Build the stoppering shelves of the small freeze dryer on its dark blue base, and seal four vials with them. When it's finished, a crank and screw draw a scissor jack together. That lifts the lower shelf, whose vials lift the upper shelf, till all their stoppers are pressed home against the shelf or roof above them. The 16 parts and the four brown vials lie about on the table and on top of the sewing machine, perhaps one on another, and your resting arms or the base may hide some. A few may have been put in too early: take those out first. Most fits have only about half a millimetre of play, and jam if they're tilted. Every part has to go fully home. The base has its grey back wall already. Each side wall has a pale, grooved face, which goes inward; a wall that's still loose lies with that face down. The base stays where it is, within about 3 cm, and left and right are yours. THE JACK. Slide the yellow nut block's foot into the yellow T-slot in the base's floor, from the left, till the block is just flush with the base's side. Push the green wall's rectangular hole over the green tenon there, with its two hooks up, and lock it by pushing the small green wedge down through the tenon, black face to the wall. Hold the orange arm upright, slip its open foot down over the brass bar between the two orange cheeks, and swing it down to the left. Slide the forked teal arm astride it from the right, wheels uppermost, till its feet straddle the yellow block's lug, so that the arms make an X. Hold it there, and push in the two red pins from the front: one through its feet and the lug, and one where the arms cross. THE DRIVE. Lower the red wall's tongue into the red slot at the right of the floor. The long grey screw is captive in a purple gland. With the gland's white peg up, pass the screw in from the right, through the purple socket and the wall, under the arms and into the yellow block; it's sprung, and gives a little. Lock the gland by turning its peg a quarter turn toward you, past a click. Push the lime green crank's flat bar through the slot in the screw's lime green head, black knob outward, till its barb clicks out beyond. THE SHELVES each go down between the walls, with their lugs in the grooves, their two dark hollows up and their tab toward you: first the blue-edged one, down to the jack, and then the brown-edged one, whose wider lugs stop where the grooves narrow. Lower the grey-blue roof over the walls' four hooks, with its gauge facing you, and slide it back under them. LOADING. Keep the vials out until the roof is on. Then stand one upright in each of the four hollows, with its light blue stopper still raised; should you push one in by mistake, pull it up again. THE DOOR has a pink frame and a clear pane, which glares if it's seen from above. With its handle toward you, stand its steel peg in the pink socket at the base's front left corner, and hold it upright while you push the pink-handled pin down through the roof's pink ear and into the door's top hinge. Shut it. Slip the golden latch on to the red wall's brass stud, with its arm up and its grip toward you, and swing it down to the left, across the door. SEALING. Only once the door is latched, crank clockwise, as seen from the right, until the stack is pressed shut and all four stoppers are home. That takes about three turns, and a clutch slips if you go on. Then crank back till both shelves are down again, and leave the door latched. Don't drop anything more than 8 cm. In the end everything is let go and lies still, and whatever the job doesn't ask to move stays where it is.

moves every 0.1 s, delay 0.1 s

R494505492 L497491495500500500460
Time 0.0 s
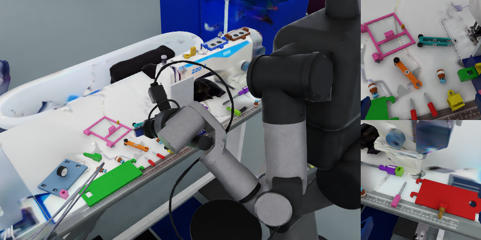C539 R631663555429556542549497587102e694622460 L476669453467557575590496542102e547657370

R489511484 L493482491500500500460
R475520469499498502500 L490483490500500501460e481485475
R463526459500496503500 L490488490500500501475e483482471
R454526456500492506500 L497511498499500500488
R450524458500488509500 L502527508
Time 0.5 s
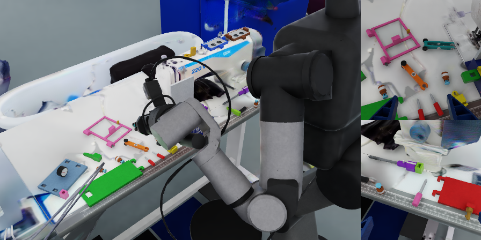C539 R617673540425554538543497590102e689627452 L472664450466557575590497543045e543654364

R447521461500485511500 L509526518506505500500e514500498
R445518463500484513500 L510516521513510502500e510497494
R443515466501482514500 L512508523521515502500
R441513467501481515500 L513500528528519503500
R439508469501481516500 L511495526533517501500
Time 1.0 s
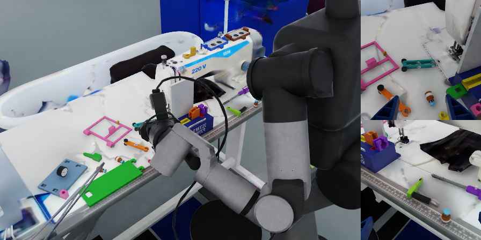C539 R589682521407534512513500599102e679640453 L478670462484530594598494519045e546656368

R438505469501481516500e478527530 L512489525536516499500
R439500468501483515500e477524528 L509486522537512495500
R440498466501484514500 L505484519536509491500e474510540
R448493468501490510500 L500487518534504484500e478507538
R457490471500496505500 L497492519531502477500
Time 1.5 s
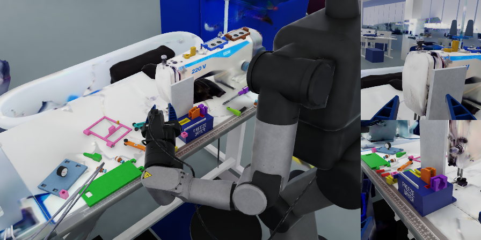C539 R559682504402510486486497599102e668651463 L482663472501465594597480491045e542662384

R473491477e501500500 L492503524518495471500
R484491483e509496505 L487513528505491466500
R495498490 L491521523492491470500e537502488
R499499495 L495525519482493476500e528497470
R500501500 L501526514477496482500
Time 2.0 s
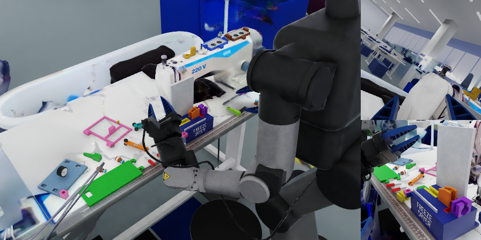C539 R551679497402508485484497599102e667652464 L476671484468471590574433505045e545663389

Re506497507 L502525512476497486500
Re508497509 L503523509476498490500
L506521507477500493500
L508521505477502494500
L510521504476504495500
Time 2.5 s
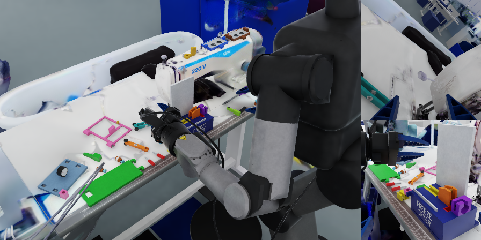C539 R551680497402509485484497599102e668651465 L475683489461517590557427539045e529650372

L510524501473505495500
L508524498472505496500
Re505497506 L508519498472506495500
Re505497506 L508517497471506494500
L506515494470507494500
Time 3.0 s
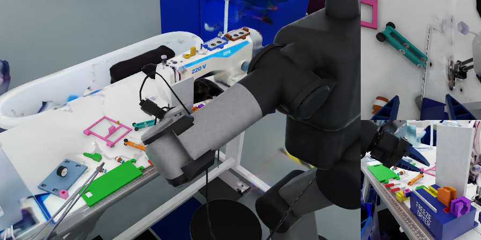C539 R551680497402509485484497599102e669651466 L479696486472564571553449567045e490620379

L507514492470508494500
L503510490471507494500
L502502493479506495500
L505500492477507493500
L508504482468510489500
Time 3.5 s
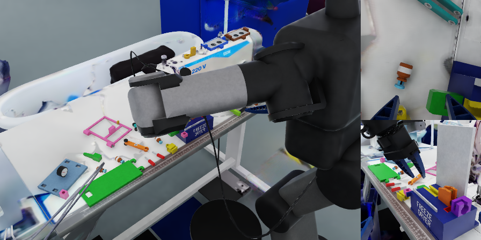C539 R551680497402508485484497599102e669651467 L483702479490594534559478578045e482607400

L509500484467511487500
L507499488474508488500
L507501490479506488500
L505503494487504492500
L504505501495501497500
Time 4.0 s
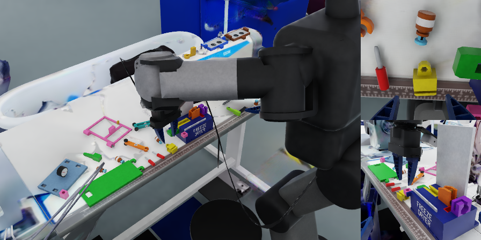C539 R551680497402509485484497599102e670651467 L487703472512599490569499573045e484608419

L502503501
Re503498504
Re503498504
hold
hold
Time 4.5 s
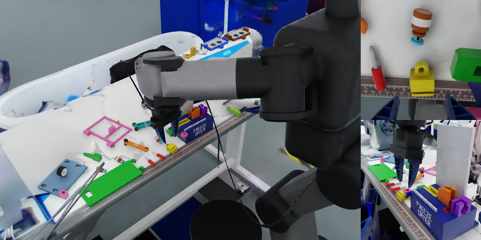C539 R551680497402509485484497599102e670651468 L488704472513598488569500573045e486610422

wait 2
L501510499
L501519498
L501523497
L501522497
L502518498
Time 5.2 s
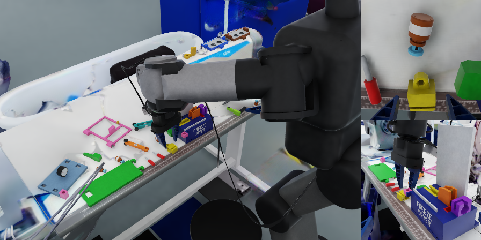C539 R551680497402509485484497599102e670650468 L488711472513598488569500573045e487613423

L502515498
L500508499
L500503499
hold
hold
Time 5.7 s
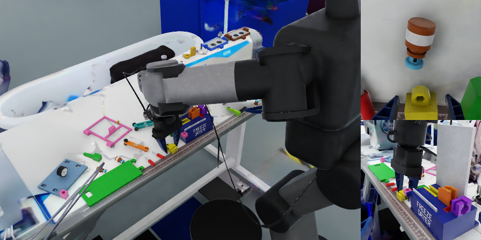C539 R551680497402509485484497599102e670650468 L489715471513598488569500573045e488616424

L500501500499500500460
L500501500499500500460
L500500499500500500470
L499500500500500500474
L499500500500500500474
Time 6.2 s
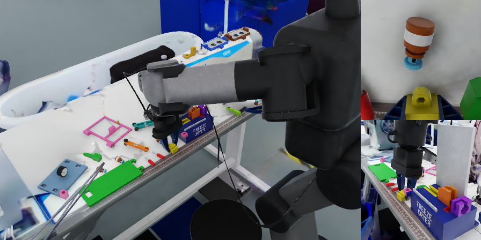C539 R551680497402509485484497599102e670650468 L489715471513598487569500573028e488616424

L500500500500500500474
hold
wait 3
L500492500
L500484499
L499478493500500504490
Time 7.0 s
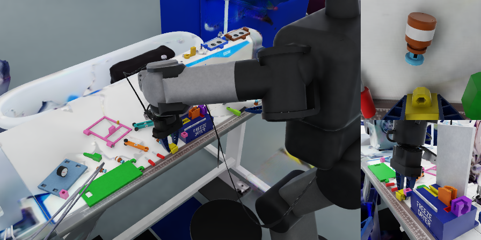C539 R551680497402509485484497599102e670650468 L489712471513598487569501572028e487613422

L499475485500500508490
L492475476502502517490
L484477470504504524490
L483481478510506527490
L483483486515506529490
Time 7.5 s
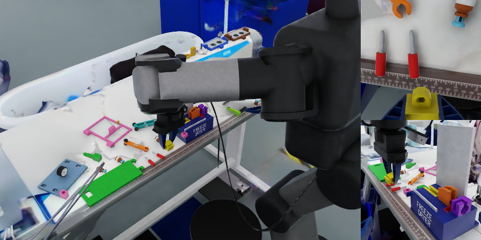C539 R551680497402509485484497599102e670650468 L482700461477597495567519572028e482606410

L490487497519507527490
L495492505522508524490
L502496512525508520490
L506499514525507518490
L513503517526508516490
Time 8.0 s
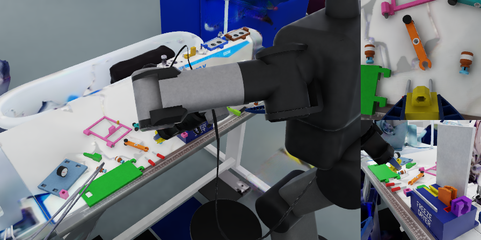C539 R551680497402509485484497599102e670650468 L477694467439569539566517573028e483612399

L516506519527509514490
L516510520526510514490
L517512522526510514490
L514514526519509511490e527544501
L510515528512507509490e525535507
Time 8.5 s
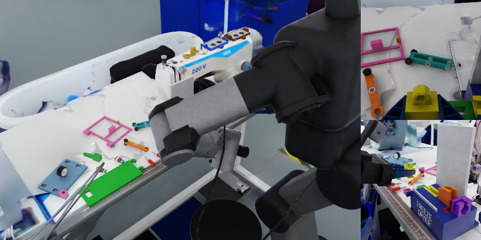C539 R551680497402509485484497599102e670650468 L486697481438525575577502563028e492633398

L504508524507502504490
L504505517
L502501509
L500500504
hold
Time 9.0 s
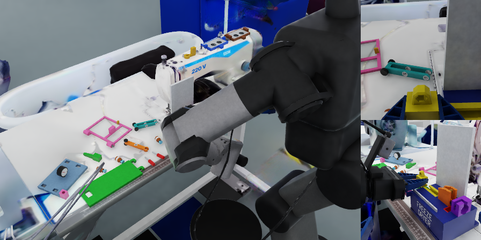C539 R551680497402509485484497599102e670650468 L487699488439518577578501562028e498641401

hold
hold
L500501502
L501501502499500499490
L502501503
L504500503
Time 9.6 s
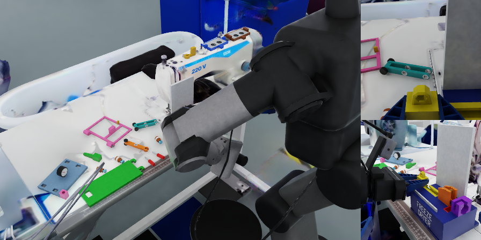C539 R551680497402509485484497599102e670650468 L488700489439519577578501562028e498641402

L504500503
L504500503
L503499503
L503499503
L503500503
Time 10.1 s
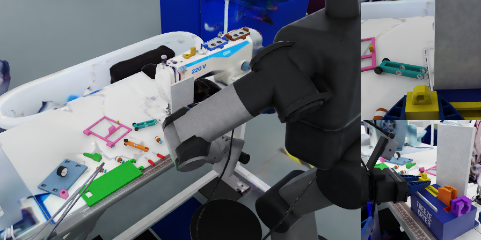C539 R551680497402509485484497599102e670650468 L490700490439519577578501562028e499642403

L502500502
hold
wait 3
L502500502
L503500503
L505500504
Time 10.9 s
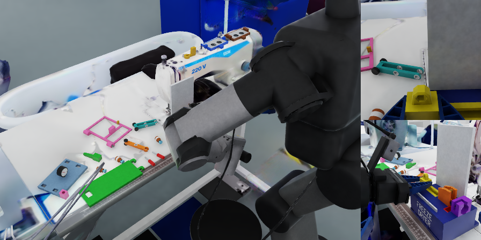C539 R551680497402509485484497599102e670650468 L491700491439519577578500562028e499643404

L505500504
L507500505
L506500505
L505500505
L504500504
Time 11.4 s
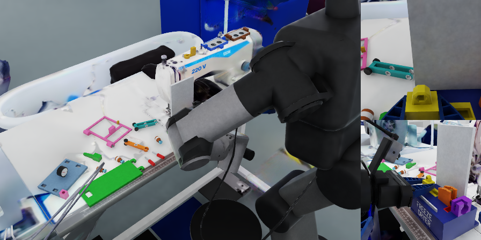C539 R551680497402509485484497599102e670650468 L494700494439519577578501562028e501644406

L503500502
L502500501
hold
hold
L500500500500501500517
L500500500500501500517
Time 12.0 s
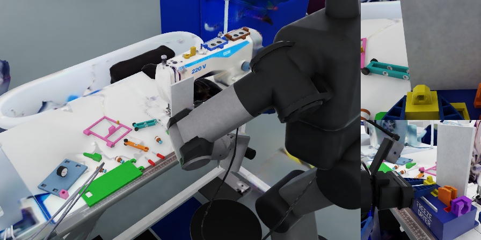C539 R551680497402509485484497599102e670650468 L494700494439519577578501562029e501644406

L500500500500500500514
hold
hold
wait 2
L504499495
L509498489
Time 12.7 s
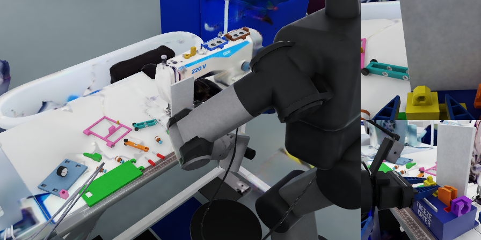C539 R551680497402509485484497599102e670650468 L495699494439519577578500562043e501644405

L514498482
L515497479
L512498483
L508500488e505505484
L504500494e504504487
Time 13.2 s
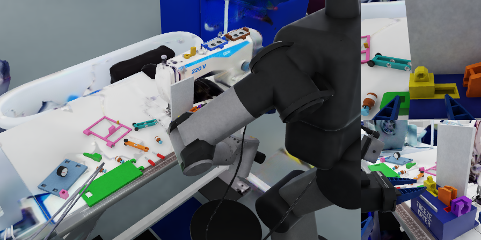C539 R551680497402509485484497599102e670650468 L501697486439519577579501562043e502645402

L500501497
hold
hold
hold
R498491498 L499495495500500500540
R495482496 L499490489500500500540
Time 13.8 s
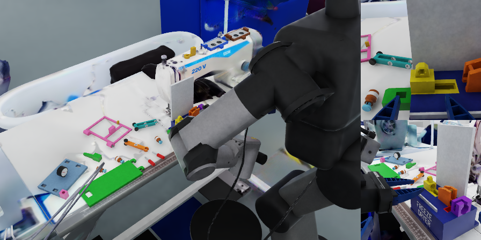C539 R551678497402509485485498599102e671650468 L501697485439519577579500562058e501644397

R492472492502499501500 L484480479499500500540
R490467490 L471473471499500500521
R492473492 L462476469496499494509e474455459
R495482494 L463483471493499486500e475445458
R498492497 L460488471488494480500
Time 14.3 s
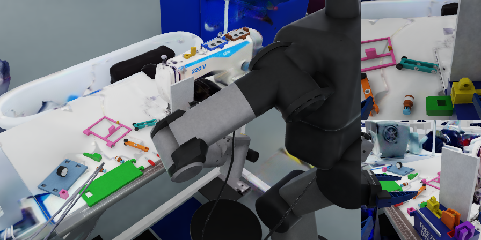C539 R547666494402508485484496599102e673649470 L487687471441531575578496563098e492627385

R499497499 L461492472485491477500
L464492478486485479500
L464496478485480482500
L469500483488474486500
L467501483489467490500
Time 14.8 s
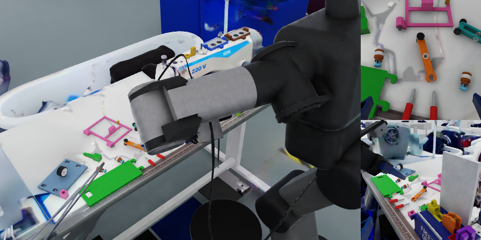C539 R547665494402508484484496599102e674648471 L469688456441570540549492587098e484605382

L474506487492464493500
L475507490495463496500e498528534
L480511490497462498500e502532534
L481513488499461499500
L484516490499462500500
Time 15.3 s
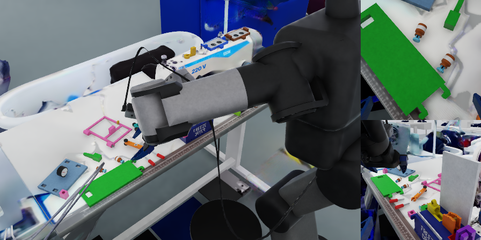C539 R547665494402508484484496599102e674648471 L457693447438578488481500598098e484614398

L483516491499462501500
L487518492499468501500
L488517492500474501500
L491516494500485500500e504503518
L493514497500494500500e501499510
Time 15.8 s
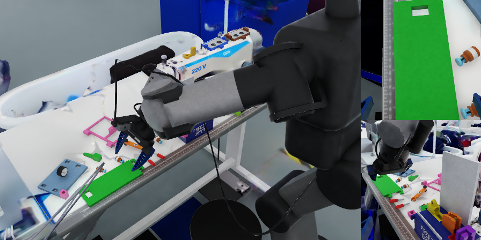C539 R547665494402508484484496599102e674648471 L450702443452577458435500576098e487623412

L496507498
L500502499
hold
hold
L498508498
L495516495
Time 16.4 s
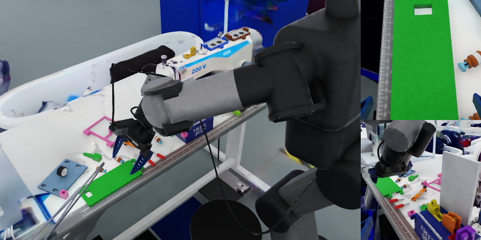C539 R547665494402508484484496599102e674648471 L448705443452577458434500575098e488623414

L493519493
L493519492
L495516494
L496513494
L498507497
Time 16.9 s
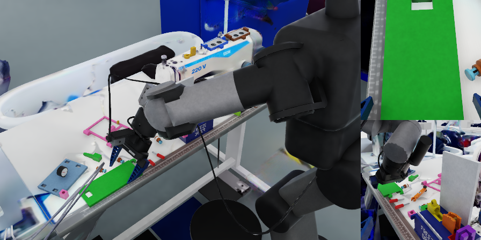C539 R547665494402508484484496599102e674648471 L445713440452577458434500575098e489626415

L500502498
hold
hold
L500501499500501500460
L500501499500501500460
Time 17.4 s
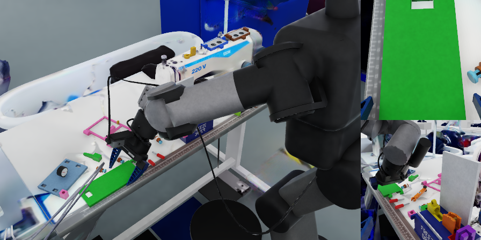C539 R547665494402508484484496599102e674648471 L445714440452577458434500575084e490627415

L500501499500500500460
L500500499500500500460
L500500499500500500460
L500500499500500500460
hold
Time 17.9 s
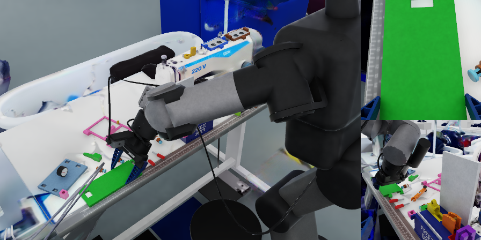C539 R547665494402508484484496599102e674648471 L445714439452577458435500576082e489625413

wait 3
L500492500
L500484500
L502464504502500498490
L504449510505500496490
L505438515509500491490
L510435517513500485490
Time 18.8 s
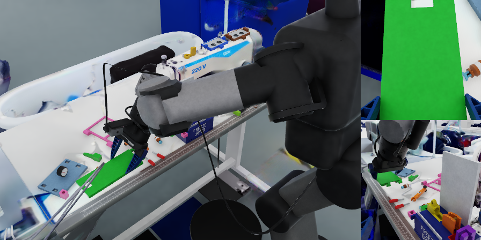C539 R547665494402508484484496599102e674648471 L448696441459583462435502576082e485616407

L511433522517500482490
L515435525520501479490
L519441529523501475490
L521446532525500472490e499473485
L522461534526499471490e500485490
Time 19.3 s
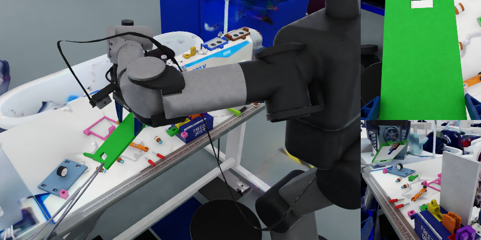C539 R547665494402508484484496599102e674648471 L459666453502600496437504578082e481601397

L522472535527499471490
L524490532525499472490
L526503532524499473490
L528522532522500474490
L527534532520499476490
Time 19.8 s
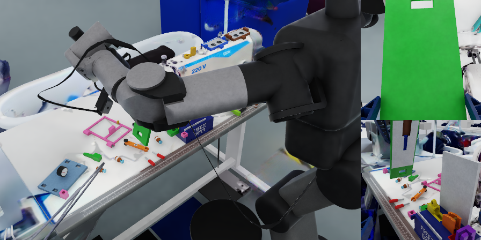C539 R547665494402508484484496599102e674648471 L473662471549578539439499579082e482606397

L525539527513499484490
L522538522507499492490
L516523517503500496490
L512513511
L505504506
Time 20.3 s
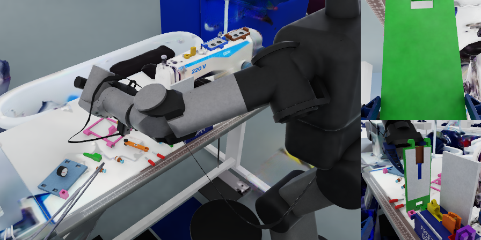C539 R547665494402508484484496599102e674648471 L482678481560564548438499578082e485620403

L502500503
hold
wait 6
L502499501
L503499502500500501490
L504499503
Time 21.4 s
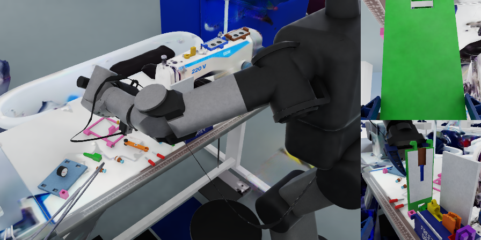C539 R547665494402508484484496599102e674648471 L484677482560564548438499579082e485620403

L503500503
L504500503
L505500504
L505500504
L504500503
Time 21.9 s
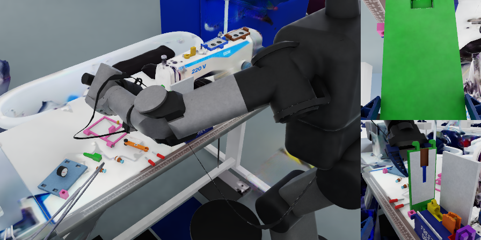C539 R547665494402508484484496599102e674648471 L486677484560564548438499578082e485621403

L505500503
L505500504
L505500504
L505500503
L503500502
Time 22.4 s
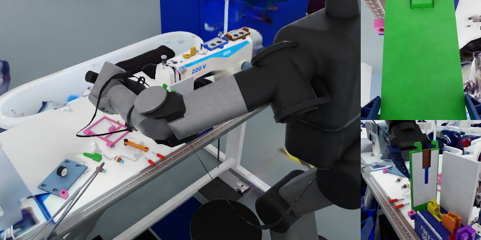C539 R547665494402508484484496599102e674648471 L488677485559565548438499578082e486621402

hold
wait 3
L502500502
L504500503
L506500504
L506500505
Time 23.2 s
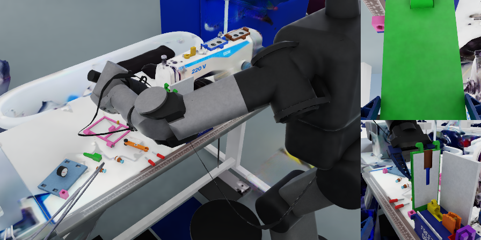C539 R547665494402508484484496599102e674648471 L490677487559565548438499578082e486621402

L506500505
L506500505
L505500504
L505501504
L503501502
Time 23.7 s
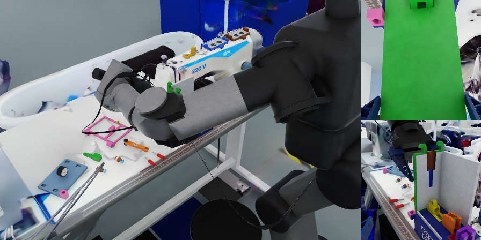C539 R547665494402508484484496599102e674648471 L492677489560564548438499578082e486622402

hold
hold
hold
L501500501500500500518
L501500500500500500518
L501500500500500500514
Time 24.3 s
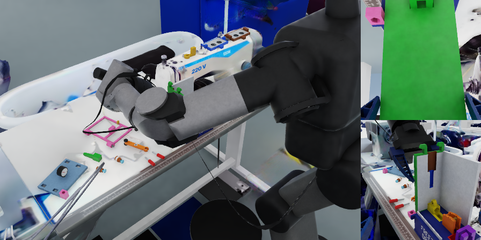C539 R547665494402508484484496599102e674648471 L493677489560564548438499578096e486622402

hold
hold
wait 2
L495495497
L491491493
L486485490
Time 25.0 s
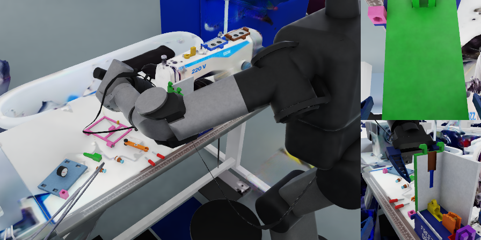C539 R547665494402508484484496599102e674648471 L492676487560564548438500578097e486621402

L483482489
L486485492
L491490495
L496494498
L497497499
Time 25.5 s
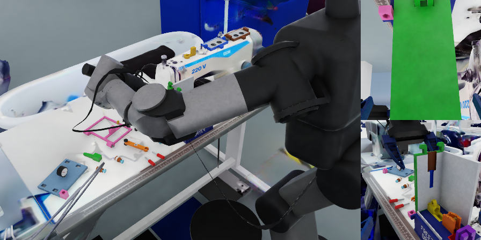C539 R547665494402508484484496599102e674648471 L486671484560565548438500578097e484618401

L499498500
L499498500
L499498500
L499498500
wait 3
L494503498502501505460
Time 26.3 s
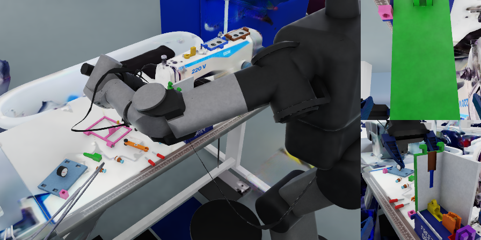C539 R547665494402508484484496599102e674648471 L486670483560564548438499578097e484617399

L488506496504502510460
L478512490505504522460
L471517486507507532471
L468518483506509536484
L468519482503510536495
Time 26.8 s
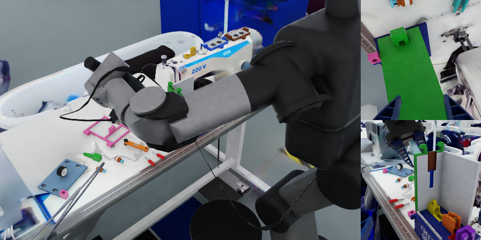C539 R547665494402508484484496599102e674648471 L473676479531580551454465582037e484614389

L467519482500511536500
L467520481498511536500e505495478
L467521480495513535500e505499483
L466520482493512534500
L465521482490512534500
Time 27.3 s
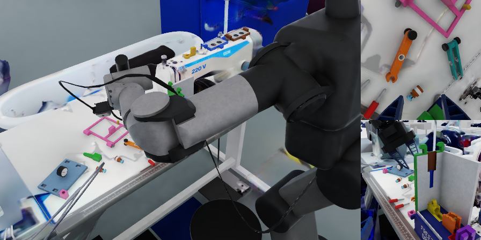C539 R547665494402508484484496599102e674648471 L453685470483587546503454589037e486611379

L467524481487512533500
L465525482485512532500
L465527483483511531500
L467529485485507524500
L471531487488505517500
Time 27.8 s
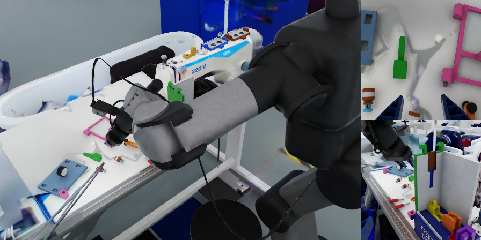C539 R547665494402508484484496599102e674648471 L432697461442575531538492592037e487618381

L480524493493503508500
L490517499
L496507502
L500504501
L502503501
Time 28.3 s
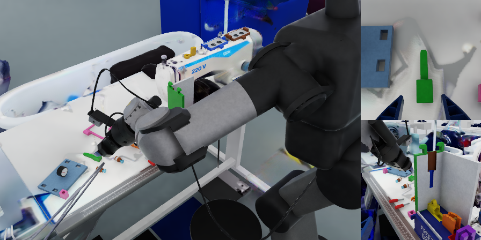C539 R547665494402508484484496599102e674648471 L426704459437572527540501591037e489624384

L502502501
L502502501
L502502500
L502501500
L501501500
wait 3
L496508502
L492516503
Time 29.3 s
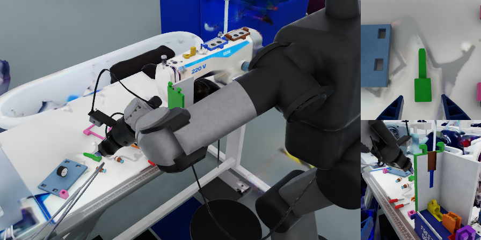C539 R547665494402508484484496599102e674648471 L426706459437573528541500591037e489625386

L491518504
L491516504
L492513504
L492511503
L496505502
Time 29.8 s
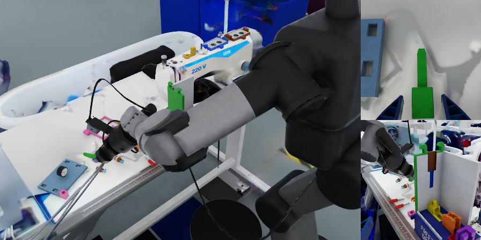C539 R547665494402508484484496599102e674648471 L422714461437573528541500591037e490629390

hold
hold
hold
L499499501500500501463
L499499501500500501463
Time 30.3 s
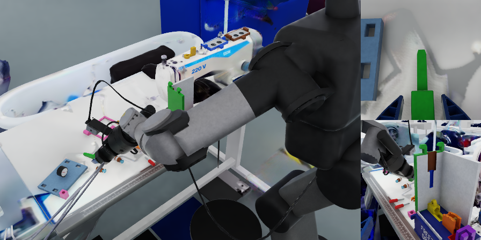C539 R547665494402508484484496599102e674648471 L421714461437572528541501591022e491630391

L500500500500500500479
L500500500500500500482
L500500500500500500482
L500500500500500500482
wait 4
L500492500
L500485500
L504478500502495497490
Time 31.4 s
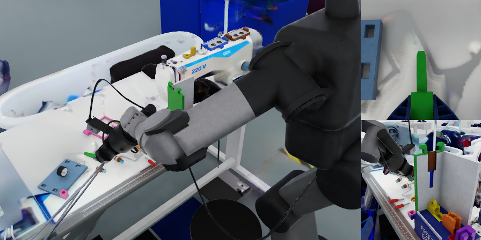C539 R547665494402508484484496599102e674648471 L422712461437573528541501591019e490628391

L510475502503489493490
L519474506505481485490
L526475507506475479490
L531475511507475475490
L536477514508475473490
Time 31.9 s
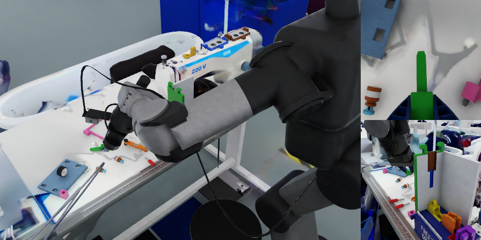C539 R547665494402508484484496599102e674648471 L435701462456589513503487599019e487623394

L540479517508476471490
L543481519509479469490
L545481521510482468490
L547483522510483467490
L548484524511486466490e505512514
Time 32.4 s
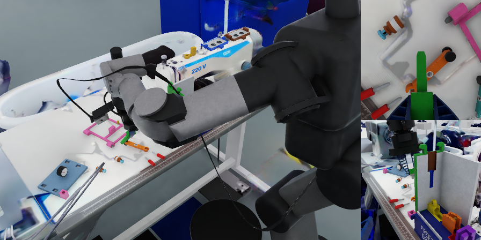C539 R547665494402508484484496599102e674648471 L459692472507598521457485589019e486622402

L549485525512488465490e508516514
L549488525513491465490
L547491524514493466490
L540497520511495474490
L533502516508498481490
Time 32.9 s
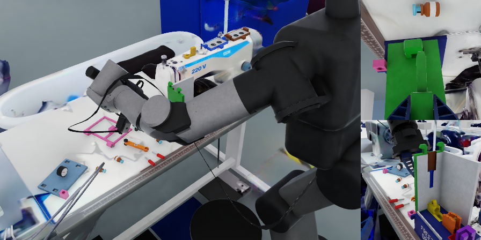C539 R547665494402508484484496599102e674648471 L484685485555571545439497579019e490629408

L521506510505499490490
L510511505501499497490
L503507502
L501503500
hold
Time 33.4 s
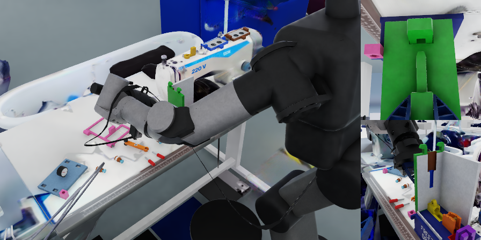C539 R547665494402508484484496599102e674648471 L490688488560564548438500579019e493633410

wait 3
L500503500
L500505500499500502490
L501506500
L501507500
L501508500
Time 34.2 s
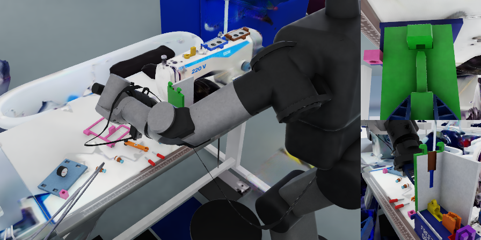C539 R547665494402508484484496599102e674648471 L490690488559565548438499579019e493634410

L501508500
L500507501
L500507501
L501507501
L501507500
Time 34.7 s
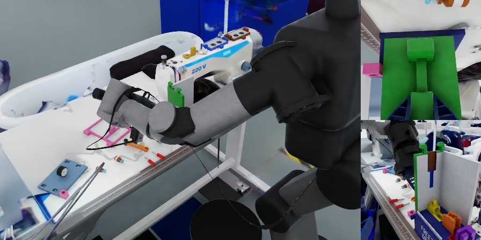C539 R547665494402508484484496599102e674648471 L490694488559565547438499578019e494634412

L500507500
L500507500
L501507501
L501507501
L501507501
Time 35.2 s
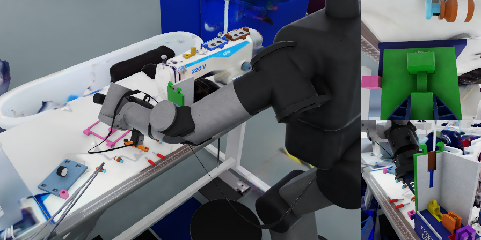C539 R547665494402508484484496599102e674648471 L490697488559565547438499578019e494635413

L501506501
L501503501
L501502501
L501502501
L501502501
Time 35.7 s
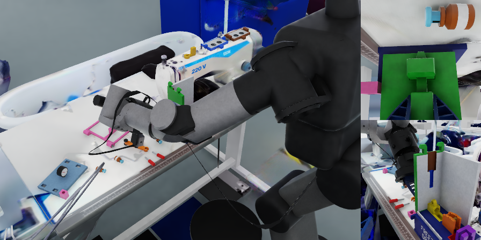C539 R547665494402508484484496599102e674648471 L490698488559565548438499578019e495635414

L501502500
L501502500
L501502501
L501502501
L501502500
L501502500
L501502501
L501502500
L501502500
L500501500500500500518
L500500500500500500518
L501500500500500500513
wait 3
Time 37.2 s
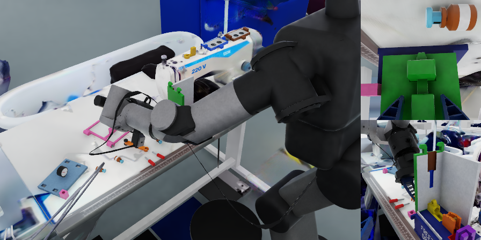C539 R547665494402508484484496599102e674648471 L491699488559565547438499579035e494635414

L495494496
L491490493
L485485490
L483481489
L486484491
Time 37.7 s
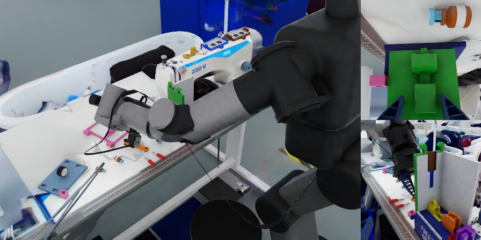C539 R547665494402508484484496599102e674648471 L486694484559565547438500579035e493633413

L491490495
L496495498
L497496500
L499497500
L499498500
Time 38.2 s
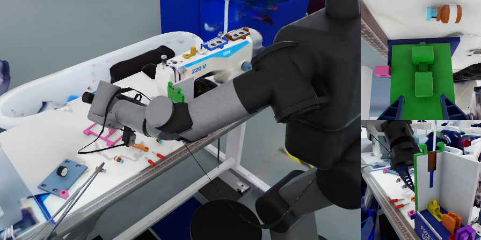C539 R547665494402508484484496599102e673649471 L484692483559565547438499579035e491631412

L499498500
L499498500
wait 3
R499500510 L496501498499503504495
R498501519 L493502497498507509495
R498502527496500494500 L488503495497514518500
R498503529491501488500 L484503494496520525500
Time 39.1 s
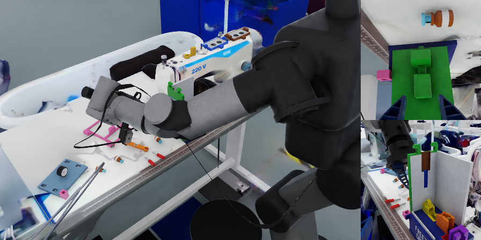C539 R546666500402511484484502599102e672648479 L481692481554574540447494585031e490628413

R496501530493496485500 L479503495496523528500
R495501528494490483500 L477503495495524528500
R493501526507486490500 L475504495495523528500
R491500521517483498500 L474504497496524528500
R489501514513487500500 L474505497496525527500
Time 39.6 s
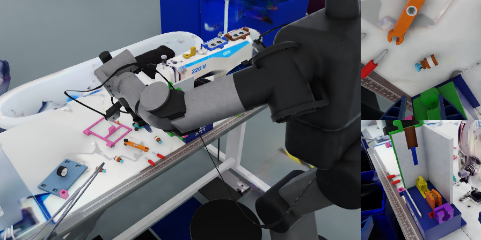C539 R544668512411532468467503594102e667644503 L468695478521597516494485599031e488624413

R486500511509492501500 L473505499497525527500
R485501503504496501500 L474507500497522525500
R484501499 L476509500496520523500
R491501498 L480513500497516517500
R497500499 L484515500498512512500
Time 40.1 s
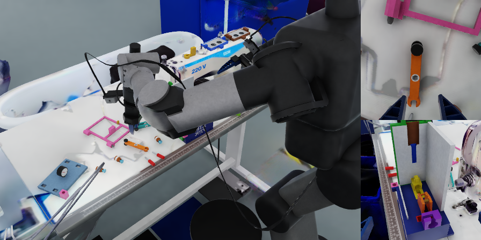C539 R538668514413534464460496592102e659643511 L454698478483598510535497593031e487623411

L489515499499506506500
L496515500
L499509500
L501504499
hold
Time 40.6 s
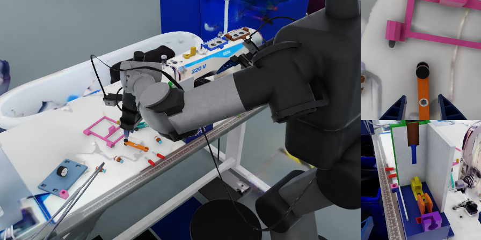C539 R538668514413534464460496592102e659644511 L451703478478597510540500592031e488625412

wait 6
L499509501
L498518502
L498522500
L498520500
L498517500
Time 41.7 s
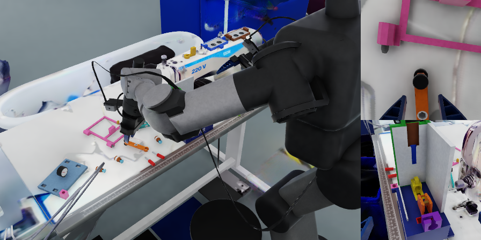C539 R538668514413534464461496592102e659644511 L450711479478597510541500591031e490627414

L498514500
L498508500
L499502500
hold
hold
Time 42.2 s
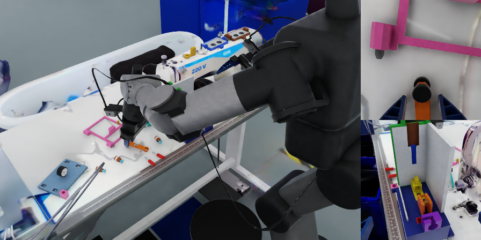C539 R538668514413534464461496592102e659644511 L450715479478597510540500591031e491629416

hold
L500499500500500500469
L500499500500500500469
L500500500500500500484
L500500500500500500488
L500500500500500500487
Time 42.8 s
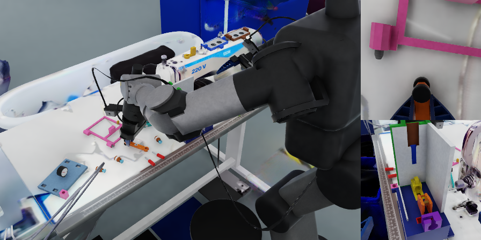C539 R538668514413534464461496592102e659644511 L450715479478597510541500591014e491629416

L500500500500500500487
hold
hold
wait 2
L500493500
L500486499
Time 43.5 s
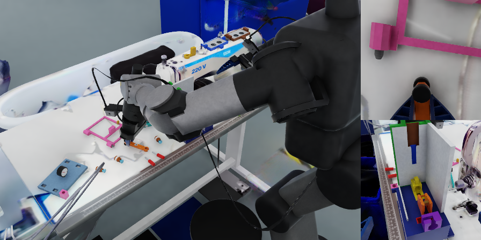C539 R538668514413534464461496592102e659644511 L450714479478597510541500591014e491629413

L507486491
L515489484
L531492471
L541491465
L548489466501502501490
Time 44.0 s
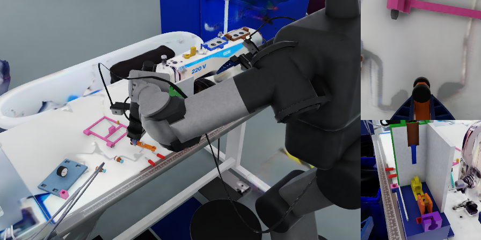C539 R538668514413534464461496592102e659644511 L462707469478597510540500592014e489627400

L550486470502503502490
L550482480508510506490e507497454
L548479488514515509490e511494449
L547477496520518512490
L544475503523519515490
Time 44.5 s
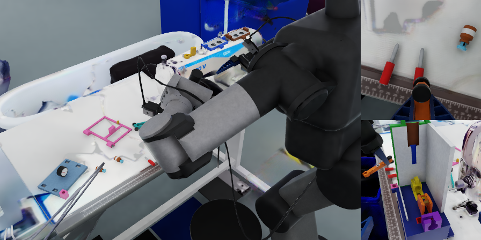C539 R538668514413534464461496592102e659644511 L485696462467588536558489581014e493625377

L540479506522517514490
L534482509521513514490
L528483512520509515490
L528484516521506515490
L523484521521502517490
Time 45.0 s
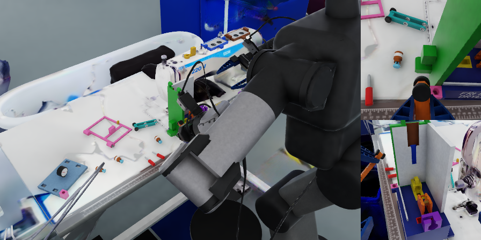C539 R538668514413534464461496592102e659644511 L501683470457551575580482558014e508632362

L521485524520500519490
L520483531520497522490
L518483536520494524490e558550530
L515484543518493523490e547545548
L511485548516493523490
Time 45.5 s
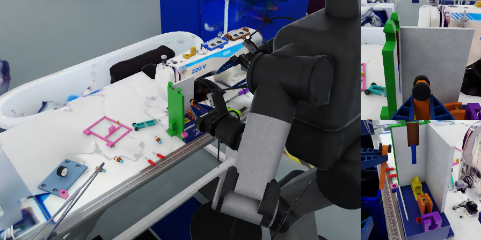C539 R538668514413534464461496592102e659644511 L509673488441500581581495559014e532654370

L506489548510495515490
L503494545504498506490
L499499529
L497504516
L498505506
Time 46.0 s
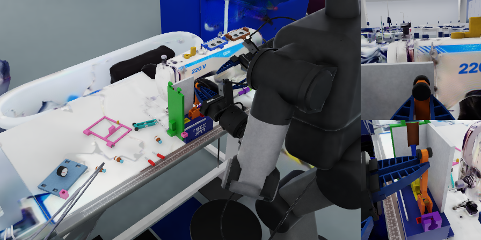C539 R538668514413534464461496592102e659644511 L511671506439484577578501562014e539663390

L498500502
hold
hold
L499501499
L499502499
L499503499
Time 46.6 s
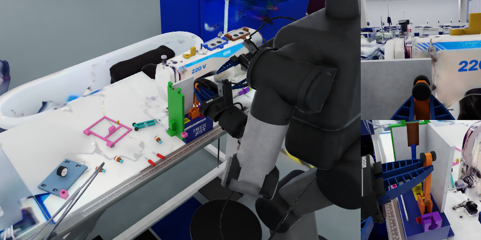C539 R538668514413534464461496592102e659644511 L511672506439483577578501562014e539663392

L500504500
L500504500
L500504500e493499503
L500504500e492499503
L501505501
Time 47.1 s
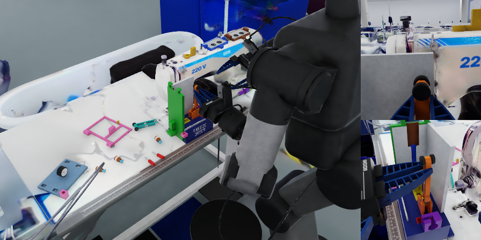C539 R538668514413534464461496592102e659644511 L510673506438483577578501563014e538663393

L501505500
L500504500
L500502500
hold
hold
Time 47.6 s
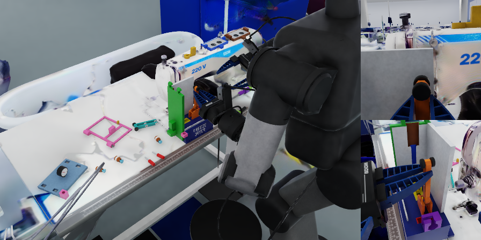C539 R538668514413534464461496592102e659644511 L510674506439483577578501563014e537663393

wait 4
L501503500
L501504500
L500504500
L500503500
L500503500
L501503500
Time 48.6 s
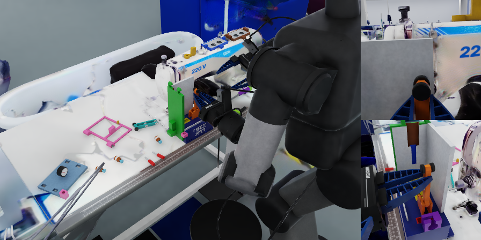C539 R538668514413534464461496592102e659644511 L510678506439484577578501562014e537663394

L501502500
L500501500e493499503
Le493499502
hold
hold
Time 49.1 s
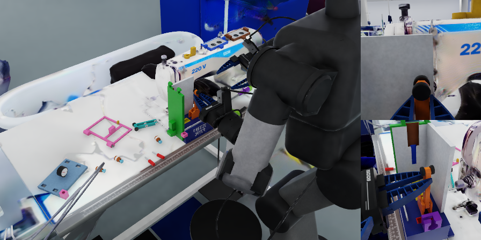C539 R538668514413534464461496592102e659644511 L510678506438483577578501563014e536663395

hold
L499500498503501496490
L496500497506501492490
L495500496508500490490
L494500495509500489490
L494501494509500488490
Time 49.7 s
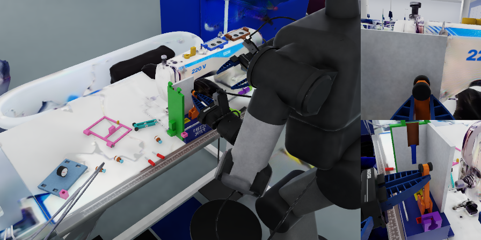C539 R538668514413534464461496592102e659644511 L508678504437483576577483561014e535663395

L494502494509500488490
L494502494510500488490
L494503495510500488490
L494503495509500488490
L494503495509500488490
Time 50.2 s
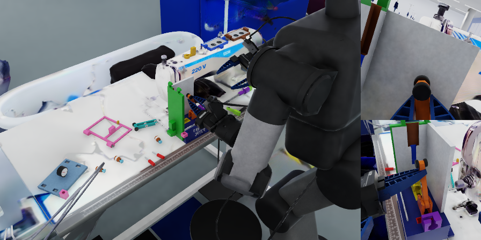C539 R538668514413534464461496592102e659644511 L505680501433485573570455555014e535663394

L494504495510500488490
L495505496510500488490
L495505496509500488490
L495505496509500488490
L496506496510500488490
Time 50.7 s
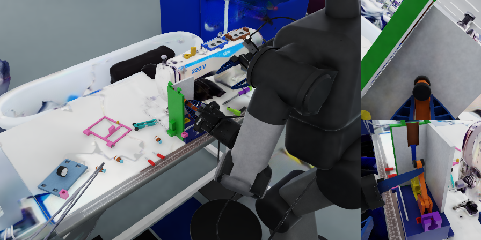C539 R538668514413534464461496592102e659644511 L502683499430488570557431545014e535663393

L496506497510500488490
L496506497509500488490
L496506497509500488490
L497507497510500488490
L497507498510501488490
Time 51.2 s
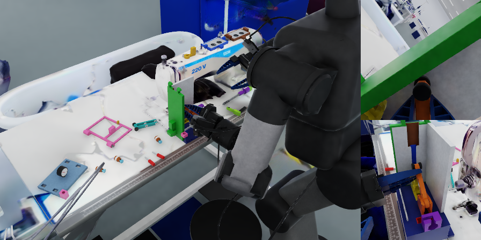C539 R538668514413534464461496592102e659644511 L499686497427491568539413530014e535663393

L498506498507500491490
L499504499505500493490
L499502499503500496490
L500500500
hold
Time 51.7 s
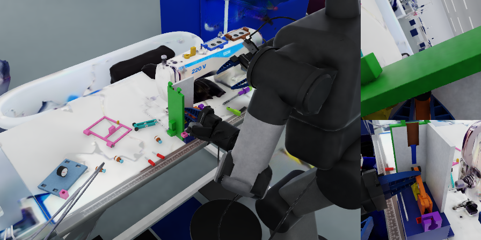C539 R538668514413534464461496592102e659644511 L499688497427493568529407522014e535662393

hold
L500499500500500500514
L500499500500500500509
L500499500501500500506
hold
hold
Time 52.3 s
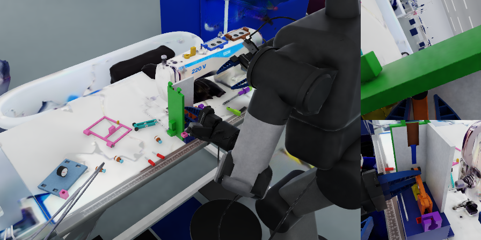C539 R538668514413534464461496592102e659644511 L499688497427493568529407522022e535663392

hold
L505500495
L510501491
L517503486
L521502483
L517503486
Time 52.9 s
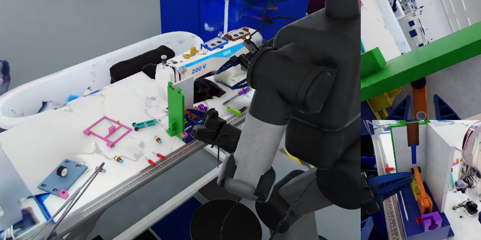C539 R538668514413534464461496592102e659644511 L504688491427493567529407522022e537663390

L511502491
L505501496
L502501498
L501500499
hold
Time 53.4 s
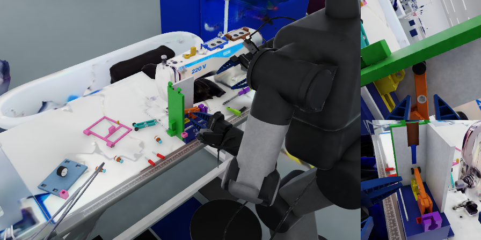C539 R538668514413534464461496592102e659644511 L507689489427493568529407522022e538662386

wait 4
L498493491500500500511
L496487483500500500511
L489479465499500500506
L483472451
L475474444
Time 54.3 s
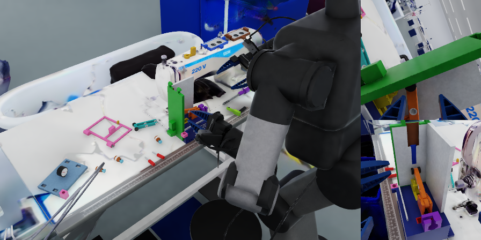C539 R538668514413534464461496592102e659644511 L503680476427493568529407522032e534656374

L470477444e483462447
L465486453e486464459
L463495461
L460503477488496499500
L459509488477492497500
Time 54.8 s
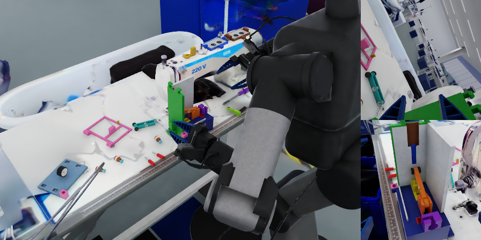C539 R538668514413534464461496592102e659644511 L485676454425500566527409531032e524641356

L463507497473491493500
L466509501469490491500
L470507507471491489500e483511522
L471507510472491487500e478518537
L474508515475491483500
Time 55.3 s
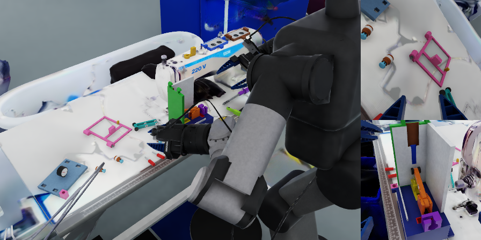C539 R538668514413534464461496592102e659644511 L468684452420547538503440580032e514640364

L477507521477492480500
L481509530482494474500
L484510539488494470500
L489511551497497468500
L496512561506499466500
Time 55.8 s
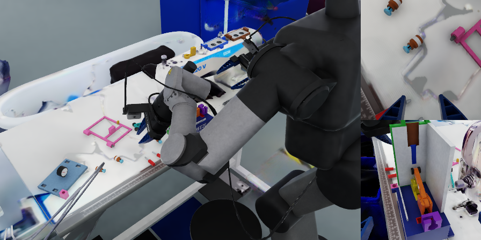C539 R538668514413534464461496592102e659644511 L461693467454588511474475593032e501643395

L499514565512501471500
L499513568515502477500
L498514559509501486500
L494511551504500494500
L497509536
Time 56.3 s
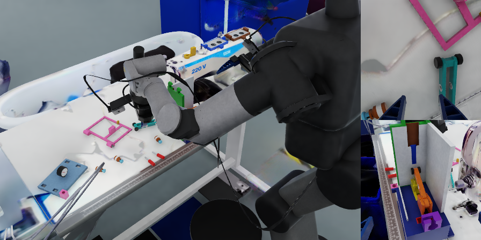C539 R538668514413534464461496592102e659644511 L460701498488595527466470589032e499638419

L499507521
L500504509
L501500504
hold
hold
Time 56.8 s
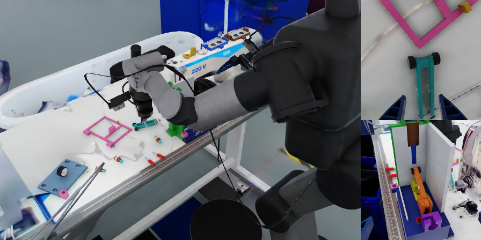C539 R538668514413534464461496592102e659644511 L460703503488595528466470589032e500635428

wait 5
L499508503
L498516505
L499517504
L499514504
L499512504
L499511503
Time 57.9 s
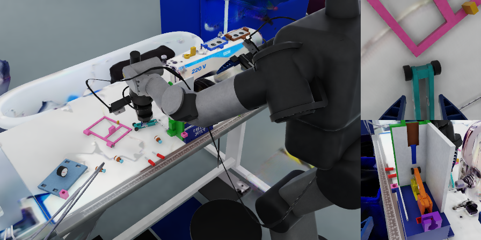C539 R538668514413534464461496592102e659644511 L459710505488595528467470589032e502634432

L499510502
L499509502
L499505502
L500501501
hold
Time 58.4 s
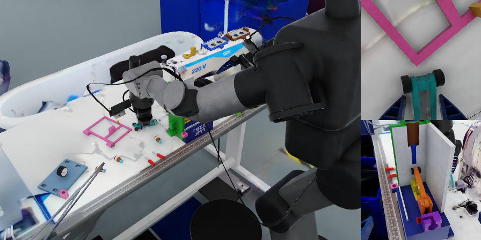C539 R538668514413534464461496592102e659644511 L458714506488595528466470589032e503633435

hold
hold
L500500500500500500468
L500500500500500500468
L500500499500500500477
L500500499500500500477
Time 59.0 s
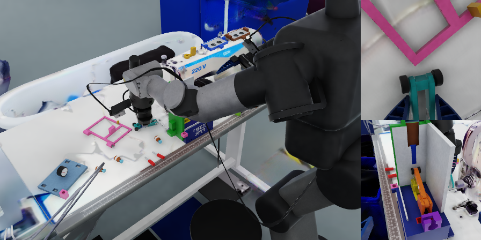C539 R538668514413534464461496592102e659644511 L458713506488595528467470589024e503633435

L500500499500500500477
hold
hold
hold
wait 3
R507496504501499500460 L500493500
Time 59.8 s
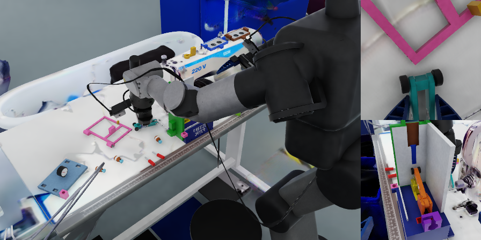C539 R538668514413534464461496592102e659643511 L458713506488595528467470589024e502634433

R514493507502499500460 L500485499
R517493508510493503460 L502475490
R517494504516486506460 L504470479
R515494504522482510463 L508466469
R513494503526479514480 L511464463
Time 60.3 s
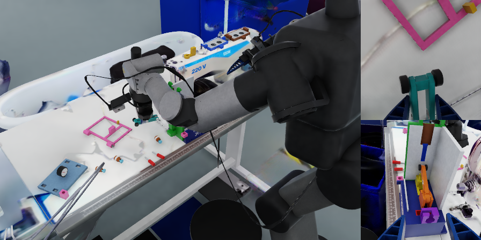C539 R545665516417535455445471579025e660641513 L461700498488596527467470590024e499637422

R510494502527479517494 L516462458
R508494501526479520500 L519461455
R507495499526480521500 L524463454
R506496499525481521500 L527464455
R505496498525481521500e494493511 L533467457e494490455
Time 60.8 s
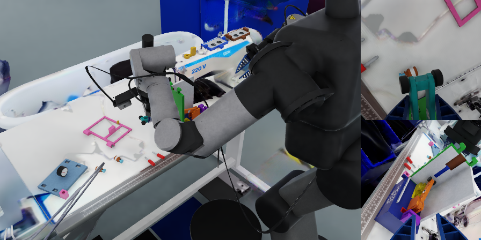C539 R551663515426532441445421526019e655641516 L473681475489596527467471590024e496639400

R504495498525481522500e495489514 L535468459e492484456
R505498497525481520500 L540472462499507501490
R504498495524481520500 L545474467499512501490
R501497495519485517500 L541480478498523502490e489473476
R500496495514489514500e500491509 L536486487497532503490e487471485
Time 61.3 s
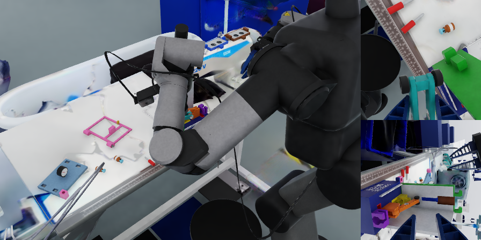C539 R553662513435534432480406473019e652639519 L495667457493596528485472595024e493631384

R495497486508494508500e506490507 L532491494498535502490
R493502479503498501500 L531492499499538502490
R491502479 L528494504501538502490e489477501
R491503485 L526495507502538501490e488474502
R494501492e502493506 L523497508502537501490
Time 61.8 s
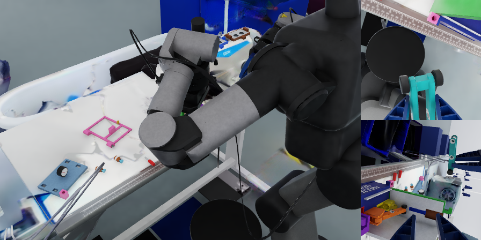C539 R549662505436534431488407466019e652638521 L511663456509596526551473582024e488621383

R498500496e505489509 L523498512504537501490
R502502500 L524499515505537500490e493489515
L524499517506537500490e492487517
L520500519507537501490
L522500522509537499490
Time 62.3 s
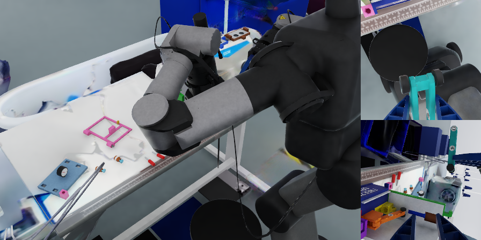C539 R548662504437534430488407466019e653635522 L523663464525594522592470525024e485617392

Re502492506 L523500527510536499490e499504528
Re503491507 L523501530511536499490e499502533
R501502501 L524503538511533499490
L525504544510529498490
L522505544506517499490
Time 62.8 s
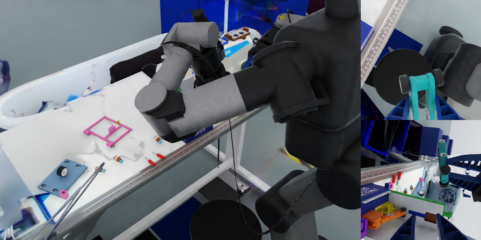C539 R548662504437534430488407466019e654634523 L535665480540590519586470459024e486621408

L518506540502505500490
L512506527e506498524
L508506515e502497511
Re502494504 L503504506
Re502494504 L502501503
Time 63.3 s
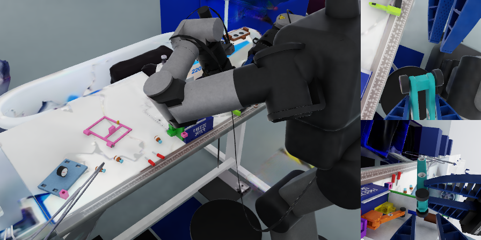C539 R548661504436533430489407466019e654633524 L540668492541589518584470455024e489622421

L500499502
L501499502
L501499502
L501499502
hold
hold
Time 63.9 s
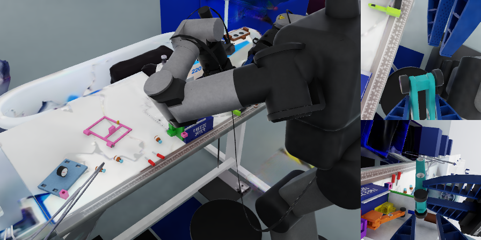C539 R548662504437534430488407466019e654633524 L540668492541589519584471455024e490622422

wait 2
R496503493501499500500
R493507486
R492507483
R492506485500499500500
R493505488
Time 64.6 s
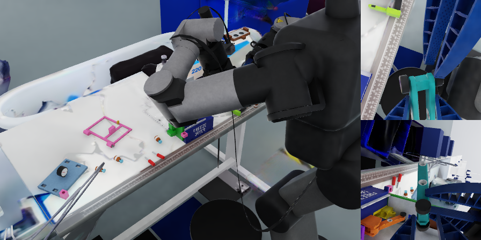C539 R545665499437535430488407464019e652634524 L540668492541589519584471455024e490622422

R493503490
R493502491
R493502491
R496501494
R499500497
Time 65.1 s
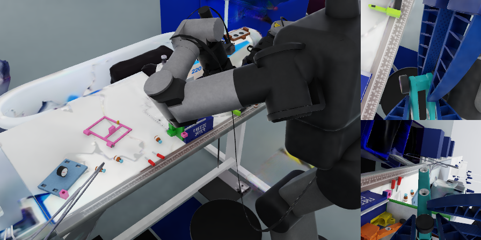C539 R542666496437535430488407464019e651635523 L540668492541589519584471455024e490622422

hold
hold
R499500499500500500480
R499499499500500500480
R499498499499500500487
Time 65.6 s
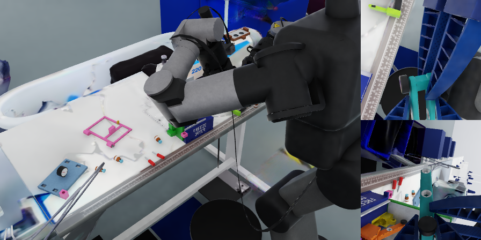C539 R542667496438536430488408464014e650636523 L540668492541589519584471455024e490622422

R499498499500500501487
R499498499500500501487
R500498499
R500498499
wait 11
L500500500500499499514
L500500500500499499510
L500500500500500500507
R501504503
R501503503
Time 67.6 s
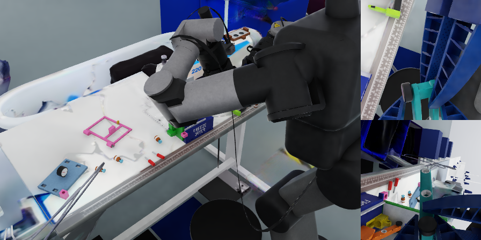C539 R542665495437534430489407464014e651636523 L540668493541589519584470455033e490622422

R500503502
R500502502 L497494498
L494488497
L490480497
L489476496
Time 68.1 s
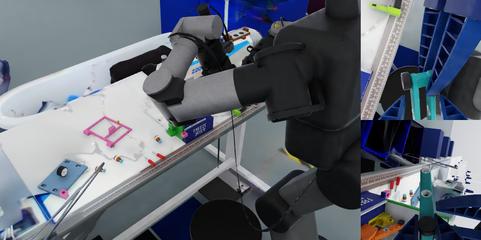C539 R542666495437535430489407464014e651636523 L538664491541589518584470455033e488620421

L491481497
L494487498e493485495
L498494499e495489496
hold
hold
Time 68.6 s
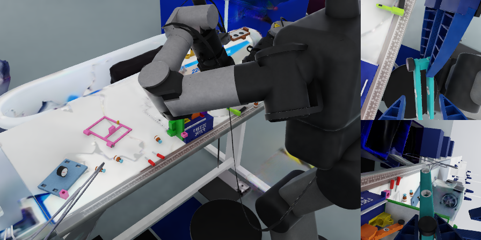C539 R542666496437535430489407464014e651635523 L536658490541589519585470455033e486615418

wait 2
R504499506 L494506493
R508497513500501500490 L487511486
R500503524499511500490 L482516483503495498500
R491511529499519501490 L481516484508492496500
R477524531499526502490 L481515488512488494500
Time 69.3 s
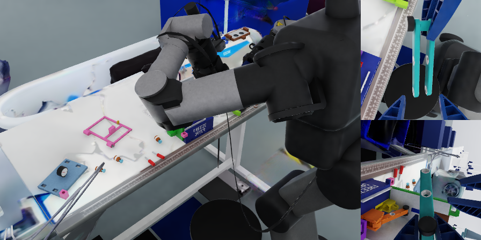C539 R541667505428534440485407466014e653637521 L530663485543587526586471457033e486617406

R465532533499532504490 L482512494514484493500
R465530518499524503490 L484510495515484494500
R469526504499516502490 L485509494515484496500
R476515498499508502490e484518484 L485508492514485498500
R484509492e486512490 L486508490514486499500
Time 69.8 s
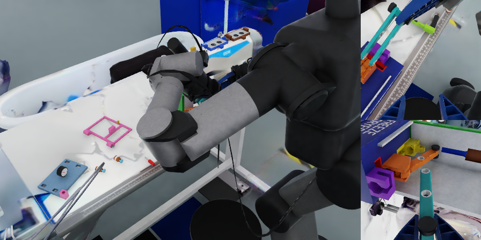C539 R525681514409531471477407472014e653645512 L522667484537570561593473474033e492622377

R492503496 L487507489514486500500
R497500499 L489507487514486500500
L490506485514487502500
L490507484514486503500
L492506480517485504500
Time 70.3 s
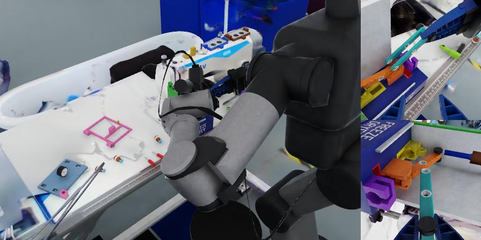C539 R523682514409531472477406473014e651647510 L515669479517549585598482491033e507623355

L494506476519484506500
L499509470519484507500
L504511467518486508500
L511515466514490508500
L517514469512494508500e516504495
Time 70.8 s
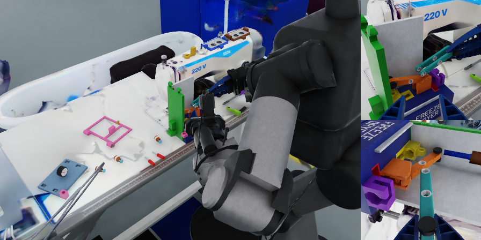C539 R523682514409530472477406473014e651647510 L514670466488515598599498513033e524623343

L513515479506498504500
L507516488
L502508495
L501503498
hold
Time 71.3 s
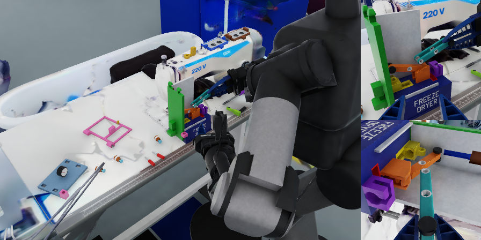C539 R523682514409530472477406473014e650648510 L518675460486509599599501514033e527624342

hold
R499502498
R497504496501501500490
R496505495
R495503493
R494503494
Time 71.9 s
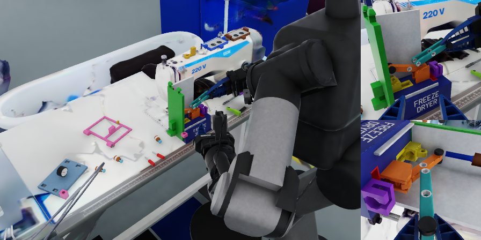C539 R521683512409531473477407473014e649648509 L518675460486509599599501514033e527624342

R493503494
R494504495
R494504495
R494504495
R494504495
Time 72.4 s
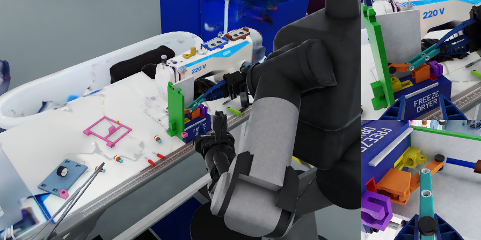C539 R518684509409530473477407473014e647649509 L518675460486509599599501514033e527624342

R494504495
R495503496
R497502498
hold
hold
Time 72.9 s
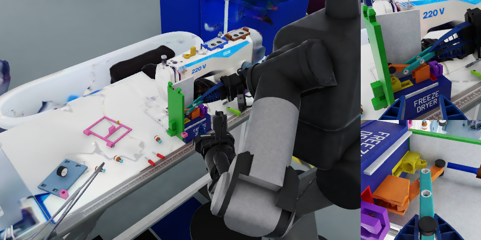C539 R516685507409530473477407473014e645650508 L518675460486509599599501514033e527624342

hold
R498502498
R496503496
R494504494
R493504494
R493504493500500501490
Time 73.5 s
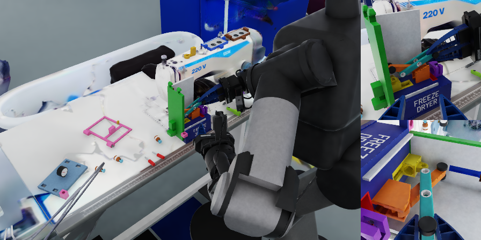C539 R513687506409530473477407473014e643651507 L518675460486509599599501514033e527624342

R493504493
R494504494
R495504495
R497503496
R499502498
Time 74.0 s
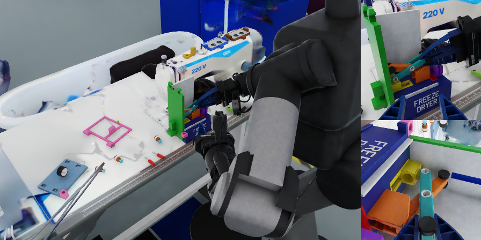C539 R510688504408529473478406473014e641652506 L518675460486509599599501514033e527624342

hold
hold
hold
R501500500501499500490
R502499502501498499490
R502499502
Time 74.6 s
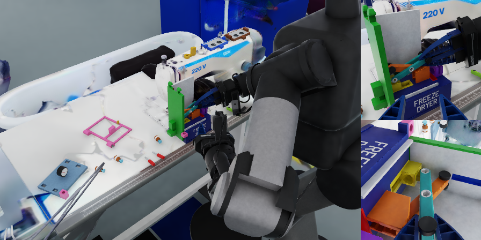C539 R510688504409530472478407472014e640652506 L518675460486509599599501514033e527624342

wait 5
R499500499
R498500499
R497501498499499500490
R497501498
R498501499
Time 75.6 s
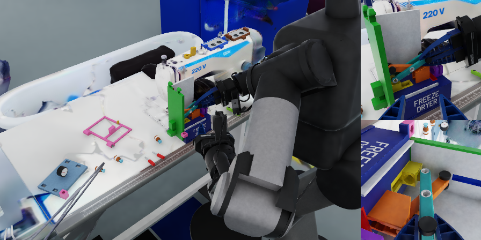C539 R510688503409530471478407472014e639652507 L518675460486509599599501514033e527624342

hold
hold
hold
hold
R499500499
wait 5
L489508499501493502495
L479515498502487503495
L467527494502478503500
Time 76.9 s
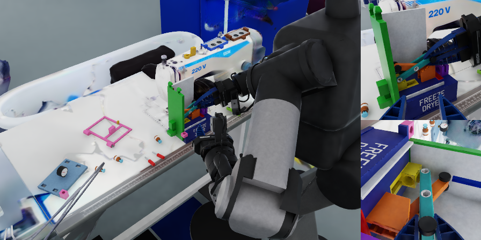C539 R510688503409530471478407472014e639652507 L514678459477508597597503523029e534630344

L457535492501471503500
L454544491500468499500
L454547491500467496500e562545544
L459544497499474495500e545537546
L464541501498482494500
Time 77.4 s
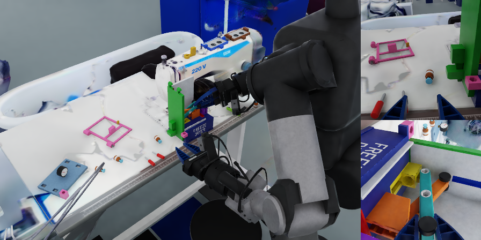C539 R510688503409530471478407472014e639652507 L492701455432510572573502569029e557648357

L474526505499491497500
L484513508
L492505505
L497501502
hold
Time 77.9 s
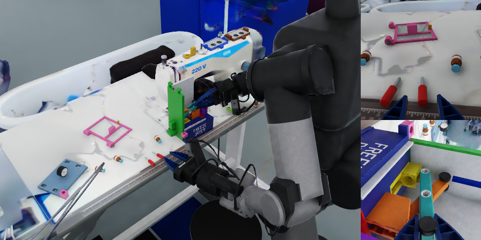C539 R510688503409530471478407472014e639652507 L484708457427512567567501574029e558656368

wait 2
L494504505
L488509510
L486509512
L487509512
L489508510
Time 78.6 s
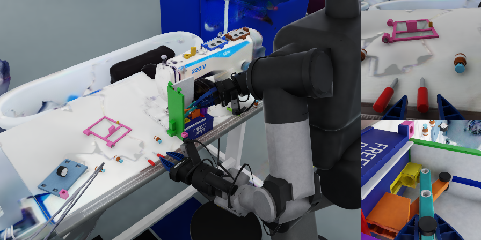C539 R510688503409530471478407472014e639652507 L480712461427513567567501574029e555658372

L490506509
L494503505
L498500502
hold
hold
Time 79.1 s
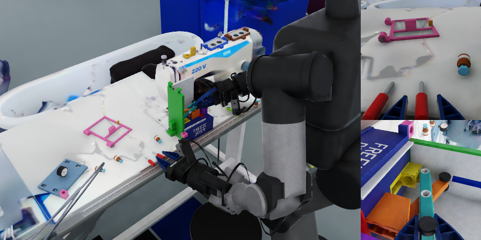C539 R510688503409530471478407472014e639652507 L477714464427512567567501574029e552660375

L499500499500499500472
L499500499500499500472
L500500500500500500486
L500500500500500500490
L500501500500500500490
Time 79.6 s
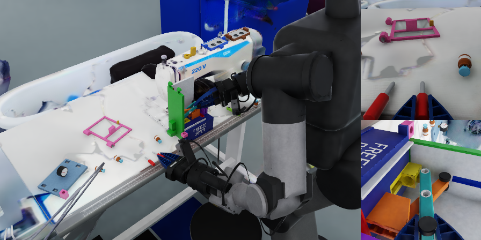C539 R510688503409530471478407472014e639652507 L477714463426512566567501574011e552660375

L500501500500500500490
hold
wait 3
L501493500
L501485500
L504473494506499496490
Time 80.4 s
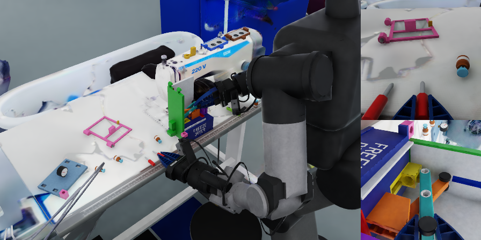C539 R510688503409530471478407472014e639652507 L477711464426512567567501574011e554658373

L509466490511499492490
L517467490518500486490
L523469492525500480490
L530475499527501477490
L532479503528502477490
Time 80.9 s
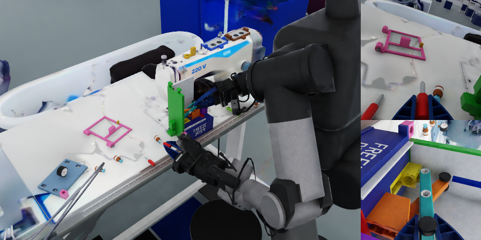C539 R510688503409530471478407472014e639652507 L487696461429509570559454566011e558653363

L533484509527502476490
L534487513526503476490e502496496
L534490518527503475490
L533493521526503475490
L531496530525503476490
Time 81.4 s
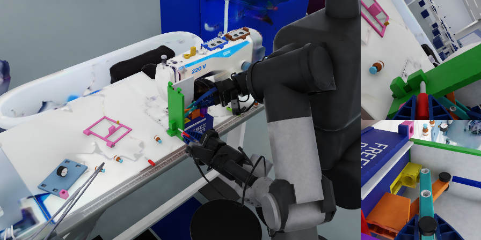C539 R510688503409530471478407472014e639652507 L504689468435503576527408527011e557652361

L529499534523504477490
L522502539517503483490
L514504541511502489490e505517532
L504502530506501495490e503512525
L497501518
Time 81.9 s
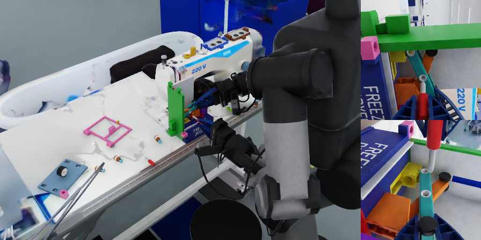C539 R510688503409530471478407472014e639652507 L514691486439500579501400500011e556658371

L496500508
L498499503
hold
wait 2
L498499501
L497500502
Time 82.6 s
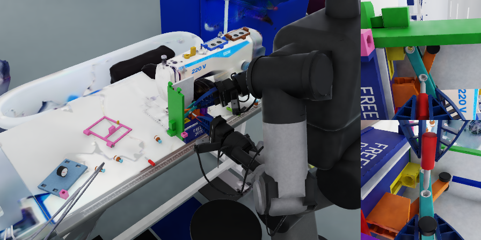C539 R510688503409530471478407472014e639652507 L513691488439499579501400500011e556659375

L496500503
L496500504
L496499505
L496500505
L496500505e489502505
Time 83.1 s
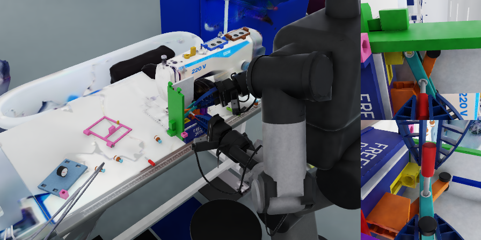C539 R510688503409530471478407472014e639652507 L511691490439499579501400500011e554660376

L496500505e488502504
L497499505
L497499504
L497500504
L496500505
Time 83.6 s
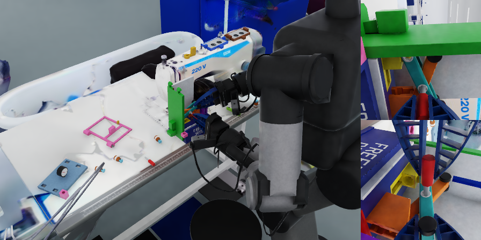C539 R510688503409530471478407472014e639652507 L509691492439499579501400500011e551661378

L496500505
L497500505e490502505
L497500505e488501505
L497500505
L497500504
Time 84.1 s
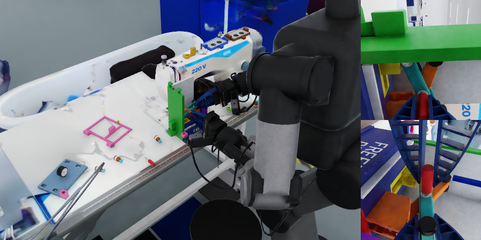C539 R510688503409530471478407472014e639652507 L507691494438499579501400500011e549661380

L497500504
L498500502
L498500502
L498500502
L498500501
L498500501
L498500502
L498500502
L498500501
L498500501
L498500502
L498500502
L498500501
L498500501
L499500501500500500518
L500500500500500500518
L500500500500500500513
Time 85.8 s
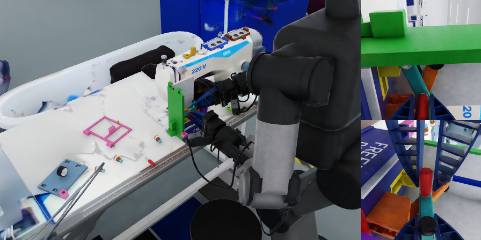C539 R510688503409530471478407472014e639652507 L506691495438499579501400500026e548662380

hold
hold
hold
L505500494
L509500488
L514500483
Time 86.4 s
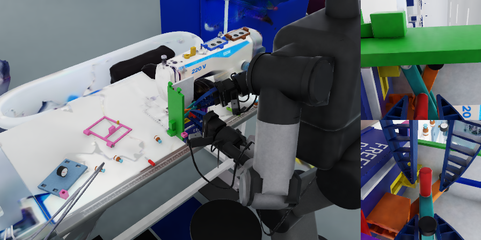C539 R510688503409530471478407472014e639652507 L508691493438499579501400500027e549661379

L517500480
L514501484
L510501489
L505499494
L502500498
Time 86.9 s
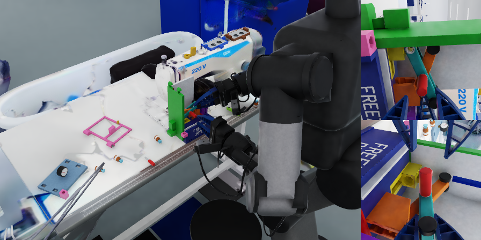C539 R510688503409530471478407472014e639652507 L513691486438499579501400500027e550659373

hold
hold
L496494491499500504500
L491489482497501507500
L484484471489503519500
L480479465483505529500
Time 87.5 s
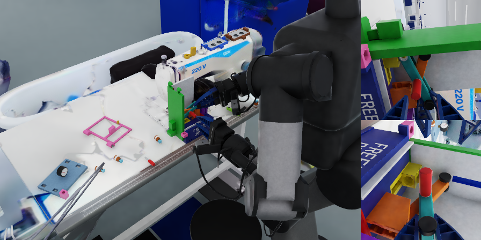C539 R510688503409530471478407472014e639652507 L510687480441496580516402507027e548655367

L477487463478505531500
L477496465476504531500e495473467
L475506465474503529500e502475471
L472514463471502528500
L470519463469502526500
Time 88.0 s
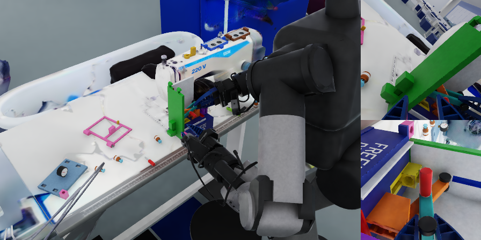C539 R510688503409530471478407472014e639652507 L498687462448504585566438543027e545644352

L469523463469501525500
L467527465470500522500e519494494
L465530467470499520500e525503501
L468528478478497515500
L474525490487498509500
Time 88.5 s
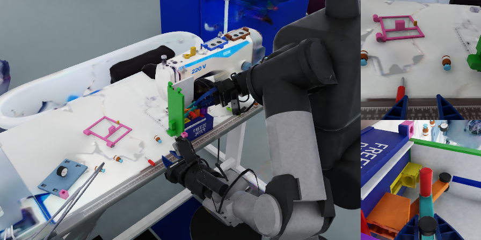C539 R510688503409530471478407472014e639652507 L482701446443527577579495561027e549640348

L483518502494499504500
L488512508
L495506507
L499502502
hold
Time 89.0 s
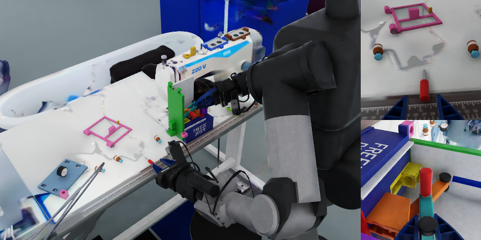C539 R510688503409530471478407472014e639652507 L476707447441529575579501562027e548646353

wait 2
L497506506
L492512511
L490513514
L491512514
L493510512
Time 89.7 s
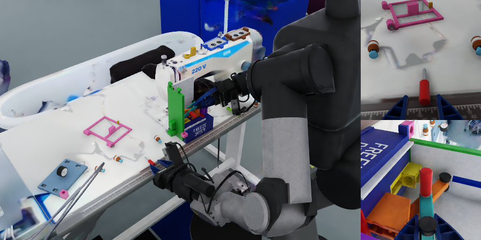C539 R510688503409530471478407472014e639652507 L473712451441530575579502561027e545649357

L493508510
L496504506
L499501503
hold
hold
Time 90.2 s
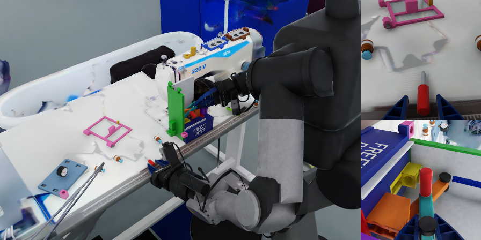C539 R510688503409530471478407472014e639652507 L471714454441529575579502561027e543651360

hold
hold
L500499500501500499472
L500500500501500500472
L500500500500501500486
L500500500500501500490
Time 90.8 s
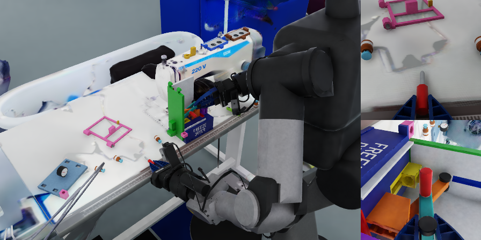C539 R510688503409530471478407472014e639652507 L471714454441529576579501561011e542651360

L500500500500500500490
L500500500500500500490
hold
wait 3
L500492500
L500485500
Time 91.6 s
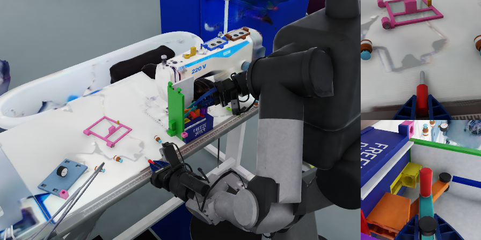C539 R510688503409530471478407472014e639652507 L472713454442529576580501561011e544650359

L508480500
L518479500
L534477506507499495490
L545475512513500492490
L548479517521501485490
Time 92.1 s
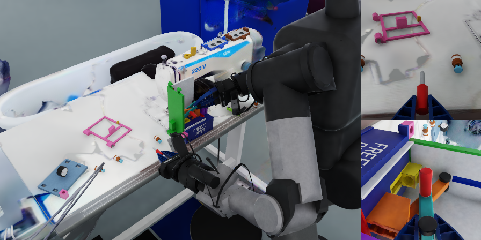C539 R510688503409530471478407472014e639652507 L484701457443525578579491560011e551648356

L544482519528501479490e489495493
L539485519528502476490e486499498
L536488518526503475490
L531490515524502474490
L530493514522501472490
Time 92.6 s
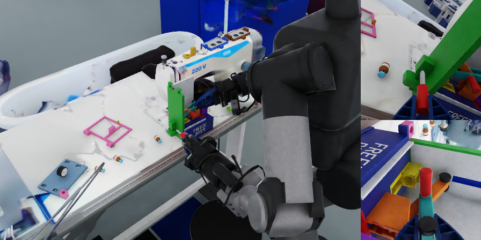C539 R510688503409530471478407472014e639652507 L503693466451506587561431539011e548647354

L524496513519500472490e502505506
L520499512516500473490
L512501512512499479490
L507502512508499484490
L497504518504500491490
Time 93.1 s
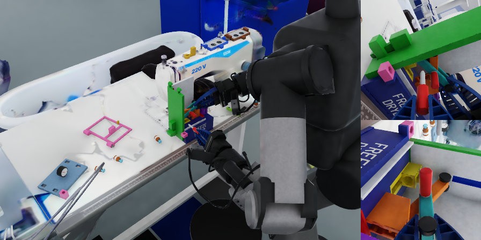C539 R510688503409530471478407472014e639652507 L511692472452504588524404518011e547650358

L489507524502500497490
L486504520e501512517
L488502513e502507511
L493501505
L497500502
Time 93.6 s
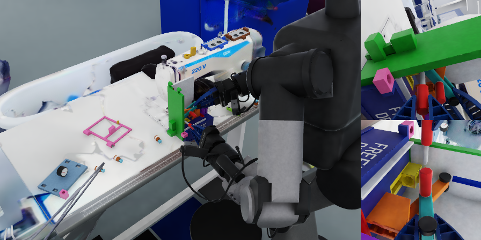C539 R510688503409530471478407472014e639652507 L507694480452504588521404516011e546654364

hold
hold
L498500502
L497500503
L496500504
L496500504
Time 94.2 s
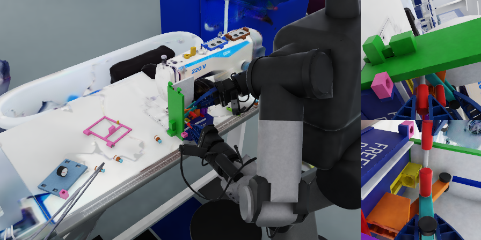C539 R510688503409530471478407472014e639652507 L506694481452504588521404516011e546654365

L496500505
L496500505
L496500505
L496500505
L496500505
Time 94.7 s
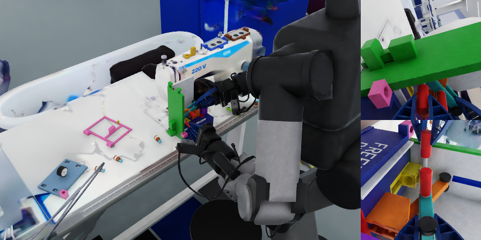C539 R510688503409530471478407472014e639652507 L504694483452504588521403516011e545655366

L496500505
L496500505
L496500505
L496500505
L496500505
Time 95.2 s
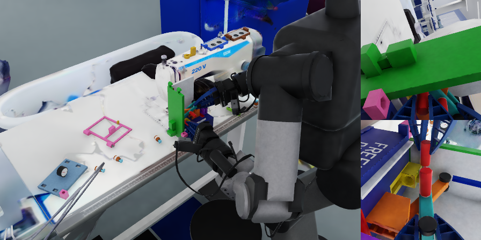C539 R510688503409530471478407472014e639652507 L502694485452504588521403516011e544656368

L496500505
L496500505
L497500504
L497500504e504502504
L498500503
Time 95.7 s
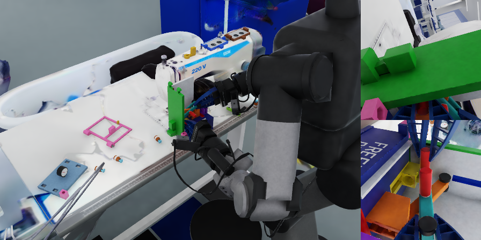C539 R510688503409530471478407472014e639652507 L501694487452504588521404516011e544657370

L498500502
L498500502
L498500502
L498500502
L498500502
L498500502
L498500502
L498500502
L498500502
L498500502
L498500502
L498500502
L499500501500500500514
L500500500500500500505
hold
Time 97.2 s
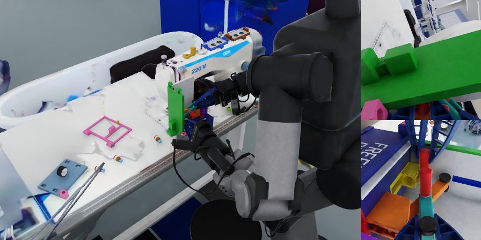C539 R510688503409530471478407472014e639652507 L501694487452503588522404516017e545657370

hold
hold
hold
L503501494
L506500488
L511499481
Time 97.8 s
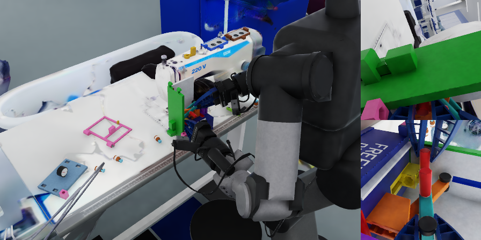C539 R510688503409530471478407472014e639652507 L502695485452504587521404516016e545656368

L514498477
L512500482
L509500489
L505499495
L502499498
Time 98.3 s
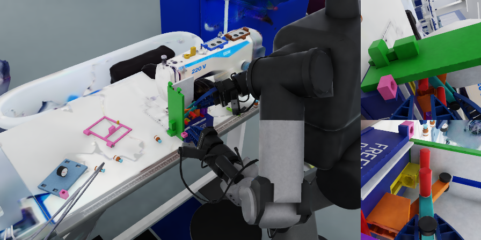C539 R510688503409530471478407472014e639652507 L506694477452504587521404516016e547653363

hold
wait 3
R500500500500500500514
hold
R500500500500500500496
R500501500500500499490
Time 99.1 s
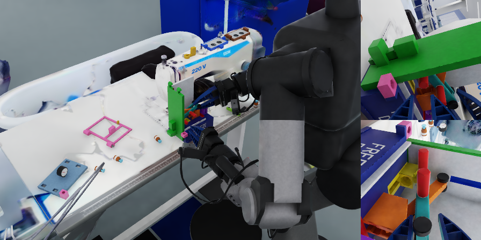C539 R510688503409530471478407472020e639652507 L506694477452504588521404516016e547653362

R500501500500500499494
hold
hold
hold
R506497502
R513495504
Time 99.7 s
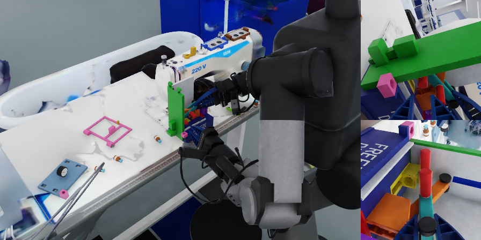C539 R510688503410531470478407472014e640651507 L506694477452504588521404516016e547653362

R520495507
R524494507
R520495506
R514498504
R507499501
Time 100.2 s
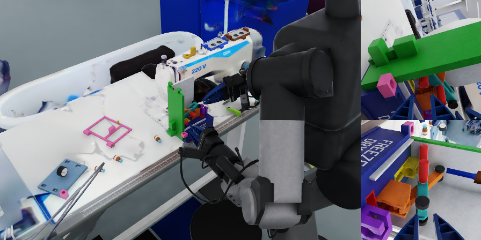C539 R519685506409531471478407472014e647649508 L506694477452504588521404516016e547653362

R503501500
hold
hold
hold
R508495504500500500540
R515489507500500500540
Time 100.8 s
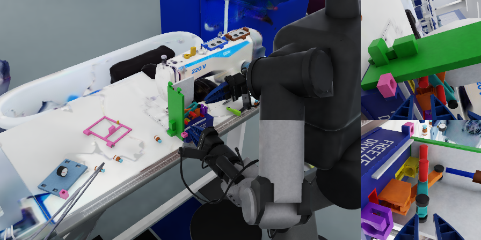C539 R521684507410531470478407472028e652648508 L506694477452504588521404516016e547653362

R534484518500500500540
R549482524500500500540
R557490532500501499537
R558495532500500499521
R558501536499501498506
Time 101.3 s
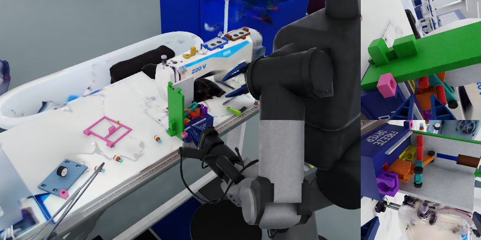C539 R544676518410530469479406472096e666641509 L506694477452504588521404516016e547653362

R558504537499502496500e523489491
R558508538496503489500e521482501
R556509539493504484500
R555511540491505478500
R555513539490507474500
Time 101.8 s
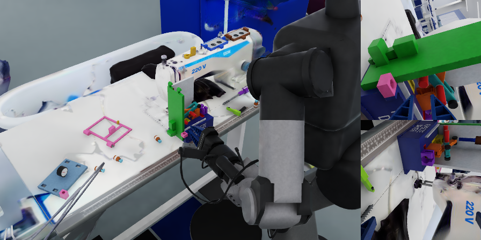C539 R573680537417546469456411484097e676629511 L506694477452504588521404516016e547653362

R552514541491510471500
R550515541491513468500
R546515541493517468500
R542515541495519468500e489473520
R537515539497522470500e486482517
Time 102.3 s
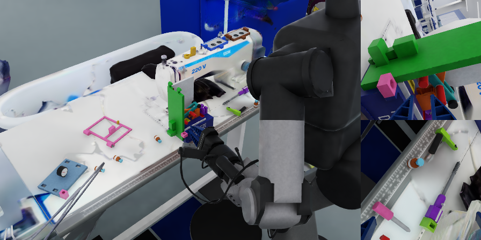C539 R600689557448582478415450516097e676610523 L506694477452504588521404516016e547653362

R531513538498525473500
R529514537500526474500
R527514539502527475500
R522515542504527477500
R519517543504527479500
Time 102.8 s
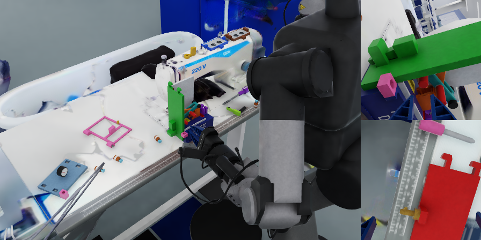C539 R617698578487599496421492561097e665608531 L506694477452504588521404516016e547653362

R510516540503517487500
R503515538502509494500
R499512525501505498500
R494510512
R496505506
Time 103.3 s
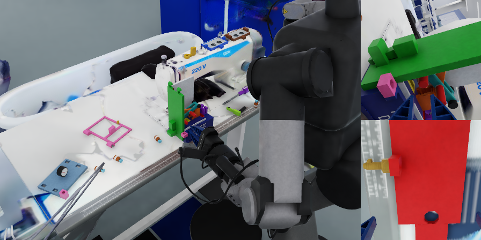C539 R620705594500600500433500574097e648614536 L506694477452504588521404516016e547653362

R498501502
hold
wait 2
R496508498
R492516495
R490520492
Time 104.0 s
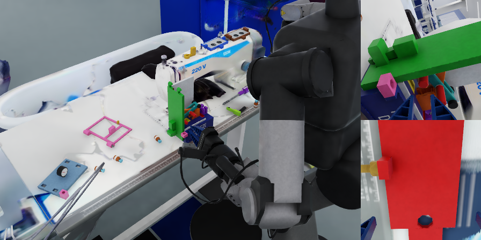C539 R618708593499600501433499574097e645615536 L506694477452504588521404516016e547653362

R493519491
R495516493
R496514494
R497508496
R500503498
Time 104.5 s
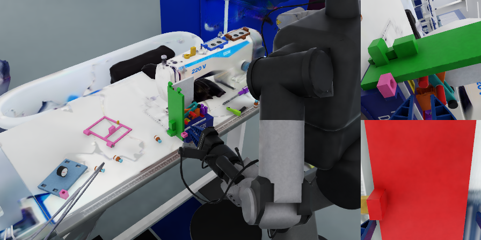C539 R615715591499600500433499574097e642619535 L506694477452504588521404516016e547653362

hold
hold
R501501499500500500460
R501501499500500500460
R500501500500500500460
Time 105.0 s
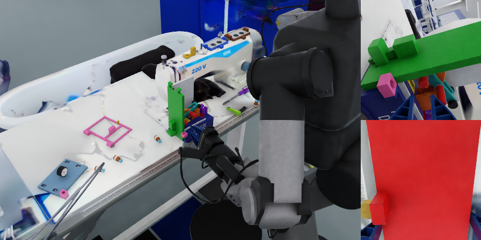C539 R615715590499600500433499574082e642619535 L506694477452504588521404516016e547653362

R500500500500500500460
R500500500500500500460
R500500500500500500460
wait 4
R501493500
R501486500
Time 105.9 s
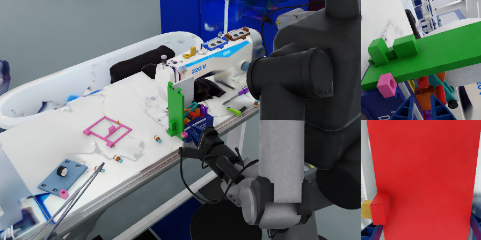C539 R615714590499600500433499574082e645618535 L506694477452504588521404516016e547653362

R510473501
R518464500
R527464501
R529469500
R518487501
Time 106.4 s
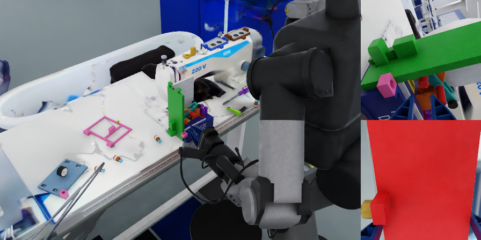C539 R624699590499600500433499574082e653612536 L506694477452504588521404516016e547653362

R507503503e499494502
R490521501e484506504
R484529504
R483525501
R490516500
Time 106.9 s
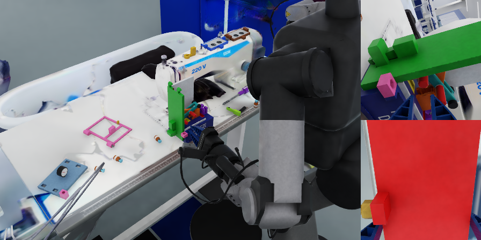C539 R621708591499600500433500574082e651613536 L506694477452504588521404516016e547653362

R497506502
R497502501
R498499501
R498499501
hold
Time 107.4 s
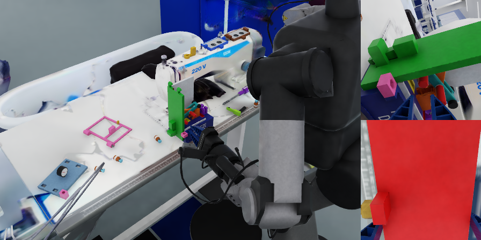C539 R621710591499600500433499574082e648615536 L506694477452504588521404516016e547653362

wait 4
R500505500
R500509500
R500510499
R500509499
R500507500
R501505500
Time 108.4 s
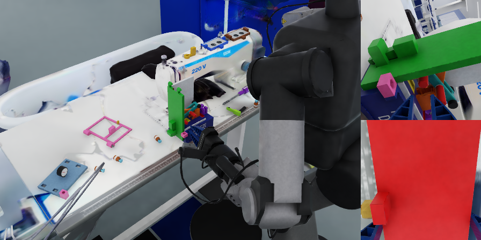C539 R621714591499600500433499574082e646617536 L506694477452504588521404516016e547653362

R500502500
hold
hold
hold
R500500500500501500517
R500500500500501500517
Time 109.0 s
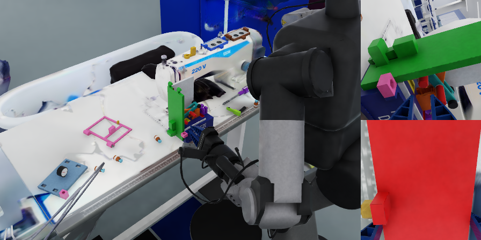C539 R621715591499600500433499575083e646617535 L506694477452504588521404516016e547653362

R500500500500500500513
hold
hold
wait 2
R500493500
R500487500
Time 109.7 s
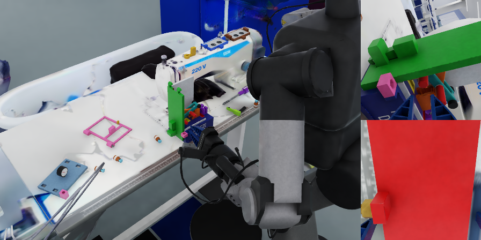C539 R620714591499600500433499574097e647616536 L506694477452504588521404516016e547653362

R502478501
R502474500
R502479500
R501487500
R501494499
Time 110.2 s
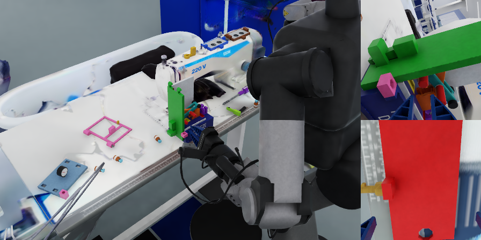C539 R620704591499600500433499574097e651612536 L506694477452504588521404516016e547653362

R501498500
hold
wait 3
R505490500 L504494494499501502500
R509481501 L507488488498502504500
R518468503 L510475484492508514500
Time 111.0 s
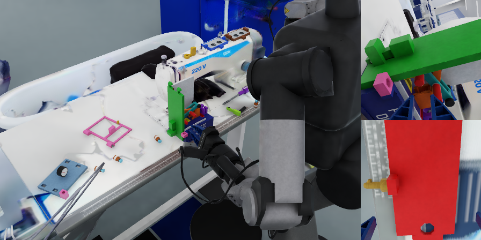C539 R622700592499600500433499574097e654608536 L508691475453503588524404516016e546649358

R524459502 L511463483487513525500
R523452502504498495500 L508459484487515530500
R518452499507496491500 L508462486487517532500
R511460494510496488500 L507465488489517533500
R510468492512498485500e510469496 L507467489491517534500e476463482
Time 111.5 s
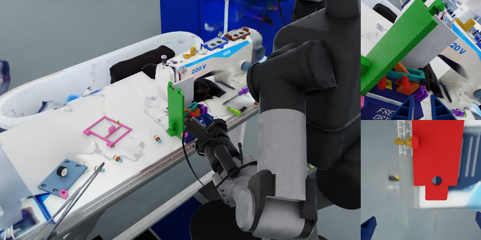C539 R632677592510599510432500573097e662596535 L513672468478506597575437521016e537633345

R506486489510499487500e503479498 L507472489493518535500e474464487
R506497492509500489500 L506475489495518535500
R496515494505500494500 L506483491497516531500
R486528497 L506488492499514526500
R479545502500500499500 L504495493499509517500
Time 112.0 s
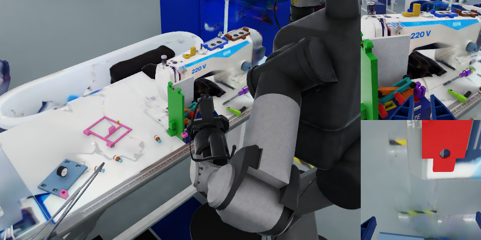C539 R631679589525594522432501573097e661594535 L518661463504508600600492496016e525618340

R477555508 L501501495500505510500
R479553507e468529507 L500502497500502505500
R485545508e472522504 L499502499
R493528507
R494519502
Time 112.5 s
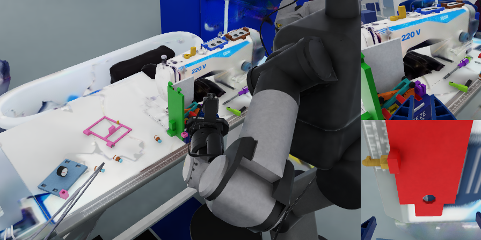C539 R623702592526594522433501574097e650606538 L518661461508509599600500492016e522614340

R498508502
R499503500
hold
hold
R499509500
R497518498
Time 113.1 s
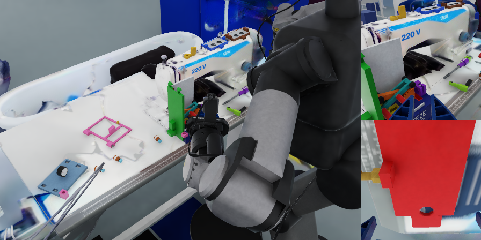C539 R622705593526594523433501574097e646610538 L518661461508509599600500492016e522614340

R497523495
R498522495
R499518497
R499516497
R500509498
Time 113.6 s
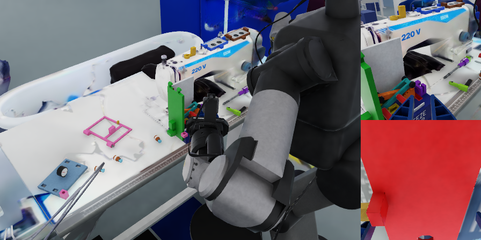C539 R621714592526594522433501574097e643614537 L518661461508509599600500492016e522614340

R501504498
hold
hold
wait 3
R500500500500500501460
R500500500500500501460
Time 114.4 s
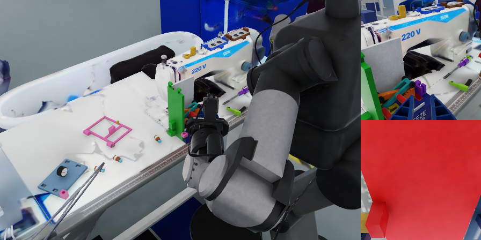C539 R621715592526594522432501574083e643615537 L518661461508509599600500492016e522614340

R500500500500500500460
R500499500500500500460
R500499500500500500460
R500500500500500500460
hold
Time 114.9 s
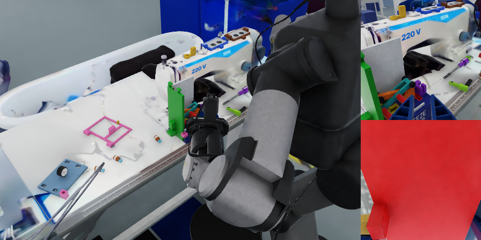C539 R621715591526594522432501574082e645614537 L518661461508509599600500492016e522614340

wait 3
R500493500
R500485499
R502480488499500503490
R505479476497500505490
R507477457488500512490
R502473444480500521490
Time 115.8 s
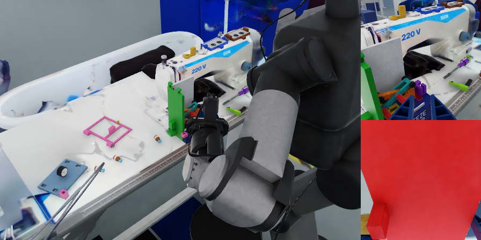C539 R621706580516598512433501574082e655606536 L518661461508509599600500492016e522614340

R496469446478500525490
R492470448476501526490
R483472451475502527490
R479474455475503527490
R471475456476504526490
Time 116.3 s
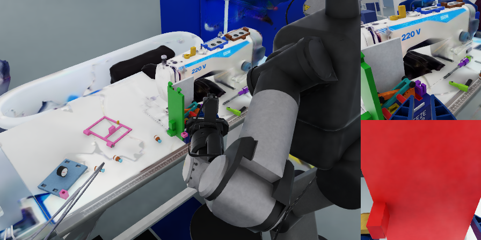C539 R612690550466588467432501574082e671596530 L518661461508509599600500492016e522614340

R466476457477504524490
R458477458479502522490
R454478462481502521490e499534495
R449479465485502518490e496533495
R447480468488502515490
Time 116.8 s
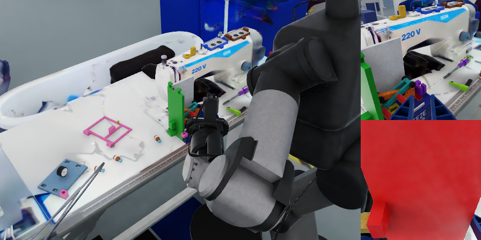C539 R590678530435551444435503576082e672606528 L518661461508509599600500492016e522614340

R443480470491501512490
R440481473493501510490
R438482476496500508490
R437484477498500506490
R435485480500500505490
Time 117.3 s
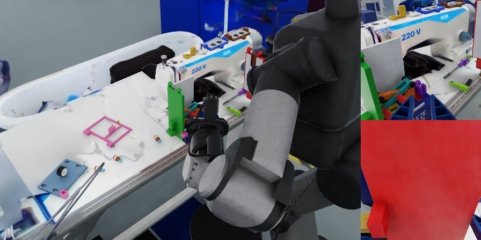C539 R559669517427535441438501578082e662618529 L518661461508509599600500492016e522614340

R434487481501500504490e462522506
R434490484502499503490e454521506
R432491486502499503490
R440497491
R449501492
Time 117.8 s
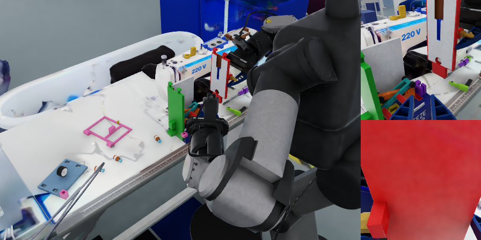C539 R527666510426534442437497578082e643626532 L518661461508509599600500492016e522614340

R467505495
R480506496
R491505499
R496500499
R499499500
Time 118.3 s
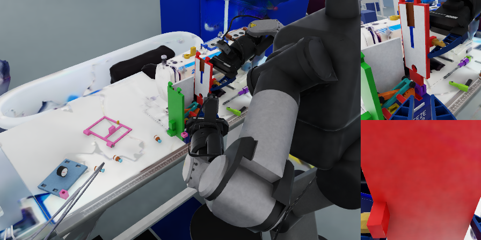C539 R517669508426534442437497578082e631628531 L518661461508509599600500492016e522614340

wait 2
R497502498
R496505497501501499490
R496508497
R498508497
R498510499
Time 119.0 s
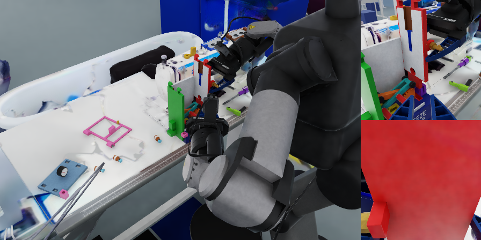C539 R516671508426535443438497578082e630629531 L518661461508509599600500492016e522614340

R500511499
R501512499
R501512499
R500511499
R500510499
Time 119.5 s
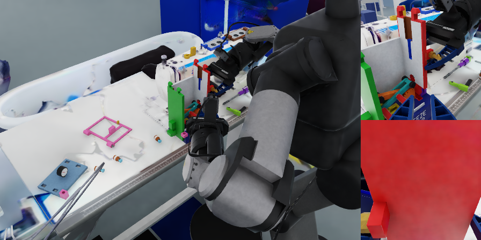C539 R516677508426535443438496578082e629631529 L518661461508509599600500492016e522614340

R500506499
R501502498
hold
hold
hold
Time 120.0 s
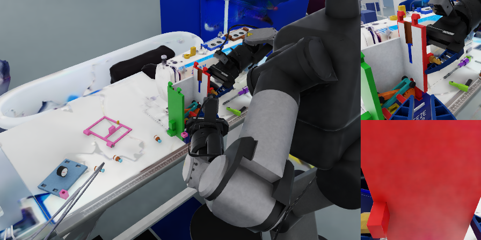C539 R516678507426535443438497578082e628632528 L518661461508509599600500492016e522614340

hold
R500501500
R500502500
R500504500
R500505500
R500505499
R500504499
R500504500
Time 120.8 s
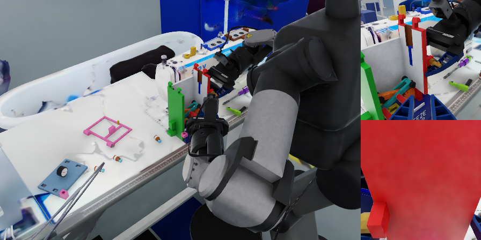C539 R516680508426535443438497578082e628633528 L518661461508509599600500492016e522614340

R500503500
R500502500
hold
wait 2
R500504499
R500506499
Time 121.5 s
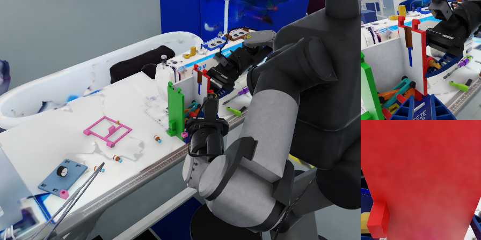C539 R516681508426535443438497578082e627634527 L518661461508509599600500492016e522614340

R500507500
R500507500
R500507500
R500507500
R500507500
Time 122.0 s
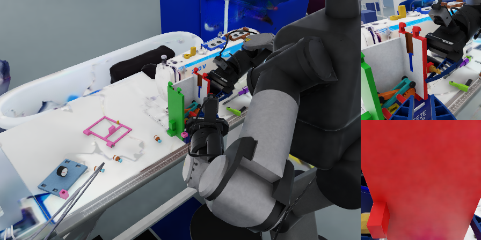C539 R516685508426535443438497578082e626635526 L518661461508509599600501492016e522614340

R500507500
R500506499
R500506499
R500503499
hold
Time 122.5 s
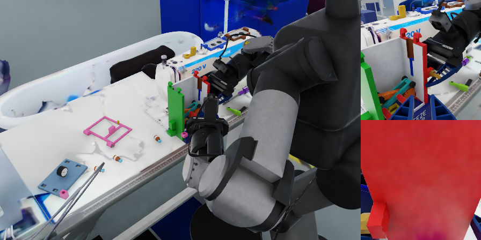C539 R516687508426535443438497578082e625636525 L518661461508509599600501492016e522614340

hold
hold
R500501500500499500517
R500501500500499500517
R500501500500500500513
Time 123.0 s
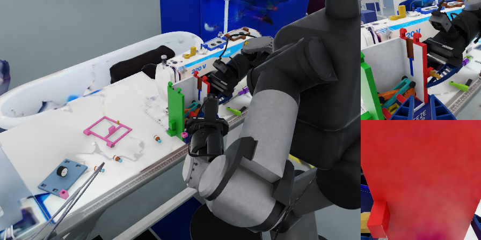C539 R516688507426535442438497578096e625636525 L518661461508509599600501492016e522614340

hold
hold
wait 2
R503494503
R507489505
R511483509
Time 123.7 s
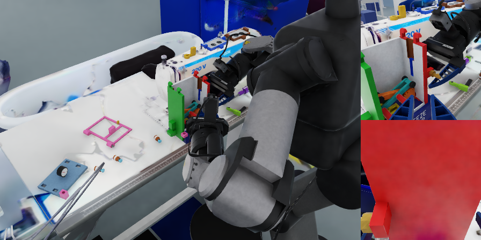C539 R517686508426535442437497578097e626635526 L518661461508509599600501492016e522614340

R513480511
R510484508
R507490505
R503495502
R501498501
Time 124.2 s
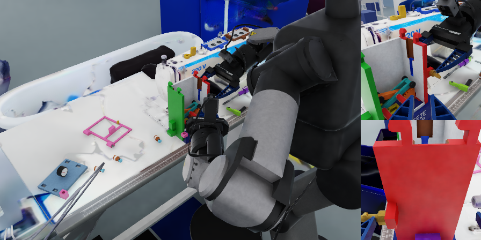C539 R521679512426535442438497578097e631632529 L518661461508509599600501492016e522614340

hold
hold
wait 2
R509497504500500500460
R518494509500500500460
R532494515500500500460
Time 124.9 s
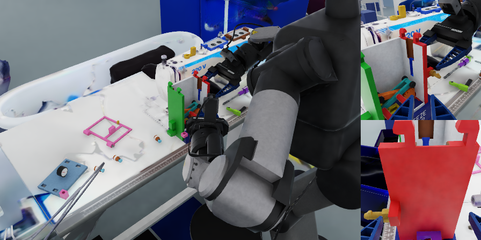C539 R525678513426534442437497578063e636631529 L518661461508509599600501492016e522614340

R542495518500500500460
R535497518497507500465
R522496516494512500481
R514496513486519498495
R509495514480525497500
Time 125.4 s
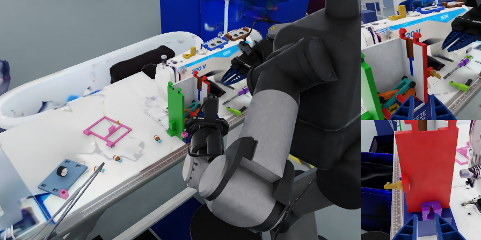C539 R538674523417529452452507588016e652629527 L518661461508509599600501492016e522614340

R509498511477527496500
R508499511475527495500
R508501511474527495500e529504479
R508502511474526495500e525503480
R508503510474526495500
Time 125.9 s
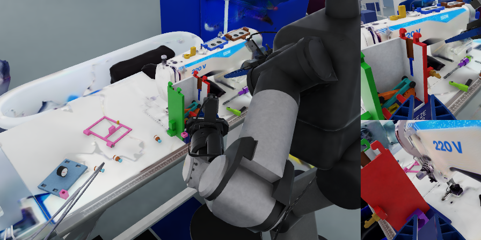C539 R541674530403523488501552586016e667630519 L518661461508509599600501492016e522614340

R509505510474526495500
R511508507474525494500
R512510506474525494500
R513511505475526494500
R514513505476527493500
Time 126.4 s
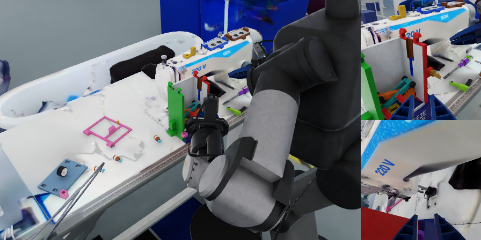C539 R547678537409536523542582539016e674628516 L518661461508509599600501492016e522614340

R516514504477527492500
R516513504478528493500
R518514503480529492500
R518515502481530492500
R518513503484528492500
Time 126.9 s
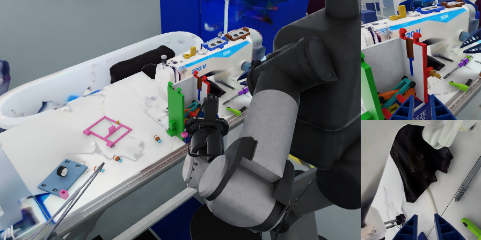C539 R559688541439564547560576476016e670632515 L518661461508509599600501492016e522614340

R517513503487526492500
R513514507492520494500
R509516509494514496500
R503525516497507497500
R495530521
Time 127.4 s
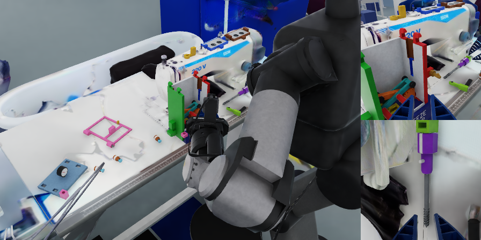C539 R566697545462576552555564446016e660641512 L518661461508509599600501492016e522614340

R495525517
R495516510
R495506504
R498502502
hold
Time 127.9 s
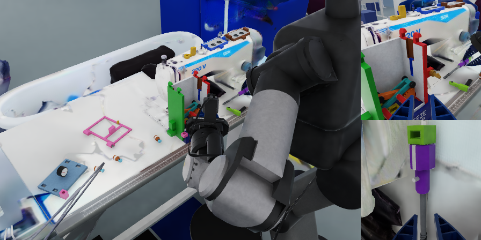C539 R564705550463577552555564446016e658643512 L518661461508509599600501492016e522614340

hold
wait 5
R496506504
R493512508
R494513509
R495511508
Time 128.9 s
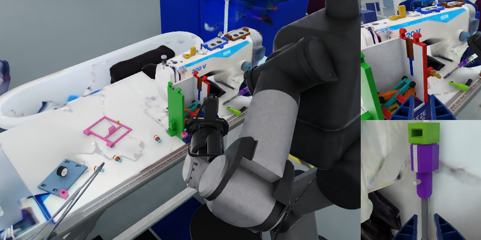C539 R562709553462576552555564446016e656644512 L518661461508509599600501492016e522614340

R495510507
R495509506
R496508506
R497507505
R499504503
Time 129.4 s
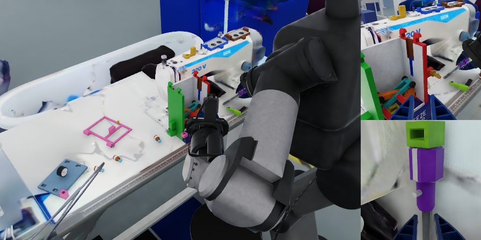C539 R560713556463576553555564446016e653645512 L518661461508509599600501492016e522614340

hold
hold
hold
R500500500500500500484
R500500500500500500484
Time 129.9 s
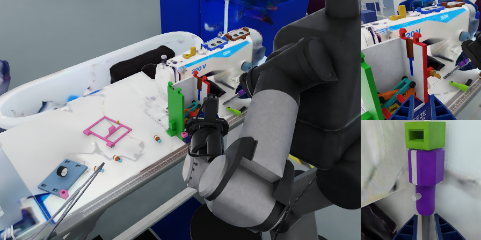C539 R560713556463576552555564446007e653645512 L518661461508509599600501492016e522614340

R500500500500500500493
R500500500500500500493
R500500500500500500493
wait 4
R500493500
R500485500
R507480492501500501493
R514479483502501502493
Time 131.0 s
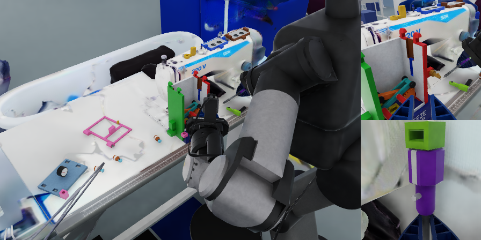C539 R560708555462576553555565447007e655645511 L518661461508509599600501492016e522614340

R525482471504505503493
R531482465506508505493
R527489468500510501493
R520493478495513498493
R504493495496512498493e479516488
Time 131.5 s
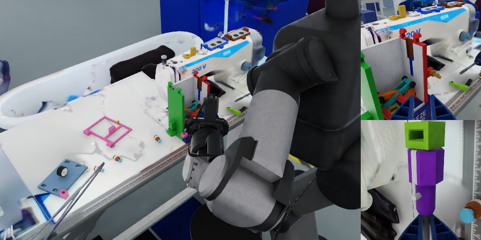C539 R573701542470573561545568441007e661648503 L518661461508509599600501492016e522614340

R496499503495511497493e471515494
R485510515497507498493
R477519522
R485519517
R493515509
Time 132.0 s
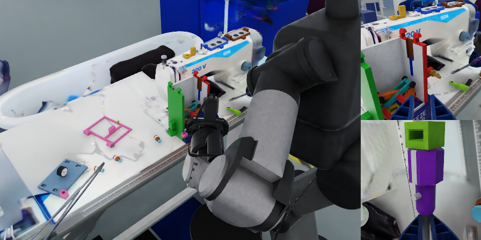C539 R567706548478576561541564434007e650652501 L518661461508509599600501492016e522614340

R497508503
R499502501
hold
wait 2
R500505500
R500509500
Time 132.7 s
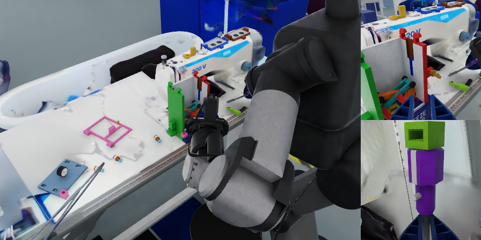C539 R566709549478576561540564435007e649653501 L518661461508509599600501492016e522614340

R501511499
R501511499
R502508499
R502506499
R501504499
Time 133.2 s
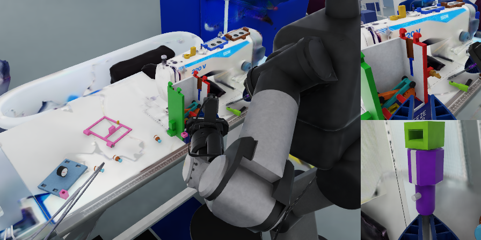C539 R566713549478576561540564435007e648653501 L518661461508509599600501492016e522614340

R501502499
hold
hold
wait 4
R501500500500500500514
R500500500500500500509
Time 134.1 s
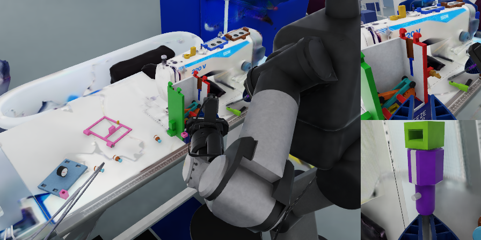C539 R566713549478576561540564434009e648653500 L518661461508509599600501492016e522614340

R499500500500500500505
hold
hold
hold
R501494496
R503489492
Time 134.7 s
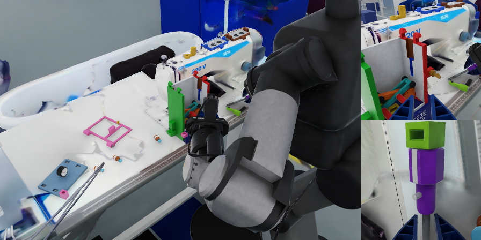C539 R566712548479576561540564434016e649653500 L518661461508509599600501492016e522614340

R504484487
R507481485
R505485488
R504490492
R503495496
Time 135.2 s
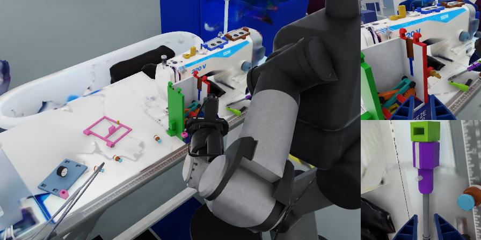C539 R568705542478576561540564434016e650653499 L518661461508509599600501492016e522614340

R501499499
hold
hold
R501497503494499499528
R501493505488498499528
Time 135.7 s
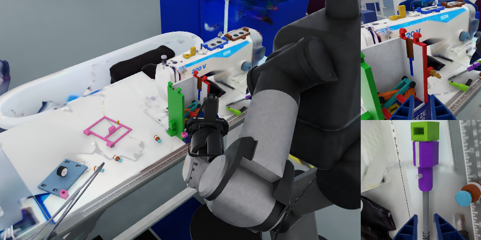C539 R568706540479580556542559431027e650652501 L518661461508509599600501492016e522614340

R501485512481498500516
R503486512473498499500
R508486519471500502500
R512490519470500504500
R520495523473500508500
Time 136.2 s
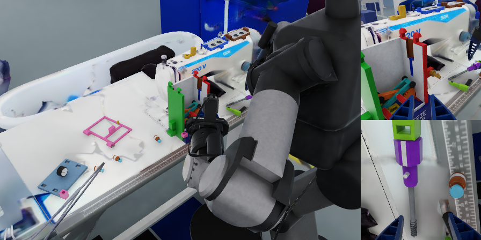C539 R571702542475597508547519414043e650646513 L518661461508509599600501492016e522614340

R524498526475500512500
R528504530482501510500
R527506533488501508500
R515507523494500505500
R506508515
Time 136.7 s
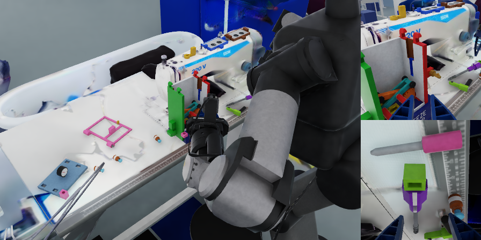C539 R582703555460589480548502412043e653640519 L518661461508509599600501492016e522614340

R499504504
hold
hold
hold
R497508499
R494517498500501499500
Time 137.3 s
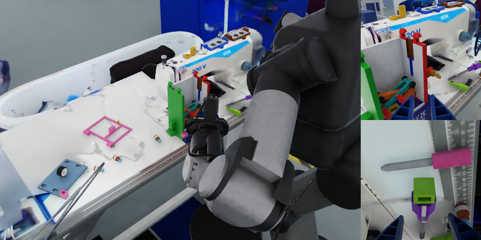C539 R582705556459589480548502412043e651640519 L518661461508509599600501492016e522614340

R494521496
R494519496
R496516497
R496513498
R497507499
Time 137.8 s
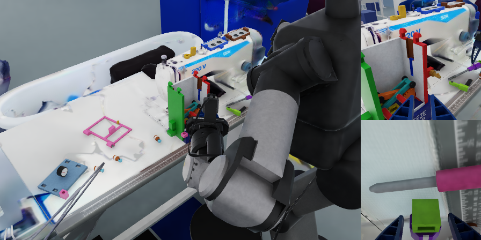C539 R579714555460590480547501412043e648642518 L518661461508509599600501492016e522614340

R499502500
hold
hold
R500500500500500500460
R500500500500500500460
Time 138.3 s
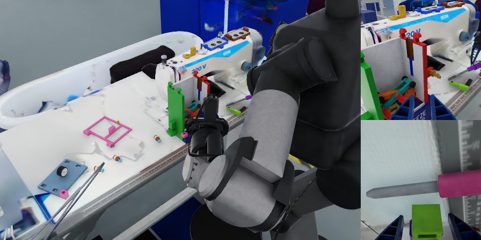C539 R579715554460589480547501412029e647642518 L518661461508509599600501492016e522614340

R500500500500500500471
R500500500500500500472
R500500500500500500472
R500500500500500500472
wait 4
R500493500
R500486500
R508475501
R517468500
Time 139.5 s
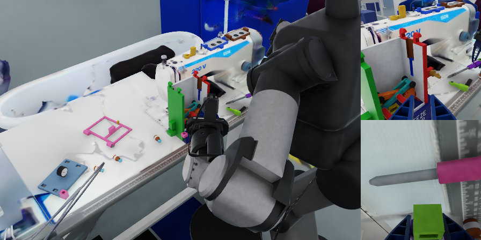C539 R579709554460589479547501412028e650641518 L518661461508509599600501492016e522614340

R528460500
R535456498
R534461499
R528467500
R513478500e521480504
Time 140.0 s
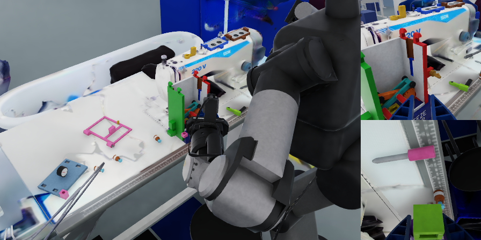C539 R594689553460589479547501412028e661635519 L518661461508509599600501492016e522614340

R501486501e514481507
R495497500
R489502501
R492502501
R497501500
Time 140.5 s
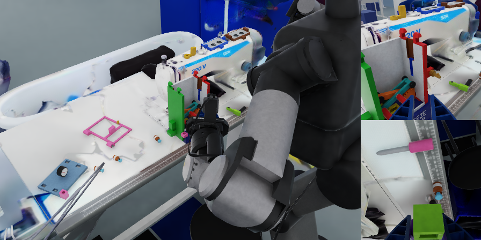C539 R591687554460590480547501412028e664630521 L518661461508509599600501492016e522614340

hold
Re504497500
Re504497500
hold
hold
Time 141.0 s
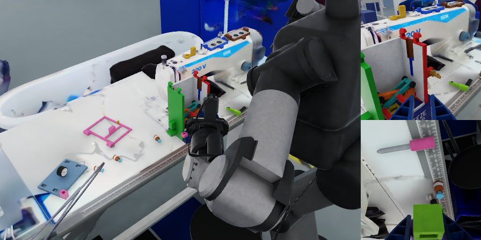C539 R591687554460590480547501412028e664630521 L518661461508509599600501492016e522614340

hold
R498499499e502499500
R491497496501498501490e499497503
R480494493501494503490e496494507
R472491490501492504490e492490512
R468489488502490503490e490487515
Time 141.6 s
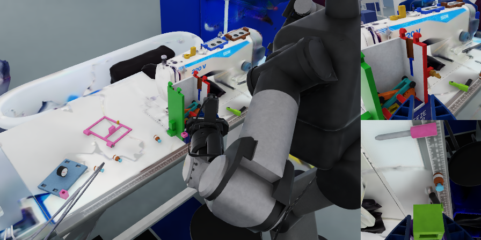C539 R584685551459588478552503415028e662627524 L518661461508509599600501492016e522614340

R466489483501489503490e488483517
R465488480501489504490e487480518
R470490479501489502490e487478517
R474491478500490501490e486475517
R478491480500491501490e487473516
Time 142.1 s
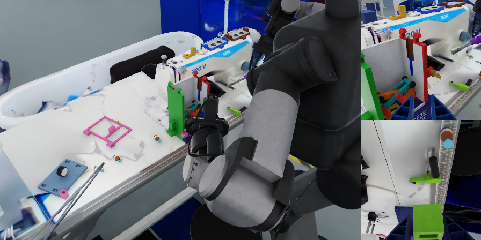C539 R568680540459586470567506426028e657618532 L518661461508509599600501492016e522614340

R484494483500493500490e489472514
R489496486500496499490e491471512
R495497490499498498490e493471510
R499497495e495472508
R501498500500502498490e497473505
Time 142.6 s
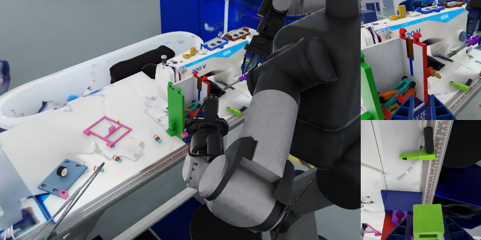C539 R562677533461585465572504430028e652604538 L518661461508509599600501492016e522614340

R503499503500504498490e499475504
R504499505500504498490e500478502
R505499507500504499490e501481501
R504499507500505499490e502484500
R505500507501504499490e502489500
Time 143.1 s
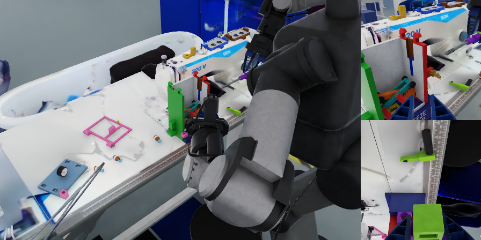C539 R564677535461586468566501425028e652594539 L518661461508509599600501492016e522614340

R502499504e502493500
Re501497500
hold
hold
hold
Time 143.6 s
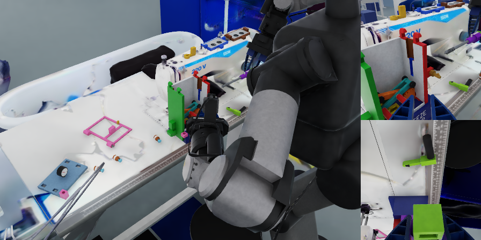C539 R564677536461587469565502424028e651592539 L518661461508509599600501492016e522614340

hold
R499503494
R497506487
R494519489
R490529496
R486542506
R483548515
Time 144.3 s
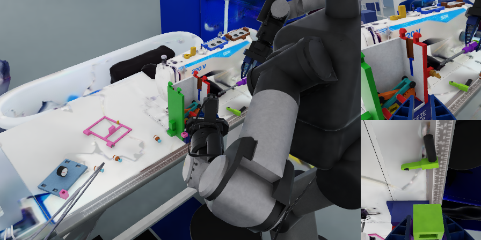C539 R560687535460586469565503424028e647598540 L518661461508509599600501492016e522614340

R484542512
R486532506
R488519500
R490510494
R494504496
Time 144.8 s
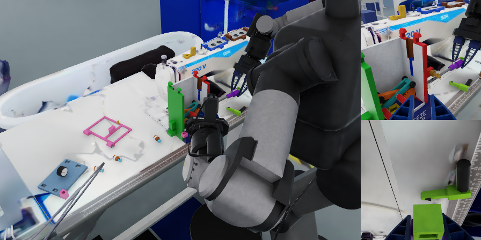C539 R553701538461587469565502424028e637608539 L518661461508509599600501492016e522614340

R498501498
hold
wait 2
R496500497
R492500494499501500490
R488499491
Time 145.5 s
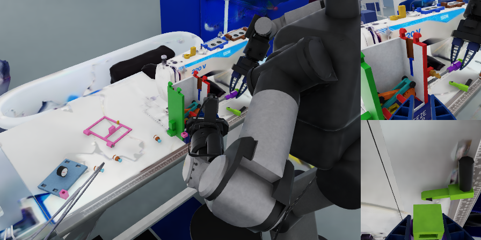C539 R551701537461586469564502423028e635609539 L518661461508509599600501492016e522614340

R488500490
R488500490
R488500489
R489499490
R490499491
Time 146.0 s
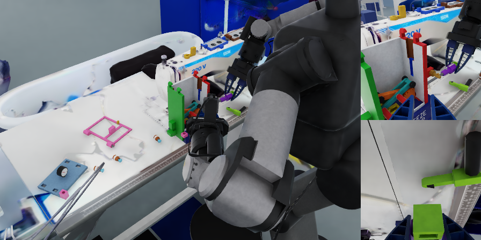C539 R545701532460586469564501423028e632610539 L518661461508509599600501492016e522614340

R494500495
R498500497
hold
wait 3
R495500497
R491500494
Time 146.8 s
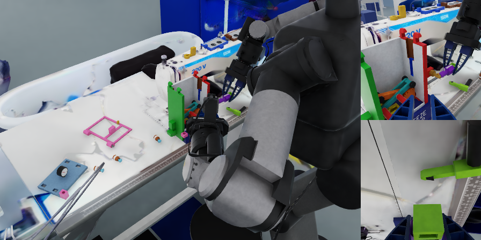C539 R543701531461586469564501423028e630610539 L518661461508509599600501492016e522614340

R488500491
R488500491
R487500490
R487500490
R487500490
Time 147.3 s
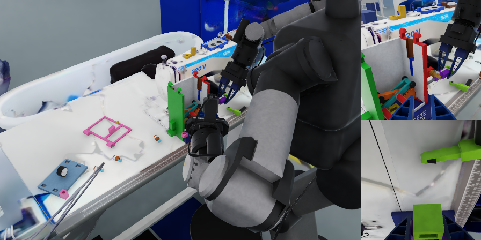C539 R537701526460586468564501423028e625610538 L518661461508509599600501492016e522614340

R488500491
R488499491
R487499491
R488500491
R490500492
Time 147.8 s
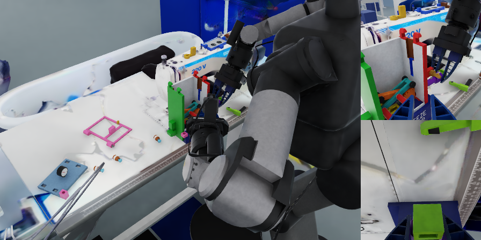C539 R531701521460586468564501423028e621611538 L518661461508509599600501492016e522614340

R495500496
R497500499
hold
hold
hold
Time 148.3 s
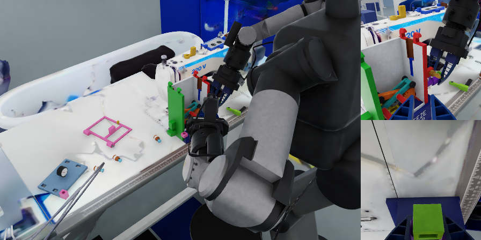C539 R530701520460586468564501423028e619611537 L518661461508509599600501492016e522614340

hold
R499500499
R498500498
R496500497
R495500496
R495500496
R495500496
R495500496
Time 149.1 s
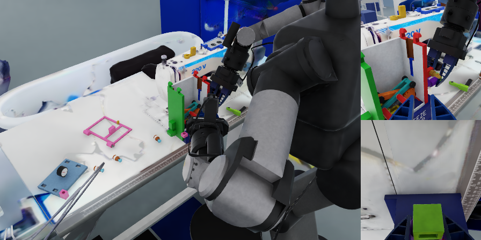C539 R528701518461586468564501423028e617611537 L518661461508509599600501492016e522614340

R495500496
R495500496
R495500497
R495500497
R495500496
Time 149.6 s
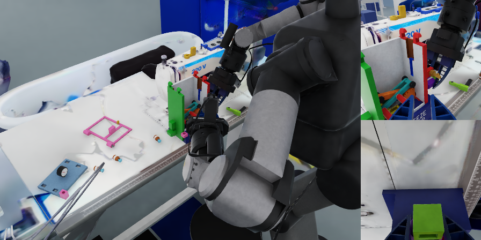C539 R525701516461586468564501423028e615611536 L518661461508509599600501492016e522614340

R495500496
R495500496
R495500497
R496500497
R497500498
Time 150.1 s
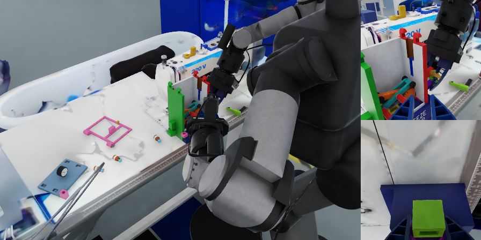C539 R523701515461586468564501423028e613611536 L518661461508509599600501492016e522614340

hold
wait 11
R499500499504500502490
R498500500507500505490
R498499499508499507490
R498499500508500507490
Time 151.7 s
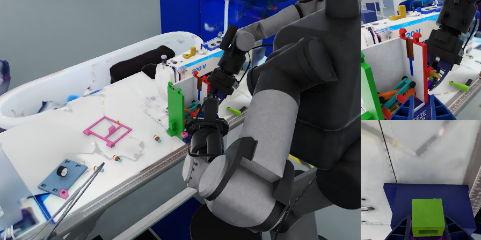C539 R523701515457587476564510424028e614609536 L518661461508509599600501492016e522614340

R498499500509500508490
R498499500509499508490
R499499500509499507490
R499500500508499507490
R499499500508499508490
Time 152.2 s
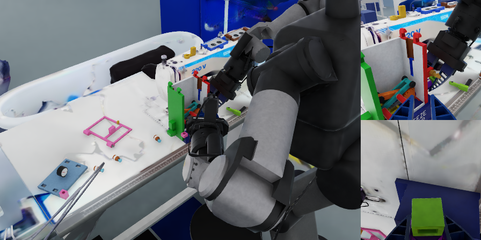C539 R523701515446583489561530427028e619609538 L518661461508509599600501492016e522614340

R499499500509500508490
R499500500508500507490
R499500500508500507490
R499499500508500507490
R499499500508500507490
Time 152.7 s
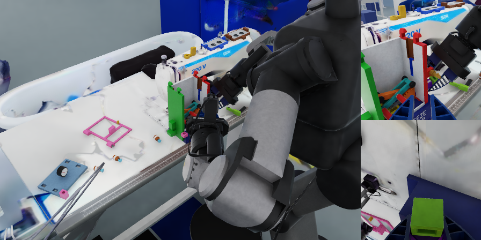C539 R522701516435576502556550434028e626618536 L518661461508509599600501492016e522614340

R499499500508500507490
R499500500508501507490
R499500500509501507490
R499499500508500507490
R500499500508500507490
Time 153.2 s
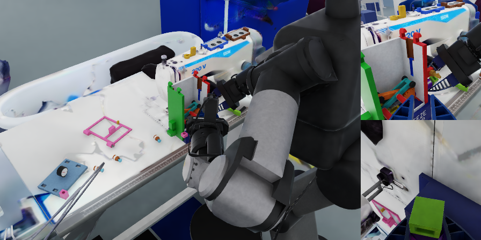C539 R522701516426566513549567444028e633629530 L518661461508509599600501492016e522614340

R500499501508501507490
R500500501508501507490
R500500500508501507490
R500500500508501506490
R500500501508501506490
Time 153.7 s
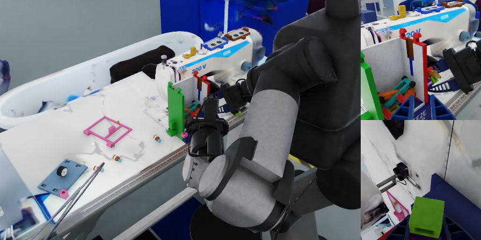C539 R522700516418553524540581456028e640639523 L518661461508509599600501492016e522614340

R499500500508500507490
R499500500508500507490
R500500501508501507490
R500499501508501507490
R500499501508500507490
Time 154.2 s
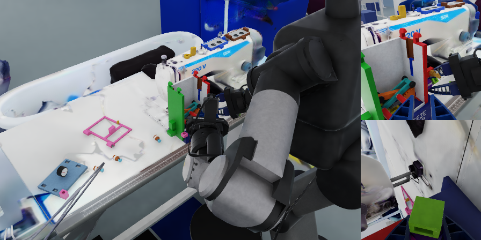C539 R522700516413537531528591470028e644647513 L518661461508509599600501492016e522614340

R500500501508500507490
R499500501508501506490
R499500501508501506490
R500499500508501507490
R500499501508501507490
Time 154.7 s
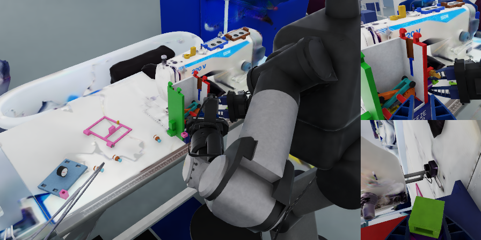C539 R521699517409521535516597485028e644652505 L518661461508509599600501492016e522614340

R499499501508500507490
R499499500509500506490
R499499500509500506490
R499499500509500507490
R499499501508500506490
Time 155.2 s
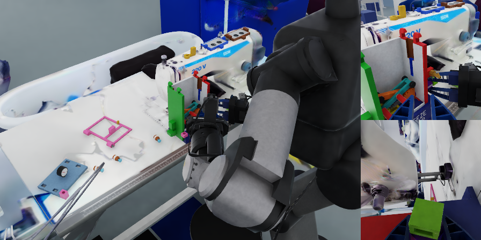C539 R521699517407504537504600500028e640654502 L518661461508509599600501492016e522614340

R499499501507500505490
R499499500504500503490
hold
hold
hold
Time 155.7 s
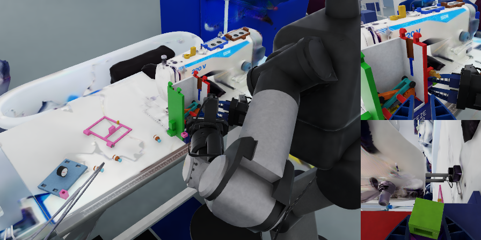C539 R521699517407497537499600506028e636655501 L518661461508509599600501492016e522614340

R499499500500500500516
R499499500500500500516
R499499501500500500513
hold
hold
hold
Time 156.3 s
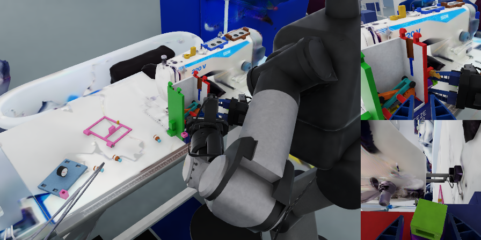C539 R521698517407497537499600506043e636655501 L518661461508509599600501492016e522614340

hold
R507501497
R514501495
R522503492
R525503490
R520503491
R514502494
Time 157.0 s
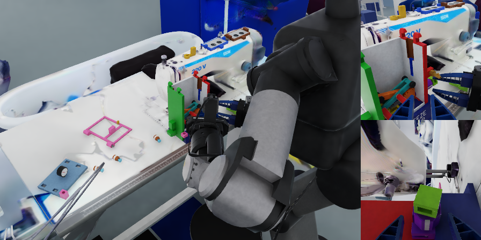C539 R530699513407497537499600506043e641654501 L518661461508509599600501492016e522614340

R507500497
R503501499
hold
hold
R509500499502501498530
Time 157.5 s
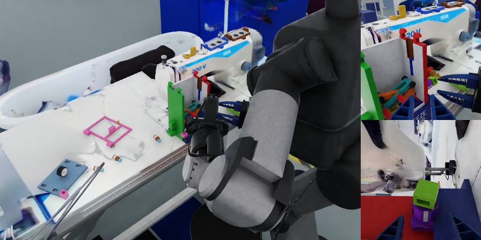C539 R531699513407497537499600506043e645653501 L518661461508509599600501492016e522614340

R516501497503501496530
R521502500507501488516
R523501502513502480500
R524496506515501477500
R523496505514500475500
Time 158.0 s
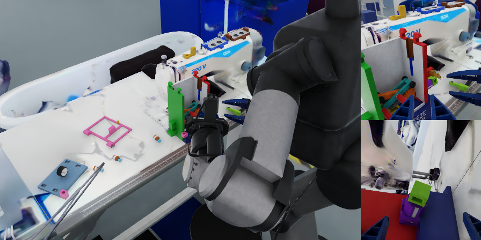C539 R541700513410515541527593525072e655649504 L518661461508509599600501492016e522614340

R521494508514499477500
R513495503508498485500
R513495505509497483500
R519497508515494473500
R521493510517491469500
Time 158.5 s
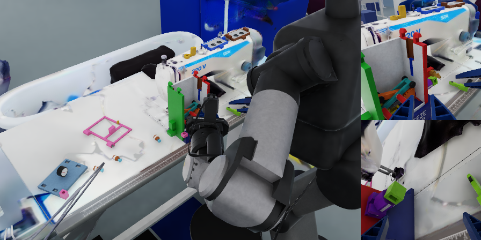C539 R551700517421542544560565547072e663640511 L518661461508509599600501492016e522614340

R519493510516488469500
R517493511514486470500
R515495513512486473500
R513496514511486475500
R510500513508489481500
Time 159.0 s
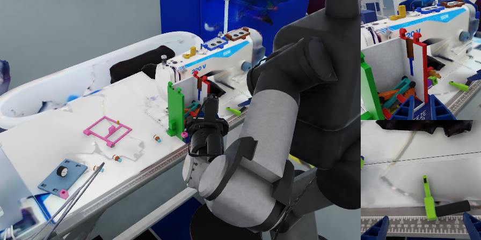C539 R563700522444572540567512573072e656628526 L518661461508509599600501492016e522614340

R505502512505491487500
R503508510503495493500
R499510510
R500508504
R501503500
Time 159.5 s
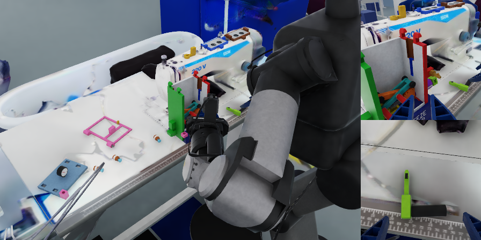C539 R564703527449576540562500579072e652624531 L518661461508509599600501492016e522614340

hold
hold
R497509501
R493517503
R493520505
R494519505
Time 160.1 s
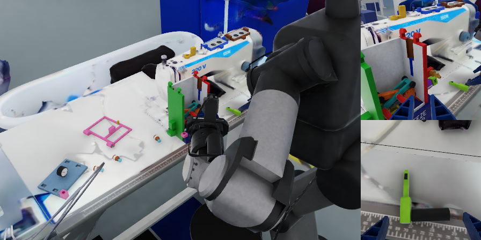C539 R561708528448576540562501579072e650626530 L518661461508509599600501492016e522614340

R495516505
R495514504
R497508502
R500502500
hold
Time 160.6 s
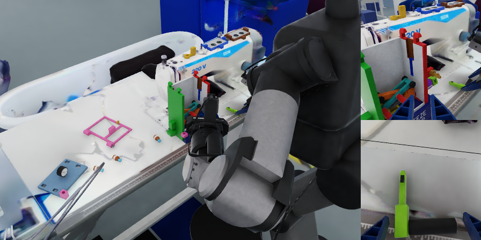C539 R559713529449576540562501579072e648629529 L518661461508509599600501492016e522614340

hold
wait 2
R500501500500500500460
R500501500500500500460
R500500500500500500460
R500500500500500500460
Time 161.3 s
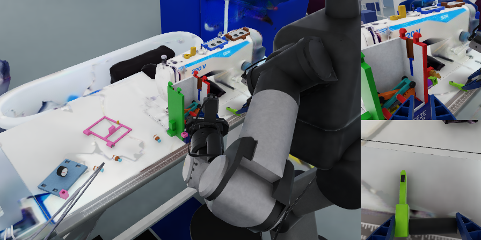C539 R559713529449576540562501579058e648628529 L518661461508509599600501492016e522614340

R500500500500500500460
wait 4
R500493500
R500486500
R496476496499501499490
R493470491498502498490
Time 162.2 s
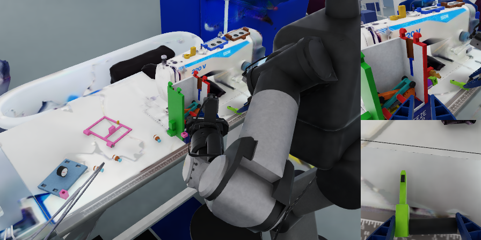C539 R561710528451578539563501578057e644628530 L518661461508509599600501492016e522614340

R485466475495505495490
R480466461492509491490
R470468454492508492490
R469474458493508492490
R472483473495506494490
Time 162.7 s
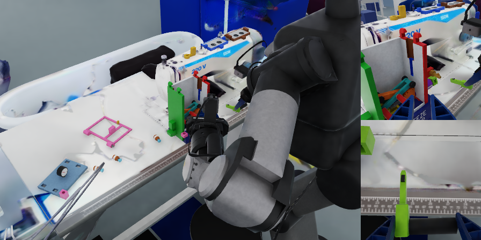C539 R554696510472590534574498567057e625628530 L518661461508509599600501492016e522614340

R472488486497504497490e458488496
R481495500499503498490e474482503
R484497508
R493500507
R498500502
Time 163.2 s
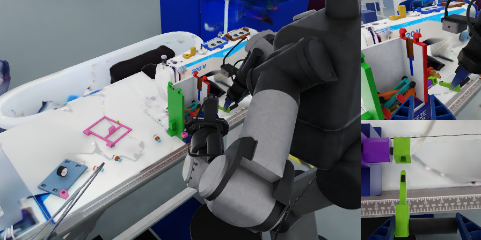C539 R545694508476591533577497564057e610626528 L518661461508509599600501492016e522614340

hold
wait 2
R497500502
R496500503
R496501504
R495501505e496487506
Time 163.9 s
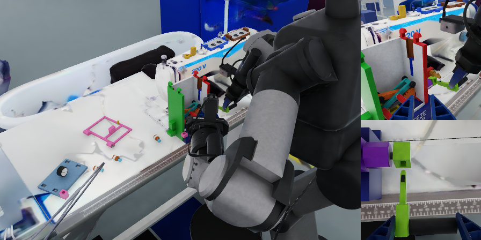C539 R544694509476591533577497564057e610625528 L518661461508509599600501492016e522614340

R495501505e496485507
R496499509
R496501507
R496502507
R495501507
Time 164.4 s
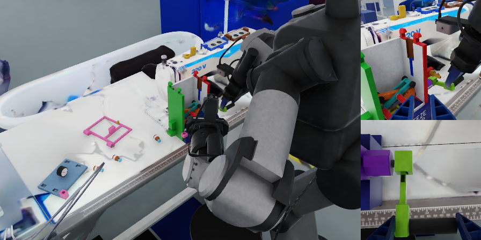C539 R542695511476592532576497565057e609622530 L518661461508509599600501492016e522614340

R494500508e498490504
R493500508e497489504
R492498509
R492497509502501503490
R492495509502501503490
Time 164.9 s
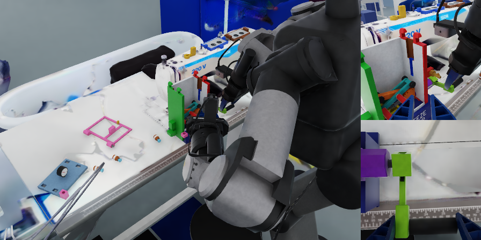C539 R542697511477592531576497565057e608620530 L518661461508509599600501492016e522614340

R493495508502500503490
R493494508502500503490
R492494508502501503490
R492495508502501502490
R492495508502501502490
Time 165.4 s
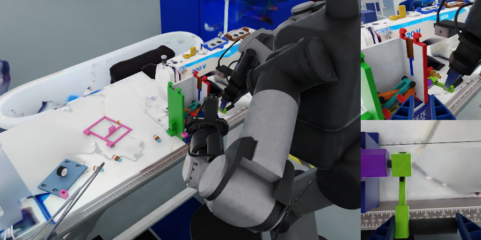C539 R542697512477592531576497565057e608620530 L518661461508509599600501492016e522614340

R492494508502501503490
R492494508502501503490
R492494508502501503490
R493494508502501503490
R493494508502501503490
R492494508502500503490
R494494506501500501490
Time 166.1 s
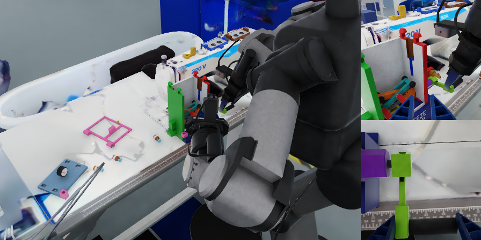C539 R542697512477592531576497565057e608620530 L518661461508509599600501492016e522614340

R495493505499501500490
R497492503498501499490
R498493500498501499490
R500494499498501498490
R501496498497500498490
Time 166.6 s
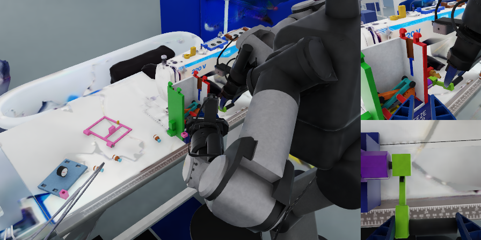C539 R542695511480594527577497564057e608618531 L518661461508509599600501492016e522614340

R500497499e498492502
Re498493502
R499499502
hold
hold
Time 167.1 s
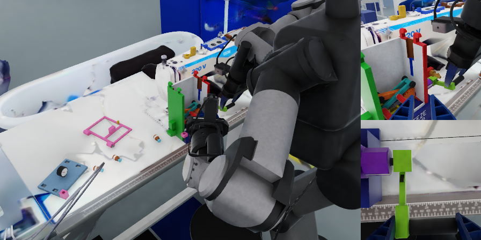C539 R542694511481595526576498564057e607617531 L518661461508509599600501492016e522614340

R499500502502501501490
R498501503503501502490
hold
hold
hold
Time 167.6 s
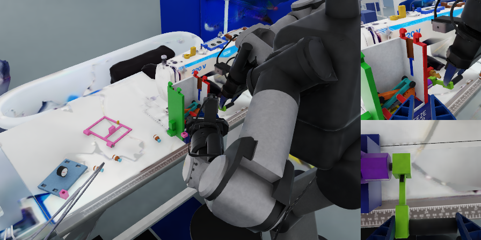C539 R542695512480594528577498564057e607617531 L518661461508509599600501492016e522614340

hold
R499501501
R498501502
R498501502
R498501503
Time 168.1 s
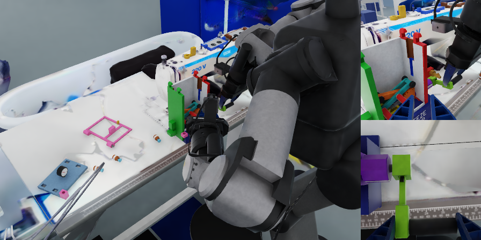C539 R542695512480594528577497564057e607617531 L518661461508509599600501492016e522614340

R499501502
hold
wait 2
R499501502
R498501503
R497501504
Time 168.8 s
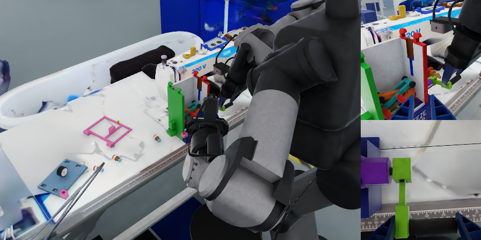C539 R541695513479594528577498564057e607617531 L518661461508509599600501492016e522614340

R497501504
R497501504
R498501503
R499500502
hold
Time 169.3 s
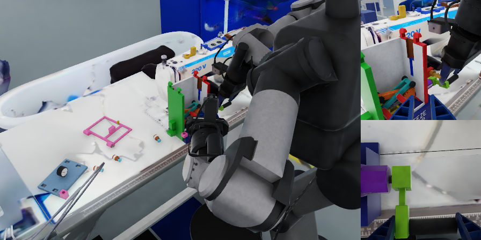C539 R540696514479594528577498564057e607617531 L518661461508509599600501492016e522614340

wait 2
R499500502
R497501503
R497501504
R497501504
R496501505
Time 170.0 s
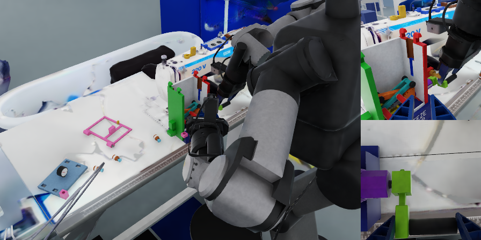C539 R539696516479594528577498564057e606617531 L518661461508509599600501492016e522614340

R496501505
R497501504499501500490
R497501503
R498501502
hold
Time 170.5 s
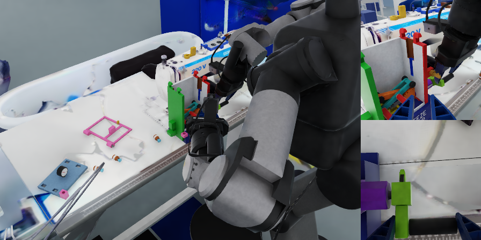C539 R537697518480594528577498563057e606617531 L518661461508509599600501492016e522614340

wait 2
R499500501
R499500502
R499500502
R499500502
R499500502
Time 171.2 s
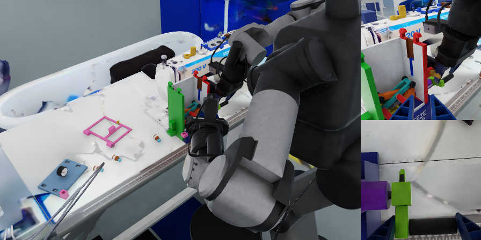C539 R537697518480594527577498563057e606617531 L518661461508509599600501492015e522614340

R499500502
R499500502
R499500502
R499500502
R499500502
R499500502
R499500502
R499500502
R498499502
R498499502
R499500501500500500514
R500500500500500500509
R500499500500500500506
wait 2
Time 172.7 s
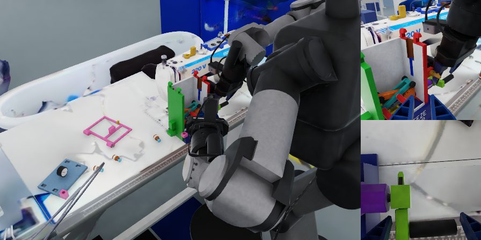C539 R537697518480594527577498563066e606616531 L518661461508509599600501492015e522614340

hold
R503494496
R504487495
R505480493
R506476492
R504481493
R502487496
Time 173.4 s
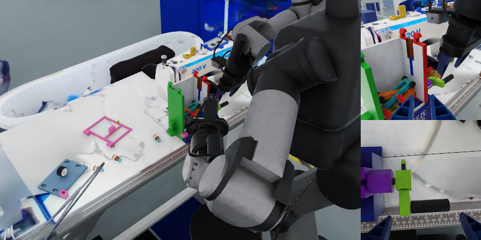C539 R539688514480594527577498563066e606613532 L518661461508509599600501492015e522614340

R502494498
R501498500e499494502
Re500495502
hold
hold
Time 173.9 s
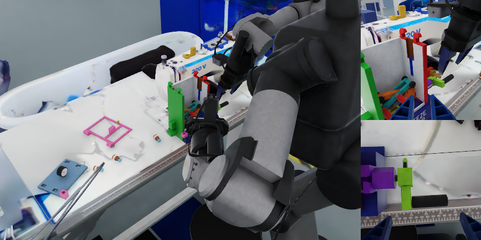C539 R540687514480594527577498563066e606611533 L518661461508509599600501492015e522614340

hold
R501493502500499499464
R502485504501499498464
R502470521503499493478
R503459534503499487500
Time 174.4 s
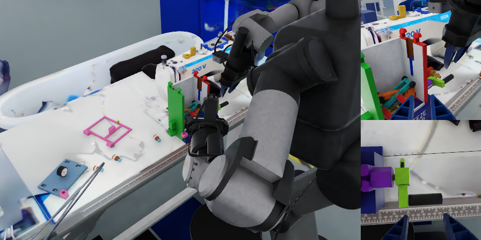C539 R542681516486595527575492566030e605606533 L518661461508509599600501492015e522614340

R499452548502502487500e488451501
R498451550499504488500e489450499
R497450556497505493500
R497452553494505497500
R496456551492505502500
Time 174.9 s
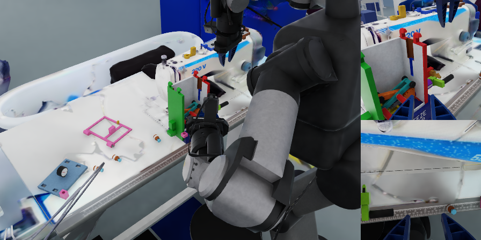C539 R542658541505597522574481565030e601588533 L518661461508509599600501492015e522614340

R493458548490505507500e504472499
R495469541492504508500e505477499
R496477538496503508500
R498495520497501504500
R498504512
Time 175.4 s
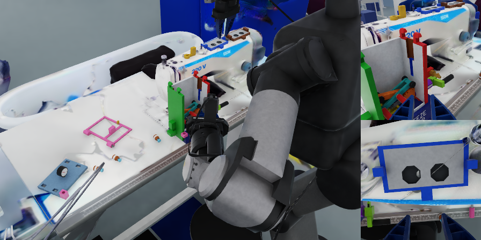C539 R540644560495599510578498563030e603580533 L518661461508509599600501492015e522614340

R498505504
R500503501
hold
hold
R499510500496497498500
R498519500492494496500
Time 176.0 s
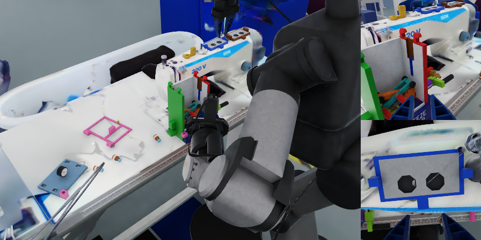C539 R539646561495600508576498565030e600581532 L518661461508509599600501492015e522614340

R499523500493497496500
R499522500496499497500
R500518501
R500516501
R501509501
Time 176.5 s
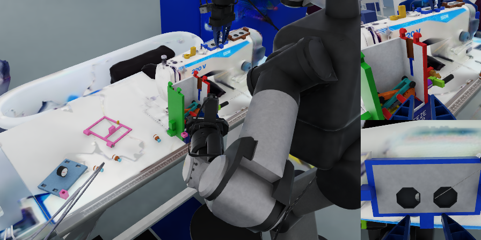C539 R539656561499600501573500568030e592586528 L518661461508509599600501492015e522614340

R501504499
R500500499
R500500501
hold
hold
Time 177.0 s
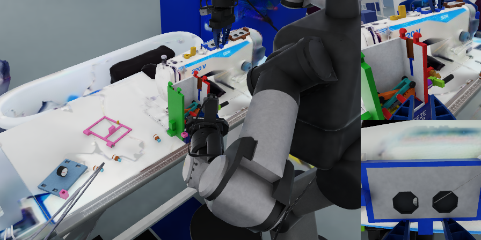C539 R539657561500600501573500568030e592587528 L518661461508509599600501492015e522614340

hold
R500500500500500500469
R500500500500500500469
R500500500500500500484
R500500500500500500487
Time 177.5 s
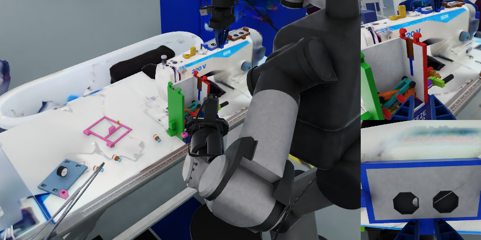C539 R539657561500600501573500568013e592586528 L518661461508509599600501492015e521615341

R500500500500500500487
R500500500500500500487
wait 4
R500492500 L498496503503502504500
R500484499 L496491506506503508500
R495476489499506502490 L494485511511508518500
R491472480498511504490 L493480515516512525500
R486469464495520508490 L491479516517514528500
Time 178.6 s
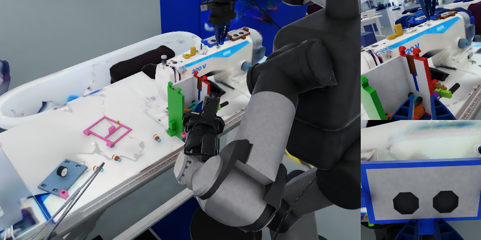C539 R537649557498600499579502561013e595583529 L516655465518496598595526483015e517619345

R481468450493530511490 L492478516517514529500
R479471443491531511490e529483512 L492478517516514530500e478517526
R479475440490530510490e523483508 L492479517515515530500e477515528
R481478444490529507490 L489478518513514531500
R480480441488529507490 L488478519513514532500
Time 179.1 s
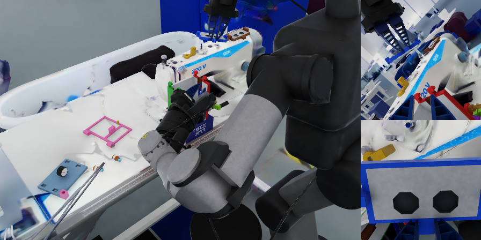C539 R526636528477597490597523503013e606576534 L512645473549489587560576475015e504624359

R477483440488527508490 L488478519511514533500
R477485441487525507490 L487479520509513534500
R481493452490517504490 L485479522507512534500e474486534
R483500462494510503490 L483479524506510534500e477484534
R488507478498504501490 L481477526505507533500
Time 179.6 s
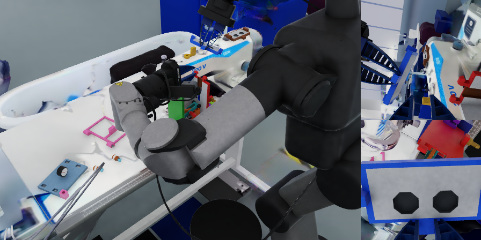C539 R515631502462591483586529458013e606574533 L505635484568515572499598481015e490619375

R493511489 L481477527503505531500
R496506497 L486481525501503523500
R498502499 L491484525500502517500
L498493519500501509500
L504497513
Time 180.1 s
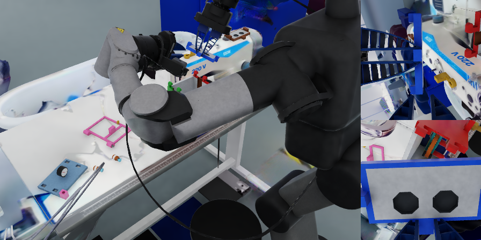C539 R513633499462591484587529459013e603575532 L499626496561538570461591485015e483610387

L504503506
L502501502
hold
hold
L506504506
L511507512
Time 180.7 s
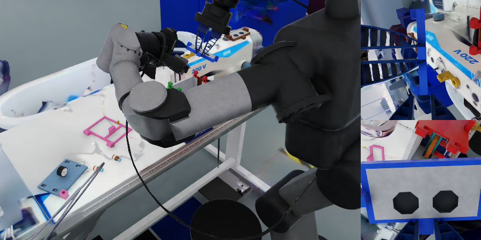C539 R513633499462591484586529459013e603575532 L500628498561538570461591484015e483610390

L512507512
L510506510
L508505509
L508504508
L507503507
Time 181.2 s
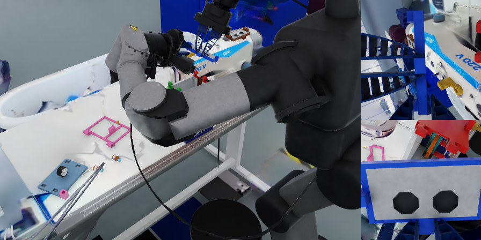C539 R513633499462591484586529459013e603575532 L505631504561538570461591484015e483612393

L507504506
L504502504
L502501501
hold
hold
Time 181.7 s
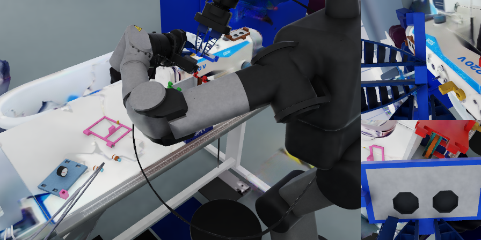C539 R513633499462591484586529459013e603575532 L507631505561538569461591485015e483613394

hold
L500500500500500499485
L500500500500500499485
L500499500500500500492
L500499500500500500492
L500500500500500500492
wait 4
R500500500500500501514
R500500500500500501509
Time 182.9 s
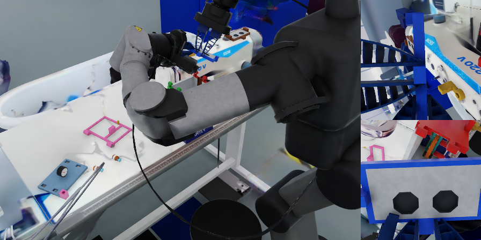C539 R513633499462591484586529459015e603575532 L507632505561538569461591484010e483613394

R501500500500500500506
hold
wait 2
R503493501
R505487502
R507479504
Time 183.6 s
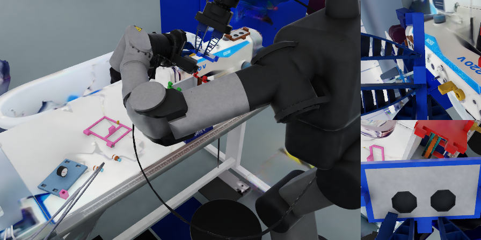C539 R514631499462591483586529458022e604574533 L507632505561538569461591484010e483613394

R509476504
R507480504
R504487503
R502494501
R500497500
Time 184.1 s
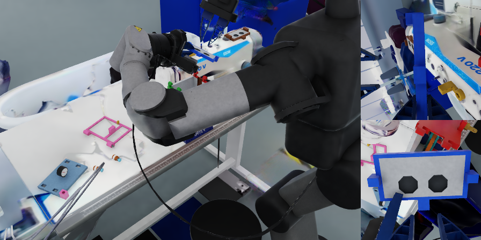C539 R517623501462591484586529458022e607571533 L507632505561538569461591484010e483613394

hold
hold
R505507499 L495498493
R509515498 L490496487
R510519502501500500500 L487501484500498500492
R509518506503499500500 L488506483501495499492
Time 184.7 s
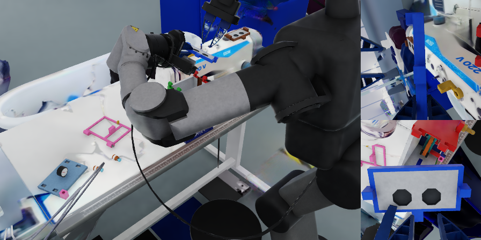C539 R520627501461591484586530459022e610571534 L504631501561538570462591484010e484612389

R507515525511499501500 L492509487502488498492
R505514541518499501500 L495509491503482498491
R505514554524498501500 L498509491504480497492
R505514560529497500500 L499510492504478496491e518503459
R508514561533493499500 L499511492505477494492e520504463
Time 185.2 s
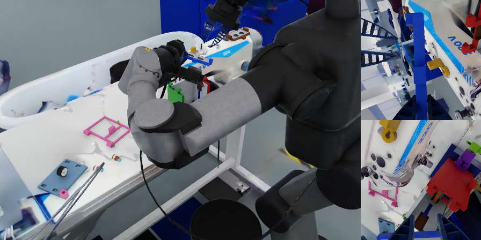C539 R522634524459590516586544475022e614571536 L501635497537530588472594480010e489611372

R509514558535490499500 L500510492508476495491
R510514547534486499500 L500512492508475494491
R510515535533483497500 L502513492508476493491
R508517519531480497500 L502516492509475493491
R507519507529478498500 L503516493510475493491e513540503
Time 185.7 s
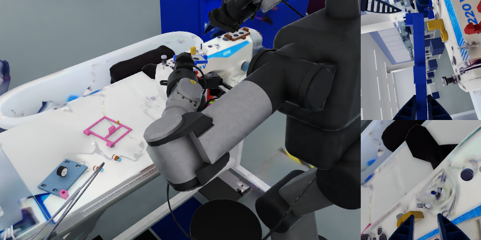C539 R524639548447564556585544530022e618574537 L498639494493511599489599488010e497616362

R506520489527476499500 L505516494510480493491e523552503
R506521476525474499500 L504515495509484494491
R507522459523471500500 L501525494505490496491
R510522451522471502500 L501533493501496498491
R514524441518473504500 L499528494
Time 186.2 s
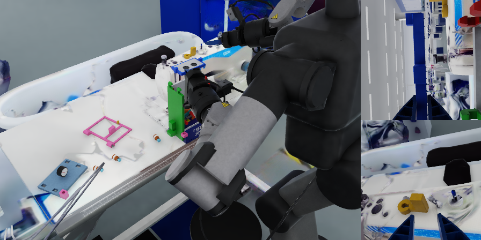C539 R524644534417532546553518583022e624586540 L500649491469500595499600500010e507634362

R517525437515475504500e519550503 L499520497
R518524436512477505500e524554500 L499510499
R521524441509480507500 L500505499
R521523449507484506500
R520523458506488504500
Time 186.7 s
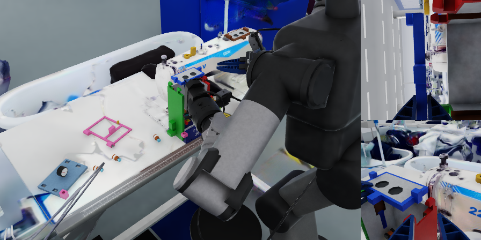C539 R532652503402511515515500599022e632606540 L499654491469500595499600499010e510637362

R517522473503493503500e523532491
R515524486501497501500e529529490
R513522498
R510519498
R505511498e512508495
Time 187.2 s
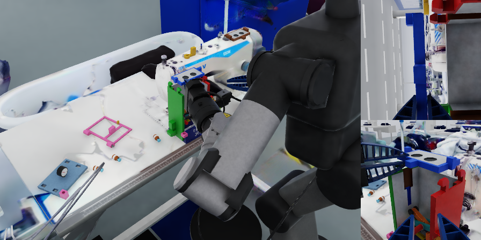C539 R538661495401507508508496600022e639617536 L500654490469501595499600499010e510637362

R502504498e510505497
hold
hold
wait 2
L500501500
L500503500
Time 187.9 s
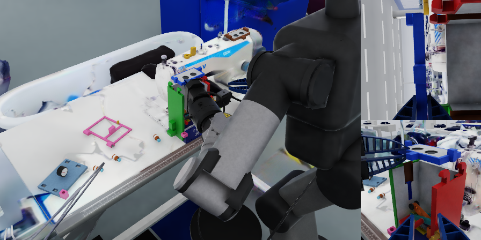C539 R539662495401508508508497600022e641619535 L500654491469500595499600499010e511637362

L500505499
L500505499
L500506500
L500506500
L500506500
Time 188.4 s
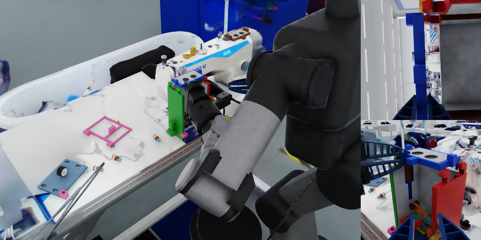C539 R539662495401508508508497600022e641619535 L500656490469500595499600499010e511638362

L500506500
L500506500
L500505500
L500505500
L500504500
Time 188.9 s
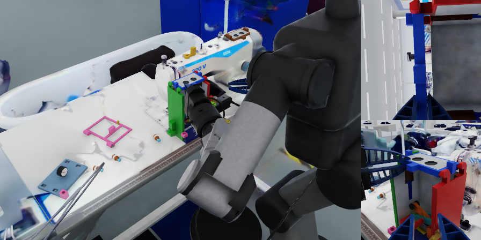C539 R539662495401508508508497600022e641619535 L500659490469500595499600499010e512639362

L499503500
hold
hold
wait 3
L500501500
L500503500
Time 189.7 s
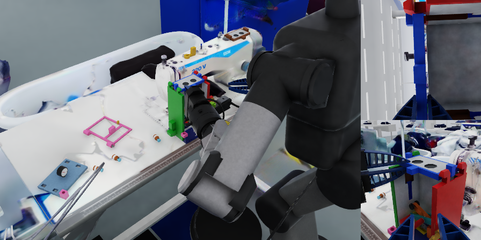C539 R539662495401508508508497600022e641619535 L500660490469501595499600499010e513639362

L500504500
L500504500
L500504500
L500504500
L500503500
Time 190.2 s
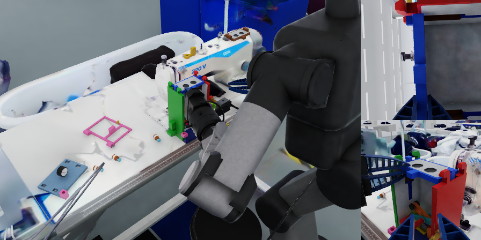C539 R539662495401508508508497600022e641619535 L500662490469501595499600499010e513640362

hold
hold
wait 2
L499503500
L499506500
L499509500
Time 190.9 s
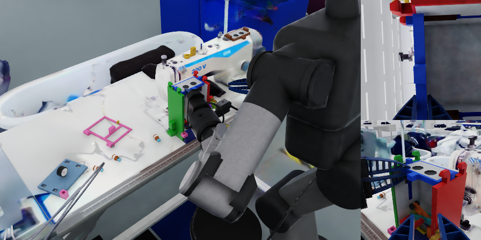C539 R539662495401508508508497600022e641619535 L500664490469501595499600499010e513640363

L500509500
L500509500
L500509500
L500509500
L500510500
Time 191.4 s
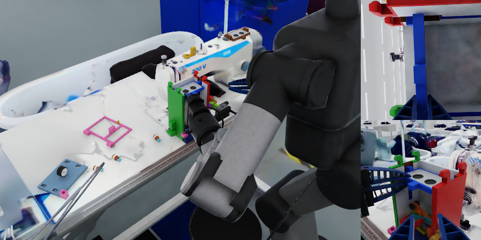C539 R539662495401508508508497600022e641619535 L500669490469501595499600499010e514642364

L500509500
L499508500
L499504500
hold
hold
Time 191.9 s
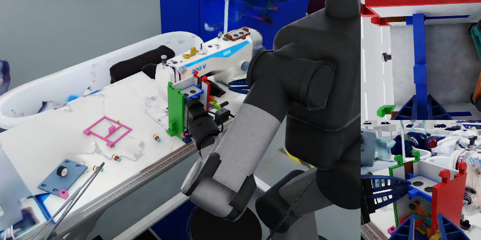C539 R539662495401508508508497600022e641619535 L500672490469501595499600499010e514643365

hold
L500501500
hold
L501503500
L501504500
L500505500
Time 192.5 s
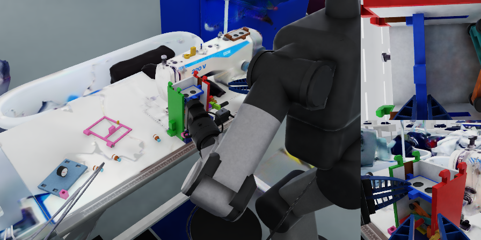C539 R539662495401508508508497600022e641619535 L500673490469501595499600499010e514643365

L499504500
L500503500
L500503500
L500502500
hold
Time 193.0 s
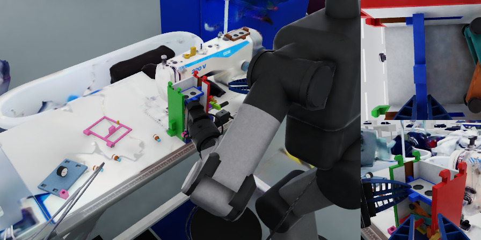C539 R539662495401508508508497600022e641619535 L500674490469500595499600499010e514644366

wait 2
L500504499
L500507500
L500509500
L500507500
L500508500
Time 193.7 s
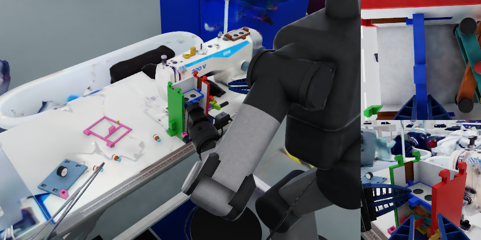C539 R539662495401508508508497600022e641619535 L500677490469501595499600499010e515645367

L500508500
L500508500
L500508500
L500508501
L500508501
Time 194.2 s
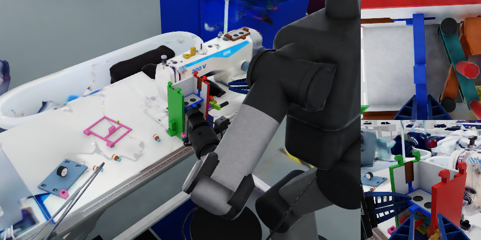C539 R539662495401508508508497600022e641619535 L500682490469501595499600499010e515646369

L500507500
L500507500
L500503500
hold
hold
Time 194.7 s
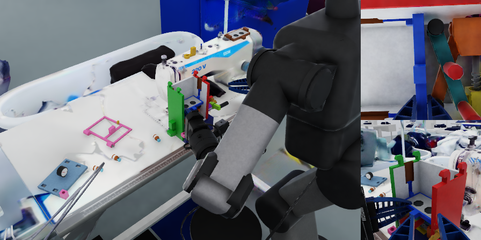C539 R539662495401508508508497600022e641619535 L500684490469500595499600499010e515647370

hold
L500501500500500499517
L500501500500500499517
L500501500500500500513
hold
hold
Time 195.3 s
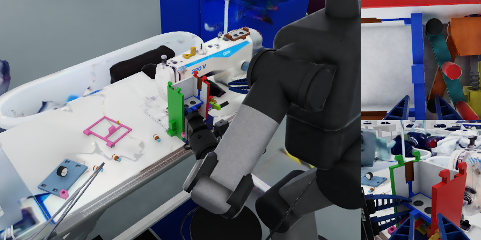C539 R539662495401508508508497600022e641619535 L499684490469501595499600499025e515646369

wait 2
L503499494
L505499487
L507501479
L508501474
L507502479
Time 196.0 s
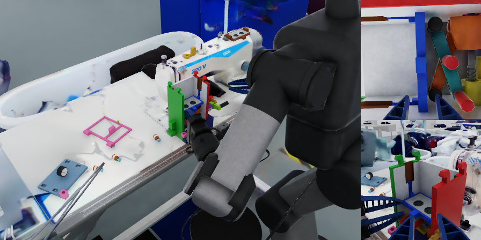C539 R539662495401508508508497600022e641619535 L502684483469500595499600500025e515645366

L504502486
L502500494
L501500498
hold
hold
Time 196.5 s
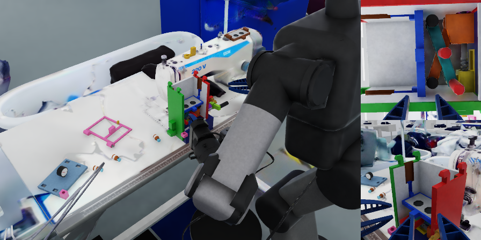C539 R539662495401508508508497600022e643617536 L503684480469500595500600500025e516643363

hold
R504496510500500499507
R507491519500500499507
R508486540506503497500
R508485555511506493500e535463503
R508484565513509490500e537462499
R510484567512511490500
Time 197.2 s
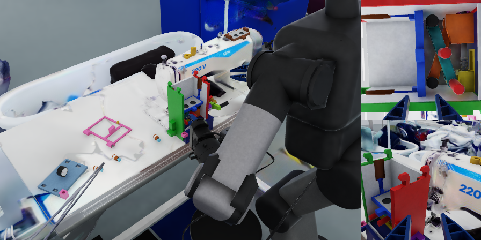C539 R543657517403518517515484598028e652603537 L503684480469500595500600499025e516643363

R511484566512511489500
R512485566512511489500
R514484565511511489500
R517487566510512488500
R520486565510513488500e512479492
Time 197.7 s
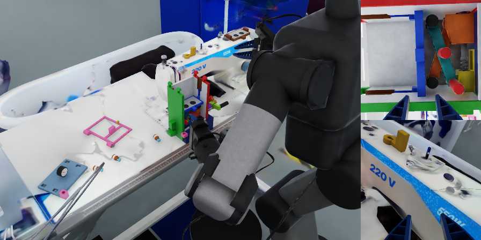C539 R552653551415534541528461588028e661586535 L503684480469500595500600499025e516643363

R523487564509513487500e510483493
R527488562507514487500
R529487562507516487500
R534486559505517485500
R538487557504518484500
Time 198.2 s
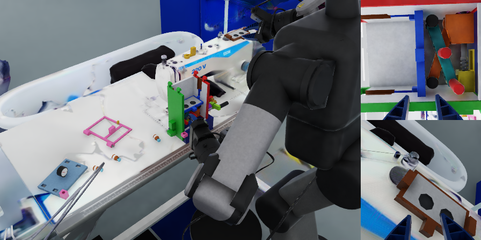C539 R568650582443549566535443574028e663578533 L503684480469500595500600499025e516643363

R543485553502521483500
R547488547498523481500
R544487534494523481500
R543486526491525482500
R533487511487524485500
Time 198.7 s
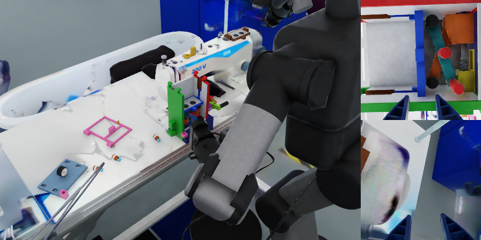C539 R595646603495567574541434563028e655573535 L503684480469500595500600499025e516643363

R525488500484524488500
R510490490482521493500
R500491483481520497500
R484493476479518502500
R470494470478516507500
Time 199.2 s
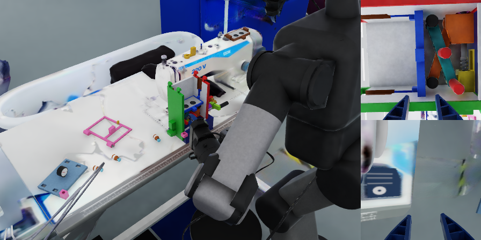C539 R601644594528588539558452566028e636572538 L503684480469500595500600499025e516643363

R453495469480513513500
R443496469481510517500
R442499475485505517500
R446502482489503517500
R458504491493501512500
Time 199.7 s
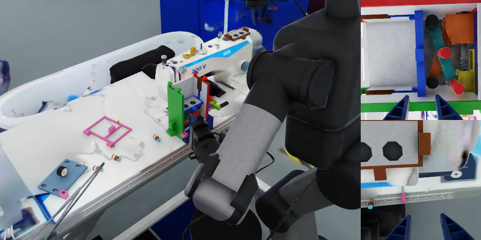C539 R573643580504600506575493565028e620574538 L503684480469500595500600499025e516643363

R471505500496500507500
R482508504498500504500e480503495
R490510507e483503495
R498505507
R498501501
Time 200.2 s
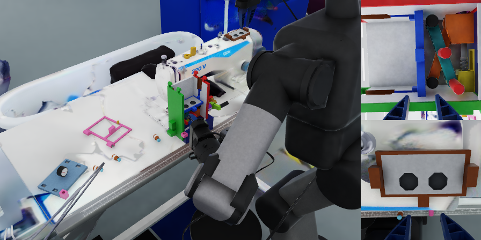C539 R565646582498600502575500566028e612577536 L503684480469500595500600499025e516643363

hold
hold
R499508500
R498517500
R501522500
R501521500
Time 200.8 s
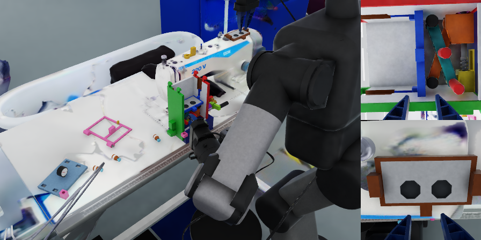C539 R564651582497600503575500566028e611579537 L503684480469500595500600499025e516643363

R501518500
R501515499
R500509499
R501503499
hold
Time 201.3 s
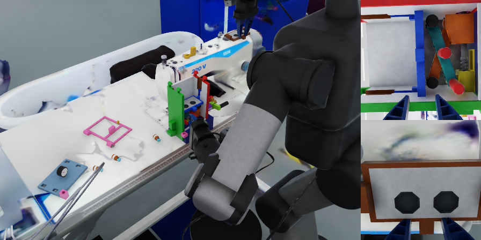C539 R564657582497600502575500566028e612582537 L503684480469500595500600499025e516643363

hold
hold
hold
R500501501500500499471
R500501501500500499471
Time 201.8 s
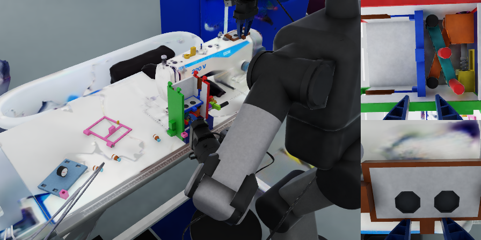C539 R565657582498600503575500566015e612582537 L503684480469500595500600499025e516643363

R499500499500500500485
R499500499500500500487
R500500499500500500487
R500500500500500500487
hold
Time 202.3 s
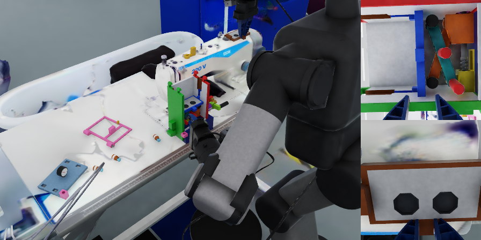C539 R565657582498600503575500566013e612582537 L503684480469500595500600499025e516643363

hold
hold
hold
R500493500 L502495496501500498493
R500485499 L503490492502501497493
R503479501502501499490 L505476494509504488495
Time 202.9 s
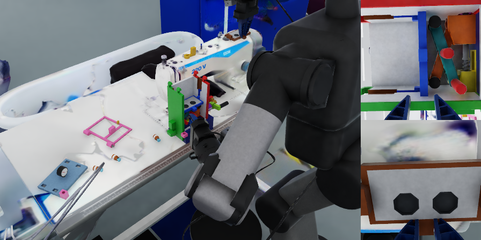C539 R565655581499600502575500566013e613580537 L504682478469500595502600501020e514641363

R508478502504502498490 L507465498515506480500
R518475513514504494490 L507458503519509476500
R526473522522506491490 L506457505520512472500
R516475521524503496490 L505458507518514471500
R506480519524500500490 L505459508517515471500e488492505
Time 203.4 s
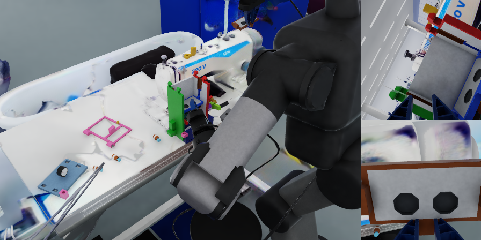C539 R573643589509595530580476555013e621571537 L507662479482480596551582526019e507635363

R493484510523497506490 L504460508516516470500e490493506
R482486503521494511490 L501461508515516470500
R468487490518490517490 L500462509514517471500
R458488480516488523490 L502465509513518470500
R454491466511487526490 L501468510511518472500
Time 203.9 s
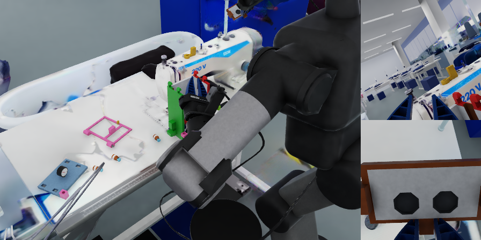C539 R560635590481575563582477552013e635567537 L508643483494461592593530519019e500631368

R454494457506486526490 L501471510510518474500
R457497450501485525490 L500478512508513481500e495502511
R460499447499486524490 L499484513505510486500e498505510
R465500446496487523490 L499488514503505492500
R468502442494485521490 L499491514
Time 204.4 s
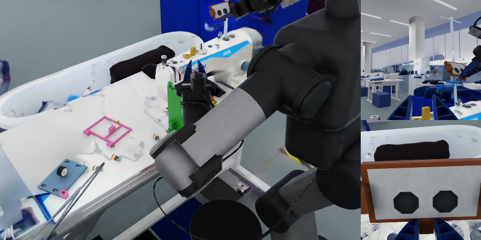C539 R537631565435552555570513571013e645572537 L508632489500452588600497499019e497630373

R473502442493486521490 L500495509
R475503440492486520490 L500497503
R479506437491485519490
R482506436489485519490
R486508436488485517490
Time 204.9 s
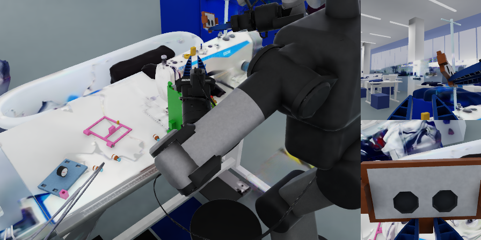C539 R523630534407526528537545581013e646587539 L508631491499452587600497499019e496631375

R487508437488485517490
R487509444489486515490
R486510452490488512490
R481508468494494507490
R477507480497497503490
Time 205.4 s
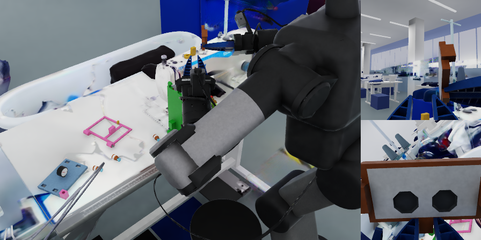C539 R515633507400504504506563577013e642608539 L508631491499451587600497499019e496631375

R480502490
R484500496
R491499500
R496498500
hold
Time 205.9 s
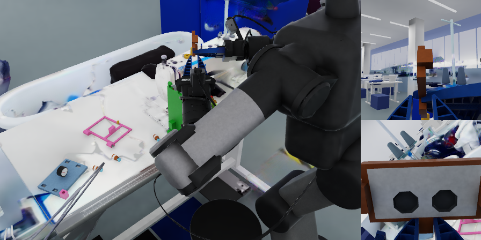C539 R509634504400503502504564577013e636614538 L508631491499451587600497499019e496631375

hold
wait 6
L499496507
L498491514
L499489515
L500491513
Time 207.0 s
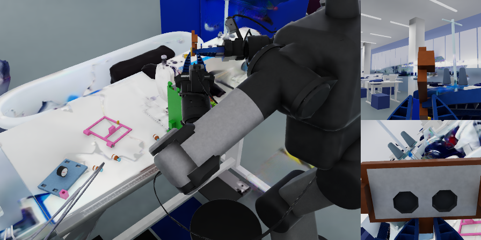C539 R508634504400503502503564577013e635614538 L508628496499451587600497499019e496632377

L500493511
L500493510
L501494509
L501495508
L501497505
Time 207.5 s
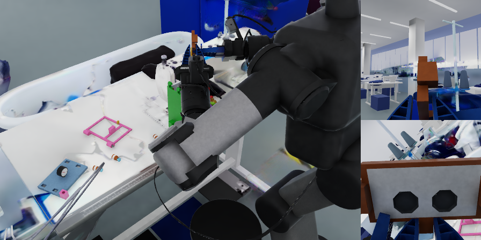C539 R508634504400503502503564577013e635614538 L508626501499451587600497499019e495633380

L500499502
hold
hold
L500500500500500501482
L500500500500500501482
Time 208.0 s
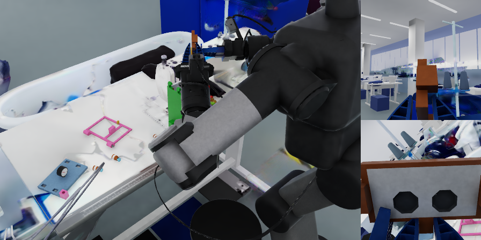C539 R508634504400503502503564577013e635614538 L508625501499451587600497499010e495633381

L500501500500500500492
L500501500500500500492
L500501500500500500492
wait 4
R500500500500500500514
R500500500500500500509
R500500500500500500506
hold
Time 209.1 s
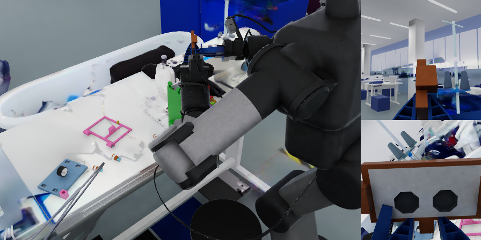C539 R508634504400503502504564577022e636614538 L507625501499451587600497499010e495633381

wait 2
R507500500
R514500500
R523501501
R527501500
R521502501
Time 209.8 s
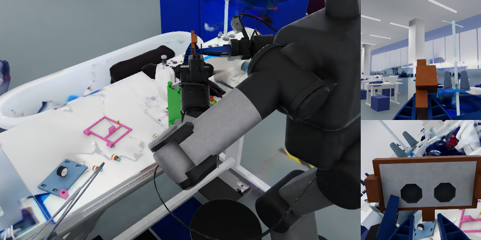C539 R516633504400502502503564577022e641613538 L507625501499451587600497499010e495633381

R514502501
R507501501
R503501500
hold
hold
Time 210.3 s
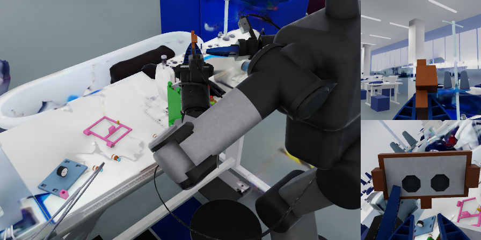C539 R520633504400503502503564577022e647611537 L507625501499451587600497499010e496633380

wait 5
R504505500505499499500 L499504493499500499491
R508510500510498499500 L499509486499500497491
R517521499519495498500 L495515485496501486491
R523531500527493498500 L492517487494502476491
R528537501529492498500 L491517490493503468491
R529539501530492498500 L490518493492503463491
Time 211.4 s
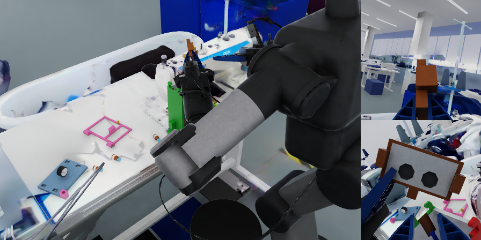C539 R528643502400504492493529595022e653610536 L505632495487460591593464497010e497632375

R526536502525494498500 L491517494493503461491
R522531501520495499500 L492515495495503461491e508499484
R516522501513496500500 L493516497496502461491e509500486
R511515502506498499500 L493516497497501461491
R505507502 L496516497498502463491
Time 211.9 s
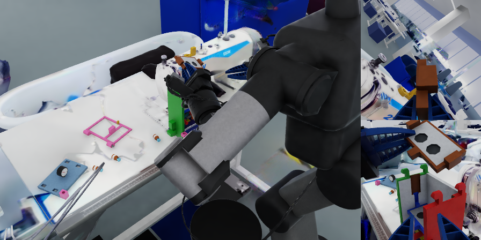C539 R538655502401508485485497599022e659609534 L501641493471486594542409499010e500630368

R501503501 L496518497499502465491
L497520498499501474491
L497520498499500482491
L497520498499500491491e510508495
L497518499e511512496
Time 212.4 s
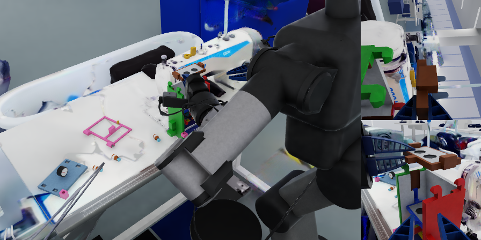C539 R539656503401508485485497599022e660609534 L500651492470500595500400500010e501630366

L497510499
L498503499
hold
hold
hold
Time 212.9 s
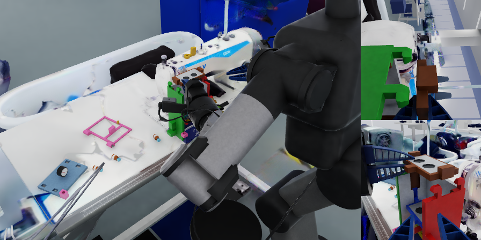C539 R539656503402509485485497599022e660609534 L500654492469500595500400501010e503632365

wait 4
L499502501
L499503501
L500504500
L501505500
L501506500
L501507500
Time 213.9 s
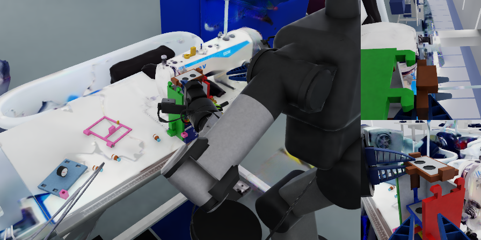C539 R539656503402509485485497599022e660609534 L499656492469500595501400500010e504633365

L501507500
L501507500
L501507500
L501507500
L502507500
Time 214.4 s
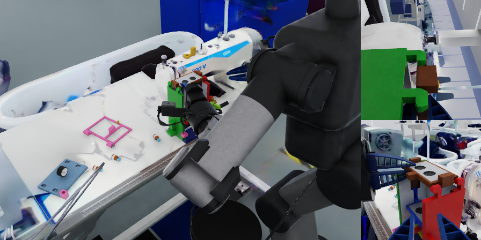C539 R539656503402509485485497599022e660609534 L499658492469500595501400500010e505634365

L502506500
L501504500
L501502500
hold
hold
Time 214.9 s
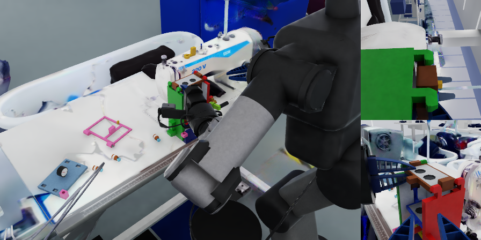C539 R539656503402509485485497599022e660609534 L499660492469500595500400500010e505635366

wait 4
L500501500
L500502500
L500504500
L500505500
L500505500
L500506499
L500505499
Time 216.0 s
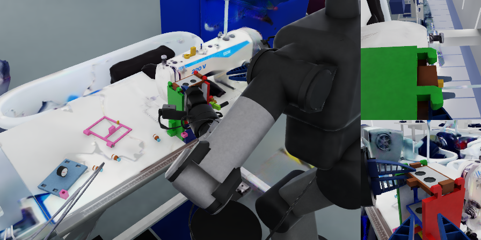C539 R539656503401509485485497599022e660609534 L499661492469499595501400499010e506636366

L500505499
L500505499
L500505499
L500505499
L500505499
L500505499
L500505499
L500505499
L500505499
L500505499
L500505499
L500505499
L500503499
L500501499
L500499499
L500498499
L500498499
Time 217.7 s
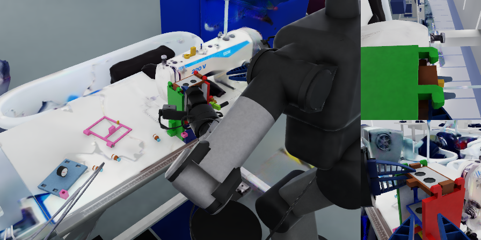C539 R539656503401509485485497599022e660609534 L500661492469500595500400500010e506636366

hold
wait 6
L499501500
L499502500
L499502500
L500503501
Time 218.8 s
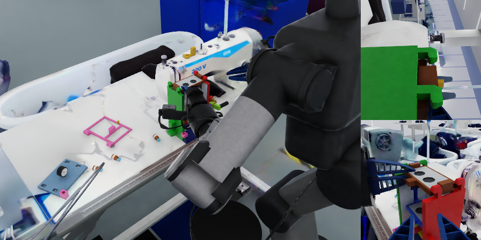C539 R539656503401509485485497599022e660609534 L499661492469500595500400501010e506635366

L500502501
hold
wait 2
L500502500
L500503500
L500503500
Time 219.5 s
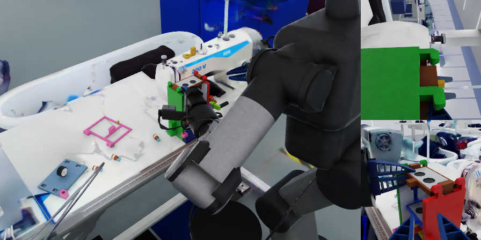C539 R539656503401509485485497599022e660609534 L499661492469500595501400500010e506636366

L500504500
L500503500
hold
hold
hold
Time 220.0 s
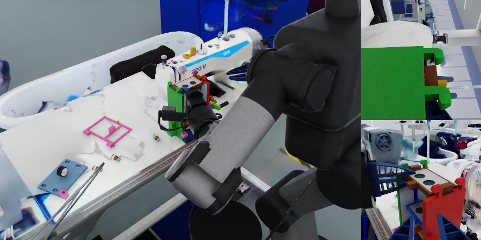C539 R539656503401509485485497599022e660609534 L499662492469501595500400501010e506636366

L501502501
L501504501
L500506500
L499507500
L499508500
L500508500500499499492
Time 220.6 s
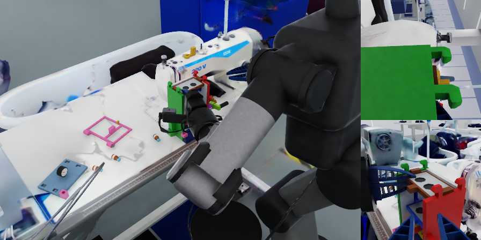C539 R539656503401509485485497599022e660609534 L500665492470500595500400500010e507637367

L499508500
L499507499
L499504499
hold
hold
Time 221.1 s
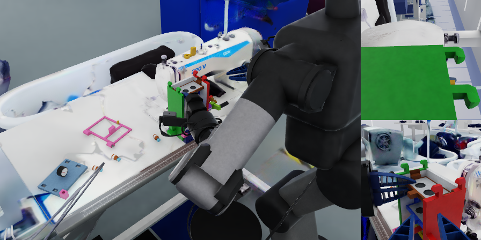C539 R539656503401509485485497599022e660609534 L499667492469501595499400501010e508639367

hold
L500502500
L500504500
L500506500
L500507500
L500507500
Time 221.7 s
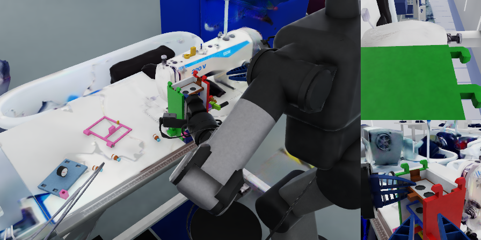C539 R539656503401509485485497599022e660609534 L499670492469501595499400500010e508640368

L500507500
L500506500
L500506500
L500503500
hold
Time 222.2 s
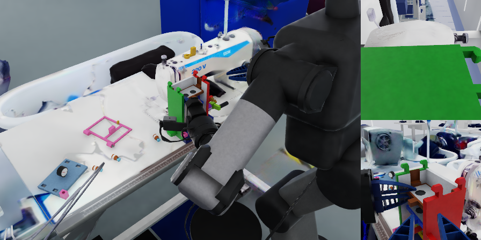C539 R539656503401509485485497599022e660609534 L499672492469500595500400500010e509641368

hold
hold
hold
L500501500499500500517
L500501500499500500517
L500500500500500500513
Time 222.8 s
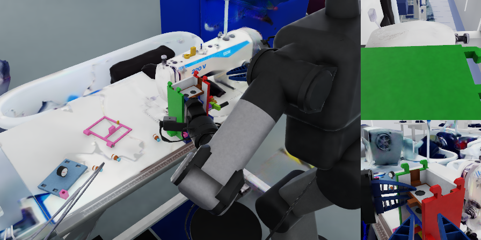C539 R539656503401509485485497599022e660609534 L499673492469501595499400501023e509641368

hold
hold
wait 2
L502500493
L504500487
L507501479
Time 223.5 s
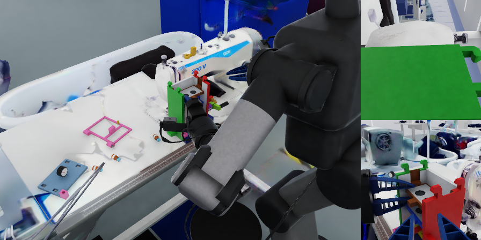C539 R539656503401509485485497599022e660609534 L500672490468500595500400500026e509639367

L509501475
L508502480
L506502487
L503500494
L501501498
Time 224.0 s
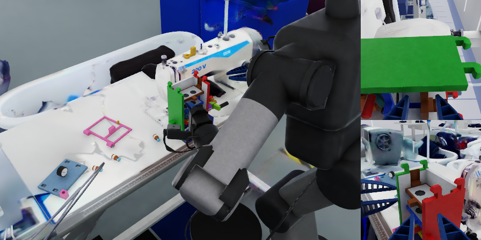C539 R539656503401509485485497599022e660609534 L503672482468501595500400501026e509636362

hold
hold
L496498494500500500524
L492496489500500500524
L476496481490495507512
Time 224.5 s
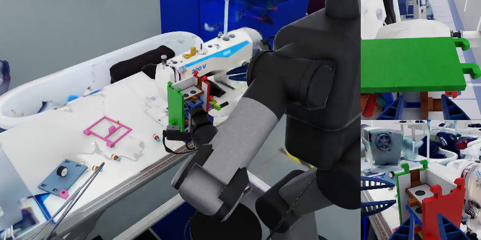C539 R539656503401509485485497599022e660609534 L501672479468501595499400501048e508632360

L460496475481490514500
L455498473476488517500
L456502473473486518500e494477492
L456504473471487517500e490481499
L454506472469487516500
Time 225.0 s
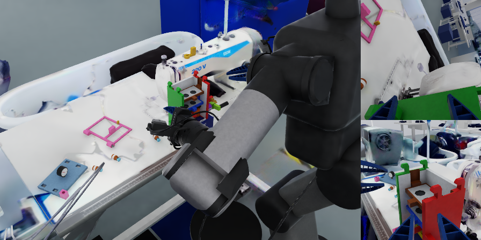C539 R539656503401509485485497599022e660609534 L479674465444529577524416549049e503620356

L449506472469489515500
L448508472469491513500
L445510472470495509500
L445512473472497505500
L441512474475500503500e488477510
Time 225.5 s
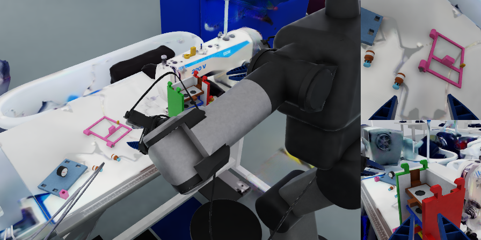C539 R539656503401509485485497599022e660609534 L451681448427552544527463589049e494610362

L442515477478502499500e490480509
L439514479481505497500
L439514482483508495500
L440516485485508494500
L442516490488508494500
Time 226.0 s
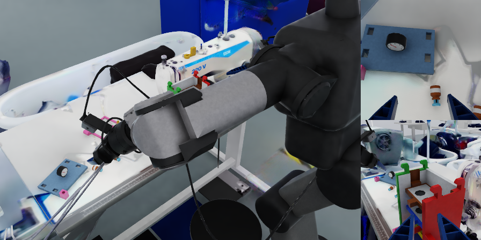C539 R539656503401509485485497599022e660609534 L421691437437572529538495592049e489603370

L449515498493505496500
L455513503497502498500
L472512506
L483509505
L494505504
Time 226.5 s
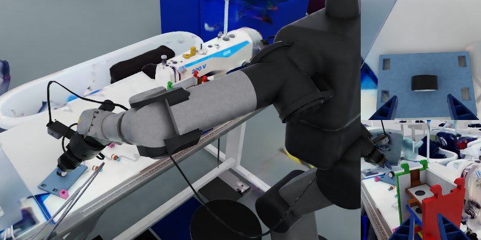C539 R539656503401509485485497599022e660609534 L403698437442577527543500590049e485608380

L498501502
hold
hold
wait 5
L497508502
L493516504
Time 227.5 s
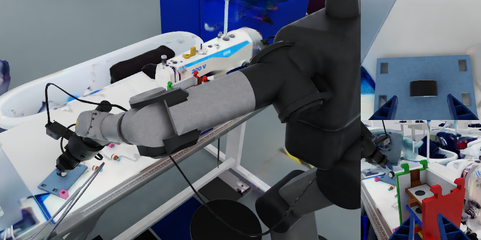C539 R539656503401509485485497599022e660609534 L402700438442576528543500590049e485611383

L492519504
L492517504
L493514503
L494512503
L496506501
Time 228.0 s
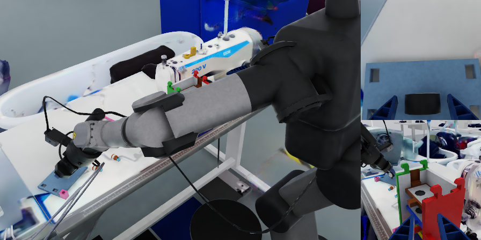C539 R539656503401509485485497599022e660609534 L398708440442577528543500590049e485617390

L499502501
hold
hold
hold
hold
L500500500500500500460
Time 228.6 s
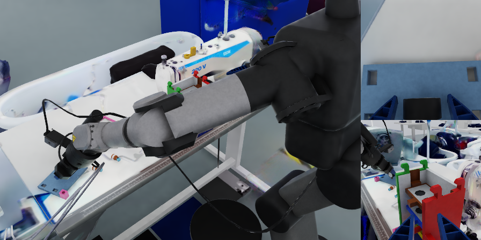C539 R539656503401509485485497599022e660609534 L398709440442577528543500590049e485619392

L500500500500500500460
L500500500500500500466
L500500500500500500468
L500500500500500500468
L500500500500500500468
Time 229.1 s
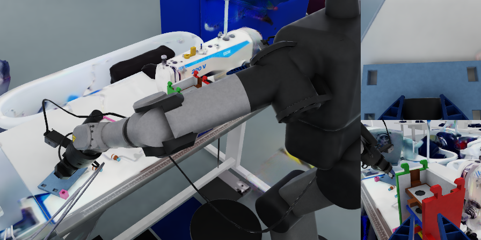C539 R539656503401509485485497599022e660609534 L398709440442577528543500590034e485617391

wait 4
L500492500
L500485500
L505471505501501500490
L512461513503501499490
L520455524505504497490
L526453530506506495490
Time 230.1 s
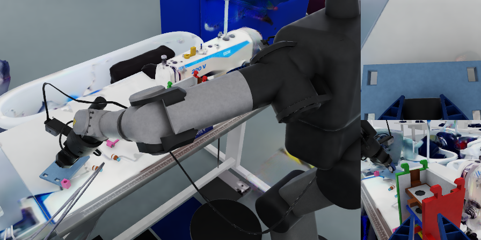C539 R539656503401509485485497599022e660609534 L404695445445577531545496589034e484608385

L531452534507507494490
L533454535507508495490
L536458534505508495490
L538459533504508495490
L540458533504508496490
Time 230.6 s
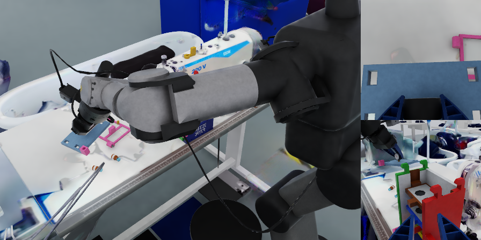C539 R539656503401509485485497599022e660609534 L422673462459579545555481582034e484595379

L541459532503508497490
L544462530502508497490
L546463529502508498490
L545465526501508499490
L544468524500508500490
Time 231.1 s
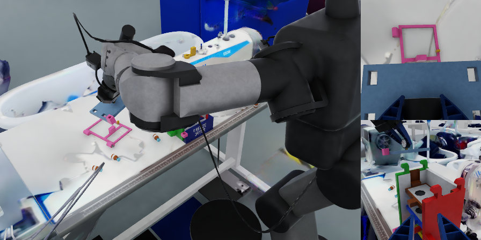C539 R539656503401509485485497599022e660609534 L445655476470580552565476573034e484588379

L546470523499507501490e497501508
L550471523498507502490e496504513
L554472523498508503490
L556474522498508505490
L558478522498507508490
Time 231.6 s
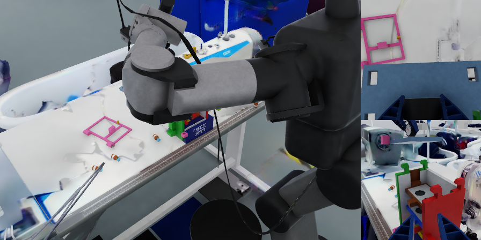C539 R539656503401509485485497599022e660609534 L471642487474582551573482566034e483589389

L560483521498506510490
L559494519498506510490
L556503517498505511490
L545514515499503509490e506514554
L536521514499503505490
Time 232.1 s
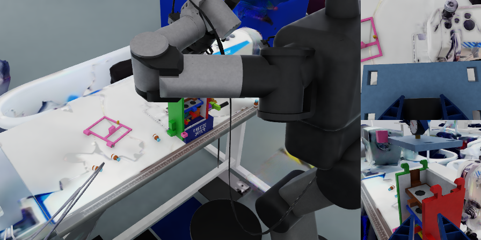C539 R539656503401509485485497599022e660609534 L499641496463578551579498561034e481593411

L520520507
L510515504
L502507501e501496502
L501503499e500493500
L498498500
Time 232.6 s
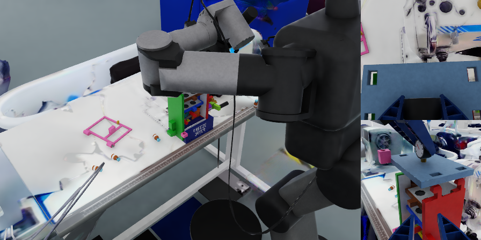C539 R539656503401509485485497599022e660609534 L505648498463578550580500560034e483596420

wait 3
L500501500
L500502500
L500504500
L500506499
L501506499e500491499
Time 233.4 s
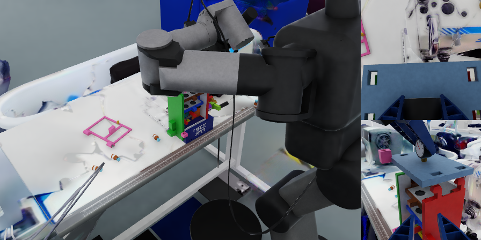C539 R539656503401509485485497599022e660609534 L504649498462578550580500560034e483595420

L501505500e500489499
L499504500
L500505500
L500505500
L500505500
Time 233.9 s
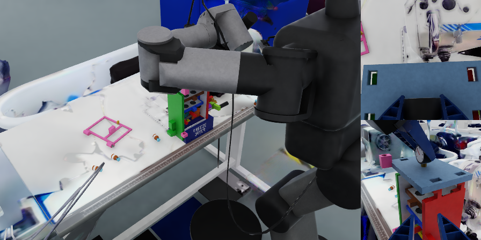C539 R539656503401509485485497599022e660609534 L504651498462577550580500560034e483594420

L501505500
L501504500e500495501
L501503500e500494501
L501502499
L502502499
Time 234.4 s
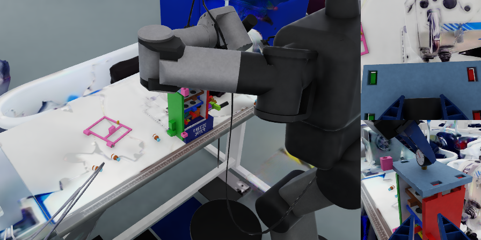C539 R539656503401509485485497599022e660609534 L504652498462577551580500560034e483593420

L502502499
L502502499
L501502499
L501502499
L501502500
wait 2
L501502499
L501502499
hold
L501502500
L501503500
L501505499
L501507499
L501508499
L501508499
L500504500
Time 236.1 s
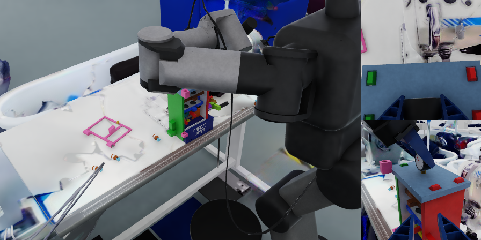C539 R539656503401509485485497599022e660609534 L504654498462577551580500560034e483594420

L500504500
L500502501e501496501
Le501495501
hold
hold
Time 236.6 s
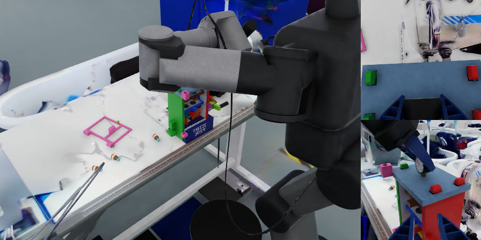C539 R539656503401509485485497599022e660609534 L504655498462578550580500560034e483593420

hold
L499500501
L498500502
L497499503
L496500504
L496500504
L496500505499499499490
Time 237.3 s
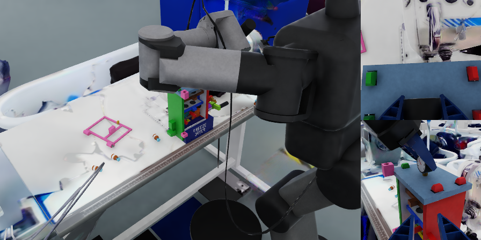C539 R539656503401509485485497599022e660609534 L503655499462578550580500560034e483593420

L496500504
L497500503
L497500503
L498500502
hold
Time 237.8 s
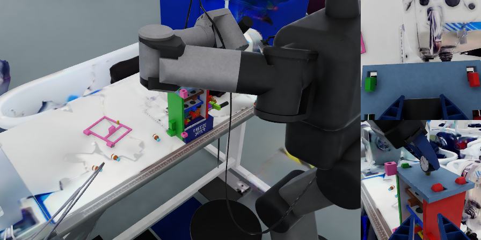C539 R539656503401509485485497599022e660609534 L502655500463578550580500560034e483593420

hold
hold
L499500500500500500517
L500500500500500500517
L500500500500500500513
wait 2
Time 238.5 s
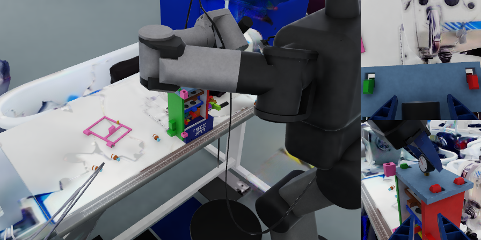C539 R539656503401509485485497599022e660609534 L503656500463579550580499560049e483593420

hold
L502494496
L505489493
L509481491
L511478489
L508481492
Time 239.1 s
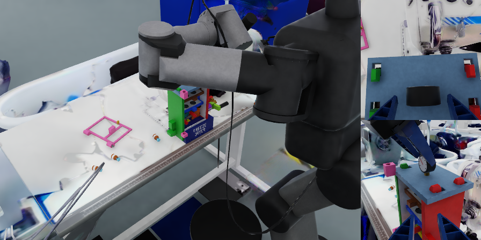C539 R539656503401509485485497599022e660609534 L506650496463579549579500561049e483590420

L505487495
L503493498
L502497500
hold
hold
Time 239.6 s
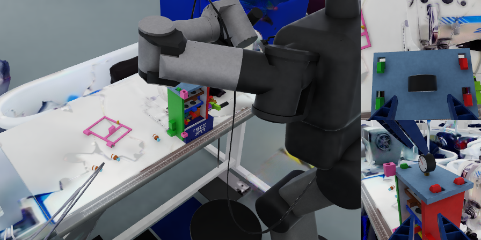C539 R539656503401509485485497599022e660609534 L507647494463579549580500561049e483587419

L497497495500495497485
L493494490498491493485
L487492487497481487492
L483491485496472481500
L483493485496468480500
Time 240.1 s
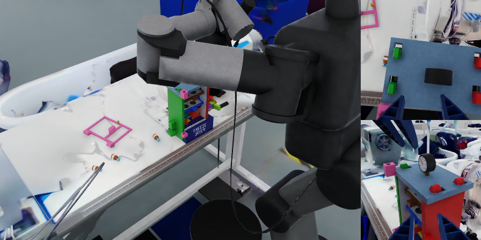C539 R539656503401509485485497599022e660609534 L503645488468588535560490579035e483585416

L484494487497467481500e500490492
L486498487496467482500e500491494
L485499488496465483500
L487503489496465483500
L487505490497465484500
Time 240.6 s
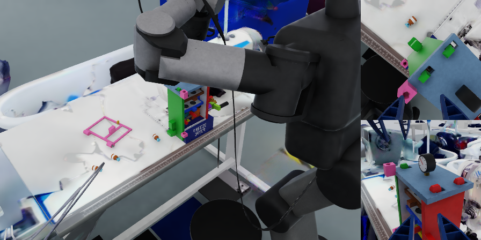C539 R539656503401509485485497599022e660609534 L496645482485598512496487599035e483583414

L487507492497464485500
L487508493496464486500
L487511495496464487500
L487514496496464488500
L487518497496463488500e499505498
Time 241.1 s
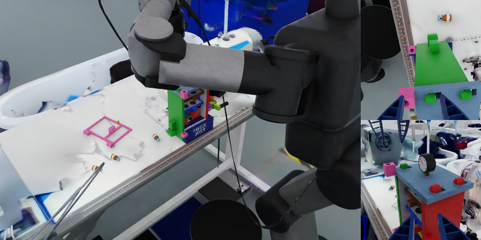C539 R539656503401509485485497599022e660609534 L489649478505600503433501574035e482586412

L487520499496463489500e499506498
L484523499496463491500
L483525501496463491500
L482531502496463491500
L482534503497462491500
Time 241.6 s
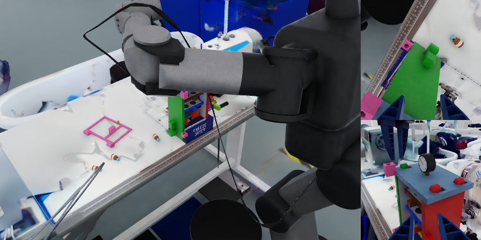C539 R539656503401509485485497599022e660609534 L481661479521598506403520513035e482592412

L481543503497462492500
L479549504497463493500
L483558504497468494500
L486563504497473495500e506540508
L495558503498485497500e508539511
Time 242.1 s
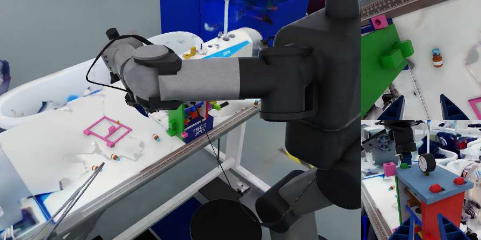C539 R539656503401509485485497599022e660609534 L471687482524596516417529452035e482604413

L502549505500494498500
L504532505
L503521502
L501510501
L500504500
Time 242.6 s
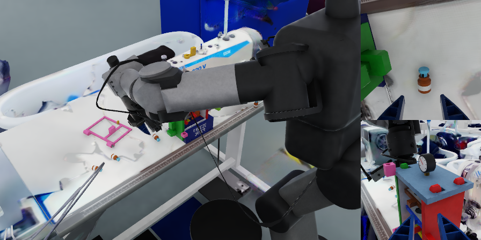C539 R539656503401509485485497599022e660609534 L472702484525595518420531448035e486615418

hold
hold
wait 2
L499508506
L498515511
L502518510
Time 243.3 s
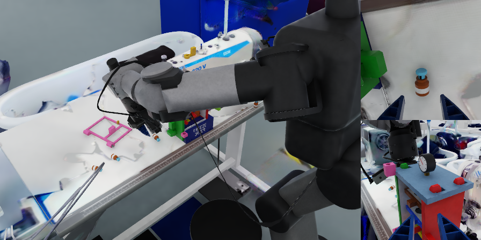C539 R539656503401509485485497599022e660609534 L471706486525595518420531448035e487617421

L504519506
L504517503
L504516502
L502509501
L501503500
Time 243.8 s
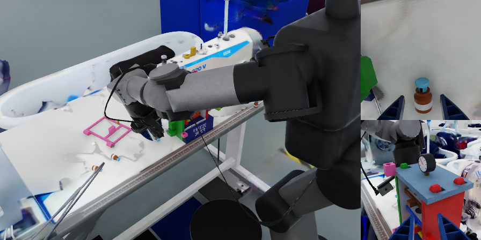C539 R539656503401509485485497599022e660609534 L473713488525595518420531448035e491621427

hold
hold
hold
hold
L500500499500500500465
L500500499500500500465
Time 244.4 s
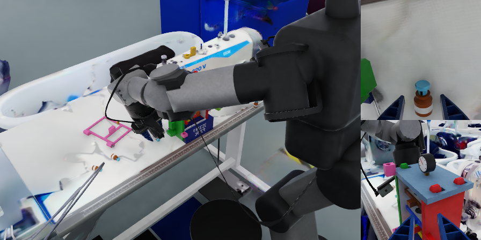C539 R539656503401509485485497599022e660609534 L473713488525595518420531448020e491621427

L500500500500500500481
L499500500500500500484
L499500500500500500484
L500500500500500500484
hold
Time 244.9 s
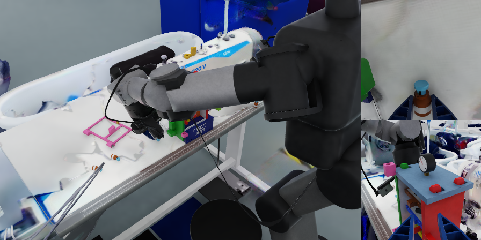C539 R539656503401509485485497599022e660609534 L473713488525595518420531448017e491620426

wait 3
L500493499
L500485499
L492481489498505503490
L486479480496510505490
L484481472492521509490
L485483468489530512490
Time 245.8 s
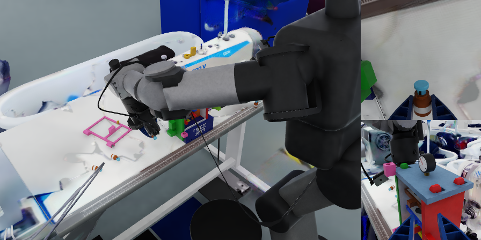C539 R539656503401509485485497599022e660609534 L468705480520598507411521461017e487615422

L489484470489534513490
L489485472490536513490
L492487475491537512490e494493485
L494488477492537511490e494495481
L498490481494537510490
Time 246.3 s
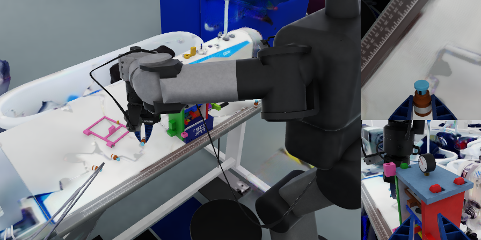C539 R539656503401509485485497599022e660609534 L464698466493599484403497525017e484608416

L498490481495538510490
L501490483496539510490
L502490485497539510490
L505491487498539509490
L507491489499538508490e499491466
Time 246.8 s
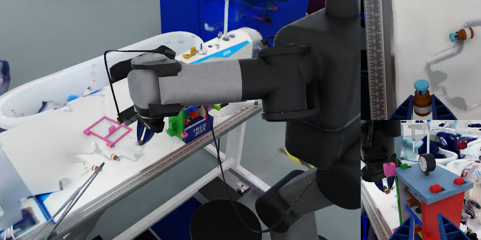C539 R539656503401509485485497599022e660609534 L464693458465593494446485583017e481602402

L510491492501538509490e501492463
L513491495503538509490
L517491497504538509490
L520492498506537510490
L525492500508535512490
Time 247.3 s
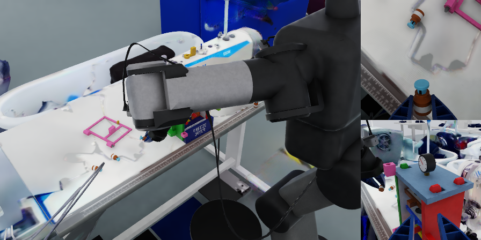C539 R539656503401509485485497599022e660609534 L470687458455584531518475595017e483596384

L529493501509532512490
L532494503511528513490
L532494504513525515490
L538496507514522517490
L540496509516519519490
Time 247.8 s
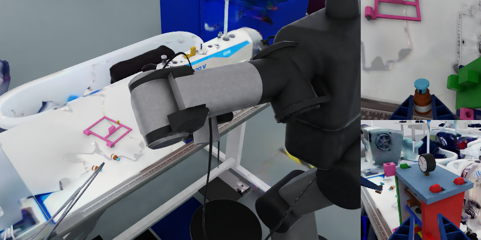C539 R539656503401509485485497599022e660609534 L485682462459559569569470566017e488600373

L545497512518515521490e511558494
L544498513518512524490e518570497
L543500516517506524490
L539499520516503525490
L537501527513501521490
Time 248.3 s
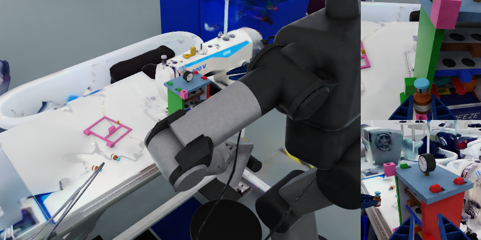C539 R539656503401509485485497599022e660609534 L506678472458513590590490543017e496628375

L532501534510499518490
L520501541506499510490
L507502544502500502490e517523523
L497500534e509512514
L493500520
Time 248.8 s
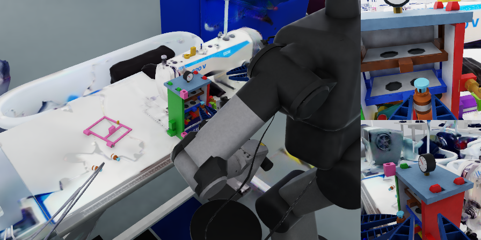C539 R539656503401509485485497599022e660609534 L515679490457498590590500543017e506647386

L495501509
L498498504
hold
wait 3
L499500501497500499490
L499501500494500497490
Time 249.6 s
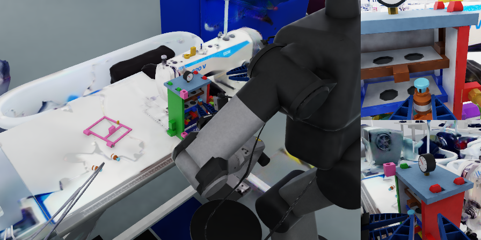C539 R539656503401509485485497599022e660609534 L514680492457501590590501543017e506648388

L496499503496500497490
L493498507
L492498509
L492499509
L492500509
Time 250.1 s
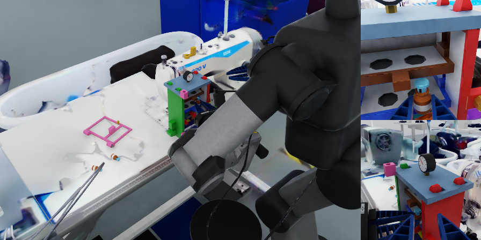C539 R539656503401509485485497599022e660609534 L511680496457505590590501543017e505646389

L492499509
L493499508
L494500508e502502501
L496500505e503503500
L498500500
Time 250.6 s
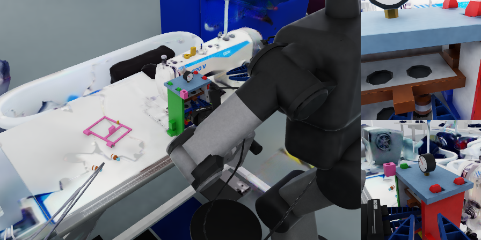C539 R539656503401509485485497599022e660609534 L508680500457505590590500543017e504646390

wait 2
L500502499
L500503499
L500503499
L501503499
L501503500
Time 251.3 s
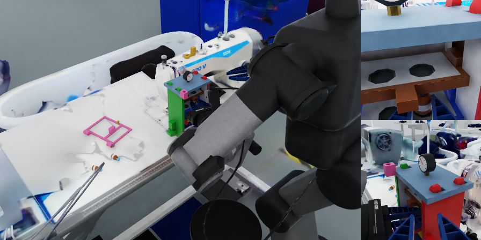C539 R539656503401509485485497599022e660609534 L508680499456505590590501544017e504646390

L501502500
hold
hold
L501501499500500500514
L501501499500500500510
L500501500500500500507
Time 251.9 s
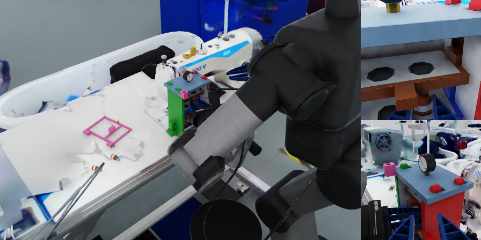C539 R539656503401509485485497599022e660609534 L508681499456505590590501544026e505647390

hold
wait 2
L503500494
L506500487
L509501480
L511501476
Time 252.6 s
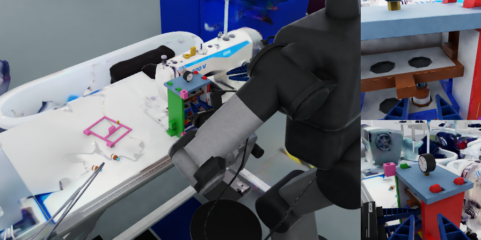C539 R539656503401509485485497599022e660609534 L510681495456504590590501544026e505647388

L509501481
L505501487
L501500494
L500501498e504501495
Le503502496
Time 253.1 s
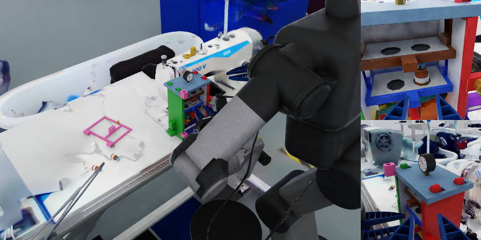C539 R539656503401509485485497599022e660609534 L513681489457505590590501543026e506646383

hold
hold
hold
L498498493500499498508
L498497485501499495508
L491497479502498484505
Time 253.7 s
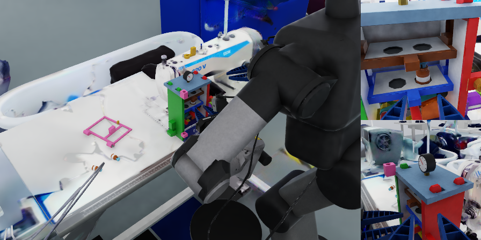C539 R539656503401509485485497599022e660609534 L513680487456506590590497544032e505644380

L485498476502497473500
L480497477502494467500
L478497480503492465500
L477498482504491465500e489468477
L475499483503489465500e490466479
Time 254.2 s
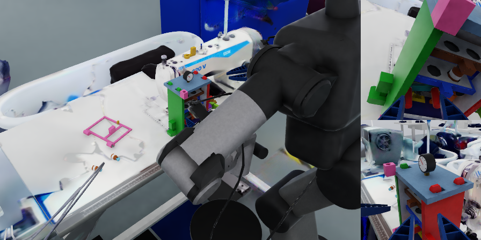C539 R539656503401509485485497599022e660609534 L503680476456528586566445551033e499630370

L474499484503487465500
L475498486503486466500
L474499487503484468500
L474499489503482469500
L474500490502481469500
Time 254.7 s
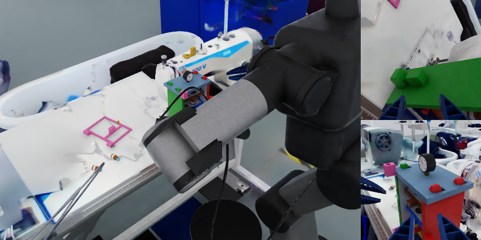C539 R539656503401509485485497599022e660609534 L491682468459552575501418558033e493612365

L473499491502480470500
L472499493502478472500
L471501493502476473500e497477502
L471501494502475474500
L470502493501474474500
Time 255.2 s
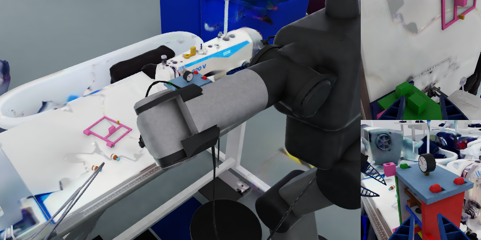C539 R539656503401509485485497599022e660609534 L478684462465572560436435541033e490599366

L470502495500472476500
L469502496500471477500
L471503498500470478500
L470504498499469480500
L472506499498468481500
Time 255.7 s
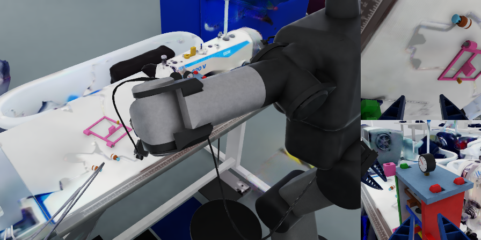C539 R539656503401509485485497599022e660609534 L463687459472587540404472496033e487598372

L471507500498467482500
L471508502497466484500
L471510502496466485500e495530529
L472512505496467487500e496531534
L473514506496467488500
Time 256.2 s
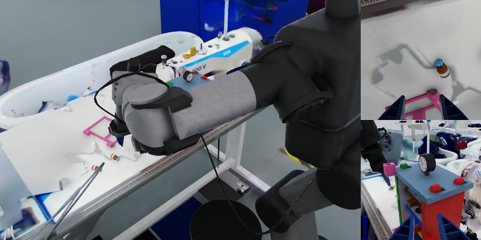C539 R539656503401509485485497599022e660609534 L448694457481597518421496439033e484609385

L475518509497475492500
L477521509498482495500
L486519506498491497500
L492514504
L497508502
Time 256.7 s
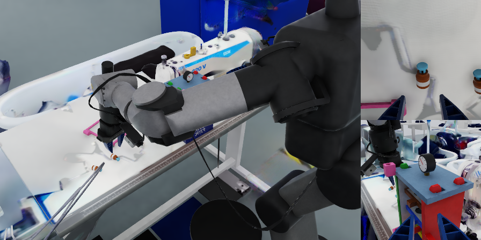C539 R539656503401509485485497599022e660609534 L439703461487599510440500420033e484618400

L499503500
hold
hold
L498509501
L497517502
L498521501
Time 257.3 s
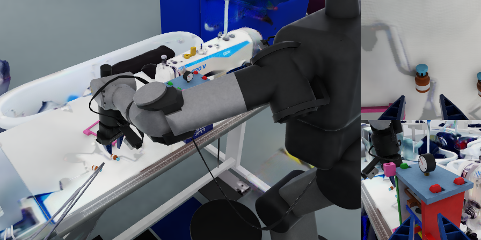C539 R539656503401509485485497599022e660609534 L438707461486599510440500420033e485620403

L498520502
L498517501
L499514501
L499507500
hold
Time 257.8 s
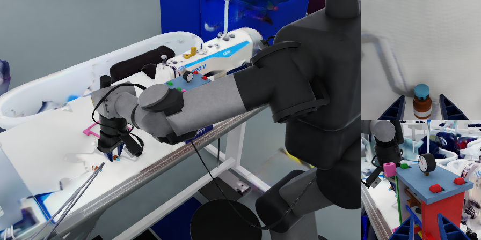C539 R539656503401509485485497599022e660609534 L437715462487599510440500420033e487623407

hold
hold
L499500500500500500466
L500500500500500500466
L501500500500500500481
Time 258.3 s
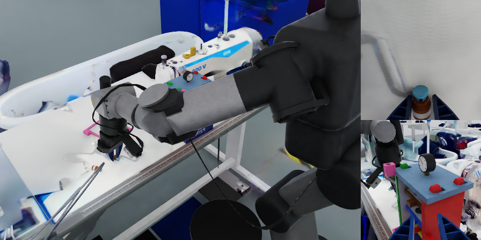C539 R539656503401509485485497599022e660609534 L437714462486599510440500420017e487624408

L501500500500500500484
L500501499500500500484
L499500499500500500484
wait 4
L500493500
L500485500
L508478496
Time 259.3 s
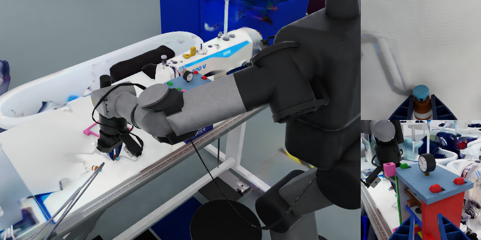C539 R539656503401509485485497599022e660609534 L437712461486599509440499420017e486622404

L515473492
L527475486500505501490
L535477484500509502490
L534483485498519504490
L528486488497528507490
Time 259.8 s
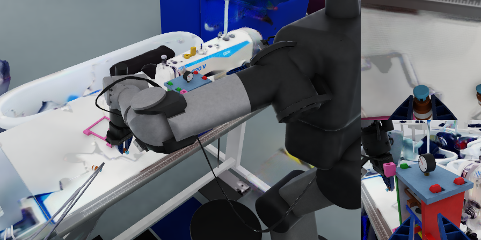C539 R539656503401509485485497599022e660609534 L450700455484598511429497429017e484614389

L527488492498534508490e504489473
L527490493498537508490e505489474
L526490496500536509490
L524490498500536510490
L525492498500536510490
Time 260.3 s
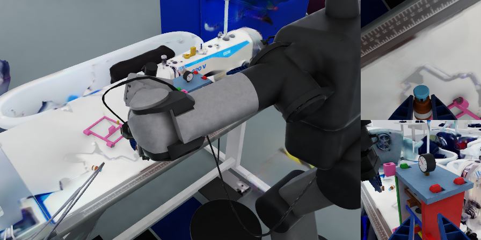C539 R539656503401509485485497599022e660609534 L463693453478595522403480488017e486605376

L526493499501536510490
L526493499502536511490
L526493500502535512490
L527493501503535514490
L527493502504534515490
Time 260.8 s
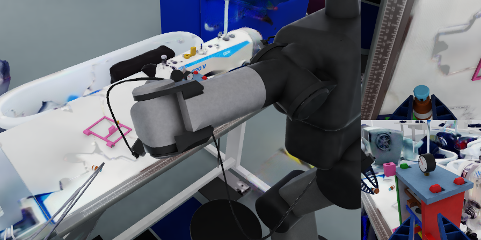C539 R539656503401509485485497599022e660609534 L475688455477588542424457548017e489595368

L528494502504533516490
L528494504505533517490
L528494505506531519490
L527494504507530520490
L528493506507529522490
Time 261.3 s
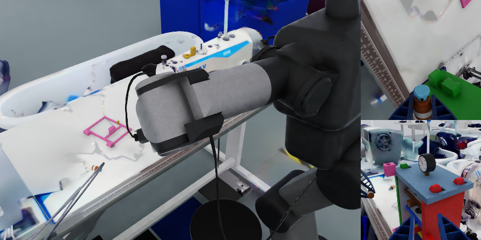C539 R539656503401509485485497599022e660609534 L488684458479573565483432572017e492592363

L525492507508526524490
L526492510509524525490e511524483
L524492510509522527490e514529482
L523491510509520529490
L521491511509518530490
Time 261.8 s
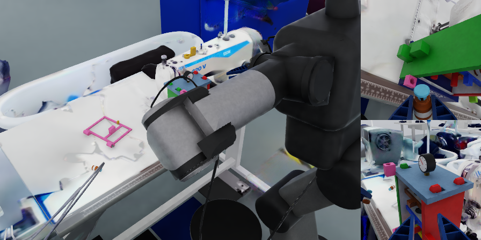C539 R539656503401509485485497599022e660609534 L500678464480551584552432553017e498602356

L520492513508515531490
L519492515508513532490
L519490518508510533490
L517489521507508535490
L518488526506506531490
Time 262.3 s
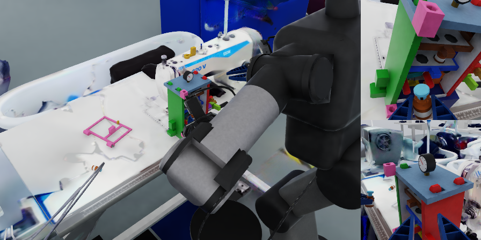C539 R539656503401509485485497599022e660609534 L510674472478525594593476528017e506621355

L516488530505504527490e519542511
L514487536504502516490e516539517
L512488540502500507490
L506490532
L502493521
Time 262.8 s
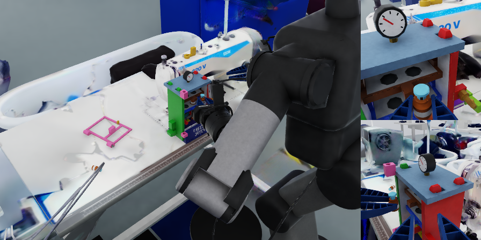C539 R539656503401509485485497599022e660609534 L516668489476514596597502524017e511637361

L499497509
L501498503
hold
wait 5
L498500503499499499490
L496500505498498499490
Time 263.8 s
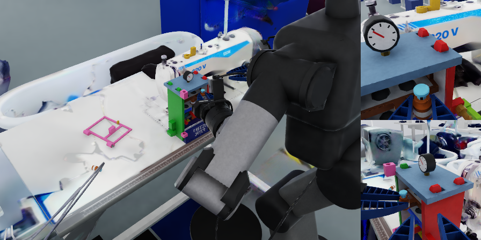C539 R539656503401509485485497599022e660609534 L515669491475515596597502525017e511641366

L495498507499496500490
L495498508500495500490
L495499509500495499490
L494500509500495500490
L494499510501495500490
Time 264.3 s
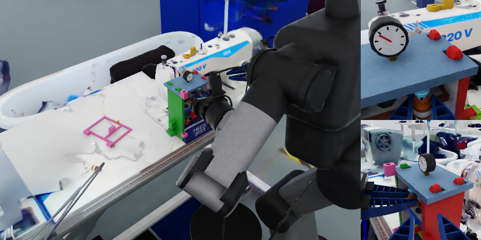C539 R539656503401509485485497599022e660609534 L512668495467516593594502534017e512645370

L494500509500495500490
L493500509500495500490
L493499509500495500490
L494499508500496500490
L495499508501496500490
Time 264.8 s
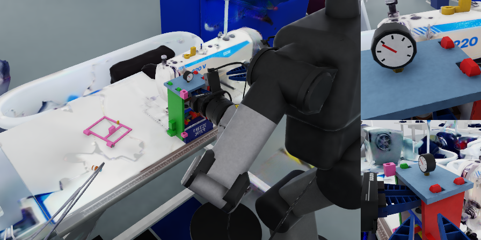C539 R539656503401509485485497599022e660609534 L509668499459516590591501542017e514649376

L496500505
L498499502
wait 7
L500501500
L500502500
L500503500
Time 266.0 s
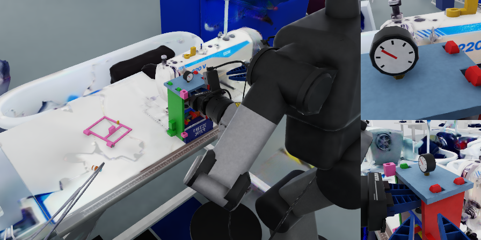C539 R539656503401509485485497599022e660609534 L507669501456516589590502544017e516651378

L501503500
L501502500
L502502500
L502501500
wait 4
L501500500500500500518
L500499500500500500518
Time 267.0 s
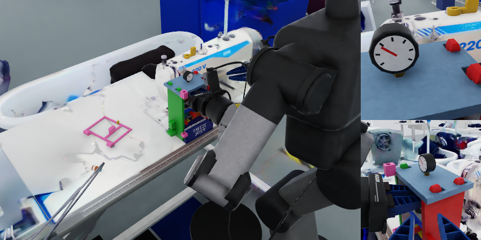C539 R539656503401509485485497599022e660609534 L507669501456515589590502544019e516651378

L500499500500500500514
hold
hold
hold
L503498492
L507497485
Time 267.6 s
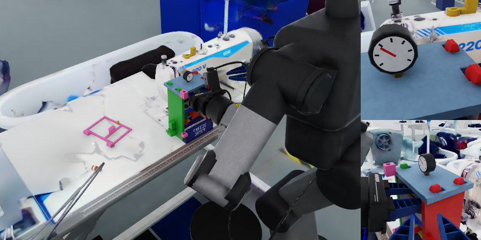C539 R539656503401509485485497599022e660609534 L508668500456515589590502544033e514649376

L507499484500506500500
L505500486500513500500
L501499486499521501500
L500498486499526501500
L497498487499523502500
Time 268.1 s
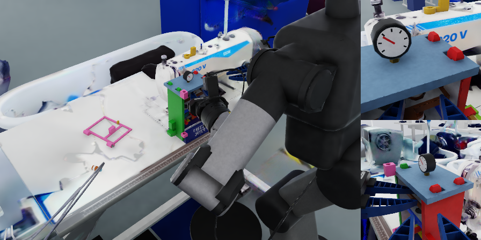C539 R539656503401509485485497599022e660609534 L512667493485515598599499516033e507637366

L496501489499519503500e501481482
L496501492499513502500e499488491
L494503493499509502500
L496501497499504503500
hold
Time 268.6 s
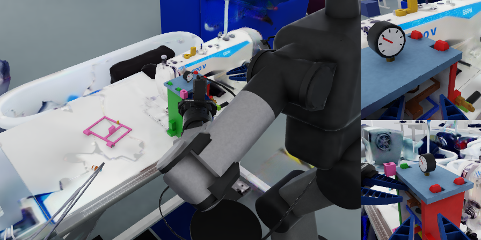C539 R539656503401509485485497599022e660609534 L511667489506516599600502493033e502626361

hold
hold
hold
L498500490
L496500480
L488505465
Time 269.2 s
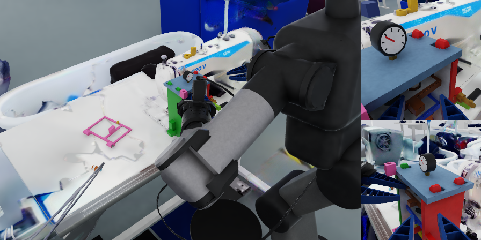C539 R539656503401509485485497599022e660609534 L510666485506515599600502494033e500621360

L480509455
L475513462498496494500
L476511474497490486500
L476508483498484478500
L475507487499480472500
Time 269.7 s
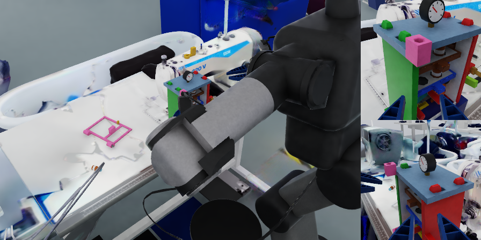C539 R539656503401509485485497599022e660609534 L498670469495517599598482508033e498609357

L475505490501478470500
L476505491502477470500
L478505492503477471500e513511489
L478505493505476471500e514513490
L478505492506475472500
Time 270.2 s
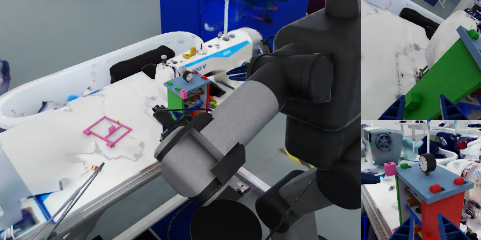C539 R539656503401509485485497599022e660609534 L485673465465524591562433541033e502612353

L478505492506475473500
L479504492507474473500
L480503492508474474500
L481502493509474476500
L480503493510473476500e508522504
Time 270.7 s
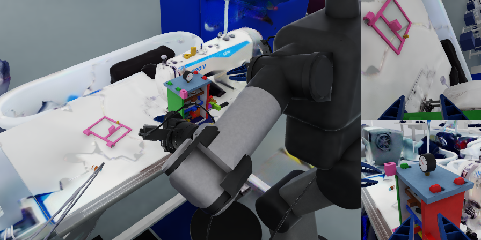C539 R539656503401509485485497599022e660609534 L474676459439538570499411546033e506620353

L482503493511473476500e509525506
L482502492512472478500
L483502492512472479500
L484503492513472478500
L484502492513471479500
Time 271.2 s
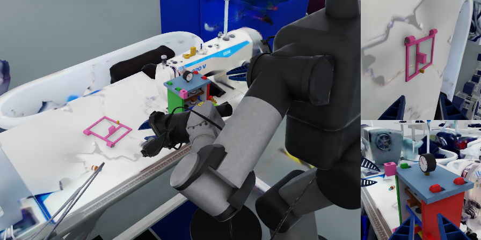C539 R539656503401509485485497599022e660609534 L464680454429555543444418512033e509632359

L485502492513471480500
L486504493514471481500
L486505493513471481500
L487505494513470480500
L487504495514470481500e505523532
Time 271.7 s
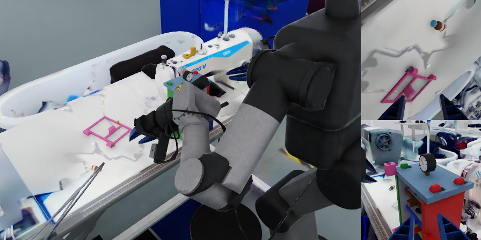C539 R539656503401509485485497599022e660609534 L458683449436574520426448457033e510643371

L488506496514470481500e504519532
L489508496514470480500
L487508499513471481500
L485509499513472481500
L481511501511477483500
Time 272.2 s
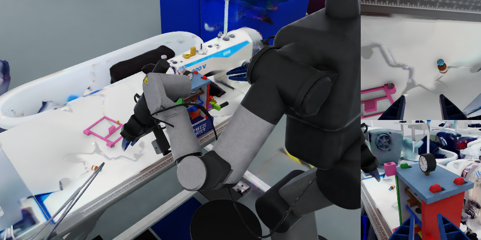C539 R539656503401509485485497599022e660609534 L452688446458590510451487414033e509649385

L477512501509481486500
L464518501505489492500e481487510
L451523501502496498500e478483509
L453524499
L462523502
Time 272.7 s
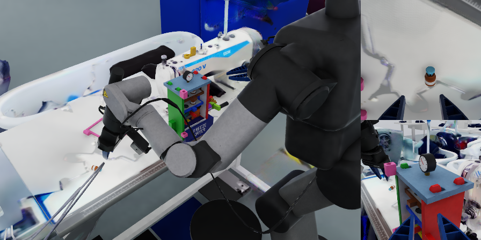C539 R539656503401509485485497599022e660609534 L432698447467594511466500406033e503645394

L476518503
L487513502
L495506502
L499502501
hold
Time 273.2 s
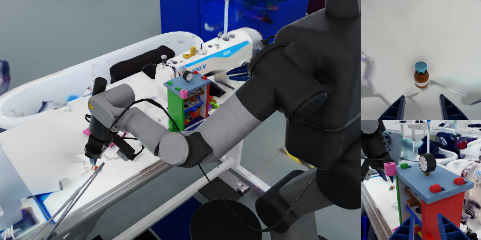C539 R539656503401509485485497599022e660609534 L425703447467594511467500406033e499643399

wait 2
L498509501
L496518502
L497521502
L497520502
L497516502
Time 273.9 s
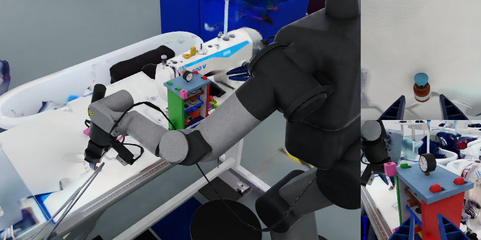C539 R539656503401509485485497599022e660609534 L423711448467594511466500406033e499643401

L498514501
L498507501
L500502500
hold
hold
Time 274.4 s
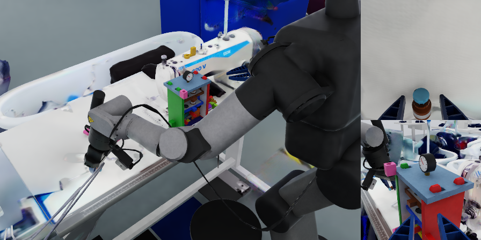C539 R539656503401509485485497599022e660609534 L422714448467594511466500406033e499643403

hold
L500500500500501500466
L500500500500501500466
L500500500500500500481
L500500500500500500484
L500500500500500500484
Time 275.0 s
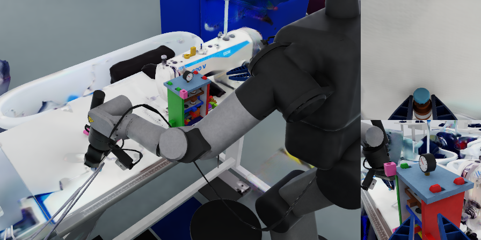C539 R539656503401509485485497599022e660609534 L422714448467594511466499406017e499643402

L500500500500500500484
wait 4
L500492500
L501485500
L504479495497504502490
L508478489494508505490
L507478485488518510490
L506478483482526514490
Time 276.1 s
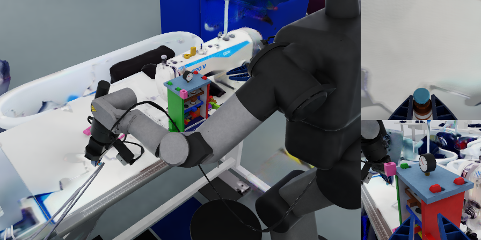C539 R539656503401509485485497599022e660609534 L425704446462592508453488413017e500643396

L506480485479528515490
L507482489478529515490
L509482494478530515490
L510483497477530515490e504497479
L513485502477530515490e503497483
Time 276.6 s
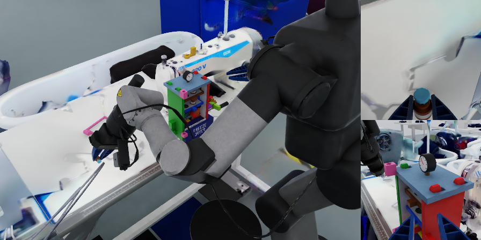C539 R539656503401509485485497599022e660609534 L429693442438579501427443462017e501641383

L516486506478529514490
L519487509477530514490
L521488511477530514490
L525490513477529514490
L527491516478529514490
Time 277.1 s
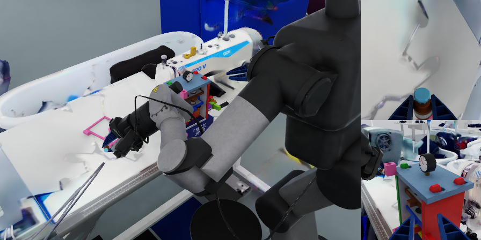C539 R539656503401509485485497599022e660609534 L439686448422562511443423529017e500637376

L532493519478530514490
L535493520478530515490
L540495521479530515490e503501497
L543495522479530516490e504503498
L549498523480530516490
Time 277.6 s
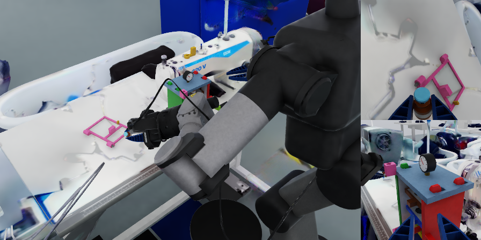C539 R539656503401509485485497599022e660609534 L457682459418547534496437577017e499634373

L552498524481530516490
L555496523482530517490
L558495523483531518490
L562496523484531518490e507509500
L564496524486531519490e509511501
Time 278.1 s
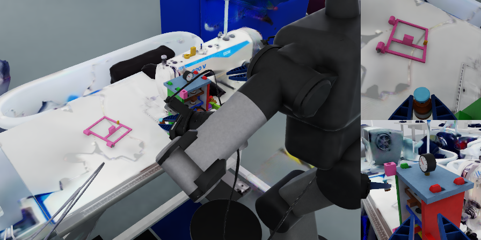C539 R539656503401509485485497599022e660609534 L487680471432537563559475577017e500636375

L557499523490526516490
L549500523492523515490
L530499526495516510490
L514501527498508505490
L501499523500503503490e503509513
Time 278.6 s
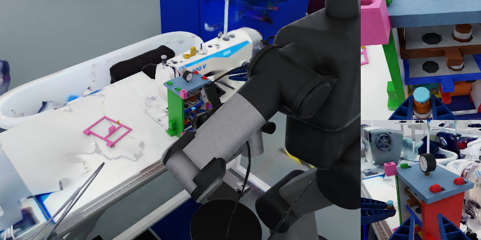C539 R539656503401509485485497599022e660609534 L508680484450534580585500553017e502640379

L495500518
L494500509
L497498503
L498499501
L498499501
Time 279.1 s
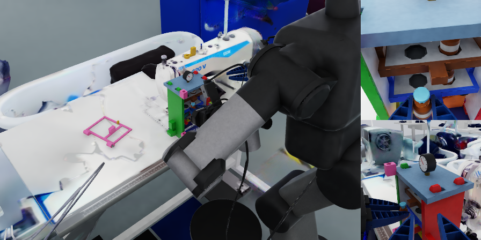C539 R539656503401509485485497599022e660609534 L507680488451534580585500553017e503643383

L498498501
L498499501
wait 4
L497500503499497500490
L495500506499495500490
L494499510500493499490
L492500510500492500490
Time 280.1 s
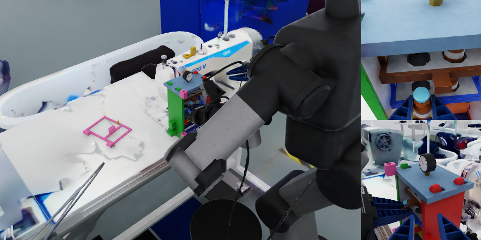C539 R539656503401509485485497599022e660609534 L505680490445535576581501558017e504645386

L493499510501492500490
L493500510500492500490
L494500509500493500490
L494499509500494499490
L497500505500497499490
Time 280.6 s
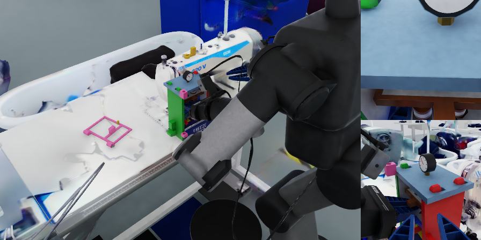C539 R539656503401509485485497599022e660609534 L501680495436535568573501568017e509650394

L499499502
hold
hold
L500502500
L500503500
L500503499
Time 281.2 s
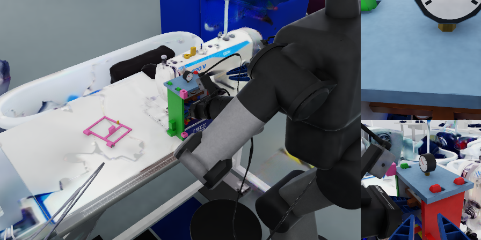C539 R539656503401509485485497599022e660609534 L500680495435535568572501569017e509651395

L500504499
L501503500
L501502500
hold
hold
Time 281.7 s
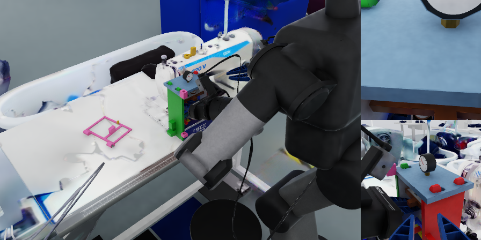C539 R539656503401509485485497599022e660609534 L500681495435535568572501569017e509651395

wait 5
L500500500500500500514
L500500500500500500510
L500500500500500500507
hold
hold
hold
L506497494
L511495488
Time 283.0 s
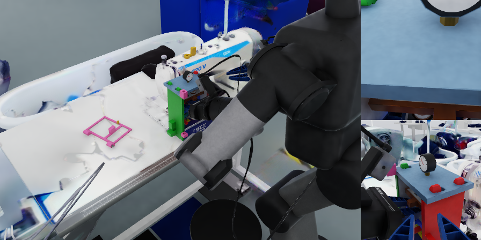C539 R539656503401509485485497599022e660609534 L501680495435534568572500569026e508650393

L512495487500506500500
L508496489500512500500
L504496489499518501500
L503497490499523501500
L501497489499523501500
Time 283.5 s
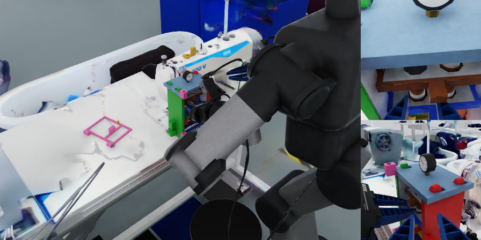C539 R539656503401509485485497599022e660609534 L506678490455534583588500548026e501640383

L500497489499522501500e478450469
L500496492500516501500e488465478
L497498494500510501500
L498499498500505501500
L496499499
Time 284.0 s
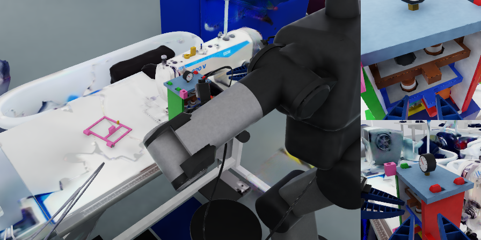C539 R539656503401509485485497599022e660609534 L507678486478535591597500523026e493623373

L498498500
L498498500
L498498500
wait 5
L503503494500500500508
L507507488500500500508
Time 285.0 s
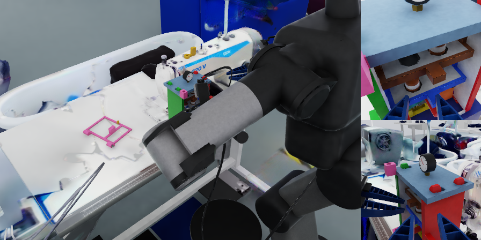C539 R539656503401509485485497599022e660609534 L507677486478534591597501523029e494624372

L516522485
L524535484
L533545493501502500500
L538548503504505501500
L543545516507511503500
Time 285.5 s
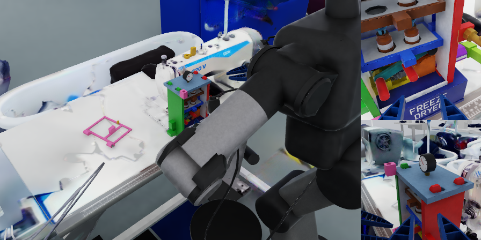C539 R539656503401509485485497599022e660609534 L519693482480529594598502520033e502635372

L545541524508515506500e528540523
L545533533505519506500e518530530
L543529538500521504500
L542519543495521501500
L544514544491521499500
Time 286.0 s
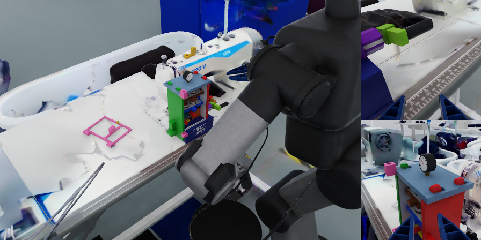C539 R539656503401509485485497599022e660609534 L543710499512526596599508486033e510650388

L544505547492518497500
L543501547493514497500
L543493547496507498500e517510542
L542488546e517506547
L541486538
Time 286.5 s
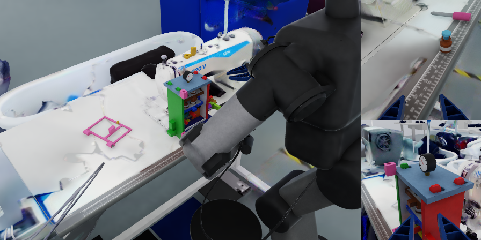C539 R539656503401509485485497599022e660609534 L564710522530535589594502467033e513653409

L535486530
L522493519
L514498513
L506502506
L503501502
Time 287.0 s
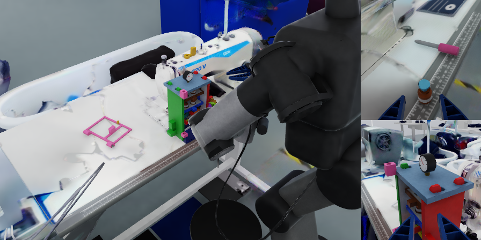C539 R539656503401509485485497599022e660609534 L574706532531534589594502466033e518653423

hold
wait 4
L503506506
L505512512
L504513514
L503513514
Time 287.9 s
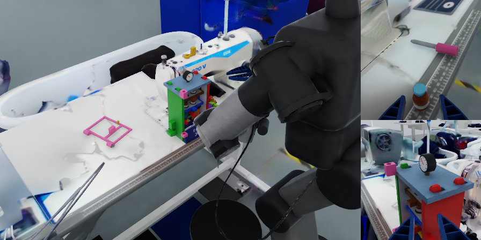C539 R539656503401509485485497599022e660609534 L577710536532534588594502465033e523654425

L502511512
L502509510
L500505505
L499502501
hold
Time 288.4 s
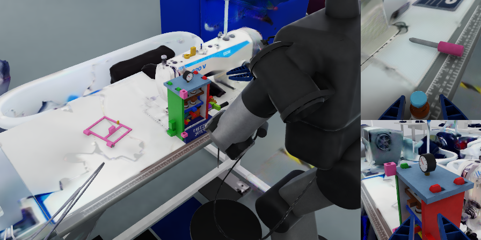C539 R539656503401509485485497599022e660609534 L578714540532534588594502466033e530657426

hold
hold
hold
L500500500500500499467
L500500500500501499467
L499500500500500500481
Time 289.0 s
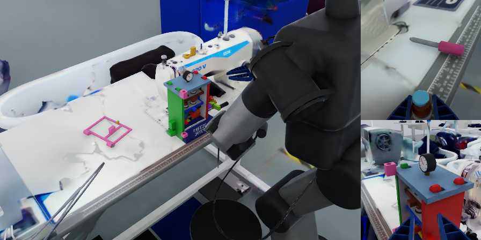C539 R539656503401509485485497599022e660609534 L578714540532534588594501465017e531657426

L499500500500500500484
L501500500500501500484
L500500500500500500484
hold
hold
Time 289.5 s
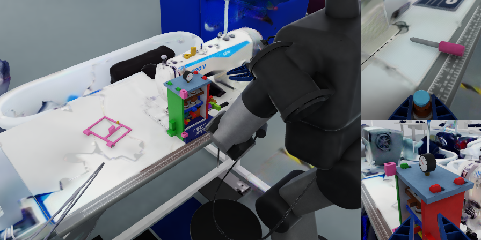C539 R539656503401509485485497599022e660609534 L577714540532534588594501466017e530657426

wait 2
L501493500
L500487499
L501488488500500498490
L502493477500500497490
L499498457497498488490
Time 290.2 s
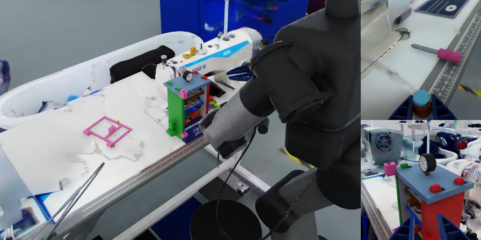C539 R539656503401509485485497599022e660609534 L578710535532533589594499466017e526656420

L496499443496496479490
L489501443494494476490
L485500450493493476490
L479496455493493476490
L473498455491491474490
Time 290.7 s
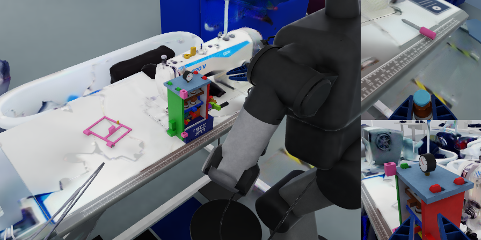C539 R539656503401509485485497599022e660609534 L574708508539528588587457475017e526659391

L463493455489490475490
L458489454486490476490
L453485462487490486490
L453483468487490494490e426449489
L457480477489490503490
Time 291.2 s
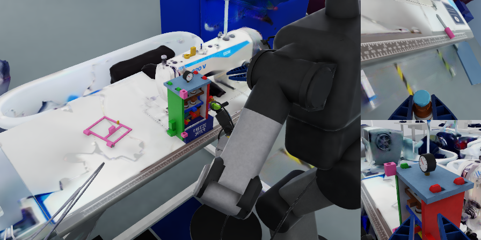C539 R539656503401509485485497599022e660609534 L552702488530536588568427506017e515646373

L459480484491491511490
L457476489492489520490e456454523
L452473493493486527490e474470518
L456470497496486531490
L459470500498485532490
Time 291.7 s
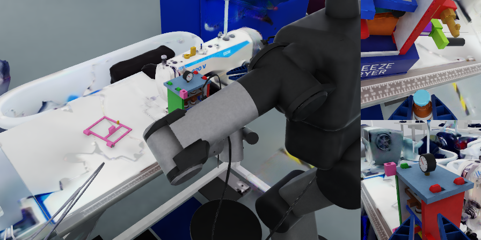C539 R539656503401509485485497599022e660609534 L525689482488551585586463534017e492628381

L464468504500485530490
L466466506501485530490
L475465507502490520490
L483467507502495510490
L490475507501498505490e498499502
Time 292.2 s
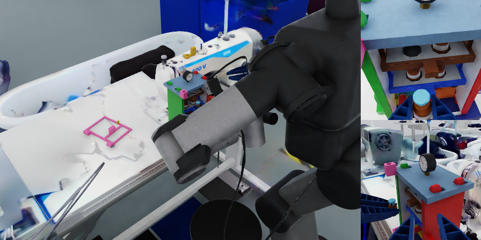C539 R539656503401509485485497599022e660609534 L509672485451536579585501552017e495636388

L497485506e500500500
L500494503
L500498501
hold
hold
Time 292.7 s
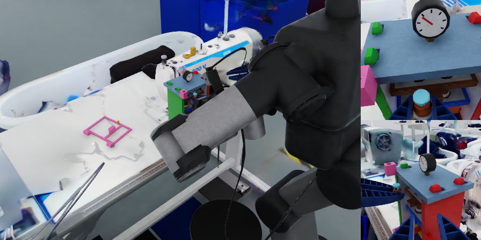C539 R539656503401509485485497599022e660609534 L508669486450536579585501553017e495636390

L498499503500498500490
L495499506500497500490
L494499508500496500490
L493500508500495500490
L493500509500495500490
L492500509500495500490
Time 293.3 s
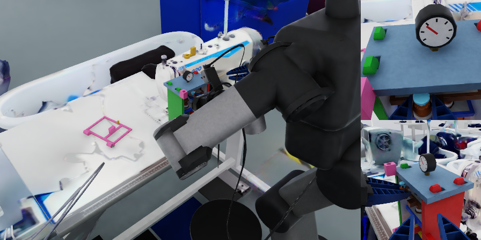C539 R539656503401509485485497599022e660609534 L505669490445536575581501559017e497639394

L493499509500495500490e511513506
L493499508500495500490e513515505
L493501507500494499490
L493501508500494500490
L494500508500495500490
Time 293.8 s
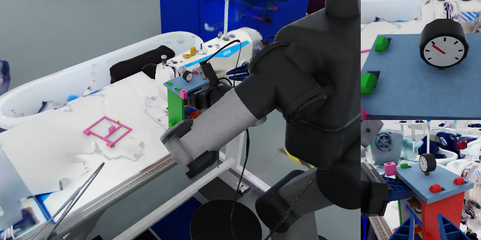C539 R539656503401509485485497599022e660609534 L502669494438536570575501566017e501644398

L494500507500496500490e511510504
L496500504e509508500
hold
hold
hold
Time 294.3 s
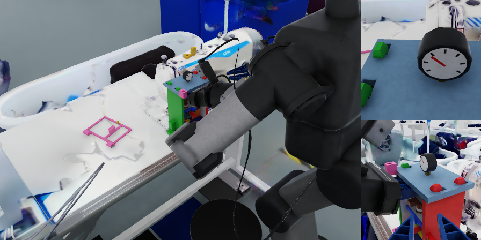C539 R539656503401509485485497599022e660609534 L500669496435536567572501569017e504647400

L500501500
L500502500
L500503500
L500503500e507506494
Le507506494
L500502499
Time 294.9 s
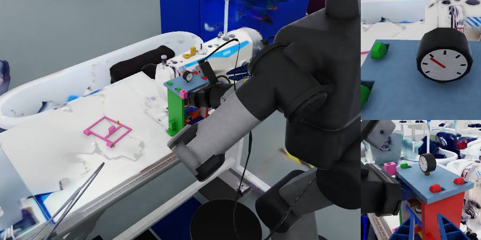C539 R539656503401509485485497599022e660609534 L500670496435536567572501569017e505648399

hold
hold
L500500500500500500514
L500500500500500500505
hold
hold
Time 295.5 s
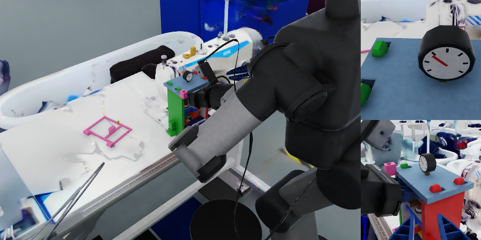C539 R539656503401509485485497599022e660609534 L500670496435536567572501569022e506649399

hold
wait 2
L506497494
L512494488
L513496487500507500500
L509497489500514500500e487483464
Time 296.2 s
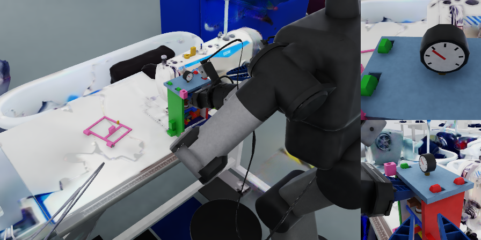C539 R539656503401509485485497599022e660609534 L504667493438535570575501566022e504645394

L504498489499519500500e477467454
L502498489499521500500
L500497489499521500500
L500497489499521500500
L497497491500515501500
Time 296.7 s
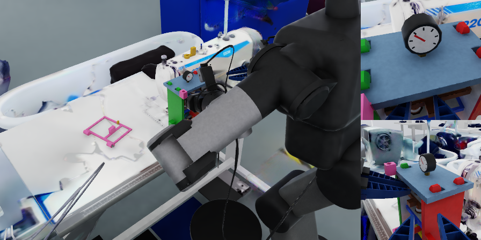C539 R539656503401509485485497599022e660609534 L508666489471536589595499531021e494628377

L495498493500509502500
L494500496499504502500
L494500498
L494500499
L494500499
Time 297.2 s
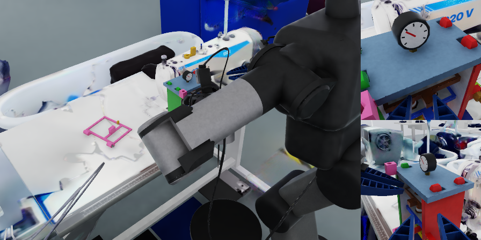C539 R539656503401509485485497599022e660609534 L508666487479536591598500522020e491617371

L494500499
L494500499
L495500499
L495500500
L495500500
L495500499
L495500499
L495500499
L495500499
L501503497
L507505495500500500500
L511507493
L515507494
L511505497
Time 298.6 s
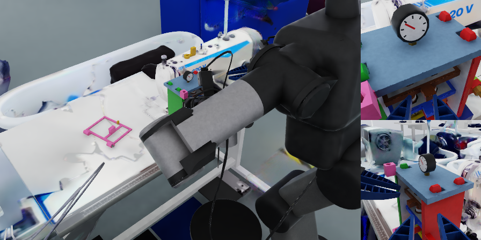C539 R539656503401509485485497599022e660609534 L510668485478536591597502523020e492618370

L506502499
L503500500
L503500500
L503500500
L503500500
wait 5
L496502492500500500521
L493504484500500500521
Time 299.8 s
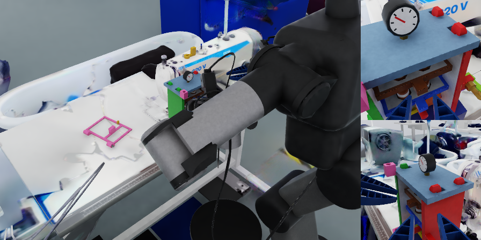C539 R539656503401509485485497599022e660609534 L512668484479536591598500522030e493618368

L476515473499499500511
L461524467
L448531470496495504500
L444532477495491505500
L442529489496487503500
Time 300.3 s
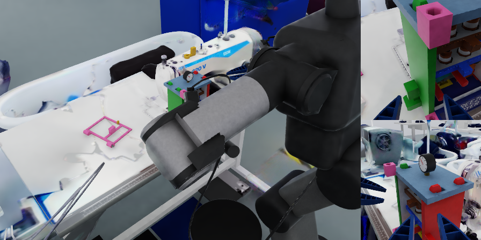C539 R539656503401509485485497599022e660609534 L492680470473538588596503529041e494612363

L440529496496485502500
L439524507497483501500e501527513
L438522513496481500500e500531520
L440518521498478498500
L441515527499477497500
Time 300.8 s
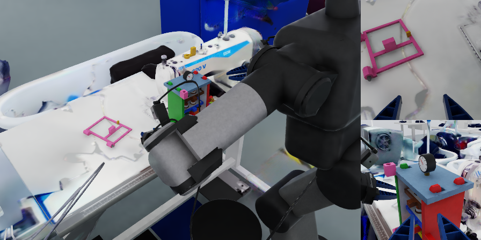C539 R539656503401509485485497599022e660609534 L462695473446546571581506558041e494623372

L446513534501477496500
L447512538501476495500
L457508538501484496500
L465502537502492499500
L476505523501496500500
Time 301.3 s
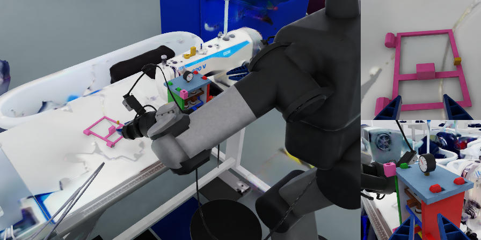C539 R539656503401509485485497599022e660609534 L438702490430550551559501581041e494635395

L487506513
L493503504
L497500501
hold
hold
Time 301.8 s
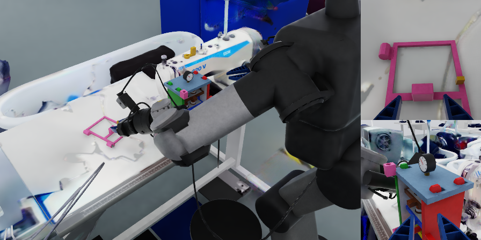C539 R539656503401509485485497599022e660609534 L435704493429550550558500582041e495637402

L498499500
L498499500
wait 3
L495507503
L490513507
L489515507
L490515508
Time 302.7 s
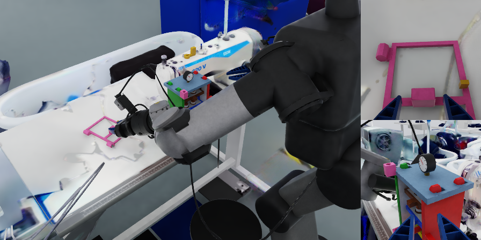C539 R539656503401509485485497599022e660609534 L432708496429550550558500582041e496639406

L491513506
L493510505
L496505502
L499502501
hold
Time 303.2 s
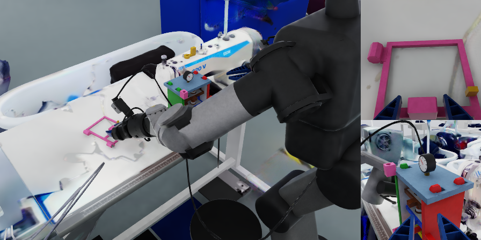C539 R539656503401509485485497599022e660609534 L429712498429550550558500582041e499641412

hold
hold
L500500500500500500460
L500500500500500500460
L500500500500500500475
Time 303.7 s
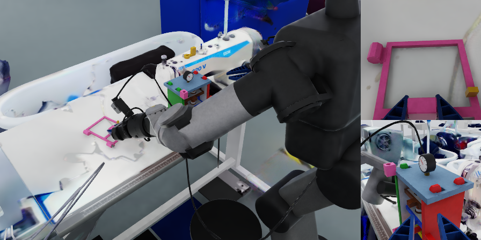C539 R539656503401509485485497599022e660609534 L429712498429550550558500582026e498640411

L500500500500500500476
L500500500500500500476
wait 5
L500492500
L500485499
L499485487
L499490476
L508492463
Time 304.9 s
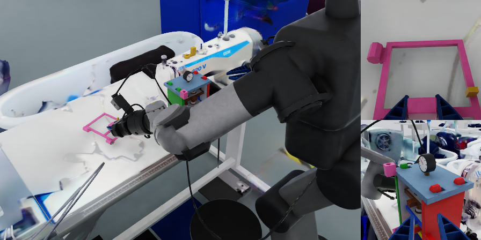C539 R539656503401509485485497599022e660609534 L429707494429550550558500581026e496638404

L518488460500498500490
L536488460
L549488462
L548500469
L542511475e518513475
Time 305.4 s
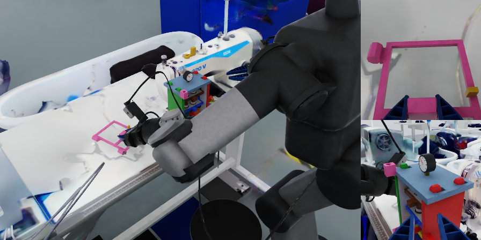C539 R539656503401509485485497599022e660609534 L447702475428549549557500582026e496636385

L527516484e517514485
L514516491
L503506497
L501502499
hold
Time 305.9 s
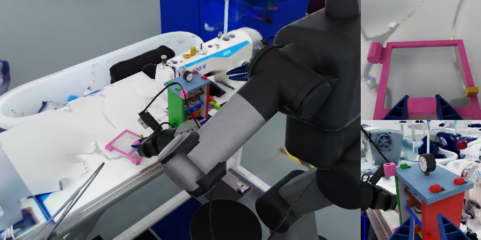C539 R539656503401509485485497599022e660609534 L455707471429550549557500582026e501640380

hold
L500504499
L499509499
L500511499
L500510499
L501507500
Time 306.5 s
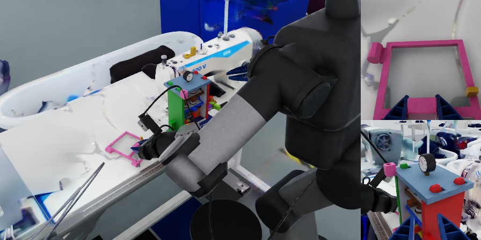C539 R539656503401509485485497599022e660609534 L455711471428550549557500582026e502641381

L501505500
L500503500
hold
hold
hold
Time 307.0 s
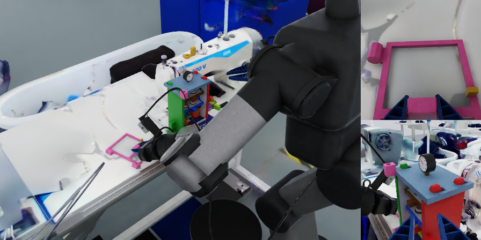C539 R539656503401509485485497599022e660609534 L455712471429550549557500582026e502642381

L500500499500500500517
L500500500500500500517
L500500500500500500513
hold
hold
hold
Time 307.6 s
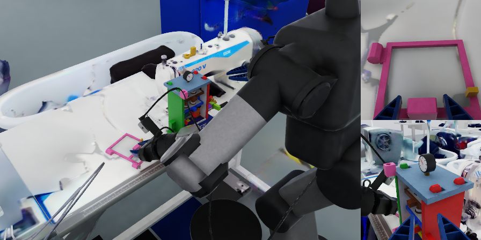C539 R539656503401509485485497599022e660609534 L455712471428550549557500582040e502641380

hold
L505497496
L510493493
L515489489
L518487487
L515491489
L510494493
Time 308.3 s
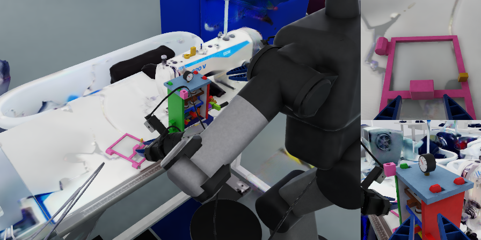C539 R539656503401509485485497599022e660609534 L462707466429550549557500582040e503640377

L504497496
L501499498
hold
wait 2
L498495501499500499500
L495491503498500497500
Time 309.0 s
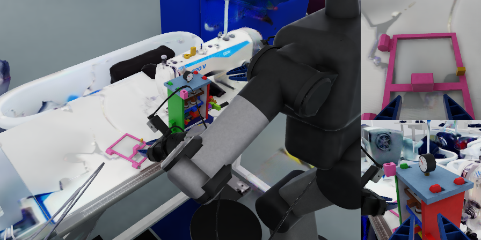C539 R539656503401509485485497599022e660609534 L463707465429551549557500582040e501637376

L493488505494500491500
L494487505490500485500
L493485507488500482500
L493486508487500480500
L492485508487500479500
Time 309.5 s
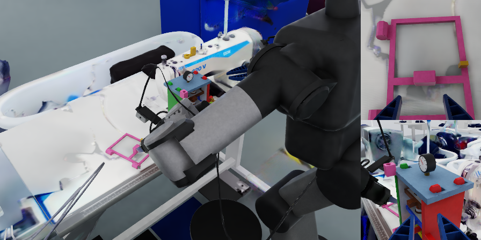C539 R539656503401509485485497599022e660609534 L463704465449579535558501582040e492626382

L491485507486499479500
L490486507486499479500
L491487509487499479500
L491491510491499486500
L491495511495499492500
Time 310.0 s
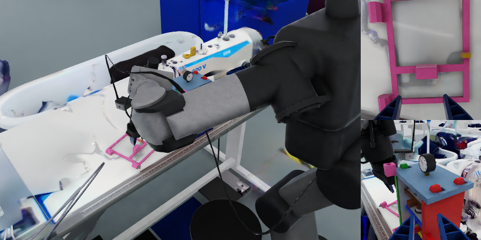C539 R539656503401509485485497599022e660609534 L459699467482598512558501582040e484617395

L495505507498499496500
L497511505
L500509502
L500503501
hold
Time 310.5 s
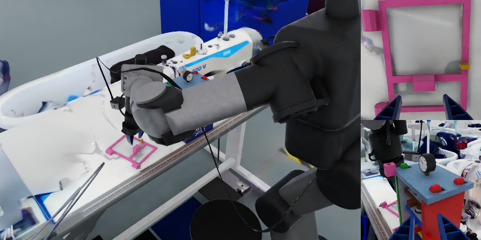C539 R539656503401509485485497599022e660609534 L457702468485598510557501582040e485619402

hold
hold
L500509502
L498518503
L499522501
L499521500
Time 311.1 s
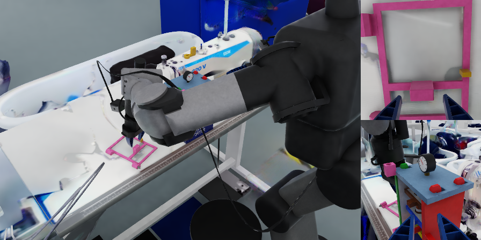C539 R539656503401509485485497599022e660609534 L457707470485598510557500582040e486621403

L499518500
L499515500
L500508500
L501503499
hold
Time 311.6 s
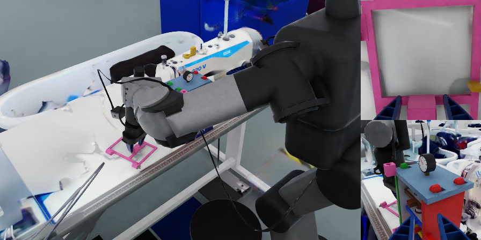C539 R539656503401509485485497599022e660609534 L456713470485598510557500582040e487624405

hold
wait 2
L500501500500500499460
L500500500500500499460
L500500501500500500475
L500500500500500500476
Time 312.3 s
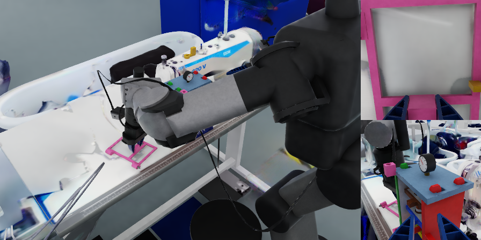C539 R539656503401509485485497599022e660609534 L456713470486598510557500582026e487623404

L500500500500500500475
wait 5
L500492500
L500484500
L505478493
L510477486
L522481476502501502490
L531484470505501503490
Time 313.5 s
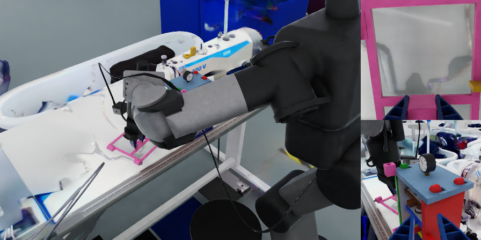C539 R539656503401509485485497599022e660609534 L462703464484598511557500582026e486618395

L534488471511504508490
L532490475515506512490
L534494479516507513490
L532495482516507513490
L531496486515507512490
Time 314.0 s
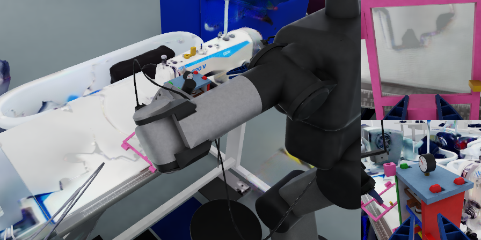C539 R539656503401509485485497599022e660609534 L477698454466586539565491575026e491612370

L529496488515506513490
L528497491515505513490e531521466
L529497493515504513490e539527466
L528497495515503513490
L528497497516504513490
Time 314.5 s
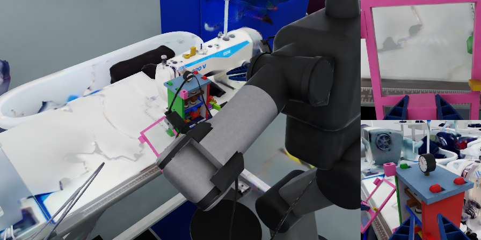C539 R539656503401509485485497599022e660609534 L490693453451558566575489565026e507621354

L530499499516504515490
L531498501517503517490
L532496509519503519490e552539500
L524499509512503513490e534528505
L527497514515503515490e528532516
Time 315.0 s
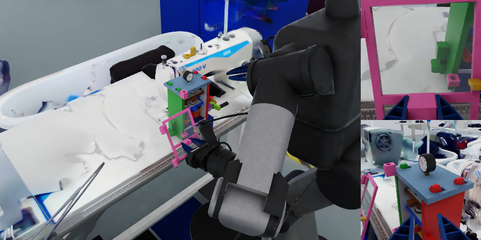C539 R539656503401509485485497599022e660609534 L503691456445521581582493557026e529638351

L531489530520502520490
L538489546520502521490
L526487550514501513490
L516491549506501505490
L506493534502501502490
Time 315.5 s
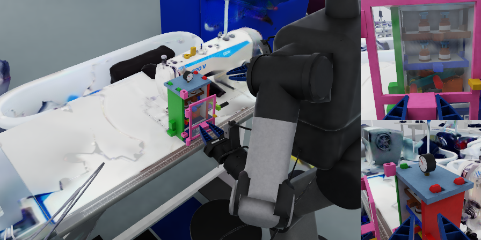C539 R539656503401509485485497599022e660609534 L517685476446484583584501555026e540655366

L500496521
L497499508e505503504
L498498503e506501501
hold
hold
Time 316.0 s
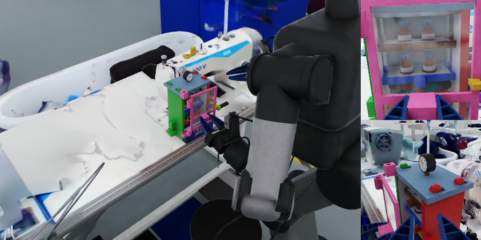C539 R539656503401509485485497599022e660609534 L517684481447483583584501554026e542658372

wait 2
L497500504502500501490
L495500507504500501490
L492500510
L492500511
L492500510
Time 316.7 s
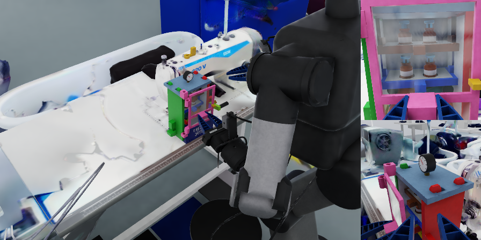C539 R539656503401509485485497599022e660609534 L514684485447480582584500554026e541659375

L492500509
L495500505
L498500502
hold
hold
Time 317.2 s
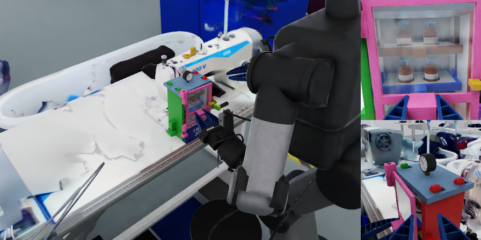C539 R539656503401509485485497599022e660609534 L513684487447480582584500554026e540660377

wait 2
L499501500
L499502499
L499503498
L499504498
L500504499
L501504499
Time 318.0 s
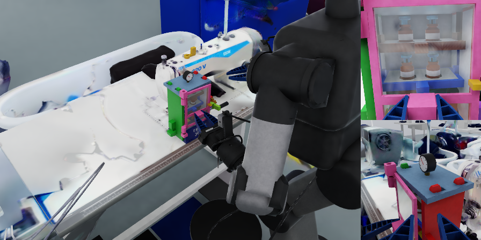C539 R539656503401509485485497599022e660609534 L512685487447480582584500554026e540660378

L501505499
L501507499
L501507499
L501508499
L501507499
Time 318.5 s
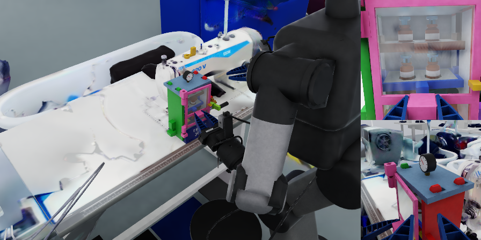C539 R539656503401509485485497599022e660609534 L512685487447478582584500554026e540660379

L500507499
L500507498
L501507498
L501507498
L501507498
L501507498
L501507498
L500507498
L500507498
L501507499
L501507498
L500507498
L500504498500501500490
L500502499502501500490
L500500499502501501490
L500498500503500501490
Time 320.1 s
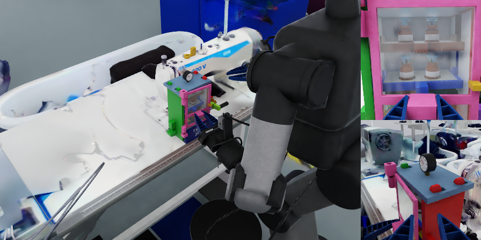C539 R539656503401509485485497599022e660609534 L512685487448475582585499553026e540661380

hold
hold
hold
hold
L500501500502501501490
L500503500504500502490
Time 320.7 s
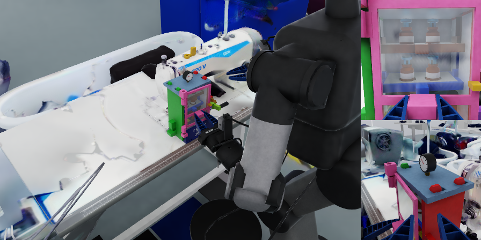C539 R539656503401509485485497599022e660609534 L512685487448472581585498553026e540661382

L500503500503500502490
L500503500
L500503500
L500503500
L500503500
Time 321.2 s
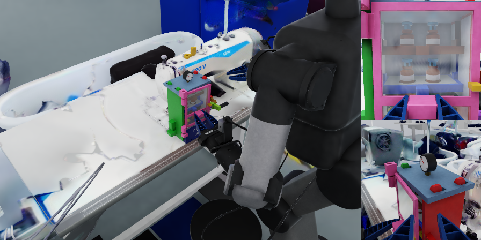C539 R539656503401509485485497599022e660609534 L512685487449469580585498553026e540662385

L500503499
L500503499
L500503500
L500503500
L500503499
L500503499
L500503499
L500503500
L500504500500500500490
L500505499502500501490
L500506499503501502490
L500507500502501502490
L500507500
L499507500
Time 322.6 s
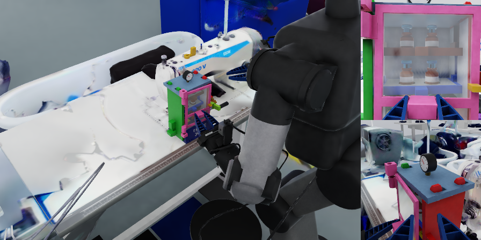C539 R539656503401509485485497599022e660609534 L512685487450462578585497553026e540663389

L499506499
L499506499
L499506499
L499506499
L499506499
L499506499
L499506499
L499506499
L499506499
L499506499
L499506499
L500503498500500499490
L500501498501501499490
L500499498502501499490
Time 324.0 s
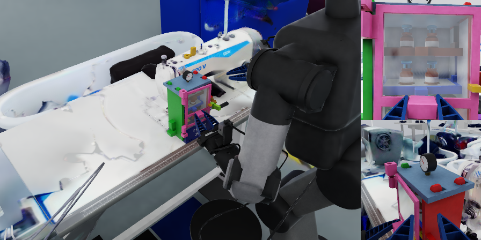C539 R539656503401509485485497599022e660609534 L512685487450462578585496552026e540663390

L501497498
L501498498
L501499498
hold
hold
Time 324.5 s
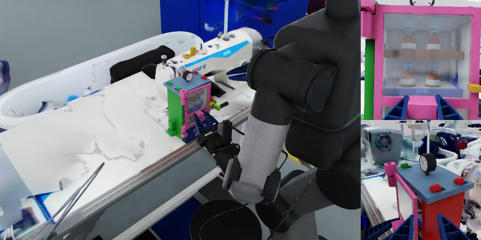C539 R539656503401509485485497599022e660609534 L512684487450461578585495552026e540663389

L501500498501500500490
L501500498
L502502499
L502502500
L501502501
L501502501
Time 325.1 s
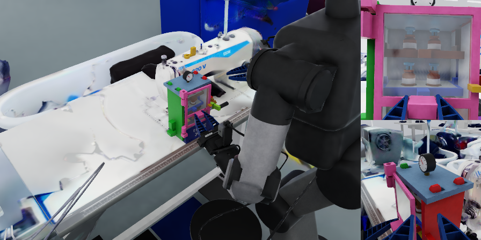C539 R539656503401509485485497599022e660609534 L512685486450461577585495552026e540663390

L501502500
L500501499
hold
hold
hold
hold
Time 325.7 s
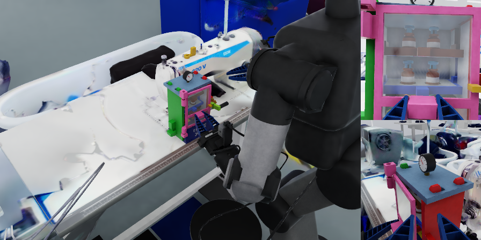C539 R539656503401509485485497599022e660609534 L512685486450461577585494552026e540663390

L500501499
L499502499
L500503500
L500503500
L500503501
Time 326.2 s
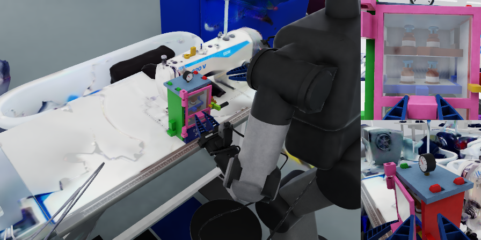C539 R539656503401509485485497599022e660609534 L513686486451460577585494552026e540663391

L500503501
L500502500
L499501500
hold
hold
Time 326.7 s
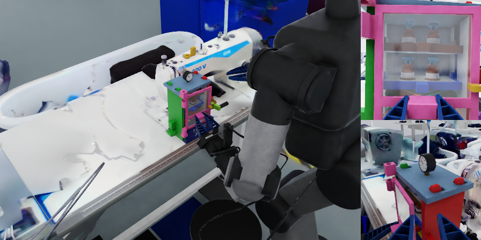C539 R539656503401509485485497599022e660609534 L513686486450460577585494552026e541663392

hold
hold
L500502500
L500502501499499500490
L500502501
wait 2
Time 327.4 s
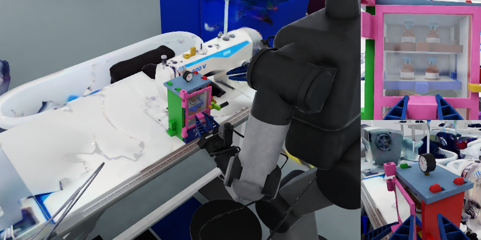C539 R539656503401509485485497599022e660610534 L513686486450460577585495552026e541664392

hold
R502509497500500500508
R503518493500500500508
R506526499501505501505
R508527507502510502500
R512529523499522499500
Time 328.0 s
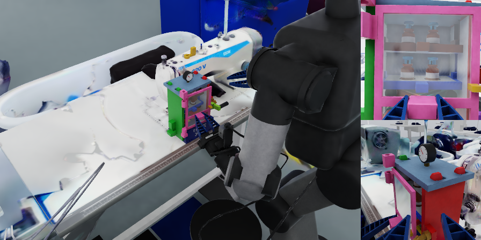C539 R540664503401506492492494599030e659617531 L513686486450460577585495552026e541664392

R515527536497533498500
R521525541495537495500
R525525544494537491500
R530524544492534485500
R533524541490532482500
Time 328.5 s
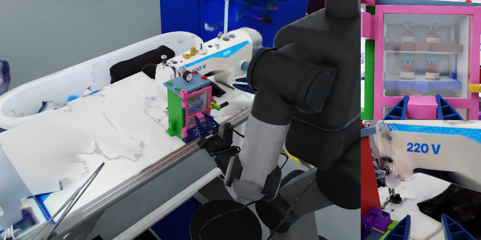C539 R553679527419524553553495584030e661631522 L513686486450460577585495552026e541664392

R535522537487528479500
R537523532483524477500
R533515528481517479500
R530512524479512480500
R531508523479507482500
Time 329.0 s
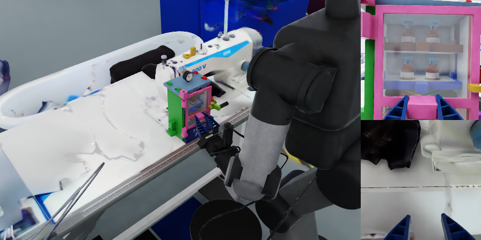C539 R574694541464572560578488561030e658627526 L513686486450460577585495552026e541664392

R530506520477504484500
R532506521476501488500
R532506523476498491500
R535507529486500494500
R531508532495502498500
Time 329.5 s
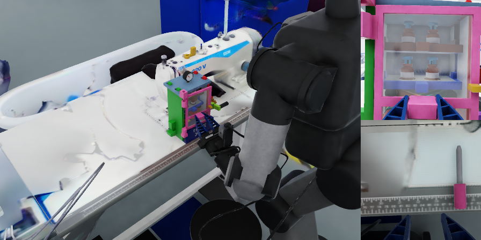C539 R590700549482596524576498565030e662609533 L513686486450460577585495552026e541664392

R522512516
R514512509
R505507502
R503503500
hold
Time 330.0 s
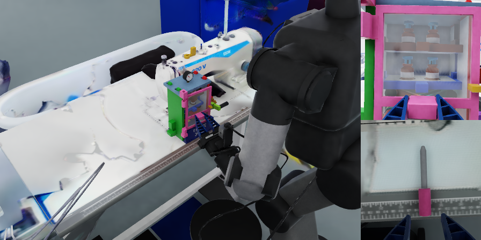C539 R596704554484596521576499565030e666606532 L513687486450460577585495552026e541664392

hold
R499510501
R499519503500499500500
R499522502
R499521502
R499517501
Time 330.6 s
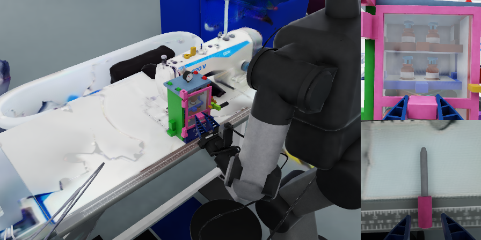C539 R595711555483596522576499565030e664610532 L513687486450460577585495552026e541664392

R500515501
R500508501
R500503499
hold
hold
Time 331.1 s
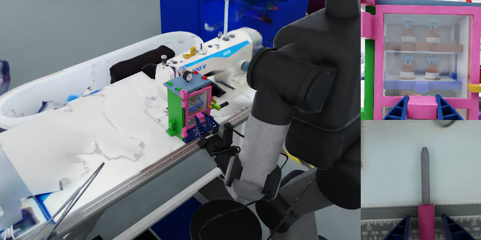C539 R595715555483596521576499565030e663613531 L513687486450460577585495552026e541664392

R501501500500500500470
R501501500500500500470
R501500500500500500484
R501500500500500500486
R501500500500500500486
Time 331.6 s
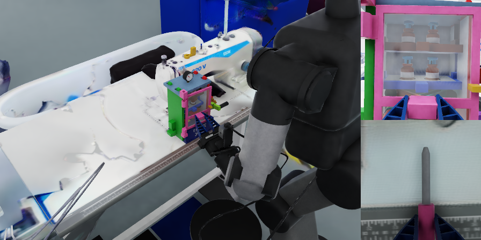C539 R595715555483596521576499565014e664611531 L513687486450460577585495552026e541664392

R501500500500500500486
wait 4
R500492500
R500484499
R492466492497506505490
R485453484494511510490
R476447477491516515490
R471447470487521518490
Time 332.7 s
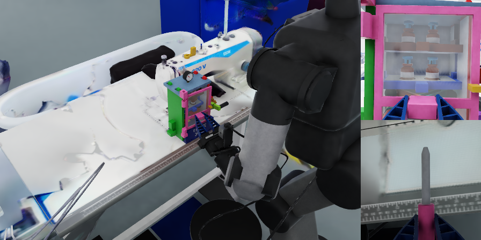C539 R591698548474596515585515551014e668602531 L513687486450460577585495552026e541664392

R466450467484522518490
R464452467483521517490
R461454467482520516490
R460456467481520515490
R458458466479519514490
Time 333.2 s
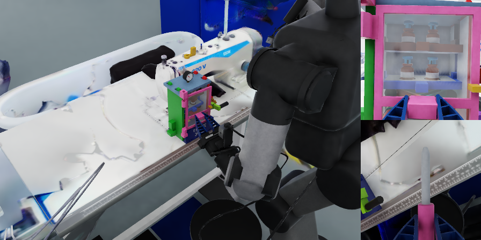C539 R572674530450586499586550501014e671594530 L513687486450460577585495552026e541664392

R456458465478518513490
R453459465477517512490
R451459463477515512490
R450461463476514511490
R449461463475513511490
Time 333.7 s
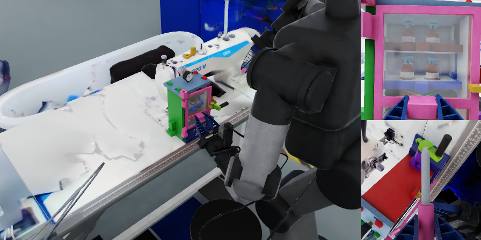C539 R549655511431571484567554449014e664601533 L513687486450460577585495552026e541664392

R448463463474512510490
R448465462474510509490
R447468463473509507490
R446470463473508506490
R444473463474507506490
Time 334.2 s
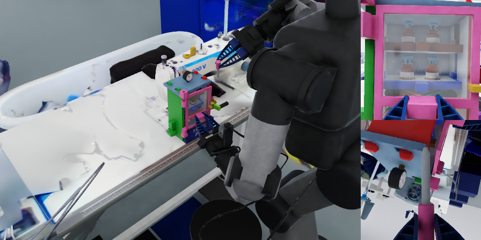C539 R522639493418549471546527415014e644620533 L513687486450460577585495552026e541664392

R444476463475506505490
R451486469482503503490
R458493475489501502490
R473501486495501501490e474505492
R485505492e487501496
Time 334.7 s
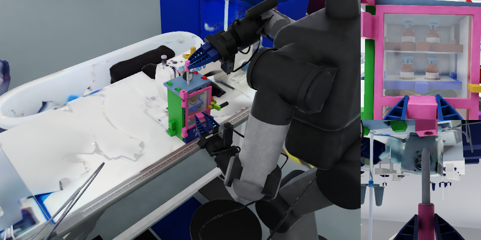C539 R500633479414536464539503408014e622633527 L513687486450460577585495552026e541664392

R494504497
R497499498
R499498499
R499498499
R499497499
R499497499
R499498499
hold
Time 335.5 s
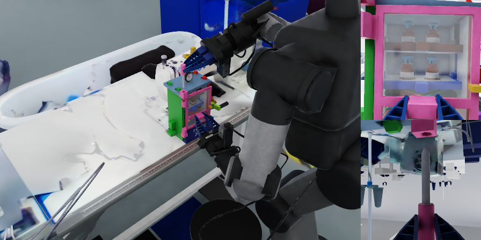C539 R498635479414536464539503408014e620633526 L513687486450460577585495552026e541664392

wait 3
R500502500
R500504500
R501506500
R501507500
R501508500
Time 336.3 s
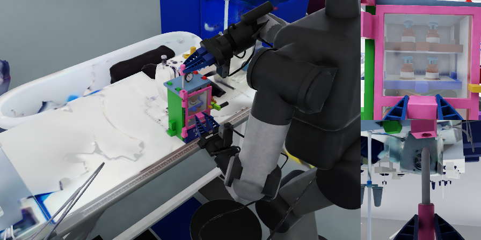C539 R498636479414535464539504408014e620634526 L513687486450460577585495552026e541664392

R500508500
R500508500
R501508500
R501507500
R501507500
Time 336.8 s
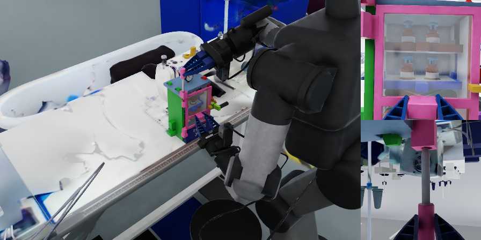C539 R498639479414535464539504408014e621635525 L513687486450460577585495552026e541664392

R500504500
R501503500
hold
hold
hold
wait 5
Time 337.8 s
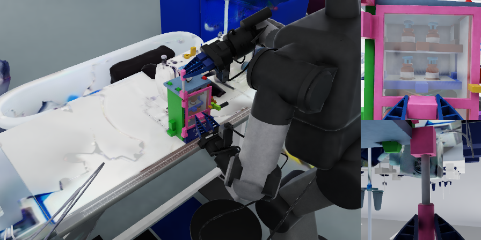C539 R498640479414536464539503408014e622636525 L513687486450460577585495552026e541664392

R500501500
R500503500
R500505500
R500506500
R500506500
R500506500
R500506501
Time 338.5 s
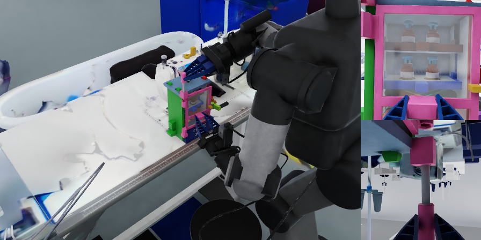C539 R499643479414536464539504408014e623637524 L513687486450460577585495552026e541664392

R500507501
R500507500
R500507500
R499506500
R499506500
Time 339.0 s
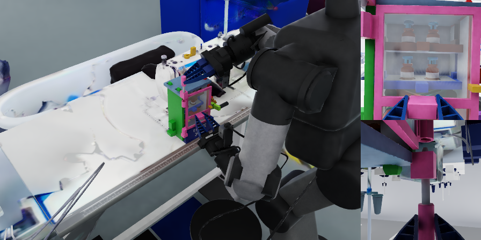C539 R499646479414536464539504408014e624638523 L513687486450460577585495552026e541664392

R499506500
R500506500
R500506500
R500507500
R499507500
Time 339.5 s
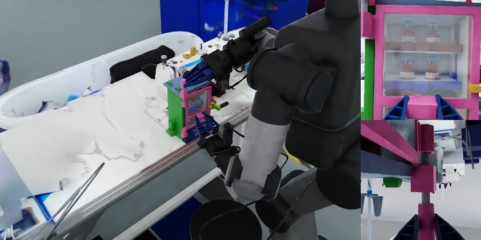C539 R499649479414536464539504408014e624638523 L513687486450460577585495553026e541664392

R499507500
R500508501
R500509501
R501509501
R501509501
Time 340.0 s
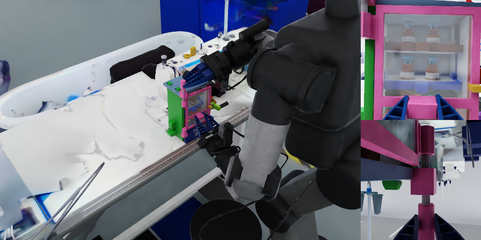C539 R498649479413534464539504408014e625639522 L513686487450460577585495553026e541664392

R501509500
R501509500
R501509501
R501509501
R501509501
R501509501
R501509500
R501509500
R501509501
R501509501
R501509501
R501506501
R501504501
R501501501
R501499501500500499490
hold
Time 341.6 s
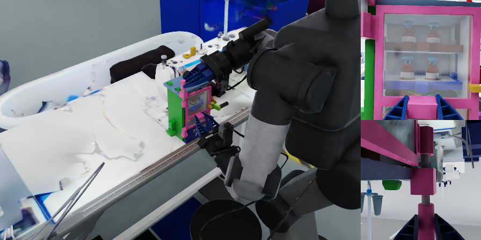C539 R499649479413535464539503408014e625639522 L513686487450460577585495553026e541664392

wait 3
R500501500
R500502500
R500503500
R500503500
R500503501
R500503501
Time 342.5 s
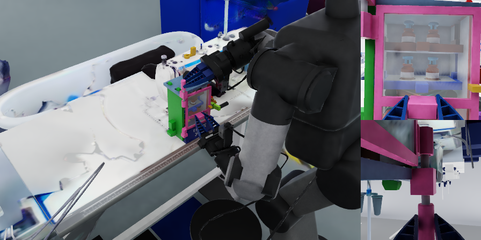C539 R499649479413534464540504408014e625639522 L513686487450460577585495553026e541664392

R500503501
R500503500
R500503500
R500502500
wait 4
R500502500
R500503500
R501504500
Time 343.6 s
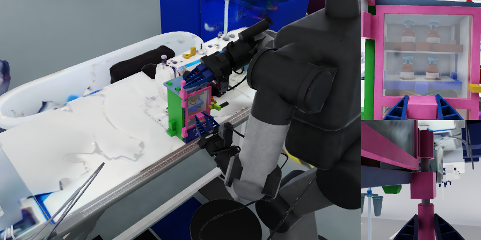C539 R499650479413535464539503408014e625639522 L513686487450460577585495553026e541664392

R501505500
R500503500
hold
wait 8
R500501500500500500517
R500501500500500500517
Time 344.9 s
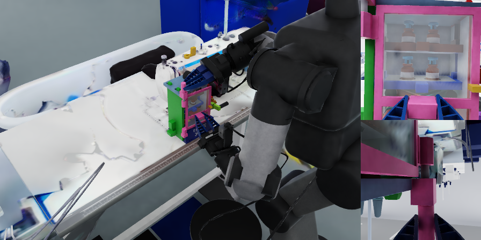C539 R499651479413535464539503408017e625639522 L513687487450460577585495553026e541664392

R500500500500500500513
R500497499
R500497499
R500498499
hold
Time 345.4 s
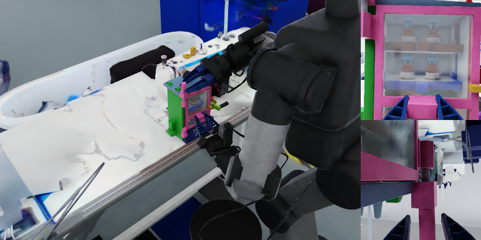C539 R499652479413535464539504408030e626639522 L513687487450460577585495553026e541664392

R506497503
R512495505
R519493509
R523491509
R517493508
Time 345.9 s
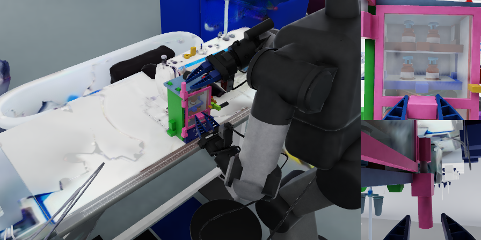C539 R506649482413535464539503408030e631637524 L513687487450460577585495553026e541664392

R511496505
R506498502
R502499501
hold
hold
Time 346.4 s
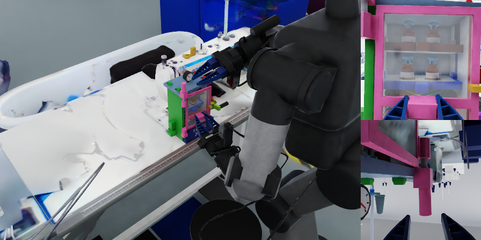C539 R509648483414535464539503408030e635636526 L513687487450460577585495553026e542664393

L499500501500498501490
L498500502501495501490
L497500503501493501490
L497500503500493501490
L498500502500497500490
hold
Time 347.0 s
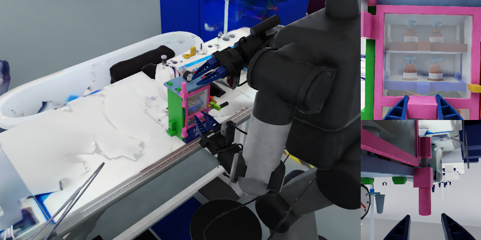C539 R508648483413535464539503408030e635636526 L512687488443459572580495560026e545664397

hold
hold
L499500500500500500517
L499500500500500500517
L499499500501500500513
L500497499
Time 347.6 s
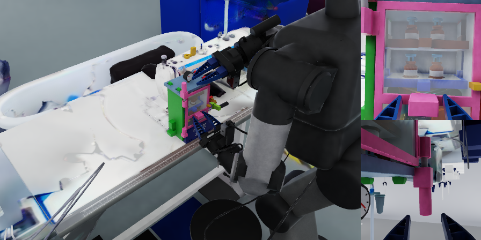C539 R508648483413535464539503408030e635636526 L512688488443460572580495560041e545664397

L500497500
L500498500
hold
L505500495
L509502490
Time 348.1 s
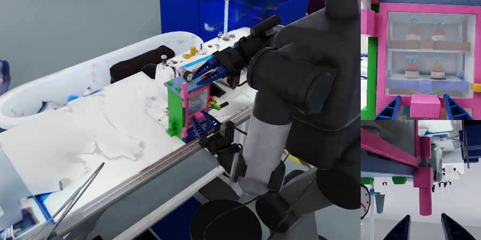C539 R508648483413535464539503408030e635636526 L512687487443459571580495560041e545664397

L514505483
L510504489
L505503496
hold
hold
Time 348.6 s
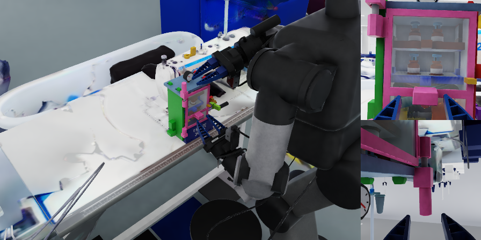C539 R508648483413535464539503408030e637634527 L515688483443459572580495560041e546664392

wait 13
R504503510 L500495490
R508507519 L500491480
R516512541 L501484466
R522512550 L503477457499501500500
R515510542 L502486472
R514507536506502501500 L503491484494508499500
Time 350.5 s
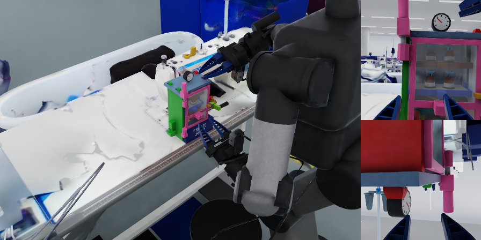C539 R516651499413535464540504408030e646625532 L516681468444460572580495560041e541658374

R518504542510501504500 L505487485489515499500
R518506544521504506500 L505488482486518499500
R514504536530505508500 L505490487485520498500
R512502522531502506500 L505491490485521498500
R508502511520501503500 L503494494491512499500
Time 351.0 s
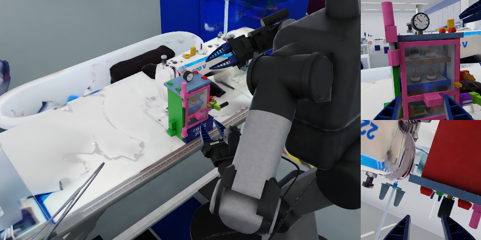C539 R523652518408535483533547418030e656623530 L519675462471482594595503530041e525640356

R506500511523502504500 L504495495491513499500
R507499517534503504500 L507495494486519497500
R508499518538504503500 L507492493483522498500
R507498516537504500500 L509491496487518499500
R506499514536504498500 L509492497490514499500
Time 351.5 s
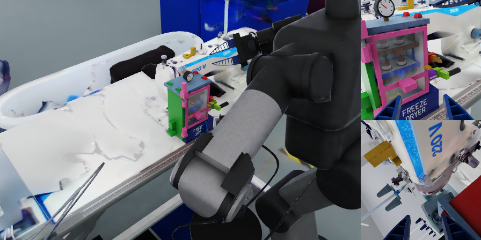C539 R526652527407534509528587459030e660629524 L523673459501505600600502499041e508620351

R505496512536504496500 L513495500494508499500
R505498511536505494500 L514496503
R503497509535504492500 L509499502e507505495
R503500508534505489500 L503500500e506503496
R501497508535505487500
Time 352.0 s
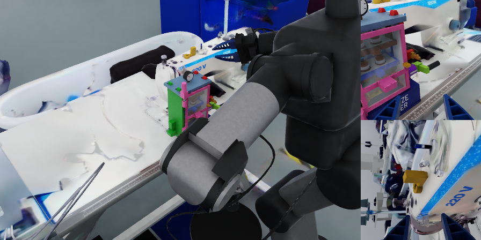C539 R529650536413529541540589522030e657639518 L528672459508510599600501492041e504613352

R500497505534505486500
R499496505533505484500
R498498505531506482500
R496496506531507480500
R495497505530508478500
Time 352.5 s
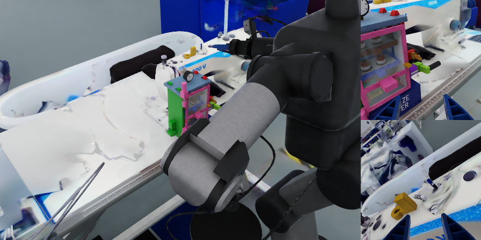C539 R531648541429521567568542560030e642643518 L528672459508510599600501492041e505613351

R493496503525507480500
R492496502521507481500
R488495502515505486500
R483494500509503491500
R474494494505502496500e469505486
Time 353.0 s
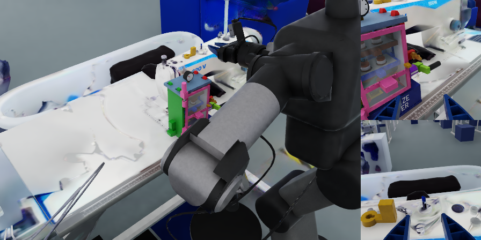C539 R526646544443515580581498558030e623644517 L528672459508510599600501492041e505613351

R464494486e465506480
R470499489
R480500496
R492501499
R497500499
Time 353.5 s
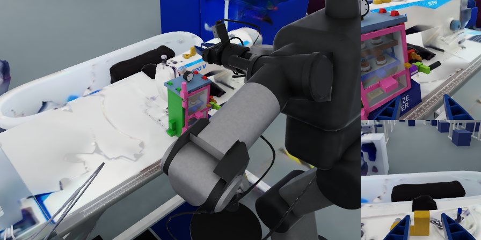C539 R514645540443514581581497558030e612645512 L528672459508510599600501492041e505613351

hold
hold
R494504505
R490509511
R490510514
R491510514
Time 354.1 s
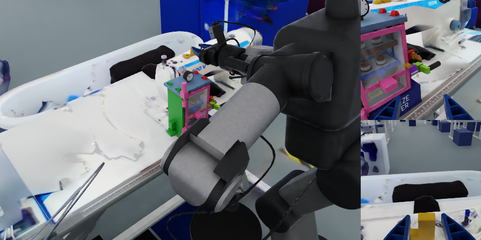C539 R511648543443514581581497558030e611644512 L528672459508510599600501492041e505613351

R492509512
R494508510
R497504505
R499501502e498496504
Re498496504
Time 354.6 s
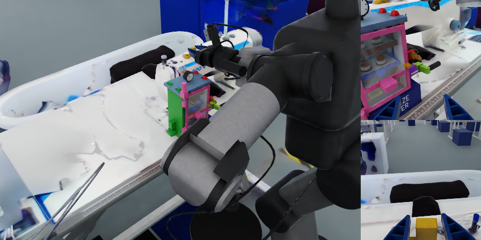C539 R508651547443515581581498558030e610643512 L528672459508510599600501492041e505613351

hold
hold
hold
R501500500500500500469
R500500500501500500469
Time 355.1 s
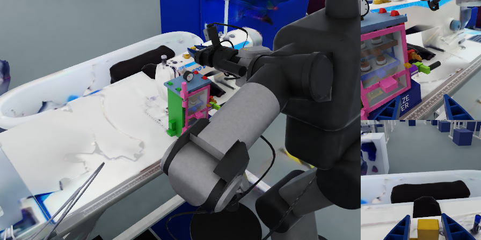C539 R509651547443514581581497558019e610643513 L528672459508510599600501492041e505613351

R500500500500500500482
R500500500500500500482
R500500499500500500482
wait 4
R500492500
R500485500
R507479494502496498490
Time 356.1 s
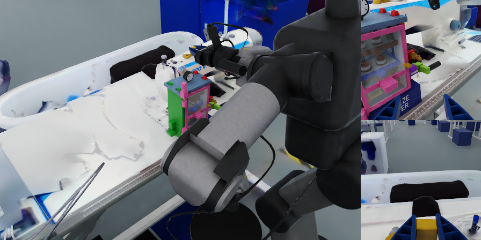C539 R509649547443514581581496558019e613641515 L528672459508510599600501492041e505613351

R514480489504492495490
R522487479510483490490
R527494471516476486490
R529503466520473485490
R528507463521471485490e555462531
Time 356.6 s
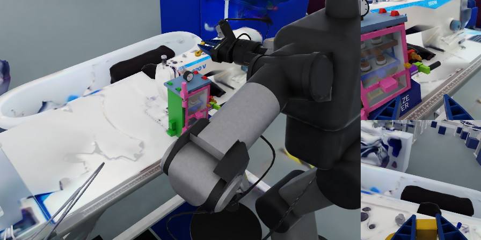C539 R519642534421511561555467577019e628634526 L528672459508510599600501492041e505613351

R527512462524471487490e551459525
R525512463526471490490
R524520462526472491490
R523521464527473494490
R520527464528474496490
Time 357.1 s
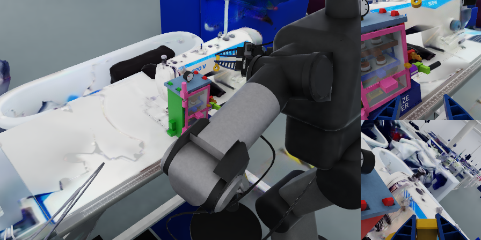C539 R530648513401506515506425566019e650619534 L528672459508510599600501492041e505613351

R518529466529475499490
R515531466528475503490
R513533468528475505490
R507534470527476507490
R501532473525478509490
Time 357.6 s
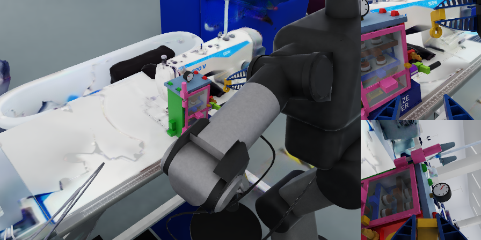C539 R538662493405501470493402517019e651617534 L528672459508510599600501492041e505613351

R494528481518484508490
R489526488512489506490
R487516497506495503490
R487509504
R493502504
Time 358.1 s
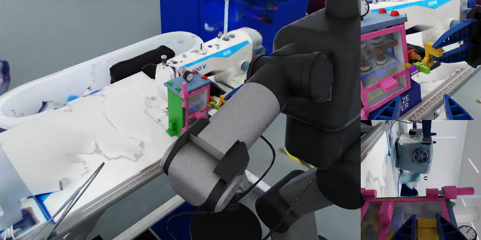C539 R533673488411500454501400498019e639622534 L528672459508510599600501492041e505613351

R497500502
hold
hold
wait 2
R499500501
R499500502500499500490
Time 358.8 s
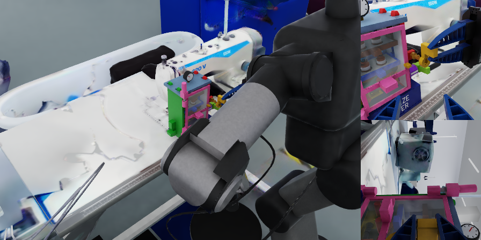C539 R533673489411500454501400498019e638622534 L528672459508510599600501492041e505613351

R498500504
R497500504
R497500504
R497500504
R497501504e503503498
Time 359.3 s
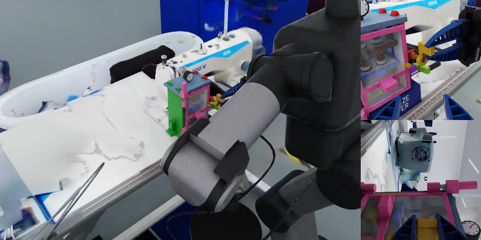C539 R531673491411500453501400498019e637622534 L528672459508510599600501492041e505613351

R497501503e503504498
R497500505
R498500504
R499500502
hold
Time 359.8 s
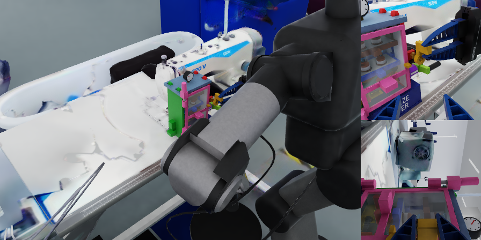C539 R530673492412500453501400498019e637623534 L528672459508510599600501492041e505613351

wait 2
R499500501
R498500502
R497500503
R497500503
R497500503
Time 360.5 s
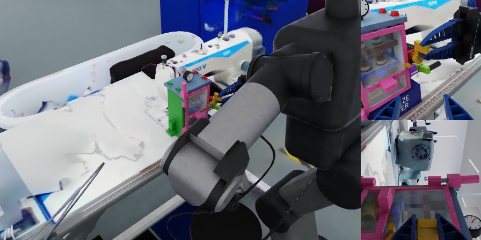C539 R529673493412500453501400498019e636623534 L528672459508510599600501492041e505613351

R497500504
R497500503500500499490
R498500502
R499500502
R499500502
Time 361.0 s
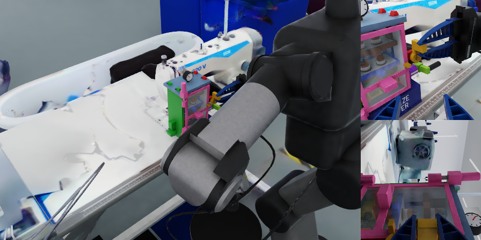C539 R528673494412501453500400498019e636621535 L528672459508510599600501492041e505613351

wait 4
R499501501503500496490
R498501500505500492490
R497501499507500490490
R497501499509501489490
R497501499509501489490
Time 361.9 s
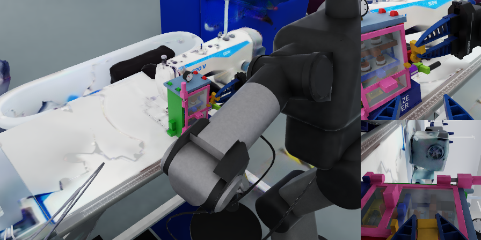C539 R527674493413517454487402488019e637616537 L528672459508510599600501492041e505613351

R498501499508500489490
R498502499509500489490
R497502499509500489490
R497501500508501489490
R498501500509501489490
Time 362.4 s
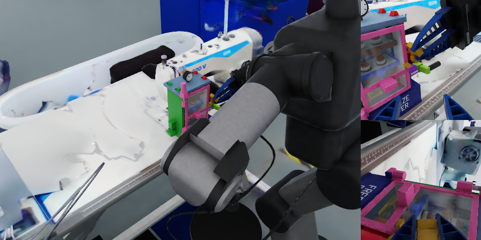C539 R526675492419542459467410472019e639612538 L528672459508510599600501492041e505613351

R498502500508501489490
R497501500507501489490
R497502500508500489490
R497502500509500490490
R498502500510500490490
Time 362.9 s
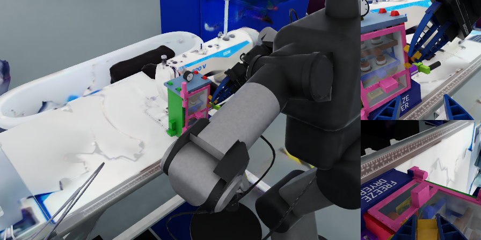C539 R525676491430564467449424460019e636616537 L528672459508510599600501492041e505613351

R498502499510499489490
R497502499509499489490
R497502500509500489490
R497503500509500489490
R497503499509499490490
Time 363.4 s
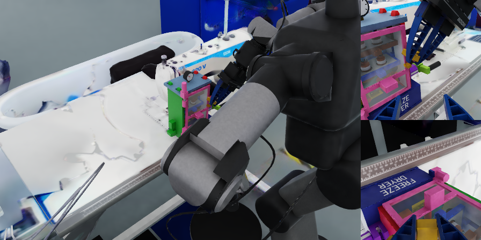C539 R525678491446582479435444449019e621613537 L528672459508510599600501492041e505613351

R498503500509499490490
R498503500509500489490
R498503500510500489490
R498503500510499489490
R498502501508499491490
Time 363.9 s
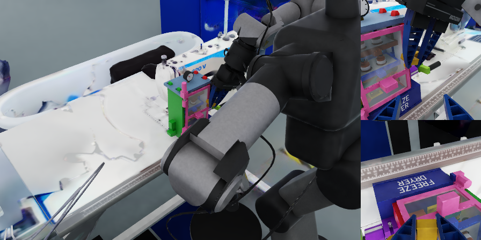C539 R525680491464593494426467441018e605607533 L528672459508510599600501492041e505613351

R498502500506500493490
R499501501503500496490e486487495
Re494489499
R499500502
hold
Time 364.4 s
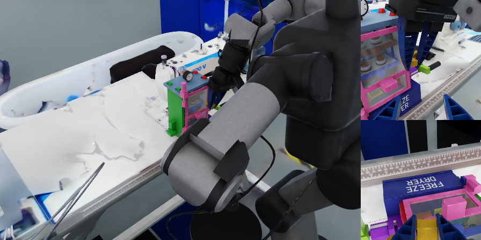C539 R524681491471596498424475440018e598603530 L528672459508510599600501492041e505613351

hold
R499500501501500500514
R499500501501500500508
R500500500500500500505
R502501499
hold
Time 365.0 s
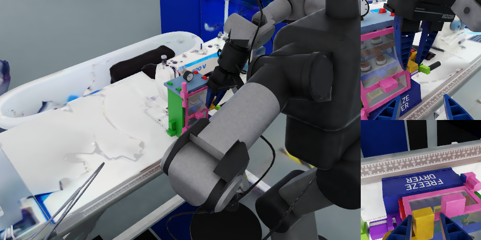C539 R524681491470595499424475440026e598603531 L528672459508510599600501492041e505613351

hold
R503494500
R505487500
R505478501
R506474501e503469505
R504479502e502468504
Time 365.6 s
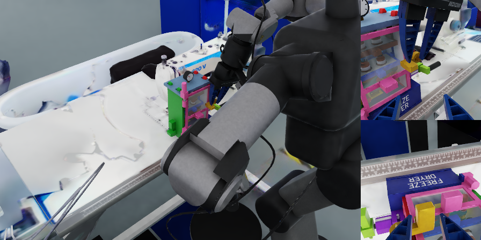C539 R527674490471596497424475440026e599599532 L528672459508510599600501492041e505613351

R502485504
R502493501
R500498501
hold
hold
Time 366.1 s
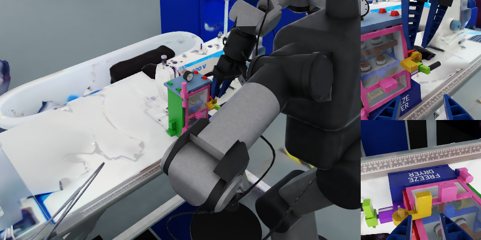C539 R528670491470596498424475440026e600591533 L528672459508510599600501492041e506616351

R502496504503495500508 L494503498502499500500
R504493507505489500508 L489506496503497500500
R508493512511478500505 L484510494511491501500
R511495516515469499500e509475503 L483509493518485501500
R513499517516466498500e510474503 L485512492517484501500
R513501521517466498500 L486511493515486501500
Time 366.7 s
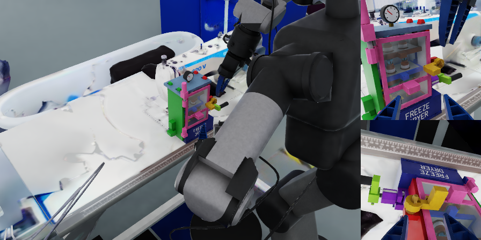C539 R532668497471596505459492409034e603585534 L519675456489487599599503511041e513627352

R514507520516466497500 L487510494509492500500
R514510520516466496500 L489508496503497500500
R514515520516466495500 L493504498
R514518520516466494500 L498501500
R514524520515468493500e502496500
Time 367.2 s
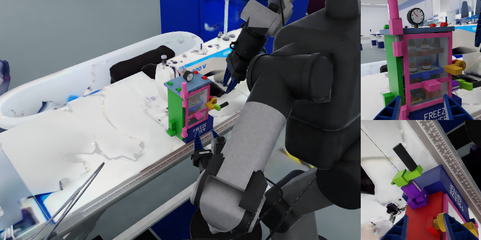C539 R539674508472595515525523406034e607582536 L515678454482480596598502519041e519636354

R513527520514469493500e500499500
R510532519512476494500
R507536517508484495500
R505530508503492497500
R502520505e502521503
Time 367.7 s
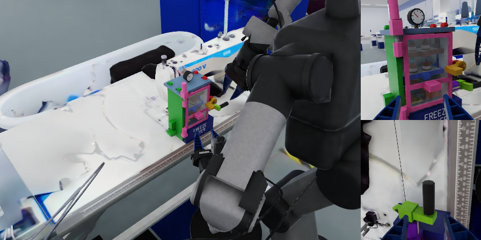C539 R543689517473594522560534428034e608585536 L515678454482479596598502519041e519636354

R500510501e503515502
R501504499
hold
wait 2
R498508502
R496515503
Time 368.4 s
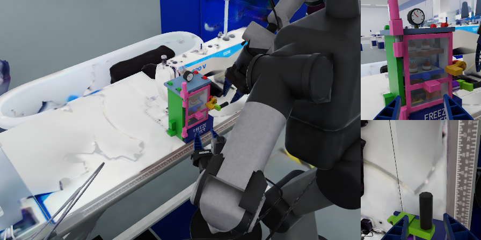C539 R542692518472594522560535428034e608590537 L515678454482479596598502519041e519636354

R497519503
R497519503
R497516503e501520500
R497513502e503519500
R499508500
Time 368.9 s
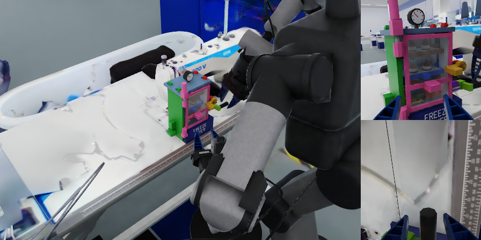C539 R540701519473594522560534428034e607596536 L515678454482479596598502519041e519636354

R500502500
hold
hold
R500500500500500500465
R500500500500500500465
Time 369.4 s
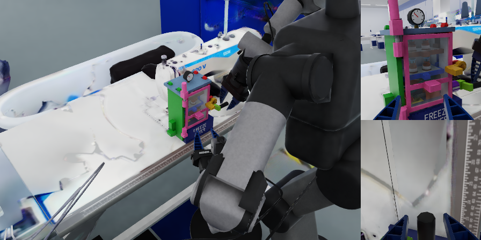C539 R540701519473594522560534428020e607598536 L515678454482479596598502519041e519636354

R500500500500500500480
R500500500500500500485
R500500500500500500485
R500500500500500500485
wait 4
R499495501
R499490501
R496485505
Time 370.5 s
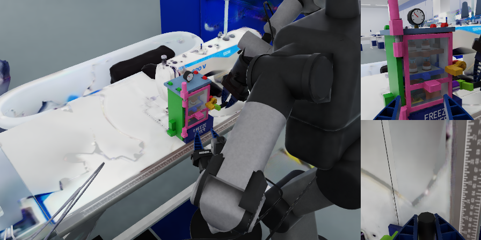C539 R540700519473594521560534427015e608597536 L515678454482479596598502519041e519636354

R493483509
R490486513
R488489515
R487494517
R486498518
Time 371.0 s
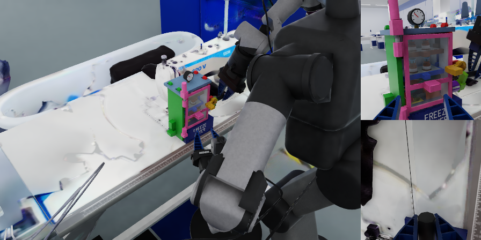C539 R536694525473594521560534428015e607594536 L515678454482479596598502519041e519636354

R488505517
R489510515
R492515512
R495518509
R499520505
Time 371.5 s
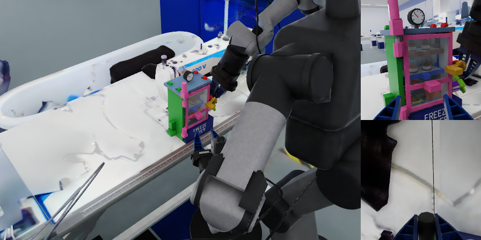C539 R530699531472594521560534428015e605597535 L515678454482479596598502519041e519636354

R502521501
R506521496
R509520492e504518499
R513517488e506516500
R516514485
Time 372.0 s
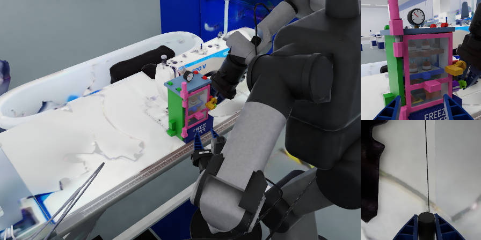C539 R531707529471593522559535428015e605603534 L515678454482479596598502519041e519636354

R516507483
R516502483
R514495486
R513491488
R510486491
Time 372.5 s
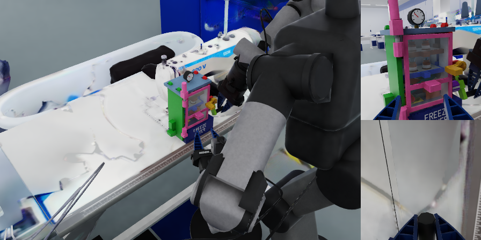C539 R538707521472594521560534428015e607604535 L515678454482479596598502519041e519636354

R508483494
R505481499
R502480502
R498481507
R496483511
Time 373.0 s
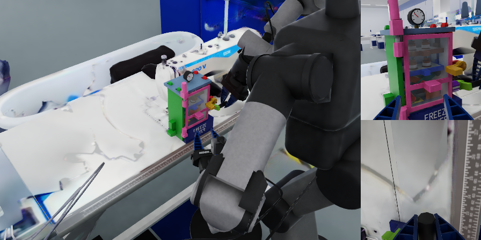C539 R539698519472594521560534428015e609599537 L515678454482479596598502519041e519636354

R493486515
R491489518
R489494520
R488498522
R489505520
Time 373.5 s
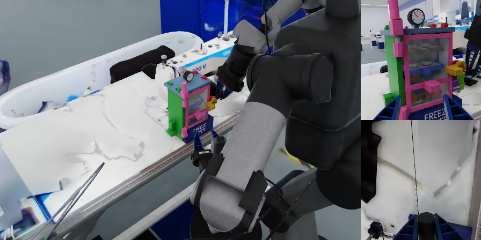C539 R534694526472594520561534428015e608595537 L515678454482479596598502519041e519636354

R490510518
R496508511
R501503505
R502501503
R502501503
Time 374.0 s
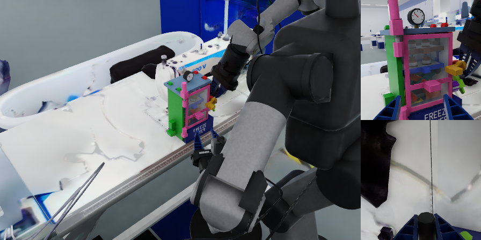C539 R531696529472594521560534428015e606597536 L515678454482479596598502519041e519636354

R502501503
R502501503
R502501503
R502501503
R502501503
R502501502
R502501502
R502501502
R502501502
R502501502
R502501502
R502501502
R502501502
R499508505
R497516508
R499520505
R502521502
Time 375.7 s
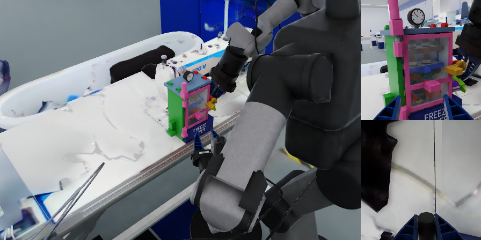C539 R529700531472594521560535428015e606599535 L515678454482479596598502519041e519636354

R507521497
R510521493
R513518488
R515515484
R517509482
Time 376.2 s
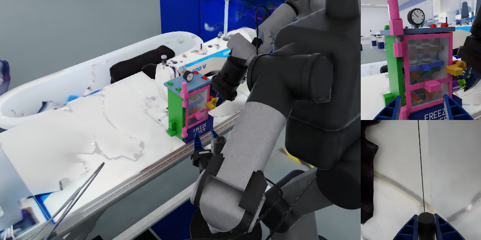C539 R532708528471593522559536428015e606604535 L515678454482479596598502519041e519636354

R517504481
R515496483
R513491485
R510486489
R508483492
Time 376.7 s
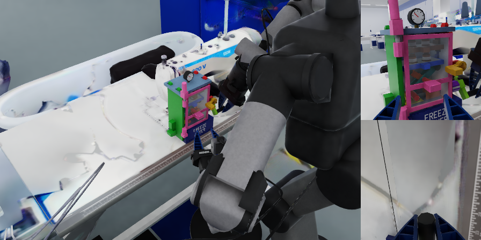C539 R539706520472594521560534428015e608603535 L515678454482479596598502519041e519636354

R505481497
R502479500
R498480505
R495481509
R492484513
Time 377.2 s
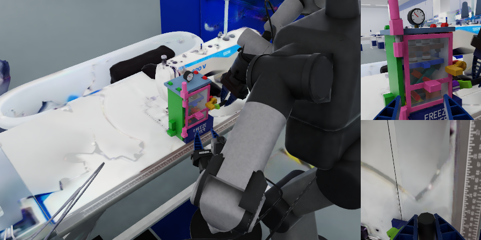C539 R539697520473594521561534428015e609598537 L515678454482479596598502519041e519636354

R490487516
R488493519
R487496520
R488503519
R489508517
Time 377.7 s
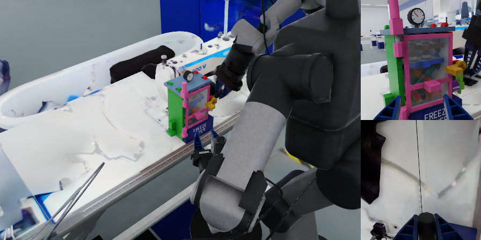C539 R533694527472594521561534428015e608596536 L515678454482479596598502519041e519636354

R492514514
R494517511
R498520506
R501522503
R505522497
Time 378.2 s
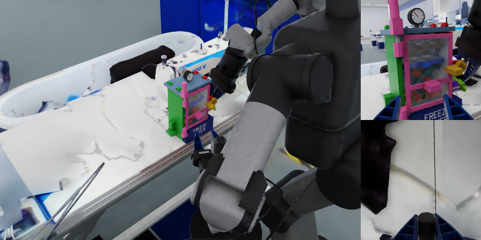C539 R529702531472594521560535428015e606601535 L515678454482479596598502519041e519636354

R509521493
R512518489
R515516485
R516511484
R517508483
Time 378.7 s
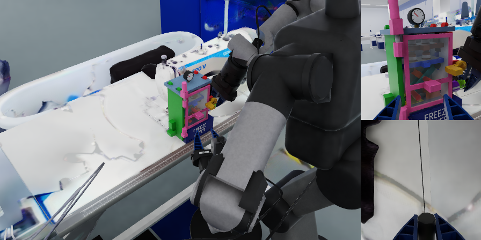C539 R532708528471593523559536428015e606605534 L515678454482479596598502519041e519636354

R512505487
R507503492
R503501496
R503501497
R503501497
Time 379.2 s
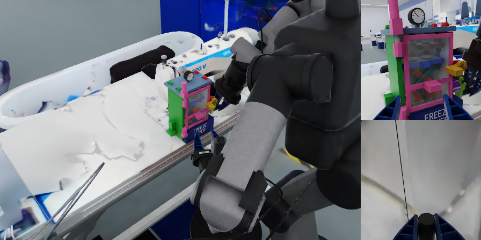C539 R534709526472593522560535428015e606605535 L515678454482479596598502519041e519636354

R503501496
R503501496
R503501497
R503501497
R503501497
R503501497
R503501496
R503501497
R498500502
R494498508500500500490
R491493512
R490488512
R491483511
R493479509
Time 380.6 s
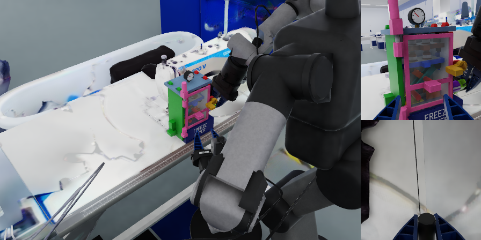C539 R531706530473594522560534428015e606603535 L515678454482479596598502519041e519636354

R497478503
R500478499
R503480494
R506482491
R509487487
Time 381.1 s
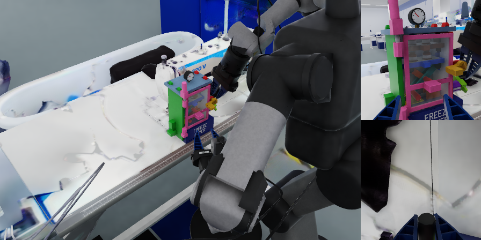C539 R532696529472593522559535428015e607597536 L515678454482479596598502519041e519636354

R510490484
R511496482
R512501482
R511508482
R511513483
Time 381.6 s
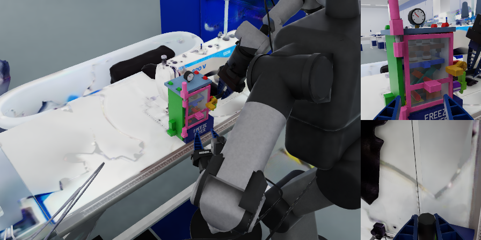C539 R537694523471593523559536428015e609596537 L515678454482479596598502519041e519636354

R509517485
R508520488
R502521495
R499520499
R495518504
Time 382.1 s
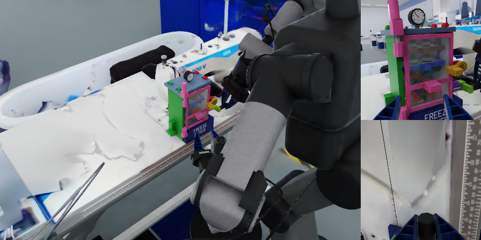C539 R540704519472593522560535428015e608602536 L515678454482479596598502519041e519636354

R492516508
R489512511
R488508513
R487502514
R486498514
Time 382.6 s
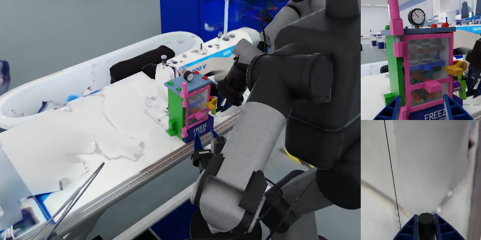C539 R536710525472594522560535428015e606605535 L515678454482479596598502519041e519636354

R490497508
R495497502
R498499498
R498499498
R498499497
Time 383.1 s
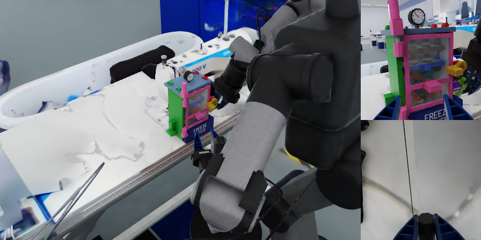C539 R534709528472593522560535428015e606605534 L515678454482479596598502519041e519636354

R498499497
R498499498
R498499498
R499499498
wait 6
R495495505
R492490510
R491483512
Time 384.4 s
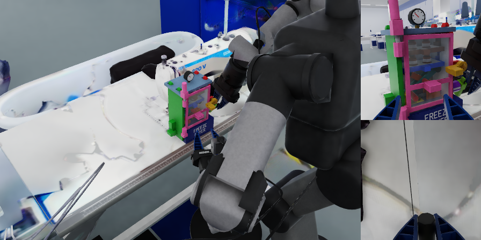C539 R532707529472594522560535428015e606603535 L515678454482479596598502519041e519636354

R493481510
R498480504
R501480501
R505482496
R507484493
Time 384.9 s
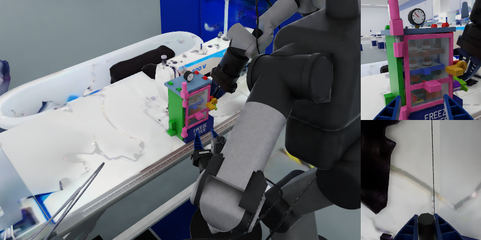C539 R531697530472593522560535428015e606597536 L515678454482479596598502519041e519636354

R510488489
R512491487
R513497485
R513502485
R513508486
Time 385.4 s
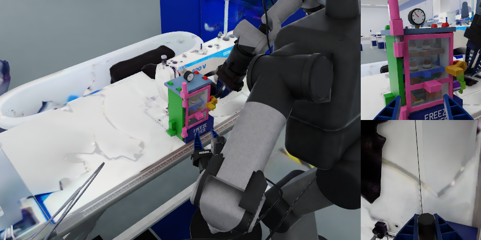C539 R536693523471593522559536428015e608595537 L515678454482479596598502519041e519636354

R512512487
R511518489
R509521490
R505523496
R501522501
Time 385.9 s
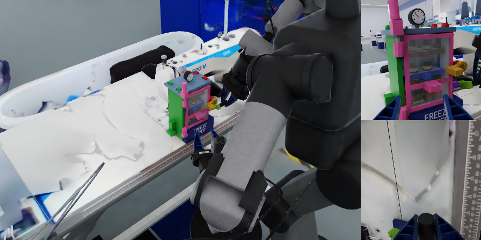C539 R540701519472593522560535428015e608600536 L515678454482479596598502519041e519636354

R497520506
R494518509
R491514513
R490511515
R490505514
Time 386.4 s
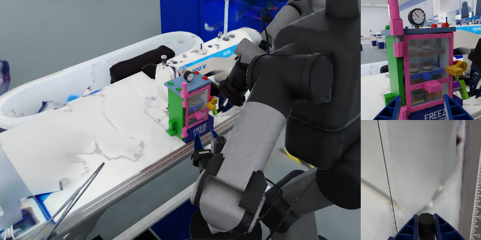C539 R537709523472594522560535428015e607604535 L515678454482479596598502519041e519636354

R492501511
R496500506e501504500
R498500502e502504500
hold
hold
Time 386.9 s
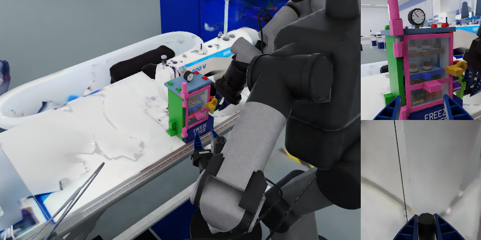C539 R535709526472593522560535428015e606605535 L515678454482479596598502519041e519636354

hold
R500501500500500500521
R500501500500500500521
R500501500500500500515
hold
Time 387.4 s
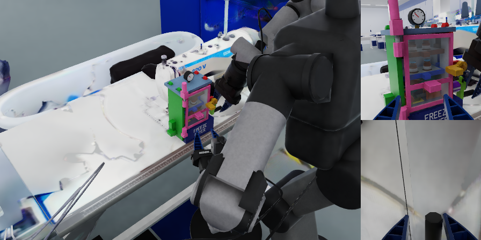C539 R535709526472593522560535428034e607605535 L515678454482479596598502519041e519636354

hold
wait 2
R503490498
R506481496
R507470495
R508466493
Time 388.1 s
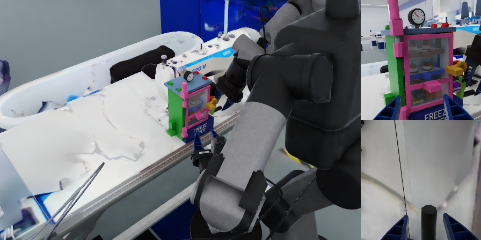C539 R537703524473594522560535428034e608602536 L515678454482479596598502519041e519636354

R505471495
R504479497
R502489499
R500496500
R500498501
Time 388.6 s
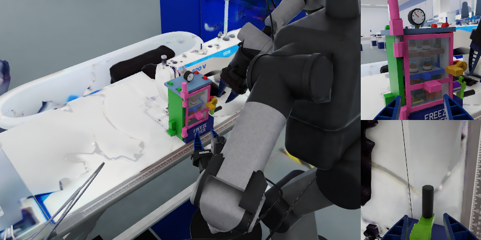C539 R539695522472593522560535428034e610596537 L515678454482479596598502519041e519636354

hold
hold
hold
hold
hold
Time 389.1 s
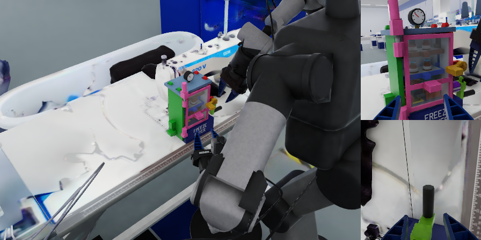C539 R539694522472593522560535428034e610596537 L515678454482479596598502519041e519636354

hold
hold
hold
hold
hold
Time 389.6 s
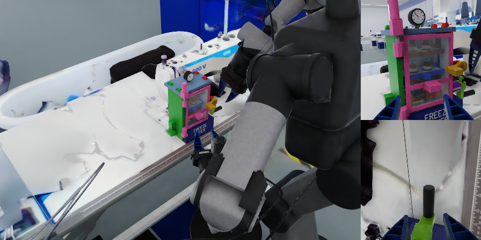C539 R539694522472593522560535428034e610596537 L515678454482479596598502519041e519636354

hold
hold
hold
hold
hold
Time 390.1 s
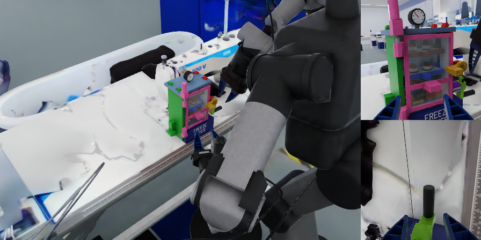C539 R539694523472593522560535428034e610596537 L515678454482479596598502519041e519636354

done
